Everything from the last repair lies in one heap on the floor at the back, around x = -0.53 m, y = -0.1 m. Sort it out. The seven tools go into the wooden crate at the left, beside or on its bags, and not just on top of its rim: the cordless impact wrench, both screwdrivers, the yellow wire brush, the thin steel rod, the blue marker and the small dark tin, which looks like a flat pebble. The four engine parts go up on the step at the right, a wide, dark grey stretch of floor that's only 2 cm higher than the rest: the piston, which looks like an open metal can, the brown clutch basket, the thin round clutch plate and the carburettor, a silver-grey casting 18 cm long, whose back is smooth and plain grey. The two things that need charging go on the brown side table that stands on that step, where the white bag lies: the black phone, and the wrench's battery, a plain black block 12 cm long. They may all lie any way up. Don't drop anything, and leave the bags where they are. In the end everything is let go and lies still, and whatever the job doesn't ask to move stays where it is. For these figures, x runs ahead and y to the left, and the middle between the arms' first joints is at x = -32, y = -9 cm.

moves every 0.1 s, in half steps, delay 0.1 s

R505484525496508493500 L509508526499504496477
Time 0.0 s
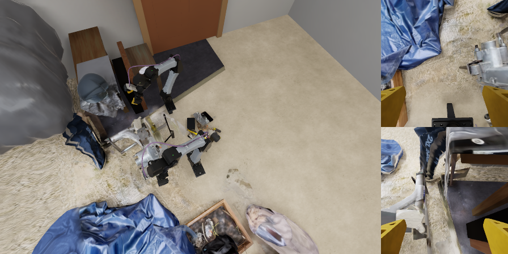C565 R391766434425556466458498591093 L448767296457589484462498592093

R511466549494516486500 L519516549498508493477
R517452563491520481500 L526520566497510491488
R526440568487524480500 L538512568496508493500
R535450567488522478500 L545510566494506492500
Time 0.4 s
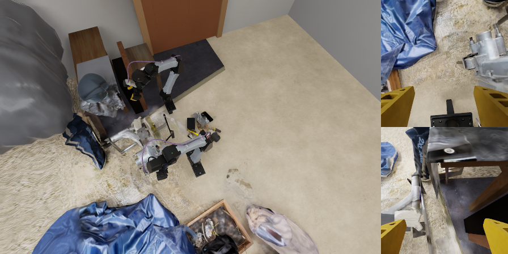C565 R391760441424558471466502594093 L449770304459590488470499595071

R539458566488522476500 L548516564497504491500
R542462571488526478500 L552524565499504489500
R542466571488528478500 L554526564499504489500
R541472566490526478500 L553524560499504489500
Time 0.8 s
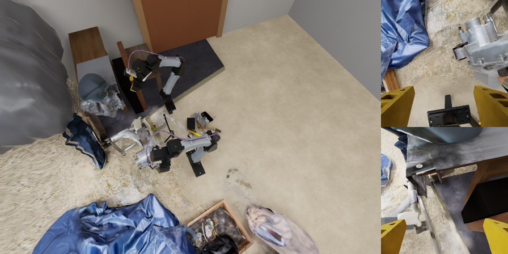C565 R395749453423560478480511597093 L453773316460591490478501598071

R535478567491530481500 L555526560501506490500
R530484567492532483500 L556530558503506490500
R524490559494528484500 L554530551503504490500
R521494563496530486500 L556530552502504492500
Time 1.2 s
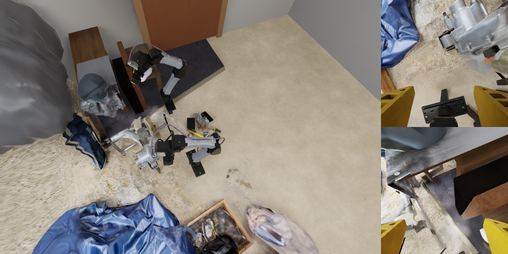C565 R398744465424564490500515599093 L459778328463593496488500599071

R517498563497530489500 L557532552504506493500
R515500556498526491500 L555530546504504493500
R517502557500524492500 L558530544506504493500
R517502557502524492500 L560530545506504493500
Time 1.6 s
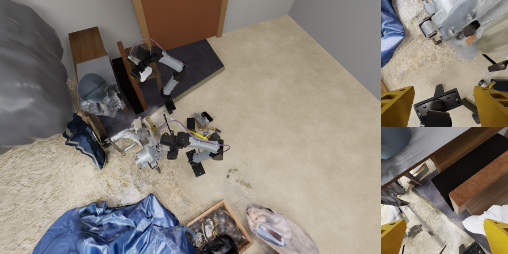C565 R400744477426567505521516596093 L466783339465594503498497600071

R515504555502522494500 L557530540507504492500
R520506552502522494500 L558530538507504492500
R523508555502524494500 L560532538507504490500
R525510549502522492500 L556530535507506490500
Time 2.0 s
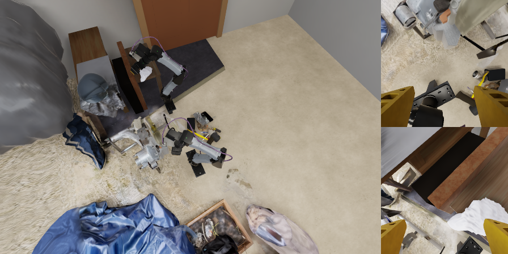C565 R402744488430569519539515591093 L474788349469594511509492599071

R529514548500524492500 L554530535507504490500
R534516548500524492500 L554534537508504488500
R534518546500522492500 L549534538507504490500
R539518543500522492500 L542534542507502490500
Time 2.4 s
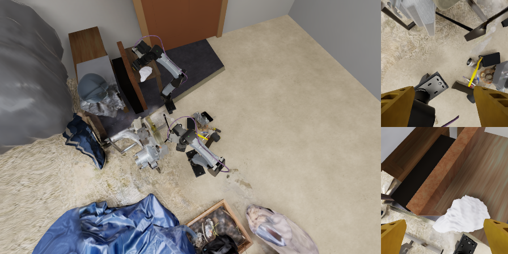C565 R406745499436570533557514581093 L484793357477596517520487597071

R544516542500524492500 L535534550507502490500
R542514535500522492500 L529532548507500492500
R544514534500522492500 L530534553505500491500
R548514535500524492500 L533540558501500490500
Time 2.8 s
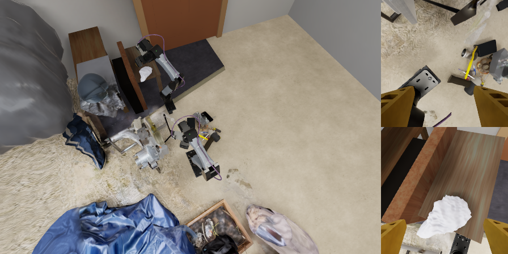C565 R412747508445571544571511570093 L491799364484597521527484595071

R549512533500524494500 L532542555501500490500
R549510531500524494500 L532546553498500491500
R551508532500524494500 L537546553500500494500
R546508528500522494500 L535544550500500494500
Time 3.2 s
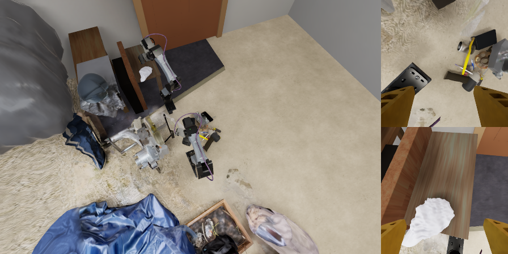C565 R421748516457572554583509555093 L497806372491598519532485593071

R550506527500522494500 L536548548499498496500
R552504528500524494500 L536550546499496498500
R550504527498524493500 L536548542498498499500
R550502529498524493500 L536550542499498502500
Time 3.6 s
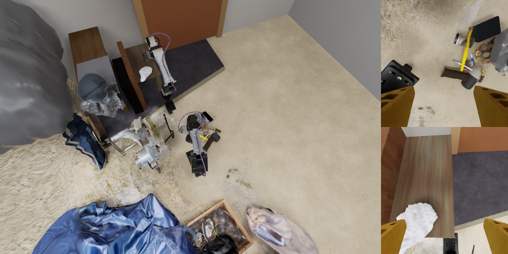C565 R430748522470572562592506538093 L505815379495599515536488592071

R552500534498526493500 L536554542499496504500
R551496532497524495500 L531552536498496506500
R555490531499524496500 L530554538501496511500
R561484533501526496500 L532554541504496514500
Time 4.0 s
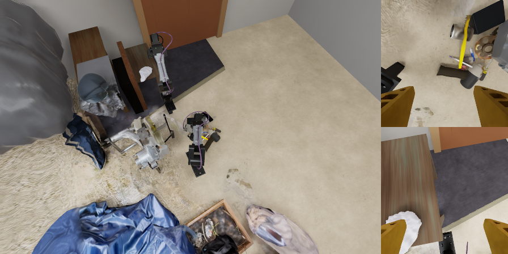C565 R440749528483575564598504521093 L512824385496599512540490591071

R554484529503524497500 L529550536504496514500
R556484529503524497500 L530552538506494516500
R557484532503524497500 L528550540509494517500
R561480533505526497500 L527550537509494517500
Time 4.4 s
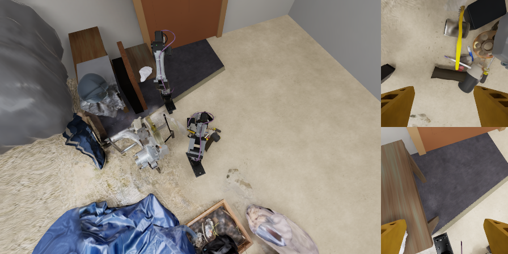C565 R450749533496576565600502503093 L520833390493599513543492590071

R539482524505516497500 L511532526508492515500
R533482522507512498500 L506524523511490514500
R531480522507512496500 L505522518509492513500
R536474519509512497500 L506524514506494514500
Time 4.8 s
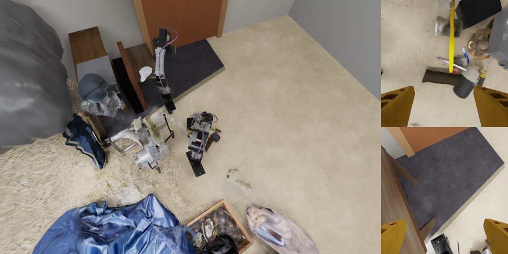C565 R457750537503578562600502492093 L525839395489598517544490589071

R531476522509510497500 L503524511504494514500
R527480521509508497500 L499518510504494514500
R522480519509506497500 L496514507505494512500
R522478519509506497500 L496514507505494512500
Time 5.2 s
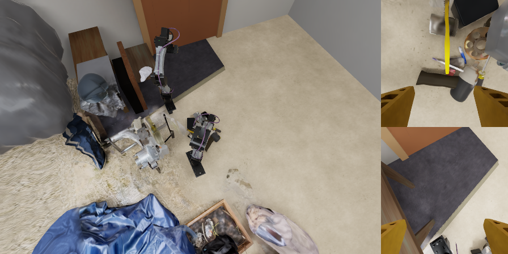C565 R462749538508578562599502485093 L528842397487597519544489589071

R521478521509506497500 L496514507503494511500
R521478521509506497500 L496516505502496513500
R518478518509506497500 L493510504502496513500
R513478514509504497500 L491504503503496511500
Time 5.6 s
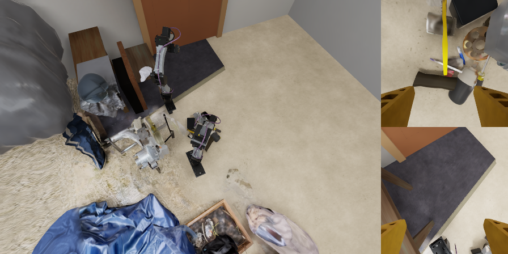C565 R464749539510579561598502482093 L529844398485597520544488589071

R509478513509502497500 L487500502502496509500
R509478511509502497500 L487500500500496508500
R509478511509502497500 L486500498499496510500
R509480511509502497500 L486500498499496510500
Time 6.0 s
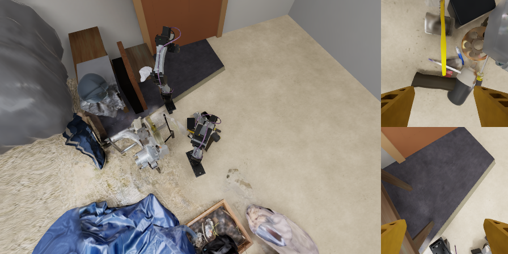C565 R465749540510578561598502481093 L530845399484596522544487589071

R505484510507500496500 L488500499500496508500
R504490507505500497500 L492500498498498506500
R503494505 L495498496
R501498502 L497498497
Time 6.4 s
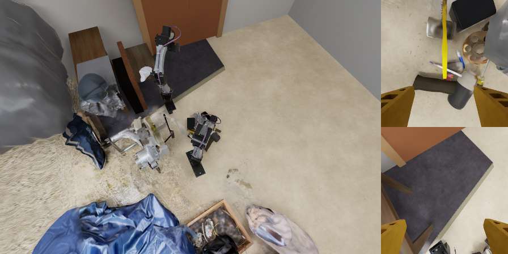C565 R465747541511576564598502481093 L528845399481596522543488590071

hold
hold
hold
hold
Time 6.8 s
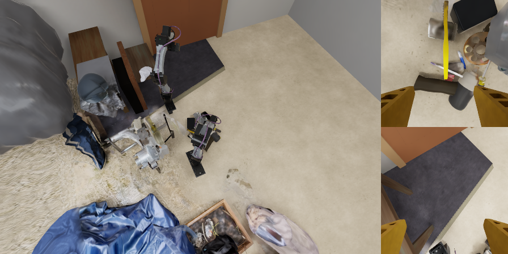C565 R465746541511576564598502480093 L528845399480596521543489590071

hold
hold
L498526506505500497467
L494550513510500495467
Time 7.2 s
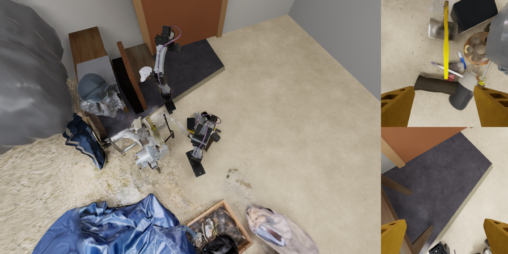C565 R466746541512576564598502480093 L528845399480596521543489590063

L492570514512500493483
L492576514513502491500
L496572522518504489500
L500570527520506487500
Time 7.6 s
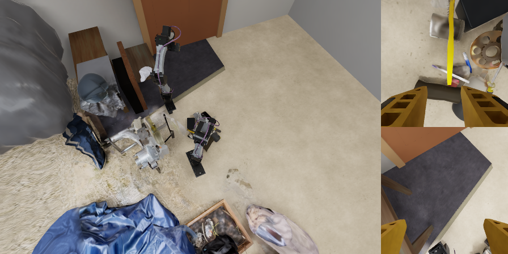C565 R466746541512576564598502480093 L526855398480596521541489590038

L502568536518506489500
L503566547518506489500
L502564551515506490500
L502558549515506490500
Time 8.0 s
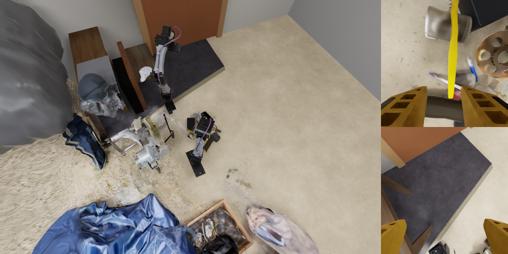C565 R466746541512576564598502480093 L524867400481595524541486590038

L506542543514506489500
L509530547514506487500
L510524545514506487500
L510526536512506489500
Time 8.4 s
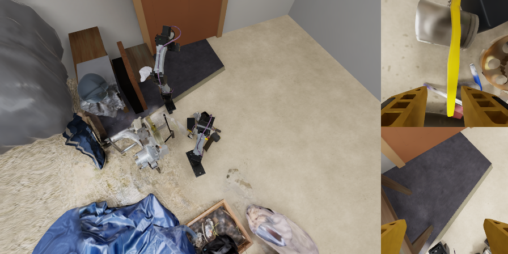C565 R466746541512576564598502480093 L522875403481595525541484590038

L509524528509508490500
L510518524507508490500
L509514519507508492500
L510514515504508493500
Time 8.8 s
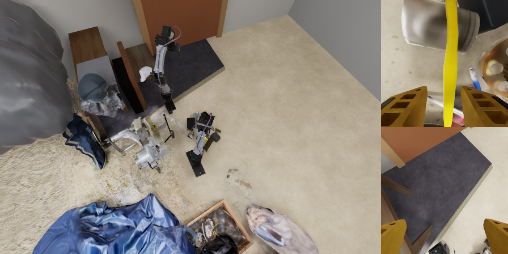C565 R466746541512576564598502480093 L522879405481595527542483589038

L510516509502508494500
L508518507502508494500
L508512507502506494500
L508508507504506495500
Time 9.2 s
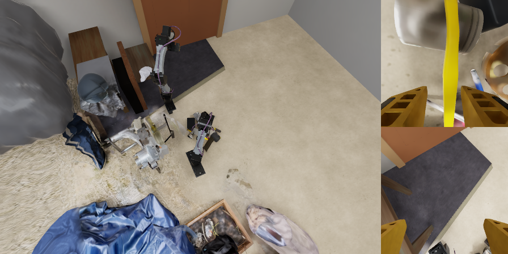C565 R466746541512576564598502480093 L522881405481595526543484589038

L509502511504506493500
L510502509504506493500
L510502509504506493500
L510502509504506493500
L508502507504504495500
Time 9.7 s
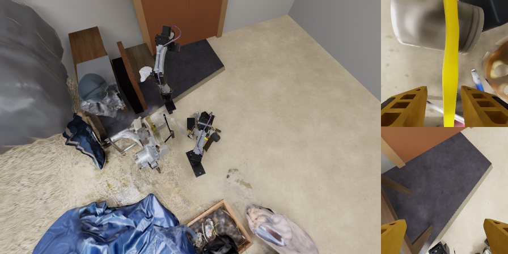C565 R466746541512576564598502480093 L522881406482595527543483589038

L506502502
hold
L499502496
L498502493
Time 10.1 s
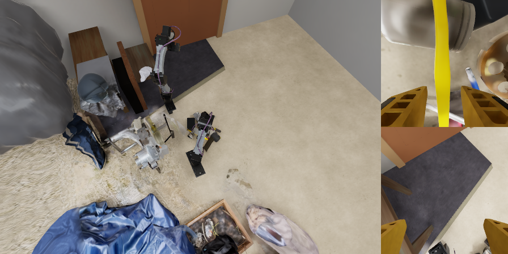C565 R466746541512576564598502480093 L524881407484594529545481587038

L496502493
L496502493
L496502493
L497502495
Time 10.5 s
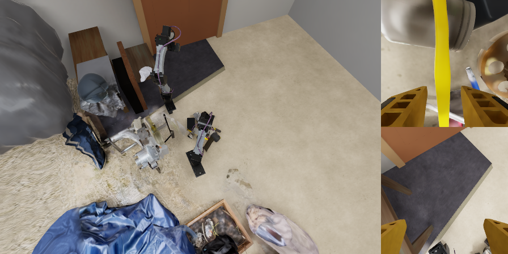C565 R466746541512576564598502480093 L524882407484595529545481587038

L497500495
hold
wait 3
L498500499500500500462
L498500499500500500462
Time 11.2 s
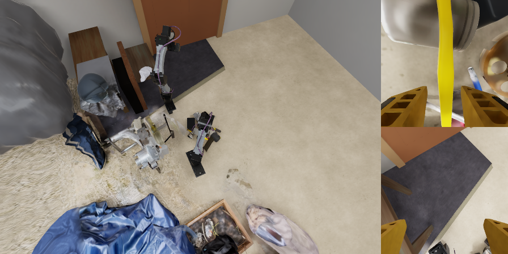C565 R466746541512576564598502480093 L523882406484595528545481588027

L500500500500500500485
L501500502500500500486
L501500502500500500486
L501500502500500500486
L501492502
L501484502
L501468504
L503450505
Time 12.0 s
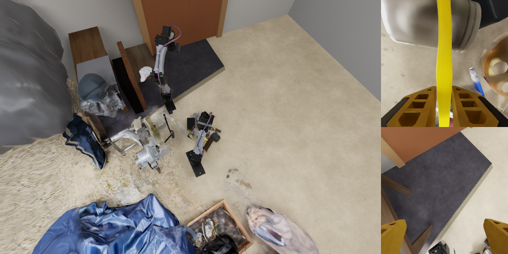C565 R466746541512576564598502480093 L523882406484595528544482588015

L503424505
L502408507
L500404500
L498406491
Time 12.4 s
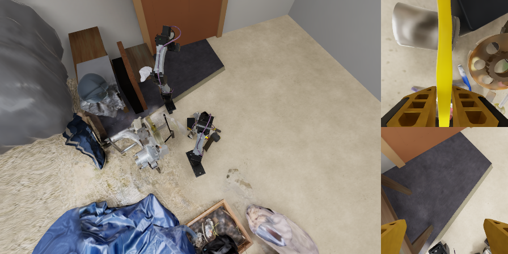C565 R466746541512576564598502480093 L524872408485594530544479587015

L496410486493500502490
L496410486493500502490
L498406491
L501400498
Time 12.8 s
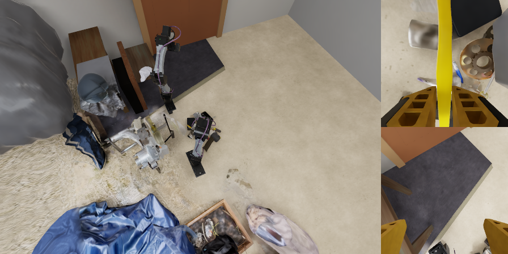C565 R466746541512576564598502480093 L523859407484594529544480587015

L501396502
L500398500
L499398496
L498398493
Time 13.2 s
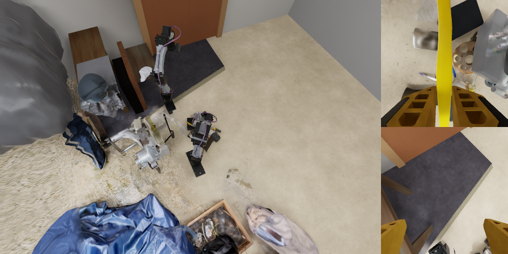C565 R466746541512576564598502480093 L524846408485594529544480587015

L498396493
L500394494
L498422493
L498450491
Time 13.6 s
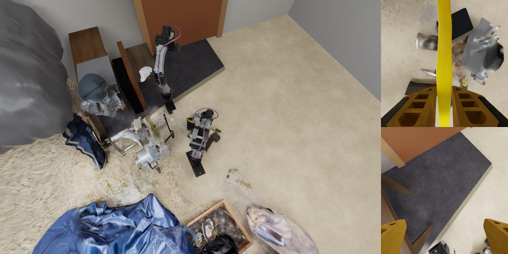C565 R466746541512576564598502480093 L524833408484594529544481587015

L497472491
L499476496
L501474502
L503472505507500498490
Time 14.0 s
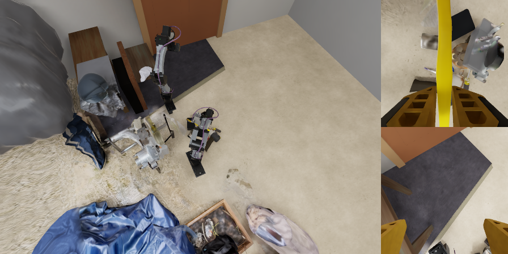C565 R466746541512576564598502480093 L523831406483595526545484588015

L502474507507500498490
L503478509507500498490
L502488507
hold
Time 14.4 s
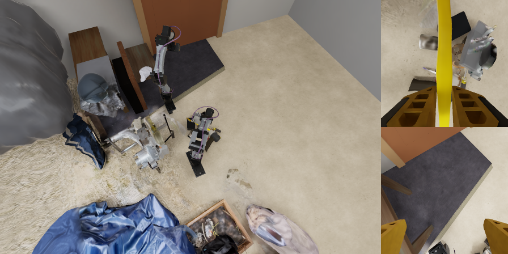C565 R466746541512576564598502480093 L523828407484595529544481588015

hold
hold
R472500488500488500500 L489476488501496498490
R444502477500478500500 L476452476502492494490
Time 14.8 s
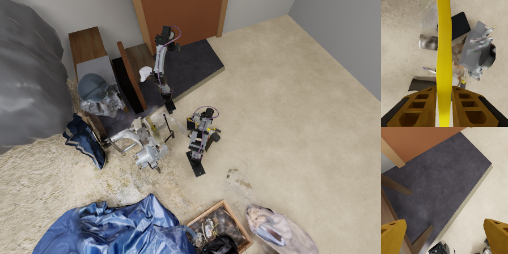C565 R466746541512576564598502480093 L523828407484595528544481588015

R426502470499470502500 L467434469504490493490
R420504462499466502500 L465426469504490493490
R423508458497468503500 L468428466502492494490
R426514459494468505500 L472436462499492496490
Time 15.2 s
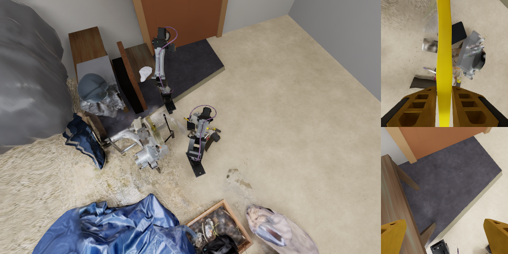C565 R454746537501574567600502497093 L518816404486593533538475589015

R429514458494468505500 L470436460501494498490
R431514459494468507500 L470434460502494499490
R431514457494470507500 L471436464504496499490
R434512455493470508500 L471434464504496501490
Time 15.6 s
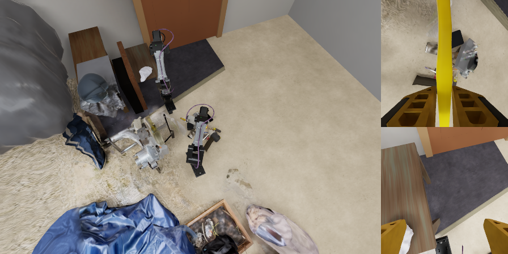C565 R442746532487573567598502517093 L513804399485592536533470590015

R434512454493470508500 L469434464506496502490
R440510455493472508500 L469436464506496502490
R439510453493472508500 L467436463507496504490
R442508449491472508500 L466436461507496504490
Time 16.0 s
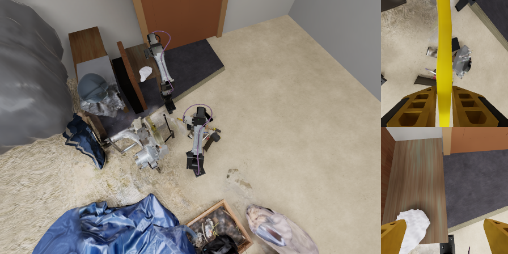C565 R431747525472573563593504537093 L508792394484590541529465589015

R448508451491474508500 L468440461507496506490
R452506452491476508500 L462442458507494506490
R455506449491476508500 L461444455506492508490
R457504450492476506500 L459446456506492508490
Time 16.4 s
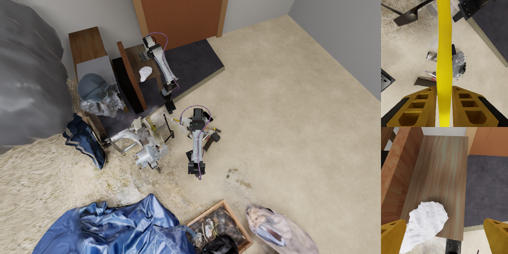C565 R421747517457572555584508554093 L502780388480587546525459588015

R459504448490476505500 L457450454506488508490
R461504447491476503500 L452452452505486510490
R463504447491478503500 L453458453503486509490
R467504442491476503500 L450466452502482509490
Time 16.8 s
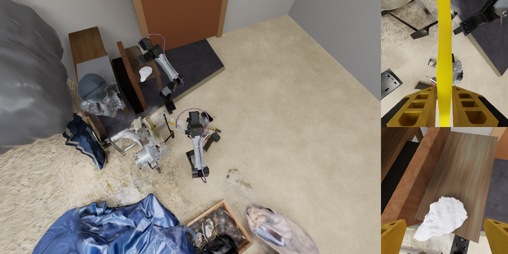C565 R412746508445571544571512569093 L494771379473583548517455588015

R471506441491476502500 L448472451498478508490
R477506445491478502500 L450480456496480505490
R479510437490476499500 L450488456494478505490
R481514432490474497500 L447496453493476504490
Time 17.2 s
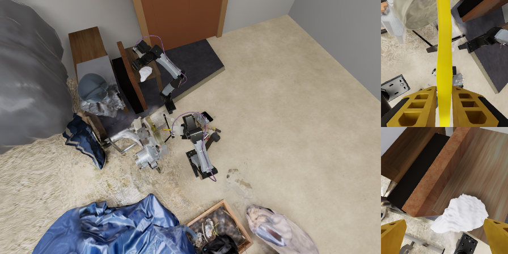C565 R406746498436571531556516581093 L485765369461582543503455589015

R486516442491478495500 L458500467491484502490
R494522444492478493500 L458506465492484500490
R499526441494478492500 L456512460490482497490
R502526444494478492500 L458516465492484498490
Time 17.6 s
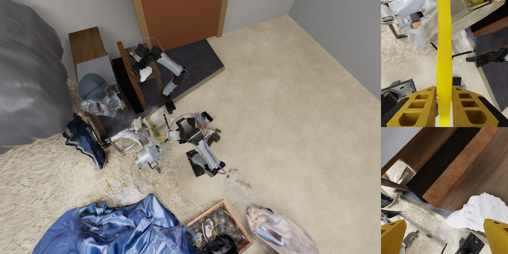C565 R402748487432572516540518590093 L477766359454583531486459590015

R508528446497478491500 L463524462491486495490
R511532447497478489500 L467534457490486491490
R511534449497478489500 L467538457488484490490
R517538451500478487500 L472544452489486488490
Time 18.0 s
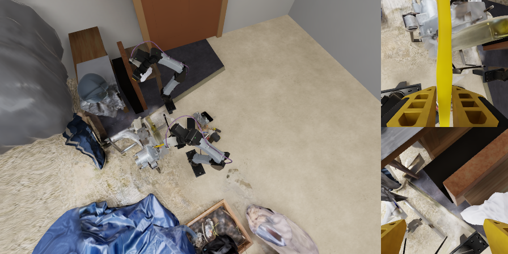C565 R402752475433574502523518596093 L471768348451585518469464588015

R520540454501478488500 L475548449489486486490
R522538454501478488500 L477548445492484485490
R523538459501480488500 L481548444494486486490
R524540461504480487500 L483550443496486484490
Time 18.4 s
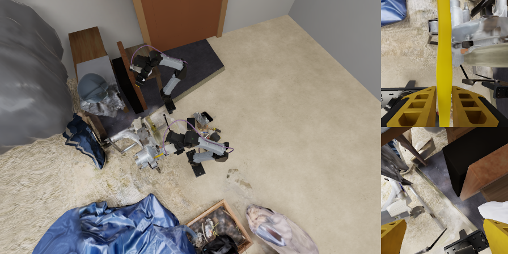C565 R405758466438578490506517598093 L469773337454589505453471584015

R526540462504480487500 L485552444497488482490
R528542462506478487500 L488552440499488483490
R529542465506478487500 L489554438501488482490
R531542465508478488500 L490554436501488484490
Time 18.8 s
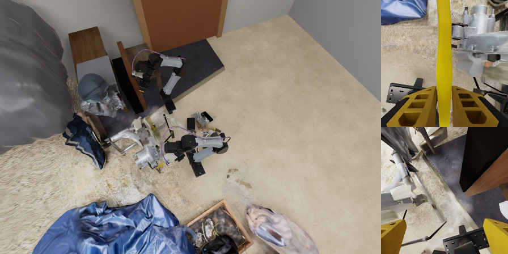C565 R409764458445581481490516598093 L470779325462592496438478575015

R531540465508478488500 L492554435503490484490
R533540466508478488500 L495552432502490486490
R532538470508480488500 L494548429503490488490
R534538468510480488500 L496548428503492488490
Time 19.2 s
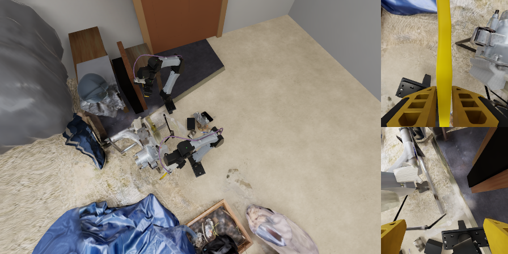C565 R415771450454585475473514595093 L474786314473596491426485565015

R537536467510478488500 L501548425505490489490
R538536470510480488500 L505550428505492489490
R538536472512480489500 L511550428507490492490
R540538470512478489500 L518550426507490492490
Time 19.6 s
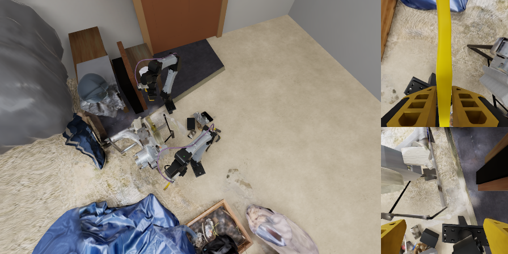C565 R422776444463588471458512590093 L478792303483598491418491556015

R540538470512478489500 L522550427507490492490
R543540467514478489500 L527550431508492494490
R546538464514478489500 L533552431509492492490
R546538464511478491500 L534552433509490492490
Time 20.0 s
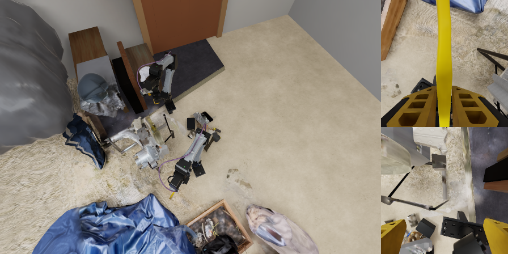C565 R429781439473592470443510582093 L484797293490599494411493546015

R546538464511480491500 L538552434508490494490
R550536465509478492500 L546554434508490494490
R554534466509478490500 L548554437508488494490
R560538468509476490500 L551554440508488494490
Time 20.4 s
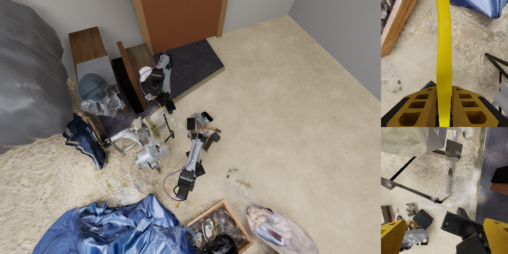C565 R438787434481594471430508571093 L492802283493600498407494536015

R566540467509474490500 L555554441506488493490
R567540470509474490500 L559552442504488493490
R573540472507474490500 L563552442505488491490
R576542475507474492500 L565552442505486491490
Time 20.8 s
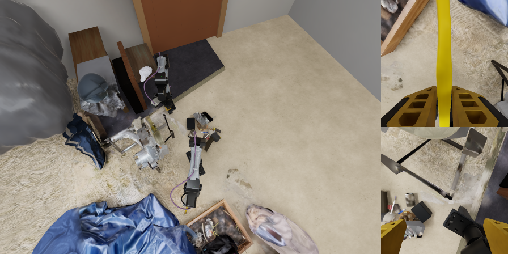C565 R447793429488596473419506558093 L501808275495600501403495525015

R575542478507474492500 L565550442504486493490
R578542483507474492500 L568546439500484494490
R579544486505474491500 L571544437498484493490
R581544488504474493500 L568544439498484493490
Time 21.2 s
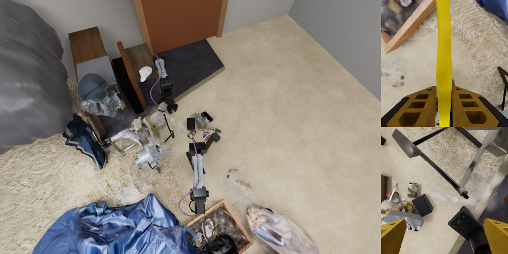C565 R459799426495597475409506542093 L511814269497600504401496514015

R583546495504474493500 L571546442500484494490
R584546498502474494500 L573548442500484494490
R581548501502474494500 L573548444500484494490
R579548507500474494500 L572552446500484494490
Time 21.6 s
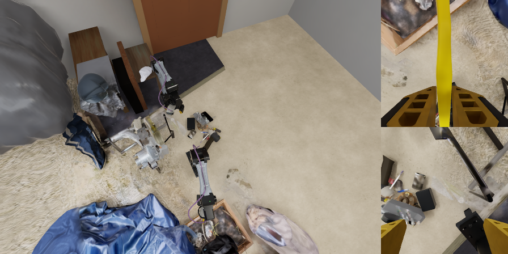C565 R471806426501597475403507524093 L522819262498600505400498503015

R578548511498474493500 L574554447500482494490
R576548512498474493500 L574554449500482494490
R575548516495474494500 L574554449499480496490
R573548520492474493500 L574556449499480496490
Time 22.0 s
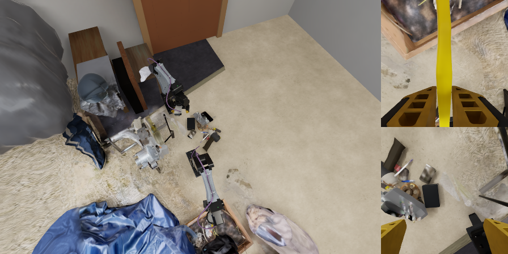C565 R483813428507596473401509505093 L533825255499600505400499492015

R568544522492476493500 L571558450499480496490
R563542521488478492500 L571560450497478495490
R561540520486478492500 L571564450497476495490
R556540521483478493500 L571562452497476497490
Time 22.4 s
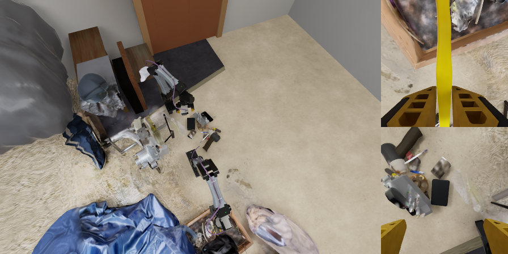C565 R494820434516595472402513487093 L543831247499600503402500483015

R553536524481478492500 L571566450497474497490
R553534526480480490500 L569568450497474497490
R549532525480480490500 L565568450497476497490
R546528526481480488500 L561570447495476496490
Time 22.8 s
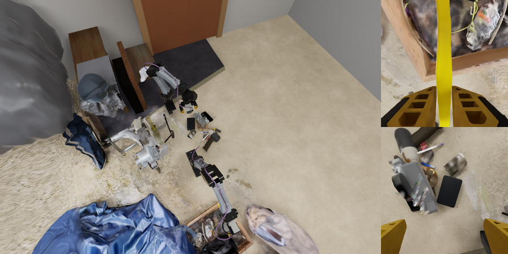C565 R502827441524592469406514469093 L554837240500600501404501472015

R546526528479482487500 L560570447492478498490
R543524530481482488500 L557570450492478498490
R533514516484490489500 L542560464494482498490
R526510510486494490500 L532556468494484498490
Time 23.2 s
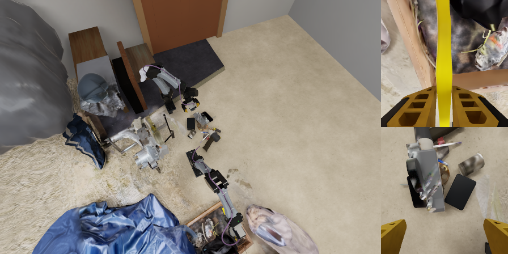C565 R508832448534588467413516453093 L563843232502600497407501464015

R522510511488496492500 L528552469496488499490
R518514516489494495500 L526552468496488501490
R515512513489496495500 L525554472496488501490
R510510507491498495500 L520552481498490501490
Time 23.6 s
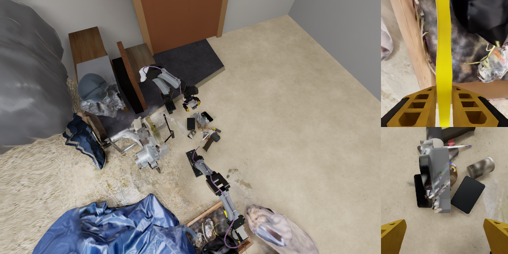C565 R511833451540585466417517447093 L567846228504600494408501460015

R509510505493500496500 L518550482498490501490
R509508505492500498500 L516548482498492501490
R509508505492500498500 L515548484498492501490
R507510506494500498500 L515548484498492501490
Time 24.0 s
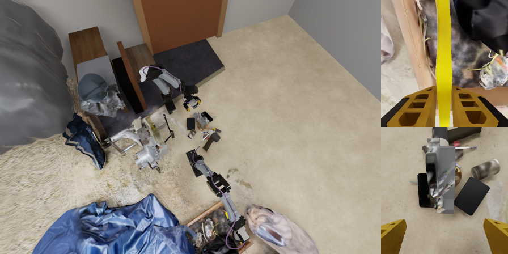C565 R512834453543583465420518443093 L569847226505600493409501458015

R503510503494502498500 L515548486498492501490
R502508499 L512546489498492501490
R503506497496504501500 L507544492499492504490
R502506494496506501500 L506542493499494504490
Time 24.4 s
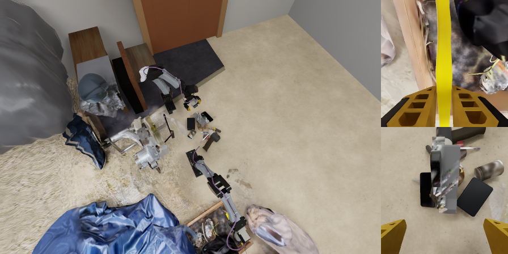C565 R513834455545582465421518441093 L570848224505600492410501457015

R499506496498506501500 L504542495499494504490
R499506496498506501500 L503542497501494502490
R499506496498506501500 L503542497501494502490
R499504498 L502536499
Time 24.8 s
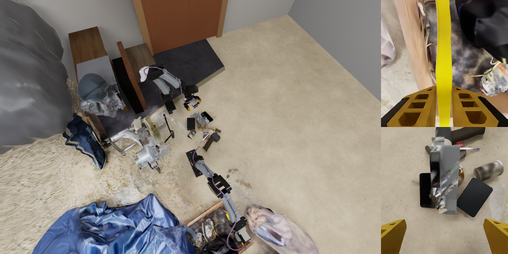C565 R513835454544582464421517441093 L571850224505600492410501456015

L502522499
L503504497
L501496496
L499496498
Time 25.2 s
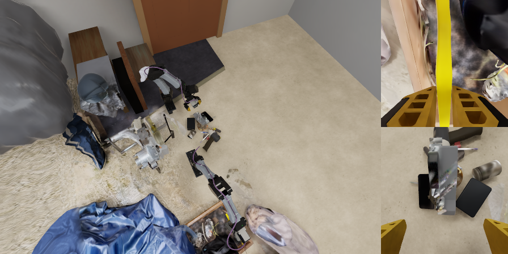C565 R513835454544582463420517443093 L571854224505600493411501454015

hold
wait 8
R519516487 L501528498498500499490
R535532473501502498500 L504558495496500499490
R535526475 L502556494
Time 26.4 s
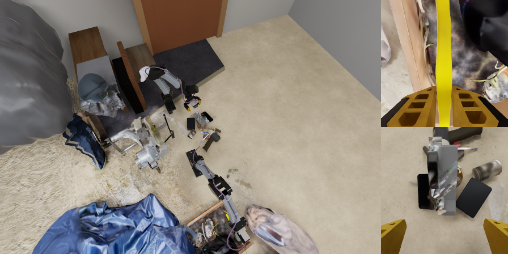C565 R513837453542583462419515443093 L572854223505599491411501454015

R544522471500500492500 L499580504
R556522473501496490500 L495596511
R557540469502496492500 L495606511
R561544470501494490500 L494608513
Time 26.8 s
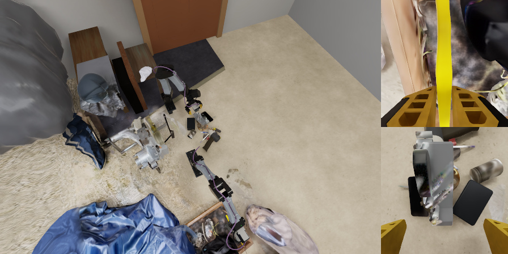C565 R515846449537584460416511446093 L573862221506599489411501454015

R570538469500492485500 L497596512
R572534469501492484500 L497580510
R566518476501492482500 L498558508
R560512480501492484500 L497548510
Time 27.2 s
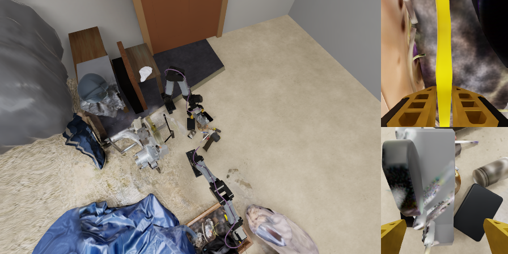C565 R519856444535585460416510447093 L572873222506599490411501454015

R553512482500492485500 L497542512
R549516483501492488500 L494542513
R540512485503492490500 L494542515
R532510491502492492500 L494542515
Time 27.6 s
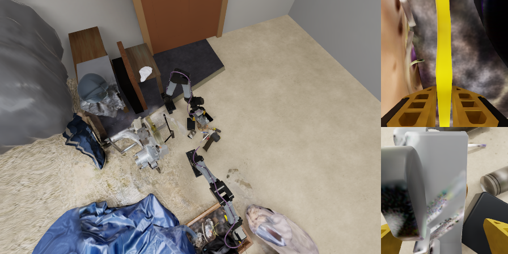C565 R524860442538583460417512446093 L573875221507599489411501454015

R531508495502492494500 L494540515
R525512499503492497500 L494538513
R521514500502492499500 L497536512
R521508500502492499500 L494536515
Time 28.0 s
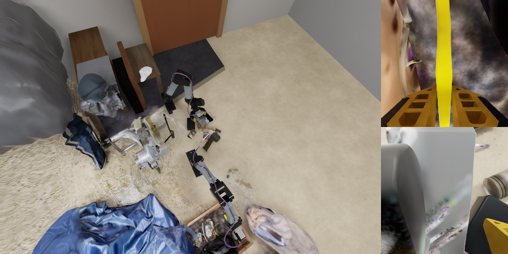C565 R525862441539583460417512445093 L573878222506599489411501454015

R519502499503492497500 L490534518505500504490
R519498499504494495500 L490530518505500504490
R519498499504494495500 L490530520507500504490
R518498501503494497500 L490530520507500504490
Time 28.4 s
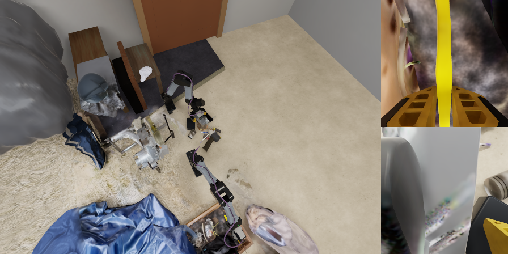C565 R525863441538583460418512445093 L573878221506599489411500454015

R516500501503494497500 L490530520507500504490
R515500500503494497500 L490530520507500504490
R506502500 L490530520507500504490
L490526518505500504490
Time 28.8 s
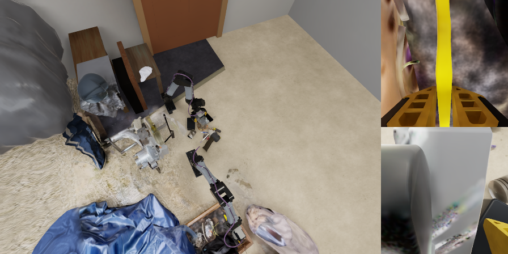C565 R527863441541583462419513443093 L572879222506599490411500454015

L494518513
L498508508
L498508508
L498508508
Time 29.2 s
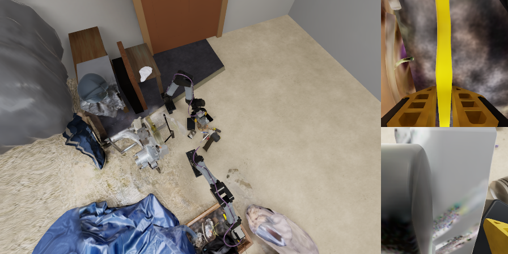C565 R527863441541583463420514442093 L572881223505599491411500454015

L498506508
L498506508
L498506508
L498504508
L498504508
L498504508
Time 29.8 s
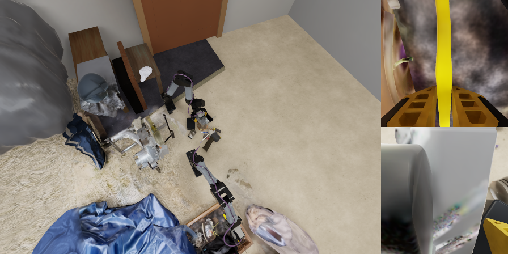C565 R527863441541583463420514442093 L572882223505599490411500454015

L498504508
L498502506
L499502504
L499502504
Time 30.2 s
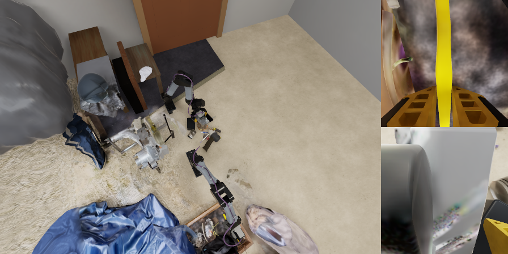C565 R527863441541583463420514442093 L572882223505599490411500454015

hold
L499502504
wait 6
R500500500500502500460 L499500504502500501514
R500500500500502500460 L499500504502500501509
R500500500500502500460 L499498502502500501507
R502498501500500500460 L503494497
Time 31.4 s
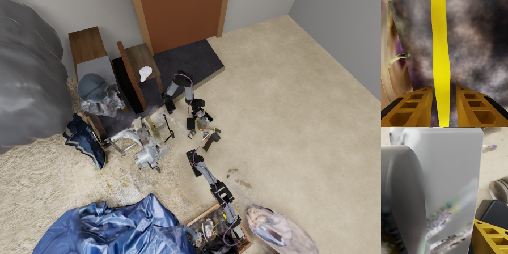C565 R527863441541583462419513442056 L571883224504600491411500454024

R501500502500500500460 L501482496
R502500501500500500460 L501472498
R502492501 L499444502
R502484501 L496418505
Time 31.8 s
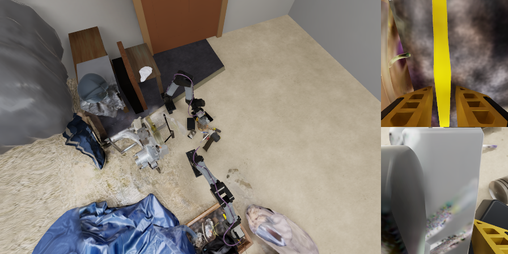C565 R527863441541583462419513442056 L571883224504600491411500454024

R502472501 L497390503
R500458500 L508360488495500496500
R500452500 L518348468486502492500
R507426498 L522332463484500489500
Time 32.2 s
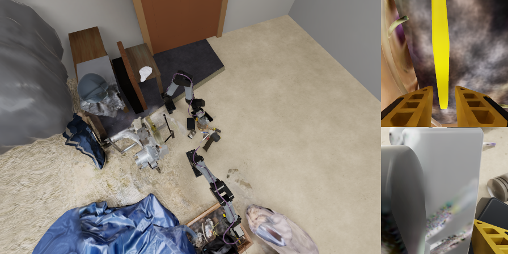C565 R526863441538585464419512443056 L568877229500600498411499454024

R511432493496502493490 L520364466486500492500
R515418490494502492490 L518354468488500492500
R518408489494500492490 L518380468486502492500
R520392489495500490490 L517394470486500492500
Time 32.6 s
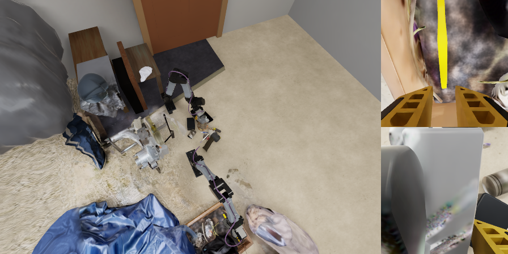C565 R524857442536587465418511443056 L568865229500600498411499454024

R527378487493500488490 L518408468484500489500
R527376487491500487490 L518418466484500489500
R522382490493500489490 L522420463483502489500
R513386491494500492490 L522420461481502488500
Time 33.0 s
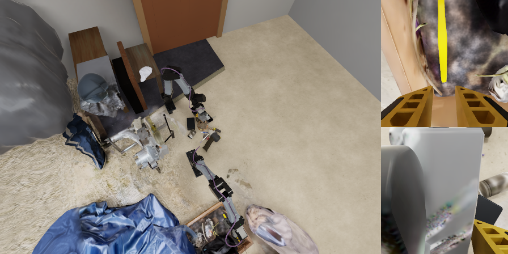C565 R526844442537586465419512443056 L568863229500600499411499454024

R509386492494500492490 L522426463483500489500
R511382493494500492490 L515444471486500492500
R513402491493500489490 L509470484493500496500
R515406492493500488490
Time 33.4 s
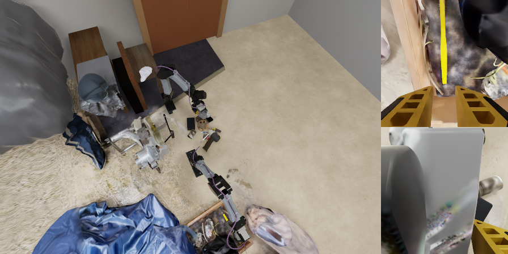C565 R526833442536586465418511443056 L571852224504599491411500454024

R513410491493500488490 L496512505
R513406491493500488490 L496512505
R517412491492500485490 L497512503
R520412489491500483490 L497512503
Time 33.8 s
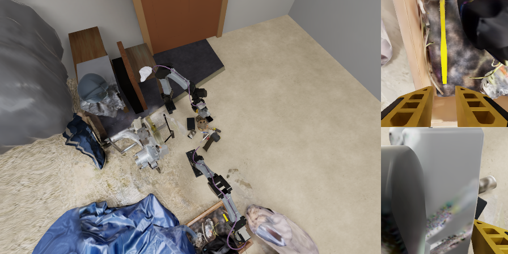C565 R525827442534588466418510443056 L571851224505599490411500454024

R517418491492500483490 L497512503
R517420491492500483490 L497512503
R519418491491500483490 L497512503
R521418492491500481490 L497512503
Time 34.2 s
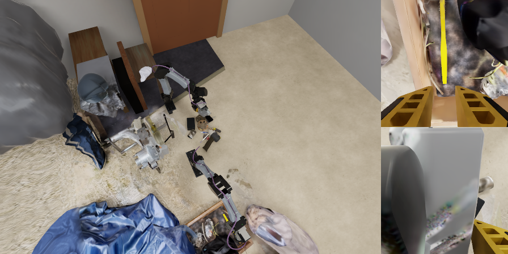C565 R525824442533588466418509443056 L571851224505599490411500454024

R520420489491500481490 L497512503
R518420489491500481490 L497510503
R520422489491500481490 L497510503
R519428491491500481490 L497510503
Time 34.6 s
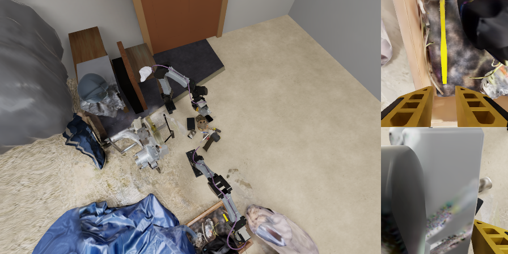C565 R525821442533588466418509443056 L571851224505599490411500454024

R519432491491500481490 L499510504
R519436491491500481490 L499510502
R519436491490500478490 L497510503
R522434490490500478490 L498508501
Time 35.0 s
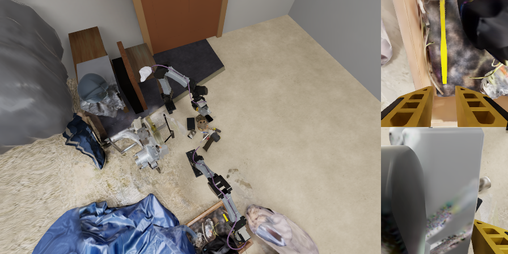C565 R525820442533588466418508443056 L571852224505599491411500454024

R520440489491500481490 L499506502
R518456489492500485490
R509480492493500494490
hold
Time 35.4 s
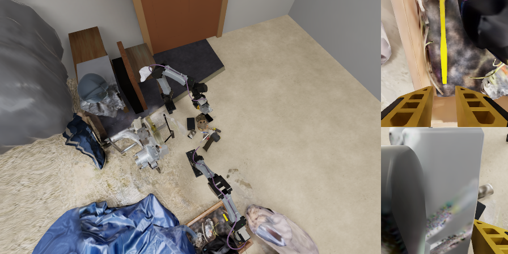C565 R528812441540584464419514443056 L571852224504600491411500454024

R499504496
R499504496
R499504498
R501504498
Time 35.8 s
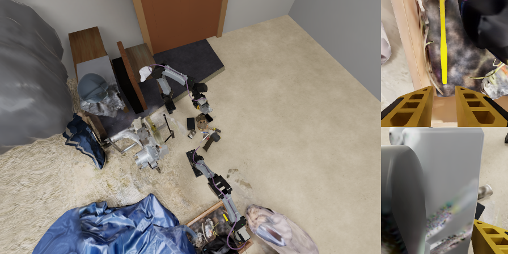C565 R528812441540584463419514443056 L571852224504600491411500454024

R501504498
R500504500
R502504501
R500504500
R502504501
R483484489506508500490 L485490510500510500540
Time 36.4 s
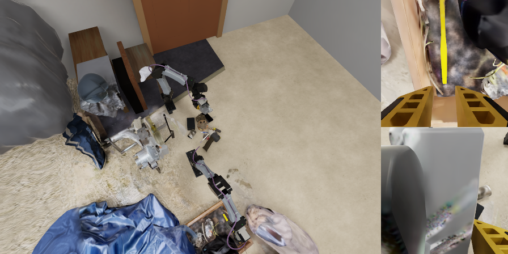C565 R527812441540583462419513443056 L571853224504600491411500454024

R463464478510514501490 L470482518502520501540
R446446470514520502490 L458468523502528499528
R454444480515516500490 L474444503495524496507
R453438490517514499490 L475420493488528492500
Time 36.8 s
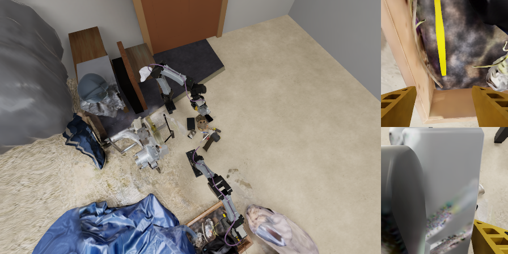C565 R523808435536584460415513450056 L566858232499600500409499459068

R447440497521514500490 L475410495486530492500
R435438495526518504490 L465412506489534495500
R446452501522514502490 L476424497487528494500
R443452504522516502490 L471430500489528495500
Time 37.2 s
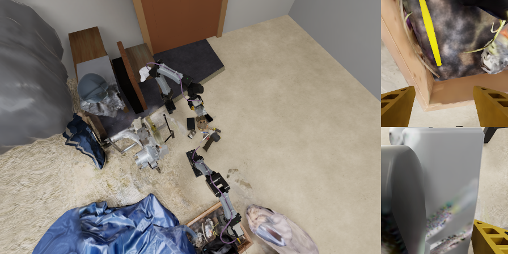C565 R516799430533585459410515459056 L560853234500600499404500471069

R439452509523516500490 L467432507491530495500
R429444506525520501490 L459428513490534497500
R443452508521516498490 L470430502488528497500
R442450512520516497490 L470430504488528497500
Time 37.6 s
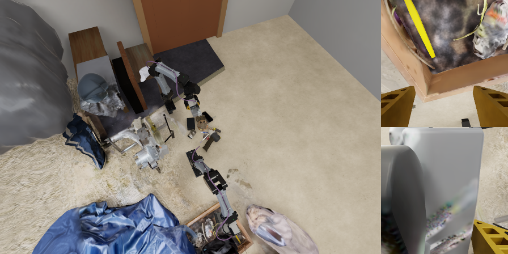C565 R507792426528587460406516469056 L555849238499600501401499483069

R439454515521516498490 L466432511490530497500
R430446513521520498490 L454434522492534498500
R444456515520516497490 L466436511490528497500
R442456520516516496490 L465436513490530497500
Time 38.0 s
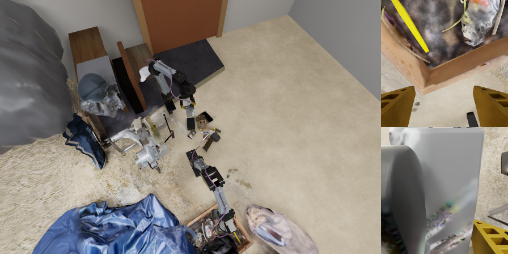C565 R498784422524588459403518481056 L549846242499600501400499495069

R437458523516516496490 L463438518492530498500
R427452520516520494490 L452438528494534500500
R442458520514514496490 L462442516492528500500
R445460525510512495490 L461440518494528500500
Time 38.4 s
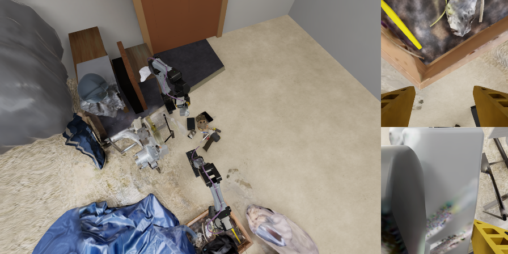C565 R488777420520588456402519494056 L544842246499600501400499509069

R441462529510514495490 L457442525494530500500
R432456526508518494490 L448440535496534501500
R447462524506514493490 L459444527496528501500
R448464526504512495490 L459444525494528500500
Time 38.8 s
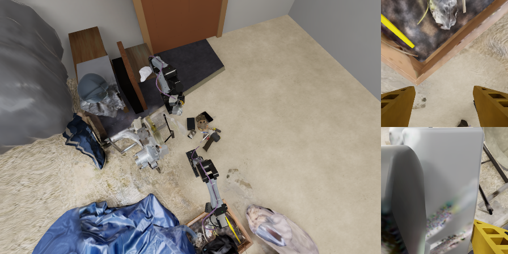C565 R477771419515587452402520506056 L538838250500600501402499521069

R443466529502514494490 L457448531496530501500
R432460526499520496490 L448446541496534501500
R451468525499514496490 L460448528495528503500
R455466526497512497490 L460448530495528503500
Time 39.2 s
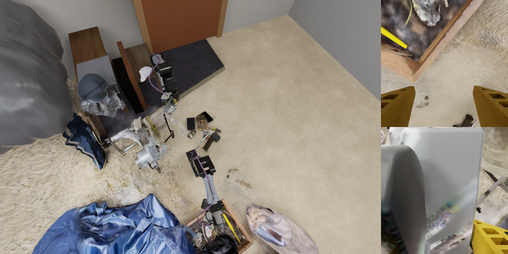C565 R466765419509584447404521518056 L532835254500600501406499534069

R448468526496516499490 L454450534495530503500
R439464524494522498490 L447450545497534503500
R432458526490526499490 L440446547495538503500
R431456528489526503490 L440444549495540503500
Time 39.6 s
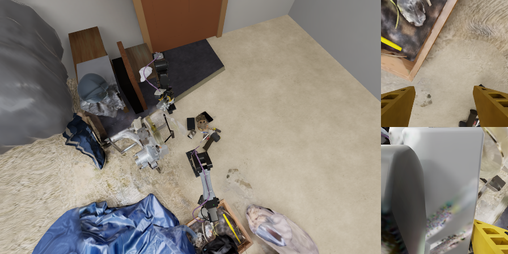C565 R456760421501581442407522529056 L526831259500600501411499547069

R443462525491522503490 L446450549497536503500
R441464524492522506490 L443452550496536505500
R436466525492526506490 L442454554498538506500
R444470521492522506490 L447458551498534506500
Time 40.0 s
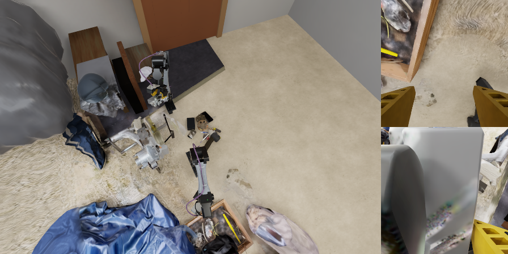C565 R444754424487577437412521543056 L518826265500600501421500561069

R445466523492524506490 L444456554498536506500
R443464525493526508490 L441456558498538506500
R451466519494522507490 L449460554498534506500
R444468521496526507490 L448460556498536508500
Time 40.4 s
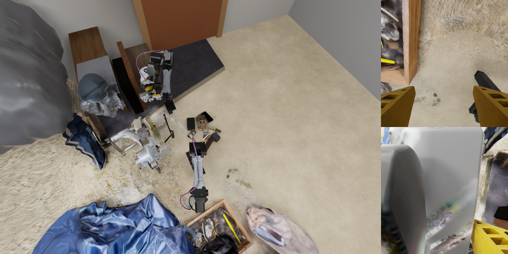C565 R433749429472573438420518558056 L511823271500600501433500574069

R439470522498528508490 L445460559500538508500
R445474515498524506490 L450464556500534508500
R445472517498524506490 L447462559500536508500
R440470520498526506490 L446464563501536511500
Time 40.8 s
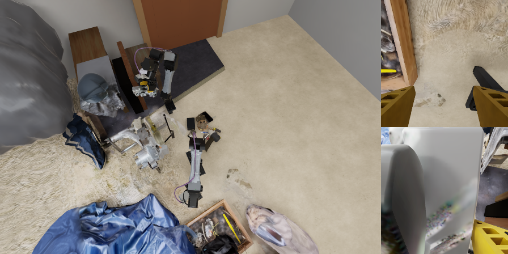C565 R422744435456569443432515571056 L504819277500600500447500585069

R443472517499524504490 L451466559502532509500
R442470518497524503490 L451466561501532511500
R444470521497524503490 L452464565501534511500
R450470521495520503490 L455466562501532511500
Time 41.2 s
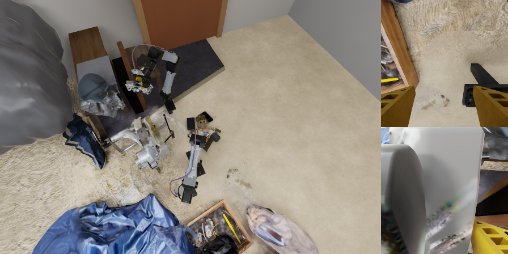C565 R412740441442567454446512584056 L496816283499600500462500593069

R451468525493520502490 L455464566501532511500
R450468527493520504490 L457466569503534511500
R457464527491518503490 L460466565503532511500
R460462530490518505490 L464466566503532511500
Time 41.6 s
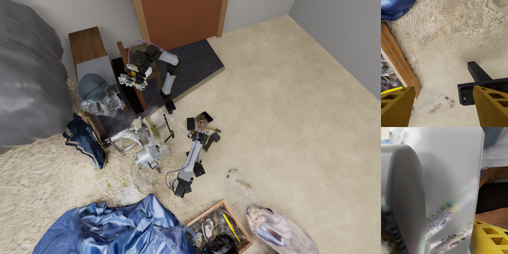C565 R402736450432566467464509593056 L489812290497600500479499598069

R457460533489518507490 L465464569503532511500
R459464532489516507490 L466464567501530511500
R462462537491516508490 L468460568500530513500
R463460539491516510490 L469460568500530513500
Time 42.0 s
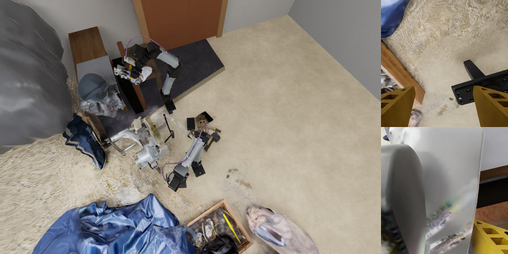C565 R396731461424562481482508598056 L484810298496600502497498600069

R466460538491516510490 L472460565502526515500
R470462543493516510490 L476458566502526515500
R471464548495516511490 L479456565502524515500
R473466550495514511490 L479456565499524516500
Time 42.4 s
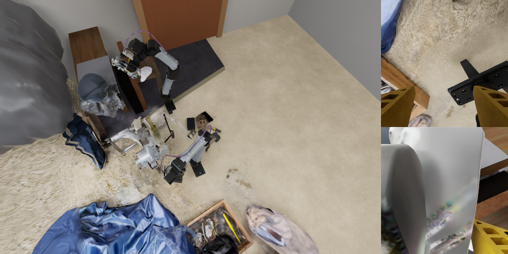C565 R393726473419559496500508600056 L480808307495600503516498599069

R476470553497514510490 L481456565501524517500
R480474554499514510490 L485458564501524517500
R480476554502512509490 L487458565503522518500
R485480558502512507490 L491460564503522518500
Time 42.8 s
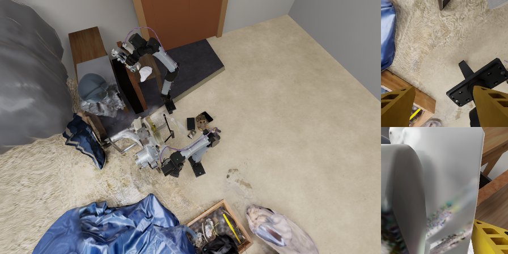C565 R392723487419557513519505598056 L477805315492600503533499595069

R486480563505512506490 L496460563503522518500
R487486565505512506490 L498460564505524518500
R494494563506510502490 L500462563505522518500
R498500564506510500490 L503464561507522519500
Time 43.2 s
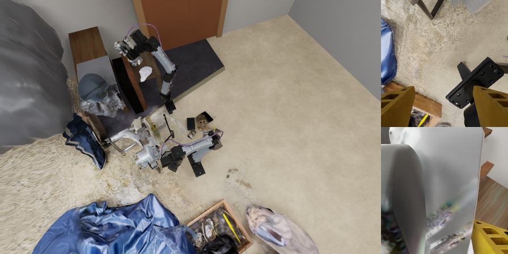C565 R395723501424557530537500593056 L475803324489599504547501588069

R497504566506510495490 L505466562508522517500
R485504544 L505468545508514515500
R486514546499500496490 L508470544508514515500
R495518551500502494490 L509470547508516515500
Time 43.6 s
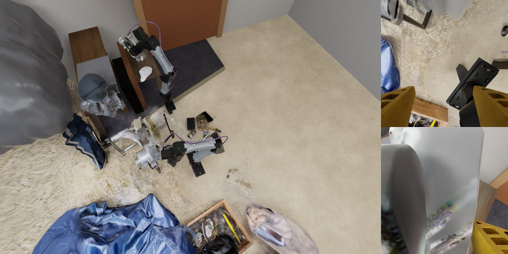C565 R400724512432559543549493587056 L475801331487599507559502581069

R509522561500506492490 L511470555510524515500
R497520545500500494490 L510472543511516514500
R495526544498498491490 L513474541511514512500
R500532550497500491490 L516474546511518512500
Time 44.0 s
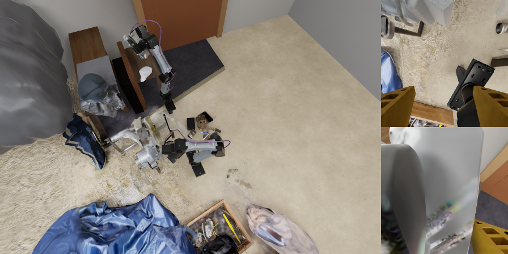C565 R405727521441562552557487581056 L476801336486599509568503573069

R512538566495506488490 L520474554511524512500
R503530553496502493490 L517476541511516512500
R502532551494500492490 L520478537512514510500
R507536552495500490490 L522480540512518508500
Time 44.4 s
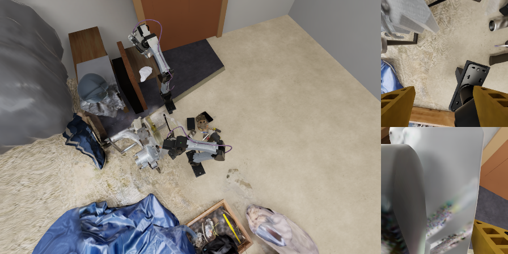C565 R411732529451567556562482576056 L478800342486598512577503563069

R519542562495504488490 L526484547513524506500
R509536553494502492490 L523484536513516506500
R509536555493500494490 L523488534513516504500
R514536558493502494490 L527490537513518504500
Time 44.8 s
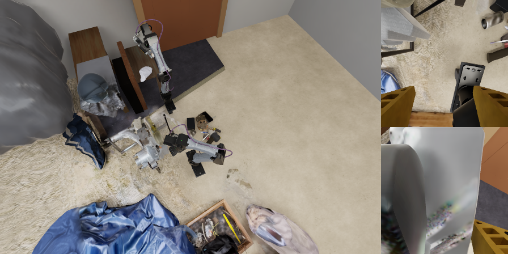C565 R418738535462573556566479572056 L480800347488598515584503554069

R527546564492504491490 L531494543512524501500
R513536554493500496490 L528494533512518501500
R513540554493500496490 L524496530513516500500
R520542554493500496490 L526498533513518500500
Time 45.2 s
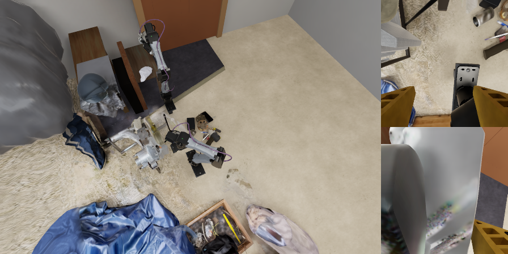C565 R425744541472578555568476569056 L483800352491598517591501542069

R530554559490504493490 L530500540511524497500
R520544552490502497490 L524498532513518500500
R518548551490500497490 L522500532511516497500
R523552550488500499490 L523502534511518497500
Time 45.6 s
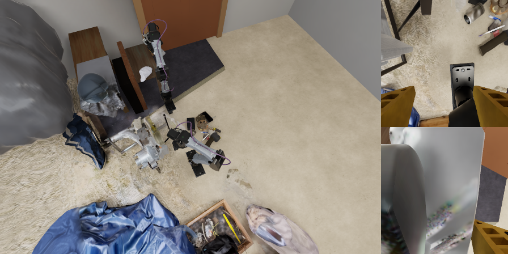C565 R432751547480583552570475566056 L486801355495598518595499531069

R535562552486502498490 L526504539510524495500
R520550544487500500490 L519502533511516497500
R519556543485500502490 L517504534511516497500
R523560542485500502490 L518504537512518495500
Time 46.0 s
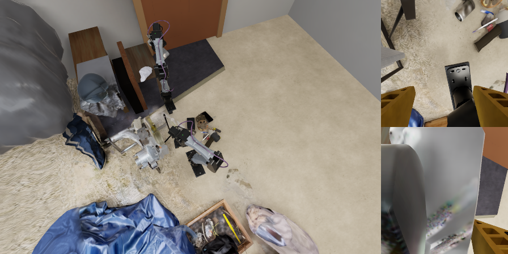C565 R439758552487587548572475564056 L490803358500599517598496520069

R533572545482502503490 L523508542510524495500
R523562536484502506490 L516504536512518495500
R518566537483500508490 L516504536512518495500
R516568538483500508490 L518506537512520495500
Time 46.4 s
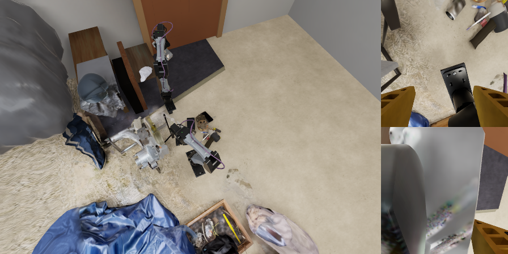C565 R446766557492590543575477563056 L492806362506599515599493509069

R524580540479502508490 L523510542512526493500
R516570532481502509490 L521506535512520495500
R514574531480502511490 L518506537512522495500
R512576529480502511490 L519508541512526495500
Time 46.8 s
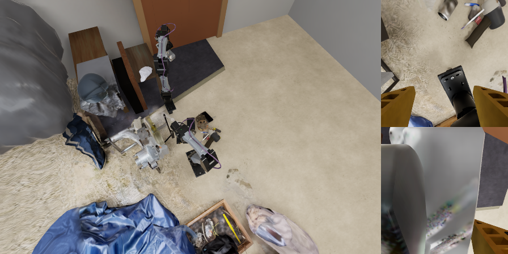C565 R452775563494593537576480562056 L494809366511599513599489499069

R518586532478504512490 L522512544512530493500
R512576524480504513490 L520508537512524493500
R508582521479504515490 L520508539514524494500
R504584520479504515490 L521512542514528494500
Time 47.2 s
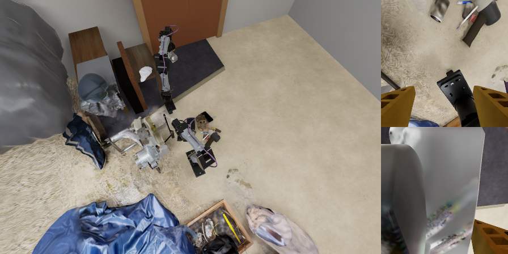C565 R456784568496595531578484560056 L496812370515598510598486488069

R508594523476506516490 L524518547513532491500
R504582516478504517490 L520510539515526492500
R502586513478506517490 L519510541517526492500
R499588510478506517490 L522512544517528492500
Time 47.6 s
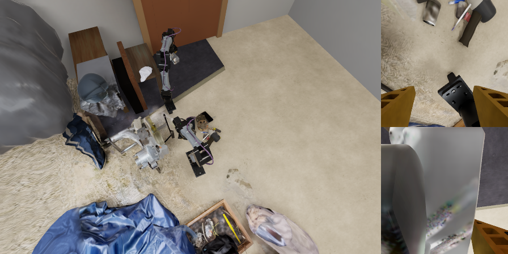C565 R460794573496596526580488558056 L498816374519598508596483476069

R500598515476508518490 L528520548515532490500
R496586505476508518490 L522514540513526491500
R495590503476510518490 L522512540515526492500
R496590501476512518490 L522514544515528490500
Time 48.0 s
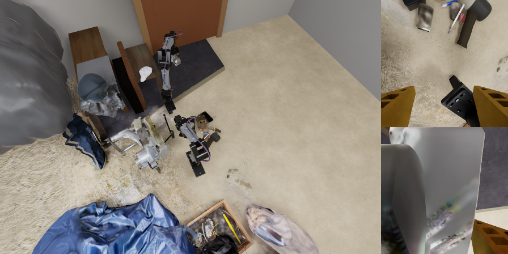C565 R463805578496598522582491557056 L500820378523597506591481465069

R496600505474514517490 L527520550516532488500
R493588496476512518490 L522512540515526490500
R493590496475514515490 L523512542517526491500
R493586496477516514490 L524514545518528489500
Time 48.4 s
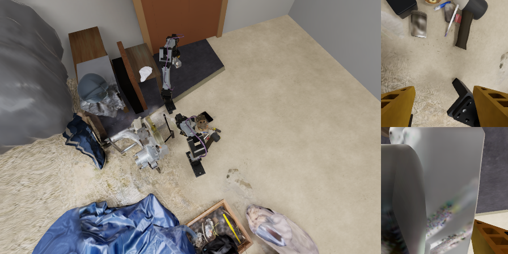C565 R464816582495598517583495555056 L502825382526596503586478454069

R494598500475518514490 L529522548517532486500
R492584493475516514490 L524512540516526488500
R493584494476516512490 L524508545518526489500
R497578497478516510490 L526510547520528489500
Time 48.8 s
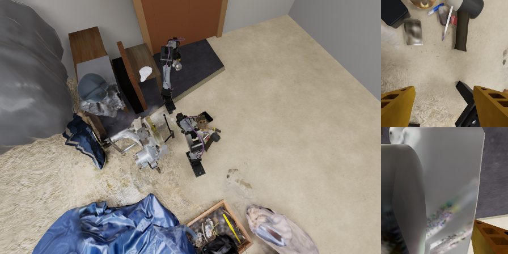C565 R465829585495599511586498551056 L505830386530595500579475444069

R497578503481518509490 L528514552519530487500
R496568499481516509490 L523506549518524489500
R495564490479516506490 L519498549520522489500
R494556486479514506490 L519492549522520490500
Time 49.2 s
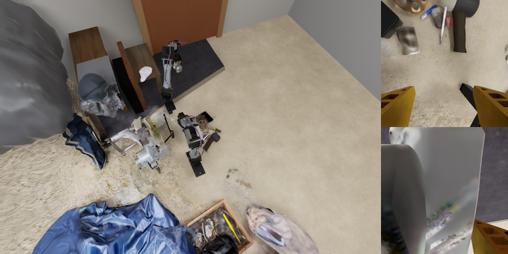C565 R467839589497600509588499547056 L507836389534594496571472435069

R492552485479514506490 L519492547520520489500
R492548483481514507490 L519492541518518489500
R490544476479512506490 L518490539515516490500
R489540474479512508490 L516486536515512490500
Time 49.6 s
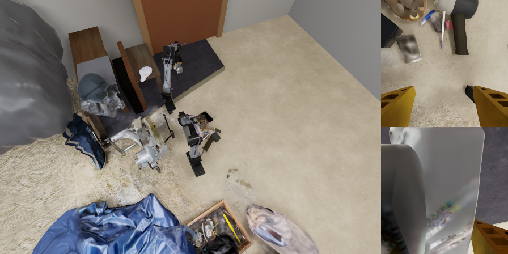C565 R468845591499600508590497544056 L509838392535594496565472429069

R489536474479510508490 L515484534515512490500
R487536473481510509490 L515484534515510490500
R486536471479510508490 L516484532515510490500
R486536469479510508490 L516486532515510490500
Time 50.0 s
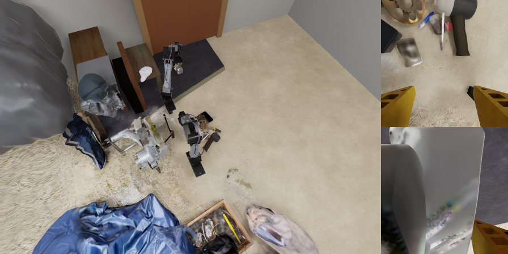C565 R469848592501600508591496542056 L509840393536593495562472426069

R485532466479508508490 L514482531513510491500
R483528466478506510490 L512480529513508491500
R482522463480506511490 L513478527513506491500
R481520465480506511490 L514478523512504493500
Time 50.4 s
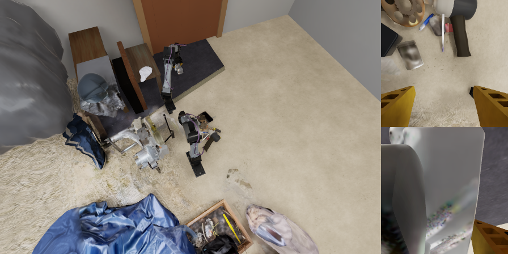C565 R470850593502600507591495541056 L510840394537593495560473425069

R482520461478506510490 L512478522511504493500
R480520461478506510490 L512478522511504493500
R482518463480506511490 L509480519511502493500
R482514461480504511490 L507486511508502494500
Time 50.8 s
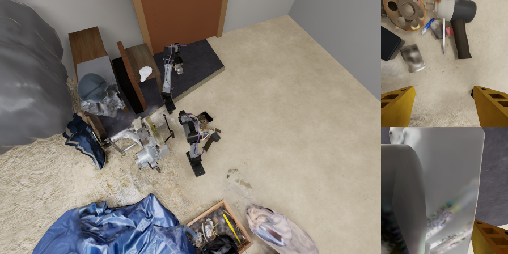C565 R470851594502600507592496540056 L510839396538592497558474423069

R484506464483502509490 L505490504
R484500468485500508490 L504492501
R488498476490500505490 L499492502
R491498481493500504490 L500494500
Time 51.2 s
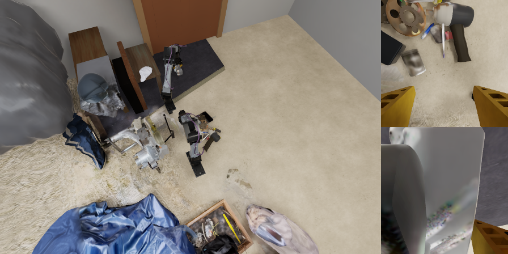C565 R469853591499600502592500538056 L511839397540591499557474422069

R493498488 L498494499
R496498493 L498496499
R497498495
hold
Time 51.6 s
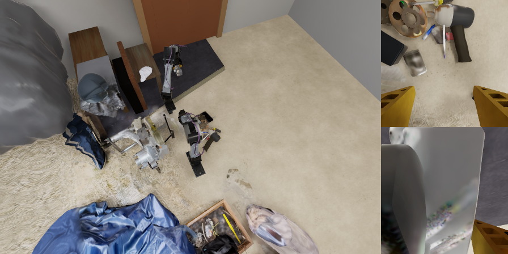C565 R468853589498600499592502538056 L511838397540592500557475422069

hold
hold
R501516502 L515528500499502502460
R502532507504500499490 L526554504501504502460
R502534507 L525554501501502502479
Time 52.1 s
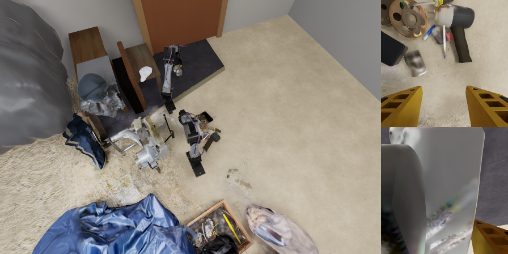C565 R468853589498600499592502538056 L512838398540592501556476421040

R503546505 L523568499
R503558505 L521580500496494499500
R503578503 L526594497494494498500
R501594502 L530598496494494498500
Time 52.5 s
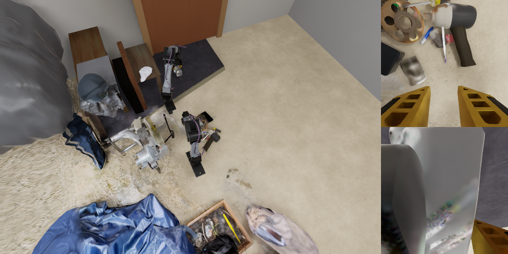C565 R468855589498600500592502538056 L516846397539592501553478418030

R501594502 L531596501496492499500
R503584505 L532594505498492499500
R504566507 L532594503498490499500
R503554509506500500490 L531592501501490498500
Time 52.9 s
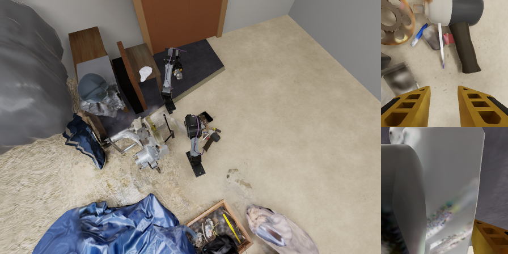C565 R467867588498600498592503538056 L521859397539592499552476418030

R503548509 L532590499501490498500
R503546505 L531588501501490498500
R502542499500498500490 L532586505501492498500
R501534496 L530580505501492498500
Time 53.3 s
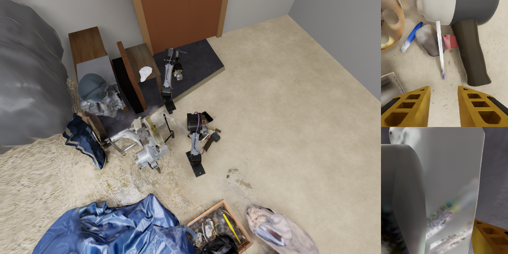C565 R467870589498600499592502538056 L526871396539592499553477418030

R501528496 L522564502499492498500
R502524499 L519554506501490498500
R502522499 L517548507501490498500
R502522499 L517546507501492498500
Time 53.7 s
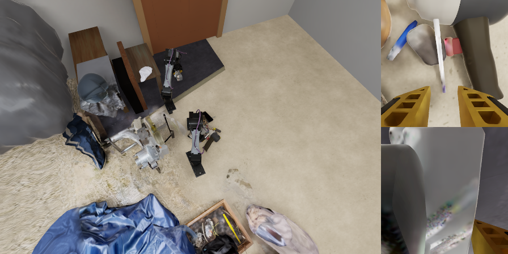C565 R467872589498600499592503538056 L530879397540592500553477418030

R502522499 L515544505498492499500
R501522498 L511536505498492499500
R501518496 L506532502498492499500
R501512496 L502532494496492501500
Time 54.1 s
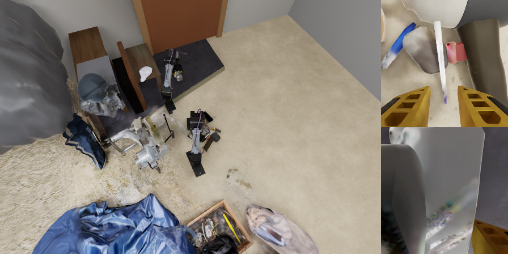C565 R467873589498600500592502538056 L532882398540592501553478418030

L500536487493492502500
L498538485491490502500
R501496502 L500534487491492502500
L498528491493492502500
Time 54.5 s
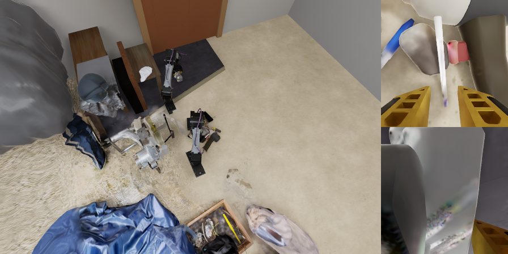C565 R467875588498600499592502538056 L532885397540592500554476419030

L500522494496494501500
L498522491496494501500
L499522489495494503500
L499522489495494503500
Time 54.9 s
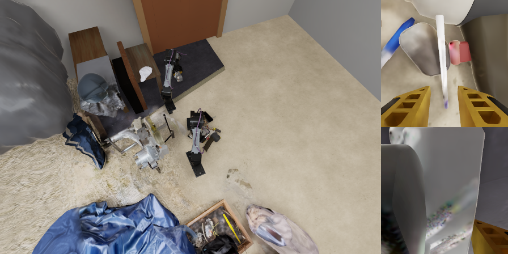C565 R467875588498600499592502539056 L532885397540592500555476420030

L499518489496494501500
L497510495
L498504499
hold
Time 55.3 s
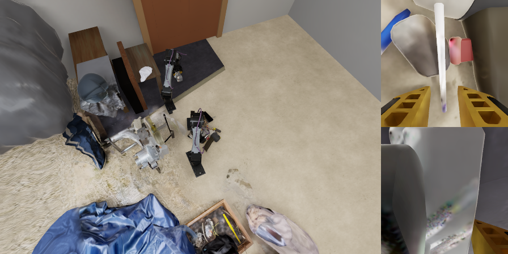C565 R467875588498600499592502539056 L532888396540592500557475422030

L497502497
L497502495
L497502495
L497502495
L497502495
L499500496
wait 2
R502498501498502499518 L499500498498502501470
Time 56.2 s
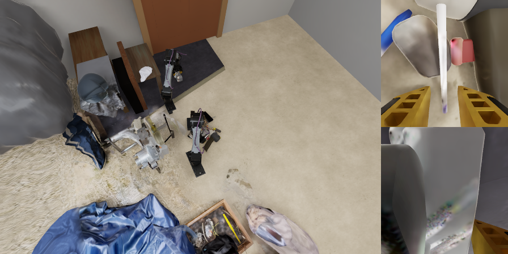C565 R467875588498600499592502539056 L532888396540592500557475422030

R502498501498502499518 L499500498498502501470
R500496500498500499516 L499500498498500501490
L499500498498500501495
R499490496 L499502498498500501495
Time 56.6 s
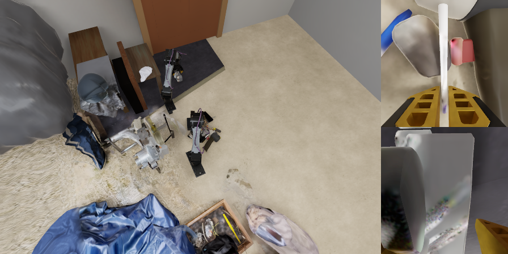C565 R467874589498600500592502539072 L532888396540592500557475422006

R501478496 L499502498498500501495
R500452500 L499494498
R501424502 L499486498
R502398509 L499472498
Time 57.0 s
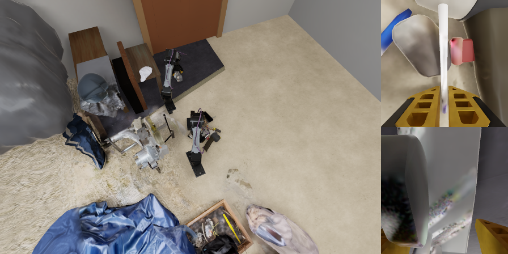C565 R467873587497600497592504539072 L532888396540592500557475422006

R503386511507502498500 L499458498
R502408509 L500452506
R501410498 L500428513506500500495
R500410494 L501412511506500500495
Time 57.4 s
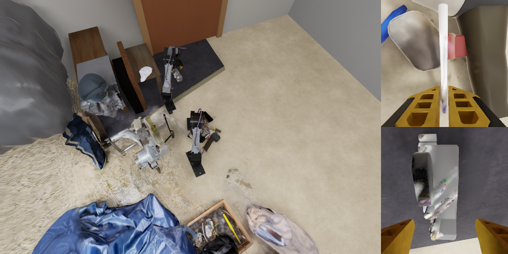C565 R468857590498600501592502539072 L532885395539592497557473423006

R500432492 L500398506
R500452494 L503394505
R500476494 L502396499
R500490494 L501398490
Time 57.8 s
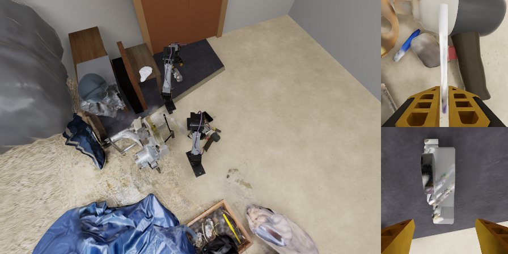C565 R468848589498600500592502539072 L532871398539592500557476422006

R501492498 L501398488
R502492501 L501396490
R501492502 L501394498
R501492502 L503390505
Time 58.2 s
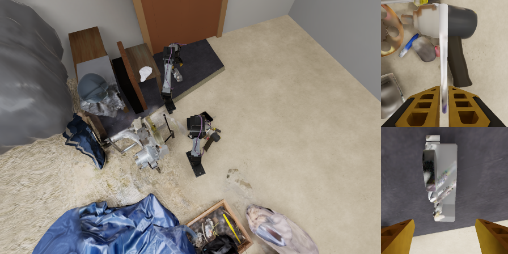C565 R467848588498600498592503539072 L532857396539592498558475422006

R501492504 L503420505
R501494504 L502426501
R501494504 L502430499
R501498502 L503424505
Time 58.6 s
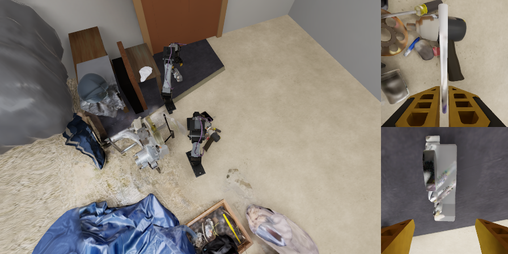C565 R467847589498600499592503539072 L532847395538592497558473423006

L503436511507500498495
L503444509507500498495
L502450507507500498495
L503446509507500498495
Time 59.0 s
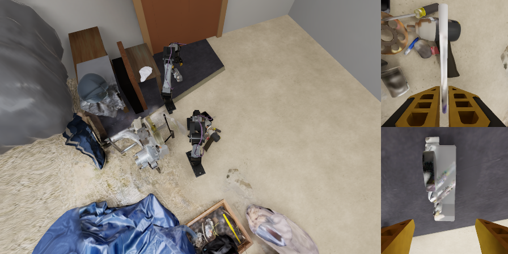C565 R467847589498600499592502538072 L531841395538592495558472423006

L502446515511500497495
L504448516511500497495
L502452513511500497495
L504452514511500497495
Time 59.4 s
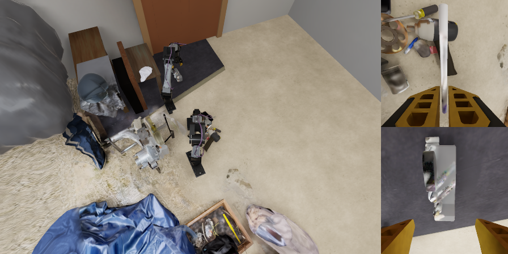C565 R467847589498600499592502538072 L531837395538592495558472423006

L504452514511500497495
L504458514511502497495
L504462516511500497495
L504468516511500497495
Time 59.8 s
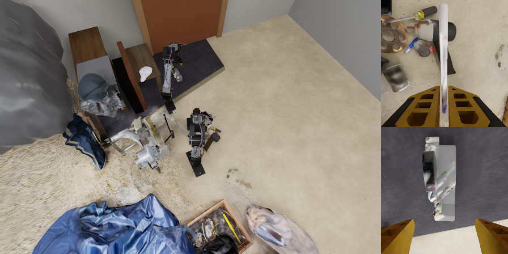C565 R467847589498600499592502538072 L531835394538592495558471423006

L504468516511502497495
L506470516513502498495
L505470518513502498495
L504474516511500497495
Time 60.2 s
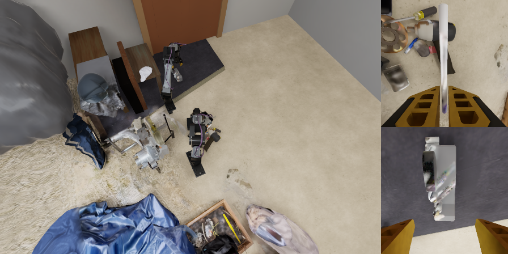C565 R467847589498600499592502538072 L531833395538592495558472423006

L503484511507500498495
L503494503
hold
hold
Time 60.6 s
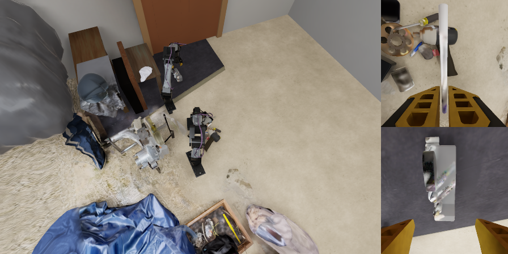C565 R467847589498600499592502538072 L532831397539592499558475422006

R492464485500498506500 L479474487501486504495
R484428468503498511500 L455450476501470511495
R479398450506498514500 L434430462502456515495
R473384438504498520500 L419432451498448520495
R468392432504496522500 L416442440492444521495
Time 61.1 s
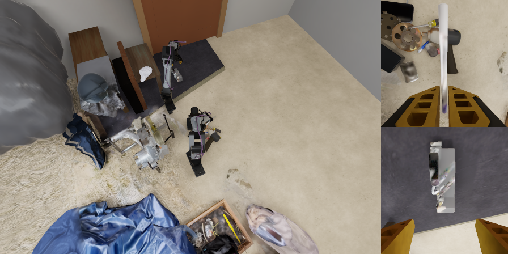C565 R466835587496600506592501538072 L526821395536593510567482428006

R467406428500496523500 L417448436489444522495
R466416423498494522500 L417448434489442522495
R464416425498494520500 L419442436492442521495
R462414424501494519500 L420440439496442520495
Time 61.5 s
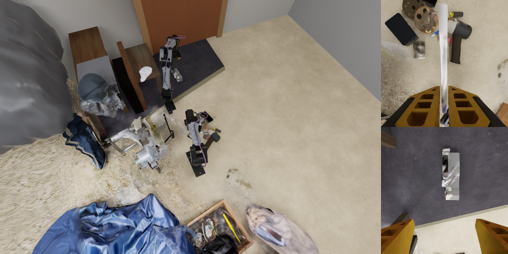C565 R463815579490599514592504539072 L515810387524595519585488448006

R459412425503492518500 L422440439498444520495
R454414424506492516500 L426442439499444518495
R449418425506492516500 L428442441501444519495
R443424425504492516500 L429444444503444518495
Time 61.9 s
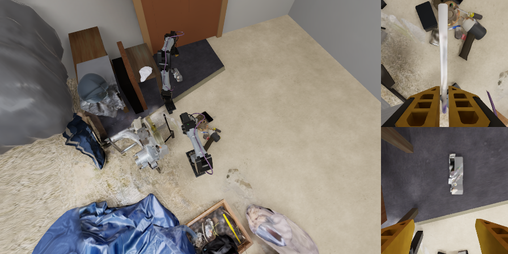C565 R459797570486596523592504540072 L503798379511596528596497474006

R436426427504490514500 L430444446503446518495
R432440432502490513500 L436450454504450516495
R435448437502492513500 L443456460504454516495
R444460448501494511500 L449466468504462514495
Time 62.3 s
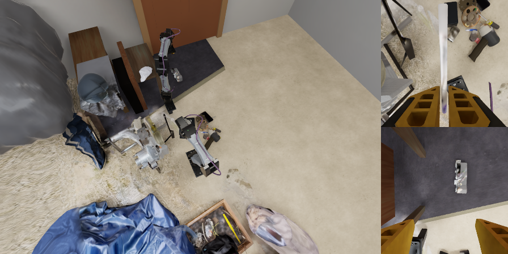C565 R451782560482593531590502545072 L495789371497594533600504499006

R446464451501494511500 L449466468504462516495
R444464450503492511500 L447464468506462516495
R445464454503492511500 L448466470506464516495
R443462452505492510500 L447466468506462516495
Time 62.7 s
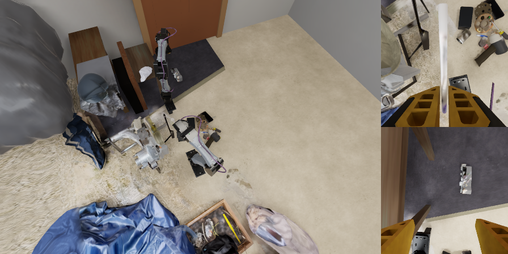C565 R444773551480591536588501548072 L489783365486593535598508518006

R440464449505492510500 L447468468503462518495
R443466454505492510500 L447468468503464518495
R445466453505492510500 L446472465501464517495
R448466451503492509500 L445474459501462517495
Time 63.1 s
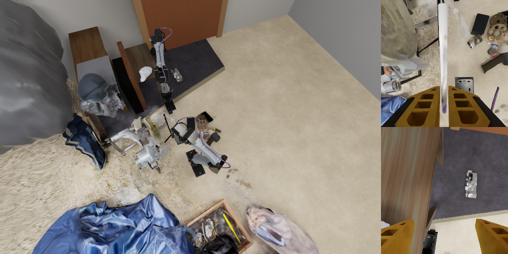C565 R435766543474588541584500554072 L483778360475590535592512537006

R450470456504492507500 L449476460500466515495
R452466452506492508500 L452480457498466514495
R454464451508492509500 L453484453496466513495
R459464455508492509500 L455490455497468512495
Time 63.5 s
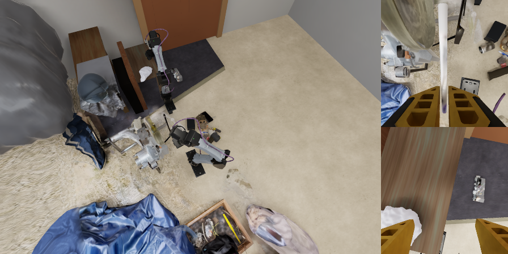C565 R426760533466585541580502560072 L478775353464588530582515555006

R460464453508492509500 L460496451495468509495
R458468450508490509500 L463500447493468508495
R459472455506490508500 L467504451494470507495
R460472451503490509500 L471514450495470503495
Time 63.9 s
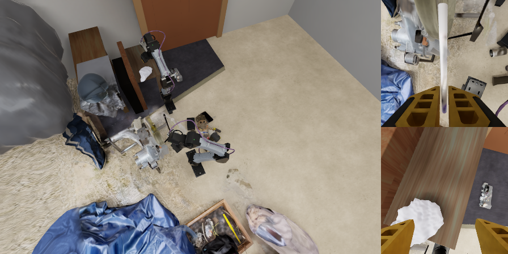C565 R418755522458580542573503568072 L474775345458588520569517570006

R461472449503488511500 L472522446494470498495
R462476453501488511500 L475528449495472496495
R463478447499486512500 L480534448496472493495
R464478446497486512500 L482538447497472491495
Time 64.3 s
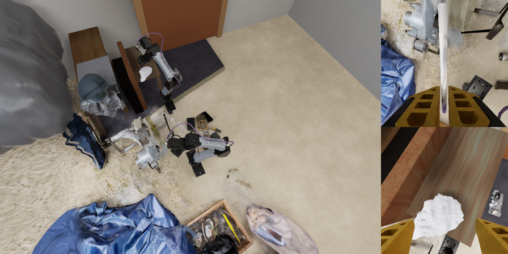C565 R412751511448577537564506576072 L473777337456589510555518582006

R465480448497486512500 L484538449498472491495
R467484442495484511500 L486542448499474489495
R470488439493482510500 L489544447501472490495
R471490443491484508500 L488542449501474490495
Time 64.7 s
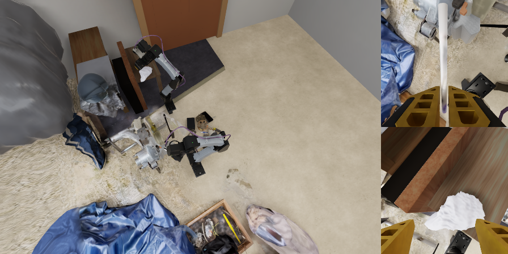C565 R407749498438574527551512585072 L474782329460592502540515590006

R473498442491482503500 L489544445501474488495
R474506438489482501500 L490546441501472488495
R479508444489484501500 L490544443503474488495
R483520443488484497500 L493544439503474490495
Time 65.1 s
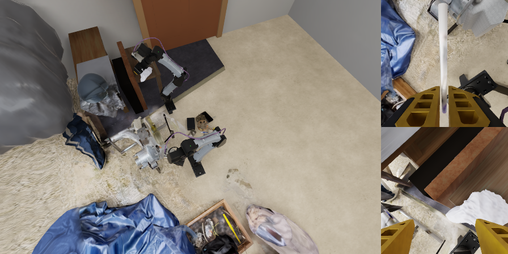C565 R405747485431572512535519592072 L477787321468595497524511596006

R488534440490484491500 L496542434500472492495
R488536442491484489500 L498542437500474492495
R494542444493486488500 L500542435500474492495
R499548448494488486500 L506542431501474490495
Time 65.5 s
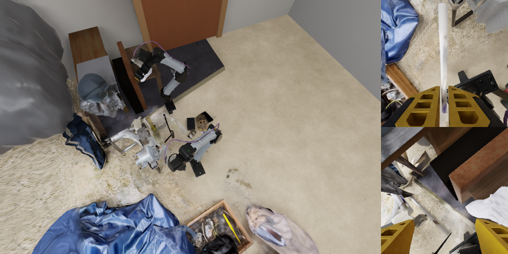C565 R406751473433574496521524595072 L479792314474597495508507599006

R503552449496486484500 L508540429501474490495
R505556454499488483500 L515542427501472490495
R509560457501490484500 L522542425500472487495
R508560459503490484500 L525542428500472487495
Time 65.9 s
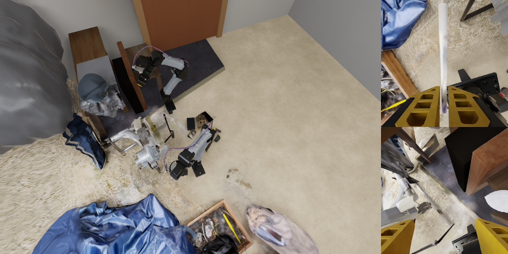C565 R409759464440579485510526596072 L482796306480598495491503600006

R512562460505490485500 L532542428500472485495
R512564460507490483500 L539544426500470485495
R511560462506490485500 L540542428500472485495
R513560462508492486500 L544542428501472484495
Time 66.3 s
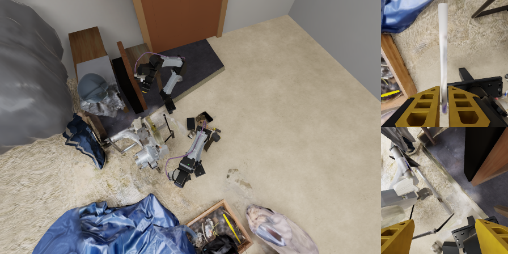C565 R415770456451585479501524597072 L487800298485599496474500596006

R518562460508490488500 L551542427501470484495
R518560460510490488500 L551540432501472484495
R518560460509492490500 L556540431501470484495
R521558456509492490500 L558540432501470484495
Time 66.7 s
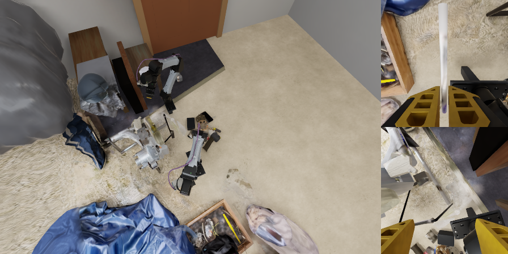C565 R421780451463590478492520598072 L494804290490599497458498591006

R519556456509492492500 L557538433501470484495
R524556453509490492500 L560536430501470484495
R529558452509490492500 L561534428501466484495
R531556451511490493500 L561530428499466483495
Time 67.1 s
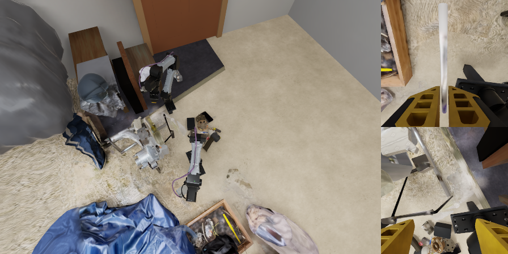C565 R429788446472593478483518597072 L501809283495600501444496583006

R536556450511490491500 L563532427499464483495
R542554450511490491500 L567532428499462483495
R543552452511490493500 L566534432499462483495
R551554455511490493500 L568536432499460483495
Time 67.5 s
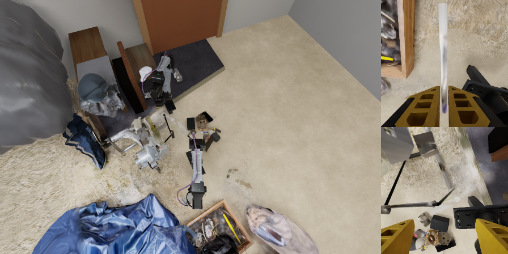C565 R436796440480596480473514595072 L509812275499600503431497573006

R557556456513490491500 L570538433501460484495
R558554459513490491500 L569536435501460484495
R564554460513488491500 L571540436501460482495
R570554462511488491500 L573542438501458482495
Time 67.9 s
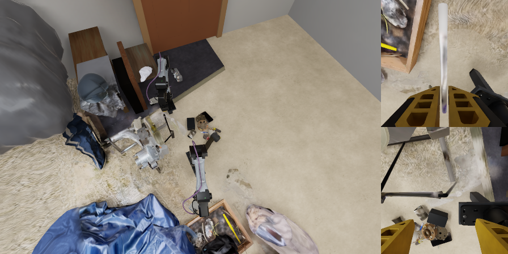C565 R445802435485598484464509593072 L517816267502600506419498559006

R568554468512488493500 L570542441501460482495
R570554469512488493500 L573546442501458482495
R571558471512486495500 L575546445504458480495
R569558472512486495500 L574546447504460480495
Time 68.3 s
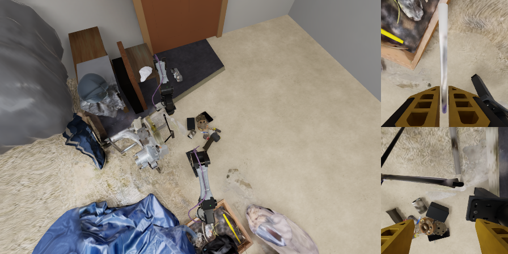C565 R456809430489599487454506589072 L525821259504600508410500544006

R571562473511486497500 L575550449504458480495
R571564473511484497500 L577552452504458480495
R568562474511484499500 L576550456504460480495
R568566474511482499500 L578552456504458478495
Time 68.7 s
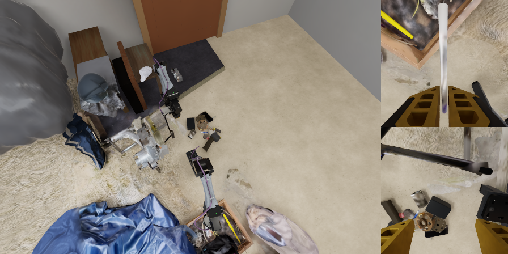C565 R467816426491599490445504584072 L534826252507599511404504527006

R568568474509482498500 L579554459506458479495
R566566474509482498500 L576554462506460479495
R567568472507482498500 L578558469508458479495
R567570470505480497500 L579560473509456478495
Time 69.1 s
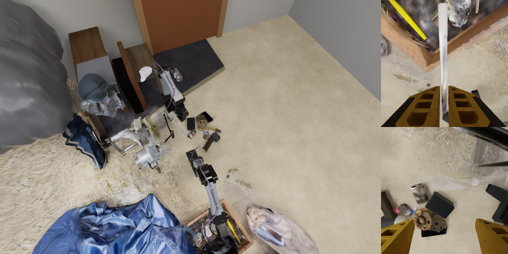C565 R477824422492599493437501577072 L543831244510599513401509509006

R565566469505480497500 L574558476510458480495
R568566466503480497500 L574562482513458479495
R570568460504478495500 L575564487513458479495
R568566462504476495500 L571562494514460479495
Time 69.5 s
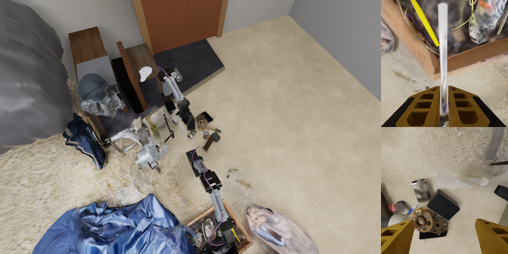C565 R486833419493600494430499572072 L552836236513598514402515491006

R565572463504474495500 L571566498514458479495
R562574466504474493500 L570566502514458479495
R559574470506476493500 L567564505514460479495
R544558478506482495500 L552554513516470482495
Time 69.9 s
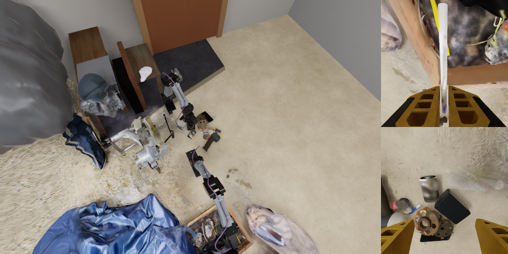C565 R494842414495600495424500565072 L561842231516597517406520473006

R539552480506484495500 L545550517515474484495
R534548485506484495500 L540548518515478486495
R531552486507484496500 L539550516513478485495
R526552491507486498500 L538552520515480486495
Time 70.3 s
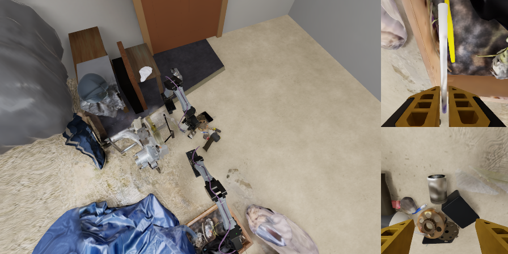C565 R499847411498600495421502561072 L566845229518597519410524464006

R523546494507486498500 L535550523515482486495
R520542496507488498500 L533546522514484487495
R520540496507488498500 L531544522514484487495
R518542497508488500500 L531544522514484487495
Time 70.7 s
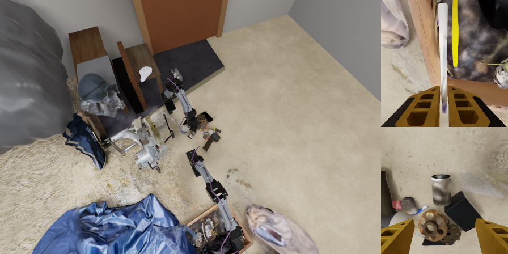C565 R501851409500600495419503559072 L568847228519596520413526458006

R517544499508488500500 L531546522514486487495
R515540500508490500500 L528546525516488488495
R512536503508490500500 L524542526515490490495
R509532505506492502500 L521538527515492490495
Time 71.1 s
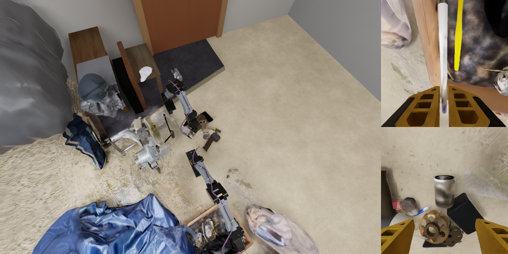C565 R502853408501600495418503557072 L570849227520596520415528455006

R507530504506492502500 L519536528515492492495
R507530506508492502500 L519536527515492492495
R504530507508492502500 L519536527515494492495
R504526507506494502500 L516532524512494493495
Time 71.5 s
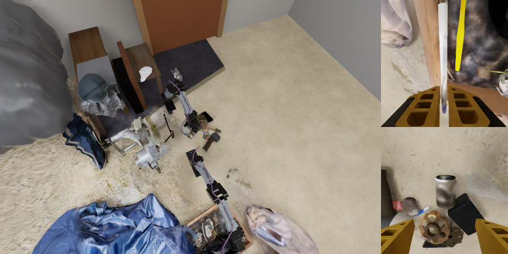C565 R503854408501600496417503556072 L571850228521595522416529454006

R502516507 L511520518510496495495
R501506502 L505508510506498495495
hold
hold
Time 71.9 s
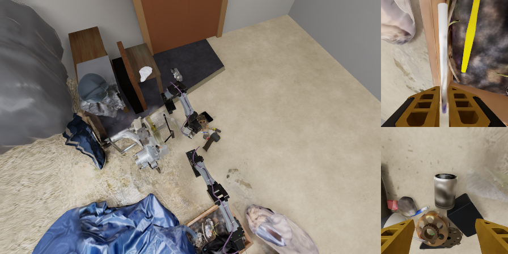C565 R504856408501600498416502554072 L573853231523593527418534453006

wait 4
L496500499
hold
hold
hold
R501530498 L499522496498502501495
R503560497498500499500 L500544494496500501495
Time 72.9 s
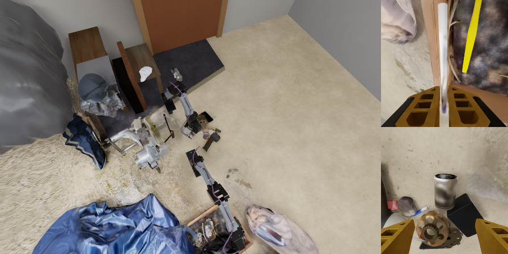C565 R504857408501600498416502554072 L573853231524593528419535453006

R503580497 L500562494
R502580499 L501572490
R502576499 L501578488494502498495
R505572497 L502578486492502498495
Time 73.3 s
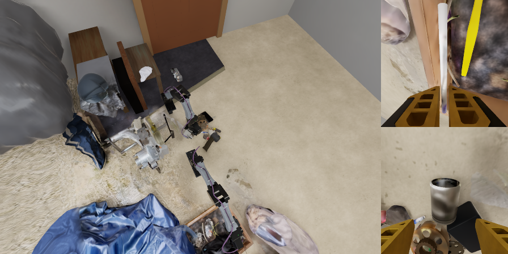C565 R504869409500600499416500554072 L573861233523593529418535454006

R503552497 L505558485490502497495
R505544497 L505550483490500497495
R506538495 L506542481490500497495
R506538495497500497500 L506540481492500498495
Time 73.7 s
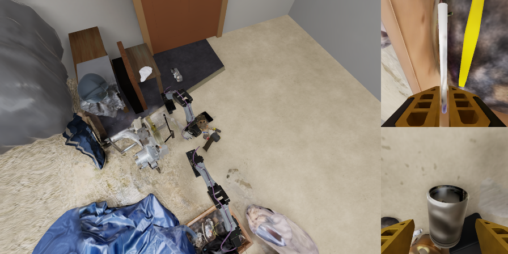C565 R504878408501600498416502554072 L573869233523593529418535454006

R502534501 L505536485492500498495
R502524501501500498500 L507528483492500498495
R499518502 L508520479490500497495
R497516503 L508516479490500497495
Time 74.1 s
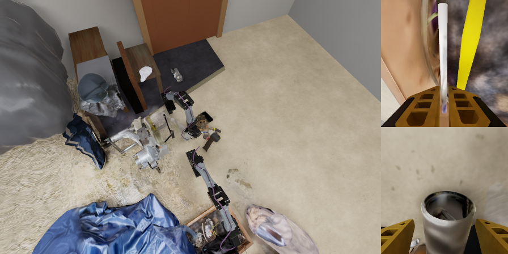C565 R504883408501600498416502554072 L572874233523593530418535454006

R500510500 L506518479490502497495
R500504500 L506520479490502497495
L506518479490500497495
L504516487494500498495
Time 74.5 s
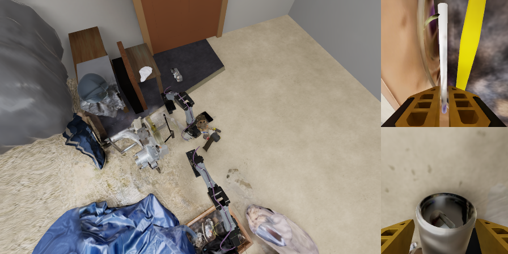C565 R504884409501600498416502554072 L573876233523593529418535454006

L502514492496500501495
L503508490
L504506487
L502504486494502498495
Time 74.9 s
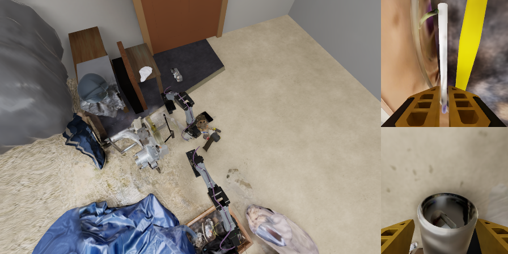C565 R504884409501600498416502554072 L572877233523593530418535454006

L502504486494502498495
L504504487
L504504487
L503504488
L503504490
L502504494
L501504498
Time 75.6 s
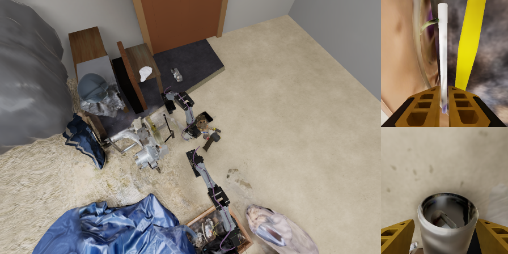C565 R504884409501600498416502554072 L573877232524593528419535453006

L498502499
hold
L497502503
L499502504
L499502504
L498502501
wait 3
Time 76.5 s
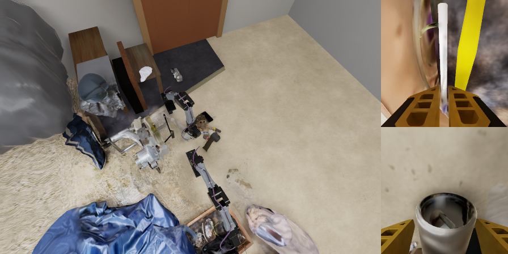C565 R504884409501600498416502554072 L573877232524593527419535453006

hold
hold
R500500500499500502460 L499498502499500502514
R501500498499500502460 L500498500499500502509
R501500498499502502460 L498498499499500502506
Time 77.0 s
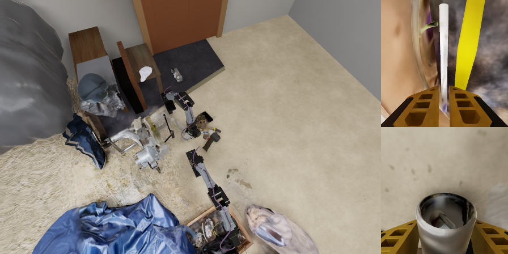C565 R504885409501600498416502554056 L573878232524593527418534454012

R501500498500502500460 L496498499
R500500500502502501460 L495486496
L493476494
R501492498 L487450488
R501486498 L482424482
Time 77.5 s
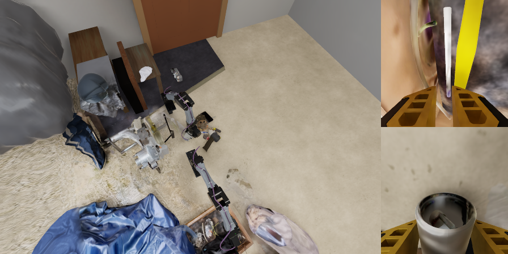C565 R504885409501600498416502554056 L573878232523593528418534454015

R501468498 L485398479
R501452498 L491378481
R500428500 L498360485494496498500
R503404497 L505344485493494496500
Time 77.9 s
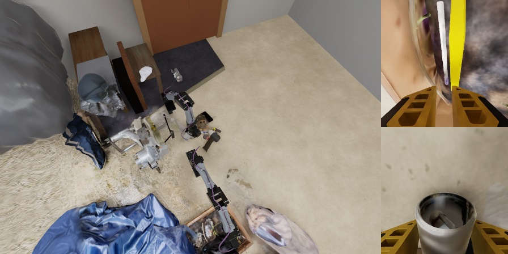C565 R503884409500600499416501554056 L570872232522593531416534457015

R504386495 L505366483491494495500
R503384497 L503398488491494495500
R498394501 L501430496495494496500
R494406505 L501444498495494496500
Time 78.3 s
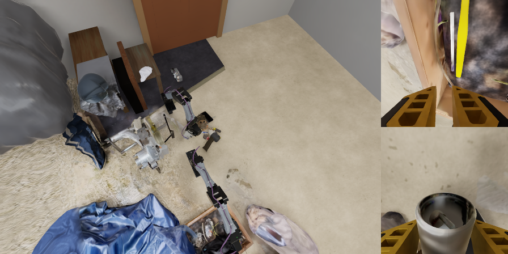C565 R504872408501600498416502554056 L571860230522593529417534457015

R497416503 L502446494493494496500
R500432500 L503448490491494495500
R504436495 L503450488491494495500
R507436492 L503460490493496496500
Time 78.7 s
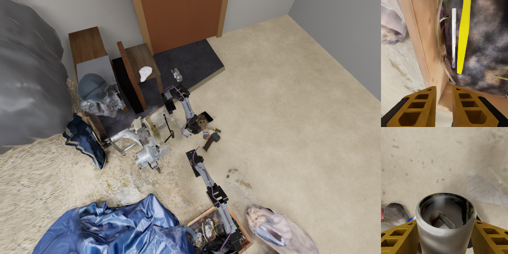C565 R503865410499600501416498554056 L570857230522593530417534455015

R510432488495500496490 L502478494
R513432485493500494490 L501496498
R513434483493500494490 L500506500
R511436484493502494490 L500506500
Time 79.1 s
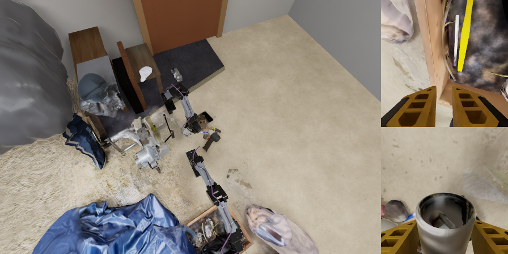C565 R502862411498600501416498554056 L571853229523593528419534453015

R510438486493502496490 L501506498
R510440486493502496490 L501506498
R510446486493500494490 L500506500
R512450487493500494490 L499510502
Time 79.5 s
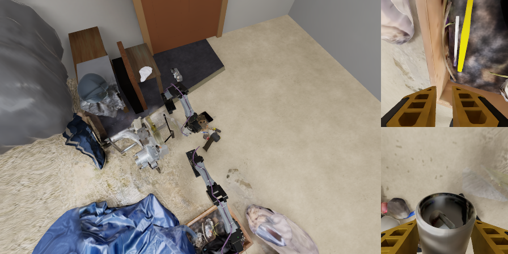C565 R502859411498600501416498554056 L571852229523593527419534453015

R512454487493500494490 L499510504
R510454486493502494490 L499510504
R513454485493502494490 L499510504
R513458485493500494490 L499510504
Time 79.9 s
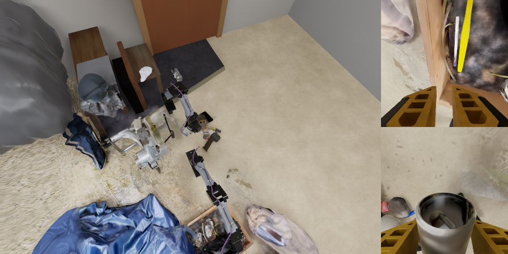C565 R502858410498600501416498554056 L571852229523593527419534453015

R510472488495500496490 L499510504
R501490496 L499508502
R497502503 L499508502
R497504503 L499508502
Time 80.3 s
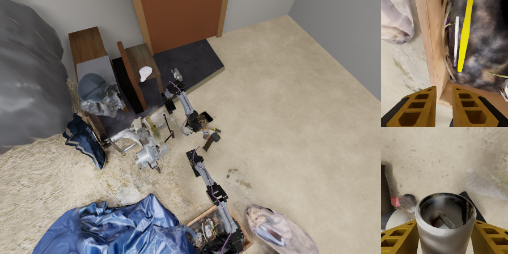C565 R504853408501600498416502554056 L571852229523593527419534453015

R498504501 L499508502
R500504500 L499508502
R500504500 L499508502
R500504500 L499508502
L499508502
R500504500 L499508502
L499508502
L499506502
L499506502
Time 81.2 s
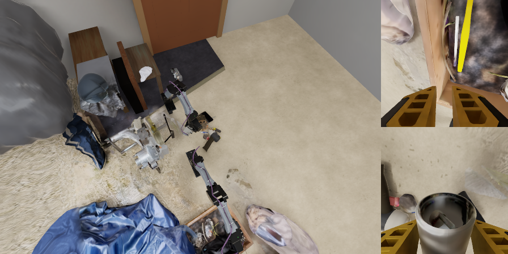C565 R504853409500600499416501554056 L571853229523593527419534453015

hold
hold
hold
R485478508500506500490 L480490511503506505540
R471452514501510498490 L461476520503512509540
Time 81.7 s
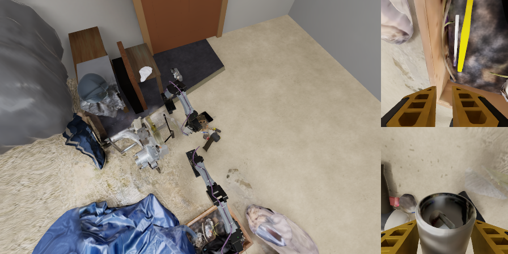C565 R504853409500600499416501554056 L571854230523593528418534453024

R458430521501514498490 L447460524502516513536
R448412528501516498490 L447426509492518512516
R444412534502516501490 L454400495483520509508
R442420541506516502490 L456396495481520509500
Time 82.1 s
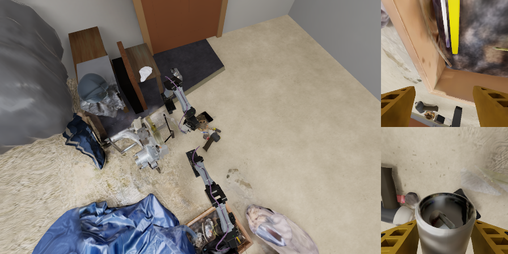C565 R500843409503600495419505558056 L561856239517591538413532463069

R438426546506516502490 L451410504485520510500
R436428548506516502490 L447424511488522513500
R436428548504516501490 L445430515488522513500
R436428546502514501490 L447430516486522513500
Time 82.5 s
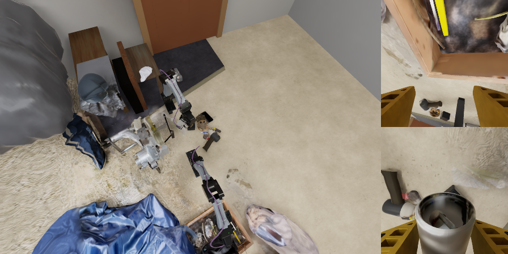C565 R492830412504600493423508564056 L553848243515592536408526472069

R436432546502514501490 L447426516485522510500
R434436547502514501490 L448428514485522510500
R432438547501514502490 L445430515485522510500
R428442545499514504490 L444434519485522510500
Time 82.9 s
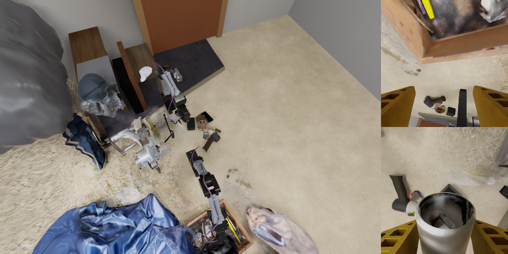C565 R484817416506599489429512569056 L544842249514593535404521482069

R429444544499514504490 L446436521485522510500
R425446541496514505490 L445436523485522510500
R422448537496512507490 L446438521485522510500
R421448533493510508490 L445440523485522510500
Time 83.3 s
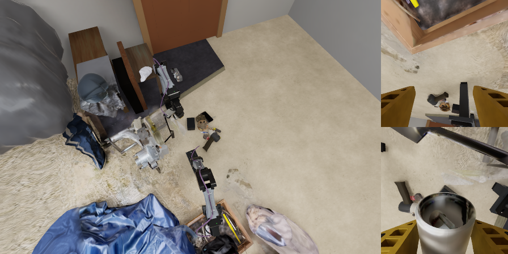C565 R474808421506599485436515576056 L535837255514593533402517493069

R417448528490510512490 L444442527485522510500
R414446523487510515490 L443442529485522510500
R413444520485510516490 L443444529485522510500
R411444520484512520490 L443446531485522510500
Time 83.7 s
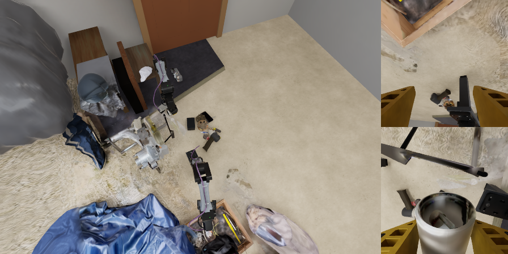C565 R462801425503598481444517581056 L527832262514594530401514504069

R409446519485512523490 L444448535485522510500
R409448519485512523490 L443450537486520511500
R408446521486512525490 L443450537486520511500
R410446523488514528490 L444452542488520511500
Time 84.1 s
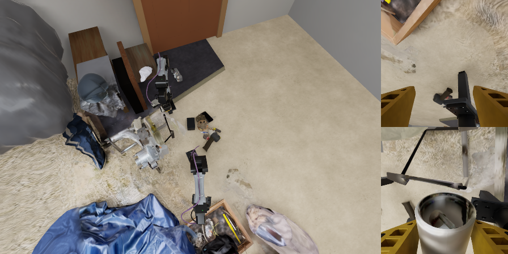C565 R449794428495597475453520586056 L518827268515596525402512515069

R413444526488512528490 L444452548490522512500
R414442529490514528490 L444454554490522512500
R414440531491514531490 L445454559492522512500
R418440532493514531490 L446456561492522512500
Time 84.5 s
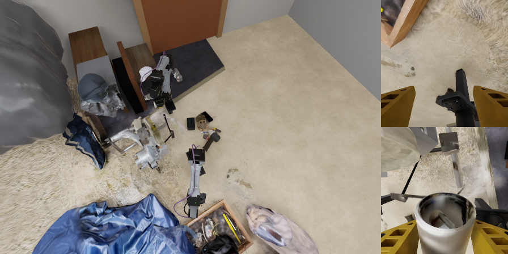C565 R437787433484594471462521590056 L510823273515597519404510527069

R419438534493516531490 L448456564493520510500
R422434539493516531490 L447458566493520510500
R424430540494516534490 L449460566495518511500
R427426541494516534490 L451462567495516511500
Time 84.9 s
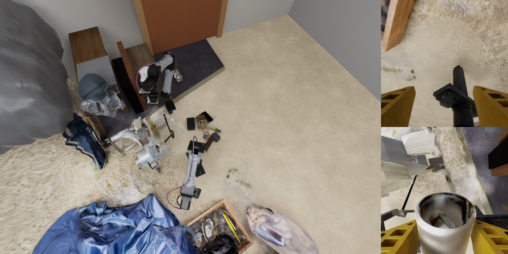C565 R425779439471592472473521594056 L501819281515598513409508541069

R431424542494516534490 L453462567494514513500
R433422543495518532490 L454464570492514512500
R437420544497518532490 L454462570492514512500
R439418543497518532490 L456464570494514513500
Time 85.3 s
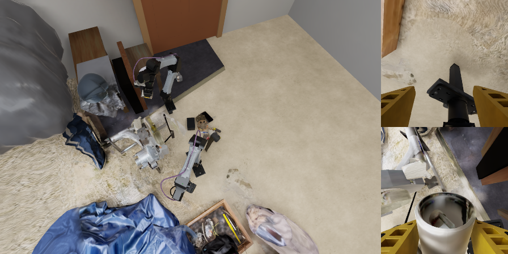C565 R416769445458587473483522596056 L493815290513599507415507553069

R441418543499518533490 L458464571494512513500
R445416546499518533490 L464466573494510513500
R445418544501518532490 L466466573495510515500
R445420544502518530490 L468466574495510515500
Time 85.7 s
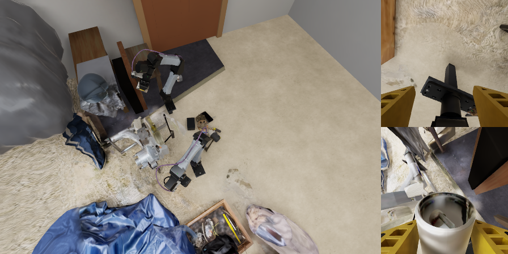C565 R410758454444580476493524597056 L485811299509600501423506564069

R449420545502518530490 L472466575497510516500
R452420548504518530490 L475466576497510518500
R455420547504516530490 L478464573497510518500
R459422553506516529490 L482464574498510520500
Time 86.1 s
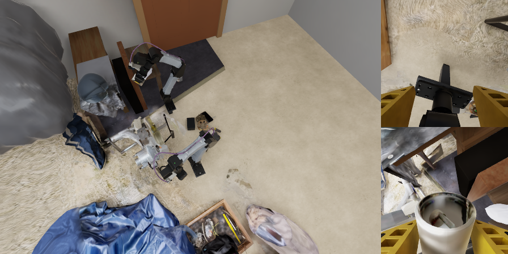C565 R404747464433573487506523597056 L479808309504600497432504573069

R462424558507516527490 L486462575500510521500
R463428560509516528490 L487460573500508523500
R470436566512518524490 L491458574503508524500
R473444569517518522490 L492456575505510525500
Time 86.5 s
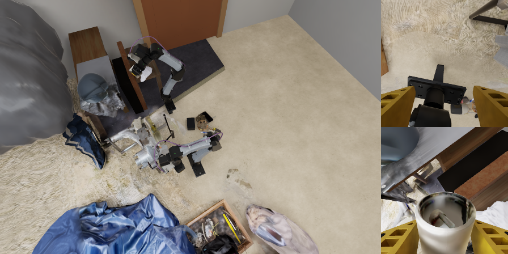C565 R401739475426568501520521596056 L476805321497600496443502582069

R475446570517518520490 L495454572505508526500
R482458574519518514490 L499452573509510528500
R489466580520518510490 L506452573511508526500
R491472579521518508490 L509454569514508525500
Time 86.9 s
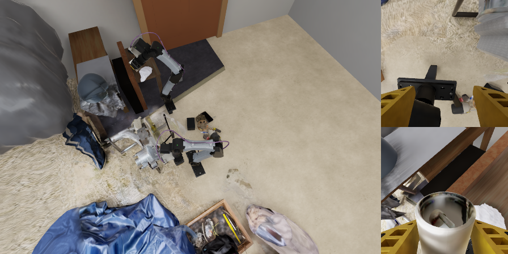C565 R401735488426566517536516592056 L475802333490599498455497589069

R498478577522516504490 L513456569517508522500
R502482578520516502490 L518458568519508520500
R507486583521516500490 L519458568520508518500
R512494581520516497490 L524462568520508516500
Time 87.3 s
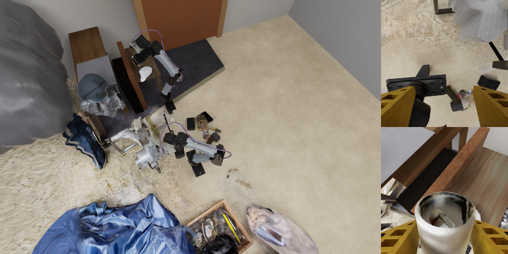C565 R405736501434567533552509585056 L477799345484599504468491594069

R515500577518514495490 L526464566521506513500
R517508578515512492490 L527466564522506511500
R521516577514512489490 L527470562522504509500
R523520578512510489490 L527474564521504506500
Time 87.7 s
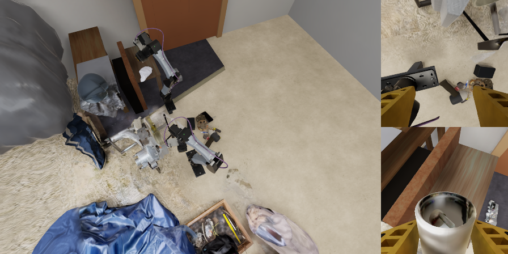C565 R412738512445570545565502576056 L483797356485598511480487597069

R525524576510508488490 L527476564522504504500
R528522575510508488490 L527482564518502503500
R530526574508506488490 L526488568516500501500
R533528572508504488490 L525492572516500501500
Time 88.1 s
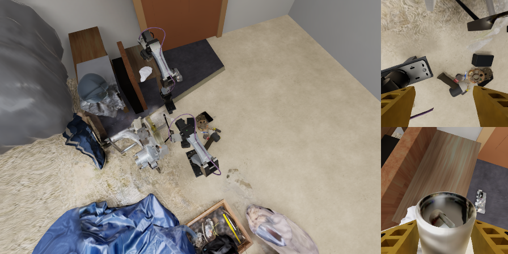C565 R420746522458577548573497568056 L490798364490599513490486598069

R537530572506504487490 L527496571515498500500
R538530570507502490490 L530500567513498500500
R538532570505502489490 L531504565511500499500
R540538570505500491490 L532510562509498498500
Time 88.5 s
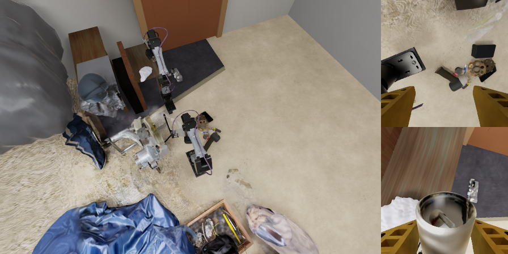C565 R429754529470584546579494561056 L497801373495599511496489599069

R540538570505500491490 L536514561509500498500
R542540569505500491490 L539514559509500498500
R543544567504498493490 L540520556504500499500
R543548567502496492490 L540524554502498499500
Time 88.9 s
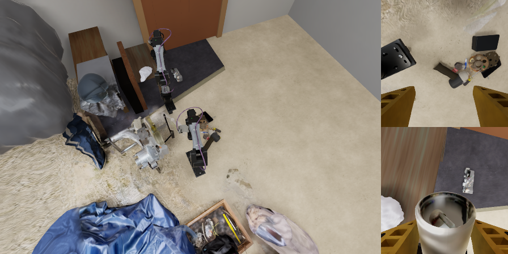C565 R438762535479589541582494557056 L504806381497600507502493600069

R543552565502496492490 L540524554504500501500
R540556564502496494490 L540524554506500502500
R541562560499496496490 L542524556506500502500
R541564558499496496490 L540524556506500502500
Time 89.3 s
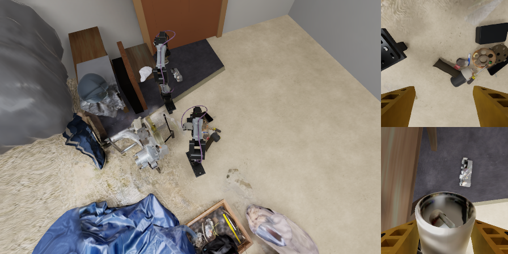C565 R446773539484593534584495554056 L512813387498600500507500600069

R537570557499496496490 L539522559507502504500
R534574554499494496490 L540518564510504503500
R535574552499494496490 L540514568512504503500
R533578549499496496490 L540514570513504504500
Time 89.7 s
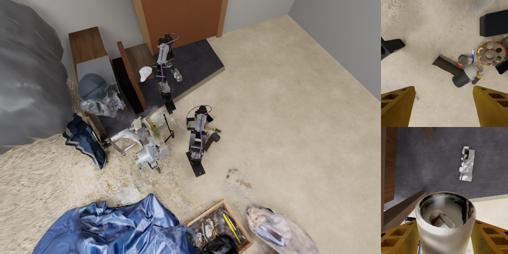C565 R452785543486596525585499553056 L519821391497600494513506599069

R532582547499496496490 L542516571513504506500
R529586544499496496490 L539516572513506506500
R527588541497496495490 L539518574515506506500
R528590540498496493490 L537518573515506505500
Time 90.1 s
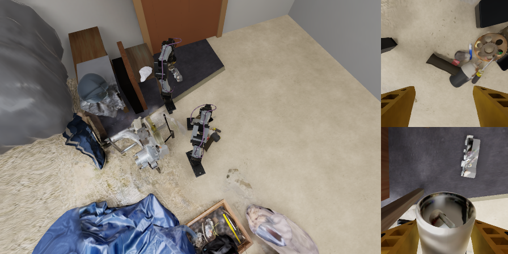C565 R456798545486597518585503553056 L527828398495600492519509598069

R527592535498496493490 L537518572517506505500
R526594531498496491490 L537518572517506507500
R525594528497496489490 L539518574517508507500
R526596526497496489490 L539520574517508507500
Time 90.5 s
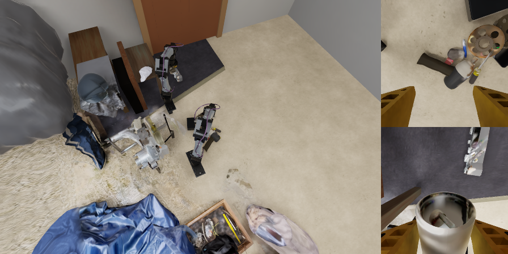C565 R458812547486598511585507553056 L533835405492599492525509596069

R524598524497496489490 L539520574517508505500
R521598521497496489490 L537522572517508505500
R520598518497496489490 L537520572517508505500
R518598518500496487490 L539522572517510505500
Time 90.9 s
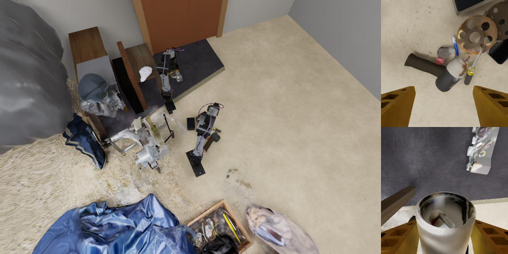C565 R459826548488599505585508552056 L540842412489599494530509595069

R519600514498496487490 L539522572517510505500
R517594511500496487490 L536520569517510505500
R514570515501496488490 L525508557515508505500
R513560514503496488490 L522502552515508505500
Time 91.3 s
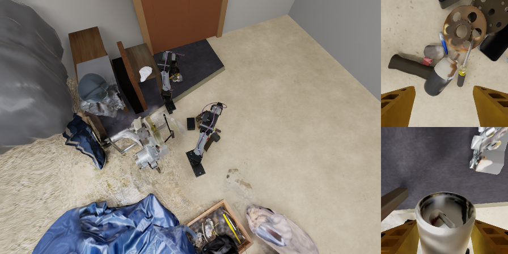C565 R461840548491600500585508552056 L546849419487599497535507594069

R511552514503496490490 L519498549515508505500
R508556507501496490490 L521498548515508505500
R506552502498496491490 L519500543513508504500
R506546500498496491490 L515496540513506504500
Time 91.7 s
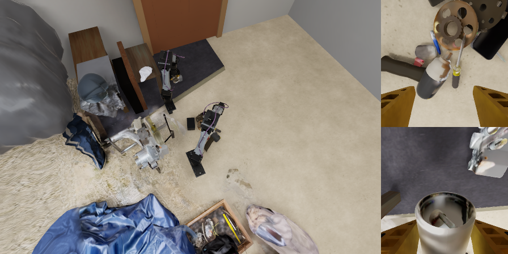C565 R462847549493600500585506552056 L549852422486599499537506593069

R506538502500496492490 L511492539512506503500
R506536500500496492490 L510490538512506503500
R505536497498496493490 L510490538512506503500
R505536497498496493490 L509490534512506503500
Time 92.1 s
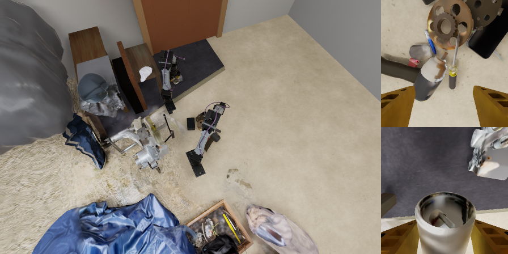C565 R462851549494600500585505552056 L551854425485599501538505592069

R503534497498496493490 L511492533512504503500
R503528497498496493490 L508488529512504503500
R504522495498496493490 L506486529512504501500
R504520495497496495490 L504482528510502501500
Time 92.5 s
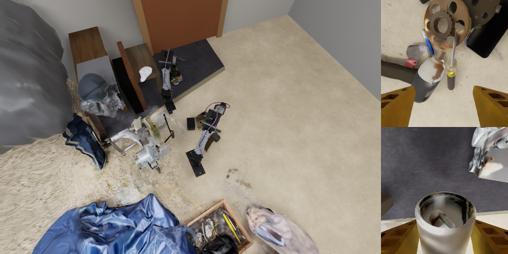C565 R463853550495600500585504553056 L552855425484599501540505592069

R504518495497498495490 L502482528510502501500
R502518492497498495490 L502482528510502501500
R502516494497498495490 L501482525510502503500
R502514494 L500484521508502502500
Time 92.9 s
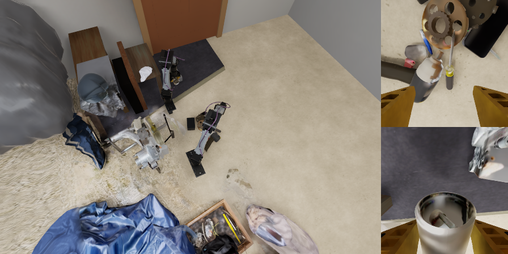C565 R463854550496600500585504553056 L552855427485599503540504592069

R501510496 L498490514506502502500
R502504499 L498494508
R501502498 L499496504
L501496502
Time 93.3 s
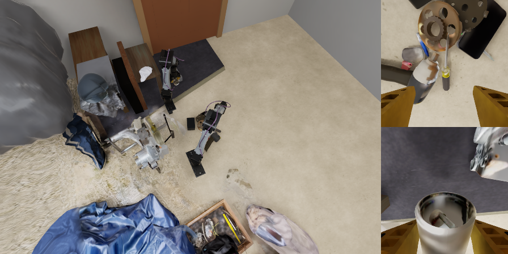C565 R463855549497600499585503553056 L552854429483598505541502591069

hold
hold
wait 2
R501516502502500501490 L490522514498500491460
R501532504504500499490 L479548523497502482460
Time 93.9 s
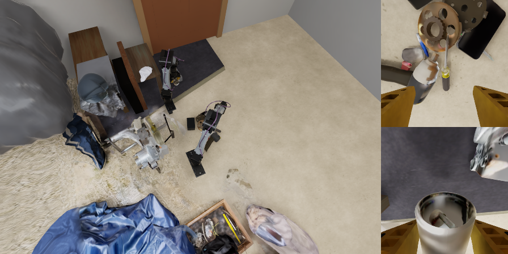C565 R463856549498600499584503553056 L552854429483598506541502591060

R500532506 L479552521497502482474
R500536506 L481574509494502486494
R503536511 L492586491491504489500
R503550511 L501600484490504491500
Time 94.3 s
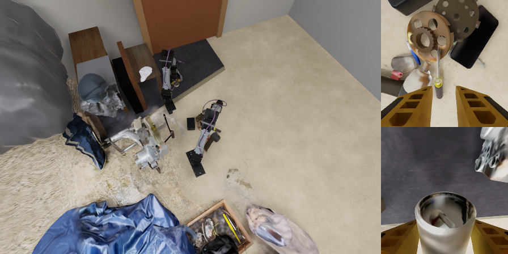C565 R463861548498600499584503554056 L548858435488599509541497591025

R502560509 L500602479490502491500
R502546509 L501578482492502491500
R503536511 L499566483494500492500
R504526516506500500490 L498558487494500492500
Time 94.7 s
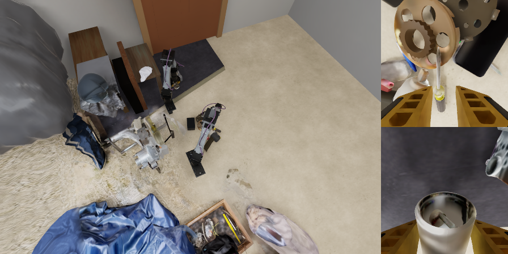C565 R463870548497600498584503554056 L548870434489599507543498590025

R502526513 L496560484493498494500
R502520509 L494554479492498493500
R502516509 L497546474491500495500
R503514509 L502540473490502497500
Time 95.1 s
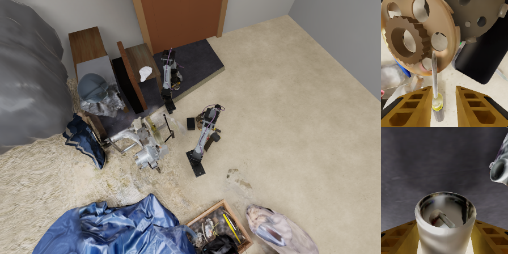C565 R463874548498600499584503554056 L548875435489599508543497590025

R502516509 L500540471488502499500
R502518507 L501538469488502499500
R502518509 L502530473490502497500
R502514509 L502520480493500496500
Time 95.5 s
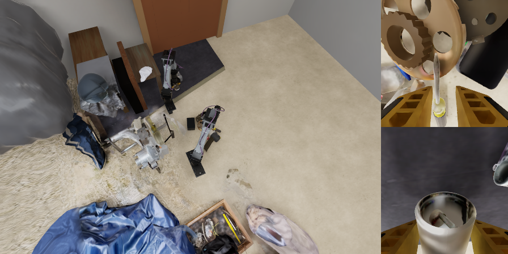C565 R463876548498600499584502554056 L547878434489599507543499590025

R502510507 L502518480493500496500
R501506504500500500490 L502518480493500496500
R501504504 L502518478493500496500
R501504502 L502518480492500498500
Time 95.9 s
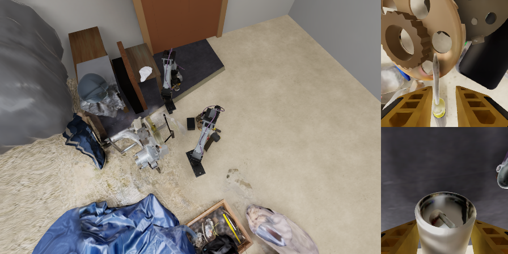C565 R463878548498600499584502554056 L548878434489599507543499590025

R501502504 L502516480492500498500
R503500505 L500512485494500498500
R503500505 L499504489
R503500505 L499500496
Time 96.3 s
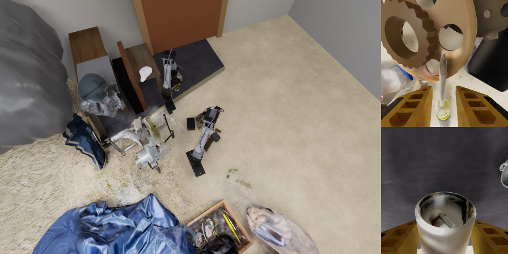C565 R463878548498600499584503554056 L548881432490599504543501590025

R503500505
R502500507
R502498507
R502498507
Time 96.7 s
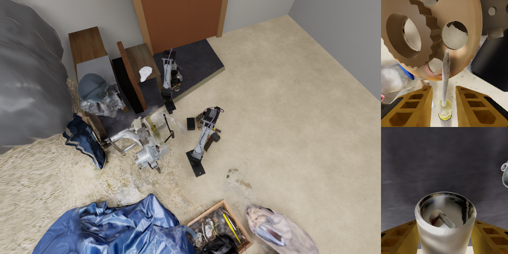C565 R463878548498600499584503554056 L548881431490599503543501590025

hold
hold
hold
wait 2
R501498498500500500518 L499498502500500500475
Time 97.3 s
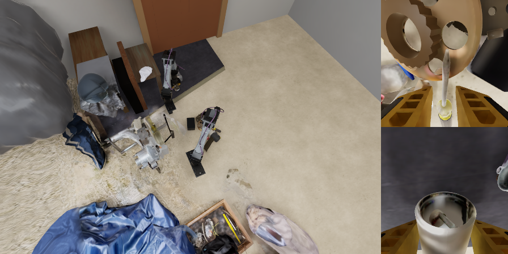C565 R463878549498600499584502554056 L548881431490599503543501590025

R501498498500500500518 L499498502500500500475
R501498498500500500516 L501498502500500500492
hold
R499486498 L501498502
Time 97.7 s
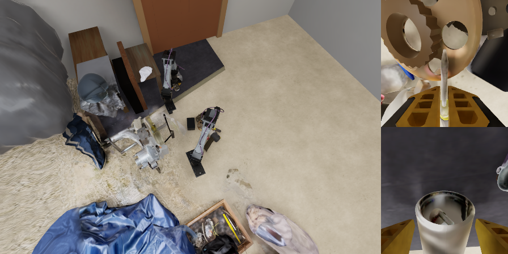C565 R463878549498600499584502554072 L548881431490599503544501590005

R499476498
R501448498 L501492502
R500420500 L501484502
R501396502 L501470502
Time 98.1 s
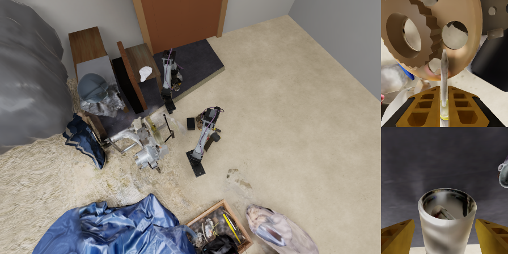C565 R463876548497600498584503554072 L548881431490599503544501590005

R500390500 L499456502
R498414491 L501452502
R497412489 L503428505
R498404487 L505404510
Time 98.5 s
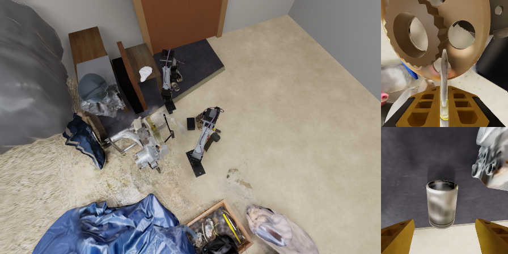C565 R463862550498600501584501554072 L547881430489599501544504590005

R499420489 L505384512
R500444494 L505376512
R499474489 L503404509
R497486489 L502414507
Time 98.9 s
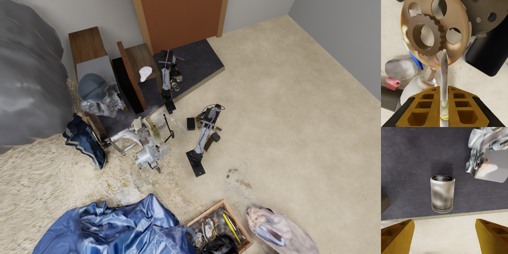C565 R463852550498600500584502554072 L547870431490599502544503590005

R500486494 L502420507
R500486500 L502416507
R501488504 L507422512507500498496
R500490506 L508422515507500496496
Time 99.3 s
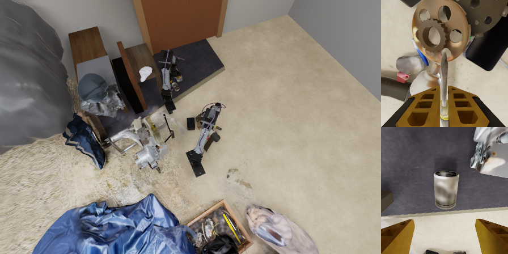C565 R463852548497600498584503554072 L547864430489599500544505590005

R501496504 L506428514507500498496
L505430512507500498496
L505430512507500498496
L505430512507500498496
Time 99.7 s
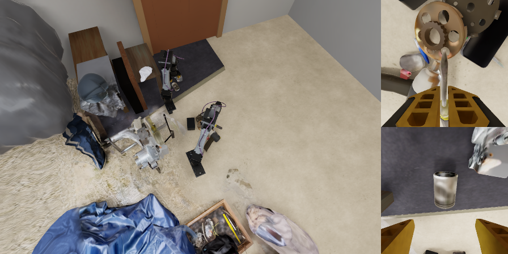C565 R463851549498600499584503554072 L547860430489599500544505590005

L504430514507500496496
L504432514509500497496
L504436514509500497496
L507442512507500496496
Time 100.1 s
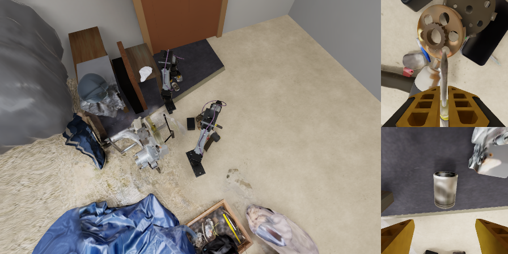C565 R463851549498600499584503554072 L547857430489599500544505590005

L505448512507500498496
L505452512507500498496
L505452512507500496496
L504454514507500496496
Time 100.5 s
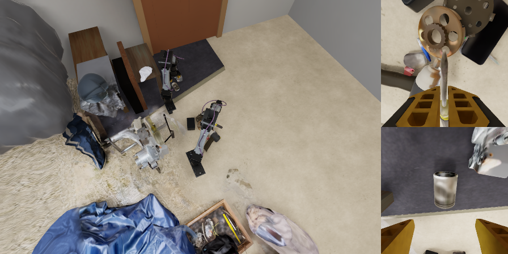C565 R463851549498600499584503554072 L547856430489599500544505590005

L506458514507500496496
L507470511507500498496
L503488503
L497502495
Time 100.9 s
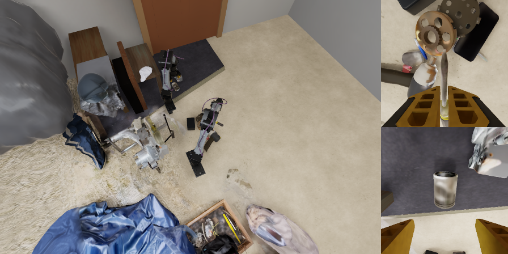C565 R463851549498600499584503554072 L548850432491599504544500590005

L497508495
L497508497
L499508498
L497506497
L499506498
L499506498
L499506498
L497506497
L497506497
R496456501504488499500 L474484476498490499496
R489414501506476500500 L453460455497480497496
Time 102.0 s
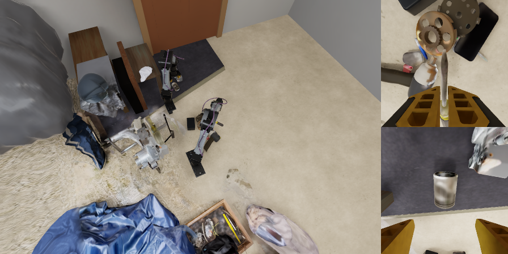C565 R463851549498600499584503554072 L548850432490599503544501590005

R486376498508466500500 L438436440499472496496
R482362490506462500500 L432412449504464493496
R478384475499462502500 L439418451505464491496
R476406462493464504500 L447436447500468492496
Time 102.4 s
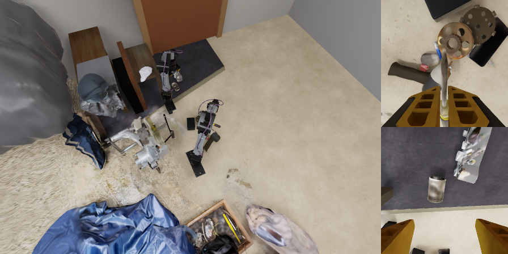C565 R463831554500599513576492565072 L538841423490599502533501594005

R476424460490468505500 L454456445496472493496
R476426462492468506500 L456460443495474494496
R472420467496468507500 L456458445497474495496
R469418470500470508500 L456454445500474494496
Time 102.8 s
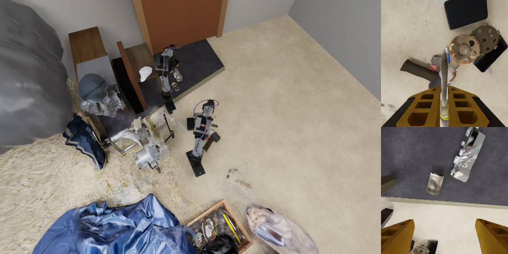C565 R462816552500599515565488575072 L530833415491600502521500598005

R465416471502470509500 L456454445502474494496
R462418468503468509500 L454454445500474492496
R460420467502468509500 L456458445500476494496
R456420466503468509500 L455458447502476492496
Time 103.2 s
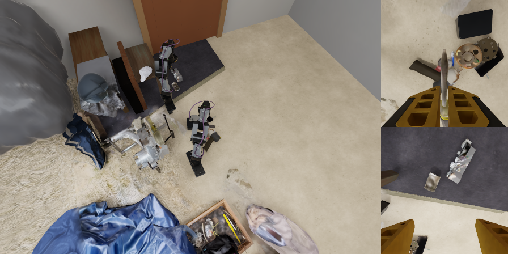C565 R460801550499598522554482582072 L522826408492600504510497599005

R451422467505468510500 L456458445502476492496
R452426465505470510500 L456458445502476492496
R441414460510466509500 L449450439504474493496
R431404457512462508500 L445446432507472492496
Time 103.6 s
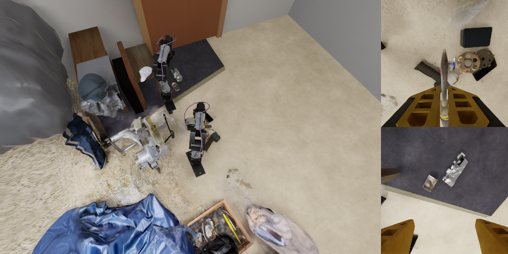C565 R456787548497596529542475587072 L513818401493600507499493600005

R417400450517458507500 L439440424511472493496
R412400445519458508500 L440438422512472493496
R415422442516462509500 L448446428510478495496
R422438446512466510500 L459456436507484496496
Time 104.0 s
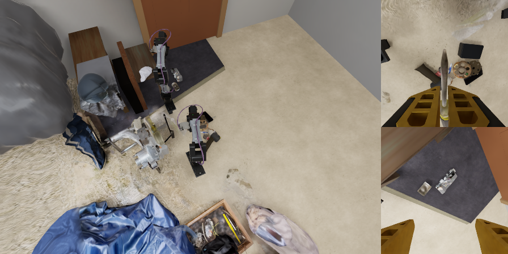C565 R446769542491590542524461589072 L501807390492598516481483597005

R429452452507470511500 L467466442506488495496
R428456454507470512500 L469468443507488498496
R429458452509472513500 L469466443509488498496
R430458448509472513500 L470464445510490501496
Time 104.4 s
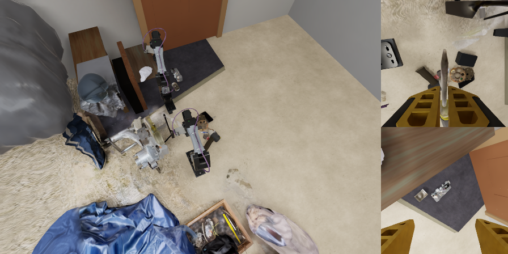C565 R435760535482586548509453588072 L494800381490597520469478593005

R429458444508474517500 L473466444510488501496
R431462444506476516500 L472466446510488503496
R435468445504478516500 L472464448509488505496
R440472443502478515500 L472464446508486507496
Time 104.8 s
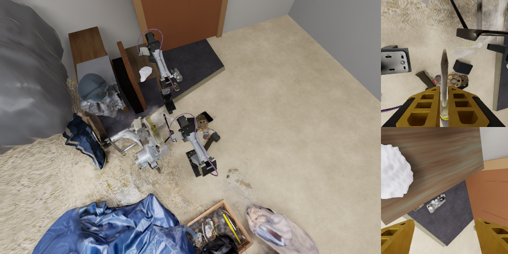C565 R424752525468581550495446584072 L487796370484596522459473587005

R443474439501478517500 L472464446510484509496
R449476441500480515500 L472464448510484509496
R452480438498478514500 L474468448507484511496
R452484436496478513500 L471470450505484510496
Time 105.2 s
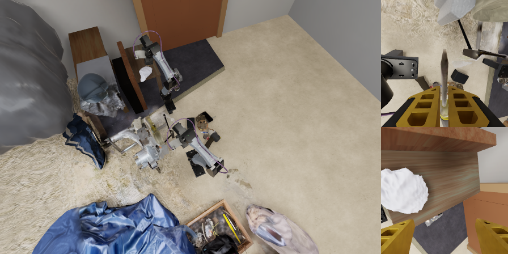C565 R414748514454576545483442580072 L482792358477595520447470579005

R459490440494480513500 L473474457503486509496
R462492437493480510500 L471478456503486511496
R464496433491478510500 L470480454501484511496
R466500438489480507500 L473482459500486508496
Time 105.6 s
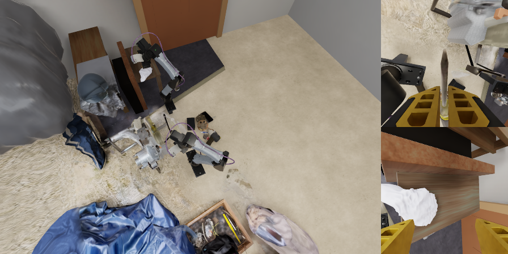C565 R408746502442573535471441575072 L479791347472595514435470570005

R473504436488480505500 L471486456498486506496
R477510431487480502500 L469490451498486506496
R479514436487482502500 L467490455498486506496
R486522435486482498500 L467496451498486501496
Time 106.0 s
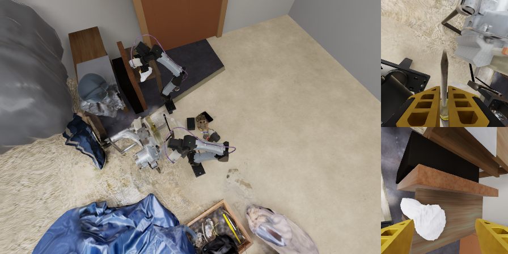C565 R403745489434572521458442570072 L476791336470595506424472559005

R489530432485480495500 L465500444499486498496
R488532436487482494500 L464502446499486498496
R495538434486482490500 L466504440499488498496
R501542434487482488500 L467506434500488500496
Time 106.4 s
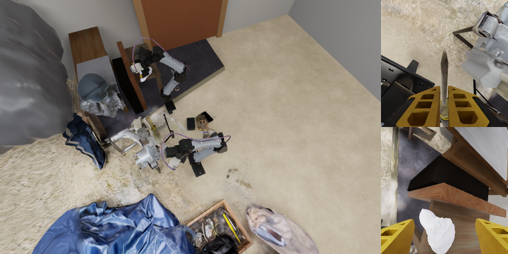C565 R404747477431572505447444564072 L475793326476597499414479547005

R500544435489482486500 L466506432499486502496
R510552436490482485500 L469510428499488502496
R516556438490484485500 L472514427501490502496
R518558439492484483500 L477516424501488502496
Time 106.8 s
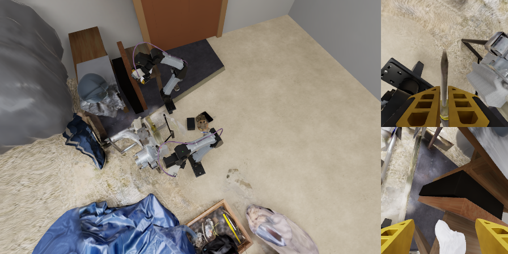C565 R406753465436576491433450555072 L476796315483598497408485535005

R521560442493486481500 L483518424504490501496
R525562445496486480500 L487520423504492501496
R529566446497486480500 L492520422504490501496
R532566449500488479500 L498520422504492501496
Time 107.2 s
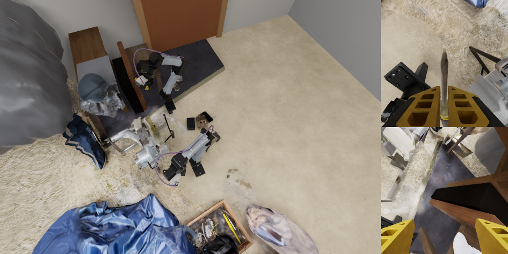C565 R411761455445581480421457544072 L478800304490600499403491523005

R535568452500488479500 L502520421504490501496
R534568456502490480500 L504520422504492501496
R539570459504490478500 L511518422503492503496
R542568456506490479500 L516516419501492502496
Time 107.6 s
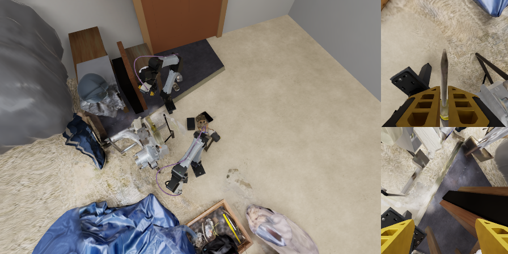C565 R419771448457587475412466531072 L482805295495600505401495513005

R542568458506490481500 L518516418501492502496
R545570459508492481500 L524518419502492501496
R545570459510492480500 L530518419502492501496
R547566455510492482500 L533518422502494501496
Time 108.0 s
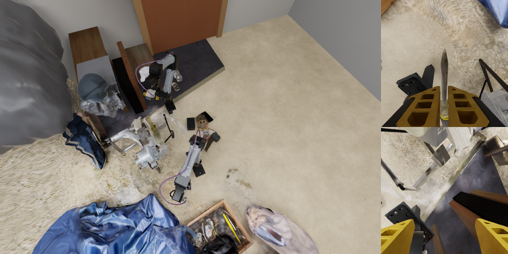C565 R427781443469592475405473518072 L488809285497599510400497504005

R550566452511492483500 L539518424502494499496
R558568451514492481500 L544520423503496497496
R560566453514492481500 L549522427502496494496
R567564457514492481500 L555522429502496494496
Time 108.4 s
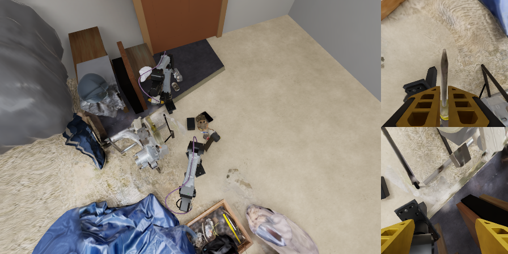C565 R436790438478595479402479505072 L495813277498599515400498497005

R572564461516492480500 L558522432502496492496
R577562464516492480500 L560522432502496492496
R581562468518492482500 L564526433504496493496
R584562471520492483500 L567526436505496491496
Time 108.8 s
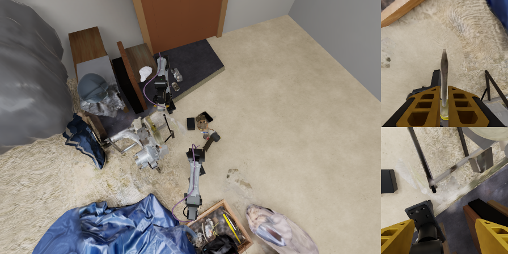C565 R446797432486598486402484492072 L503816269499598519400501491005

R585560475521492485500 L566526438505496491496
R587560482523492486500 L569528443505496491496
R589560487522492488500 L570528446505496491496
R588558491524492488500 L572530448505496491496
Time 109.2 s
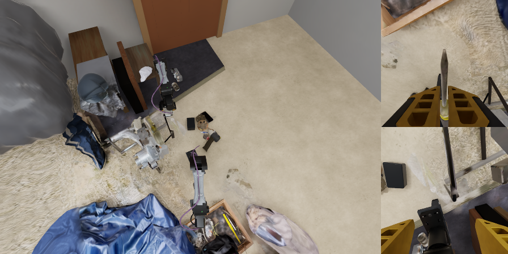C565 R458805427491599494402490480072 L513820261501598522401505486005

R588558493524492490500 L572530448505496491496
R589558495524492490500 L573532451505494491496
R590552493522492490500 L572532453505494489496
R592548492520490489500 L576534456505494489496
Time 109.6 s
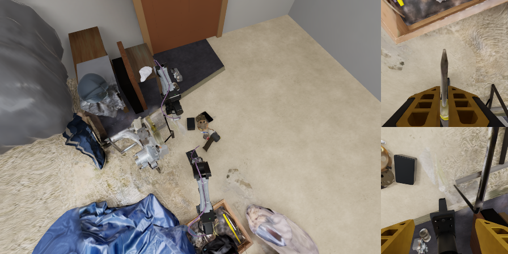C565 R471813426493600504405494469072 L523823253503597524402508481005

R593546490519490491500 L575536458505492489496
R592548492519488491500 L575536459505492489496
R592552494521488492500 L576538460505492489496
R591554496522488490500 L576540462505490489496
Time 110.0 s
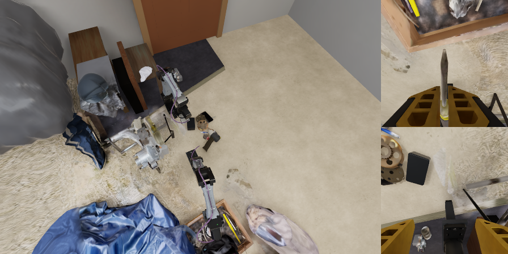C565 R483819424494599511409499459072 L534828247506597524404512474005

R588552497522486490500 L575540464505490489496
R588554499522486490500 L577542466505490489496
R587558501522482490500 L576542468505490489496
R585560502522482490500 L575544472506488487496
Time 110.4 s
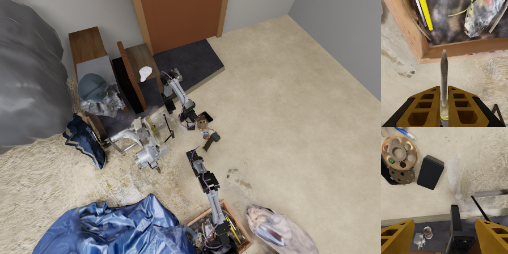C565 R496826422496598517413505451072 L544832240509597524407516468005

R584562504522480490500 L574546474504488487496
R584564504522478488500 L574546476504488487496
R582564505522478488500 L574546476504488487496
R581566509525478486500 L577548473503486484496
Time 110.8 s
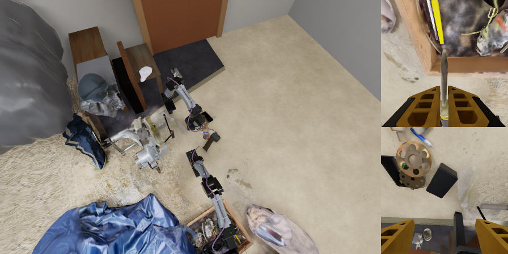C565 R509834420498597523419512443072 L555837234512597522409520463005

R578568511525478486500 L578550477503486482496
R573566513524480488500 L572550484503486482496
R553552518521486492500 L554540493504490487496
R544546521521488492500 L547536495504490487496
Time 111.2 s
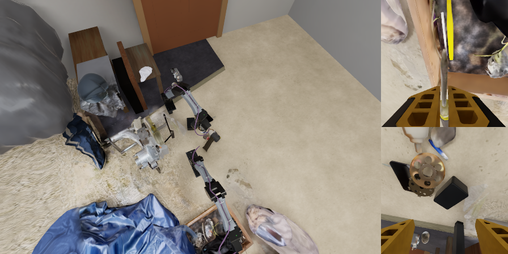C565 R520842417501596528427519435072 L565842229518596521413525458005

R537542523521488494500 L546534493502492486496
R537544522521490494500 L545536490502492486496
R532546526522490496500 L543538494503492488496
R525542528521492498500 L540536493501492490496
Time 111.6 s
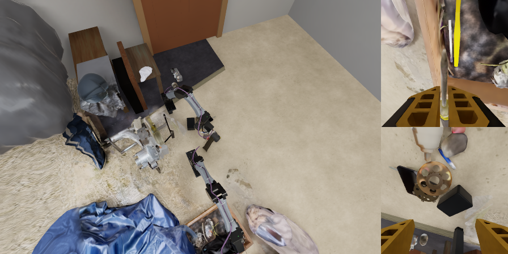C565 R526845416503595530432524431072 L569844227521596520414528457005

R521538529519494499500 L536532498503492490496
R516536530519494499500 L532530499503494490496
R516536530521494500500 L532530499503494490496
R516538530521496500500 L531532501503494490496
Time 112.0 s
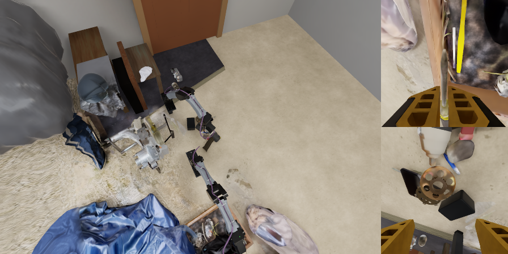C565 R530847416505595532435527429072 L573846225523595520416530455005

R512536531520496502500 L531532501503494490496
R504532535520498504500 L527530500502494492496
R502528534518498503500 L525526499502494492496
R499526533517498505500 L521524500502494494496
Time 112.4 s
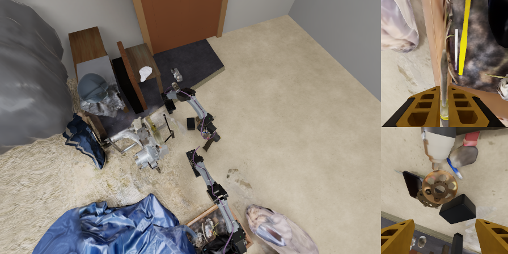C565 R532849416506594533436529429072 L574847225525595520416531455005

R497526532517498505500 L520524504504494495496
R497526530517500505500 L517526505504494495496
R497526530517500505500 L517526507506494495496
R495524530517500505500 L514524510505496497496
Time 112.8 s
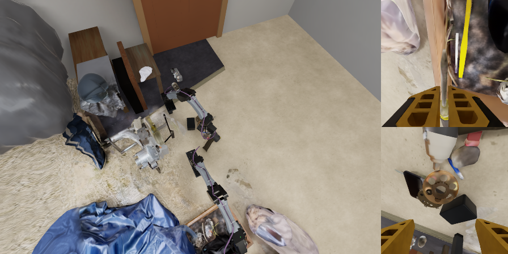C565 R532850417506594534437530429072 L575848224526595519417532454005

R495514524513500504500 L508514507
R494502515508500502500 L503502503
R496494507
R497494503
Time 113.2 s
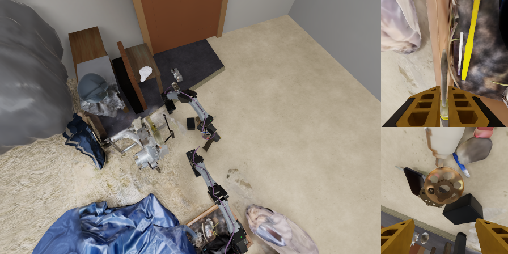C565 R532853420505592540436533430072 L577850225526594522418534453005

R496496501
R498496499
hold
hold
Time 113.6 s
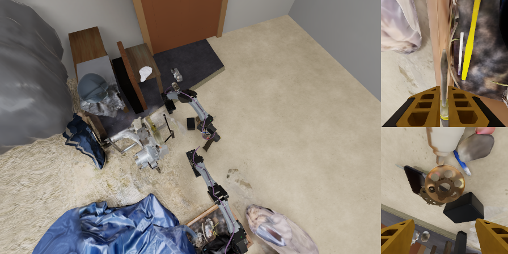C565 R532852420504591541436534431072 L577850225526594522418534453005

hold
hold
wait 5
R507524512 L502518494
R514550525497496497500 L505536491502500501496
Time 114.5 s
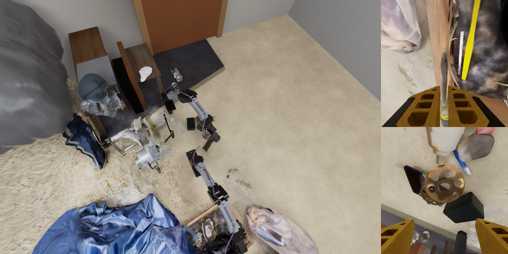C565 R532852420504591541436534431072 L577850225526594522418534453005

R513570535 L508556481498500499496
R511588539 L510570474495500496496
R509594532499504496500 L507576483498500499496
R509598526499506496500 L507572483
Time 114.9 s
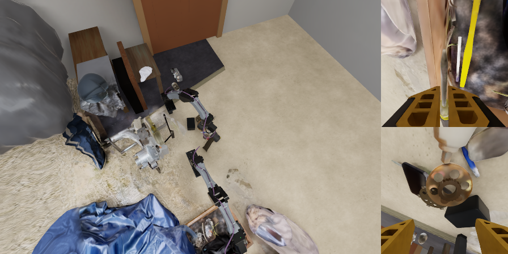C565 R533858426502591540440534428072 L578858224526594522418534453005

R507582519501508498500 L506554487
R507576519501508498500 L505546491498500499496
R509566519499508498500 L504538493
R504566520501506498500 L501540496
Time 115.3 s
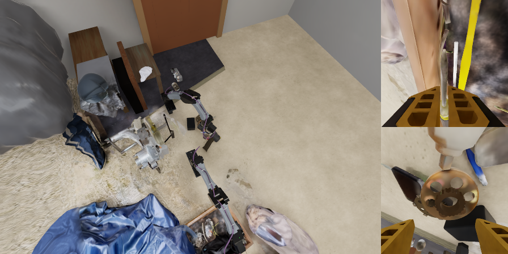C565 R533867429503592540440534428072 L578866223526594522418534453005

R501558519501506498500 L501534496
R494554513502508501500 L500536500
R487548509501510502500 L498536501
R486546506501510504500 L497540503
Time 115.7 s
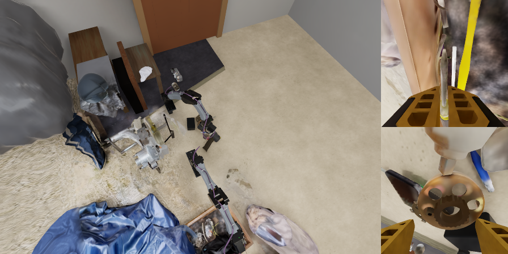C565 R534871430504592540440534428072 L579868222527594520419534452005

R486542506503510505500 L496542505
R488538507503508505500 L496542505
R488534505501508504500 L496536505
R491530503501508502500 L498528508505500504496
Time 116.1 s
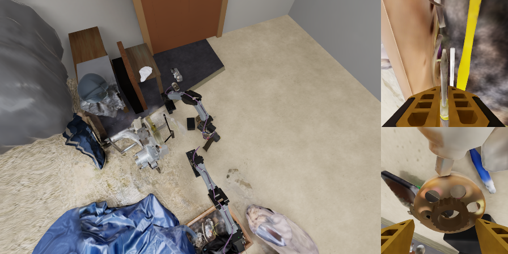C565 R533873431503592540439534428072 L578871222527594520419534453005

R491530503501508502500 L497522512507500504496
R491530503501508502500 L495520509505500504496
R490526505501506502500 L493512510507500504496
R493518504 L495506511505500504496
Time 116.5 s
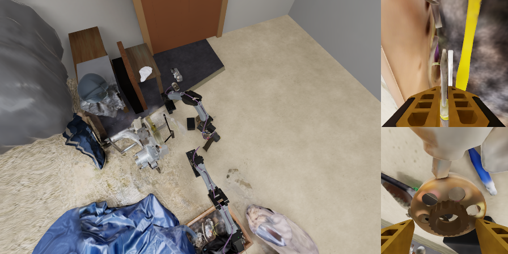C565 R533875431503592540438533429072 L578874222527594521419534453005

R500506500 L495506511505500504496
R503500497 L495506511505500504496
L493506510505500504496
L493506508
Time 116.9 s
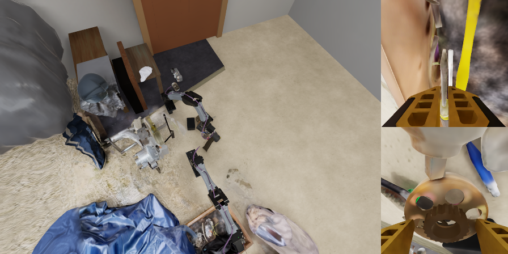C565 R532877431503592540436533430072 L578874222527594521418534453005

L496506505
hold
hold
L501496496
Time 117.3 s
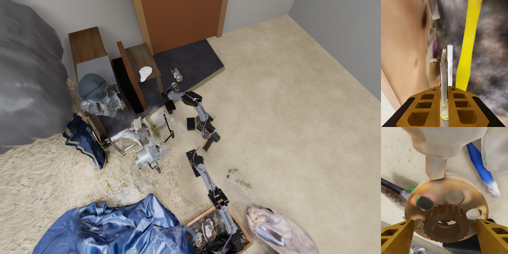C565 R532877431504592540436533430072 L578875224525594524418534454005

L499496496
L499498496
L501498496
L501498496
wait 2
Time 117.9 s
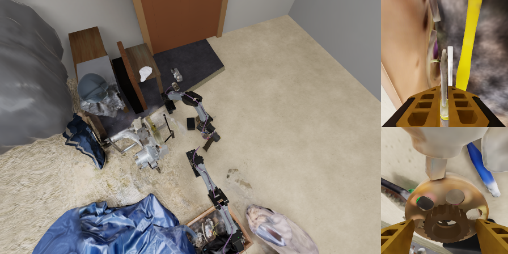C565 R532877432504591540436533430072 L578875223526594523418534454005

hold
hold
R500498500500500500460 L498500499500500500514
R499500502500500500460 L498500501500500500509
R500500500500500500460 L498500501500500500506
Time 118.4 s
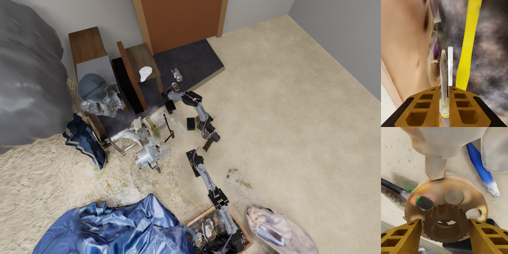C565 R532877431504592540436533430051 L578874223526594523418534454011

R501500502500500500460
R501500502500500500460 L496490499
R501500502500500500460 L493478496
R501492502 L486452490
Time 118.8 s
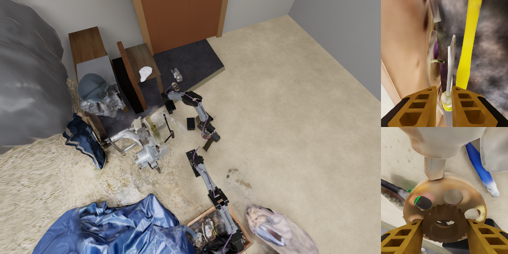C565 R532877431504592540436533430048 L578874224526594523418534454014

R501484502 L482428484497500497500
R500468500 L485408481493500496500
R500452500 L487400488491500495500
R499426502 L498380487491498495500
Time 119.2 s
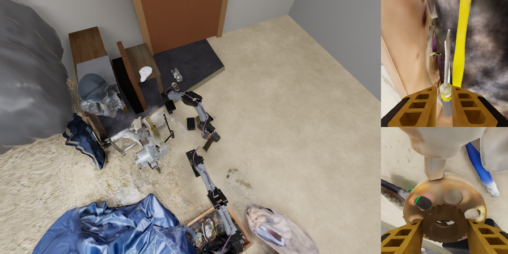C565 R532877431504592540436533430048 L575870223525594525418534455014

R501402502 L506368485489498495500
R502382501 L507396483489498495500
R505372497 L504424493493498496500
R502378501 L502442494493498496500
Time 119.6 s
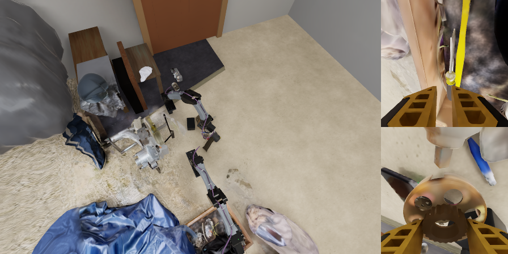C565 R532869431503591540436533430048 L575860222526594523418534454014

R499392504 L505448491493498496500
R499404502 L505448489491498495500
R504420499 L506448487491498495500
R507422496 L506454485491498495500
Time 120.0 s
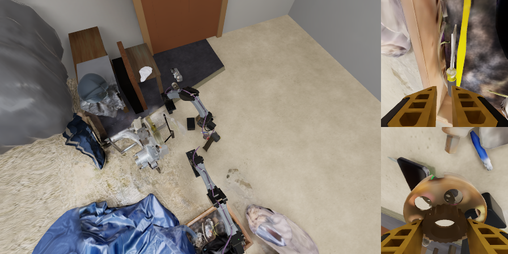C565 R531860432502591541436533431048 L575858223526594524418534454014

R510422495 L505466489493500496500
R511422493495500494490 L504482495
R513422491495500494490
R513424491495500494490 L499510502
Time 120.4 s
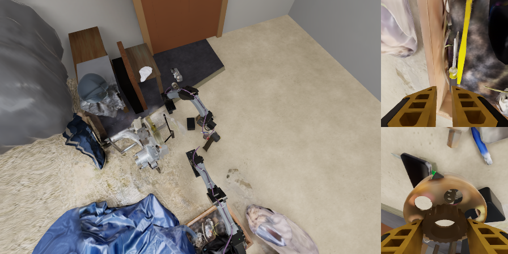C565 R531857432501591542435533431048 L575851221527594520419534452014

R512426493495500494490 L499518502
R510426495495500494490 L499518502
R510430495495500494490 L501516502
R511434493495500494490 L500516500
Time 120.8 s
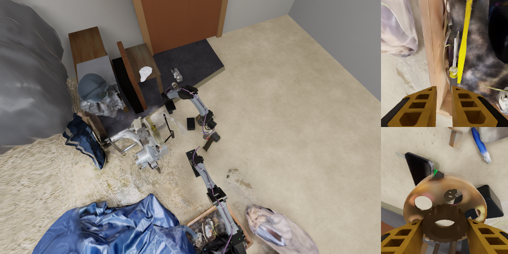C565 R531854432501591542435533431048 L575851221527594520419534452014

R511440493495500494490 L503510497
R511442493495500494490 L504508495
R510444495496500493490 L504506495
R511444493494500492490 L503506497
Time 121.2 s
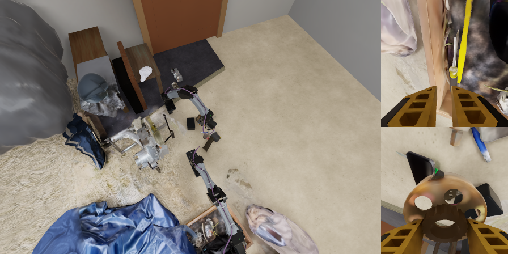C565 R531853432501591542435533431048 L575852222527594521419534452014

R511450493494500492490 L502506499
R510466495495500494490 L501508498
R504486499 L500508500
R497504503 L500508500
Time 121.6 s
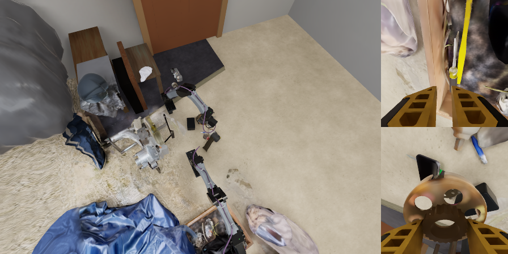C565 R533845431504592540437533430048 L575852221527594520419534452014

R495508503 L499510502
R497508503 L499510502
R497508503 L499508504
R497508503 L499502504
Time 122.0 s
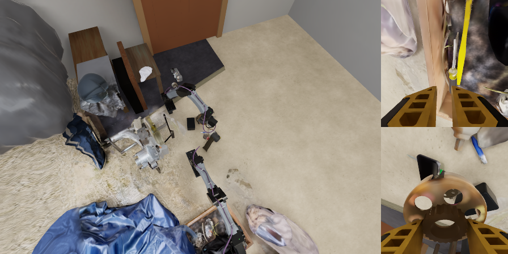C565 R533845431504592540437533430048 L576853221527594520419534452014

R498508501
R498508501
R498508501
R498508501
R498508501
R498508501
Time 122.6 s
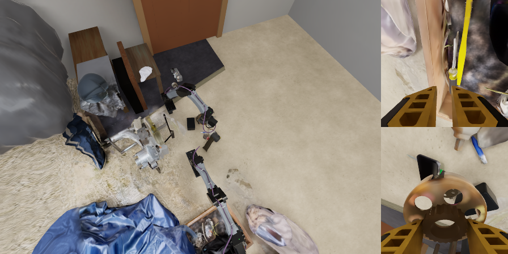C565 R533845431504592540437533430048 L575853221527594521419534452014

R498506501 L501494498
R498506501 L501492498
R500506500 L501492498
R500506500 L501494498
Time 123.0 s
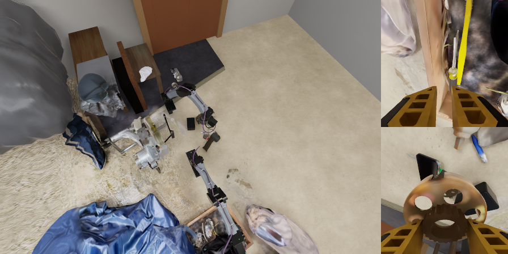C565 R532845431504592540436533430048 L575854222527594521419534453014

R500504500 L501494498
R500504500 L501492496
R500504500 L501492496
L501492496
R502502499 L501492496
R502502499 L501492496
R502504499 L501492496
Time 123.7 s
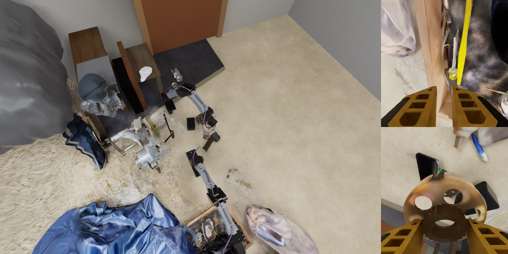C565 R532845431504592540436533430048 L575854222527594521419534453014

R502502499 L501494498
hold
hold
L499500504
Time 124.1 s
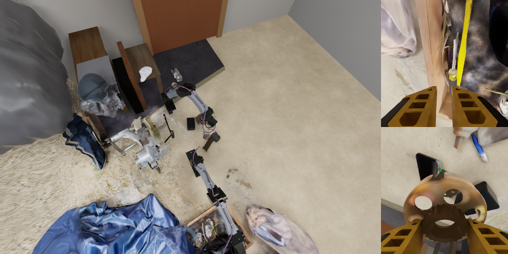C565 R532846431504592540436533430048 L576853221528594520419534452014

L499500504
L499500504
L499500504
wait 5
R476482495495506503490 L477486514504502507540
R455462491490512505490 L455472524509506513540
R434442491487516509490 L436458533509510517537
R449432483482514505490 L447452516502510515517
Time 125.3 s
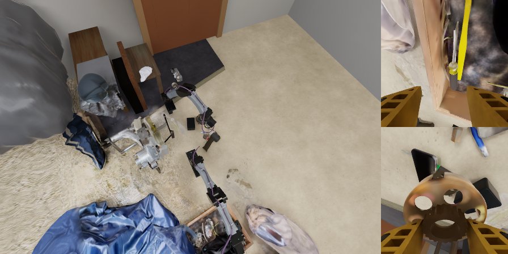C565 R528847433501591541433532433048 L573853225525593525418535455057

R454414474477514501490 L443448517499512516509
R443414481477516501490 L439454522501512519500
R424414488479518506490 L429460535504514522500
R435428487483514508490 L442470518501510519500
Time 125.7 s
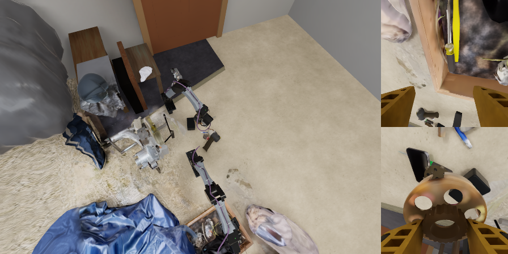C565 R522838430505594534428527437048 L565845230522593528414532461069

R437428486481514507490 L440468520499512518500
R431426492481514507490 L436466525499514518500
R417418498481518509490 L426462539502516521500
R430426496483514508490 L442468518497512518500
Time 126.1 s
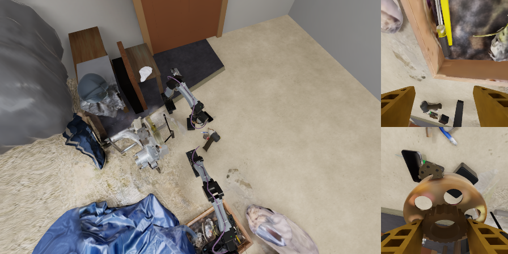C565 R514830428507596527422522441048 L556840236518593531410529468069

R428428495481514507490 L442468518495512515500
R423432500483514508490 L437472529497514516500
R412426503481518507490 L427470541499516518500
R427434501483514508490 L442472520495514515500
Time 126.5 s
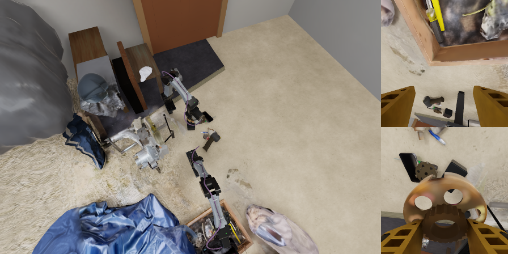C565 R506821426510597520418519447048 L548835242517593533406525476069

R426434503482514505490 L443472517492514514500
R424438505481516507490 L440476526494514515500
R411432505479518506490 L429474542497516518500
R426440505482514505490 L443478525494514515500
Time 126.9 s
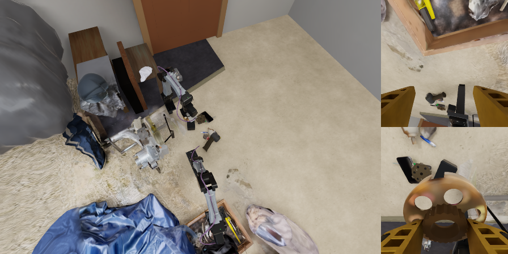C565 R497813425512599512413516453048 L540830247516593532404522483069

R425442507481514507490 L443476525494514515500
R422444508481514507490 L440478532494514515500
R410438509477518506490 L431478544495516517500
R424448509479512506490 L441482529494514515500
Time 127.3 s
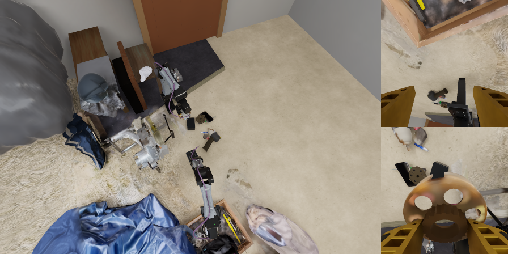C565 R488804425514599504409514461048 L532825253516594531402520491069

R424448511477510508490 L442480527492514514500
R422452510476510510490 L440484534494514515500
R412444509472512509490 L431482549495516515500
R425452507476510510490 L442484533494514515500
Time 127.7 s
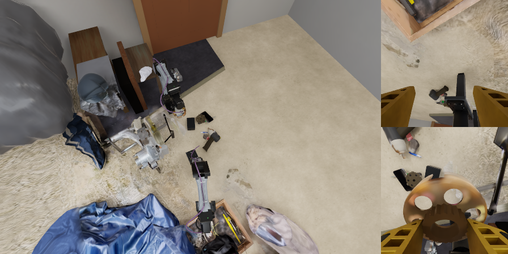C565 R478797425515599494405512470048 L524821260517595528402518499069

R424452509476508512490 L444484535494514515500
R423450506473510513490 L439486543495514515500
R412440503467512513490 L432486555495516515500
R427444501469508514490 L442488539495514515500
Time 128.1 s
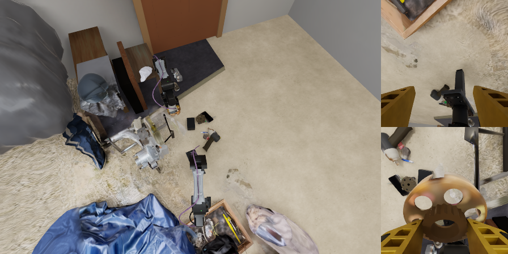C565 R468792427512598486403509479048 L517817266517596524402516508069

R428440504468508518490 L443488544495512515500
R424436503467508519490 L441490551497512516500
R414426502463514520490 L433488566497516516500
R429434502467510521490 L443490550498510514500
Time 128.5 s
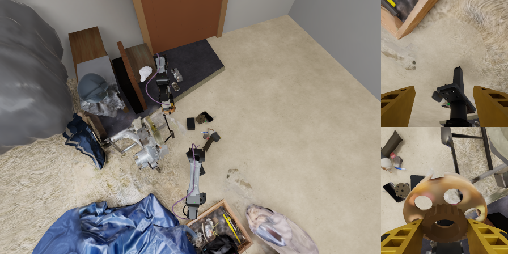C565 R457787428508597477401505488048 L509814272517597518403514518069

R431434507468508524490 L445488553498508514500
R426434509469510526490 L443492560498508514500
R412426509466516530490 L434490574497510516500
R408416515466518536490 L429484579495512517500
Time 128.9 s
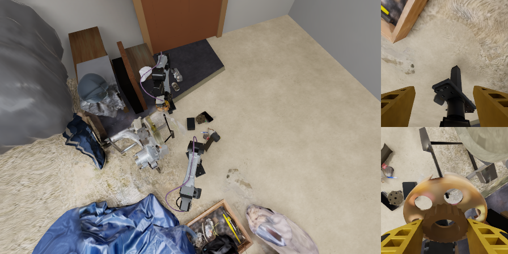C565 R447781430500595469400499498048 L501811279516598511405512528069

R411414520468516538490 L432484580496510520500
R414414523472516540490 L436486581499508518500
R415414527475518541490 L440488582499508518500
R416412529477518543490 L442488585498508520500
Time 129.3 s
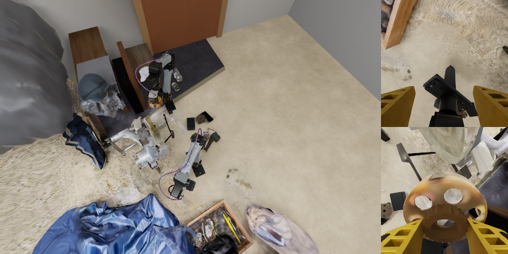C565 R435772433486591461401490512048 L491806289511599501408509539069

R418410532479518544490 L445488586500508521500
R420408537483520545490 L449486587501508523500
R424406540484520547490 L453486588503508524500
R425406541488520547490 L457486589506508523500
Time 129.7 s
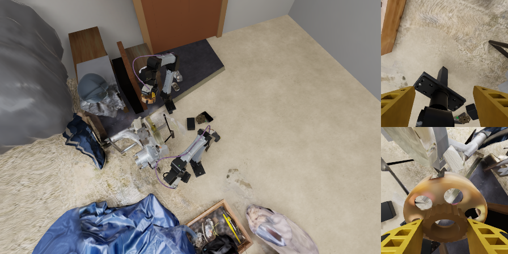C565 R424763438471586459406480526048 L483802301501600494413504550069

R424408544491522545490 L464486594508510523500
R426404547495524546490 L468484593510510524500
R428406547497524547490 L473484592510510524500
R429408550500524544490 L481482592514510525500
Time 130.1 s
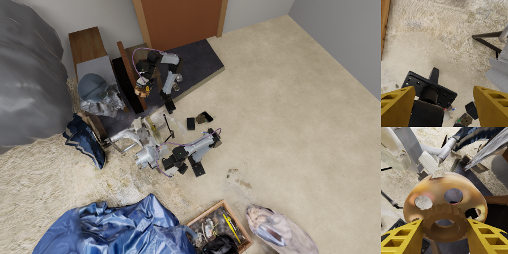C565 R415753445454580461414470540048 L477797314489599491421497561069

R429408558502526544490 L485480594516510524500
R432406561502526544490 L488478590518510524500
R442410562504526543490 L494476592523512521500
R445410567506526542490 L496474591525512520500
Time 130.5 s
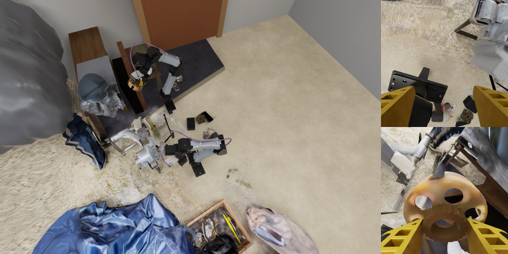C565 R406746454441576473425461554048 L476794329477597496432487572069

R449412566507524540490 L499472589526512518500
R454418572510526536490 L502474592527512514500
R460424572511524534490 L507480596529510509500
R466426573513524533490 L510484595528510504500
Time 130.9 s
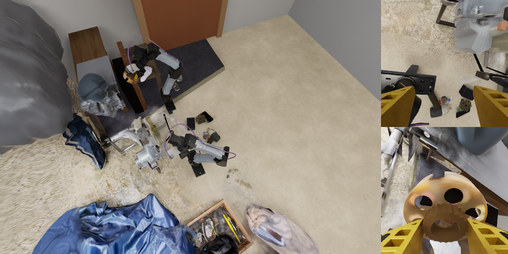C565 R398739466432572488439453564048 L478791343471595509446476581069

R473430577514524531490 L513496589523506499500
R479436579516524530490 L512506587520502496500
R486438581517524528490 L509514590517500492500
R495442582517524526490 L509530588510498488500
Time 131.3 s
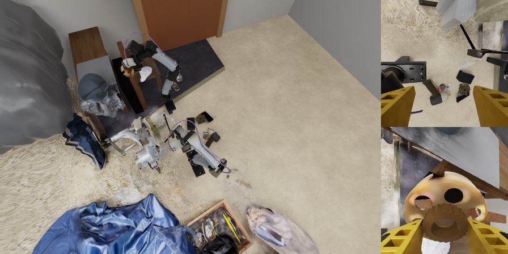C565 R394737479431572504452450572048 L485791355476595520457471586069

R498444583518524524490 L514544587502498486500
R502452584519524520490 L519550585498498487500
R509458582520524516490 L524552582497498489500
R515462582521524514490 L527556579497498491500
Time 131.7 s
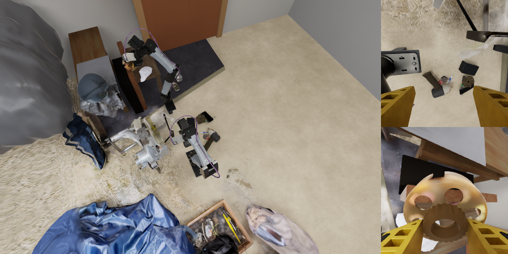C565 R395737494434572519465448578048 L490797366486597518462478590069

R520464581521524514490 L530560576494498492500
R527472579520524510490 L530562574493498494500
R529480577519522508490 L533564570493498496500
R529488577518522503490 L536566569493498496500
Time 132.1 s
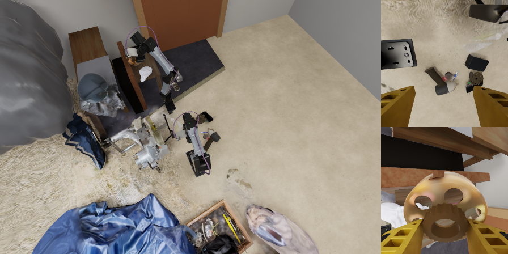C565 R400738507440573532479447582048 L497806375492599510466488593069

R515486555517512505490 L525546551
R518488553517512505490 L523548550498496499500
R525490557515514505490 L529554550496500501500
R537494572516522503490 L539568558492504500500
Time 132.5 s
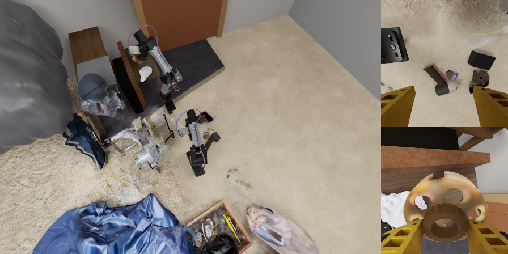C565 R406742516449577538486449585048 L502812382493600505469493595069

R525484557519514506490 L528556546
R523490555518512503490 L526556547498500501500
R528492560516512503490 L531556549499502502500
R537498573516518501490 L540568556495508503500
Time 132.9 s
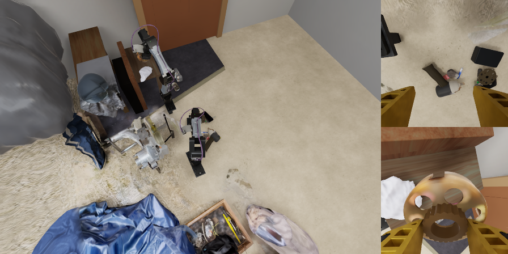C565 R414746523458581542495452588048 L507820388493600500474498596069

R526492562518512501490 L529554548
R524494559518510501490 L526552552502502501500
R531494565518510501490 L530550561506504502500
R542502575516516501490 L540560568504508501500
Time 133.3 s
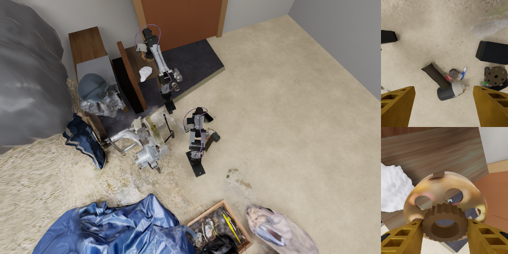C565 R421752529467584542504457590048 L512828393492600495479503598069

R528494567519510499490 L530548559506504502500
R527498564517506499490 L530548559506504500500
R533500566517508499490 L532550562508506502500
R547510572515512498490 L541562566506508502500
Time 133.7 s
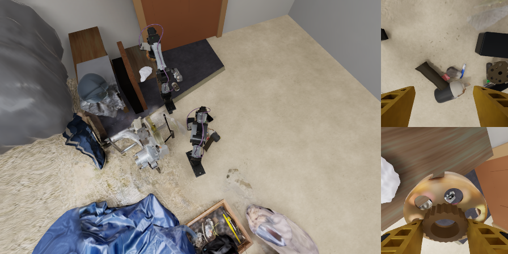C565 R428757536473588540512461591048 L517835399490599495485504599069

R535502565517508499490 L532552553504506501500
R533506564515506498490 L530552553506506502500
R537508565515506498490 L532556555506506502500
R546518570511510497490 L540568562506510502500
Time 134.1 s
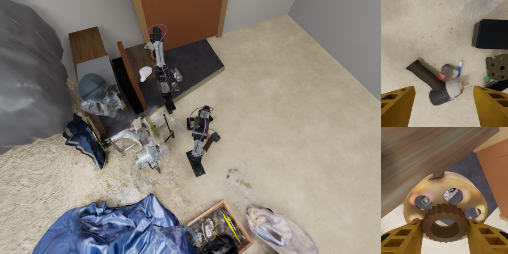C565 R436763542479590538519466592048 L523843406489599495491504600069

R538510561514506496490 L532556547504508501500
R536512561514504496490 L532556547506508502500
R543516561512506495490 L535558550506510502500
R555526566510510495490 L541570558505512504500
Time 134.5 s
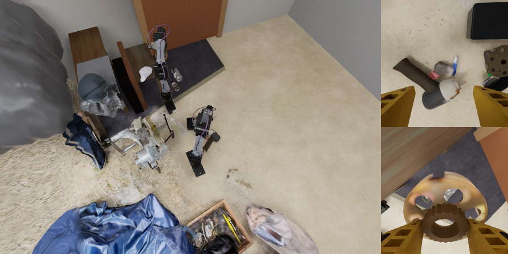C565 R442769548483593533526471592048 L528850412487599496496503600069

R543518559512506495490 L533560543503510503500
R544520557510504495490 L517540526504506501500
R546522555510506495490 L504522516
R558532559506508495490 L500518513
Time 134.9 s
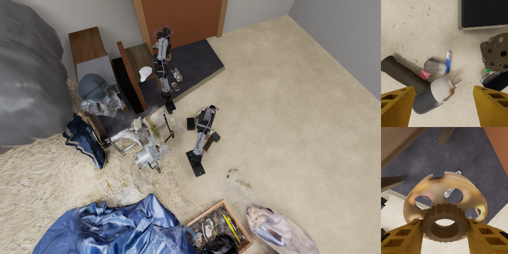C565 R450776553486595529532477592048 L533856417486599498501502600069

R547524552508506494490 L499518510
R545526551508504494490 L500518508
R550530550508506494490 L500518508
R559540553504508493490 L500516506
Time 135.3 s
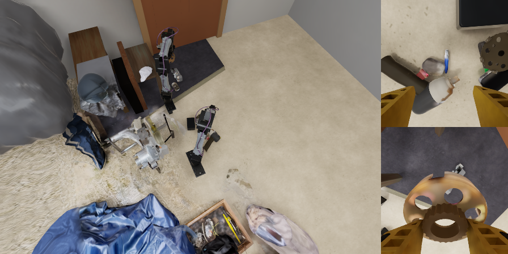C565 R457784558487596524538483591048 L533856418486599499501501600069

R551532546506506493490 L499514504
R552534544504506493490 L501506502
R554534543504508493490
R564544546502510492490
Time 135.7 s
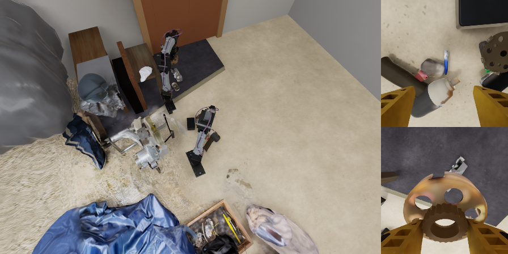C565 R463792562487597519544489589048 L533858418486599499502501600069

R555532541505508491490
R556532542505508489490
R559532540505510489490
R569544543501514490490
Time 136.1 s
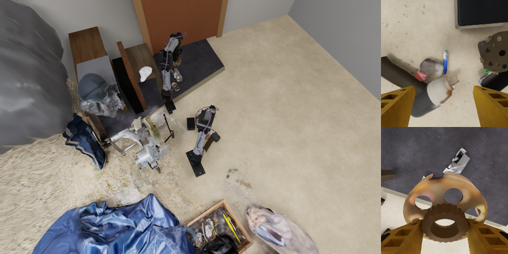C565 R470801566487598514549494587048 L533858418486599499502501600069

R561530539503512488490
R563528540504514487490
R564524544506516487490
R572532546504518487490
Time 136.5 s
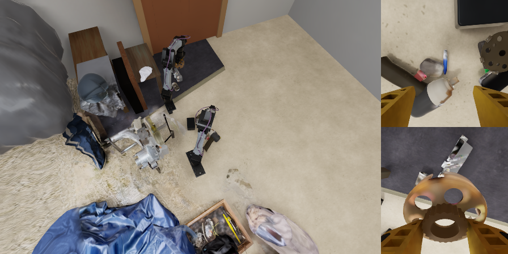C565 R476811568487599508555501584048 L533858418486599499502501600069

R563524540506516487490
R564530538504516487490
R566530536504516487490
R573540542502518486490
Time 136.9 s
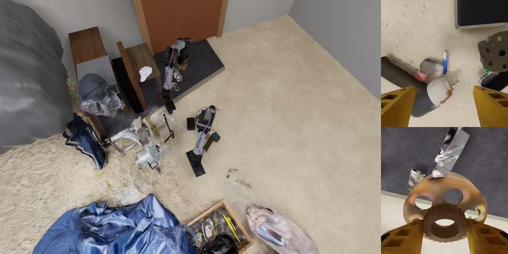C565 R483819571488599504561504579048 L533858418486599499502501600069

R565530536504516487490
R563532533502516486490
R565534534502518486490
R572542538503520484490
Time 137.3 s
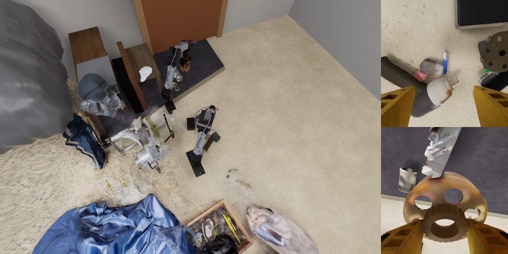C565 R490829574488599501567507574048 L533858418486599499502501600069

R564532531502516486490
R563536527502516486490
R566536530503518484490
R569542533503520484490
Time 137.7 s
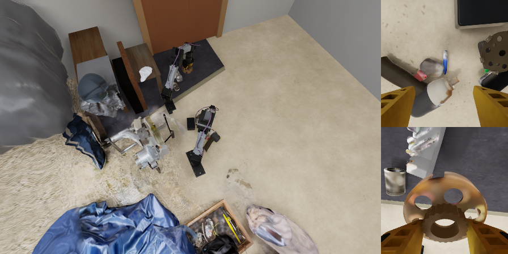C565 R496838577489599499573509568048 L533858418486599499502501600069

R562536529503516484490
R557530525503514484490
R553520524503512484490
R552514528505512485490
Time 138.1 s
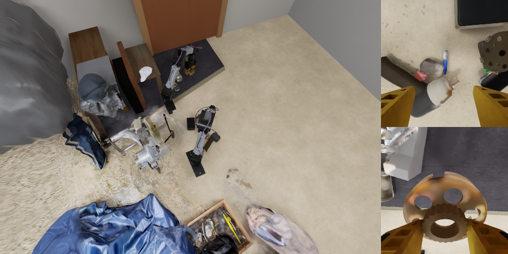C565 R502847579490599497578510561048 L533858418486599499502501600069

R549512525505510485490
R545510517504510487490
R541506516504508487490
R539502518504506487490
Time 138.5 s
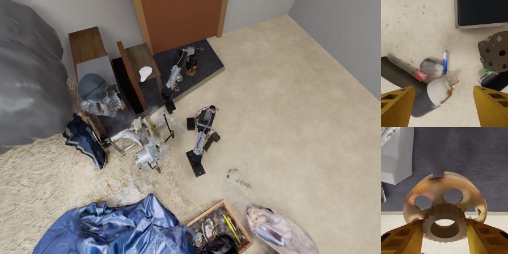C565 R505851580491600497581509558048 L533858418486599499502501600069

R540500518505506485490
R539500518505506485490
R539502516504506487490
R537498515504504487490
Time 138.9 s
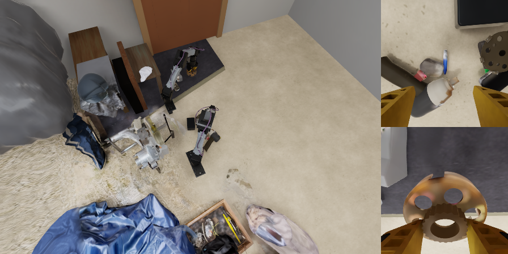C565 R507854581491600497583509556048 L533858418486599499502501600069

R533494514504504487490
R530488513504502487490
R528486512504502487490
R527486514504502487490
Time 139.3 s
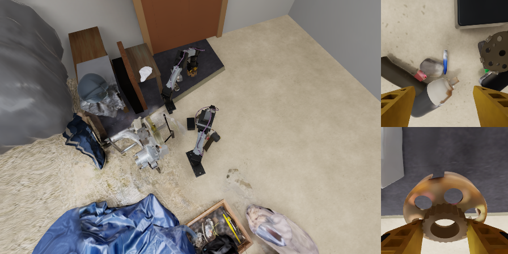C565 R508855581492600497583509555048 L533858418486599499502501600069

R527486514504500487490
R523488513505500489490
R517494507502500492490
R510498501
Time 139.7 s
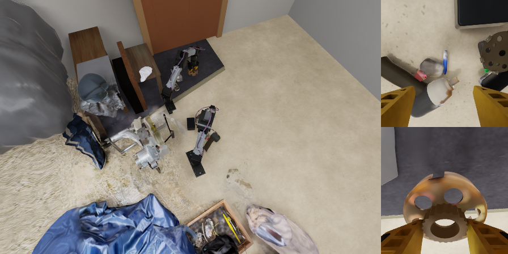C565 R510854583496600499584504555048 L533858418486599499502501600069

R506498500
hold
hold
hold
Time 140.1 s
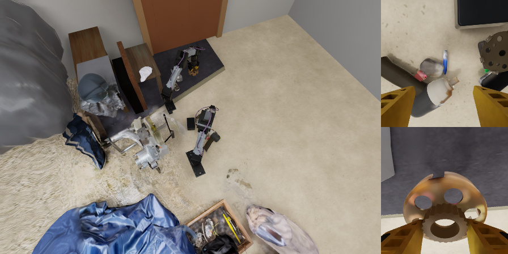C565 R511853583498600498584503554048 L533858418486599499502501600069

hold
R501530504 L493524504502498501460
R502558509504500499490 L487548509504498501460
R502558507 L489548509504498499478
R499568502 L484558512
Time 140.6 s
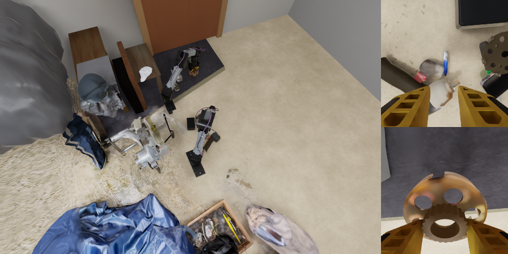C565 R512857584498600500584501554048 L533861418486599499502502600030

R495572494 L480562513507498498500
R492576491 L480574513507498498500
R489576486 L481584507
R489564486 L485584508
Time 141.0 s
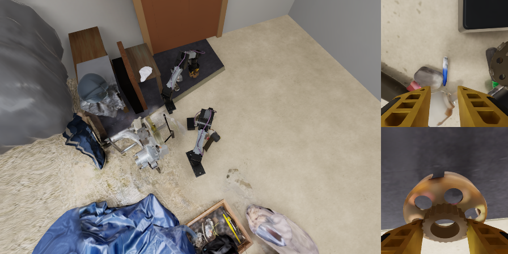C565 R513865585499600502584500554048 L530871418485599498499502600029

R491548489 L488576513507502498500
R493534489 L490558514509502498500
R491528489 L490546518509502498500
R489528486 L492538521509502498500
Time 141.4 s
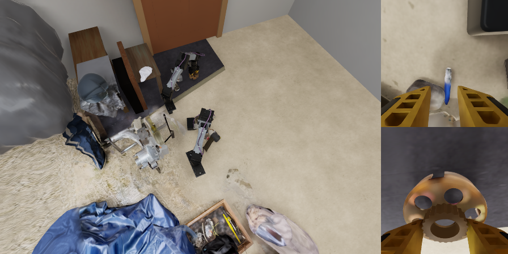C565 R513871586500600502584499554048 L528881418485599497499503600029

R489530482494500505490 L492538519509502498500
R487532481494500505490 L494534521509502498500
R487528481494500505490 L497522524511502497500
R487522481494500505490 L500516521509504498500
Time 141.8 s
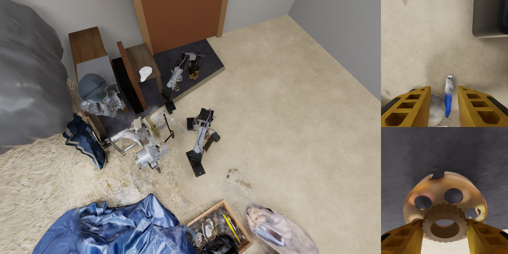C565 R513872586500600502584499554048 L527887417485599497499503600029

R487520481494500505490 L501514517507504498500
R485520479492500506490 L501518511504504499500
R484520476492500506490 L502522507502504499500
R484520476492500506490 L503518509504504499500
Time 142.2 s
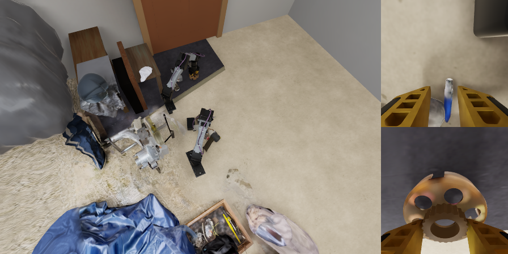C565 R513873586500600502584499554048 L527888417485599497500503600029

R486518477492500506490 L505512512505504497500
R485516479492500506490 L506508516507504498500
R485516479492500506490 L506506516507504498500
R485516479492500506490 L506506516507504498500
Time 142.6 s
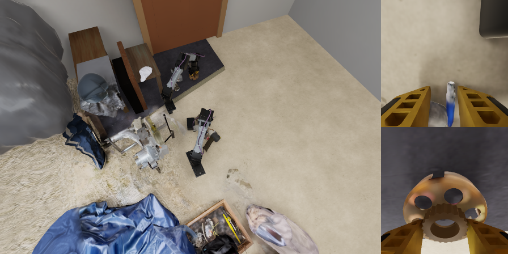C565 R513873586500600502584499554048 L527890416485599496500504600029

R485514479492500506490 L504506516507504498500
R487514480494500507490 L504504514505504497500
R487512481494500505490 L503504509
R490508485494500505490 L503502505
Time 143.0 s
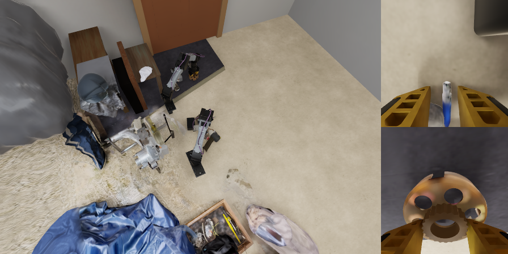C565 R512874584499600501584501554048 L528890418485599498501502600029

R494502492
R497498497
hold
hold
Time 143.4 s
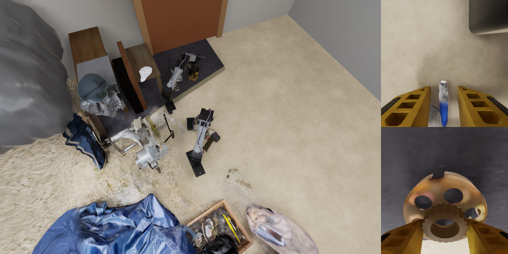C565 R512875583498600499584502554048 L528890419486599500502501600029

hold
hold
hold
hold
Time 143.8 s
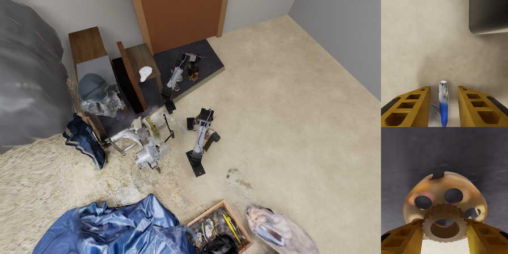C565 R511875583497600498584503554048 L528890419486599500502501600029

hold
R501498502500500500518 L501500498500500500471
R501498502500500500518 L499500498500500500471
R501498502502500501517 L499500498500500500489
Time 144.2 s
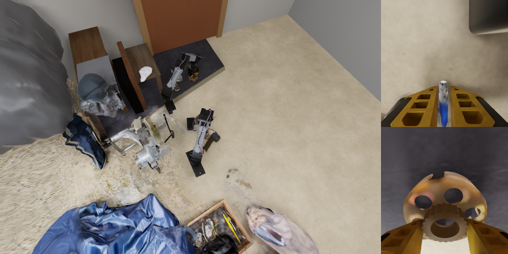C565 R511875582497600498584503554056 L528890419486599500502501600010

R503496505 L499500498500500500492
R503486505 L501502498500500500492
R500474506 L501502498500500500492
R500448506 L489496501
R500420506 L477492506
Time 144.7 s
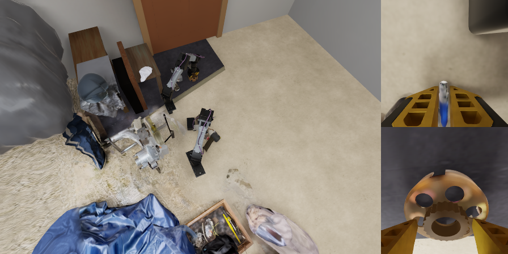C565 R511875582497600497584504554065 L528890419486599500502501600009

R503386511 L480468504
R507354519507500496500 L482442503
R510334522510500495500 L491418503
R509332519510500495500 L496396505
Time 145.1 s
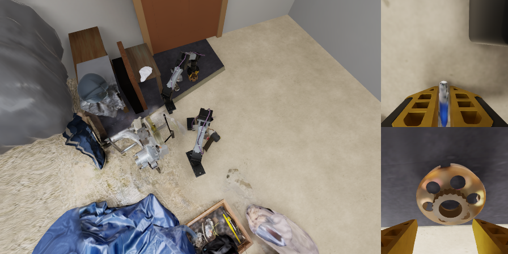C565 R511866581495600495584507554065 L526889419486599499502501600009

R501376511507498496500 L496386505
R498420501 L496390501
R495454496 L493400494
R496468499 L493412488493498502492
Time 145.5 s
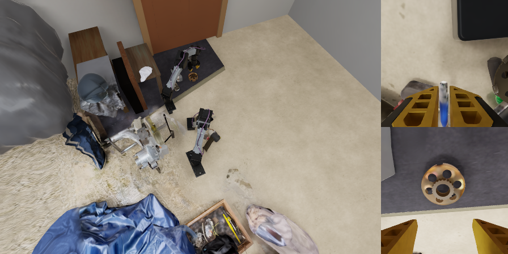C565 R512852583497600497584504554065 L526876421486599502502499600009

R499468504 L493420489
R500466506 L493436494
R500468506 L496438501
R500472506 L497438510
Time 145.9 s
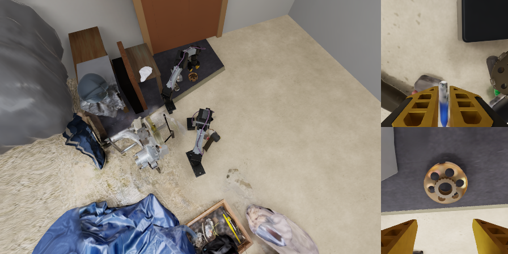C565 R511851582497600497584505554065 L526870418485599497502503600009

R500482506 L499434512
R498496501 L499434516507498498492
R497508497 L499436516507498498492
R497510497 L499438516507498498492
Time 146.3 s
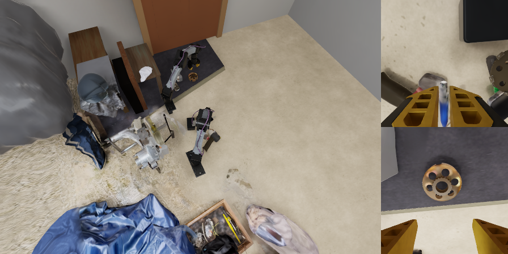C565 R512847583498600500584501554065 L525867418485599497502504600009

R499510498 L500440515
R499510498 L499442516
R499510498 L499448516506498500492
R499510498 L499452516506498500492
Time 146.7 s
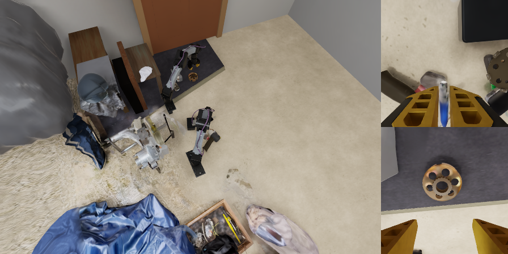C565 R512847583498600500584502554065 L525864418485599497502504600009

R499510498 L499456516506498500492
R499510498 L499456516507498498492
R499508498 L499456518507498498492
R499508498 L499462516507498498492
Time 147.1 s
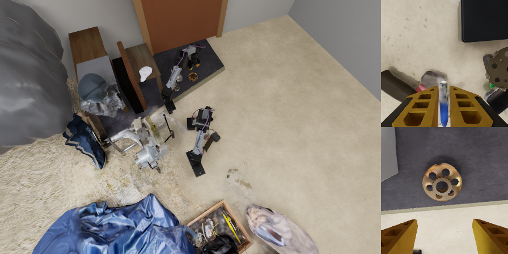C565 R512847583498600500584502554065 L526862418485599497502504600009

R499508498 L499476510
R499508498 L498492499
R499508498 L497502495
R499508498 L499504498
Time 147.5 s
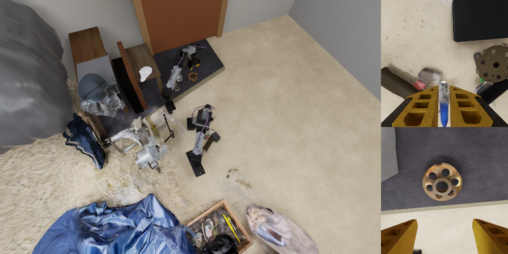C565 R512847583498600500584502554065 L526858420486599500502501600009

R499508498
R499508498
R499508498
R499508498
R499508498
R498506499
R500506500
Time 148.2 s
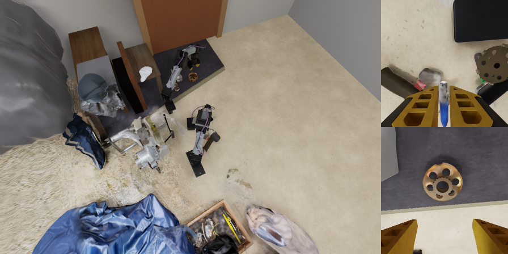C565 R512847583498600499584502554065 L525858420486599499502501600009

R500504500
hold
hold
hold
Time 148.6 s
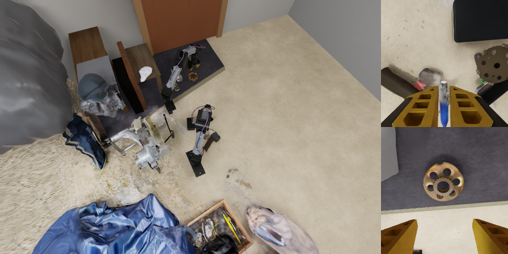C565 R512848583498600499584503554065 L525858420486599499502501600009

hold
R475464495502486501528 L482470478503488497492
R448430487502472499528 L462438458504474495492
R427394478506460500515 L445408438507464492492
R419346493518452495500 L443392433510458488492
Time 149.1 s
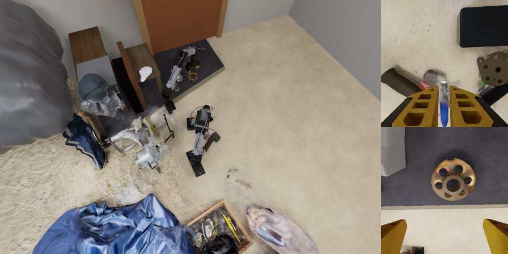C565 R507850578494600492580509559092 L521854417487599500496500600009

R447354511523464492500 L464428446505470491492
R448362501525464495500 L467440434500468492492
R438380484519462499500 L464442423498466491491
R420382466515456500500 L453424405501458488491
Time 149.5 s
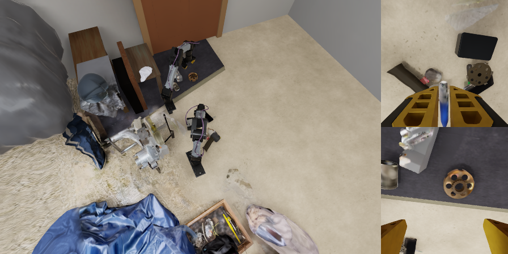C565 R497833577497600499567503574092 L513840411490599505479492597009

R407366470519450499500 L448408407508454488492
R403358469525448499500 L452408409510454488491
R403360463525450499500 L457414404508456488492
R405370455525450499500 L461418401508458488492
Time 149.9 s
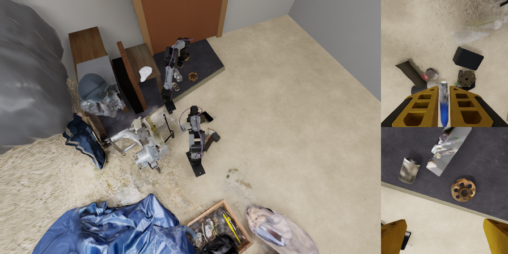C565 R484818571496600503548499588092 L503823400492599514456484589009

R405376455525450499500 L465418400508460488492
R402380450526450497500 L470422397510460488492
R402380450528452496500 L472424396512460489492
R403382446528454496500 L474422398515460492492
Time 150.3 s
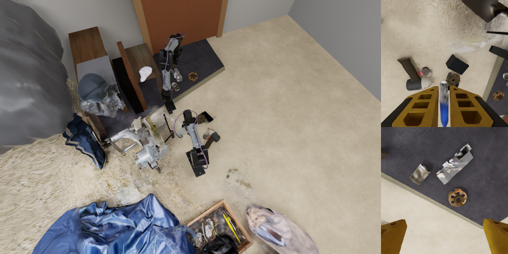C565 R470802565495599512524489596092 L494809386490597522437477574009

R406382445530454496500 L475418401516460494492
R416396446528460496500 L482430413516464496492
R426408447526464497500 L487444423511470497492
R436418450524470497500 L491458433509476498492
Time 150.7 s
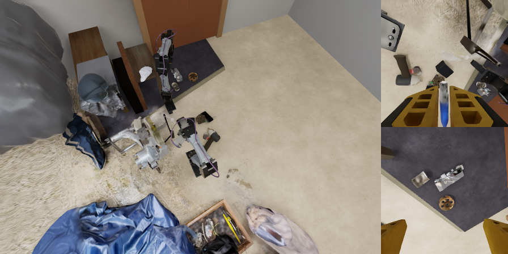C565 R456787558493597523501477597092 L487796370483594528420470552009

R439422451524472497500 L488466442506478500492
R438422450526472497500 L484468447505480504491
R440418449528472498500 L483470451505482506492
R443416448530472498500 L480474454504482507492
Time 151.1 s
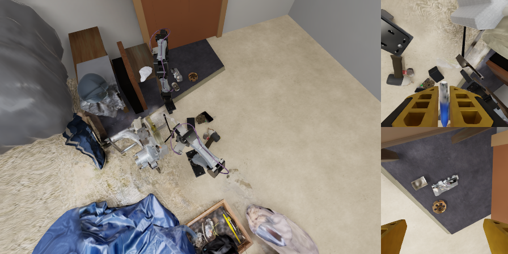C565 R445779551490595529485470594092 L483791359476593526412468534009

R445414446532472499500 L476478455502482507492
R445414446534474499500 L475482457500482506492
R447410445535474502500 L474484455498482506492
R451410442537474503500 L472488454496484505492
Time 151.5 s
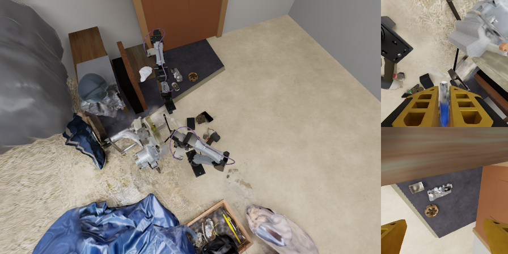C565 R435771543485593534470463588092 L478789349470593520407466517009

R454412443537476503500 L470490454495484503492
R456416439534474504500 L469498449494484500492
R458420438534476506500 L468504445495484496492
R462424439533478508500 L471508443495486496492
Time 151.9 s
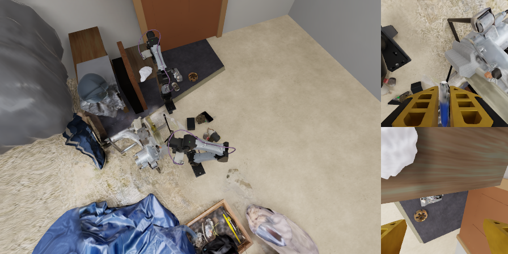C565 R425764533476589538456455578092 L474789338468594510405467501009

R465428435531478509500 L476514439496486493491
R467428434530478511500 L479520436495486490492
R472432440530482513500 L483522437497488489492
R474436438526482516500 L490528435498488487491
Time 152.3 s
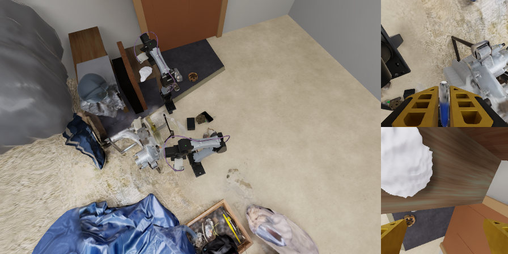C565 R416758522467586539442449564092 L473792326473596501405474485009

R479440437524482518500 L496534430500488487492
R480440440522482519500 L496536428501488488492
R483444439519482520500 L501540427503488488492
R485446437517482522500 L503542426503488488492
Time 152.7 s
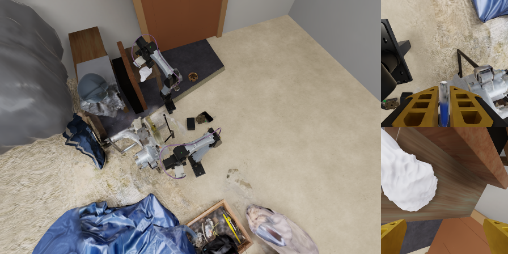C565 R409755511458584535433445550092 L475796314484599499406484471009

R487450440516482524500 L505542426503488490491
R491452439514482525500 L510544424504486493492
R495456440510484524500 L515544421502486492492
R496462443508484523500 L519544422502484492492
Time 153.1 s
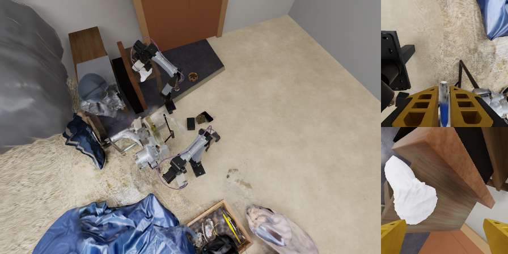C565 R405753499449582527426442535092 L478802302491600502410493457009

R497470445504484520500 L521546423502486492492
R499476446503484520500 L524546419502484492491
R501482446501484519500 L528546419500482494491
R506490445500482515500 L528546419498482493491
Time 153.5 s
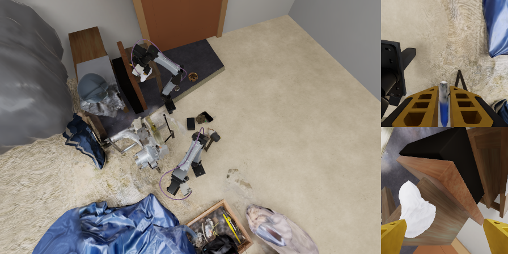C565 R402753487443581516422441521092 L483808291495600506417499445009

R508494446498482514500 L529544415495482494492
R509498448498484514500 L531544415496482493492
R512504451497484512500 L532542412493480494492
R514508452495484509500 L534538408492480493492
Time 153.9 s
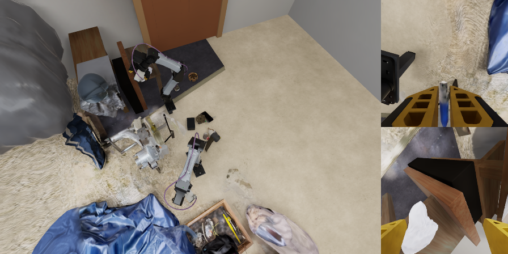C565 R403756475443582504418443507092 L488816281497599510425505433009

R513508456495486509500 L532534405489480495492
R517514455496484507500 L535536404489478495492
R519518456494486507500 L538540407491476495491
R521518458494486507500 L537540409492476493491
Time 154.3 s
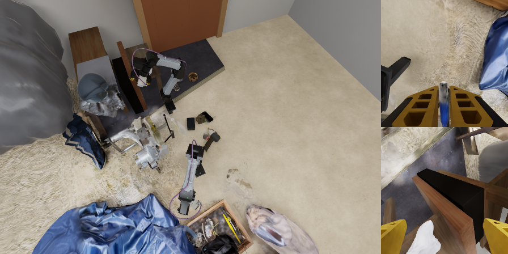C565 R406763464449586494414449493092 L494822270498600510435506424009

R523520459494486505500 L541540410492474493491
R523522459494486505500 L541542410490472493492
R522522461495486503500 L543542412490472491491
R525524464495486503500 L544544413492470491492
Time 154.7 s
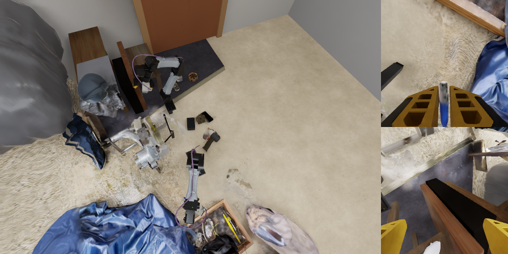C565 R411771455459590487413457478092 L501828258499600509446507416009

R527526464493486502500 L544544413492470491492
R528528462493486502500 L546546416492468491492
R530528463493486502500 L547548418492468491492
R531526459491484502500 L545550417494468492492
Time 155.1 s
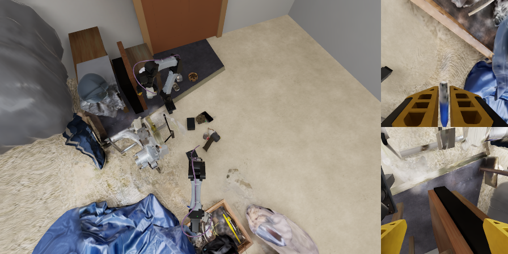C565 R418779449470594486413466463092 L507835247500600508459507409009

R531526459489486501500 L545552419494468492492
R533524458489486501500 L542554421492468491492
R536524454488484499500 L540558422492466491492
R539522453486484498500 L537558423493466489492
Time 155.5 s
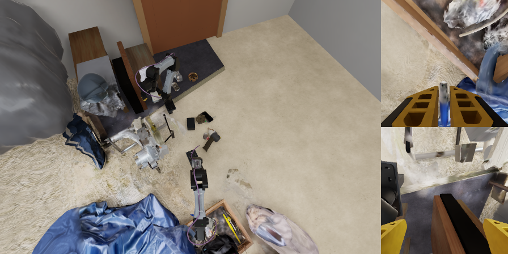C565 R427787445479597487418475448092 L514842236500600506473506404009

R543524454487484494500 L532562420492466491491
R550526452488482492500 L530564421490466491492
R552526453488482490500 L527564423490468491492
R558530452489482488500 L520548446492476491491
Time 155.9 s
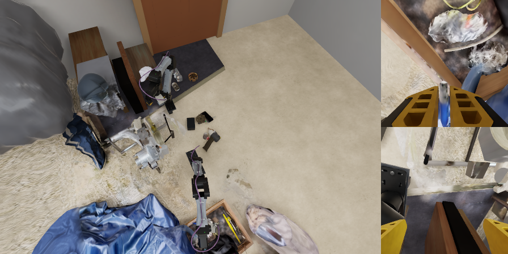C565 R435793441486598488426482436092 L518850224502600503488504401009

R564534454489480486500 L514532467496484493492
R561530456489482486500 L511518484497490495492
R566528459487482486500 L510514488497492495492
R570530460487482486500 L509518492499494496492
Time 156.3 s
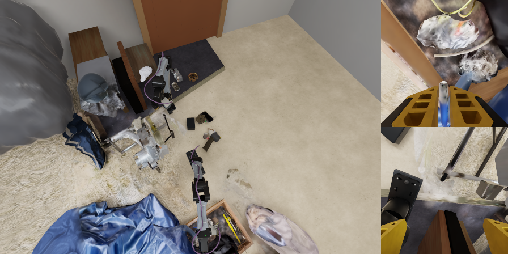C565 R445800438495600492436491424092 L519853220503600501494501400009

R572532463489482486500 L508518494499496496492
R573534465490482485500 L508516494
R575534466488480484500 L506512493
R576534468489480482500 L504504495
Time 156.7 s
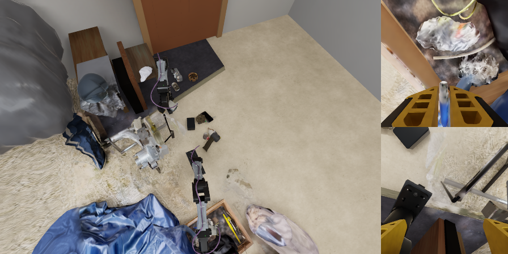C565 R456807436502600497449499414092 L520854220504600502496502400009

R577538471491480483500 L504500495
R582540470489478482500
R583542472489478482500
R583544474487478480500
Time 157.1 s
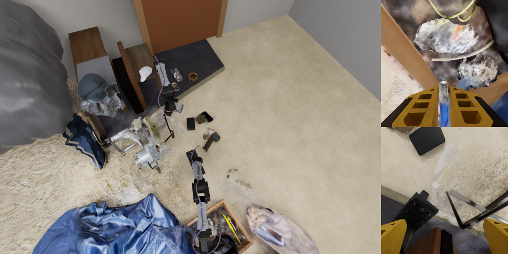C565 R467816436507600503463505407092 L520855219505600501497501400009

R583546474485478479500
R582548476486478477500
R583548479484476476500
R585550479485474475500
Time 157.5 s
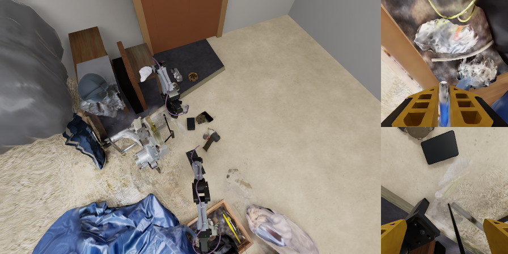C565 R477825437511599507479509403092 L520855219505600501497501400009

R587548480485472475500
R587550482483472472500
R588550484481470472500
R587548486482468470500
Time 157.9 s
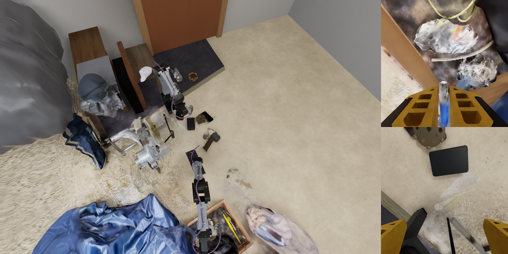C565 R486836440516598511494512401092 L520855219505600501497501400009

R589548487482468468500
R589546489483468466500
R586542490484468468500
R574524484484476470500
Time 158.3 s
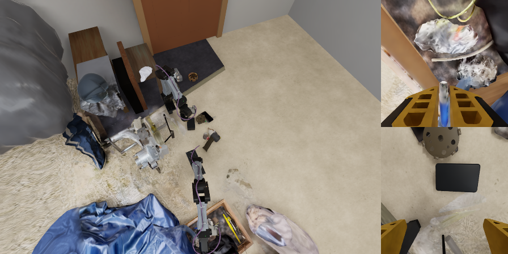C565 R494847443520597514511512401092 L520855219505600501497501400009

R570516483484480470500
R563512485485484473500
R559514492488484476500
R554512493490484476500
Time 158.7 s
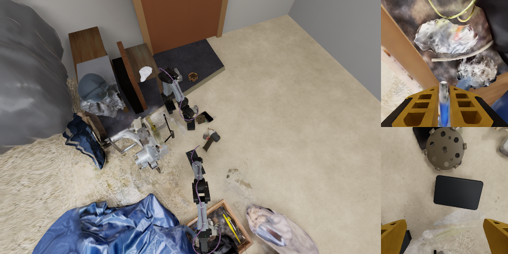C565 R500852444525596515521510403092 L520855219505600501497501400009

R548506491490486478500
R547502491490488478500
R544500492491490481500
R542500494491490481500
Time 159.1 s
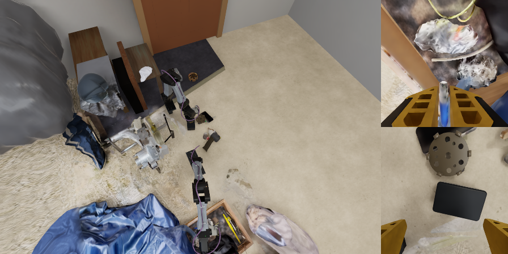C565 R503855445527595516527509404092 L520855219505600501497501400009

R540500493493490481500
R538498492493492481500
R534494491492494483500
R532490491492494485500
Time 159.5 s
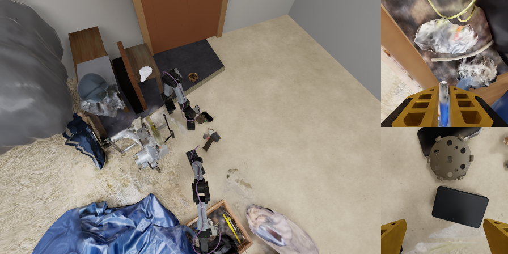C565 R505857446529594517530508405092 L520855219505600501497501400009

R530488490492496485500
R528488491494496486500
R526490491494496486500
R526490491493496488500
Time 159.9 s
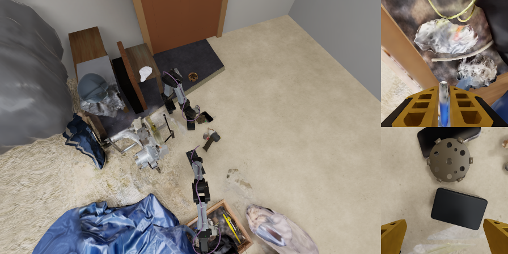C565 R506857446530594517531507405092 L520855219505600501497501400009

R521490492493498489500
R516492494496498493500
R510492495497500495500
R506494495
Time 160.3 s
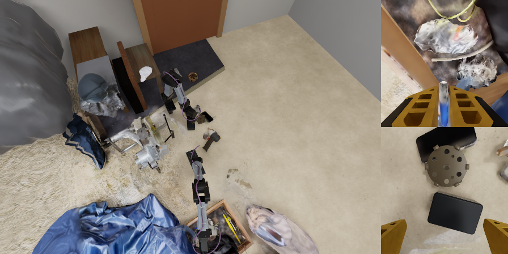C565 R508857445533593516533504406092 L520855219505600501497501400009

R504494495
R503494497
R501494496
R501496496
R501496496
R501496498
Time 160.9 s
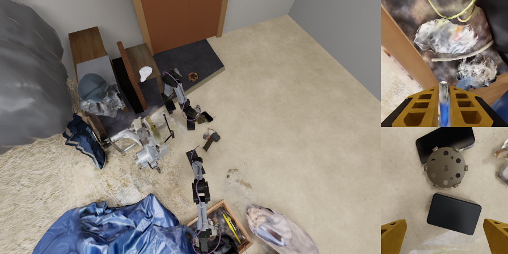C565 R509857445534593515533504406092 L520855219505600501497501400009

hold
hold
hold
hold
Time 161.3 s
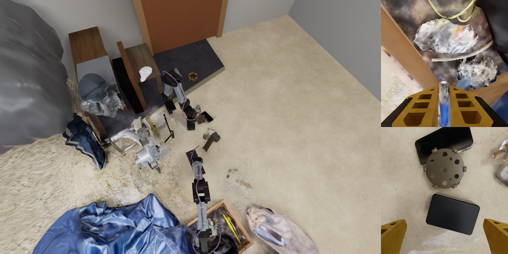C565 R509856445535593515533503406092 L520855219505600501497501400009

hold
R516516503497500503500 L496528499
R532530503492498506500 L495556494496500499492
R543546504491500510500 L493578496
R542556498490506514500 L492592500
R539564487489510509500 L491594503
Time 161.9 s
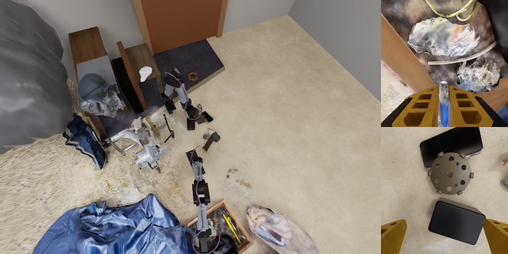C565 R512860449532593517537504407092 L520861218505600500497500400009

R537570482488512505500 L492590500
R532580482489510503500 L492578498
R532578482489510501500 L494566500
R533556481488508499500 L493548502
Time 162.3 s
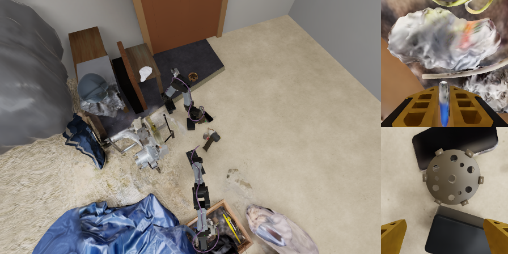C565 R516870450528595516536505407092 L520873218505600500497500400009

R533548479488508497500 L493538504
R529544479490506497500 L493532504
R524548484492506500500 L491532508
R514542489493506502500 L493530510
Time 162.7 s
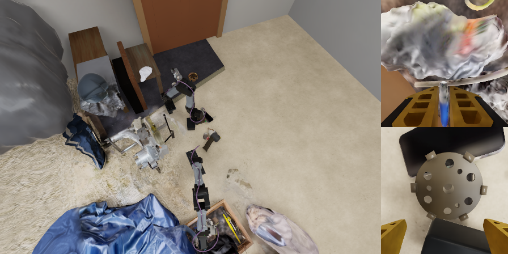C565 R519877449530594514535503406092 L520876217505600499497499400009

R507536492495506503500 L493530508
R503534490494508505500 L493528508
R499534489496508505500 L491528508
R497536491498508508500 L492526506
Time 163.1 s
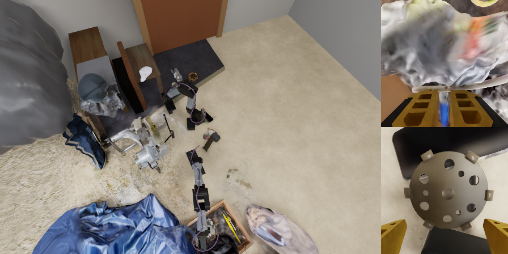C565 R520880449530594514535503406092 L520879218505600499497499400009

R497530491496508505500 L495524511502500501491
R498524491496506505500 L496522513504500499492
R497520491496506505500 L494518513
R496520493496506505500 L495516511
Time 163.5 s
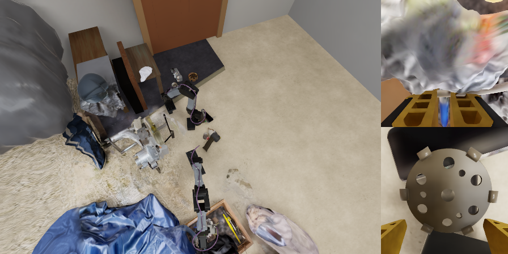C565 R520882449530594514534503406092 L520880218505600500497500400009

R496520493496506505500 L495514509
R496520493496506505500 L495512509
R496516493496504505500 L495512509
R498510493 L495512509
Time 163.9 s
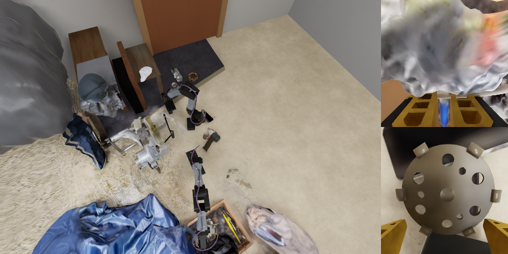C565 R520883449529595514532504405092 L520881218505600500497501400009

R500504494 L495512509
L496510507
L498508506
L499504504
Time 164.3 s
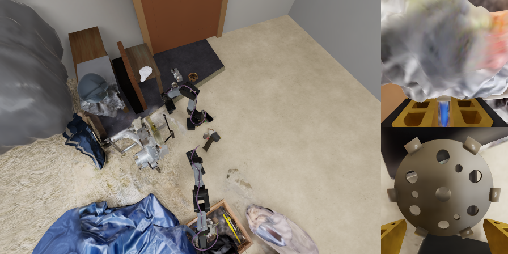C565 R520884448528595512532503405092 L520882219505600501497501400009

L499502504
hold
hold
hold
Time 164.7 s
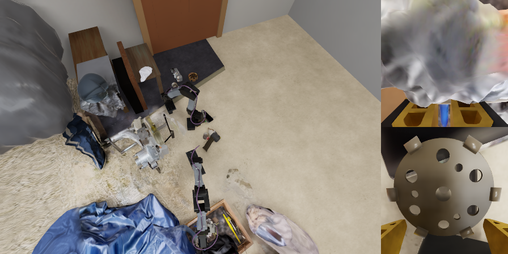C565 R520884448528595512532503405092 L520882220505600501497502400009

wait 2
R505498504
R511496505
R515494506
R514496508
R512496510
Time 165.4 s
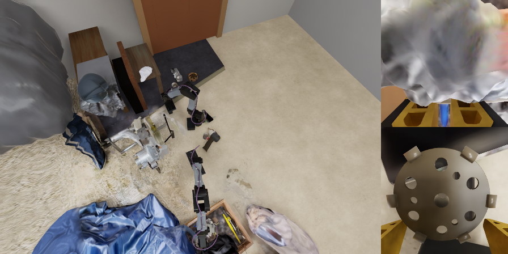C565 R522884448529595512532502405092 L520882220505600501497502400009

R508496507
R507496504
R501498502
hold
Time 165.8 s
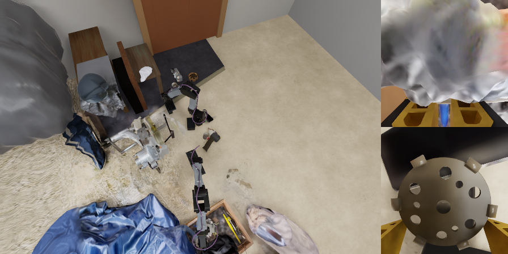C565 R524884449529595512533502406093 L520882220505600501497502400009

hold
R499498502501502502460 L501498498500500500514
R499498502499502502460 L501498498500500500509
R502498501500502500460 L501498498500500500506
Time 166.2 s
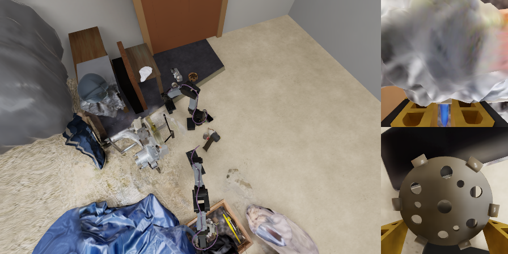C565 R524884449529595512532502405089 L520882220505600501497502400015

R502498499500502500460
R502490499500500500460 L500486500
R502484499 L498476499
R502466499 L496448499
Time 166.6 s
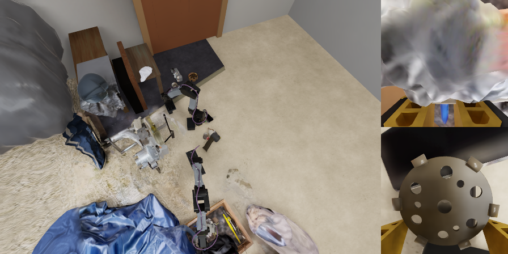C565 R524884449528595512532502405089 L520882220505600501497502400018

R502450499 L496420499
R504426499 L496382499
R509408498 L498348493
R504404501 L500332494
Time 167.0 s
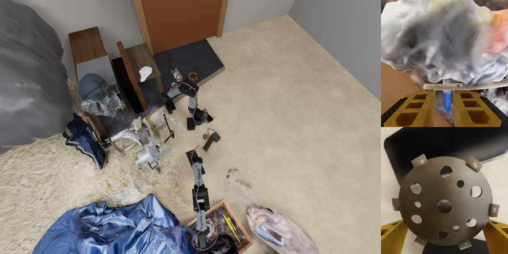C565 R524878449527596511531503405089 L520876220505600503497503400018

R496408507 L499332498
R484418512 L498378499
R481430515 L499418502
R484440512 L498452506
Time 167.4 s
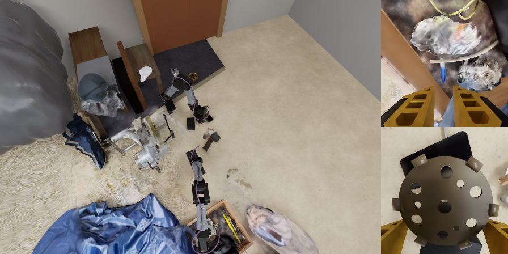C565 R526865448529595510531501405089 L520858219505600501497501400018

R489456509 L499462504
R494460507 L501462498
R501458504 L500462494
R506454502 L500464492
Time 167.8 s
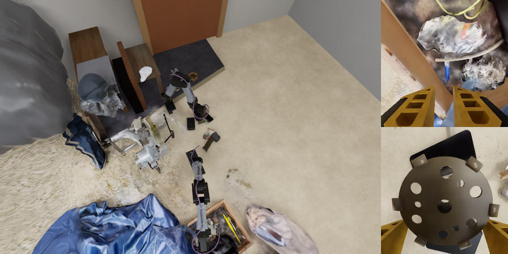C565 R523861449526596512531504405089 L520857221505600504497504400018

R511452497498498493490 L501466488494500500500
R513454498498498491490 L501476490494500500500
R516456496498498491490 L499490496
R515456498498498491490
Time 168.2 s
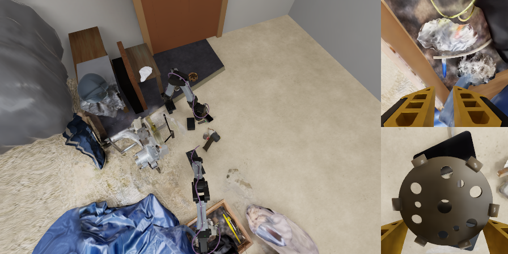C565 R522858450525596512531504405089 L520852219505600501497501400018

R516460496498498491490 L499508502
R516464496498498491490 L499508502
R516468496498498491490 L499508502
R516472496498498491490 L499508502
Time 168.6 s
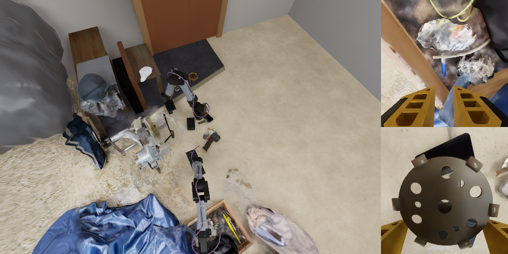C565 R522856450524596512531505405089 L520852219505600501497501400018

R516472496497498489490 L499508502
R518472495497498489490 L499508502
R518474495497498489490 L499508502
R511486499500498494490 L499506502
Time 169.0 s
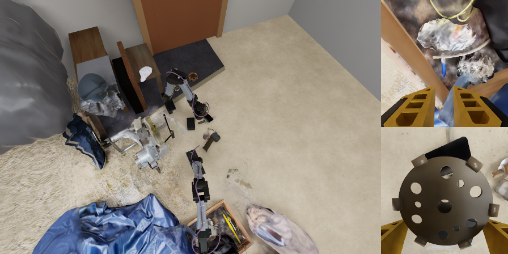C565 R523853449526596511531503405089 L520852219505600501497501400018

R506494502 L499506502
L499506502
L499506502
L499506502
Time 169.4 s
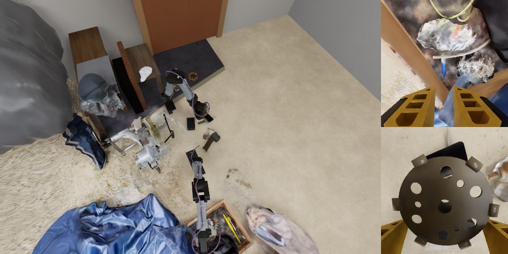C565 R524852449528596511531502405089 L520852219505600501497501400018

L499506502
L499506502
L500504500
hold
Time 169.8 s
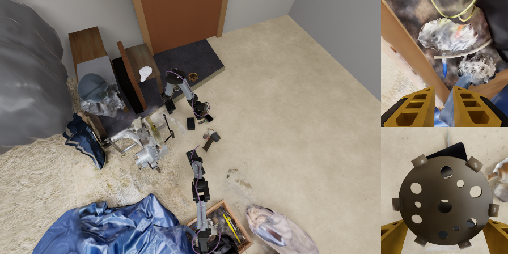C565 R524852449528595511531502405089 L520852220505600501497502400018

hold
hold
hold
hold
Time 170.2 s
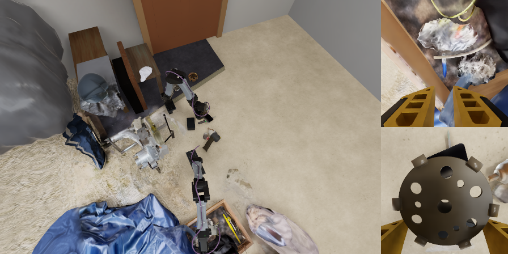C565 R524852449528595512531503405089 L520852219505600501497501400018

hold
R466474482498514506490 L491472531504512501540
R432446463496530513490 L484444562505526504540
R403422453497544518490 L468418588505540504540
R382420446499554525490 L454390584500550506529
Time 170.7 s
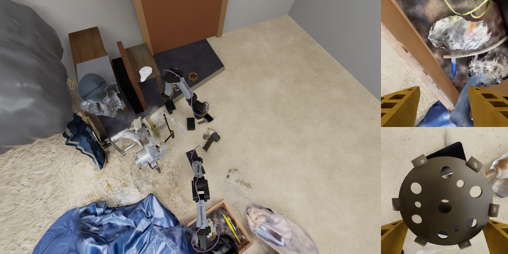C565 R521846447529595510526502404089 L519852227505600506493506400061

R378440462504552530490 L447394572498550506519
R382456476507548533490 L447418572502548507505
R395460481507544531490 L450440579508542507500
R401458481506542529490 L450450583510540507500
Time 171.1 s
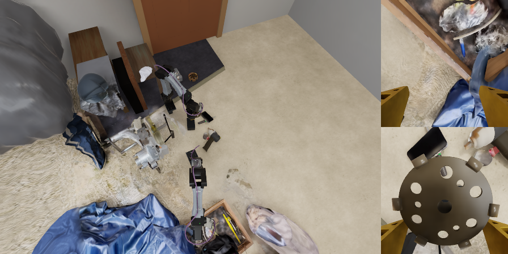C565 R507834439525597505503504400089 L512837236505600501472503404085

R402454479505542526490 L451448581508540507500
R401452481503542524490 L450444579507540506500
R424468490502532521490 L464454558505530506500
R423470494502530521490 L466458559507528506500
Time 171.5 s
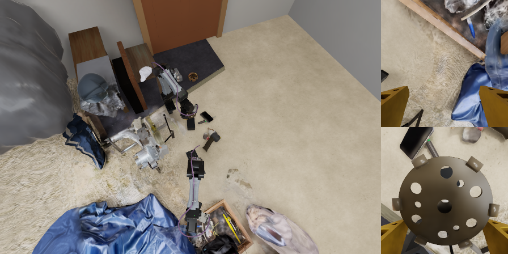C565 R496826435520598503484506401089 L504831247505600502455504411085

R418468495504532522490 L466458567507530506500
R405456491504538522490 L459454582508534507500
R423466492501532519490 L466458565507528506500
R421468498501530519490 L467458563507528506500
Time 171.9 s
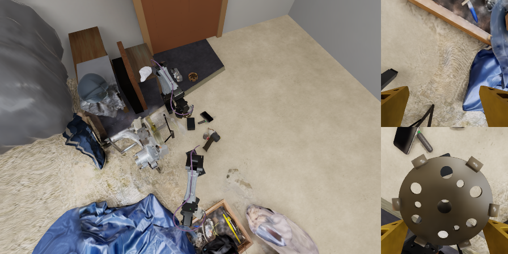C565 R486819433516599501470506405089 L499826254504600502444504417085

R413470504502532521490 L467462569507528506500
R402460500502538521490 L462458585508532507500
R421468500499530518490 L469462570507526506500
R419470505498528520490 L471460571507528506500
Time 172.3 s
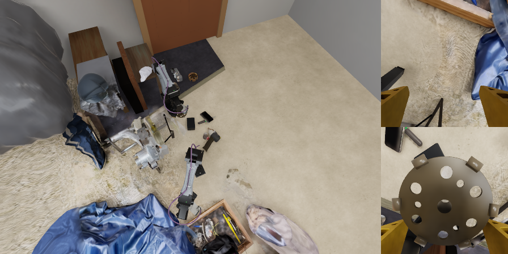C565 R476813432513599498455504411089 L493821262503600502434503425085

R414472510498528520490 L471462577507530506500
R401464510498532522490 L468458588507534506500
R421472506498524520490 L477466570507526506500
R422474510498522522490 L479466571507526506500
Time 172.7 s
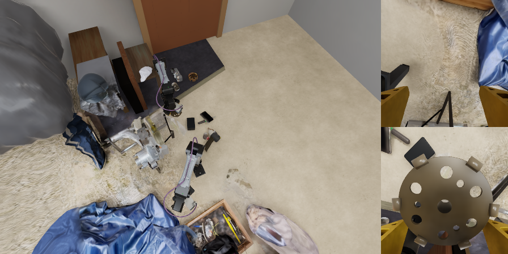C565 R466808432510599493441500419089 L488816271501600500424501435085

R416474515499524525490 L476468581507528504500
R405468518497528524490 L471462591507534506500
R401462519493532525490 L467456597504536507500
R403462524494530527490 L472456596503536509500
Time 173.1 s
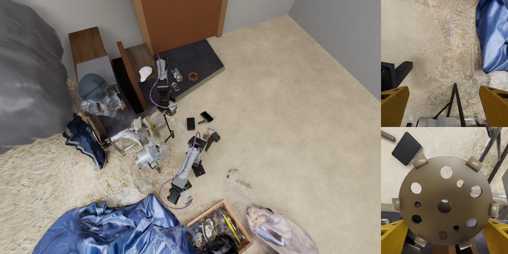C565 R456803432504599488430494428089 L483811280499600499416498446085

R407464527496528528490 L475462597504534507500
R410462530498528529490 L478462596503534509500
R409462532496530528490 L477462598503532511500
R414462531496530528490 L481464592503530511500
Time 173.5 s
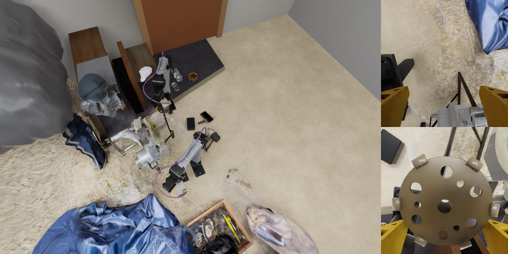C565 R444796435495598482420485442089 L477805292494600495407493464085

R415458533498530529490 L485466594504528514500
R416454536498532529490 L487466594504528514500
R421456535498530529490 L490468589504524514500
R422450537498532529490 L494468590506524514500
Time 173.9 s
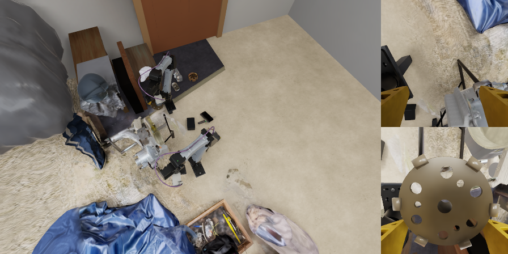C565 R433789439484596479413476457089 L472799305485599494403485483085

R425446541498532529490 L497468589508524517500
R430448538498532527490 L499468581508522515500
R432444540498532527490 L505468583510524515500
R433438543498534527490 L507466583510524515500
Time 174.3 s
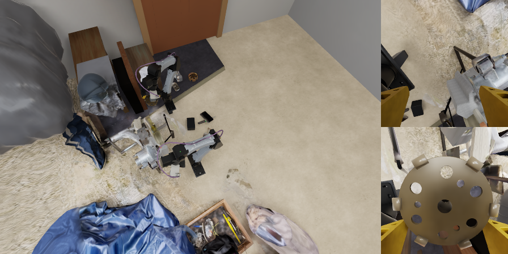C565 R424781444472593477410466473089 L470795318477597497403477499085

R434440541498532527490 L508466579509524517500
R436438541496532526490 L514464579514524517500
R437436544497534524490 L519464577514524515500
R440436541497534524490 L518466572515522513500
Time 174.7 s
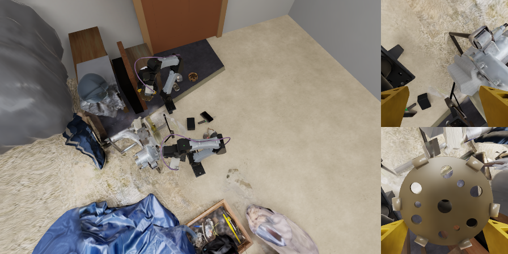C565 R417771450460589477410457490089 L471792331471596505405471515085

R442432539497532524490 L525470572517524511500
R443434544498534522490 L529472571518524510500
R443440544498534520490 L530474567519524508500
R443440546498534520490 L533480566518526503500
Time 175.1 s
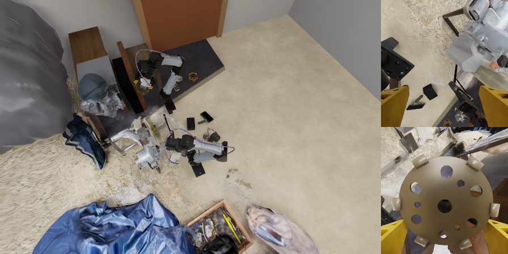C565 R412760457446582480416447508089 L474790342469594515411466530085

R444440548496534520490 L535484565519526499500
R447440547496532520490 L534486562518524497500
R449442552497534518490 L538494563514526494500
R452444557499534518490 L539502566513526491500
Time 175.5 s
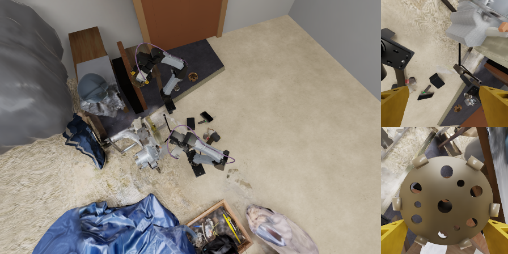C565 R407750466436576489424440525089 L480789352474593525417465543085

R454452557499532516490 L533504558511524491500
R460458565502534515490 L530520559506522487500
R464462573502536513490 L528530567503522484500
R466466567502532513490 L525532564501522484500
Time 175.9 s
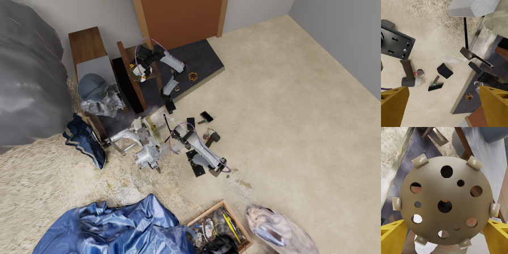C565 R405744475431572501434436539089 L487791361484594530424469557085

R471472571505532510490 L522536565498520485500
R475478576506532508490 L526540566496520486500
R477480577506532508490 L529542563496522486500
R484486581507532506490 L530546561495520488500
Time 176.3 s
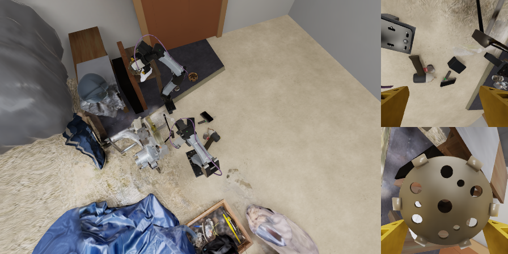C565 R405741486431571515444434550089 L492799369497597525431479570085

R488490582507532504490 L530550561495520488500
R490490585507532504490 L534552560495522488500
R495496588506532502490 L537556559493524488500
R498500591504532499490 L539558559495526488500
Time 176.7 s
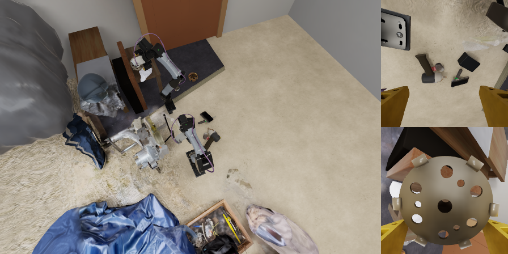C565 R408741497436571529453434559089 L497808377505599516440490579085

R501504594504532499490 L541558558495526488500
R505510595502530499490 L542560556497526489500
R511516597501530498490 L542560554498528487500
R514522600499530496490 L542562554500530487500
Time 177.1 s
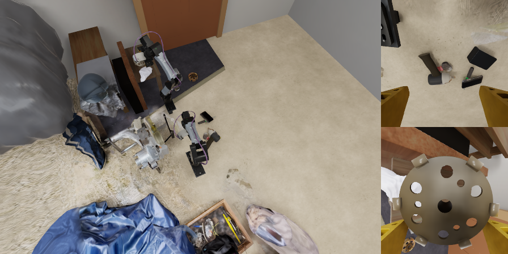C565 R413742508445573540464436567089 L503819384511599508451499587085

R516530603497528495490 L542562554502532486500
R517536605495526494490 L543562552504534487500
R523536607495526494490 L545560553505536485500
R509524588501518498490 L536542542506528487500
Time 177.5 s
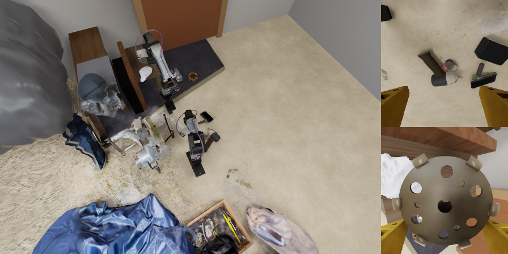C565 R419747519456578544473442576089 L508829391516599502464504593085

R514524587500516500490 L536542542506530485500
R520532594498518499490 L537546544508532486500
R533536599498522499490 L544556548507536483500
R522532588500516500490 L538540542508530486500
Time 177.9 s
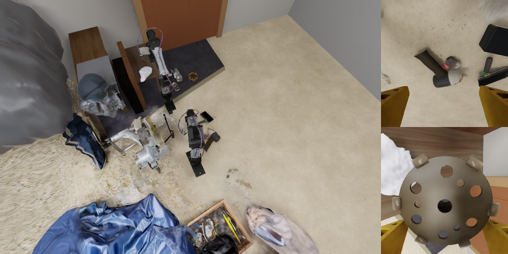C565 R424752528463582544480447582089 L513838396521598499477506597085

R523536586498516501490 L538536547511530484500
R530538588496516501490 L540538556513532483500
R543546596494520500490 L545550559511536483500
R531540584496516501490 L537538551511528484500
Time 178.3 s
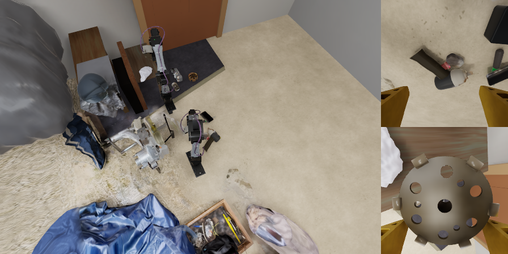C565 R430757536469585543487452587089 L518847400525597496490507599085

R532544581496514501490 L539536551511528484500
R537546578495514503490 L542538554511530483500
R550556586491518503490 L550552557510534480500
R541550575491514502490 L542538542509528484500
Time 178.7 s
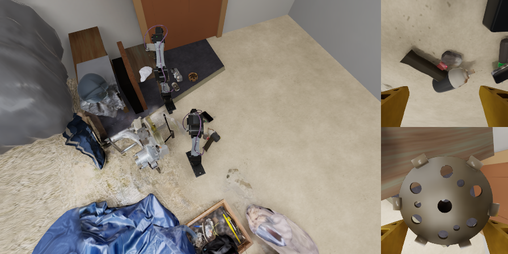C565 R436762544472587540495457590089 L522855406529596494503505600085

R539554574491514502490 L529518529508518486500
R544556571493514504490 L518498522509512490500
R555564575490518505490 L515494519507508490500
R545558566491514503490 L514494517505506491500
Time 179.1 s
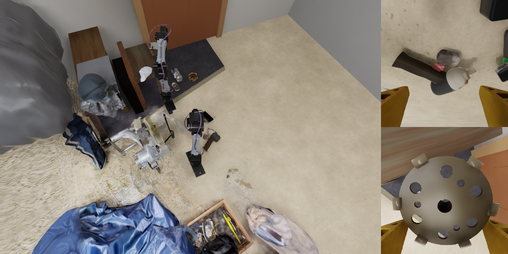C565 R443768551475590537502463593089 L525859408531595493510504599085

R544562563491514503490 L513494514505506491500
R546564562490514505490 L512498510502504494500
R555574566488516505490 L508500502
R548566558491514503490 L504502499
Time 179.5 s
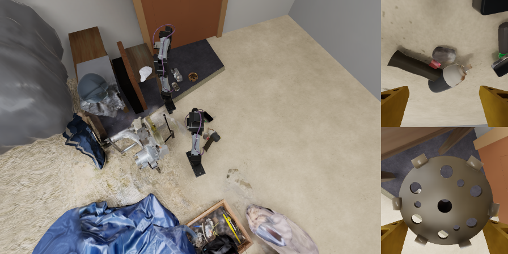C565 R449774557476591533510469594089 L527858411534594495512501599085

R546568557491514503490
R548566556490516505490
R558578559486518506490 L499500496
R549568552488516505490 L499500496
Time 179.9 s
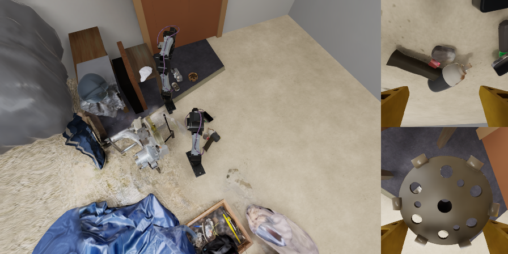C565 R456782563477593528516475596089 L527858411535594495513501599085

R548562556493516504490 L499500496
R548558556494518505490 L499500496
R557566563493522504490 L499500496
R549560552493520504490
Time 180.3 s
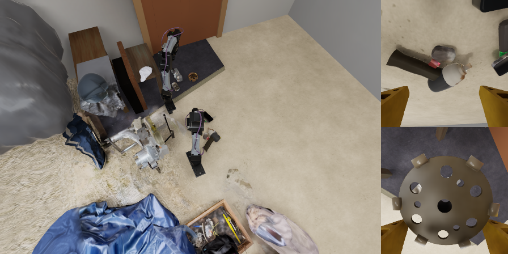C565 R462791569476594523522482596089 L527858411535594495513501599085

R546568549490522505490 L499500496
R546568549490522505490 L499500496
R554578556490526505490
R547568547491522503490
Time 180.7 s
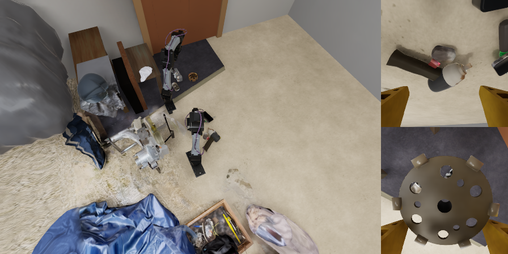C565 R468799575476595520529487595089 L527858411535594495513501599085

R546574543491522503490
R543576544489524503490
R552586551489526503490
R544576540489524503490
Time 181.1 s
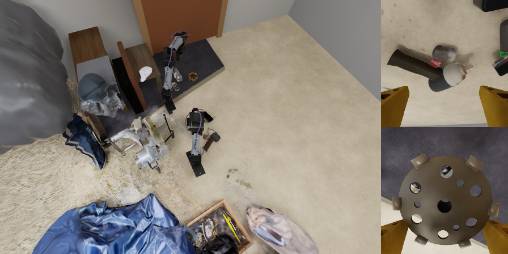C565 R473807581475595518536492593089 L527858410535594494513501599085

R546582536489524503490
R545582538489526501490
R548592543489528501490
R541584531489524501490
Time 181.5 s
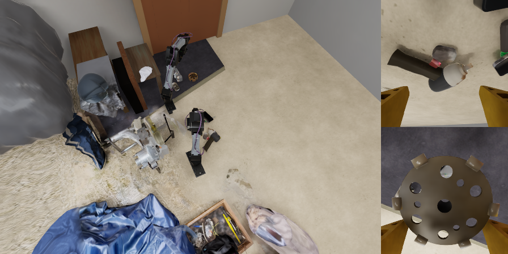C565 R478816587475595516543496590089 L527858410535594494513501599085

R541590529487524500490
R545590532487526500490
R551598540487528500490
R543588525487524500490
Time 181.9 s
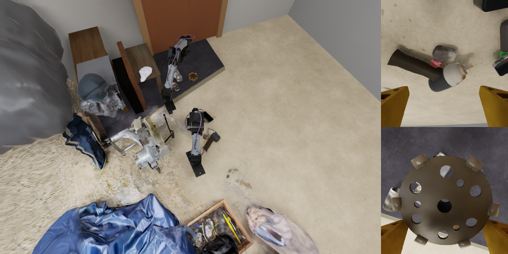C565 R482826593475595516550499586089 L527858410535594494513501599085

R540594518487526500490
R540596520487528500490
R545600530490528499490
R541594523490526499490
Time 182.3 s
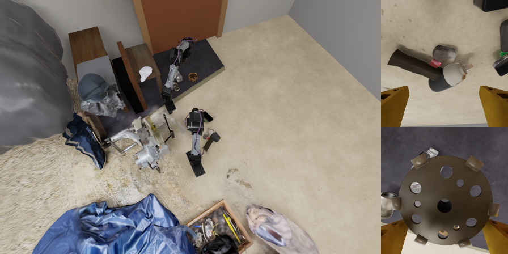C565 R486835598475596515557502582089 L527858410535594494513501599085

R538590513490524499490
R536580506492524500490
R535574510494522498490
R531570507492520498490
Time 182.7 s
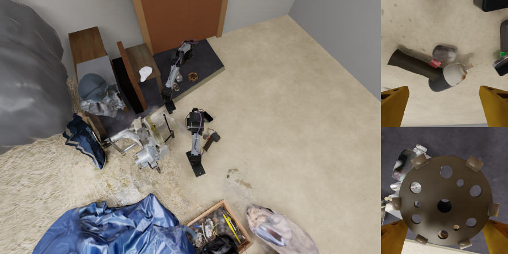C565 R489844601475595516563504577089 L527858410535594494513501599085

R529568509494518498490
R526564504492516500490
R525562501492516500490
R525560499492516500490
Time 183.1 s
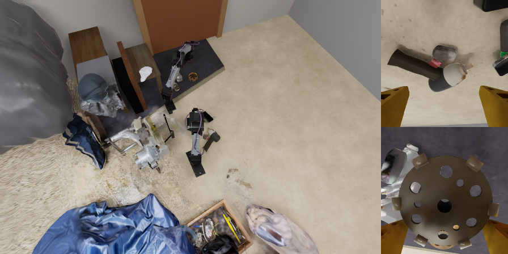C565 R491847604475595518567503574089 L527858410535594494513501599085

R525560495492516500490
R523560494492516500490
R521556494492514500490
R518550495492512500490
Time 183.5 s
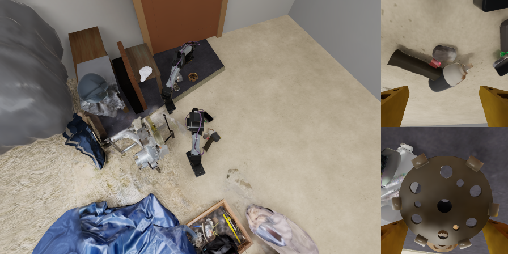C565 R492850604475595518569504572089 L527858410535594494513501599085

R518546495494510498490
R517544492492510498490
R516546488492510500490
R516546488492510500490
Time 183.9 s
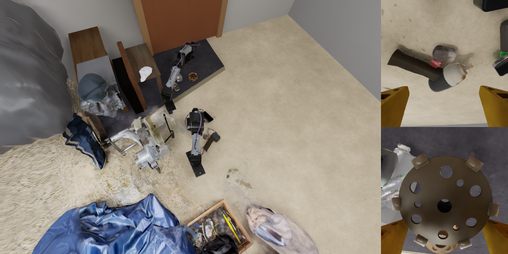C565 R492851605476595518570504572089 L527858410535594494513501599085

R516542488492508500490
R513530491494506498490
R507514496
R503496503
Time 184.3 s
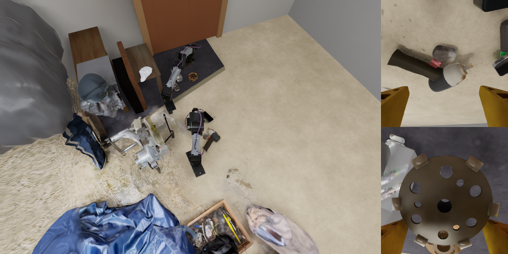C565 R494857603476596515572508569089 L527858410535594494513501599085

R498492506
R498492501
R496492501
R498494501
R498494501
R500494500
R500494500
R500494500
R500494500
R501524504 L514526502502502499500
R504554507505498497490 L527552502504504499500
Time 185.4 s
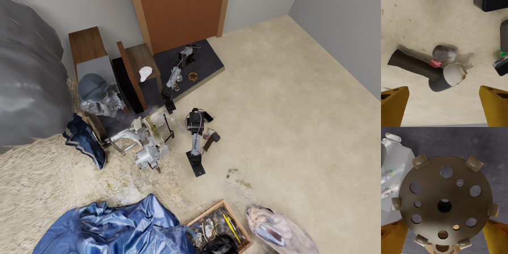C565 R495857603477596516573507568089 L527858410535594494513501599085

R502554507 L525552505504504499500
R500574500 L524562511
R498580499 L521562521509498498500
R501588498 L523572519509496498500
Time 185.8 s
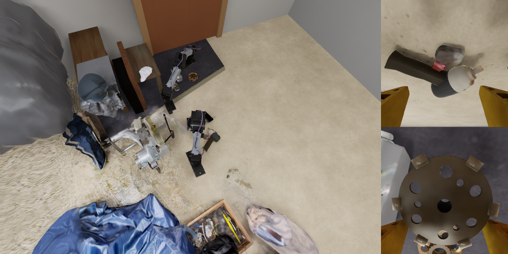C565 R495861605478596519573503568089 L531865408534594491516503599085

R497598491 L527578514507496498500
R494592486493500504490 L528578519509496498500
R494578486493500504490 L526570524511496497500
R495558488 L521554527511496497500
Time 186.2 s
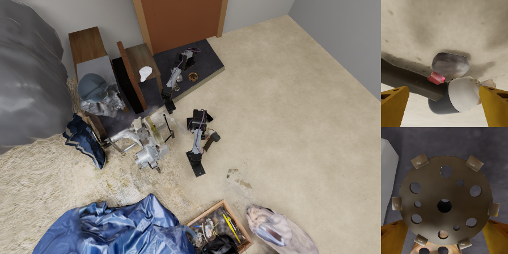C565 R496870605478596519573503568089 L535877407534594491516504599085

R497544495 L519544528511496497500
R498536499 L518538530511496497500
R498536499 L518536530511496497500
R498538499 L516532530511496497500
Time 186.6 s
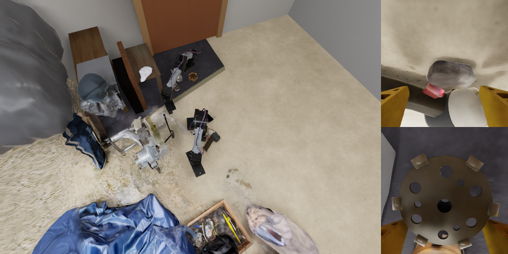C565 R495873605478596518573504568089 L537884406534594491516503599085

R498534499 L513522533511496497500
R499532498 L509520532509496497500
R497528495 L505520526507496498500
R496530493498498501490 L504522522505496497500
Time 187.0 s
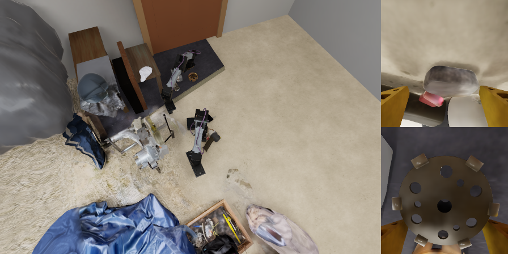C565 R495874605478596518573504568089 L538887407534594492515503599085

R493532488495498503490 L501522517504494499500
R492532483493498502490 L502518521504496499500
R492532483493500504490 L502512521505496497500
R492532483493500504490 L501510523507496498500
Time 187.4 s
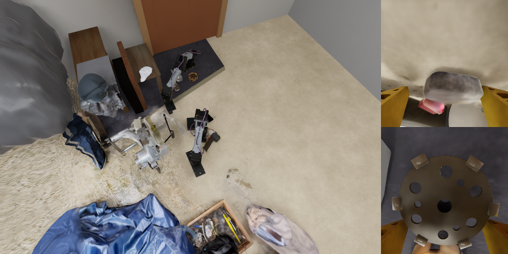C565 R496874605478596519573503568089 L538889406534594492515504599085

R492530483493500502490 L502508521507496498500
R492530485493498502490 L504508522507498498500
R492532485493498502490 L503508520505498497500
R494530484493500502490 L503508518
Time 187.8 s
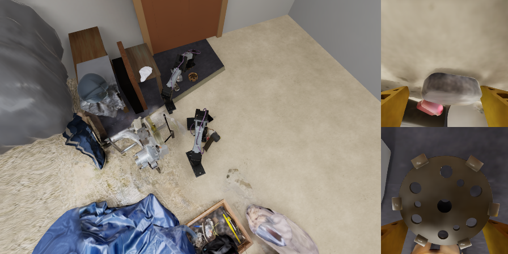C565 R496874605478596518573503568089 L538889407534594492514503599085

R495526488 L502504515
R498514493 L503500509
R499504498 L503498509
L503498509
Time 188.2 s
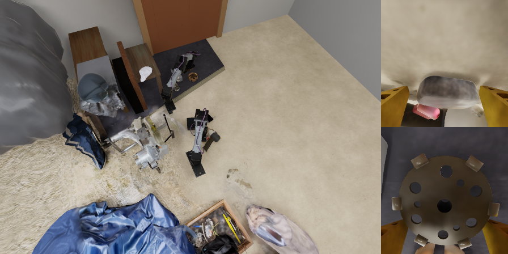C565 R495878603477596516573506568089 L538890408534594493514503599085

L503498509
L503498509
L502498509
L502498509
L502500507
L503500505
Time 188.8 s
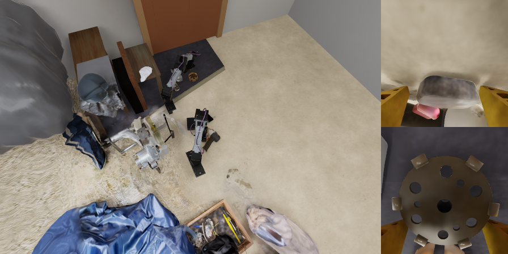C565 R495878603477596516573506568089 L538890408534594493514503599085

L501500504
hold
hold
R501500498500500500514 L501500502502500501460
R501500498499500502505 L501500502502500501460
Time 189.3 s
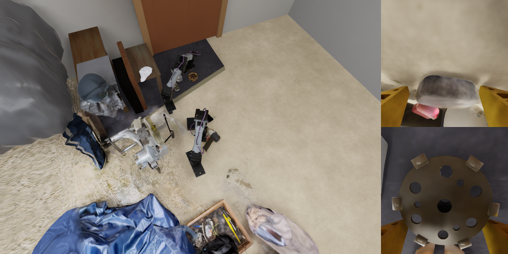C565 R495878603477596516573506568089 L539890409535593493514502599076

L499500496499500502460
R500496500 L498500491498500501460
R502486499 L498500491498500501460
R503474497 L498500491498500501460
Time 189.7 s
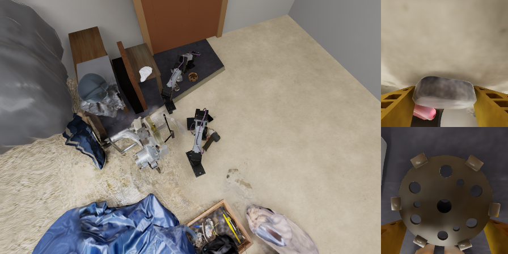C565 R495878603477596516573506568092 L539890410535594495514500599064

R509448492 L491498495
R512422489 L484498497
R511390491 L479496502
R511362497 L474496503
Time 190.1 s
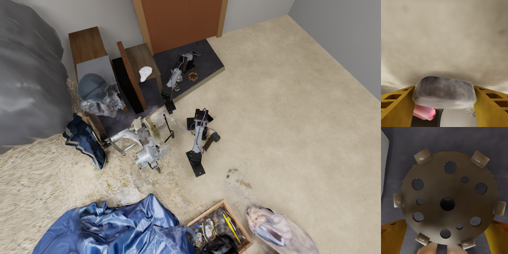C565 R495877602477596515573507568092 L538890410535594495513500599064

R508370502 L479496502
R502368501 L485470494
R501366498 L491446487496506501490
R501386498 L492424485495506503490
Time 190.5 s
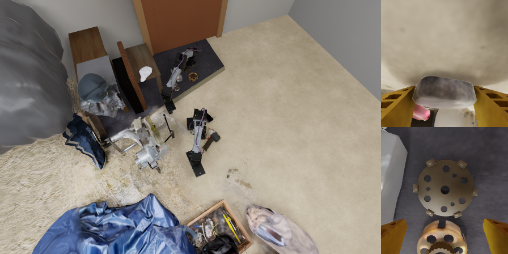C565 R496864602477596515574507567092 L536890412535594497511499599064

R502404501 L493402488496506501490
R501426498 L492398483496504501490
R502440499 L491402474491504502490
R502444501504496499500 L490434464489504503490
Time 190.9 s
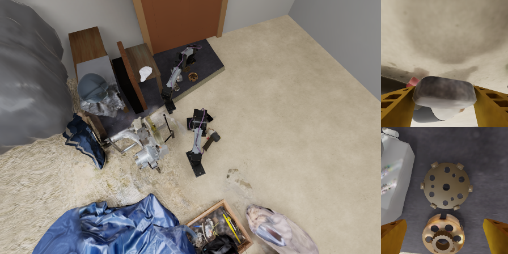C565 R496858602477596514574508567092 L536877415536593500511496599064

R503444503507496498500 L489440461487504502490
R505446506507496498500 L490444462487504502490
R506458508507498498500 L490438464489504503490
R503482503 L490448470491504502490
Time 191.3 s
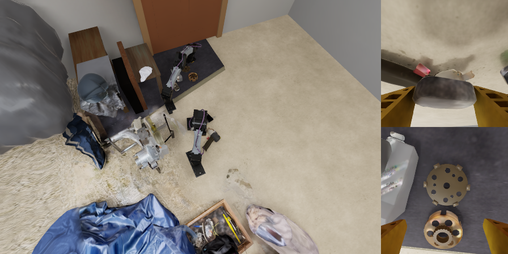C565 R496852602477596516573506569092 L536870414535593498511498599064

R499504498 L491452472493504502490
R495514494 L491458472491504502490
R495514496 L491458472493504502490
R495514496 L492456477495504503490
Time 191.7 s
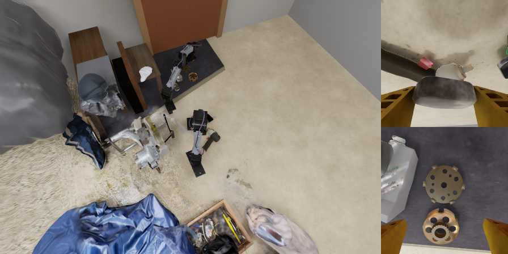C565 R497849603478596517572504569092 L536866413535594497511499599064

R495514496 L491456481496504501490
R495514496 L492458479496504501490
R496510499 L492458479495504503490
R498506501 L493460481496504501490
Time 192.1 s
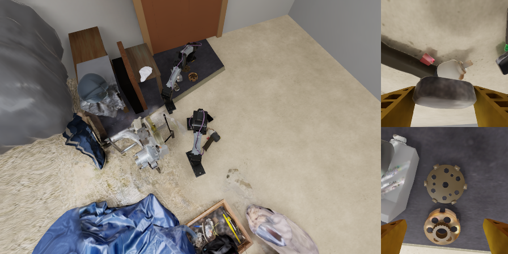C565 R497850602477596516572506569092 L536863413535594497511499599064

R499506502 L492466483496504501490
R499506502 L492472485496504501490
R501504502 L493474488
R501502504 L493474489
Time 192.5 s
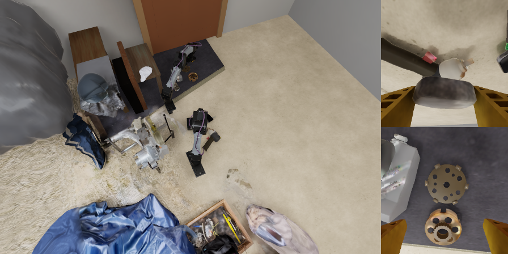C565 R496850602477596516572506569092 L536862412535594495511501599064

R501502504 L493474489
R501502504 L494476492
R501502504 L497482495
R503502505 L499492496
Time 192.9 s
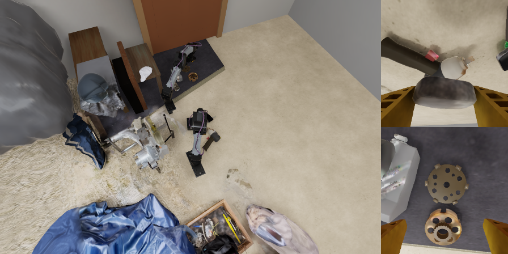C565 R496850602477596516572506569092 L535859411535594495512501599064

R501502504
R501502502
R501502502
hold
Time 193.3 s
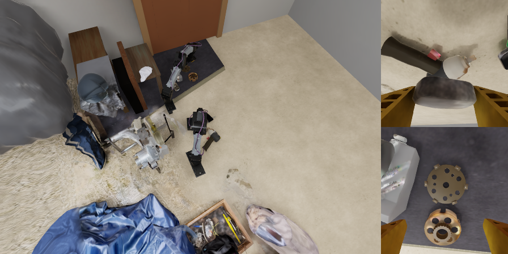C565 R497850602477596516572506569092 L535858410535593493513502599064

hold
hold
R481464480498494501500 L476470482500486506490
R462428460494488500500 L452436465500472513490
R448388443496484499500 L432410442497458518490
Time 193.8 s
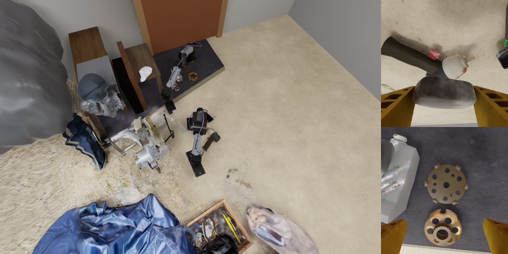C565 R496851600476596514572508569092 L534855410535594496511500599064

R443348446504480495500 L422408427491450522490
R454370464506482495500 L442452435486460519490
R452380459504482495500 L441464424482460520490
R445398440497482497500 L436460414479456521490
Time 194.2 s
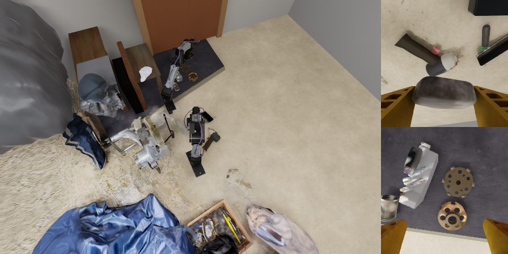C565 R490833595477596516568504573092 L525838406530595507492495600064

R431398417492482498500 L424438405483448522490
R425376415499480496500 L420424405487444523490
R422364417504480493500 L421426401489442522490
R424364417507480492500 L422434396488442519490
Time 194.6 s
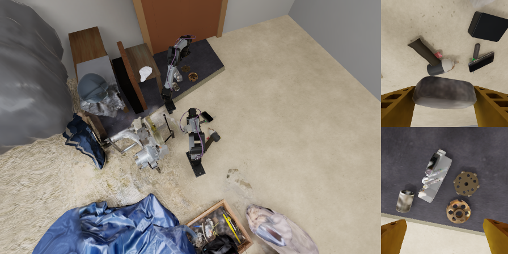C565 R481819587477596516562502578092 L515824397522597515470492595064

R424378413507482492500 L426436399491442516490
R420392410505482491500 L426434403495444515490
R417400407505482491500 L430432411500446515490
R417402409505482489500 L432426419506448516490
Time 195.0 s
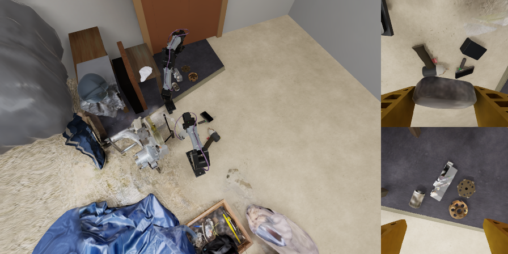C565 R469798577478595523555492583092 L503811383511597523445486582064

R417406407508482488500 L433426424509448517490
R418410405510484488500 L437432423509450517490
R429428410508488488500 L446448430506456516490
R441440418505492489500 L454460438502464515490
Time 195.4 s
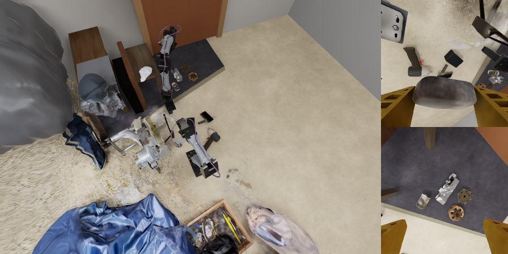C565 R453781567478592531544481588092 L493797372496594534425474561064

R451452427503496490500 L458468446499470516490
R473474444498500491500 L467480465498482514490
R473476444500500492500 L467482465496482513490
R470472441503500490500 L462484460494478513490
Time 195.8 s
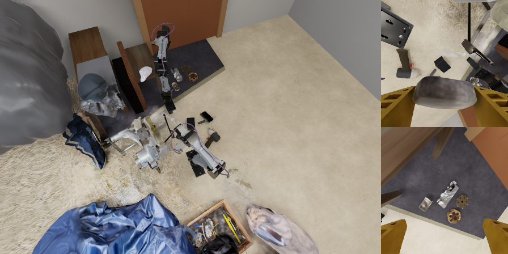C565 R444773559477591535538475589092 L488791363486592536417469547064

R457460433507496492500 L453478453495472515490
R471466443507498492500 L462482466495480515490
R476468441506500493500 L465488465492482512490
R473468442508500494500 L462492458491480510490
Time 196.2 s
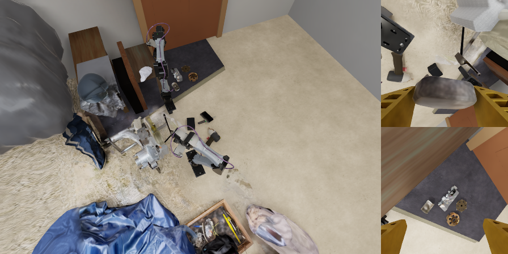C565 R436767552475589538532470590092 L484789356477592532412466534064

R461464434510496495500 L453492447488472511490
R477472445508500494500 L463494462491482510490
R481472444507500496500 L465498463489486507490
R480474442507500496500 L462500453488482505490
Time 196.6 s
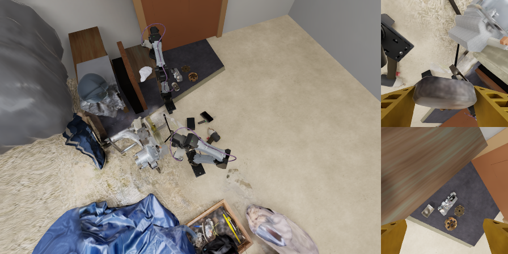C565 R428761544471586542526465590092 L480788349471592526409465522064

R465468433509494498500 L456500443487476502490
R480472446509498498500 L464500460489484501490
R485470445511500499500 L464506458490486497490
R483470443510498501500 L463510447489484495490
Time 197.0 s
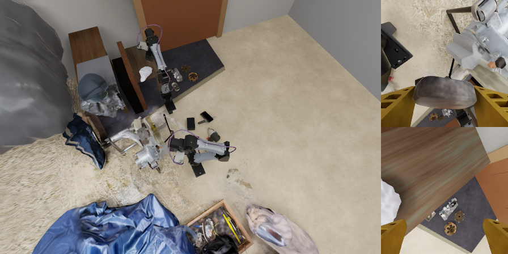C565 R420757536466584543520462590092 L477788341468593518407466510064

R470464431512492503500 L459512434490476493490
R488470449510500503500 L466510454491488495490
R491468445512500503500 L469512451493488494490
R490468443511498505500 L470514439493484494490
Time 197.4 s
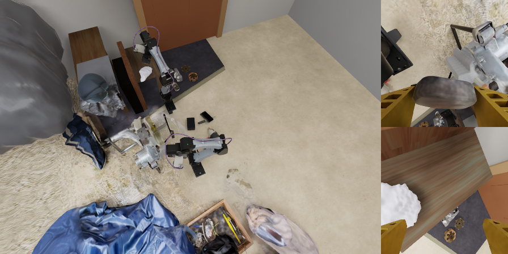C565 R414754527460581542513460591092 L474790333471595510404471499064

R479464429512492508500 L469518422492476491490
R494468448510498507500 L471514443493486494490
R498470449510498509500 L471514441495488494490
R497472445507496511500 L473516429495484494490
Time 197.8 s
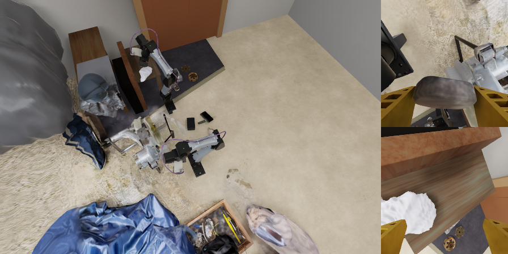C565 R408750516452579539505458591092 L473792324476597506404477486064

R487474430507488512500 L474520411496478493490
R500478450505496510500 L473516429495486496490
R504482451503498509500 L478518427495488496490
R503486447502496509500 L483522418495484496490
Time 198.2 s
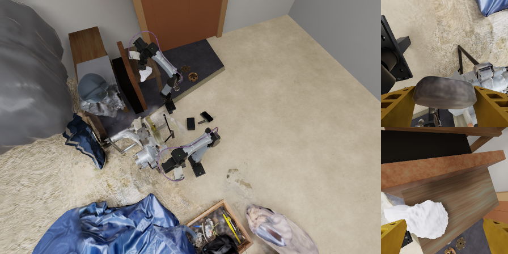C565 R403748504443575532496458591092 L473796314483598506405485473064

R496488430499486510500 L489526403498476493490
R506490458502496509500 L485520425495486496490
R511496462498498506500 L487522423495488496490
R509502455496496505500 L496522415495484494490
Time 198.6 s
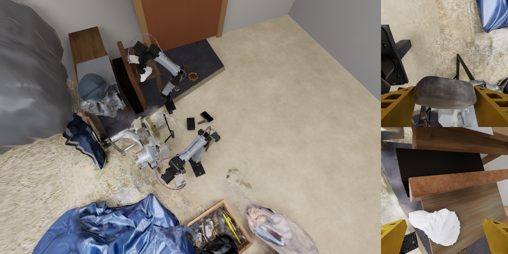C565 R401746492436573522485460591092 L474799304486599506408490461064

R504506437494486505500 L505530399498476491490
R510512436493486502500 L508536394500476492490
R513516441493488502500 L512538395498476491490
R515520444494490500500 L514538396498476491490
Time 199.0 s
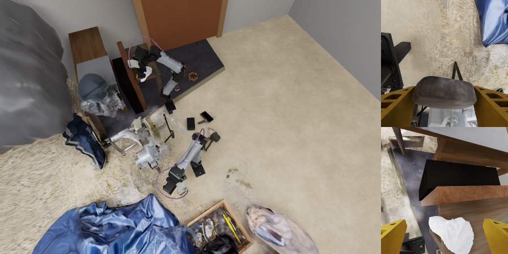C565 R400747478432573506471465589092 L476802293489599509415495448064

R516526444494490498500 L516538396498476491490
R518528445493490496500 L520542396498474491490
R519532449493492496500 L524542397497474489490
R524538453495492494500 L526544397497474489490
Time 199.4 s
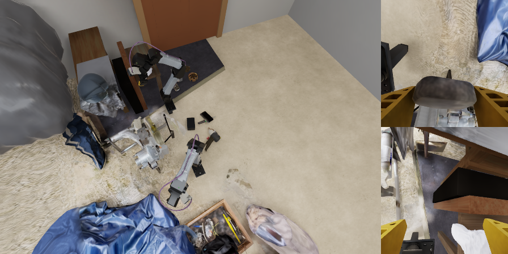C565 R403751464435576490454472584092 L479807279490599511424499435064

R528542456498492493500 L528544398497472489490
R528542456500492494500 L532546399499470489490
R514526479 L525538424497476491490
R517532484503502497500 L524540426497476491490
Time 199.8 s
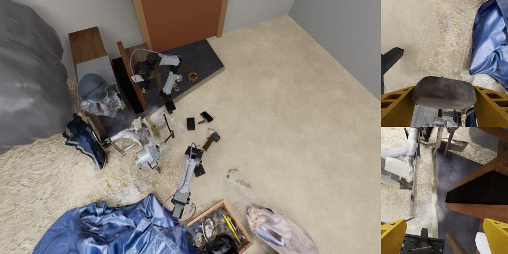C565 R408759452444580479439478576092 L483811266490599512433502426064

R520538481506502495500 L527544424499472489490
R530552469507494492500 L532550407499466489490
R519536485505500497500 L528548427499472489490
R517538491507502498500 L529548429499472489490
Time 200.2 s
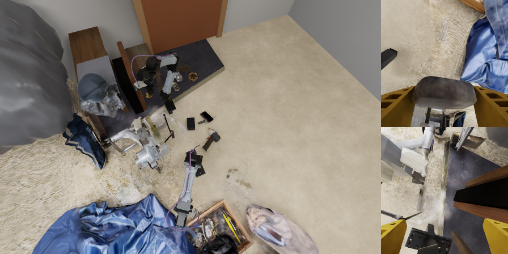C565 R414766445453585475431482570092 L487815257489599511442503419064

R523542486509500498500 L530548427499470489490
R534556477510492495500 L534554412499466489490
R519540487508500500500 L531552432501472488490
R517538491508502500500 L532554434501472488490
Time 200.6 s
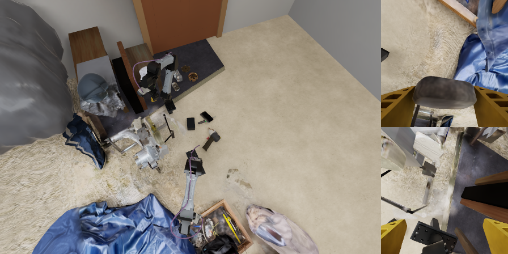C565 R421774440462589475424485563092 L490819247489599510453504412064

R525542486508498500500 L533554431501470490490
R535556481511494497500 L541562418501464490490
R520542489508498502500 L535558437503472490490
R520540487505500504500 L534560441503470490490
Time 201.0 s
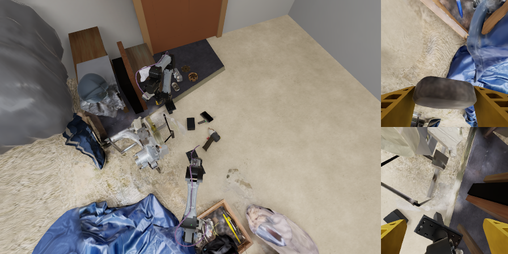C565 R428782437469592477418487556092 L494824237488599509465504407064

R529544486506496502500 L535560437501468490490
R541556481510492501500 L541566426501464490490
R525540486506498502500 L535562444503470490490
R529540488506498502500 L537566446503470490490
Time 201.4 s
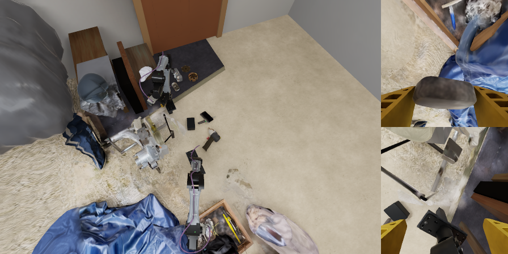C565 R436790436475595480414487549092 L499828228488599507477504403064

R537544488506494502500 L538568442502468492490
R555554489509488498500 L542574429502464492490
R536540492506494500500 L538570451504470493490
R539540495504496501500 L536574456504468493490
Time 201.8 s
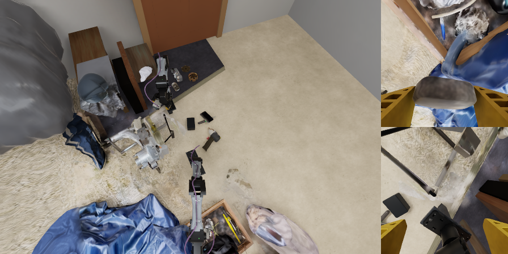C565 R444797434479597485409486540092 L504833218487599504490502400064

R547542497504494501500 L536574456504468495490
R563552500506488500500 L540580437500464494490
R542540500504494499500 L534574454504470495490
R541538502502496501500 L535580458503468497490
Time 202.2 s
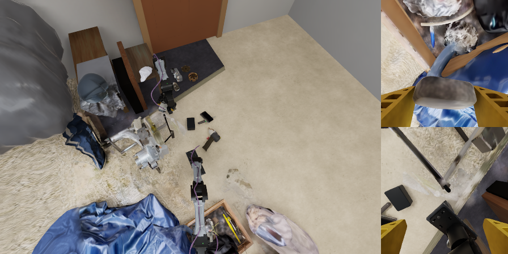C565 R453804434482598488406487531092 L508839209487599500504501400064

R549538504502492501500 L535582458501466498490
R566548509506486502500 L538588449499462498490
R544538507504492501500 L530580461501470498490
R544538507501494502500 L519566477502478499490
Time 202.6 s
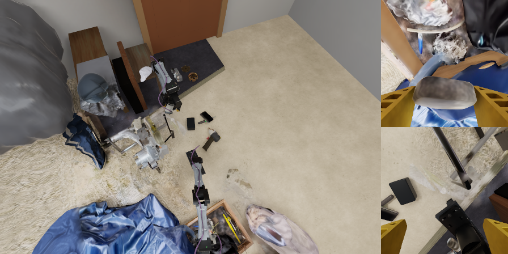C565 R463810435486598489403488521092 L514845202488599496517498401064

R549538510499492502500 L507550492504486499490
R564546517501484504500 L502542494502490499490
R544536513499490504500 L501544498504492499490
R542536512497492503500 L502546501505494497490
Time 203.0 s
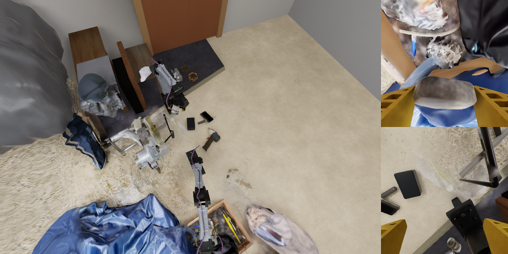C565 R473815437488599491401489511092 L515847200488599495522498402064

R548538514495490503500 L502546501505494497490
R561546520495484503500 L502542501505496497490
R542538514495490503500 L502532501
R542536512493492502500 L500516500
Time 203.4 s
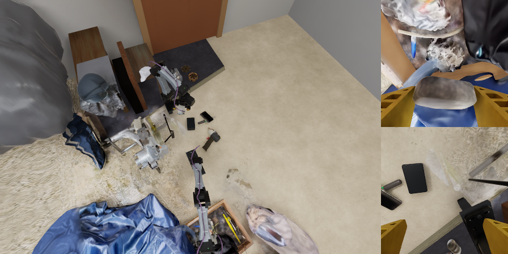C565 R483821440489599490401490501092 L515851201488599497524500403064

R547538516491490503500 L501502496
R558548523488482505500 L501496496
R538538513488488505500 L502496499
R536536511485490502500 L502496501
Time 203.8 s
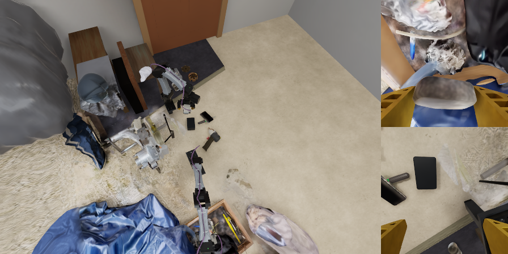C565 R493827445492599488401490491092 L515853201488599497525500403064

R543538511483488501500 L502496501
R555548518480482503500 L502496501
R536538506480488504500 L502496501
R537536503477490501500 L500496500
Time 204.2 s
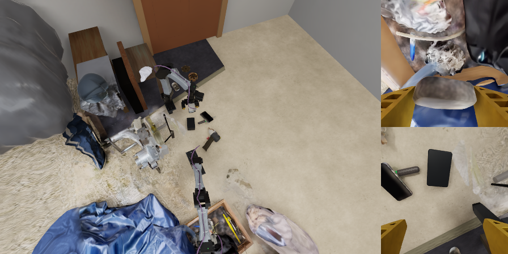C565 R502833450495599486402492481092 L516853201489599497525500403064

R541536504473488498500 L500496500
R552546515471482500500 L500496500
R536534504475488501500 L500496500
R539532503474488496500 L498496499
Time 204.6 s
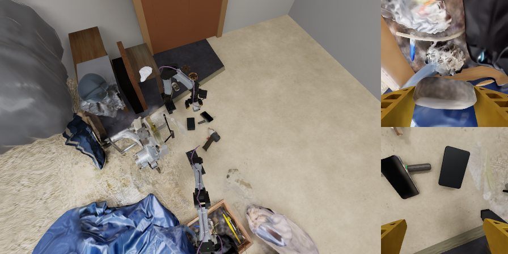C565 R510839456498598481405493471092 L516853201489599497525500403064

R547530503473488494500 L500496500
R559538513469482493500 L500496500
R546528505473486494500
R557520504472488488500 L498496499
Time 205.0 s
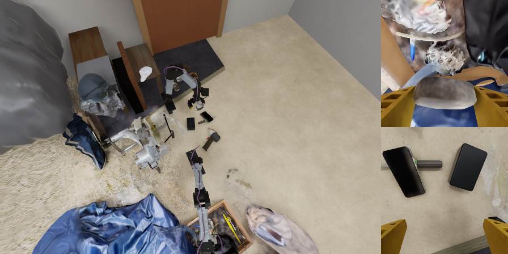C565 R517846461501597476408492462092 L516853201489599497525500403064

R567518505472488483500 L500496500
R575524516471484485500
R562520510475488486500
R556512502475492486500
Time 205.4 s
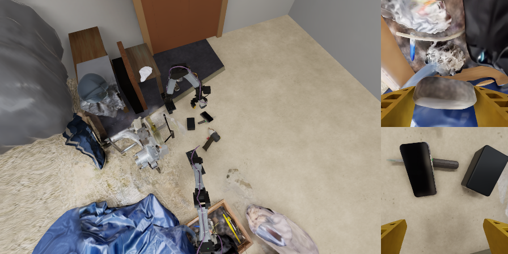C565 R524851466508595471412493453092 L516853201489599497525500403064

R549508496477494487500
R546508499476494489500
R540508499478494489500
R535504496478496491500
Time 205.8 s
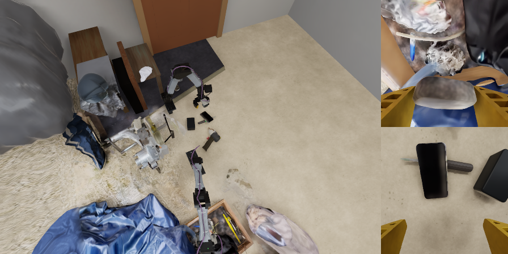C565 R531854470514594469414496449092 L516853201489599497525500403064

R530502490479498492500
R528500490479498492500
R524500488481498492500
R524500490481498494500
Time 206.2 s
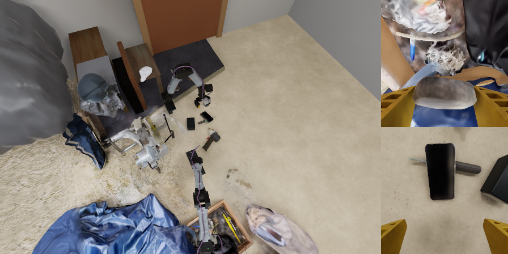C565 R534856472517593468416497446092 L516853201489599497525500403064

R523502492481498494500
R520498489481498494500
R515496486481500494500
R511494483483502495500
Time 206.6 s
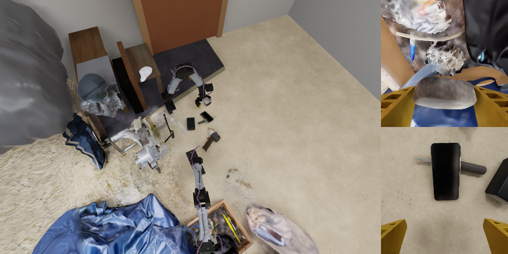C565 R536857473519593467417497445092 L516853201489599497525500403064

R510494480482502497500
R508494481482502497500
R508494481482502497500
R507494483484502497500
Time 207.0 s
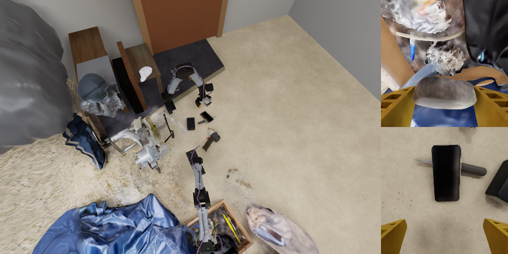C565 R536857473519592465417497445092 L516853201489599497525500403064

R505496485488502499500
R503496488492502498500
R500496492
R499498496
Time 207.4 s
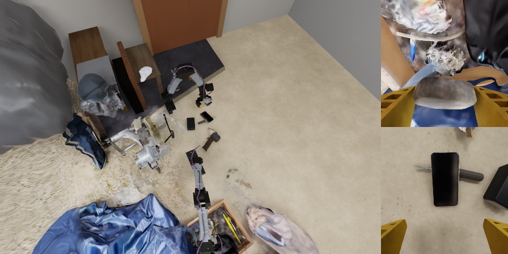C565 R537856471520590460416495445092 L516853201489599497525500403064

hold
hold
hold
R508526488504502499500 L499518496
R516550474507504498500 L498540491
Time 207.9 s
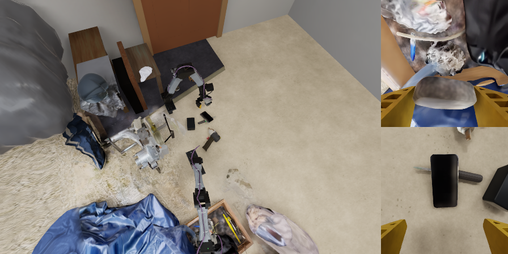C565 R537856471520589460416494446092 L516853201489599497525500403064

R520570466507502498500 L500562492
R523574465508500500500 L500584494
R526570474509496498500 L501600496
R530566482509492497500 L501614504
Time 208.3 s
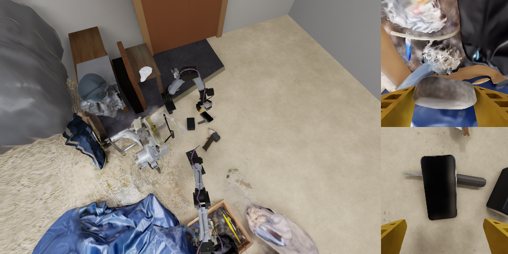C565 R538866464517589458414493450092 L516853198489599494525497403064

R532566482508492494500 L499612510508500502490
R530562484507492496500 L499602512508500502490
R526550489507492496500 L499586512506500502490
R525540493509492497500 L497578512
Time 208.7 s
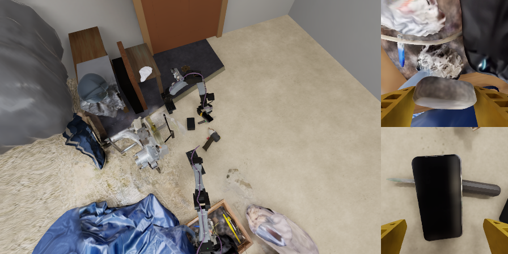C565 R540876460517589458414494450092 L516861198489599494525497403064

R522534496509492497500 L496574513506500502490
R518532495509492498500 L497572512506500502490
R513530498508492500500 L497574516508500502490
R508526500508492500500 L497572516508500500490
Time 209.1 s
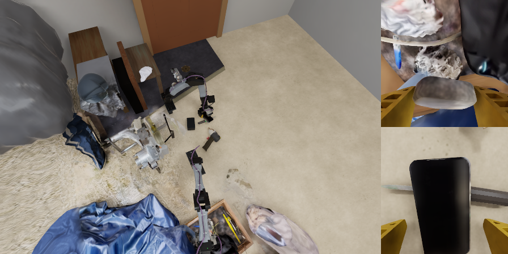C565 R542881458519589459414495450092 L516862197489599493525496403064

R505524504508492502500 L496572520510500501490
R503526505507492504500 L498570522510500501490
R500526506507492506500 L500566523512500501490
R498526506507492506500 L499566525512500501490
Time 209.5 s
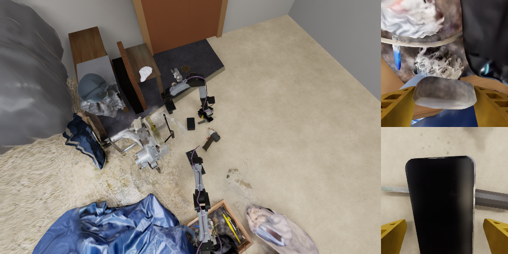C565 R543884457519589459414495449092 L516863198489599494525496403064

R496518505507492506500 L498564522512500501490
R498514506505492504500 L498562522510500501490
R501510504506492502500 L498558520510500501490
R500510506506494502500 L498558520510500501490
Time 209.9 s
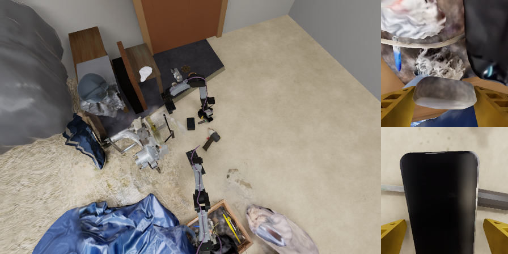C565 R542885457518589459415493448092 L516864198489599495525497403064

R498510506507494504500 L497554518508500502490
R496510505507494504500 L499536512
R496510505505494504500 L499514504
R499508504506496502500 L498500493
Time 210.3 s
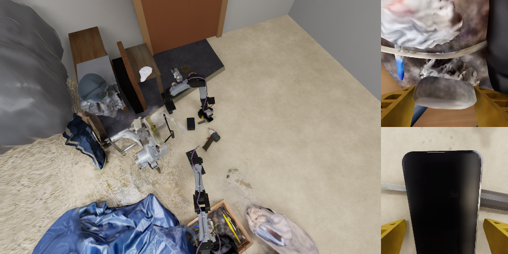C565 R543886458519590460416493447092 L516872202489599500525503403064

R499504504 L498496493
L498496493
L499496496
L499496496
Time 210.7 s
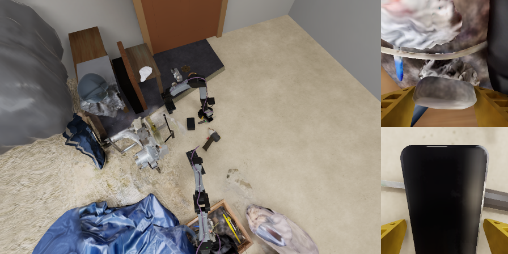C565 R543887458519591462417494445092 L516872201489599499525502403064

L499496496
L497494495
L499494498
L499494498
L499494498
L499494498
L501494498
R498500499499502502460 L501494498500500500514
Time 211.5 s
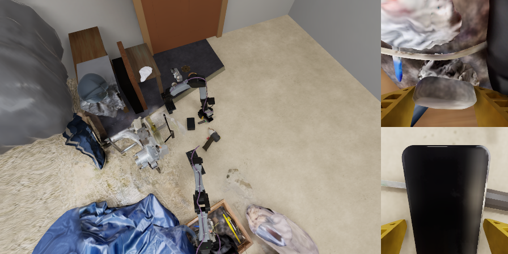C565 R543887458519591462417494445092 L516872201489599499525502403064

R498500499499502502460 L499494498500500500509
R498500499499502502460 L499492498500500500507
R501500498498502499460 L502494492
R501500498498500499460 L503484490
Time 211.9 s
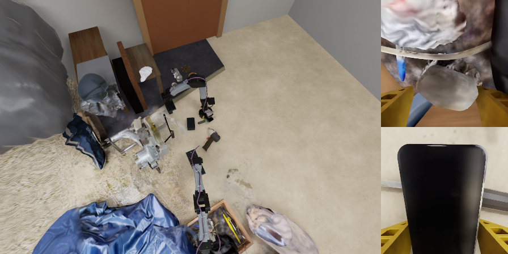C565 R543887458519591462417494445070 L516872202488599500525503403073

R501500498498500499460 L503472490
R501492498 L507446492
R499486498 L507422496
R501472498 L507394498
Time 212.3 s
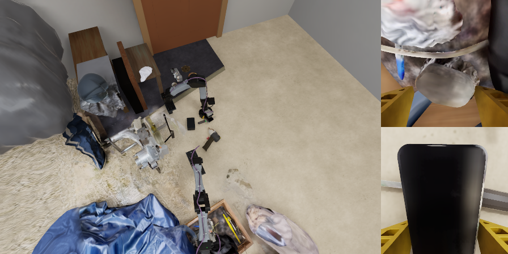C565 R543887458519591462417494445070 L516871201488599499525502403073

R502460499 L508374502
R502452499 L506370508
R504428499 L506400514
R511406499 L505436525508500500500
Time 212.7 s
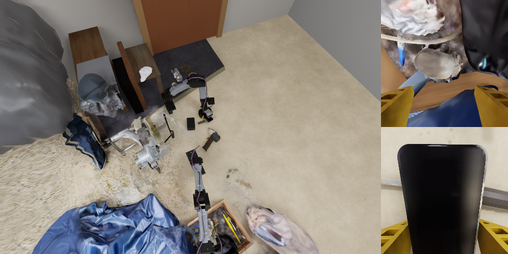C565 R541886458517591462417493445070 L516858197489599495525497403073

R515394498 L505464531511500499500
R513392498 L505474531511498499500
R502402499 L505474526508498500500
R494414498 L505472525508498500500
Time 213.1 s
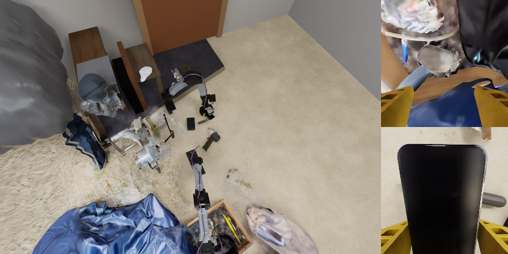C565 R544873458520590462417496445070 L516855198489599495524498403073

R490426499 L504472520506498500500
R490444499 L504480516
R494450498 L503492509
R496450499 L504502507
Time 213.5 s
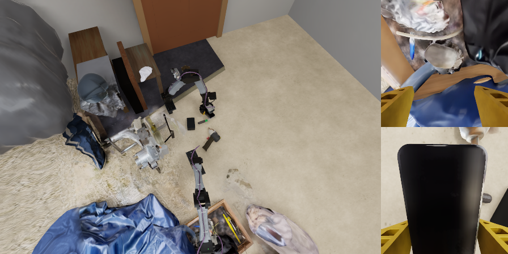C565 R543866458519591462417494445070 L516851200489599497525500403073

R501448498 L503508505
R504444499 L501508502
R507446498 L500508500
R507446498 L500508500
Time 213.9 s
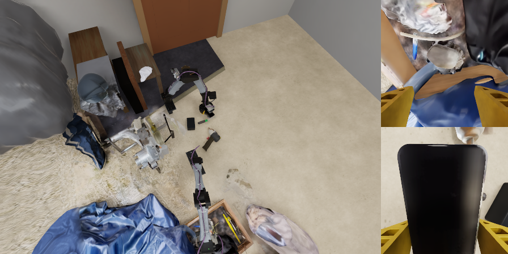C565 R542864458517591462417493445070 L516851201488599498525501403073

R507446498 L500508500
R509450498 L500508500
R511454499498500493490 L500506500
R511460499498500493490 L501506498
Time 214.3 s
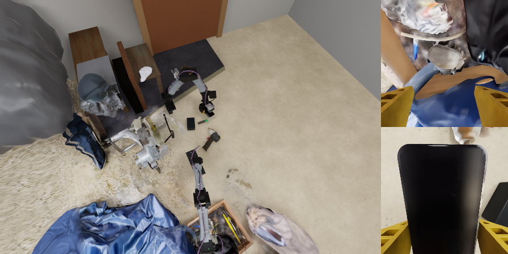C565 R541861458516591462417492445070 L516851201488599499525502403073

R513462500498500493490 L501504498
R513462498498502493490 L501504496
R513462498498502493490 L499502496
R513466498498502493490 L499502496
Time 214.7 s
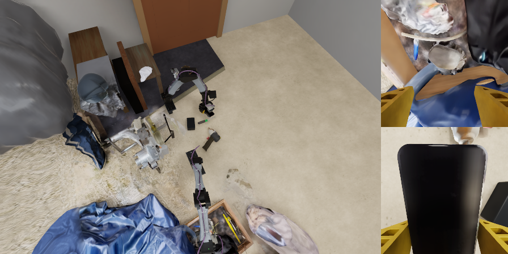C565 R541860458516591462417492445070 L516851201488599499525502403073

R513476498 L501502496
R509488497 L501502496
R505496497 L501502496
R505498497 L501502496
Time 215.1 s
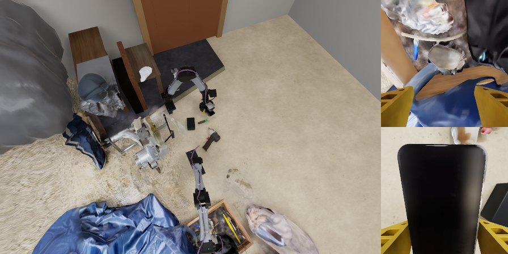C565 R542857458518591462416494445070 L516851201488599499525502403073

R503498497 L501502496
R503498497 L501502496
hold
hold
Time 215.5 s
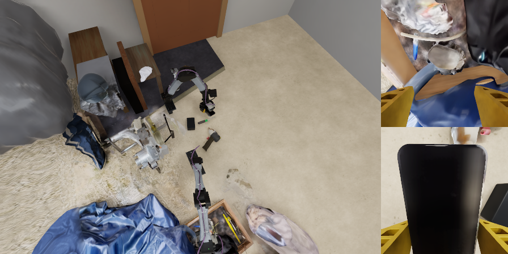C565 R543856458518591462416494446070 L516851201488599499525502403073

hold
hold
hold
hold
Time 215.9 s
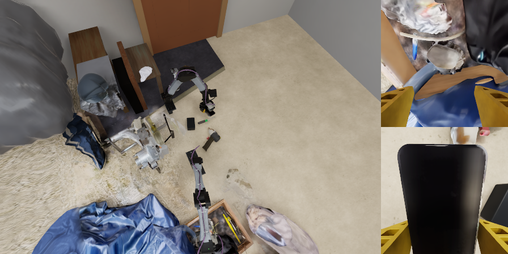C565 R543856458518590461416494446070 L516851201488599498525501403073

L499506502
L499506502
L499506502
R484480489506506500490 L491494516504512501500
R467458478512512501490 L481480528504524499500
R454442472516516501490 L476470539504534499500
R438438471520520504490 L470450543502540499500
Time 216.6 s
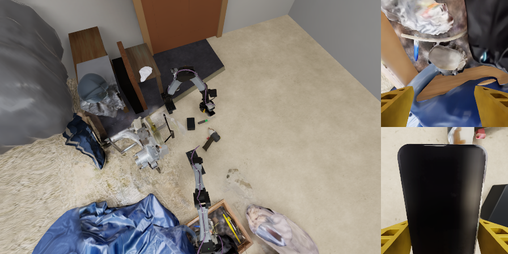C565 R542852455519590461414496449070 L516853203488599502521504402073

R422450481522518509490 L468420532492544498500
R411464490525516514490 L466406523488544499500
R408468494526518512490 L467410528488546499500
R409466492526520510490 L469422535490546499500
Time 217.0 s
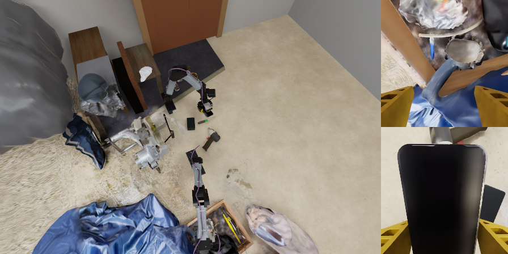C565 R536839448518591464409501459070 L512848210489599506504507400073

R414466493526518510490 L470434543494546498500
R416464496525520507490 L470436543492546498500
R415464498525520507490 L469436541490546497500
R416466500525518505490 L469434543490546497500
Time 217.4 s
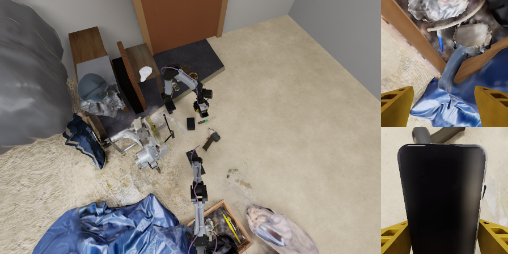C565 R526829442515593467404505471070 L508842217490599508485507401073

R416464500525520505490 L469434541490546499500
R420464501524520505490 L470438545490546499500
R426464505524518503490 L473442548490544499500
R432456503523520500490 L473442550490544499500
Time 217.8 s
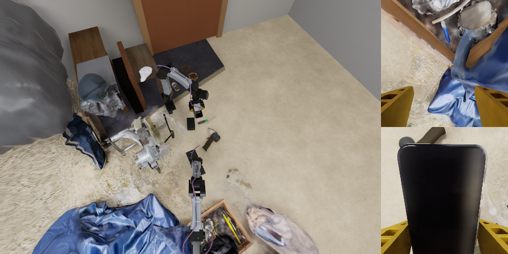C565 R515820437511595470402507484070 L503837223491599509466505406073

R437448500520520497490 L471442548488546499500
R446444499518518495490 L471444548488546499500
R448442499517518492490 L473448550490546499500
R446442501517518492490 L472450552489546501500
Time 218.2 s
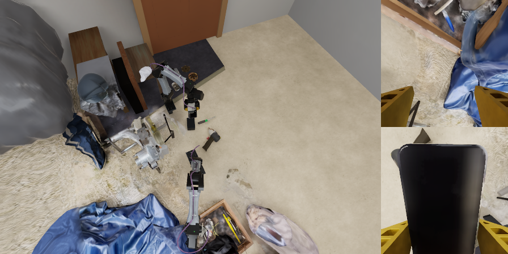C565 R505811433509595472400509497070 L499831231493599508448504415073

R448444501517516492490 L473452555489544501500
R447444503515516492490 L475452557489544501500
R447444503513514491490 L475452557489546501500
R449446504511512493490 L475456555489544501500
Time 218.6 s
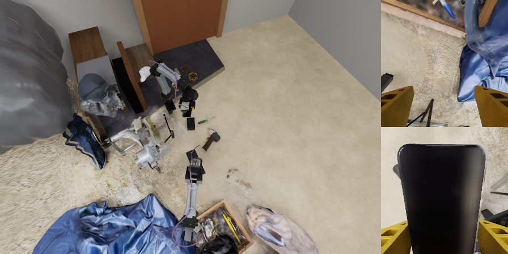C565 R495800429509595471402513512070 L495827239494600508433502426073

R449446504509510492490 L474458559489546501500
R449446504507510492490 L476460562489546501500
R451450504507508492490 L476462560491544502500
R448450506504508493490 L476462560489544501500
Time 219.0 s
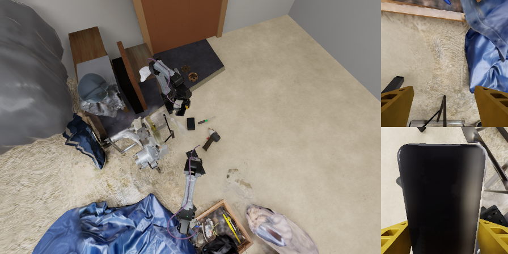C565 R484790425508594468405517525070 L490823248495600506419499441073

R446452505502508492490 L477464562491544502500
R448454506500508492490 L478468567491544502500
R446456505498508493490 L480468567491544502500
R446458505495508494490 L480470569491544502500
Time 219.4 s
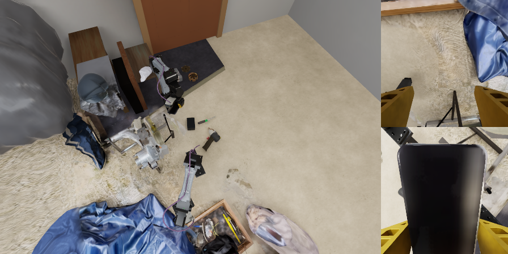C565 R472781424505593463409519537070 L486819256495600504409497458073

R447460503493508494490 L482472568493544502500
R444462504490508497490 L482472568494544500500
R444460504490508499490 L483474572494544500500
R447462503490508499490 L484476575496544501500
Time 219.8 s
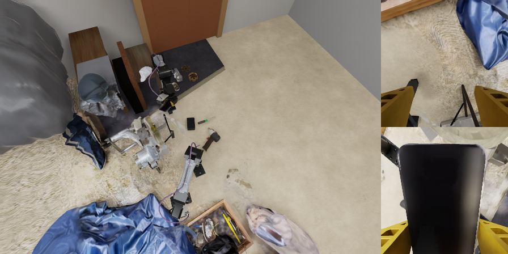C565 R460774424499590457415521547070 L482815264494600501403495476073

R444462504489510503490 L489478578498544501500
R443464504488510505490 L491480579498544501500
R442464506488508507490 L491482581498542499500
R439462507487510509490 L490482583498542499500
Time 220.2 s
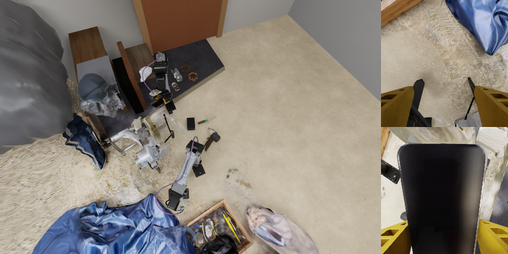C565 R447768426489587452422522558070 L479812272493600499400493496073

R439462509488510511490 L490482583498542499500
R443464508488510513490 L495484580498542499500
R443464510490510514490 L497486580498542499500
R442462514491512516490 L500486579498542499500
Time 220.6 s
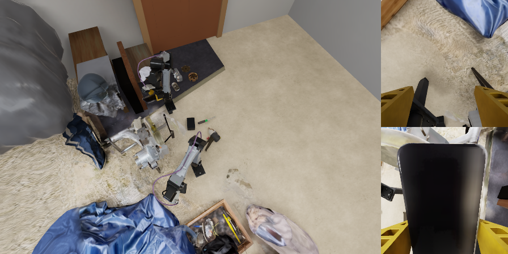C565 R435762431476583450430521568070 L475810282492600497402493516073

R442462512491512516490 L500488577498540499500
R443462517493512517490 L502488578498542499500
R439460522494514519490 L504490578498542499500
R444462519495512517490 L507490575498540499500
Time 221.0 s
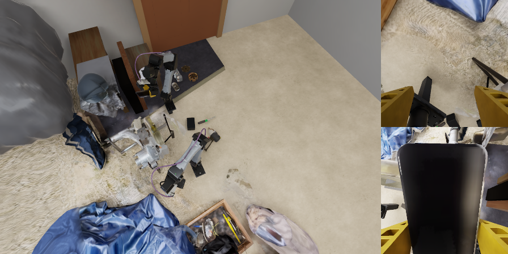C565 R424757437461580453440517578070 L472807292490599496407492535073

R448462522497512518490 L509490574498540499500
R446464526499512518490 L509490576498542499500
R450466523499510516490 L511494570498540499500
R450466527501512517490 L514494571498540499500
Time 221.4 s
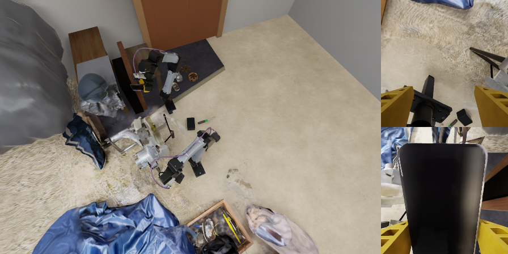C565 R415752446447576462454512588070 L470804301488599496416492553073

R449464531504512516490 L516494572498540501500
R455466526502510515490 L518496568498538501500
R453468532504512514490 L520496566498540501500
R451474533507512511490 L522496567498540499500
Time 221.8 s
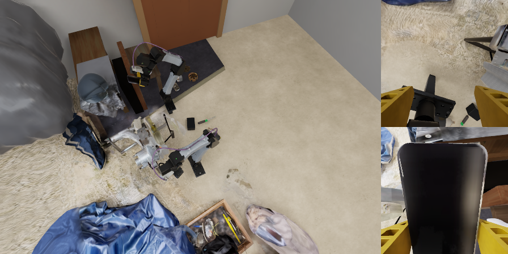C565 R409747457435572475469506595070 L469802311484599496428491569073

R452476529505510510490 L522498561498538499500
R450480535506510508490 L526498560498538499500
R452482536507510506490 L529500557498536501500
R452480534505508506490 L530502555498536501500
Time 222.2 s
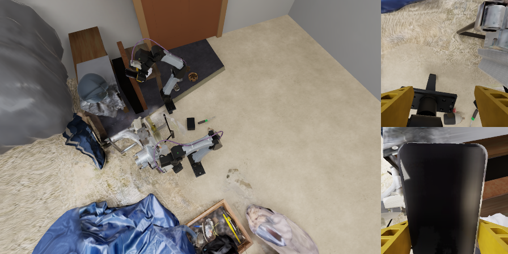C565 R405744468430571492487498599070 L470800320482598498443491582073

R458482508502496507490 L527504537500526500500
R462488503501494504490 L525506528501520498500
R463488504499494504490 L524506526501520498500
R462486508498496506490 L523506528500522500500
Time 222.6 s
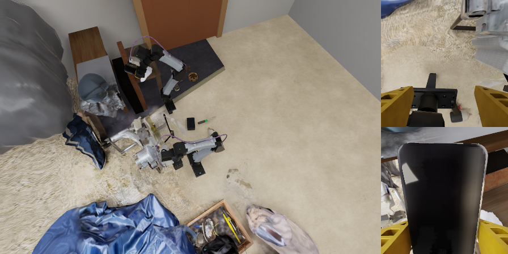C565 R403743475429571502497494600070 L471800325481598500454491588073

R463488506498496506490 L524504526500520500500
R463490497496492505490 L523504521500516500500
R464488496496490505490 L523506519500514500500
R462488495496490505490 L522506519500514500500
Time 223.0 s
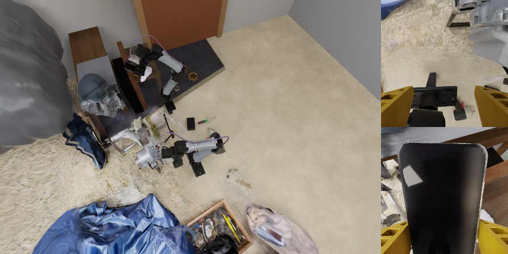C565 R402742480430571509504492600070 L472799328480598501461491591073

R462490495496490505490 L522506517500514500500
R462490493496490505490 L520506516500512500500
R465490492496490507490 L519508512500510500500
R464490487496486507490 L520508510500508500500
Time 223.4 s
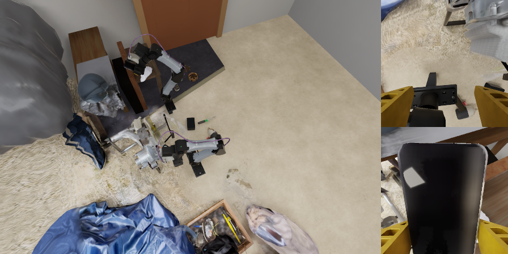C565 R402742483431571512507491599070 L472799330480598502465491593073

R465490483496486507490 L519508508
R466490482494484507490 L519508506
R464490479494484507490 L517508505
R464490479494484507490 L517508505
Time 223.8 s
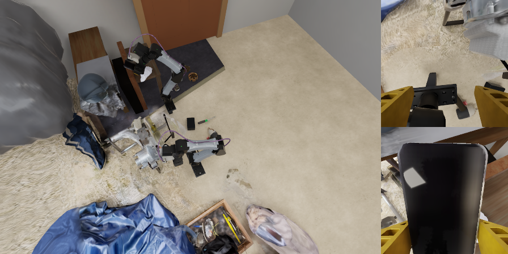C565 R401742483431571512508490599070 L472799331479598502467491594073

R468490482494486507490 L515506505
R473488486495490509490 L510504503
R482484490497494512490 L504502501
R488486497499498510490
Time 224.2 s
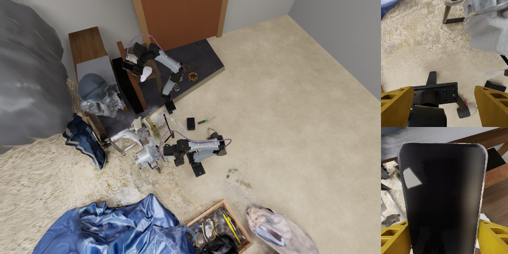C565 R398742481431572507502493600070 L475799331480598502467491594073

R492492500
R496498501
hold
hold
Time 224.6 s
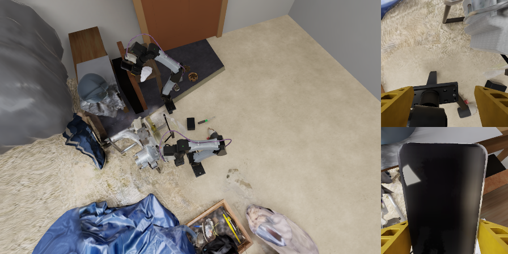C565 R397741481429570506501493600070 L475799331480598502468491594073

hold
R501504502
R501504502
R501504502
R501504502
R499504502
hold
R499502533501512496490 L506498516499512502500
R496502563504524495490 L509496532499524504500
R496498578506530495490 L514496537501530504500
R494498577506524495490 L518494537501528504500
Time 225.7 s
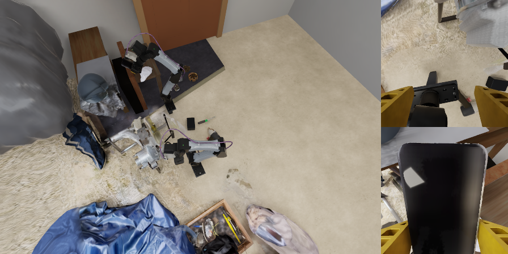C565 R397741488430570514512492599070 L475799335479598504478491597073

R496496578506522495490 L519494535501526502500
R498494579506522495490 L521496535501528502500
R494494575503518497490 L519496533501526502500
R497492574502518499490 L521496533501526502500
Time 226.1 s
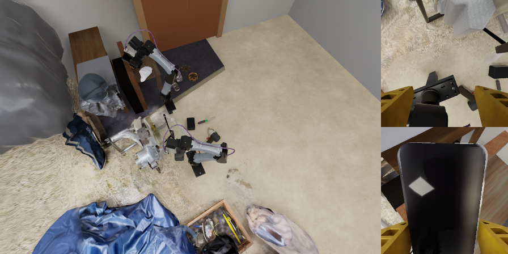C565 R396744503439575527530490595070 L478798342478597509498490600073

R497494574501518498490 L519496533501524502500
R493500573499516498490 L520498531502524501500
R491504574497516497490 L519498528502522501500
R491506574495516496490 L517498528502522501500
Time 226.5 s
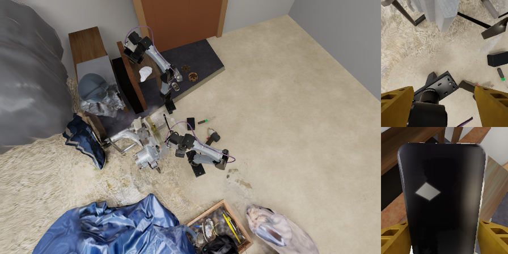C565 R396745517447577535544489589070 L482798348479597515519489598073

R491508574494516498490 L518498530501524502500
R488510576494516498490 L518500532503524503500
R489512572492516500490 L516500532503522503500
R487514573492518500490 L514500531501522502500
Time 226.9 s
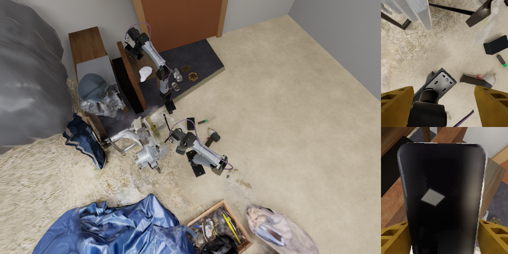C565 R395749531455581538554491583070 L486798354483597519538489592073

R486518575492520500490 L513500535503524503500
R487520571491520502490 L508500538503522503500
R489524574491524502490 L504502543503522503500
R488526576491526502490 L502504549503524503500
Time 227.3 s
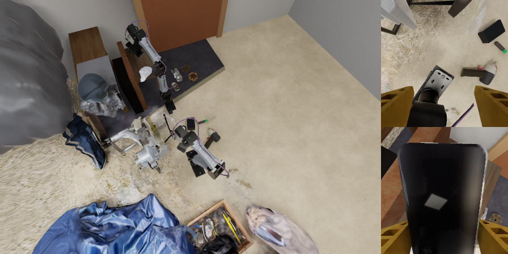C565 R393754543461584539562493578070 L491799358487597521554489583073

R486526575491526502490 L501504552505524504500
R484528576491526502490 L500506556505524504500
R486532577494528500490 L501508559505526504500
R487534573494528498490 L503508561505528504500
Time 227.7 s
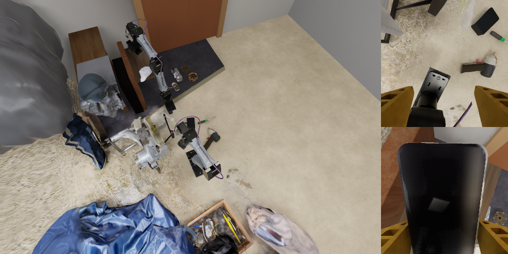C565 R389759555465586538571497571070 L494800364491597522567490573073

R487536573496530499490 L504512564505530506500
R482536574498532499490 L505512568507532506500
R482538574498534499490 L507514569507532506500
R493524552500526500490 L510520578507538506500
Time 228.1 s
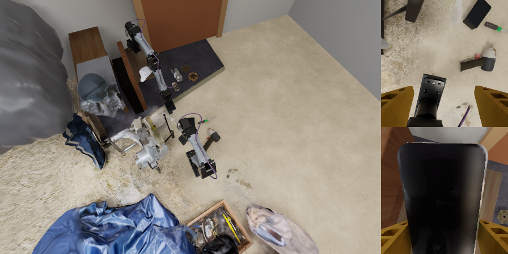C565 R385766567470587540579499562070 L497802371495598522579491560073

R502510528501518498490 L514526587507544506500
R512498510501512498490 L508518571507532504500
R513492506501508498490 L509520576509532505500
R513496504501506498490 L516524580510538503500
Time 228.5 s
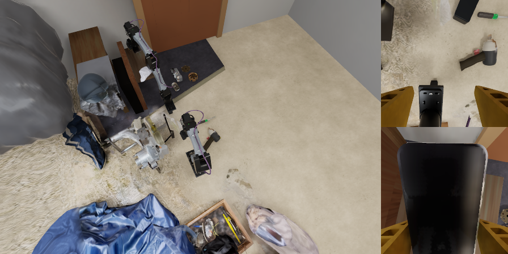C565 R383769571472587541583500556070 L500807380499598519590493543073

R512500503499506496490 L515520569510532503500
R512506501497506495490 L518528574508536502500
R509506498497504495490 L520530579508540502500
R508508494495502496490 L519526570506534502500
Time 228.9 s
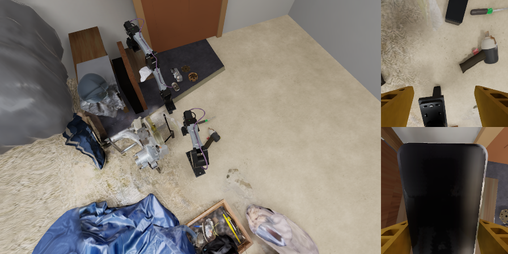C565 R383768573472586544584499555070 L502812387500598518596495526073

R509508492 L521528577508536500500
R506506493 L525528585511540499500
R504504495 L523522578511534499500
R501502496 L527522585511538497500
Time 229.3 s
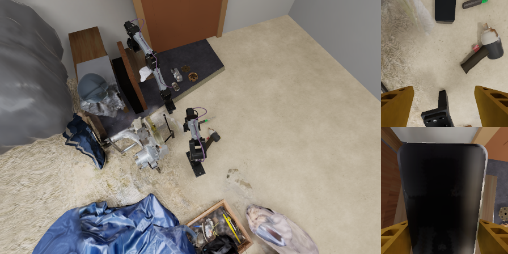C565 R385768572474587543584499554070 L506820394502599513600497508073

L530520595515542498500
L529514586516536496500
L533520587514540496500
L533522591512542495500
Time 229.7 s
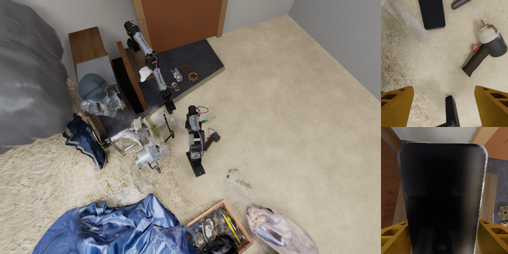C565 R385769572475587542584499554070 L509826401504599511599498489073

L531516584512536495500
L534524583512540495500
L538526584510544495500
L533520579511536493500
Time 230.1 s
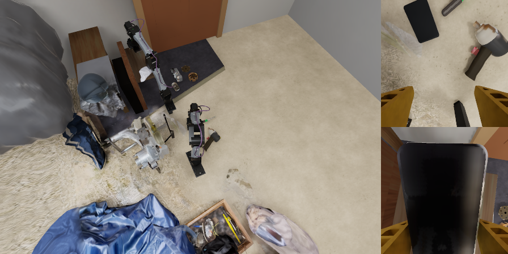C565 R385769572475587542584499554070 L513831409505599509595498470073

L537528580511540493500
L539532580511542493500
L537526573509536492500
L541532575509540492500
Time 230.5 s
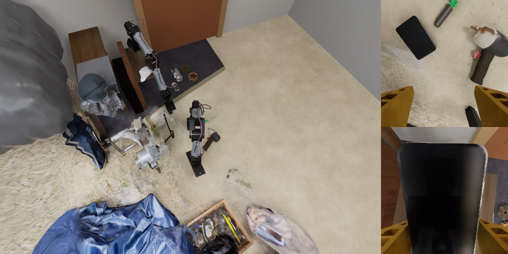C565 R385769572475587542584499554070 L517837418507599508588498452073

L542536577509544492500
L536530569509536492500
L540538568507540492500
L542540571507544492500
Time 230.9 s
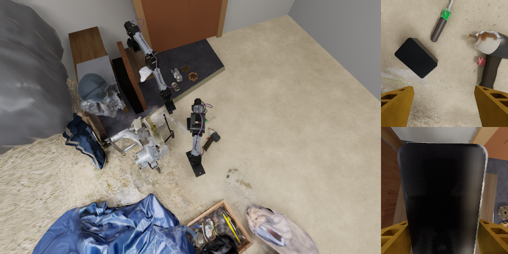C565 R385769572475587542584499554070 L521843426509599508577498436073

L539534566507538492500
L539540558507538492500
L539538553505536491500
L537538557507536490500
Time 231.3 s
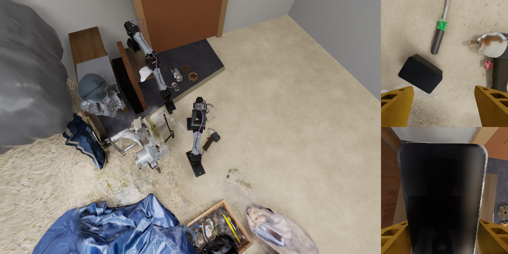C565 R385769572475587542584499554070 L525849433510599506563499423073

L531530545505526491500
L529526536505524491500
L527524535505520491500
L527524535505520489500
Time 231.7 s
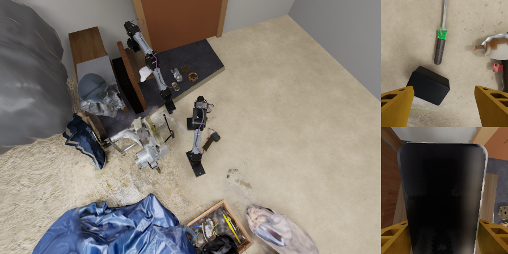C565 R385769572475587542584499554070 L527853438511599506552500415073

L527526529503518490500
L525524528503516490500
L525520528503514490500
L524520526503512490500
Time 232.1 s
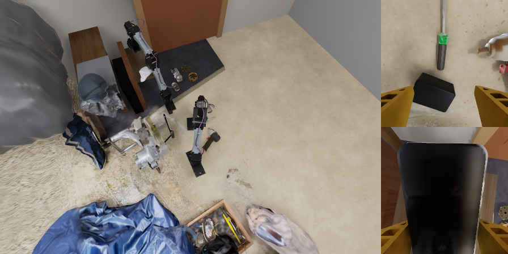C565 R385769572475587542584499554070 L529856441512599506545500411073

L522520523501512490500
L521520521501510490500
L520516516501508490500
L517514511498504491500
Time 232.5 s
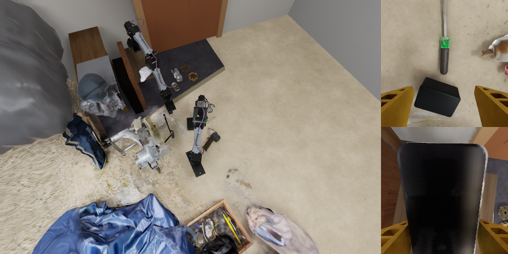C565 R385769572475587542584499554070 L530857443513599507541501409073

L517512511498504491500
L516512511498502491500
L515512506498502491500
L515512505498502491500
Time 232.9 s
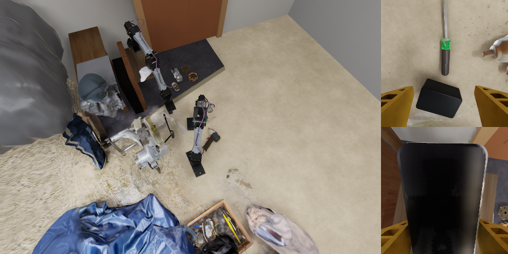C565 R385769572475587542584499554070 L531857444513599507539501408073

L512510503498500491500
L509506505500500494500
L505500506
L503498505
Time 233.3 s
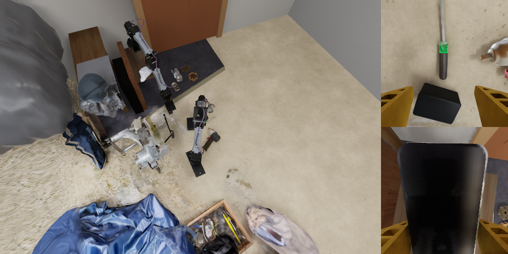C565 R385769572475587542584499554070 L532859444517598506539499408073

hold
hold
hold
R501514496493500494490 L496522505502500501472
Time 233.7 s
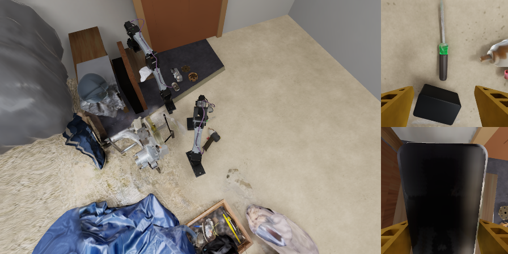C565 R385769572475587542584499554070 L533859444517598506539499408073

R505528491486500490490 L495546509504502499472
R507538490483500487490 L492564506504502499486
R509546484479500486490 L491572502
R512556481477500485490 L502572501502504499500
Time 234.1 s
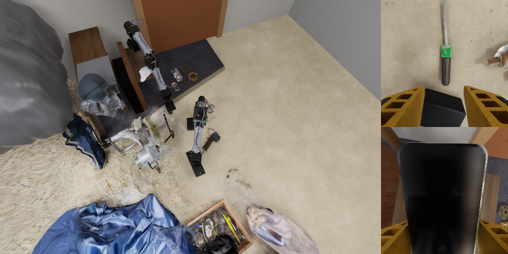C565 R384771573476589540584499554070 L533865446518598508538500407045

R512564481477500485490 L512576501
R509556484481500488490 L521580500500504500500
R508550488484500489490 L522574502
R504536493490500493490 L523550507
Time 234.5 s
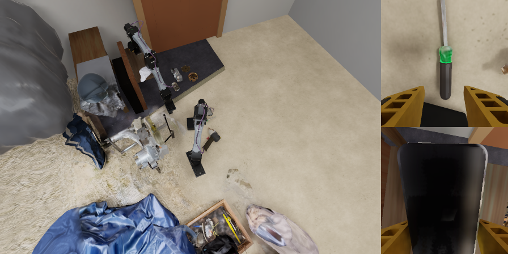C565 R385777572480592534584498554070 L534877445518598506537499407045

R504534493492500493490 L519536514506502500500
R504534495492500493490 L512528516506500500500
R501532496491500495490 L508530515
R501526498495500496490 L508530509
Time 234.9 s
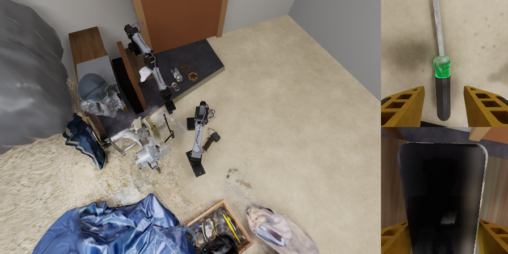C565 R385780572482593531584498554070 L537884446518598507534500406045

R501526498495500496490 L506522502
R501526498495500496490 L502516501
R501518498 L496514499499496502500
R501516498 L492516498498494501500
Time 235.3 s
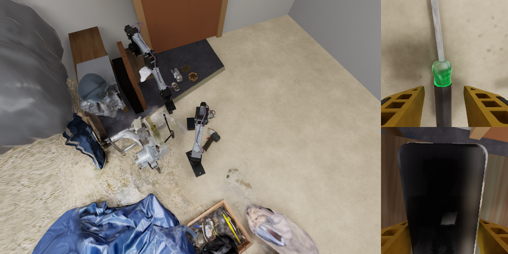C565 R385781572483594530584498554070 L538887446519598507534500406045

R501518498 L489520495496494501500
R501516498 L487520494495494503500
R501514498 L491514495498494501500
R501508498 L490508497498494501500
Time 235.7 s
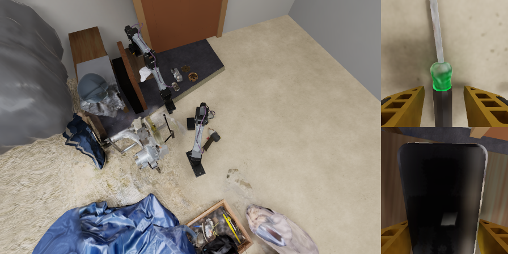C565 R385783572484594530584498554070 L537889446518598506534500406045

R501506498 L492504498498494501500
L492504498498494501500
L490504497498494501500
R500496500 L490506497498494501500
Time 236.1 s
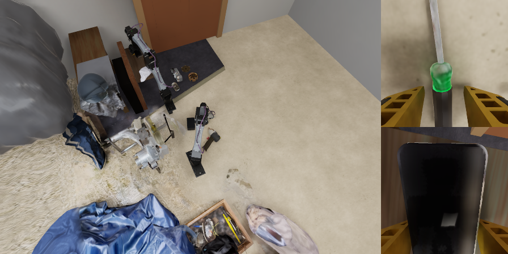C565 R385784572484595529584498554070 L537889446518598506534500406045

R500496500 L491506495498494501500
R500496500 L492504498
R500496500 L492502498
R500496500 L494502498
R500496500 L496502499
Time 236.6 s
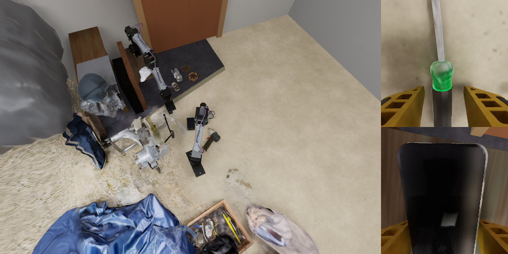C565 R385784572484594529584498554070 L537890446518598506536499407045

R500496500
R500496500
R500496500
hold
R500496500502500501518 L498500499499500502460
R501496498502500501518 L498500499499500502460
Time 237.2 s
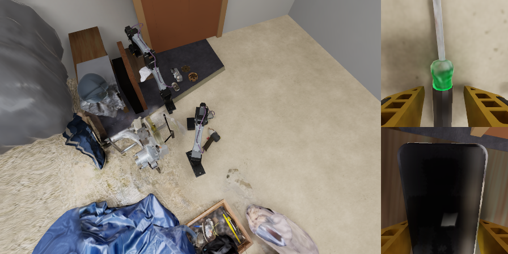C565 R385784572484594529584498554071 L537890446518598506536499407035

R501496498502500501516 L498500499499500502476
R501496496 L498500499499500502479
R502488492 L498500499499500502479
R505476489503500503500 L498500499499500502479
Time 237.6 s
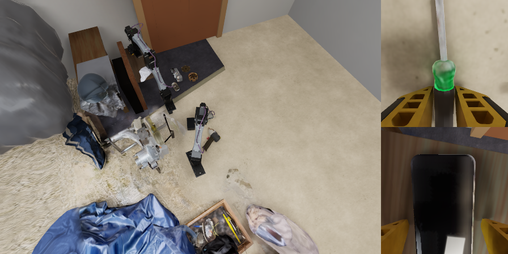C565 R385784572484594529584498554087 L537890446518598506536499407022

R508450479508500507500 L498492499
R513428470512500508500 L501484498
R514400473519500514500 L501468498
R513384479524500518500 L501452498
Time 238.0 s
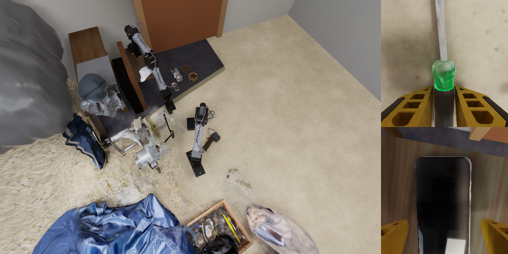C565 R385779572481593533584498554087 L537890446518598506537499407022

R512412481517500511500 L501426498
R513452477507500504500 L501402498
R515488477 L501380502
R514502479495500496500 L503366509507502498490
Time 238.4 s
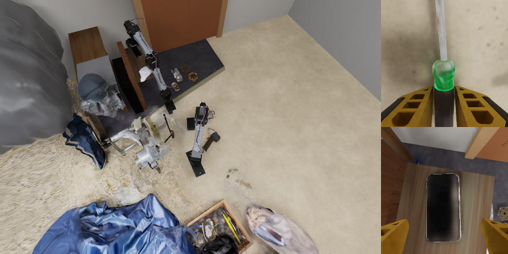C565 R385766572474586543584499554087 L536887444517599503537497407022

R513502479495500496500 L504392507507502498490
R513502479495500496500 L504404501
R511500483 L502418494
R508498486 L502418492
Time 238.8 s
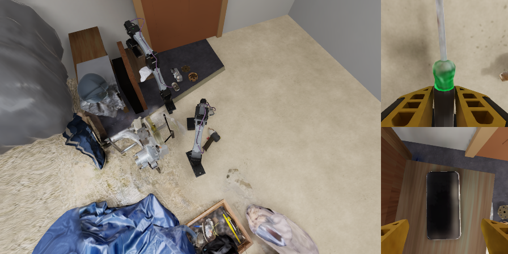C565 R386766571474587542584499554087 L536875446517598505537499407022

R505500491 L502422499
R501504496 L503420505507502498490
R501504498 L504422507507502498490
L504424507507502498490
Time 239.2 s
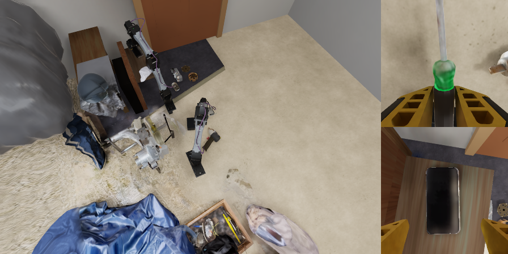C565 R387766569475588541584499554087 L536871445517599503537496407022

L504424507507502498490
L505424512509502498490
L504422514509502497490
L506420516511502497490
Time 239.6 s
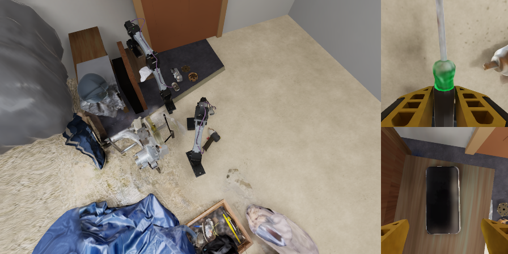C565 R387767569475588541584499554087 L536868443516599501537495407022

L505422518511502497490
L506428521513502498490
L506432521513502498490
L506436521511502497490
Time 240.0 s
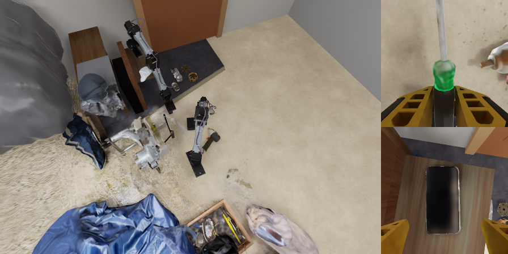C565 R387766569475588541584499554087 L536866443516599501537494407022

L504438520511502497490
L506438521513502498490
L505444518511502497490
L504458514509502497490
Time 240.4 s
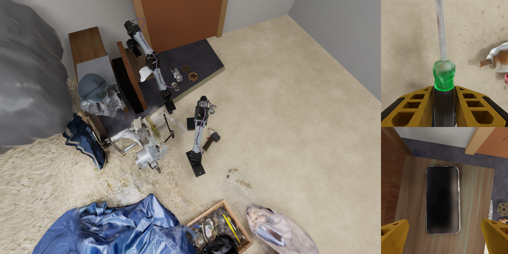C565 R387766569475588541584499554087 L536862444517599503537496407022

L503480505
hold
L501508496
L503506497
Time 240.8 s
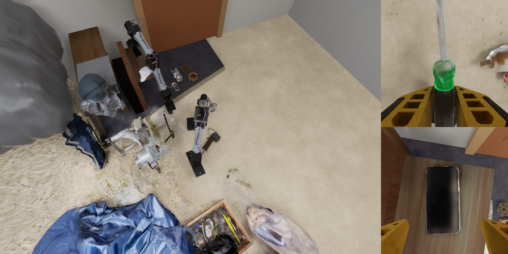C565 R387766569475588541584499554087 L536858446517598506537499407022

L502506499
L502506499
L502506499
L502506499
L502506499
L502506499
L502506499
R509486478502494501506 L487482488500488500490
R518470453501488502506 L474458476499478502490
R524456434503484503500 L460438465499468502490
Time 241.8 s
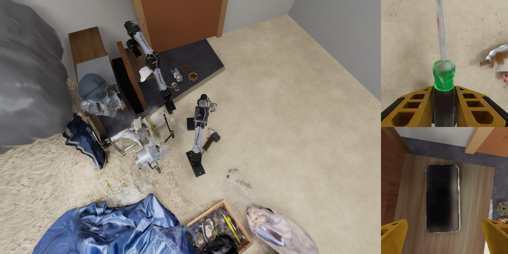C565 R388766567476588540584499554091 L536858445517598505537499407022

R520446427507478506500 L453416467503460503490
R516456419505474506500 L449408466505456506490
R512470418501474502500 L451416461502456507490
R507478419499472502500 L448426451499456510490
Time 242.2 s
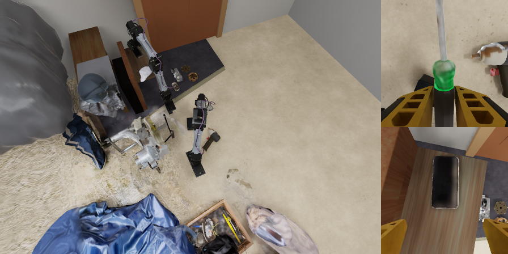C565 R393756556470585544581499558092 L531846441517598510550500413022

R504482418499472502500 L445434446499456512490
R504484416499472502500 L442438443499456512490
R503486411501472504500 L440436443500456513490
R501486411501472504500 L440436443501454511490
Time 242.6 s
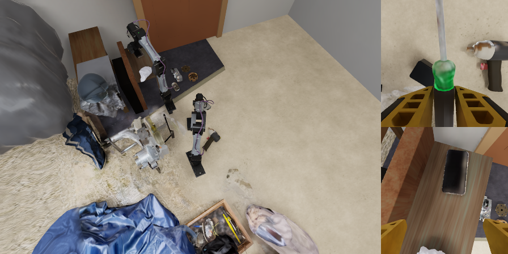C565 R395751543463582543575499566092 L525835434514598513564501423022

R499486412503472505500 L442438441503454511490
R494488415503474505500 L440438441503454511490
R493494412501474504500 L441440439503454511490
R493496417499476504500 L440444441503454511490
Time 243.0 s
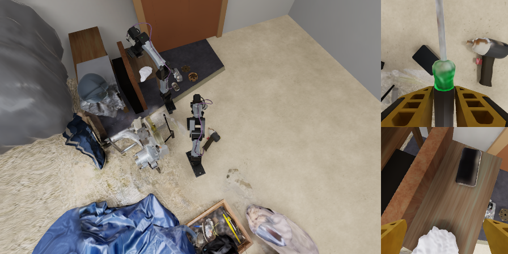C565 R396746528454579541566500575092 L519824427510598518577504436022

R495498417498478506500 L439446438503454511490
R500502416496480505500 L439446438503454509490
R500504416496480505500 L439448438505454510490
R504506418496480505500 L439448438505454510490
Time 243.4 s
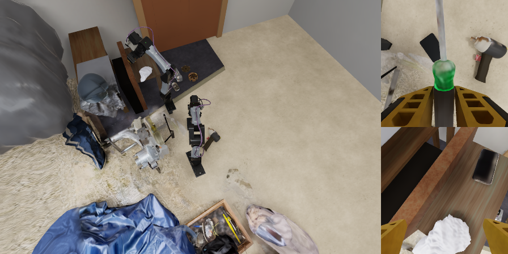C565 R396744512444575535555501584092 L512813419506597523587506452022

R505512420494482505500 L439448438506454508490
R508514425495484503500 L440450441506456508490
R509518428493484502500 L441452439508456509490
R510524430494484500500 L442450441508456507490
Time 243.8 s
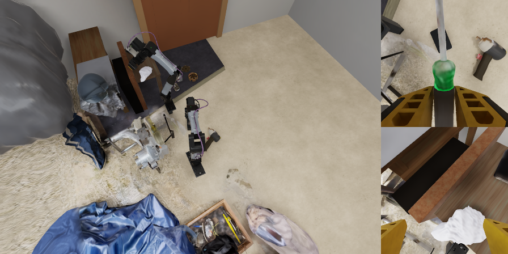C565 R398743496435572524541506591092 L504803411501596528595509469022

R512528433492484498500 L442450441508456507490
R513534435493482496500 L442450443508454507490
R514540439494482492500 L442446443511456505490
R514546439495482490500 L443440448513456506490
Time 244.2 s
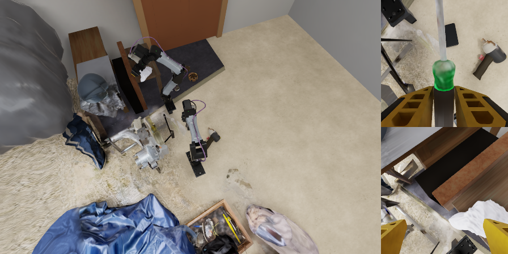C565 R401747482431572510525511596092 L498795403496595532599509487022

R513552443498480487500 L444434448517456507490
R514556446498480485500 L446430449519456508490
R513558450501482484500 L447432447519458508490
R513560450501482482500 L448434443517458507490
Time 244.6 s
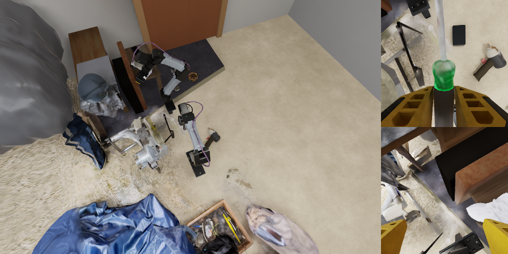C565 R406754470434575495508514599092 L491786394490592537599509506022

R515564450504482480500 L451436442517458507490
R517560455505484483500 L454442443515460506490
R521560456507482483500 L457444439515458506490
R523562457510482482500 L460448438515458506490
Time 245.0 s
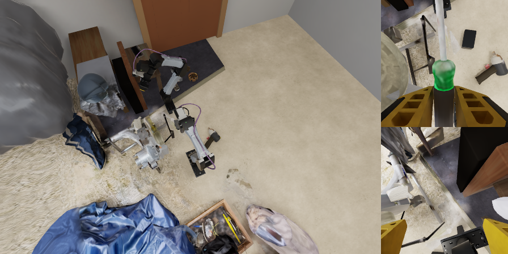C565 R410764460443581484492514599092 L484777385481589540596510525022

R522560461511482483500 L464452439515460506490
R526560460513482483500 L466456438514460508490
R530560461513482483500 L468460438514460508490
R532560462515482486500 L471464441513462506490
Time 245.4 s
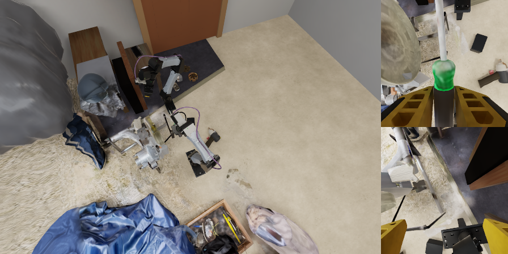C565 R416773452454586478478513597092 L478771374471587539589510544022

R535560465515484484500 L471470441513462506490
R540560464517482486500 L473476444510462507490
R540558464517484486500 L475480445508466507490
R544558465519482487500 L476484447506466508490
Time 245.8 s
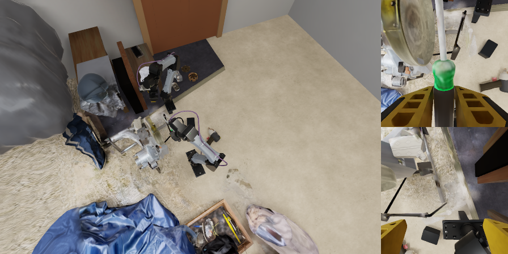C565 R425782445466591476464511593092 L474768363462586535578509562022

R544558463520482487500 L476488447504468507490
R549558462520482489500 L478490448503470509490
R553558463517480491500 L477496445502468509490
R558558465517480491500 L479500446500470506490
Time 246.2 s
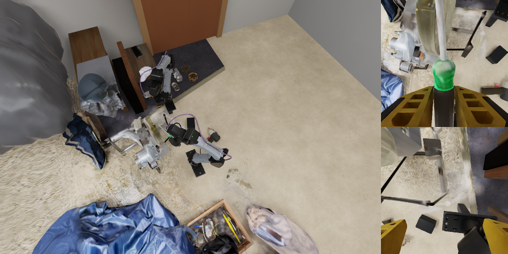C565 R434791440476595480451506587092 L472767353456585528563508577022

R560556466515480492500 L480508448499472504490
R566556467513480491500 L480516446496472501490
R570558469512478493500 L483522445496472501490
R573558473511478493500 L483524445494472498490
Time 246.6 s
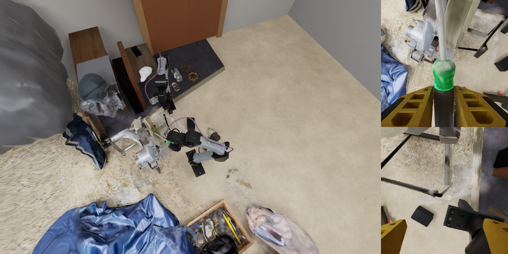C565 R444798436482597483438502578092 L470768344451585518547509588022

R574558476508476494500 L485526444494472498490
R575560478508476494500 L488526442495472496490
R575558480507476496500 L488530440495472496490
R576558483506476495500 L493530439495472494490
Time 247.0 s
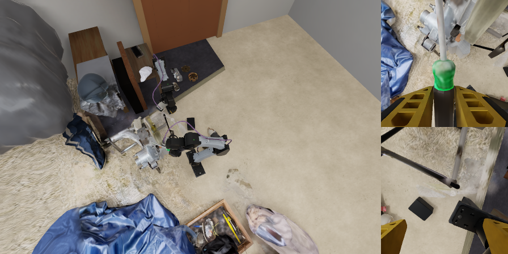C565 R456807433487598484425501566092 L469771334452587507530509595022

R577560487503474497500 L495534440496474493490
R576562491503474497500 L497532441496474493490
R574564495502474499500 L499536439497474491490
R574566497500476500500 L502538438497474489490
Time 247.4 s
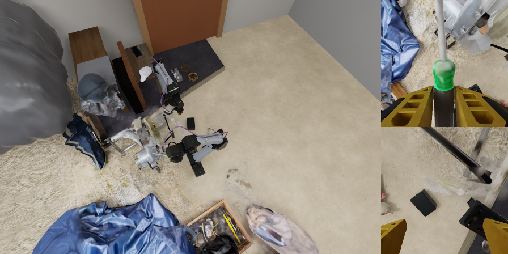C565 R469815431491598482415502552092 L471776324456590498513509599022

R573566499500476500500 L504540437500474487490
R571568500498476501500 L507542435500474487490
R568568501495476503500 L511544434500474485490
R563570504493476504500 L512542437500474487490
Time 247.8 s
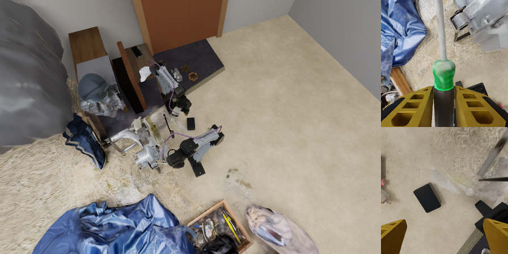C565 R481824433496598480407504538092 L474781315464593491497508600022

R558572507490476505500 L517542436501474488490
R554574508487476509500 L522542433500474487490
R552574507485478508500 L522540432500474487490
R547576512483478508500 L525542430500474485490
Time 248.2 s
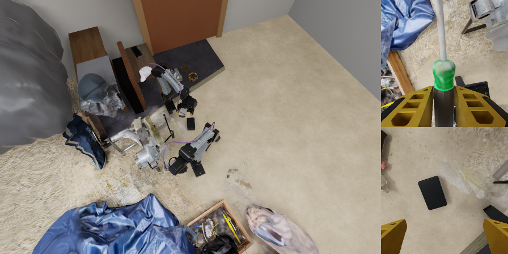C565 R492834437499597477403504522092 L479786308472596490481504598022

R542578514481478507500 L529542429500474485490
R537576517481478507500 L535544431500474485490
R531576524479476506500 L541542431501472484490
R525576528477476506500 L546544430501472484490
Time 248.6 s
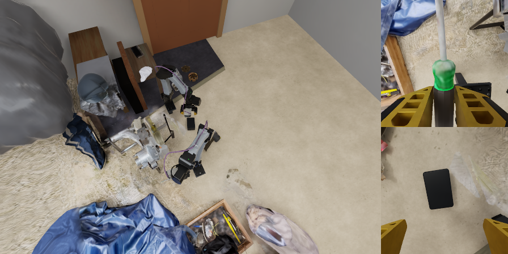C565 R499845442502596472400504506092 L484791300479598492465500594022

R520576531477476506500 L550544431499472481490
R511554514482486505500 L556546429499470481490
R504530495485496502500 L563548427502468480490
R499512483487502500500 L559544434501472482490
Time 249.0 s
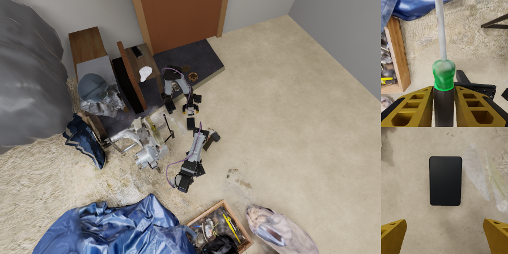C565 R503854449505594467400503492092 L490796291486599494450498587022

R488510484490502505500 L561546435502472480490
R483512489491502508500 L563546435502470480490
R478514489493502510500 L562546437502470480490
R479512492495502511500 L567546434501468482490
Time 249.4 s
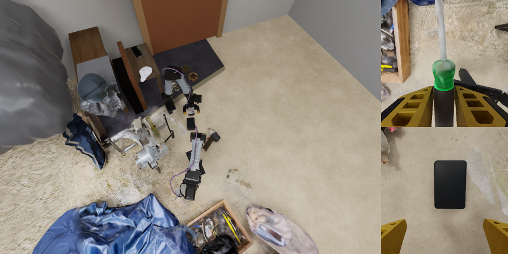C565 R505854448507593464400505493092 L498802283492600497437497577022

R485510495497502510500 L570544431499466481490
R493504496 L572540434499464481490
L573538430498462479490
L574534426496460478490
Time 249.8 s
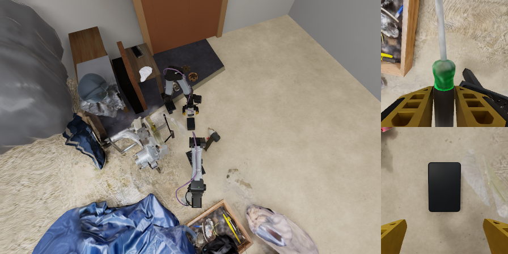C565 R503856447504592462400501493092 L507808275497600501426497567022

L577532425494460477490
L580536428494460477490
L582536428494460477490
L581536432494460477490
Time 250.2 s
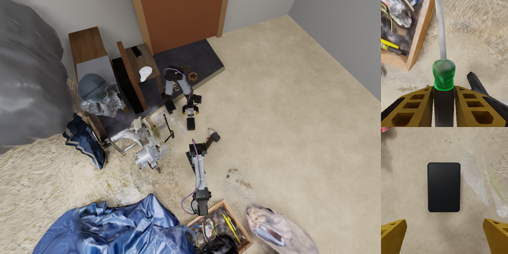C565 R503856447503592462400501493092 L516814266502600502415500553022

L583538431495460475490
L584540433495458474490
L583538437495460474490
L587540440495458474490
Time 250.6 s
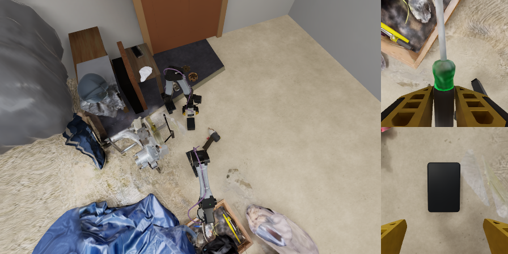C565 R503856447503592462400501493092 L526819257507600504408505538022

L588540443496456472490
L585538446496458472490
L587542446496458470490
R497500503 L590544449496456470490
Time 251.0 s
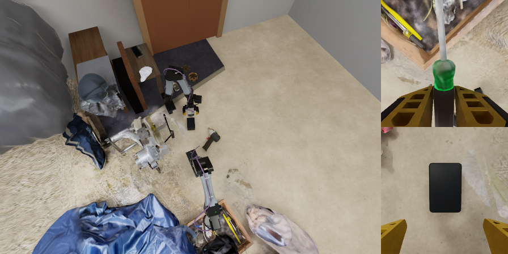C565 R503856447504592462400501493092 L536825249513599506403512521022

R497500503 L586540455498458470490
L588542455496458470490
L590544456497456468490
R496500501 L583542460497460468490
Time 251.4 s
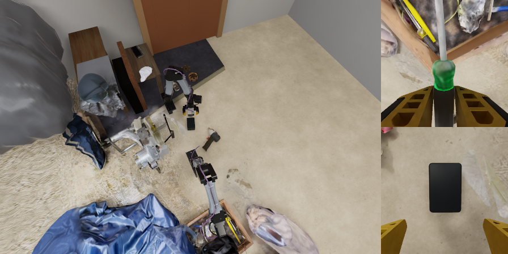C565 R503856447504592462400501493092 L545831242519598508402519504022

L586546463498458466490
L588548463498458466490
L583544466498460466490
L586548469496460465490
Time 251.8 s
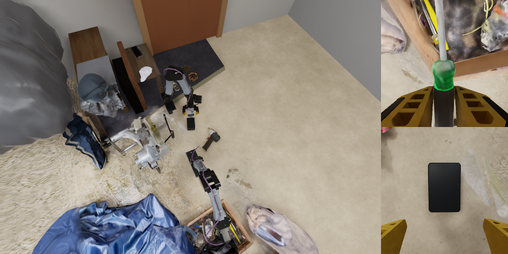C565 R503856447503592462400501493092 L555838236526596511405527487022

L585548475496460463490
L583546474496462463490
L565536484496470470490
L557530490498474472490
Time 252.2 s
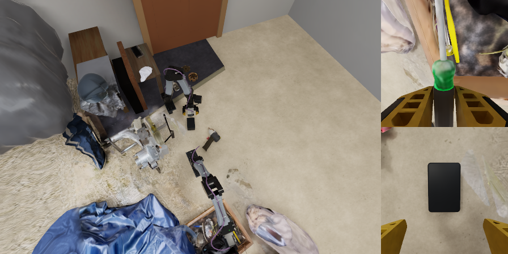C565 R503856447503592462400501493092 L564844231533593514411535473022

L554526493498476472490
L555528489498478472490
L551530496500478473490
L546528499501480475490
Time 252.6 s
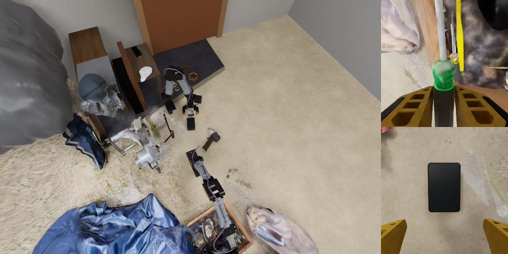C565 R503856447503592462400501493092 L568847228536592515415539465022

L544524498501482475490
L543522496500484477490
L542522500500484477490
L543522502500484477490
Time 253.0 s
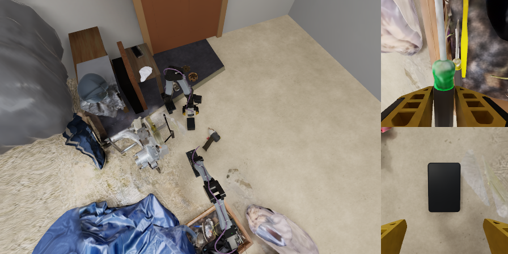C565 R503856447503592462400501493092 L571849227539591516418542460022

L538520505502486478490
L534518504502488480490
L530514503501490482490
L528514504503492482490
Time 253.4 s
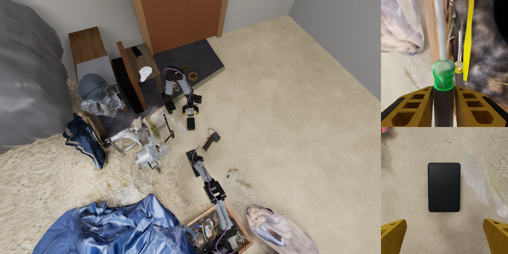C565 R503856447503592462400501493092 L572850227540590516420543458022

L528514504503492482490
L527514506503492482490
L525512507503492484490
L519504506501494488490
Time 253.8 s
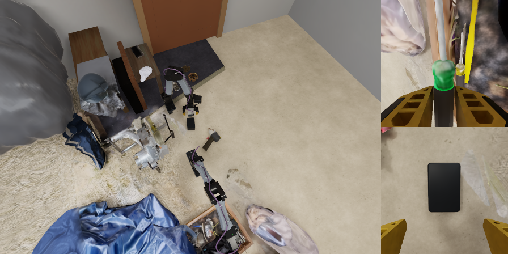C565 R503856447503592462400501493092 L574852227542589518422546457022

L513498504501496490490
L508498502
hold
hold
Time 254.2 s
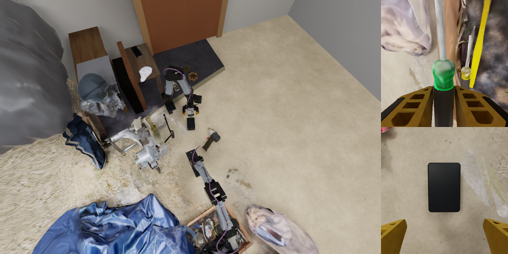C565 R503856447503592462400501493092 L577852227547586519426550455022

L496502501
L496502501
L496502501
L496502501
L496502501
L496502501
L496502501
L496502501
R500516492499502498500 L497520497499502502490
R501532482499504496500 L497538495498502501490
R502544478 L497552495
R505554476 L494558498
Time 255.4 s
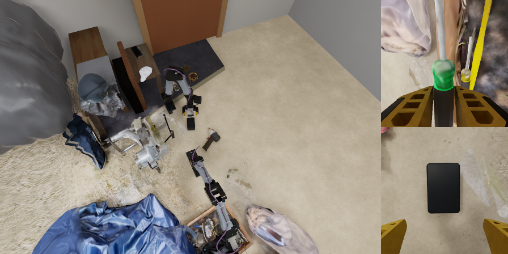C565 R502857446503592462400501495092 L577854227547586519426550455022

R511562476499496496500 L494566500
R518570474500494494500 L496572499
R524576468498494491500 L497568497
R529572465499494489500 L497560497
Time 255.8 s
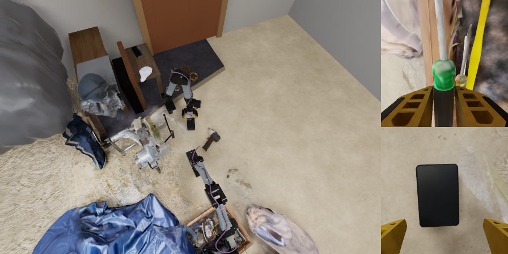C565 R500867443500593463400499497092 L577864227547586519426550455022

R534552470497494489500 L497540497
R538542470496494486500 L497528497
R542536471494494486500 L497520497
R536538471495494488500 L496520499
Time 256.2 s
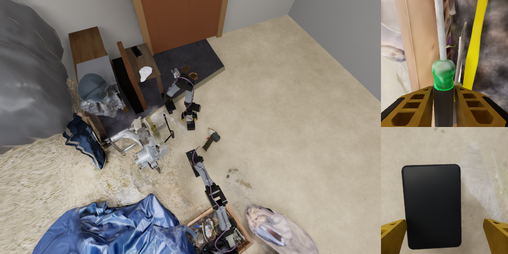C565 R500875440501593464400499497092 L577870227547586518426550455022

R530534477497496491500 L495522503
R517532484497494497500 L495522503
R516528488497494497500 L495520503
R514528489496494499500 L496520501
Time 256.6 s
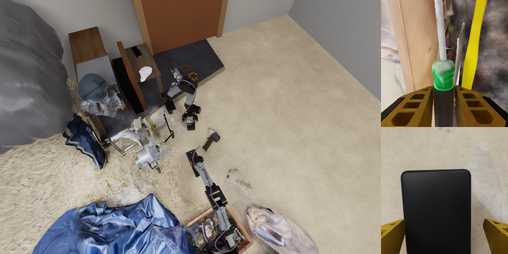C565 R501879438502593464400501496092 L577872227547586518426550454022

R512528489496494499500 L496518501
R512522489496496499500 L494516505
R512516489 L494512507501502502490
R512512489 L494508507
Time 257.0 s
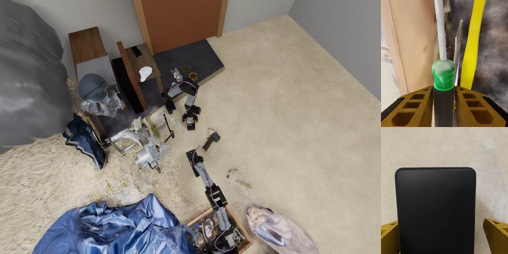C565 R501881438502593464400500494092 L577874227547586518426550455022

R512512489 L494506505
R512512489 L494506505
R512512489 L494506505
R509510490 L494506505
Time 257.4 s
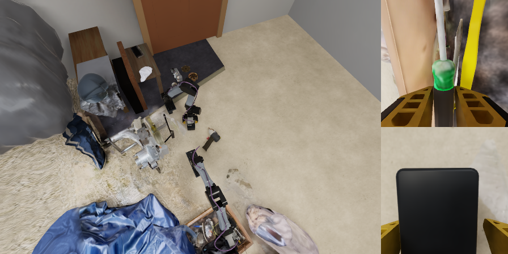C565 R502882438502593464400500494092 L577874227547586519426550455022

R504504493 L495504503
R504500495
hold
hold
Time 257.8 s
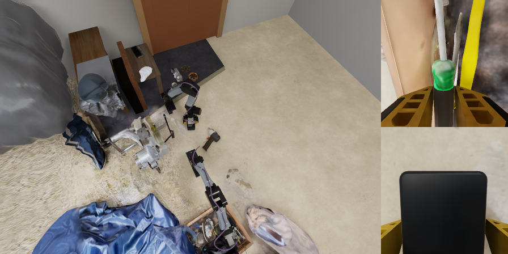C565 R503883437504593463400501493092 L576875228547586519426550455022

hold
hold
hold
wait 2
R498500499499500502460 L501498498499500502514
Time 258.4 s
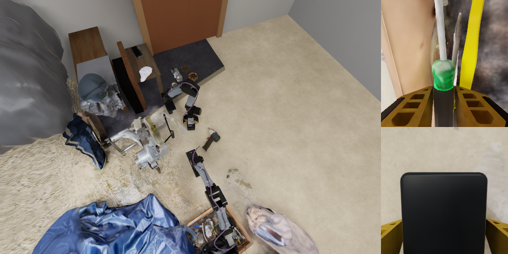C565 R503883437504593462400501493092 L576875228547586519426550455022

R498502501500500500460 L501498498500500500509
R498502501499500502460 L501496498500500500507
R498502501499500502460 L499496498
R496502501499500502460 L495486496
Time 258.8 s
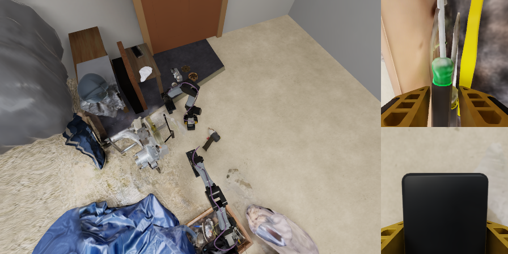C565 R503882437504593462400501493076 L576875228546587519426550455031

R496502499 L489478495
R496494499 L478454491
R496486501 L466430488
R498470501 L470406487
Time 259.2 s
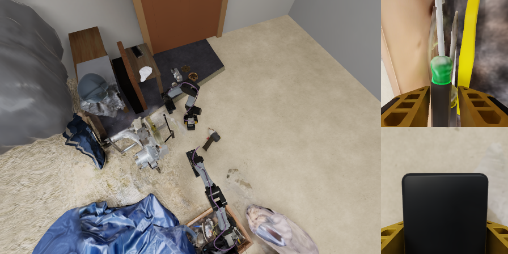C565 R503882437504593462400501493076 L575875228546586520425550457030

R498452499 L481386486
R498430499 L496374486492494498500
R501412496 L503372488492492498500
R507404496 L504400493492492498500
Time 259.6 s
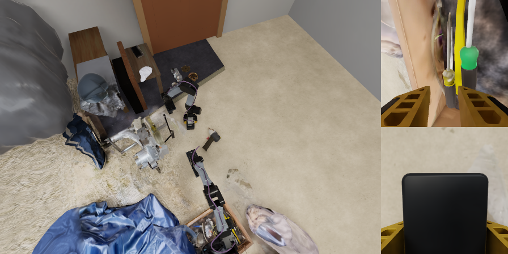C565 R502879437502593463400499493076 L571865227546586520423550460030

R503406497 L503428497494492498500
R496434501 L501452502496494499500
R489440503 L502460501496494499500
R489444503 L503460497494494498500
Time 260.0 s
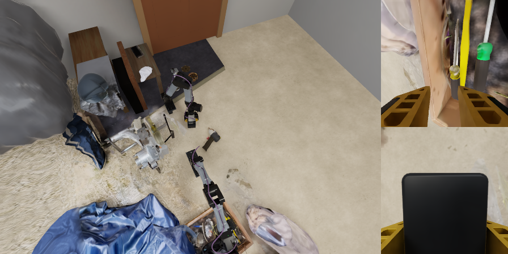C565 R504868436504592462400501493076 L571859226546586520424550459030

R494438500 L503460497494494498500
R503444497 L504462493494494498500
R506450495497500495490 L505468491492496498500
R506454495 L504480493494498498500
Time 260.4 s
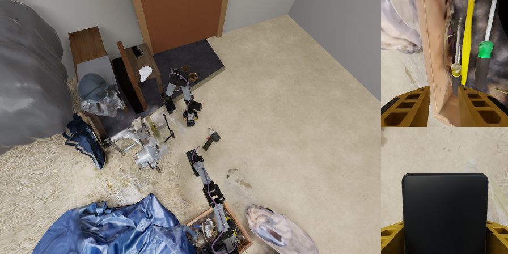C565 R502863437501593463400499493076 L571856226546586520425550457030

R508452494498500493490 L502496501
R514450494497500491490 L501508504
R517450492497500491490 L500512506
R517450492497500491490 L500512506
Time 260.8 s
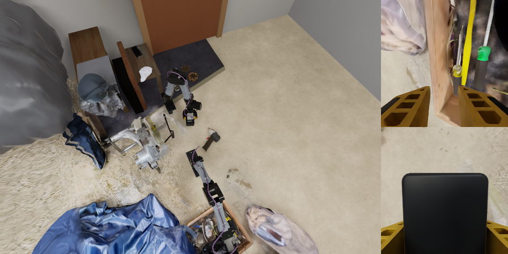C565 R501860437500593464400497493076 L571852225547587518425549455030

R517452492497500491490 L500512506
R521456492497500491490 L500512506
R524460488495500490490 L498512506
R524464488495500488490 L498510506
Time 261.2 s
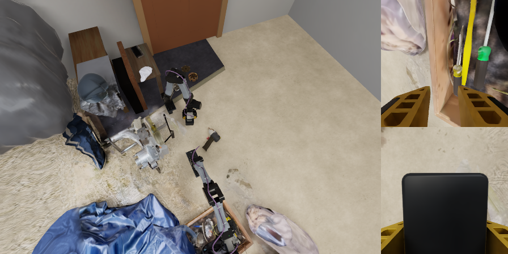C565 R500858438499593464400496493076 L571853225547587518425549455030

R526466489495500488490 L499508502
R526466489495500488490 L500506500
R524466488495500488490 L500506500
R524468488495500488490 L500506500
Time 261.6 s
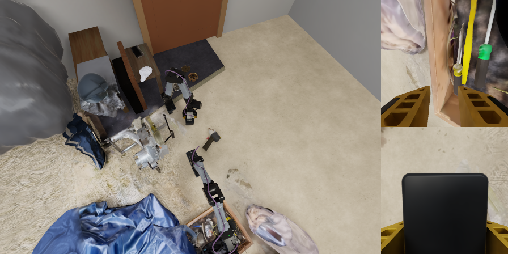C565 R500857438499593464400497493076 L571853226546587519425550456030

R519478491497500491490 L501504498
R512488495 L501504496
L501502496
L501502496
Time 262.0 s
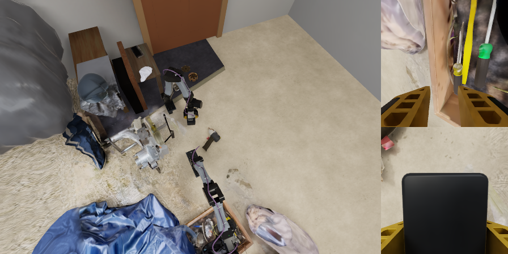C565 R503854437503593462400501493076 L571853226546587519425550456030

L501502496
L501502498
hold
hold
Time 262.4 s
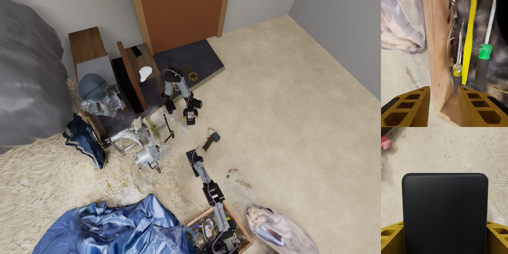C565 R503854437503593463400500493076 L571853226546587519425550456030

hold
hold
L490506497493498502470
L480510496486494506470
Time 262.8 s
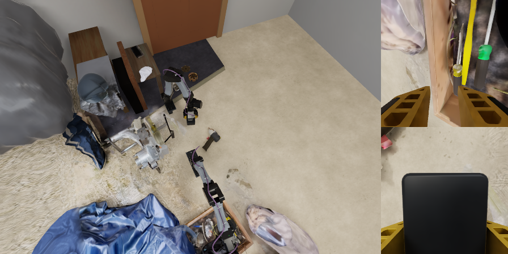C565 R503854437503593463400500493076 L571854226546587518425549455021

L470514495479492508489
L466500488472490509500
L469484472463488506500
L470472460457488504500
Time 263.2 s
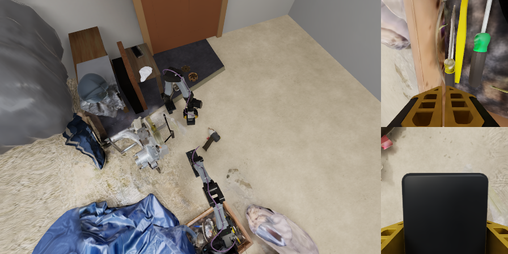C565 R503854437503593463400500493076 L567861230541590518424544452000

L471474458457488506500
L466482459457488506500
L466490459458488506500
L468494459458488506500
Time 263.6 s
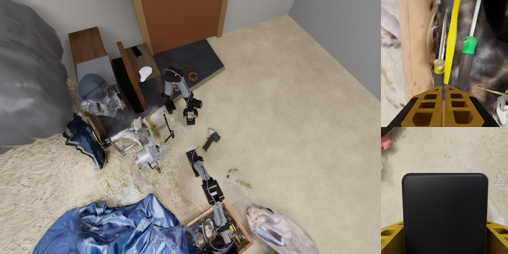C565 R503854437503593463400500493076 L564863228537593507426534442000

L471494458458488506500
L473490457456488508500
L474500455452488509500
L474512453445486511500
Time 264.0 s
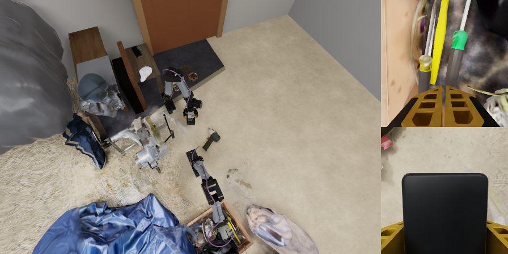C565 R503854437503593463400500493076 L559868228532595498428523435000

L481524451449486510500
L490528449454488507500
L497524445462492503500
L497536460474496503500
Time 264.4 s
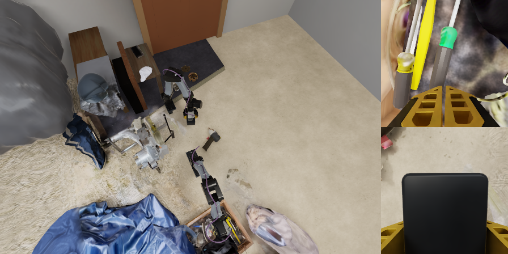C565 R503854437503593463400500493076 L556873225529594483431508428000

L497546480487496502500
L495550494493498502500
L502538501495498503500
L508526500493498502500
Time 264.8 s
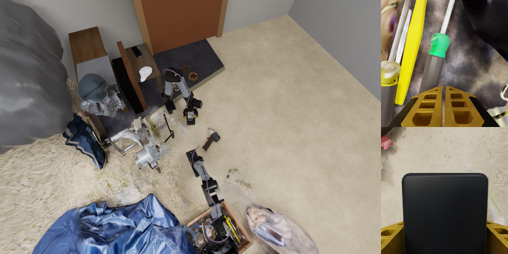C565 R503854437503593463400500493076 L556878222529593477431504428000

L513520506495498503500
L516520511
L513520514
L514520517
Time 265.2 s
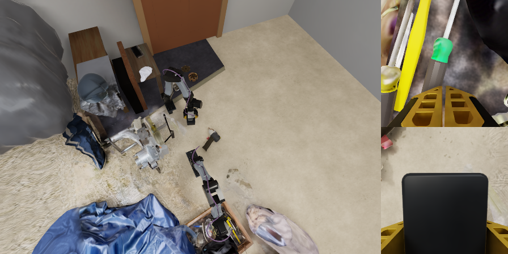C565 R503854437503593463400500493076 L558879222528593475432501427000

L513518519
L513516519
L509506517
L508492517
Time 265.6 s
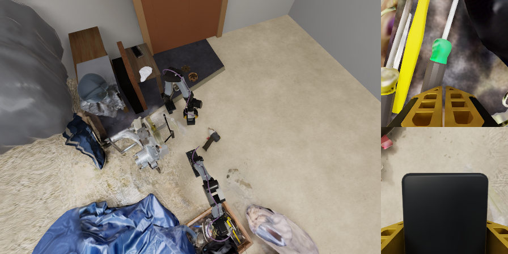C565 R503854437503593463400500493076 L558879221527593473432499427000

L506466516503498497520
L506438516503498497520
L508412517505498497514
L511392512
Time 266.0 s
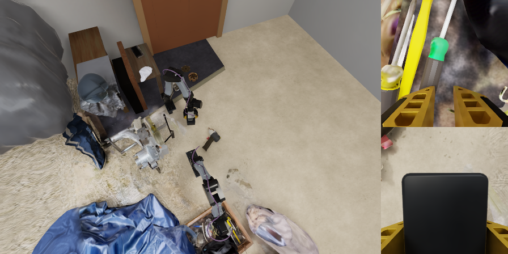C565 R503854437503593463400500493076 L558876223526593474432499427019

L513380506
L513380506
L511412505
L507444504
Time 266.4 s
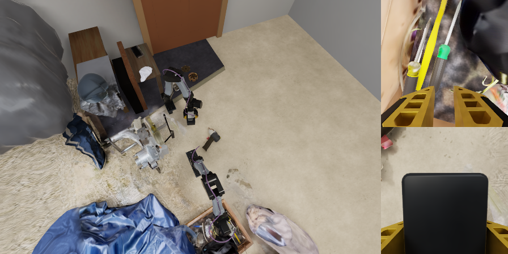C565 R503854437503593463400500493076 L559862223526593475433499426019

L506466500
L507470498
L509468492497502495500
L509466490495502494500
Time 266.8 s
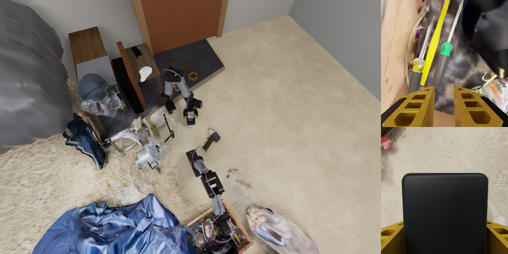C565 R503854437503593463400500493076 L559860225526594477433500426019

L510468488495502494500
L510470488495500494500
L509480490497500495500
L505494497
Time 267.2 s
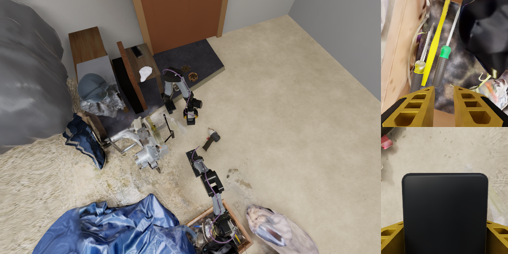C565 R503854437503593463400500493076 L559856224527593475432500427019

L501502502
L501504504
L499504502
hold
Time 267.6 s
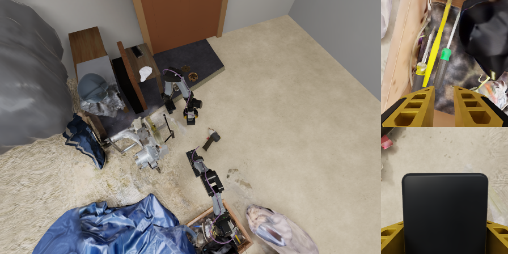C565 R503854437503593463400500493076 L560856224528593475432501427019

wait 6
R490474493503506497490 L478490518504512501540
R481448486509512492490 L456478535506526500540
R477438485509514492490 L448474543508530500540
R472434488510514495490 L437466544508536502534
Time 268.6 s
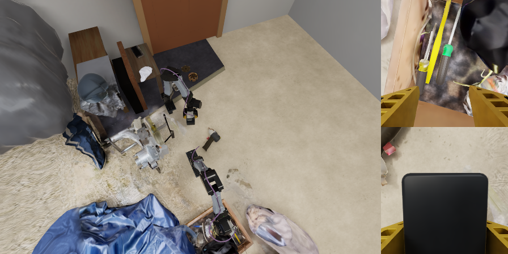C565 R502849434506593463400505498076 L558854227528593476429503430063

R464438496516514501490 L427468543509542505525
R464450502518512501490 L426480545511540505508
R458444500518514503490 L421482550510544507500
R458440502518514501490 L418482553510546507500
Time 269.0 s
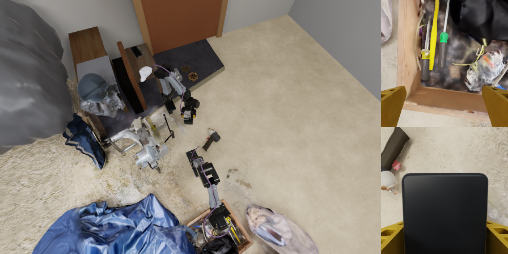C565 R498838431506594466401509508076 L551847233526593475418507443092

R465446504516512501490 L423486550510542507500
R464440502515514500490 L421482550510544507500
R463438504517514499490 L418484553510546507500
R467444505517514499490 L423490555512542508500
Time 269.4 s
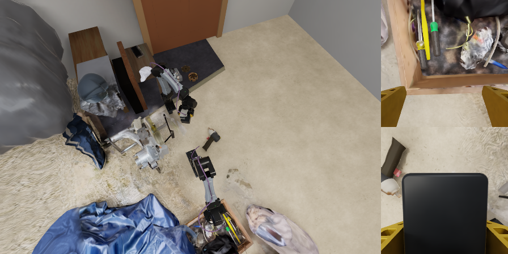C565 R492828428505595470402510518076 L543842240523594474409510459092

R465440506515514498490 L421488556512544508500
R464436508516514496490 L418488559512546508500
R468444509516512496490 L422492558512542508500
R466438509512512495490 L419490562512542508500
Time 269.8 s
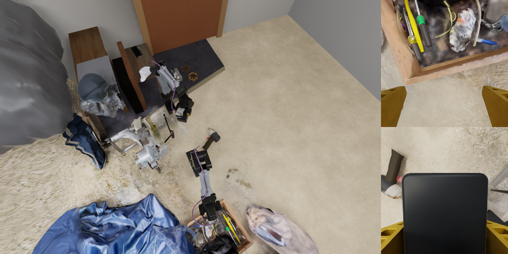C565 R486817426504596473405512529076 L533838247519595473403513478092

R467436511512512495490 L419490564512544508500
R474442511512510493490 L426496561512540508500
R472436509509512492490 L424494565514542508500
R470434510507512490490 L423492569515544506500
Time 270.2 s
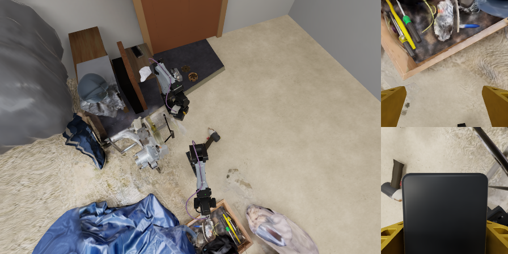C565 R480807425503596474408513538076 L524833254515595472401515498092

R474440509507512490490 L428496568515540506500
R472436509503512488490 L425494572515542506500
R475434507500512487490 L425496576517542507500
R479442506500510487490 L433500572517538507500
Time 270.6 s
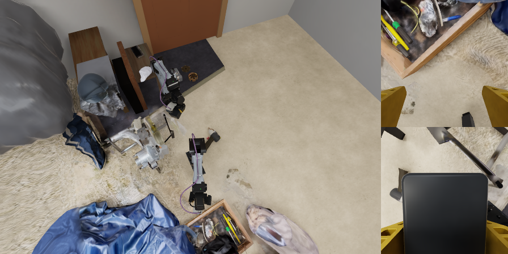C565 R474796425504596473413517546076 L515829261511595472403517517092

R477436506496510486490 L434498576517540507500
R476432503492510485490 L432498582517542505500
R481440501492508485490 L438502576517540505500
R480436498487508486490 L439500580519540506500
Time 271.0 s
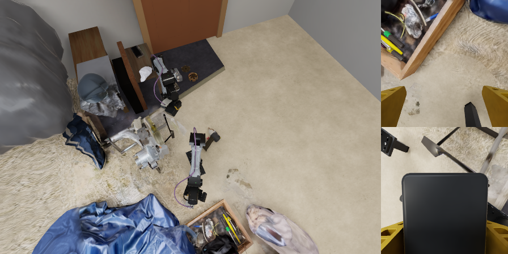C565 R467786425505594467419523554076 L506824269507596472409518537092

R478434498486510485490 L442500585520542504500
R481442494486508485490 L447502580520536504500
R477436493481508488490 L448500585520538504500
R473434492478510489490 L449500587520540502500
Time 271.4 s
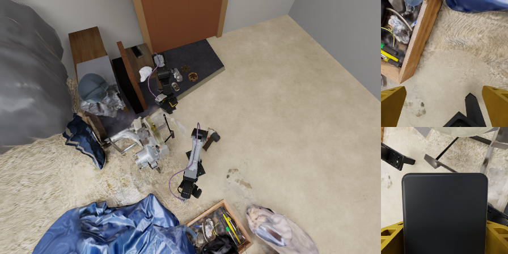C565 R460776425505591460425530559076 L498821277503596472418518554092

R478440489480508490490 L453500580520536504500
R470438487477510493490 L457496583520538504500
R464440487474510496490 L458494586520540504500
R469448485476508497490 L461492576518536503500
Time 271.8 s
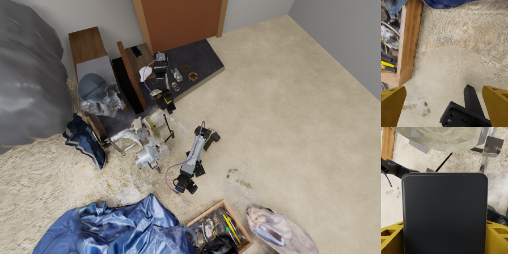C565 R452768427501588452432536564076 L492818286499597476430517569092

R462446487476510503490 L460486578518538503500
R456444487475512505490 L459480582518540503500
R463452483478510504490 L464482571515534505500
R455454484479514508490 L469478576515534505500
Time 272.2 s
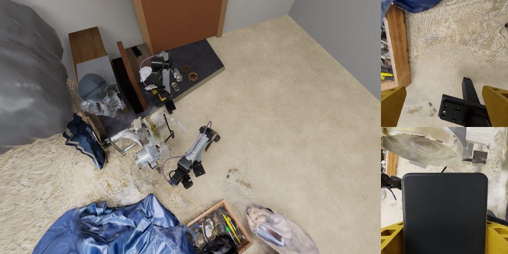C565 R443762430491584446439538570076 L486815296495598479448515584092

R448454487480516513490 L471476583517536505500
R458458481481510509490 L475480572515528505500
R448456487481514513490 L479478577517530505500
R438454490482516518490 L483478585518532503500
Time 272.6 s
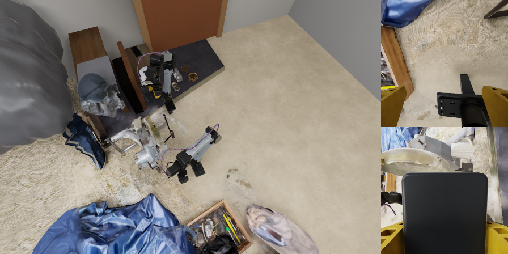C565 R435758433480582446447538576076 L482811306490598482467514593092

R453460484483512514490 L487484573518526503500
R447456489483514516490 L492482577518526503500
R438452492484516518490 L496482582520530502500
R445456488484514518490 L495484572518526501500
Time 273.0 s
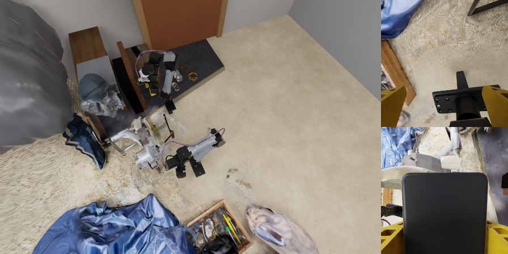C565 R428755438469580448455536582076 L479808315486598487485511598092

R440452491486514519490 L501482573518526501500
R435450493487514521490 L506482579518528501500
R441452489486514519490 L504486570518524501500
R437448494487514521490 L510486572520524502500
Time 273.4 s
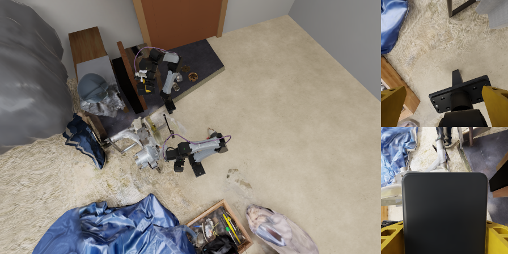C565 R420751444456577454466533588076 L478805325482598492506509599092

R432446499489516522490 L515488575521528500500
R437450494488514519490 L512490566519524499500
R432448499489516522490 L518490568520526497500
R427446506491518522490 L521492571520528497500
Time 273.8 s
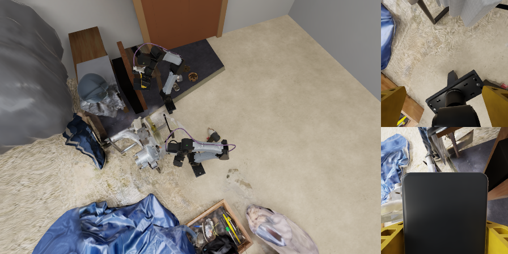C565 R415746450445574460476532592076 L480803334478598499524506597092

R432450499490514520490 L519492562518524497500
R429446506491516522490 L521494563520526497500
R427446514493518523490 L524496566520528497500
R433450507491512522490 L522498559518524497500
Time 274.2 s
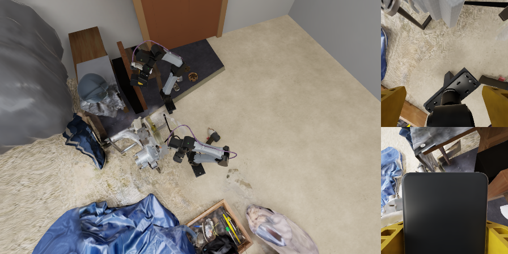C565 R410743457437572470488529595076 L482802342477597507541503591092

R432446518495516525490 L526504562519526493500
R432444526496518526490 L529508563519528491500
R436446512495510525490 L525510555517524492500
R434446524496514526490 L526518562517528492500
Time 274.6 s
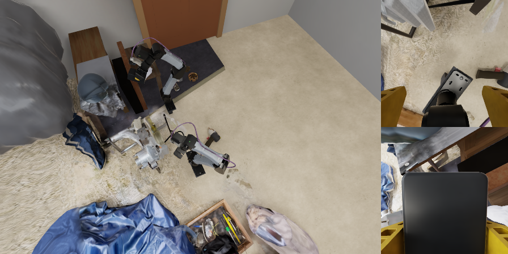C565 R407739465430569482502527596076 L486801349479597515558500581092

R433446535499518525490 L528526569517532492500
R432440553500526527490 L534538581515544490500
R433440564505528526490 L537544586517544491500
R440446568507526525490 L539552587515542490500
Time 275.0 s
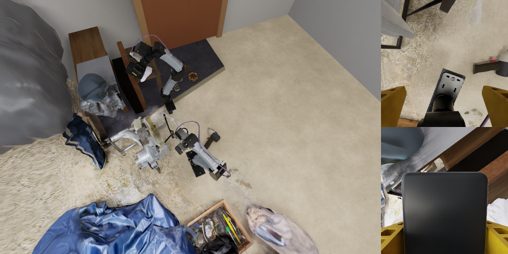C565 R404736475426567497519525595076 L490804357484596522575497566092

R444448569508524523490 L541556587514542489500
R445454544506512523490 L531542572511528491500
R447456545506510521490 L532546568511528491500
R447458551509512519490 L540554570509530490500
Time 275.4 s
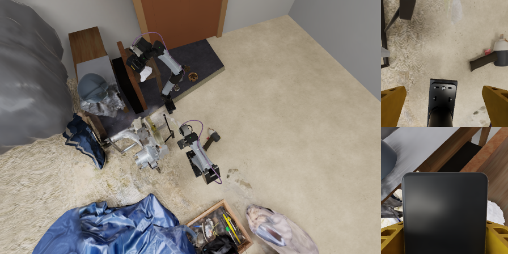C565 R404734486426566515537521591076 L496811366490596527588496546092

R449458552506512521490 L539552559507528490500
R451464561509514517490 L545556559507530490500
R454466570510516515490 L548558562509532490500
R452466565510512515490 L549554554509530490500
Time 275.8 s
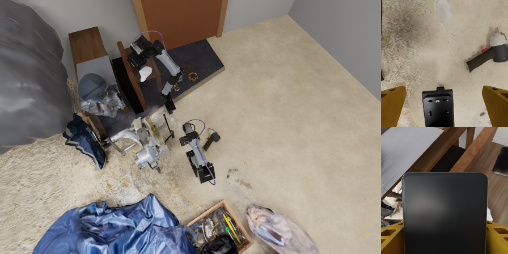C565 R405734495431567526549518585076 L501818372495596529595495531092

R456472572511512514490 L553558553509534490500
R456480579510512509490 L557560554511536491500
R458480573509510511490 L557554548509534492500
R458490577508510507490 L560556545509538492500
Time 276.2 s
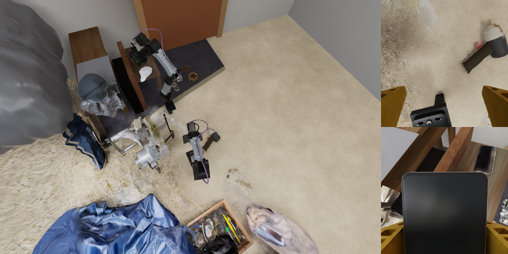C565 R407736505439570537562514577076 L507827378501596529599495514092

R459500584505510504490 L562558545511540491500
R457502581505508504490 L558554538511538491500
R458514586502508501490 L563554535511540491500
R459526588501506498490 L566552536513544491500
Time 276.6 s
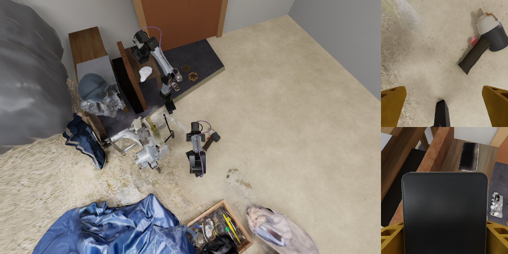C565 R409738514448574543571510569076 L514835382505596528600496496092

R461524582500506500490 L564548529511540491500
R459532588499506498490 L565552526510540488500
R458538592499506498490 L570552525512542489500
R460534586501504498490 L565548519510540488500
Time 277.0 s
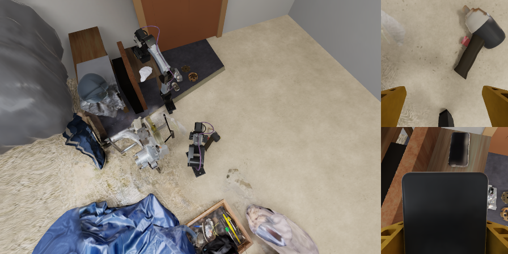C565 R410745522458581542577507563076 L521843385510595529597496477092

R459542590499504498490 L569546514512542489500
R457540589501504498490 L567542514512540487500
R461542591501506498490 L567544507510540486500
R460528578 L551532505508530488500
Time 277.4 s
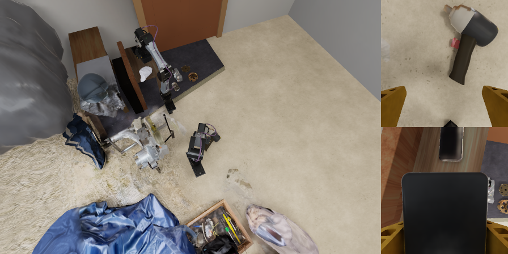C565 R411753529467587538581505559076 L528850387516594529591497460092

R460526572506502502490 L547526503508526488500
R462522566508500502490 L546522499506524487500
R462526564506500502490 L544526492503524488500
R463528562504502501490 L539526487501522488500
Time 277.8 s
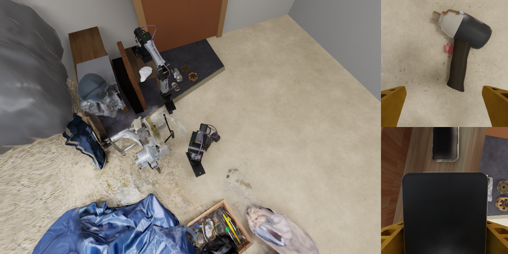C565 R410757533471589536582503557076 L533853389520593531587498450092

R463526560 L535524487501520488500
R464524558505502504490 L534522485499518489500
R467522557505502504490 L534522485499518489500
R467524557505502504490 L534520483499518489500
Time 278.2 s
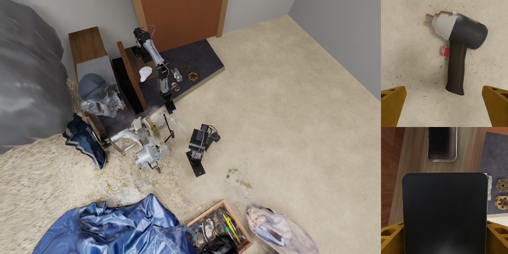C565 R410760536475590535583502556076 L535855389522592532583499445092

R467524555505502504490 L532522482497518489500
R468520551505502506490 L528518481497514489500
R467516547505500506490 L522516482497512491500
R469512543507500506490 L520512481497510491500
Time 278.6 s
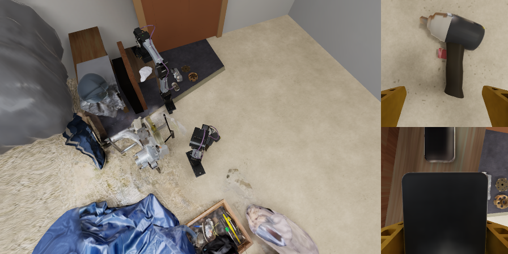C565 R410761538477591534583501555076 L537856390524592532581499441092

R467510540507500506490 L519512478495510490500
R469508541508500509490 L519514478495508490500
R467508540508500509490 L519514478495508490500
R470508537506500508490 L516512480494506492500
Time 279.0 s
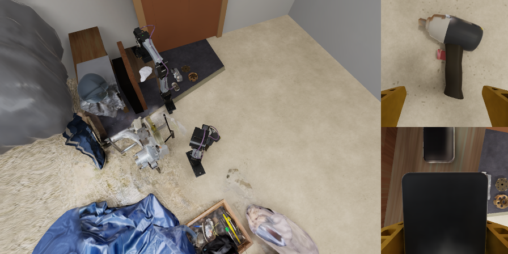C565 R409762539477591534584501555076 L538857389525592531580498440092

R474504530506500508490 L512504489496504493500
R481498522506500508490 L507500498
R488492511507500506490
R493492504503500505490
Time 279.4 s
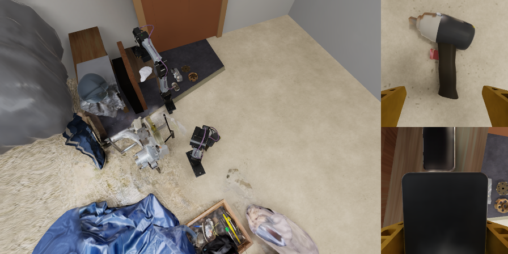C565 R406764543476590536584501555076 L540858387530591529578494438092

R496496499
R499496498
R499496498
R499496498
R499496498
R499496498
R499496498
R499498498
R501496498
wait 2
R504522493490500493490 L511522514504502501500
R508548488477500485490 L525544528506504502500
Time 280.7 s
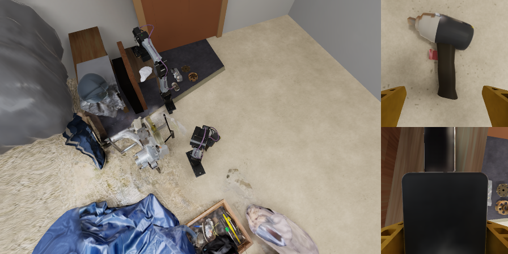C565 R406763543475590536584501555076 L540858387530591528578494438092

R501560496484500489490 L530560538508502500500
R497566503491500495490 L537554559515500498500
R500560500 L539542580522496496500
R499540502 L542540583525494495500
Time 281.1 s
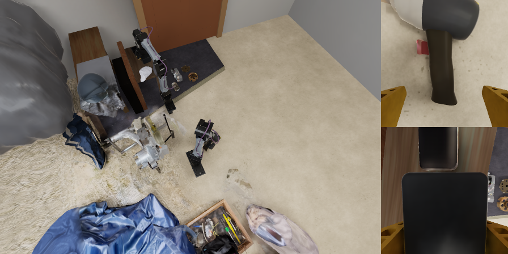C565 R405772544479593530584501555076 L542871385529594521575491435092

R500516500509500505490 L540542576523492494500
R502506499511500505490 L533542564518492495500
R506500493509500505490 L527530558516492496500
R510502488504500501490 L524522553516492496500
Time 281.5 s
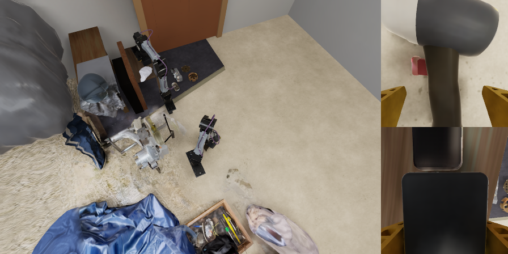C565 R404777545479593530584502555076 L546880391530592524575493434092

R512504487 L523518549513492498500
R513506485 L520520539511492499500
R513506483501500498490 L517518534509492498500
R513502483 L512512531508492500500
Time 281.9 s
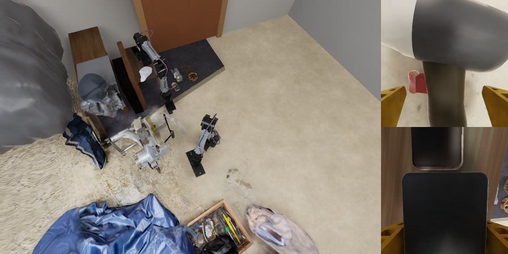C565 R404778545479593530584502555076 L549884394531591526575494434092

R513500485 L509510528506492500500
R513500485 L505510525506492500500
R513500485 L504514522504490501500
R513500485 L501516519502490501500
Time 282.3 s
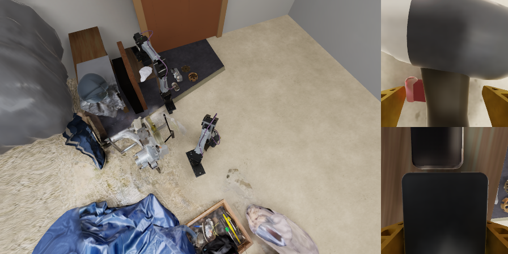C565 R404778545478593530584502555076 L550887395531591526575493434092

R512500487 L502510521502490501500
R509500492 L502504521504492501500
R505500497 L504502520504492499500
R502504499 L503502518504492501500
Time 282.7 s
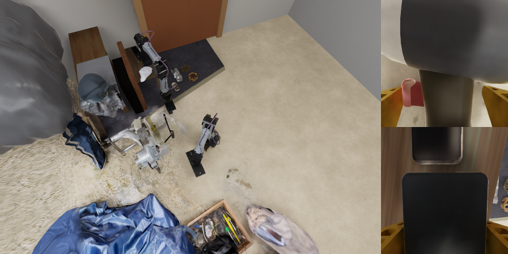C565 R406778543478592531584502555076 L550888396531592526576493435092

L501502517504492501500
L503500518504494501500
L500500515504494501500
L499500510
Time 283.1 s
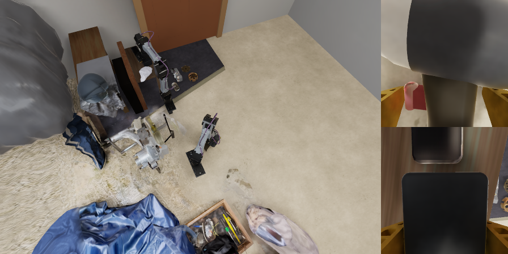C565 R406778543478593531584502555076 L550889397530591527577493436092

L499500504
hold
hold
hold
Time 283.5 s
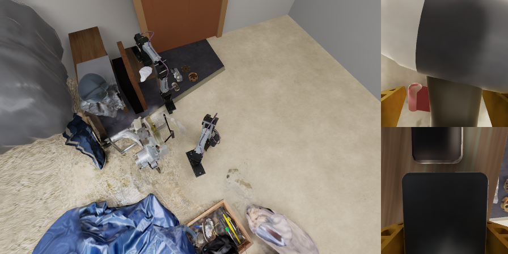C565 R406778543478593531584502555076 L549889398529591528578494438092

hold
R502502499498500499518 L502500501501502498460
R502500501498500499518 L502500501501502498460
R501500498498500499516 L502500501501500498460
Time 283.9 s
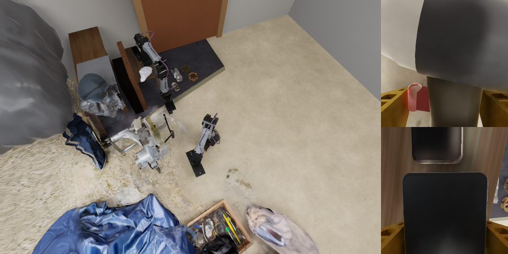C565 R406778543478592531584502555084 L550889398529591528578494438069

R501504496 L501500504502500501460
R504494495 L501500504502502501460
R505484491 L501500504502502501460
R510460480 L501492504
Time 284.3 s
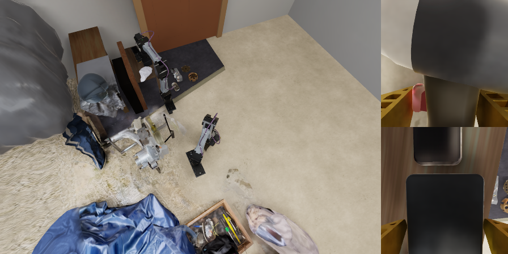C565 R405776544477591533584502555092 L550889397529592528578493438065

R520448468492498493500 L501484504
R520438468497500497500 L501468504
R518440474500500500500 L501452504
R514476479495500496500 L499428502
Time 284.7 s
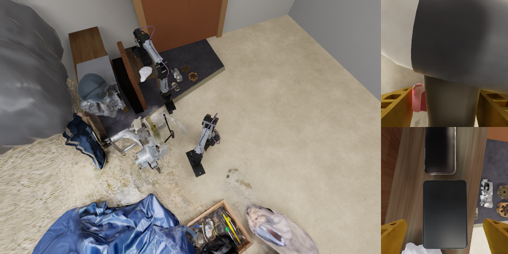C565 R406762543472587540584502555092 L550889397529592527578494438065

R513502483490500493500 L503406505
R511520484486500492500 L513386519509502492490
R510522486488500492500 L528374540517502486490
R507520490490500493500 L537394553524504482490
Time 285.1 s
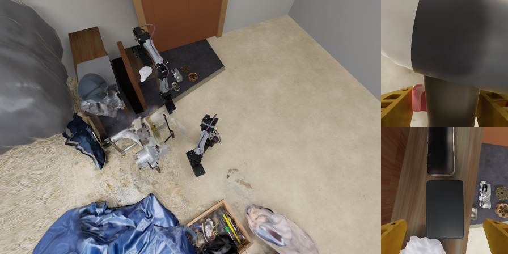C565 R407759542471586541584502555092 L545882391521596519579494440065

R505520489490498493500 L535400550522504482490
R505518491490498493500 L528410538517504484490
R504516495492500493500 L525410528515504486490
R501514498493500496500 L528418533517504484490
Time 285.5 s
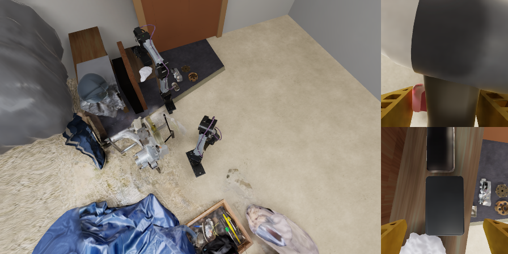C565 R408760540473588539584502555092 L546874393522595521579495439065

R498510501 L530422538520504483490
R497504503 L532424541520504483490
L532424541520504483490
L533422543522504483490
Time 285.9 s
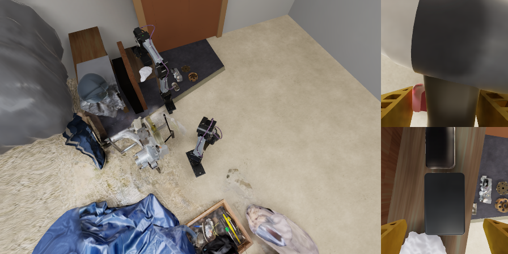C565 R408761540474590536584502555092 L545870392521596519579494440065

L536420548524504482490
R499496502 L536422548524504482490
L535422550524504482490
L535426550524504482490
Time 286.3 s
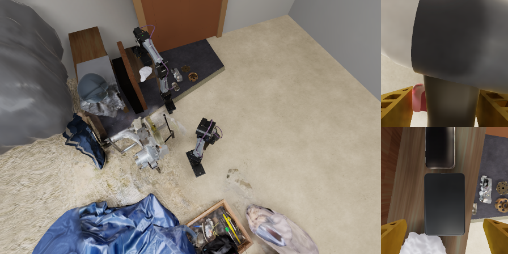C565 R408761540474590536584502555092 L545867391521596518580494440065

L535432550524504482490
L537434553525504480490
L538436555527504481490
L538436555527504481490
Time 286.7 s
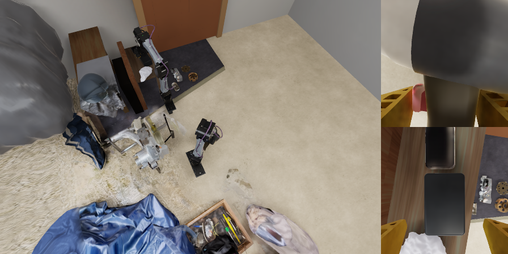C565 R408761540474590536584502555092 L544867390520596517580494440065

L539434558527504481490
L538438555527504481490
L534448548522504483490
L528462538517504486490
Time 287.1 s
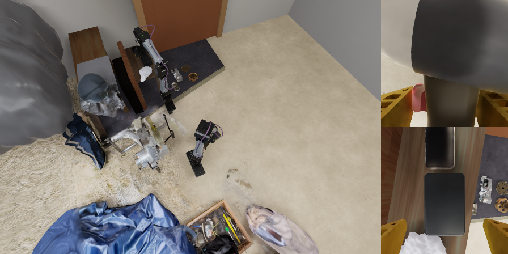C565 R408761540474590536584502555092 L546863393523595523579495439065

L523474528512502489490
L517484520509502490490
L513488514506502493490
L509492513506500495490
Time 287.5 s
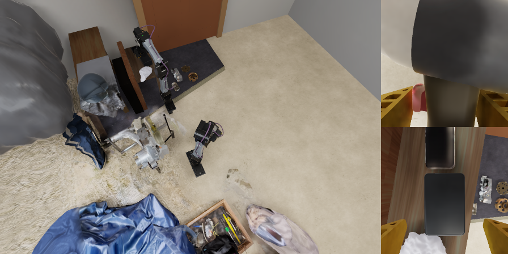C565 R408761540474590536584502555092 L548860396527593526578495438065

L505492510
L505494510
L504494507
L502496507
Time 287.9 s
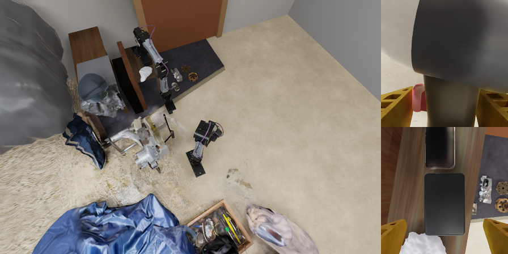C565 R408761540474590536584502555092 L549859397528592527578494438065

hold
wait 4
R527490502504510501500 L487474502500488500490
R555484504507520504500 L475446507501476498490
R575476501511528505500 L465428506498468499490
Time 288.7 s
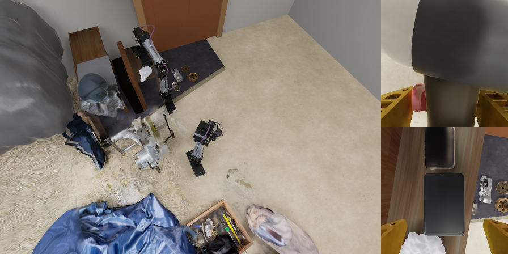C565 R409761541475589537585502553092 L550857398529591529579495438065

R587472494513532506500 L452426500496460501490
R586474490513532506500 L442434493491456503490
R585482494510532503500 L436446483486456506490
R583488495508532500500 L433448480486454506490
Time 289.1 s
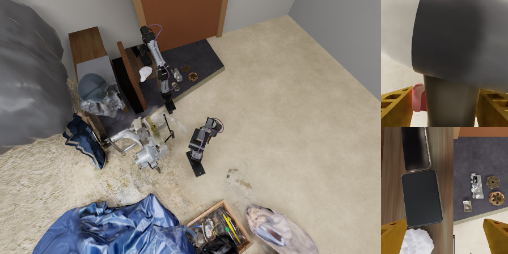C565 R422756542478586547592502539092 L547841401530587538586492450065

R583492495508532500500 L432442482488452505490
R581492493508532500500 L435436487490454505490
R582488491509532498500 L436430491494454505490
R579484492511532499500 L437426494497452503490
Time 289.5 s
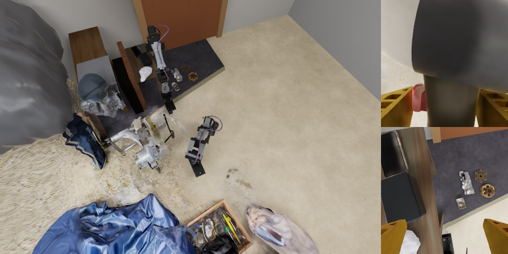C565 R435753542486583553597502522092 L540831399525588540594489467065

R579486494511532499500 L436428491497452503490
R579486492511532497500 L433428488498452501490
R577484494511530497500 L431428486499452502490
R574482495511528497500 L431426486499452502490
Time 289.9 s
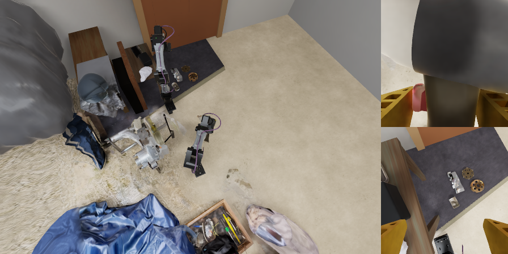C565 R448751542496581558600502503092 L534818397521586546597484484065

R576480497514528496500 L433422486501454502490
R573476499516526496500 L433420488503454503490
R571470500518526495500 L430418490503452503490
R546472501516514494500 L430418490505452504490
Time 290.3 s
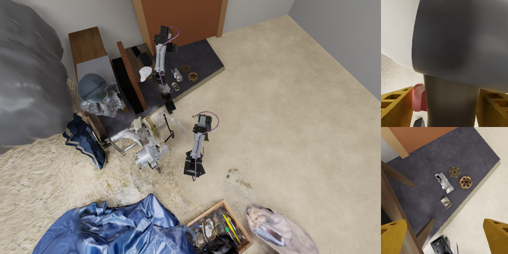C565 R462750541508580559599502484092 L527806394517585551598480502065

R518474501514504496500 L428418489505452504490
R503476503514498496500 L428418489507452504490
R499478504512496495500 L441442495504462507490
R497480503512496495500 L441440495506462508490
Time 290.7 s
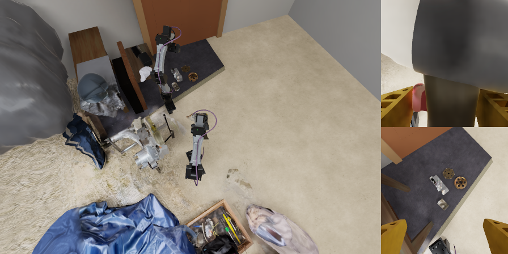C565 R466749541512579560598502478092 L520793392511582556595475519065

R497480503511496497500 L439436494506460508490
R499482502509498497500 L429422494508454507490
R499488502507498498500 L437434500510462509490
R499492502 L435432502512460510490
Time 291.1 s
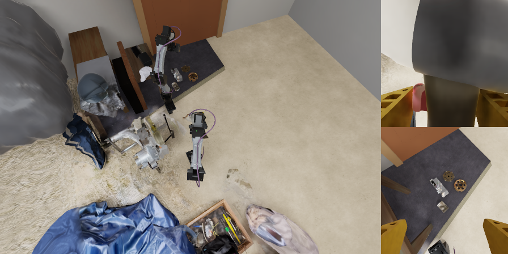C565 R466747541513577563598501479092 L515784389505581558591472531065

L432432497508458509490
L427426493508454509490
L421418493510450509490
L418420496510448509490
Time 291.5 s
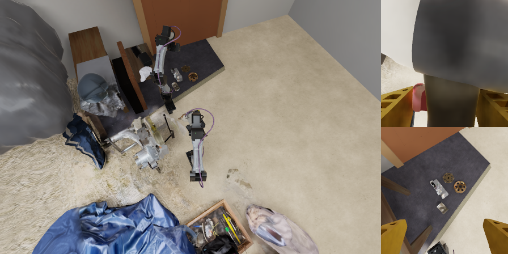C565 R466746541513576564598501479092 L509774386498578562585468542065

L420430497508450509490
L416436496503448509490
L412440495502446509490
L421452500502452509490
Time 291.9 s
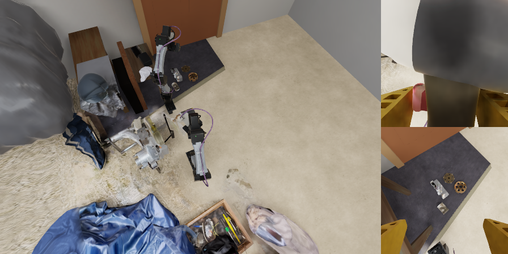C565 R466746541513576564598501480092 L502762382487574566574463556065

L414452495502448509490
L409452490502444509490
L420462497500452508490
L414466493500450508490
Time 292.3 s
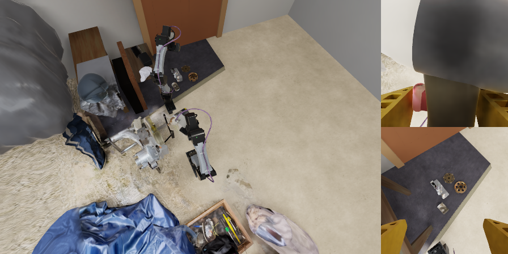C565 R466746541513576564598501480092 L494754377475573564560460569065

L410472486498446506490
L401478475498438501490
L403482469498438499490
L408494465497440497490
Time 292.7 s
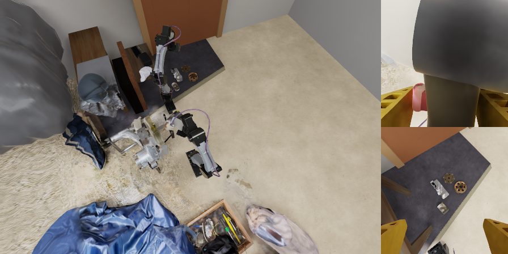C565 R466746541513576564598501480092 L484750371461573557540458581065

L413502462496442493490
L418514459497444491490
L419518455497446489490
L424526453497448489490
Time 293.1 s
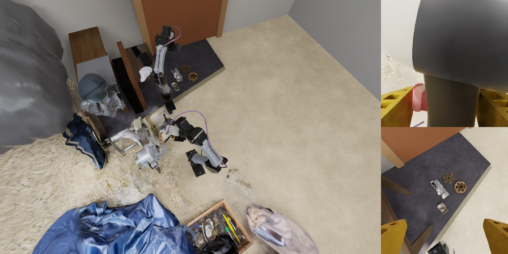C565 R466746541513576564598501480092 L476751362450575543511456589065

L427536449496448486490
L433548445495450482490
L437558440494450479490
L443562431496450478490
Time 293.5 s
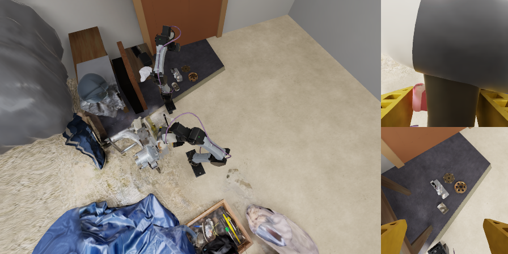C565 R466746541513576564598501480092 L469754352444578530482454587065

L448562428496452478490
L456564424498454479490
L463562422498456479490
L468548447496472484490
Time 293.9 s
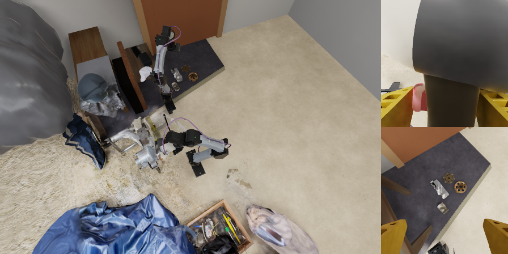C565 R466746541513576564598501480092 L466762340446583515453455576065

L473548444496474484490
L475552436497472482490
L476548441497476482490
L481552432496472480490
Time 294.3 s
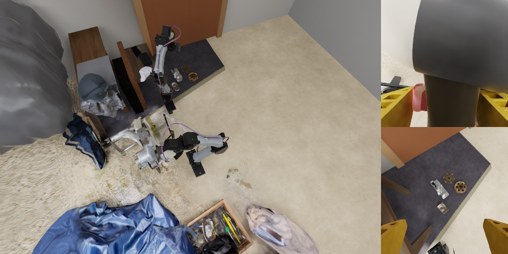C565 R466746541513576564598501480092 L466767332450586508436457564065

L482556426498470479490
L483554437498476479490
L487560430499472475490
L494564423502470473490
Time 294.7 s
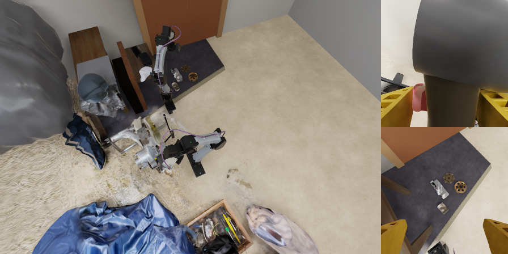C565 R466746541513576564598501480092 L466771324453588501424459551065

L493558431501476475490
L501564425504472474490
L508566423506470473490
L507560435505476475490
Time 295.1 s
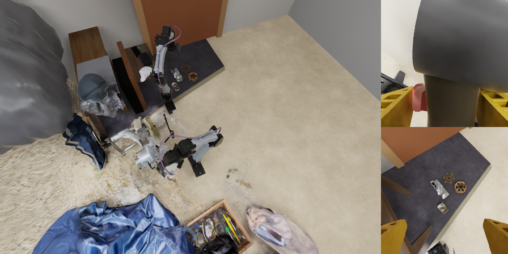C565 R466746541513576564598501480092 L467776315458591496415462537065

L515564429509474471490
L522568427511470470490
L521562437510476472490
L528568433513472469490
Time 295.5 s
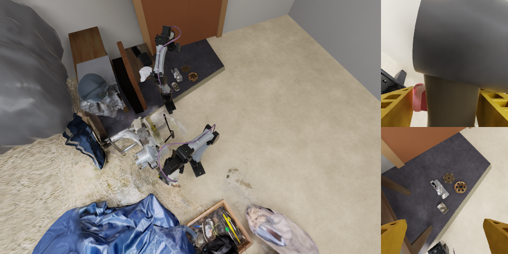C565 R466746541513576564598501480092 L469781305463593492408465520065

L535570431515470469490
L536564442515472471490
L543568440517470470490
L547570439522468469490
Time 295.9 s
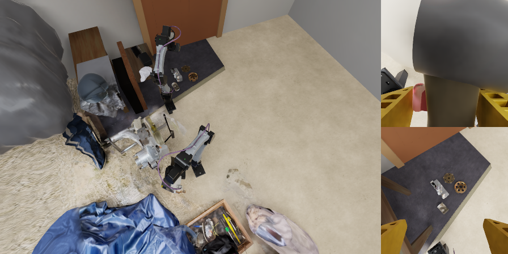C565 R466746541513576564598501480092 L472785296469594489405469504065

L546566449521472471490
L551572446524468469490
L555572447526464470490
L556568458526468470490
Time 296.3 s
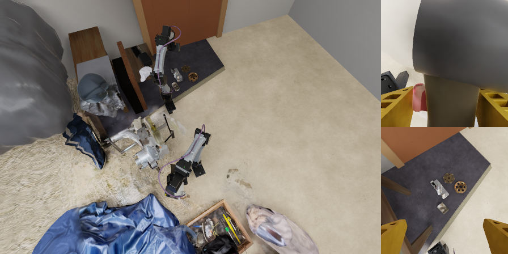C565 R466746541513576564598501480092 L475790286474596488405473488065

L564570454528464469490
L568570453528462469490
L565564465527466471490
L570564462527464471490
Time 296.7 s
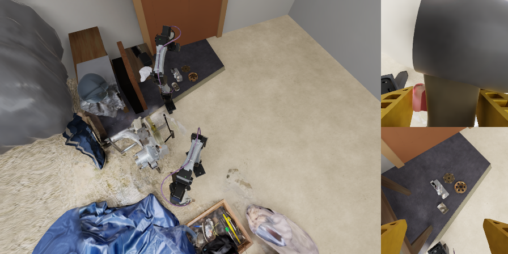C565 R466746541513576564598501480092 L481796276480597490407478470065

L574562461529462471490
L569556470529464473490
L575556466529462471490
L577552466529460471490
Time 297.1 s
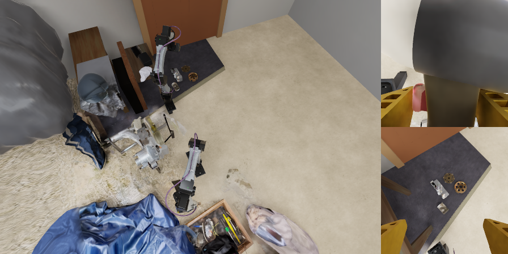C565 R466746541513576564598501480092 L487802267485599492413483453065

L572546475529464473490
L578552475531462472490
L583556479536460471490
L578552490535464473490
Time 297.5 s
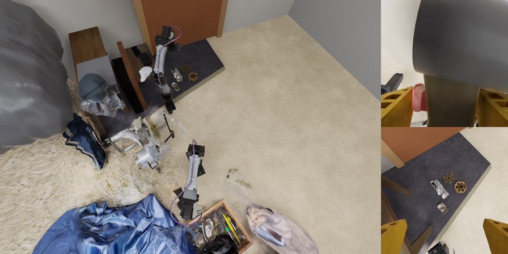C565 R466746541513576564598501480092 L494807256489599493423486438065

L584558491538460472490
L585558494540458472490
L578554504539464474490
L582558505541460473490
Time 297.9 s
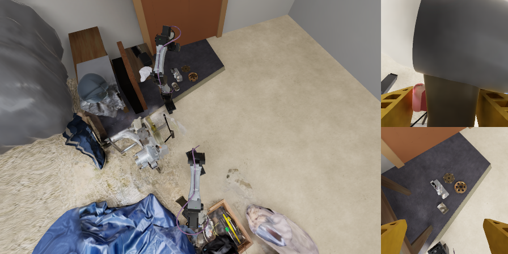C565 R466746541513576564598501480092 L501812246492600494435490424065

L585562510544458471490
L575554520545464474490
L580560526546462472490
L578558533547462474490
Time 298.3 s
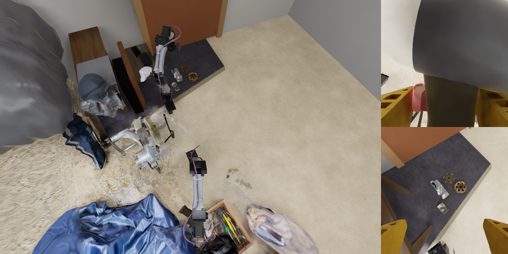C565 R466746541513576564598501480092 L508818237494600496450494414065

L575556535547462474490
L565548548547472476490
L560544559549476477490
L554540564549478477490
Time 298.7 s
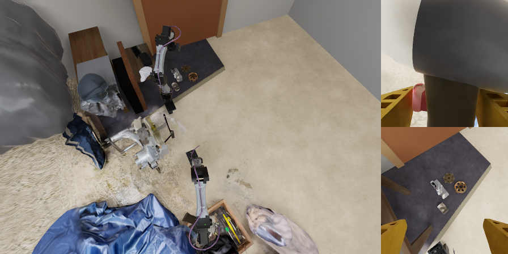C565 R466746541513576564598501480092 L514823230496600497464496407065

L550540563549480477490
L551540567549482477490
L551540575550484477490
L550538577550484477490
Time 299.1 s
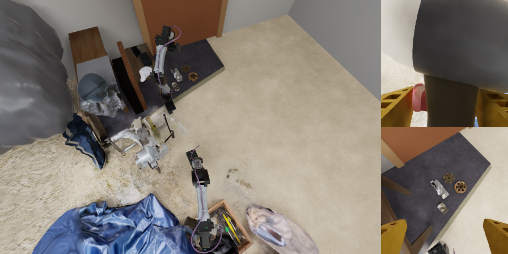C565 R466746541513576564598501480092 L517825226497600497471496404065

L550536577550486477490
L550536579550486477490
L547536581550488477490
L543532586552490480490
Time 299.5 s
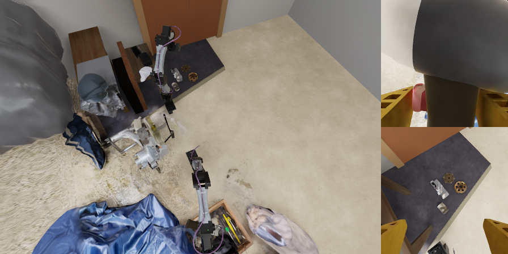C565 R466746541513576564598501480092 L519827224498600497477497403065

L540530589552492480490
L537526592552494480490
L537526594552496480490
L537526594552496480490
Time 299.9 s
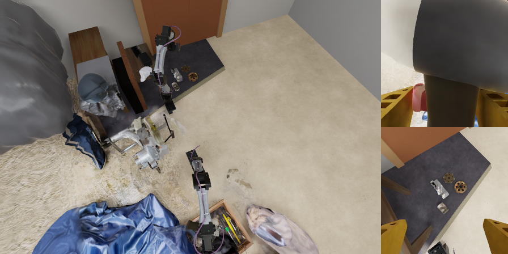C565 R466746541513576564598501480092 L520828223498600497479497402065

L537526594552496480490
L533522593549498481490
L528512590544498484490
L521498583539500487490
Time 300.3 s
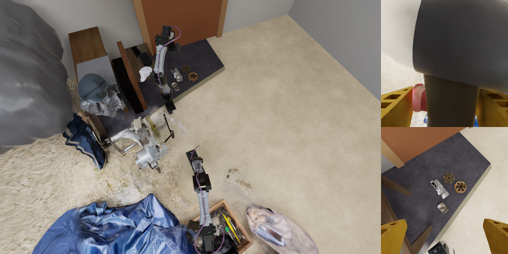C565 R466746541513576564598501480092 L522831225501600504481504402065

L514492573533500489490
L507492567529502494490
L501492559526502497490
L497492553523502499490
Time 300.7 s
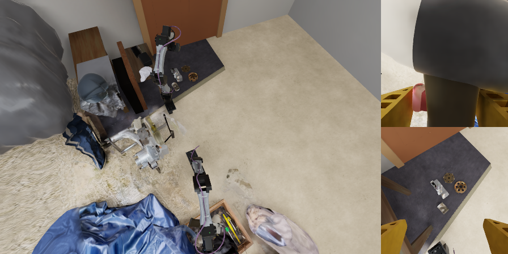C565 R466746541513576564598501480092 L525832229506599510482511402065

L497494547521500500490
L495494538516500501490
L495496530514500502490
L496496522510500503490
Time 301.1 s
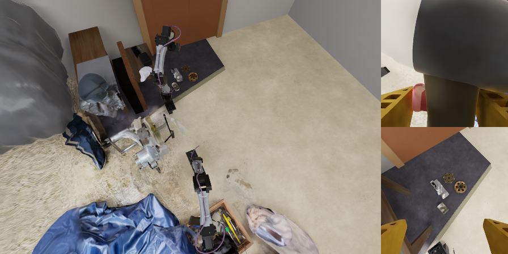C565 R466746541513576564598501480092 L525831233507598516481517403065

L495498515506500502490
L497498510
L496498505
L497500503
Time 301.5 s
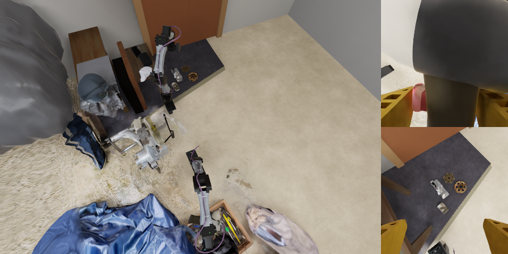C565 R466746541513576564598501480092 L525831235507598519481520404065

L497500503
L497500503
L497500503
hold
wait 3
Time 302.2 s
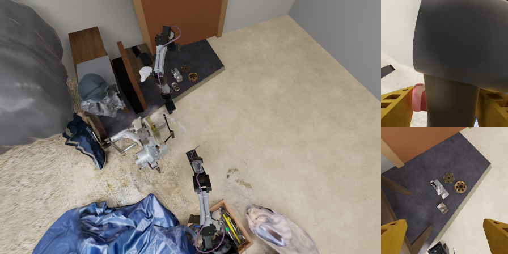C565 R466746541513576564598501480092 L525831235507598520481521404065

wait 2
L519516487497490497490
L537536473494480492490
L541542468494480492490
L550560458495474490490
L554578451495470488490
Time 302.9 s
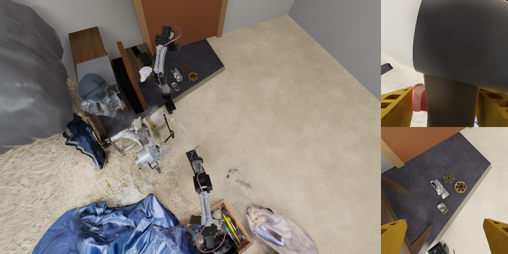C565 R466746541513576564598501480092 L527832235506598520488520403065

L554590443494468486490
L556590439492468483490
L557586440491466483490
L559582442491466481490
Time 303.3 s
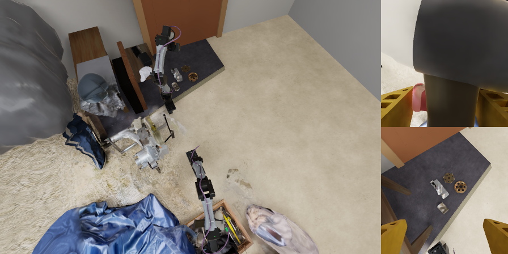C565 R466746541513576564598501480092 L532844231506597522503522403065

L559580449493466481490
L561580456497466482490
L547588468498474485490
L535590481500484487490
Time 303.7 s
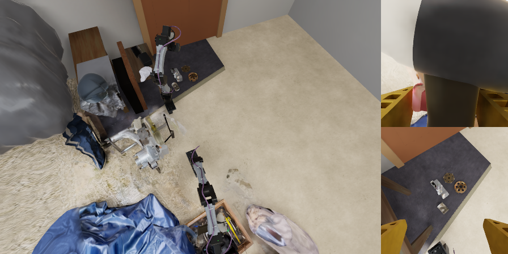C565 R466746541513576564598501480092 L539854225508597522520520404065

L523572494501492490490
L519568493500496492490
L517566492498498491490
L518560495500498492490
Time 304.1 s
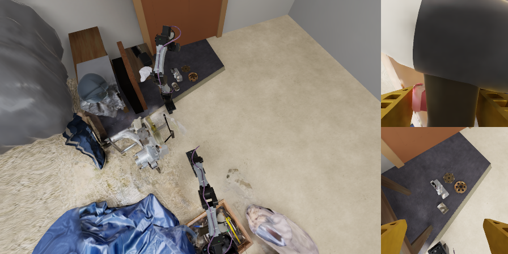C565 R466746541513576564598501480092 L540861224508597522525519405065

L516564501502498492490
L515564505504500493490
L515556506504500493490
L515556506504500493490
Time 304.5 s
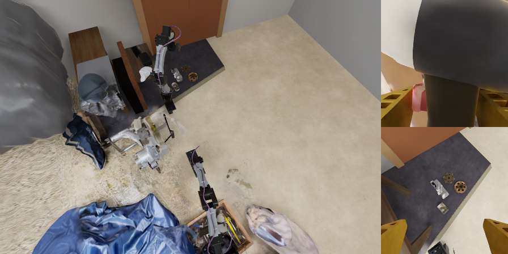C565 R466746541513576564598501480092 L540865223509597521525518405065

L515556506504500493490
L515552506504500493490
L508550509504502495490
L502544509506502495490
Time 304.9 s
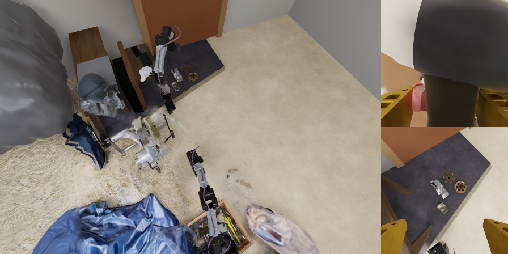C565 R466746541513576564598501480092 L540867223509598520525518405065

L497540510507502496490
L496536507507504496490
L498536508507502496490
L500536506506502495490
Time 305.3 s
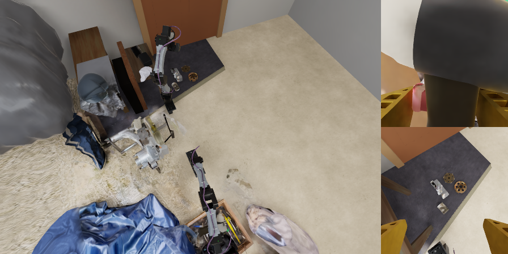C565 R466746541513576564598501480092 L540868223509597521525518405065

L500534506505502497490
L502532507506502495490
L504532507506502495490
L504532507505502497490
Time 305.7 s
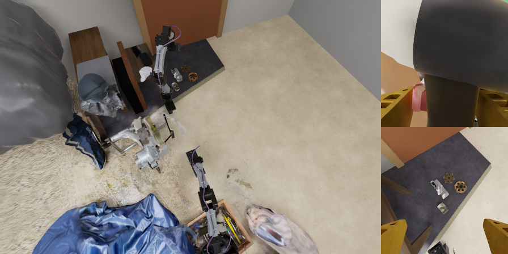C565 R466746541513576564598501480092 L540868223509597521525518405065

L505530506505502497490
L504520501
L504512499
L504512499
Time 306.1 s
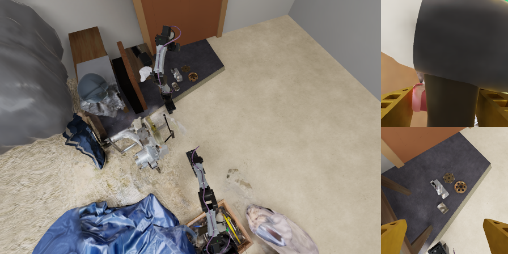C565 R466746541513576564598501480092 L540871224509597523525520405065

L504510501
L502508501
L502506501
L502506501
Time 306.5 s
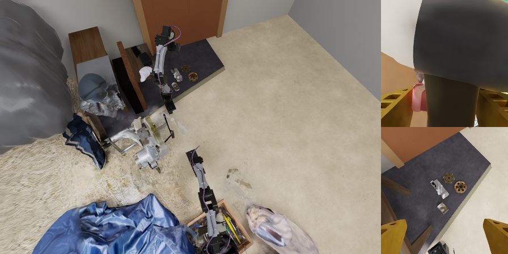C565 R466746541513576564598501480092 L540871224510597523524520405065

L502506501
L502504501
hold
hold
L502502501501500498514
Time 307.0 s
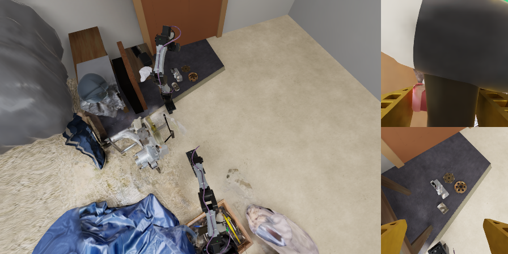C565 R466746541513576564598501480092 L540872224510597523524520405065

L502502501501500498513
L502502501500500500511
L492506498496498505500
L486498498498498508500
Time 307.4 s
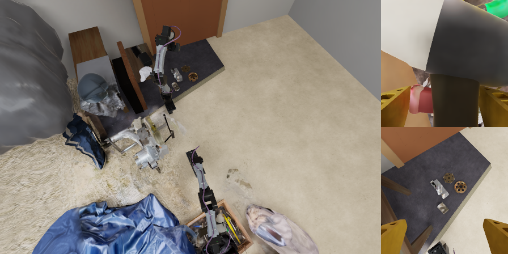C565 R466746541513576564598501480092 L541871224514596524524520405077

L485488495498498508500
L480460490498498508500
L478434483498498508500
L480398490500496508500
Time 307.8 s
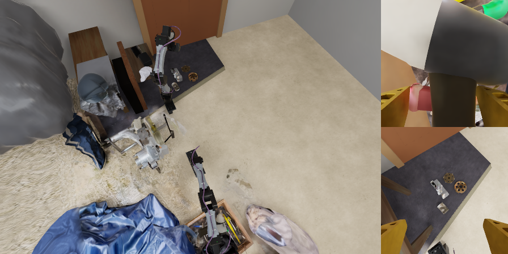C565 R466746541513576564598501480092 L542869223514596523524519405077

L480374496500496508500
L479396502500496508500
L479420506500496508500
L479448508500496508500
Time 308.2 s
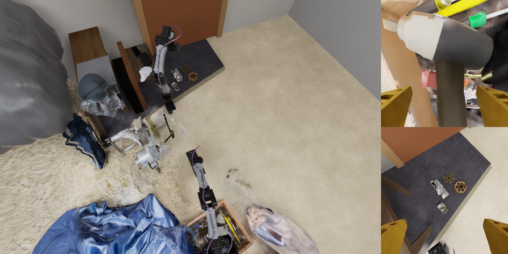C565 R466746541513576564598501480092 L542858220515596523524519405077

L479466508502498509500
L479470506500498508500
L480470504500498508500
L481472501498496508500
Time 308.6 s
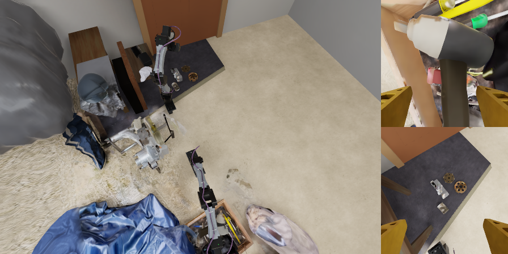C565 R466746541513576564598501480092 L541856222514596525524521405077

L484476499496496507500
L488486497496498507500
L494496498
L495506503
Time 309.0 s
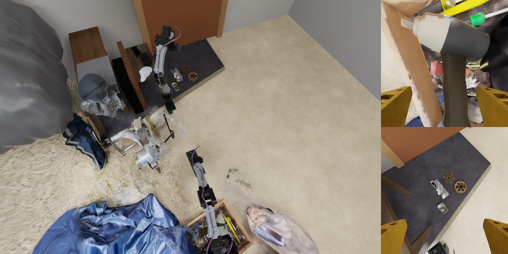C565 R466746541513576564598501480092 L540852221512597522524519405077

L498510506
L501510504
L501510504
L501510504
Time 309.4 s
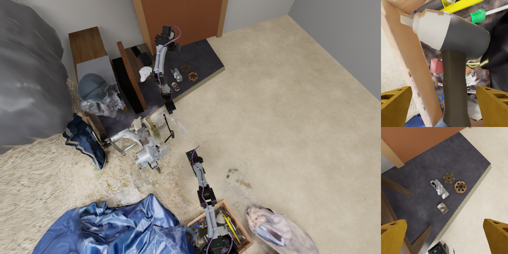C565 R466746541513576564598501480092 L539851221511597522525519405077

L501508504
L501508502
L502506501
L502504499
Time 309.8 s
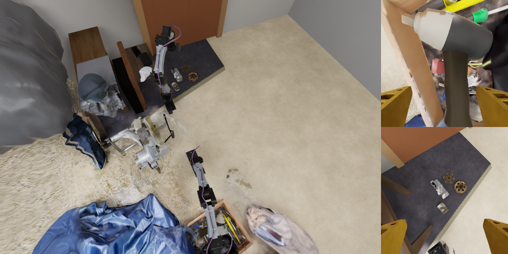C565 R466746541513576564598501480092 L539852222510597523524520405077

L502504499
L501504496
L501504498
L501504498
L503504497
L503504497
L501502496
L501502498
L487478502498516501516
L471454506494532505516
L459428511489546507508
L453398503481552507500
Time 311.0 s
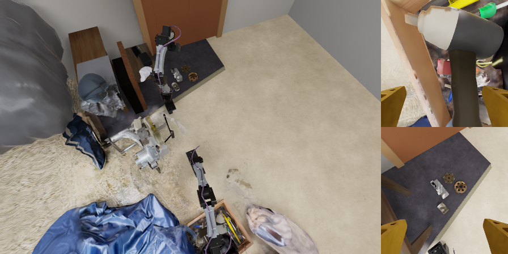C565 R466746541513576564598501480092 L537852225510596526517524404092

L453388497475556507500
L454398501477556508500
L453412509479556508500
L454422516481558509500
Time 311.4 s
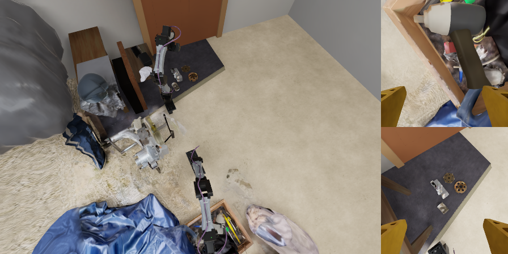C565 R466746541513576564598501480092 L529837227512598515491516402092

L453422519481558509500
L451418519479558506500
L451418519477558506500
L450420523477558506500
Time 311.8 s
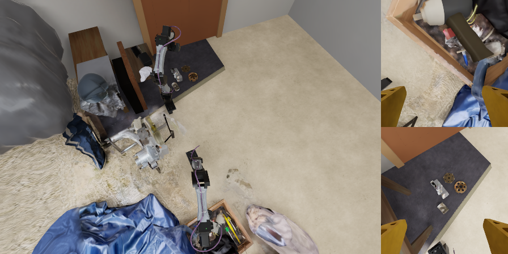C565 R466746541513576564598501480092 L522826233512599506464510407092

L451422525477558506500
L450424527478558504500
L450424527476558503500
L448426528476558503500
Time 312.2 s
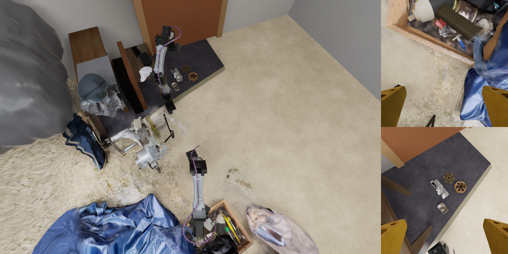C565 R466746541513576564598501480092 L514815239510599495440502420092

L449426531476558503500
L449428533479558502500
L450430535479558502500
L449432539479558500500
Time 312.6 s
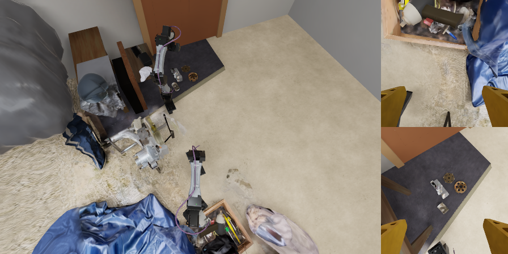C565 R466746541513576564598501480092 L507804245507598483420495440092

L449434545481558501500
L450432550484558499500
L449434552484558499500
L451436554484558499500
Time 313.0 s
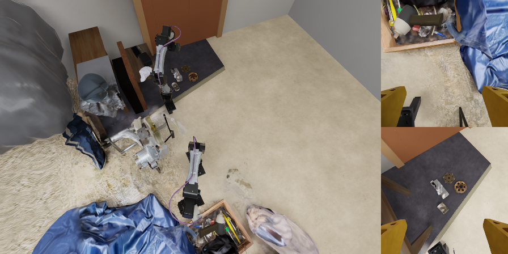C565 R466746541513576564598501480092 L499794252502596472407492465092

L450438556484558499500
L452438557484558497500
L450438556484556497500
L451434554484556499500
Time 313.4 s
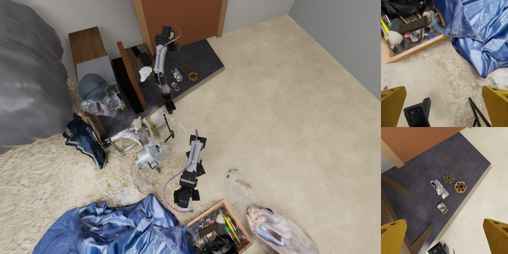C565 R466746541513576564598501480092 L492785261496594466401493493092

L451426552479556500500
L451418552477556501500
L451416554477556501500
L451418554477556501500
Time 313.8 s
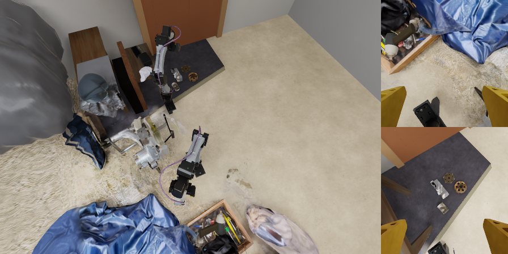C565 R466746541513576564598501480092 L485776270488592462402496521092

L454422555477556501500
L456426556479556502500
L470442539482540503500
L481460522488524507500
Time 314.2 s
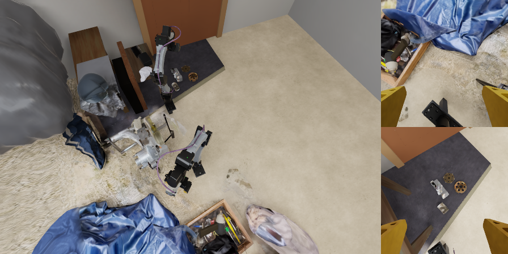C565 R466746541513576564598501480092 L478767278479589459412500547092

L491476510492512506500
L491478503493508508500
L491478502491506508500
L490478499491504508500
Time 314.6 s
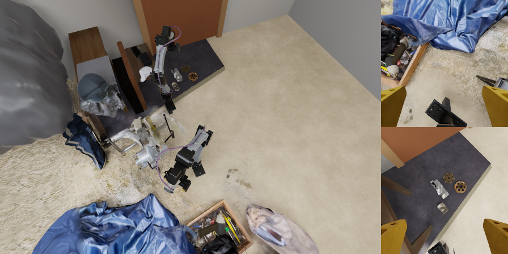C565 R466746541513576564598501480092 L477766280477589460415502552092

L492478500491504508500
L492480498493502508500
L493488496494502507500
L495492494
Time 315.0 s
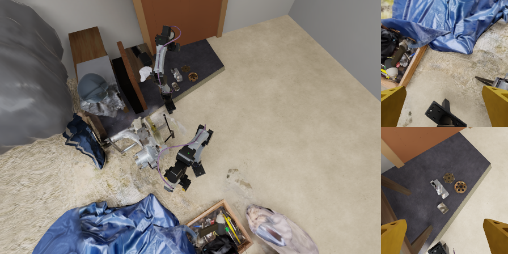C565 R466746541513576564598501480092 L477764281474587459415500553092

L496496493
L496498493
L498500493
L499500496
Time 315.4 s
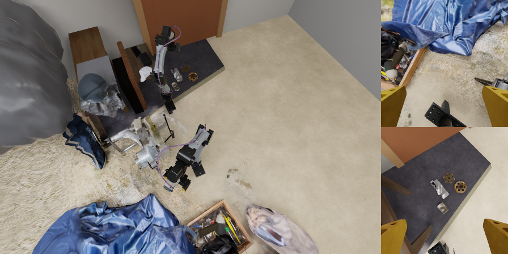C565 R466746541513576564598501480092 L476763280473586458416500554092

hold
hold
hold
hold
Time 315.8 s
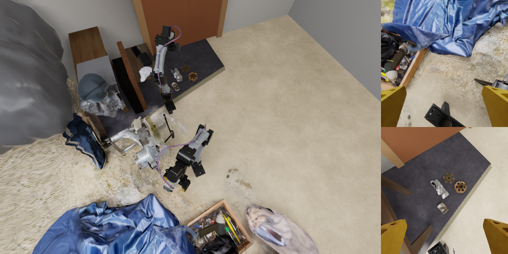C565 R466746541513576564598501480092 L476762280473586457416500554092

hold
hold
hold
hold
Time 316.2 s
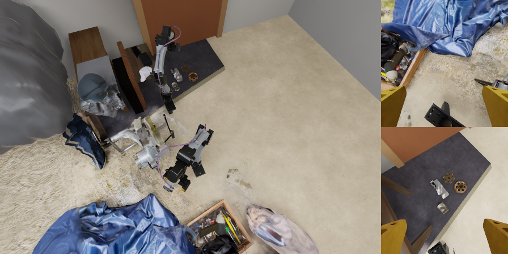C565 R466746541513576564598501480092 L476762280473586457416500554092

hold
hold
hold
hold
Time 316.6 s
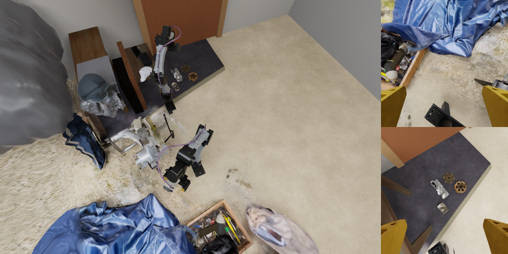C565 R466746541513576564598501480092 L476762280473586457416500554092

hold
hold
hold
hold
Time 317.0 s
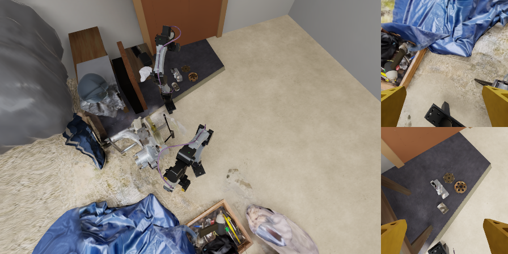C565 R466746541513576564598501480092 L476762280473586457416500554092

done
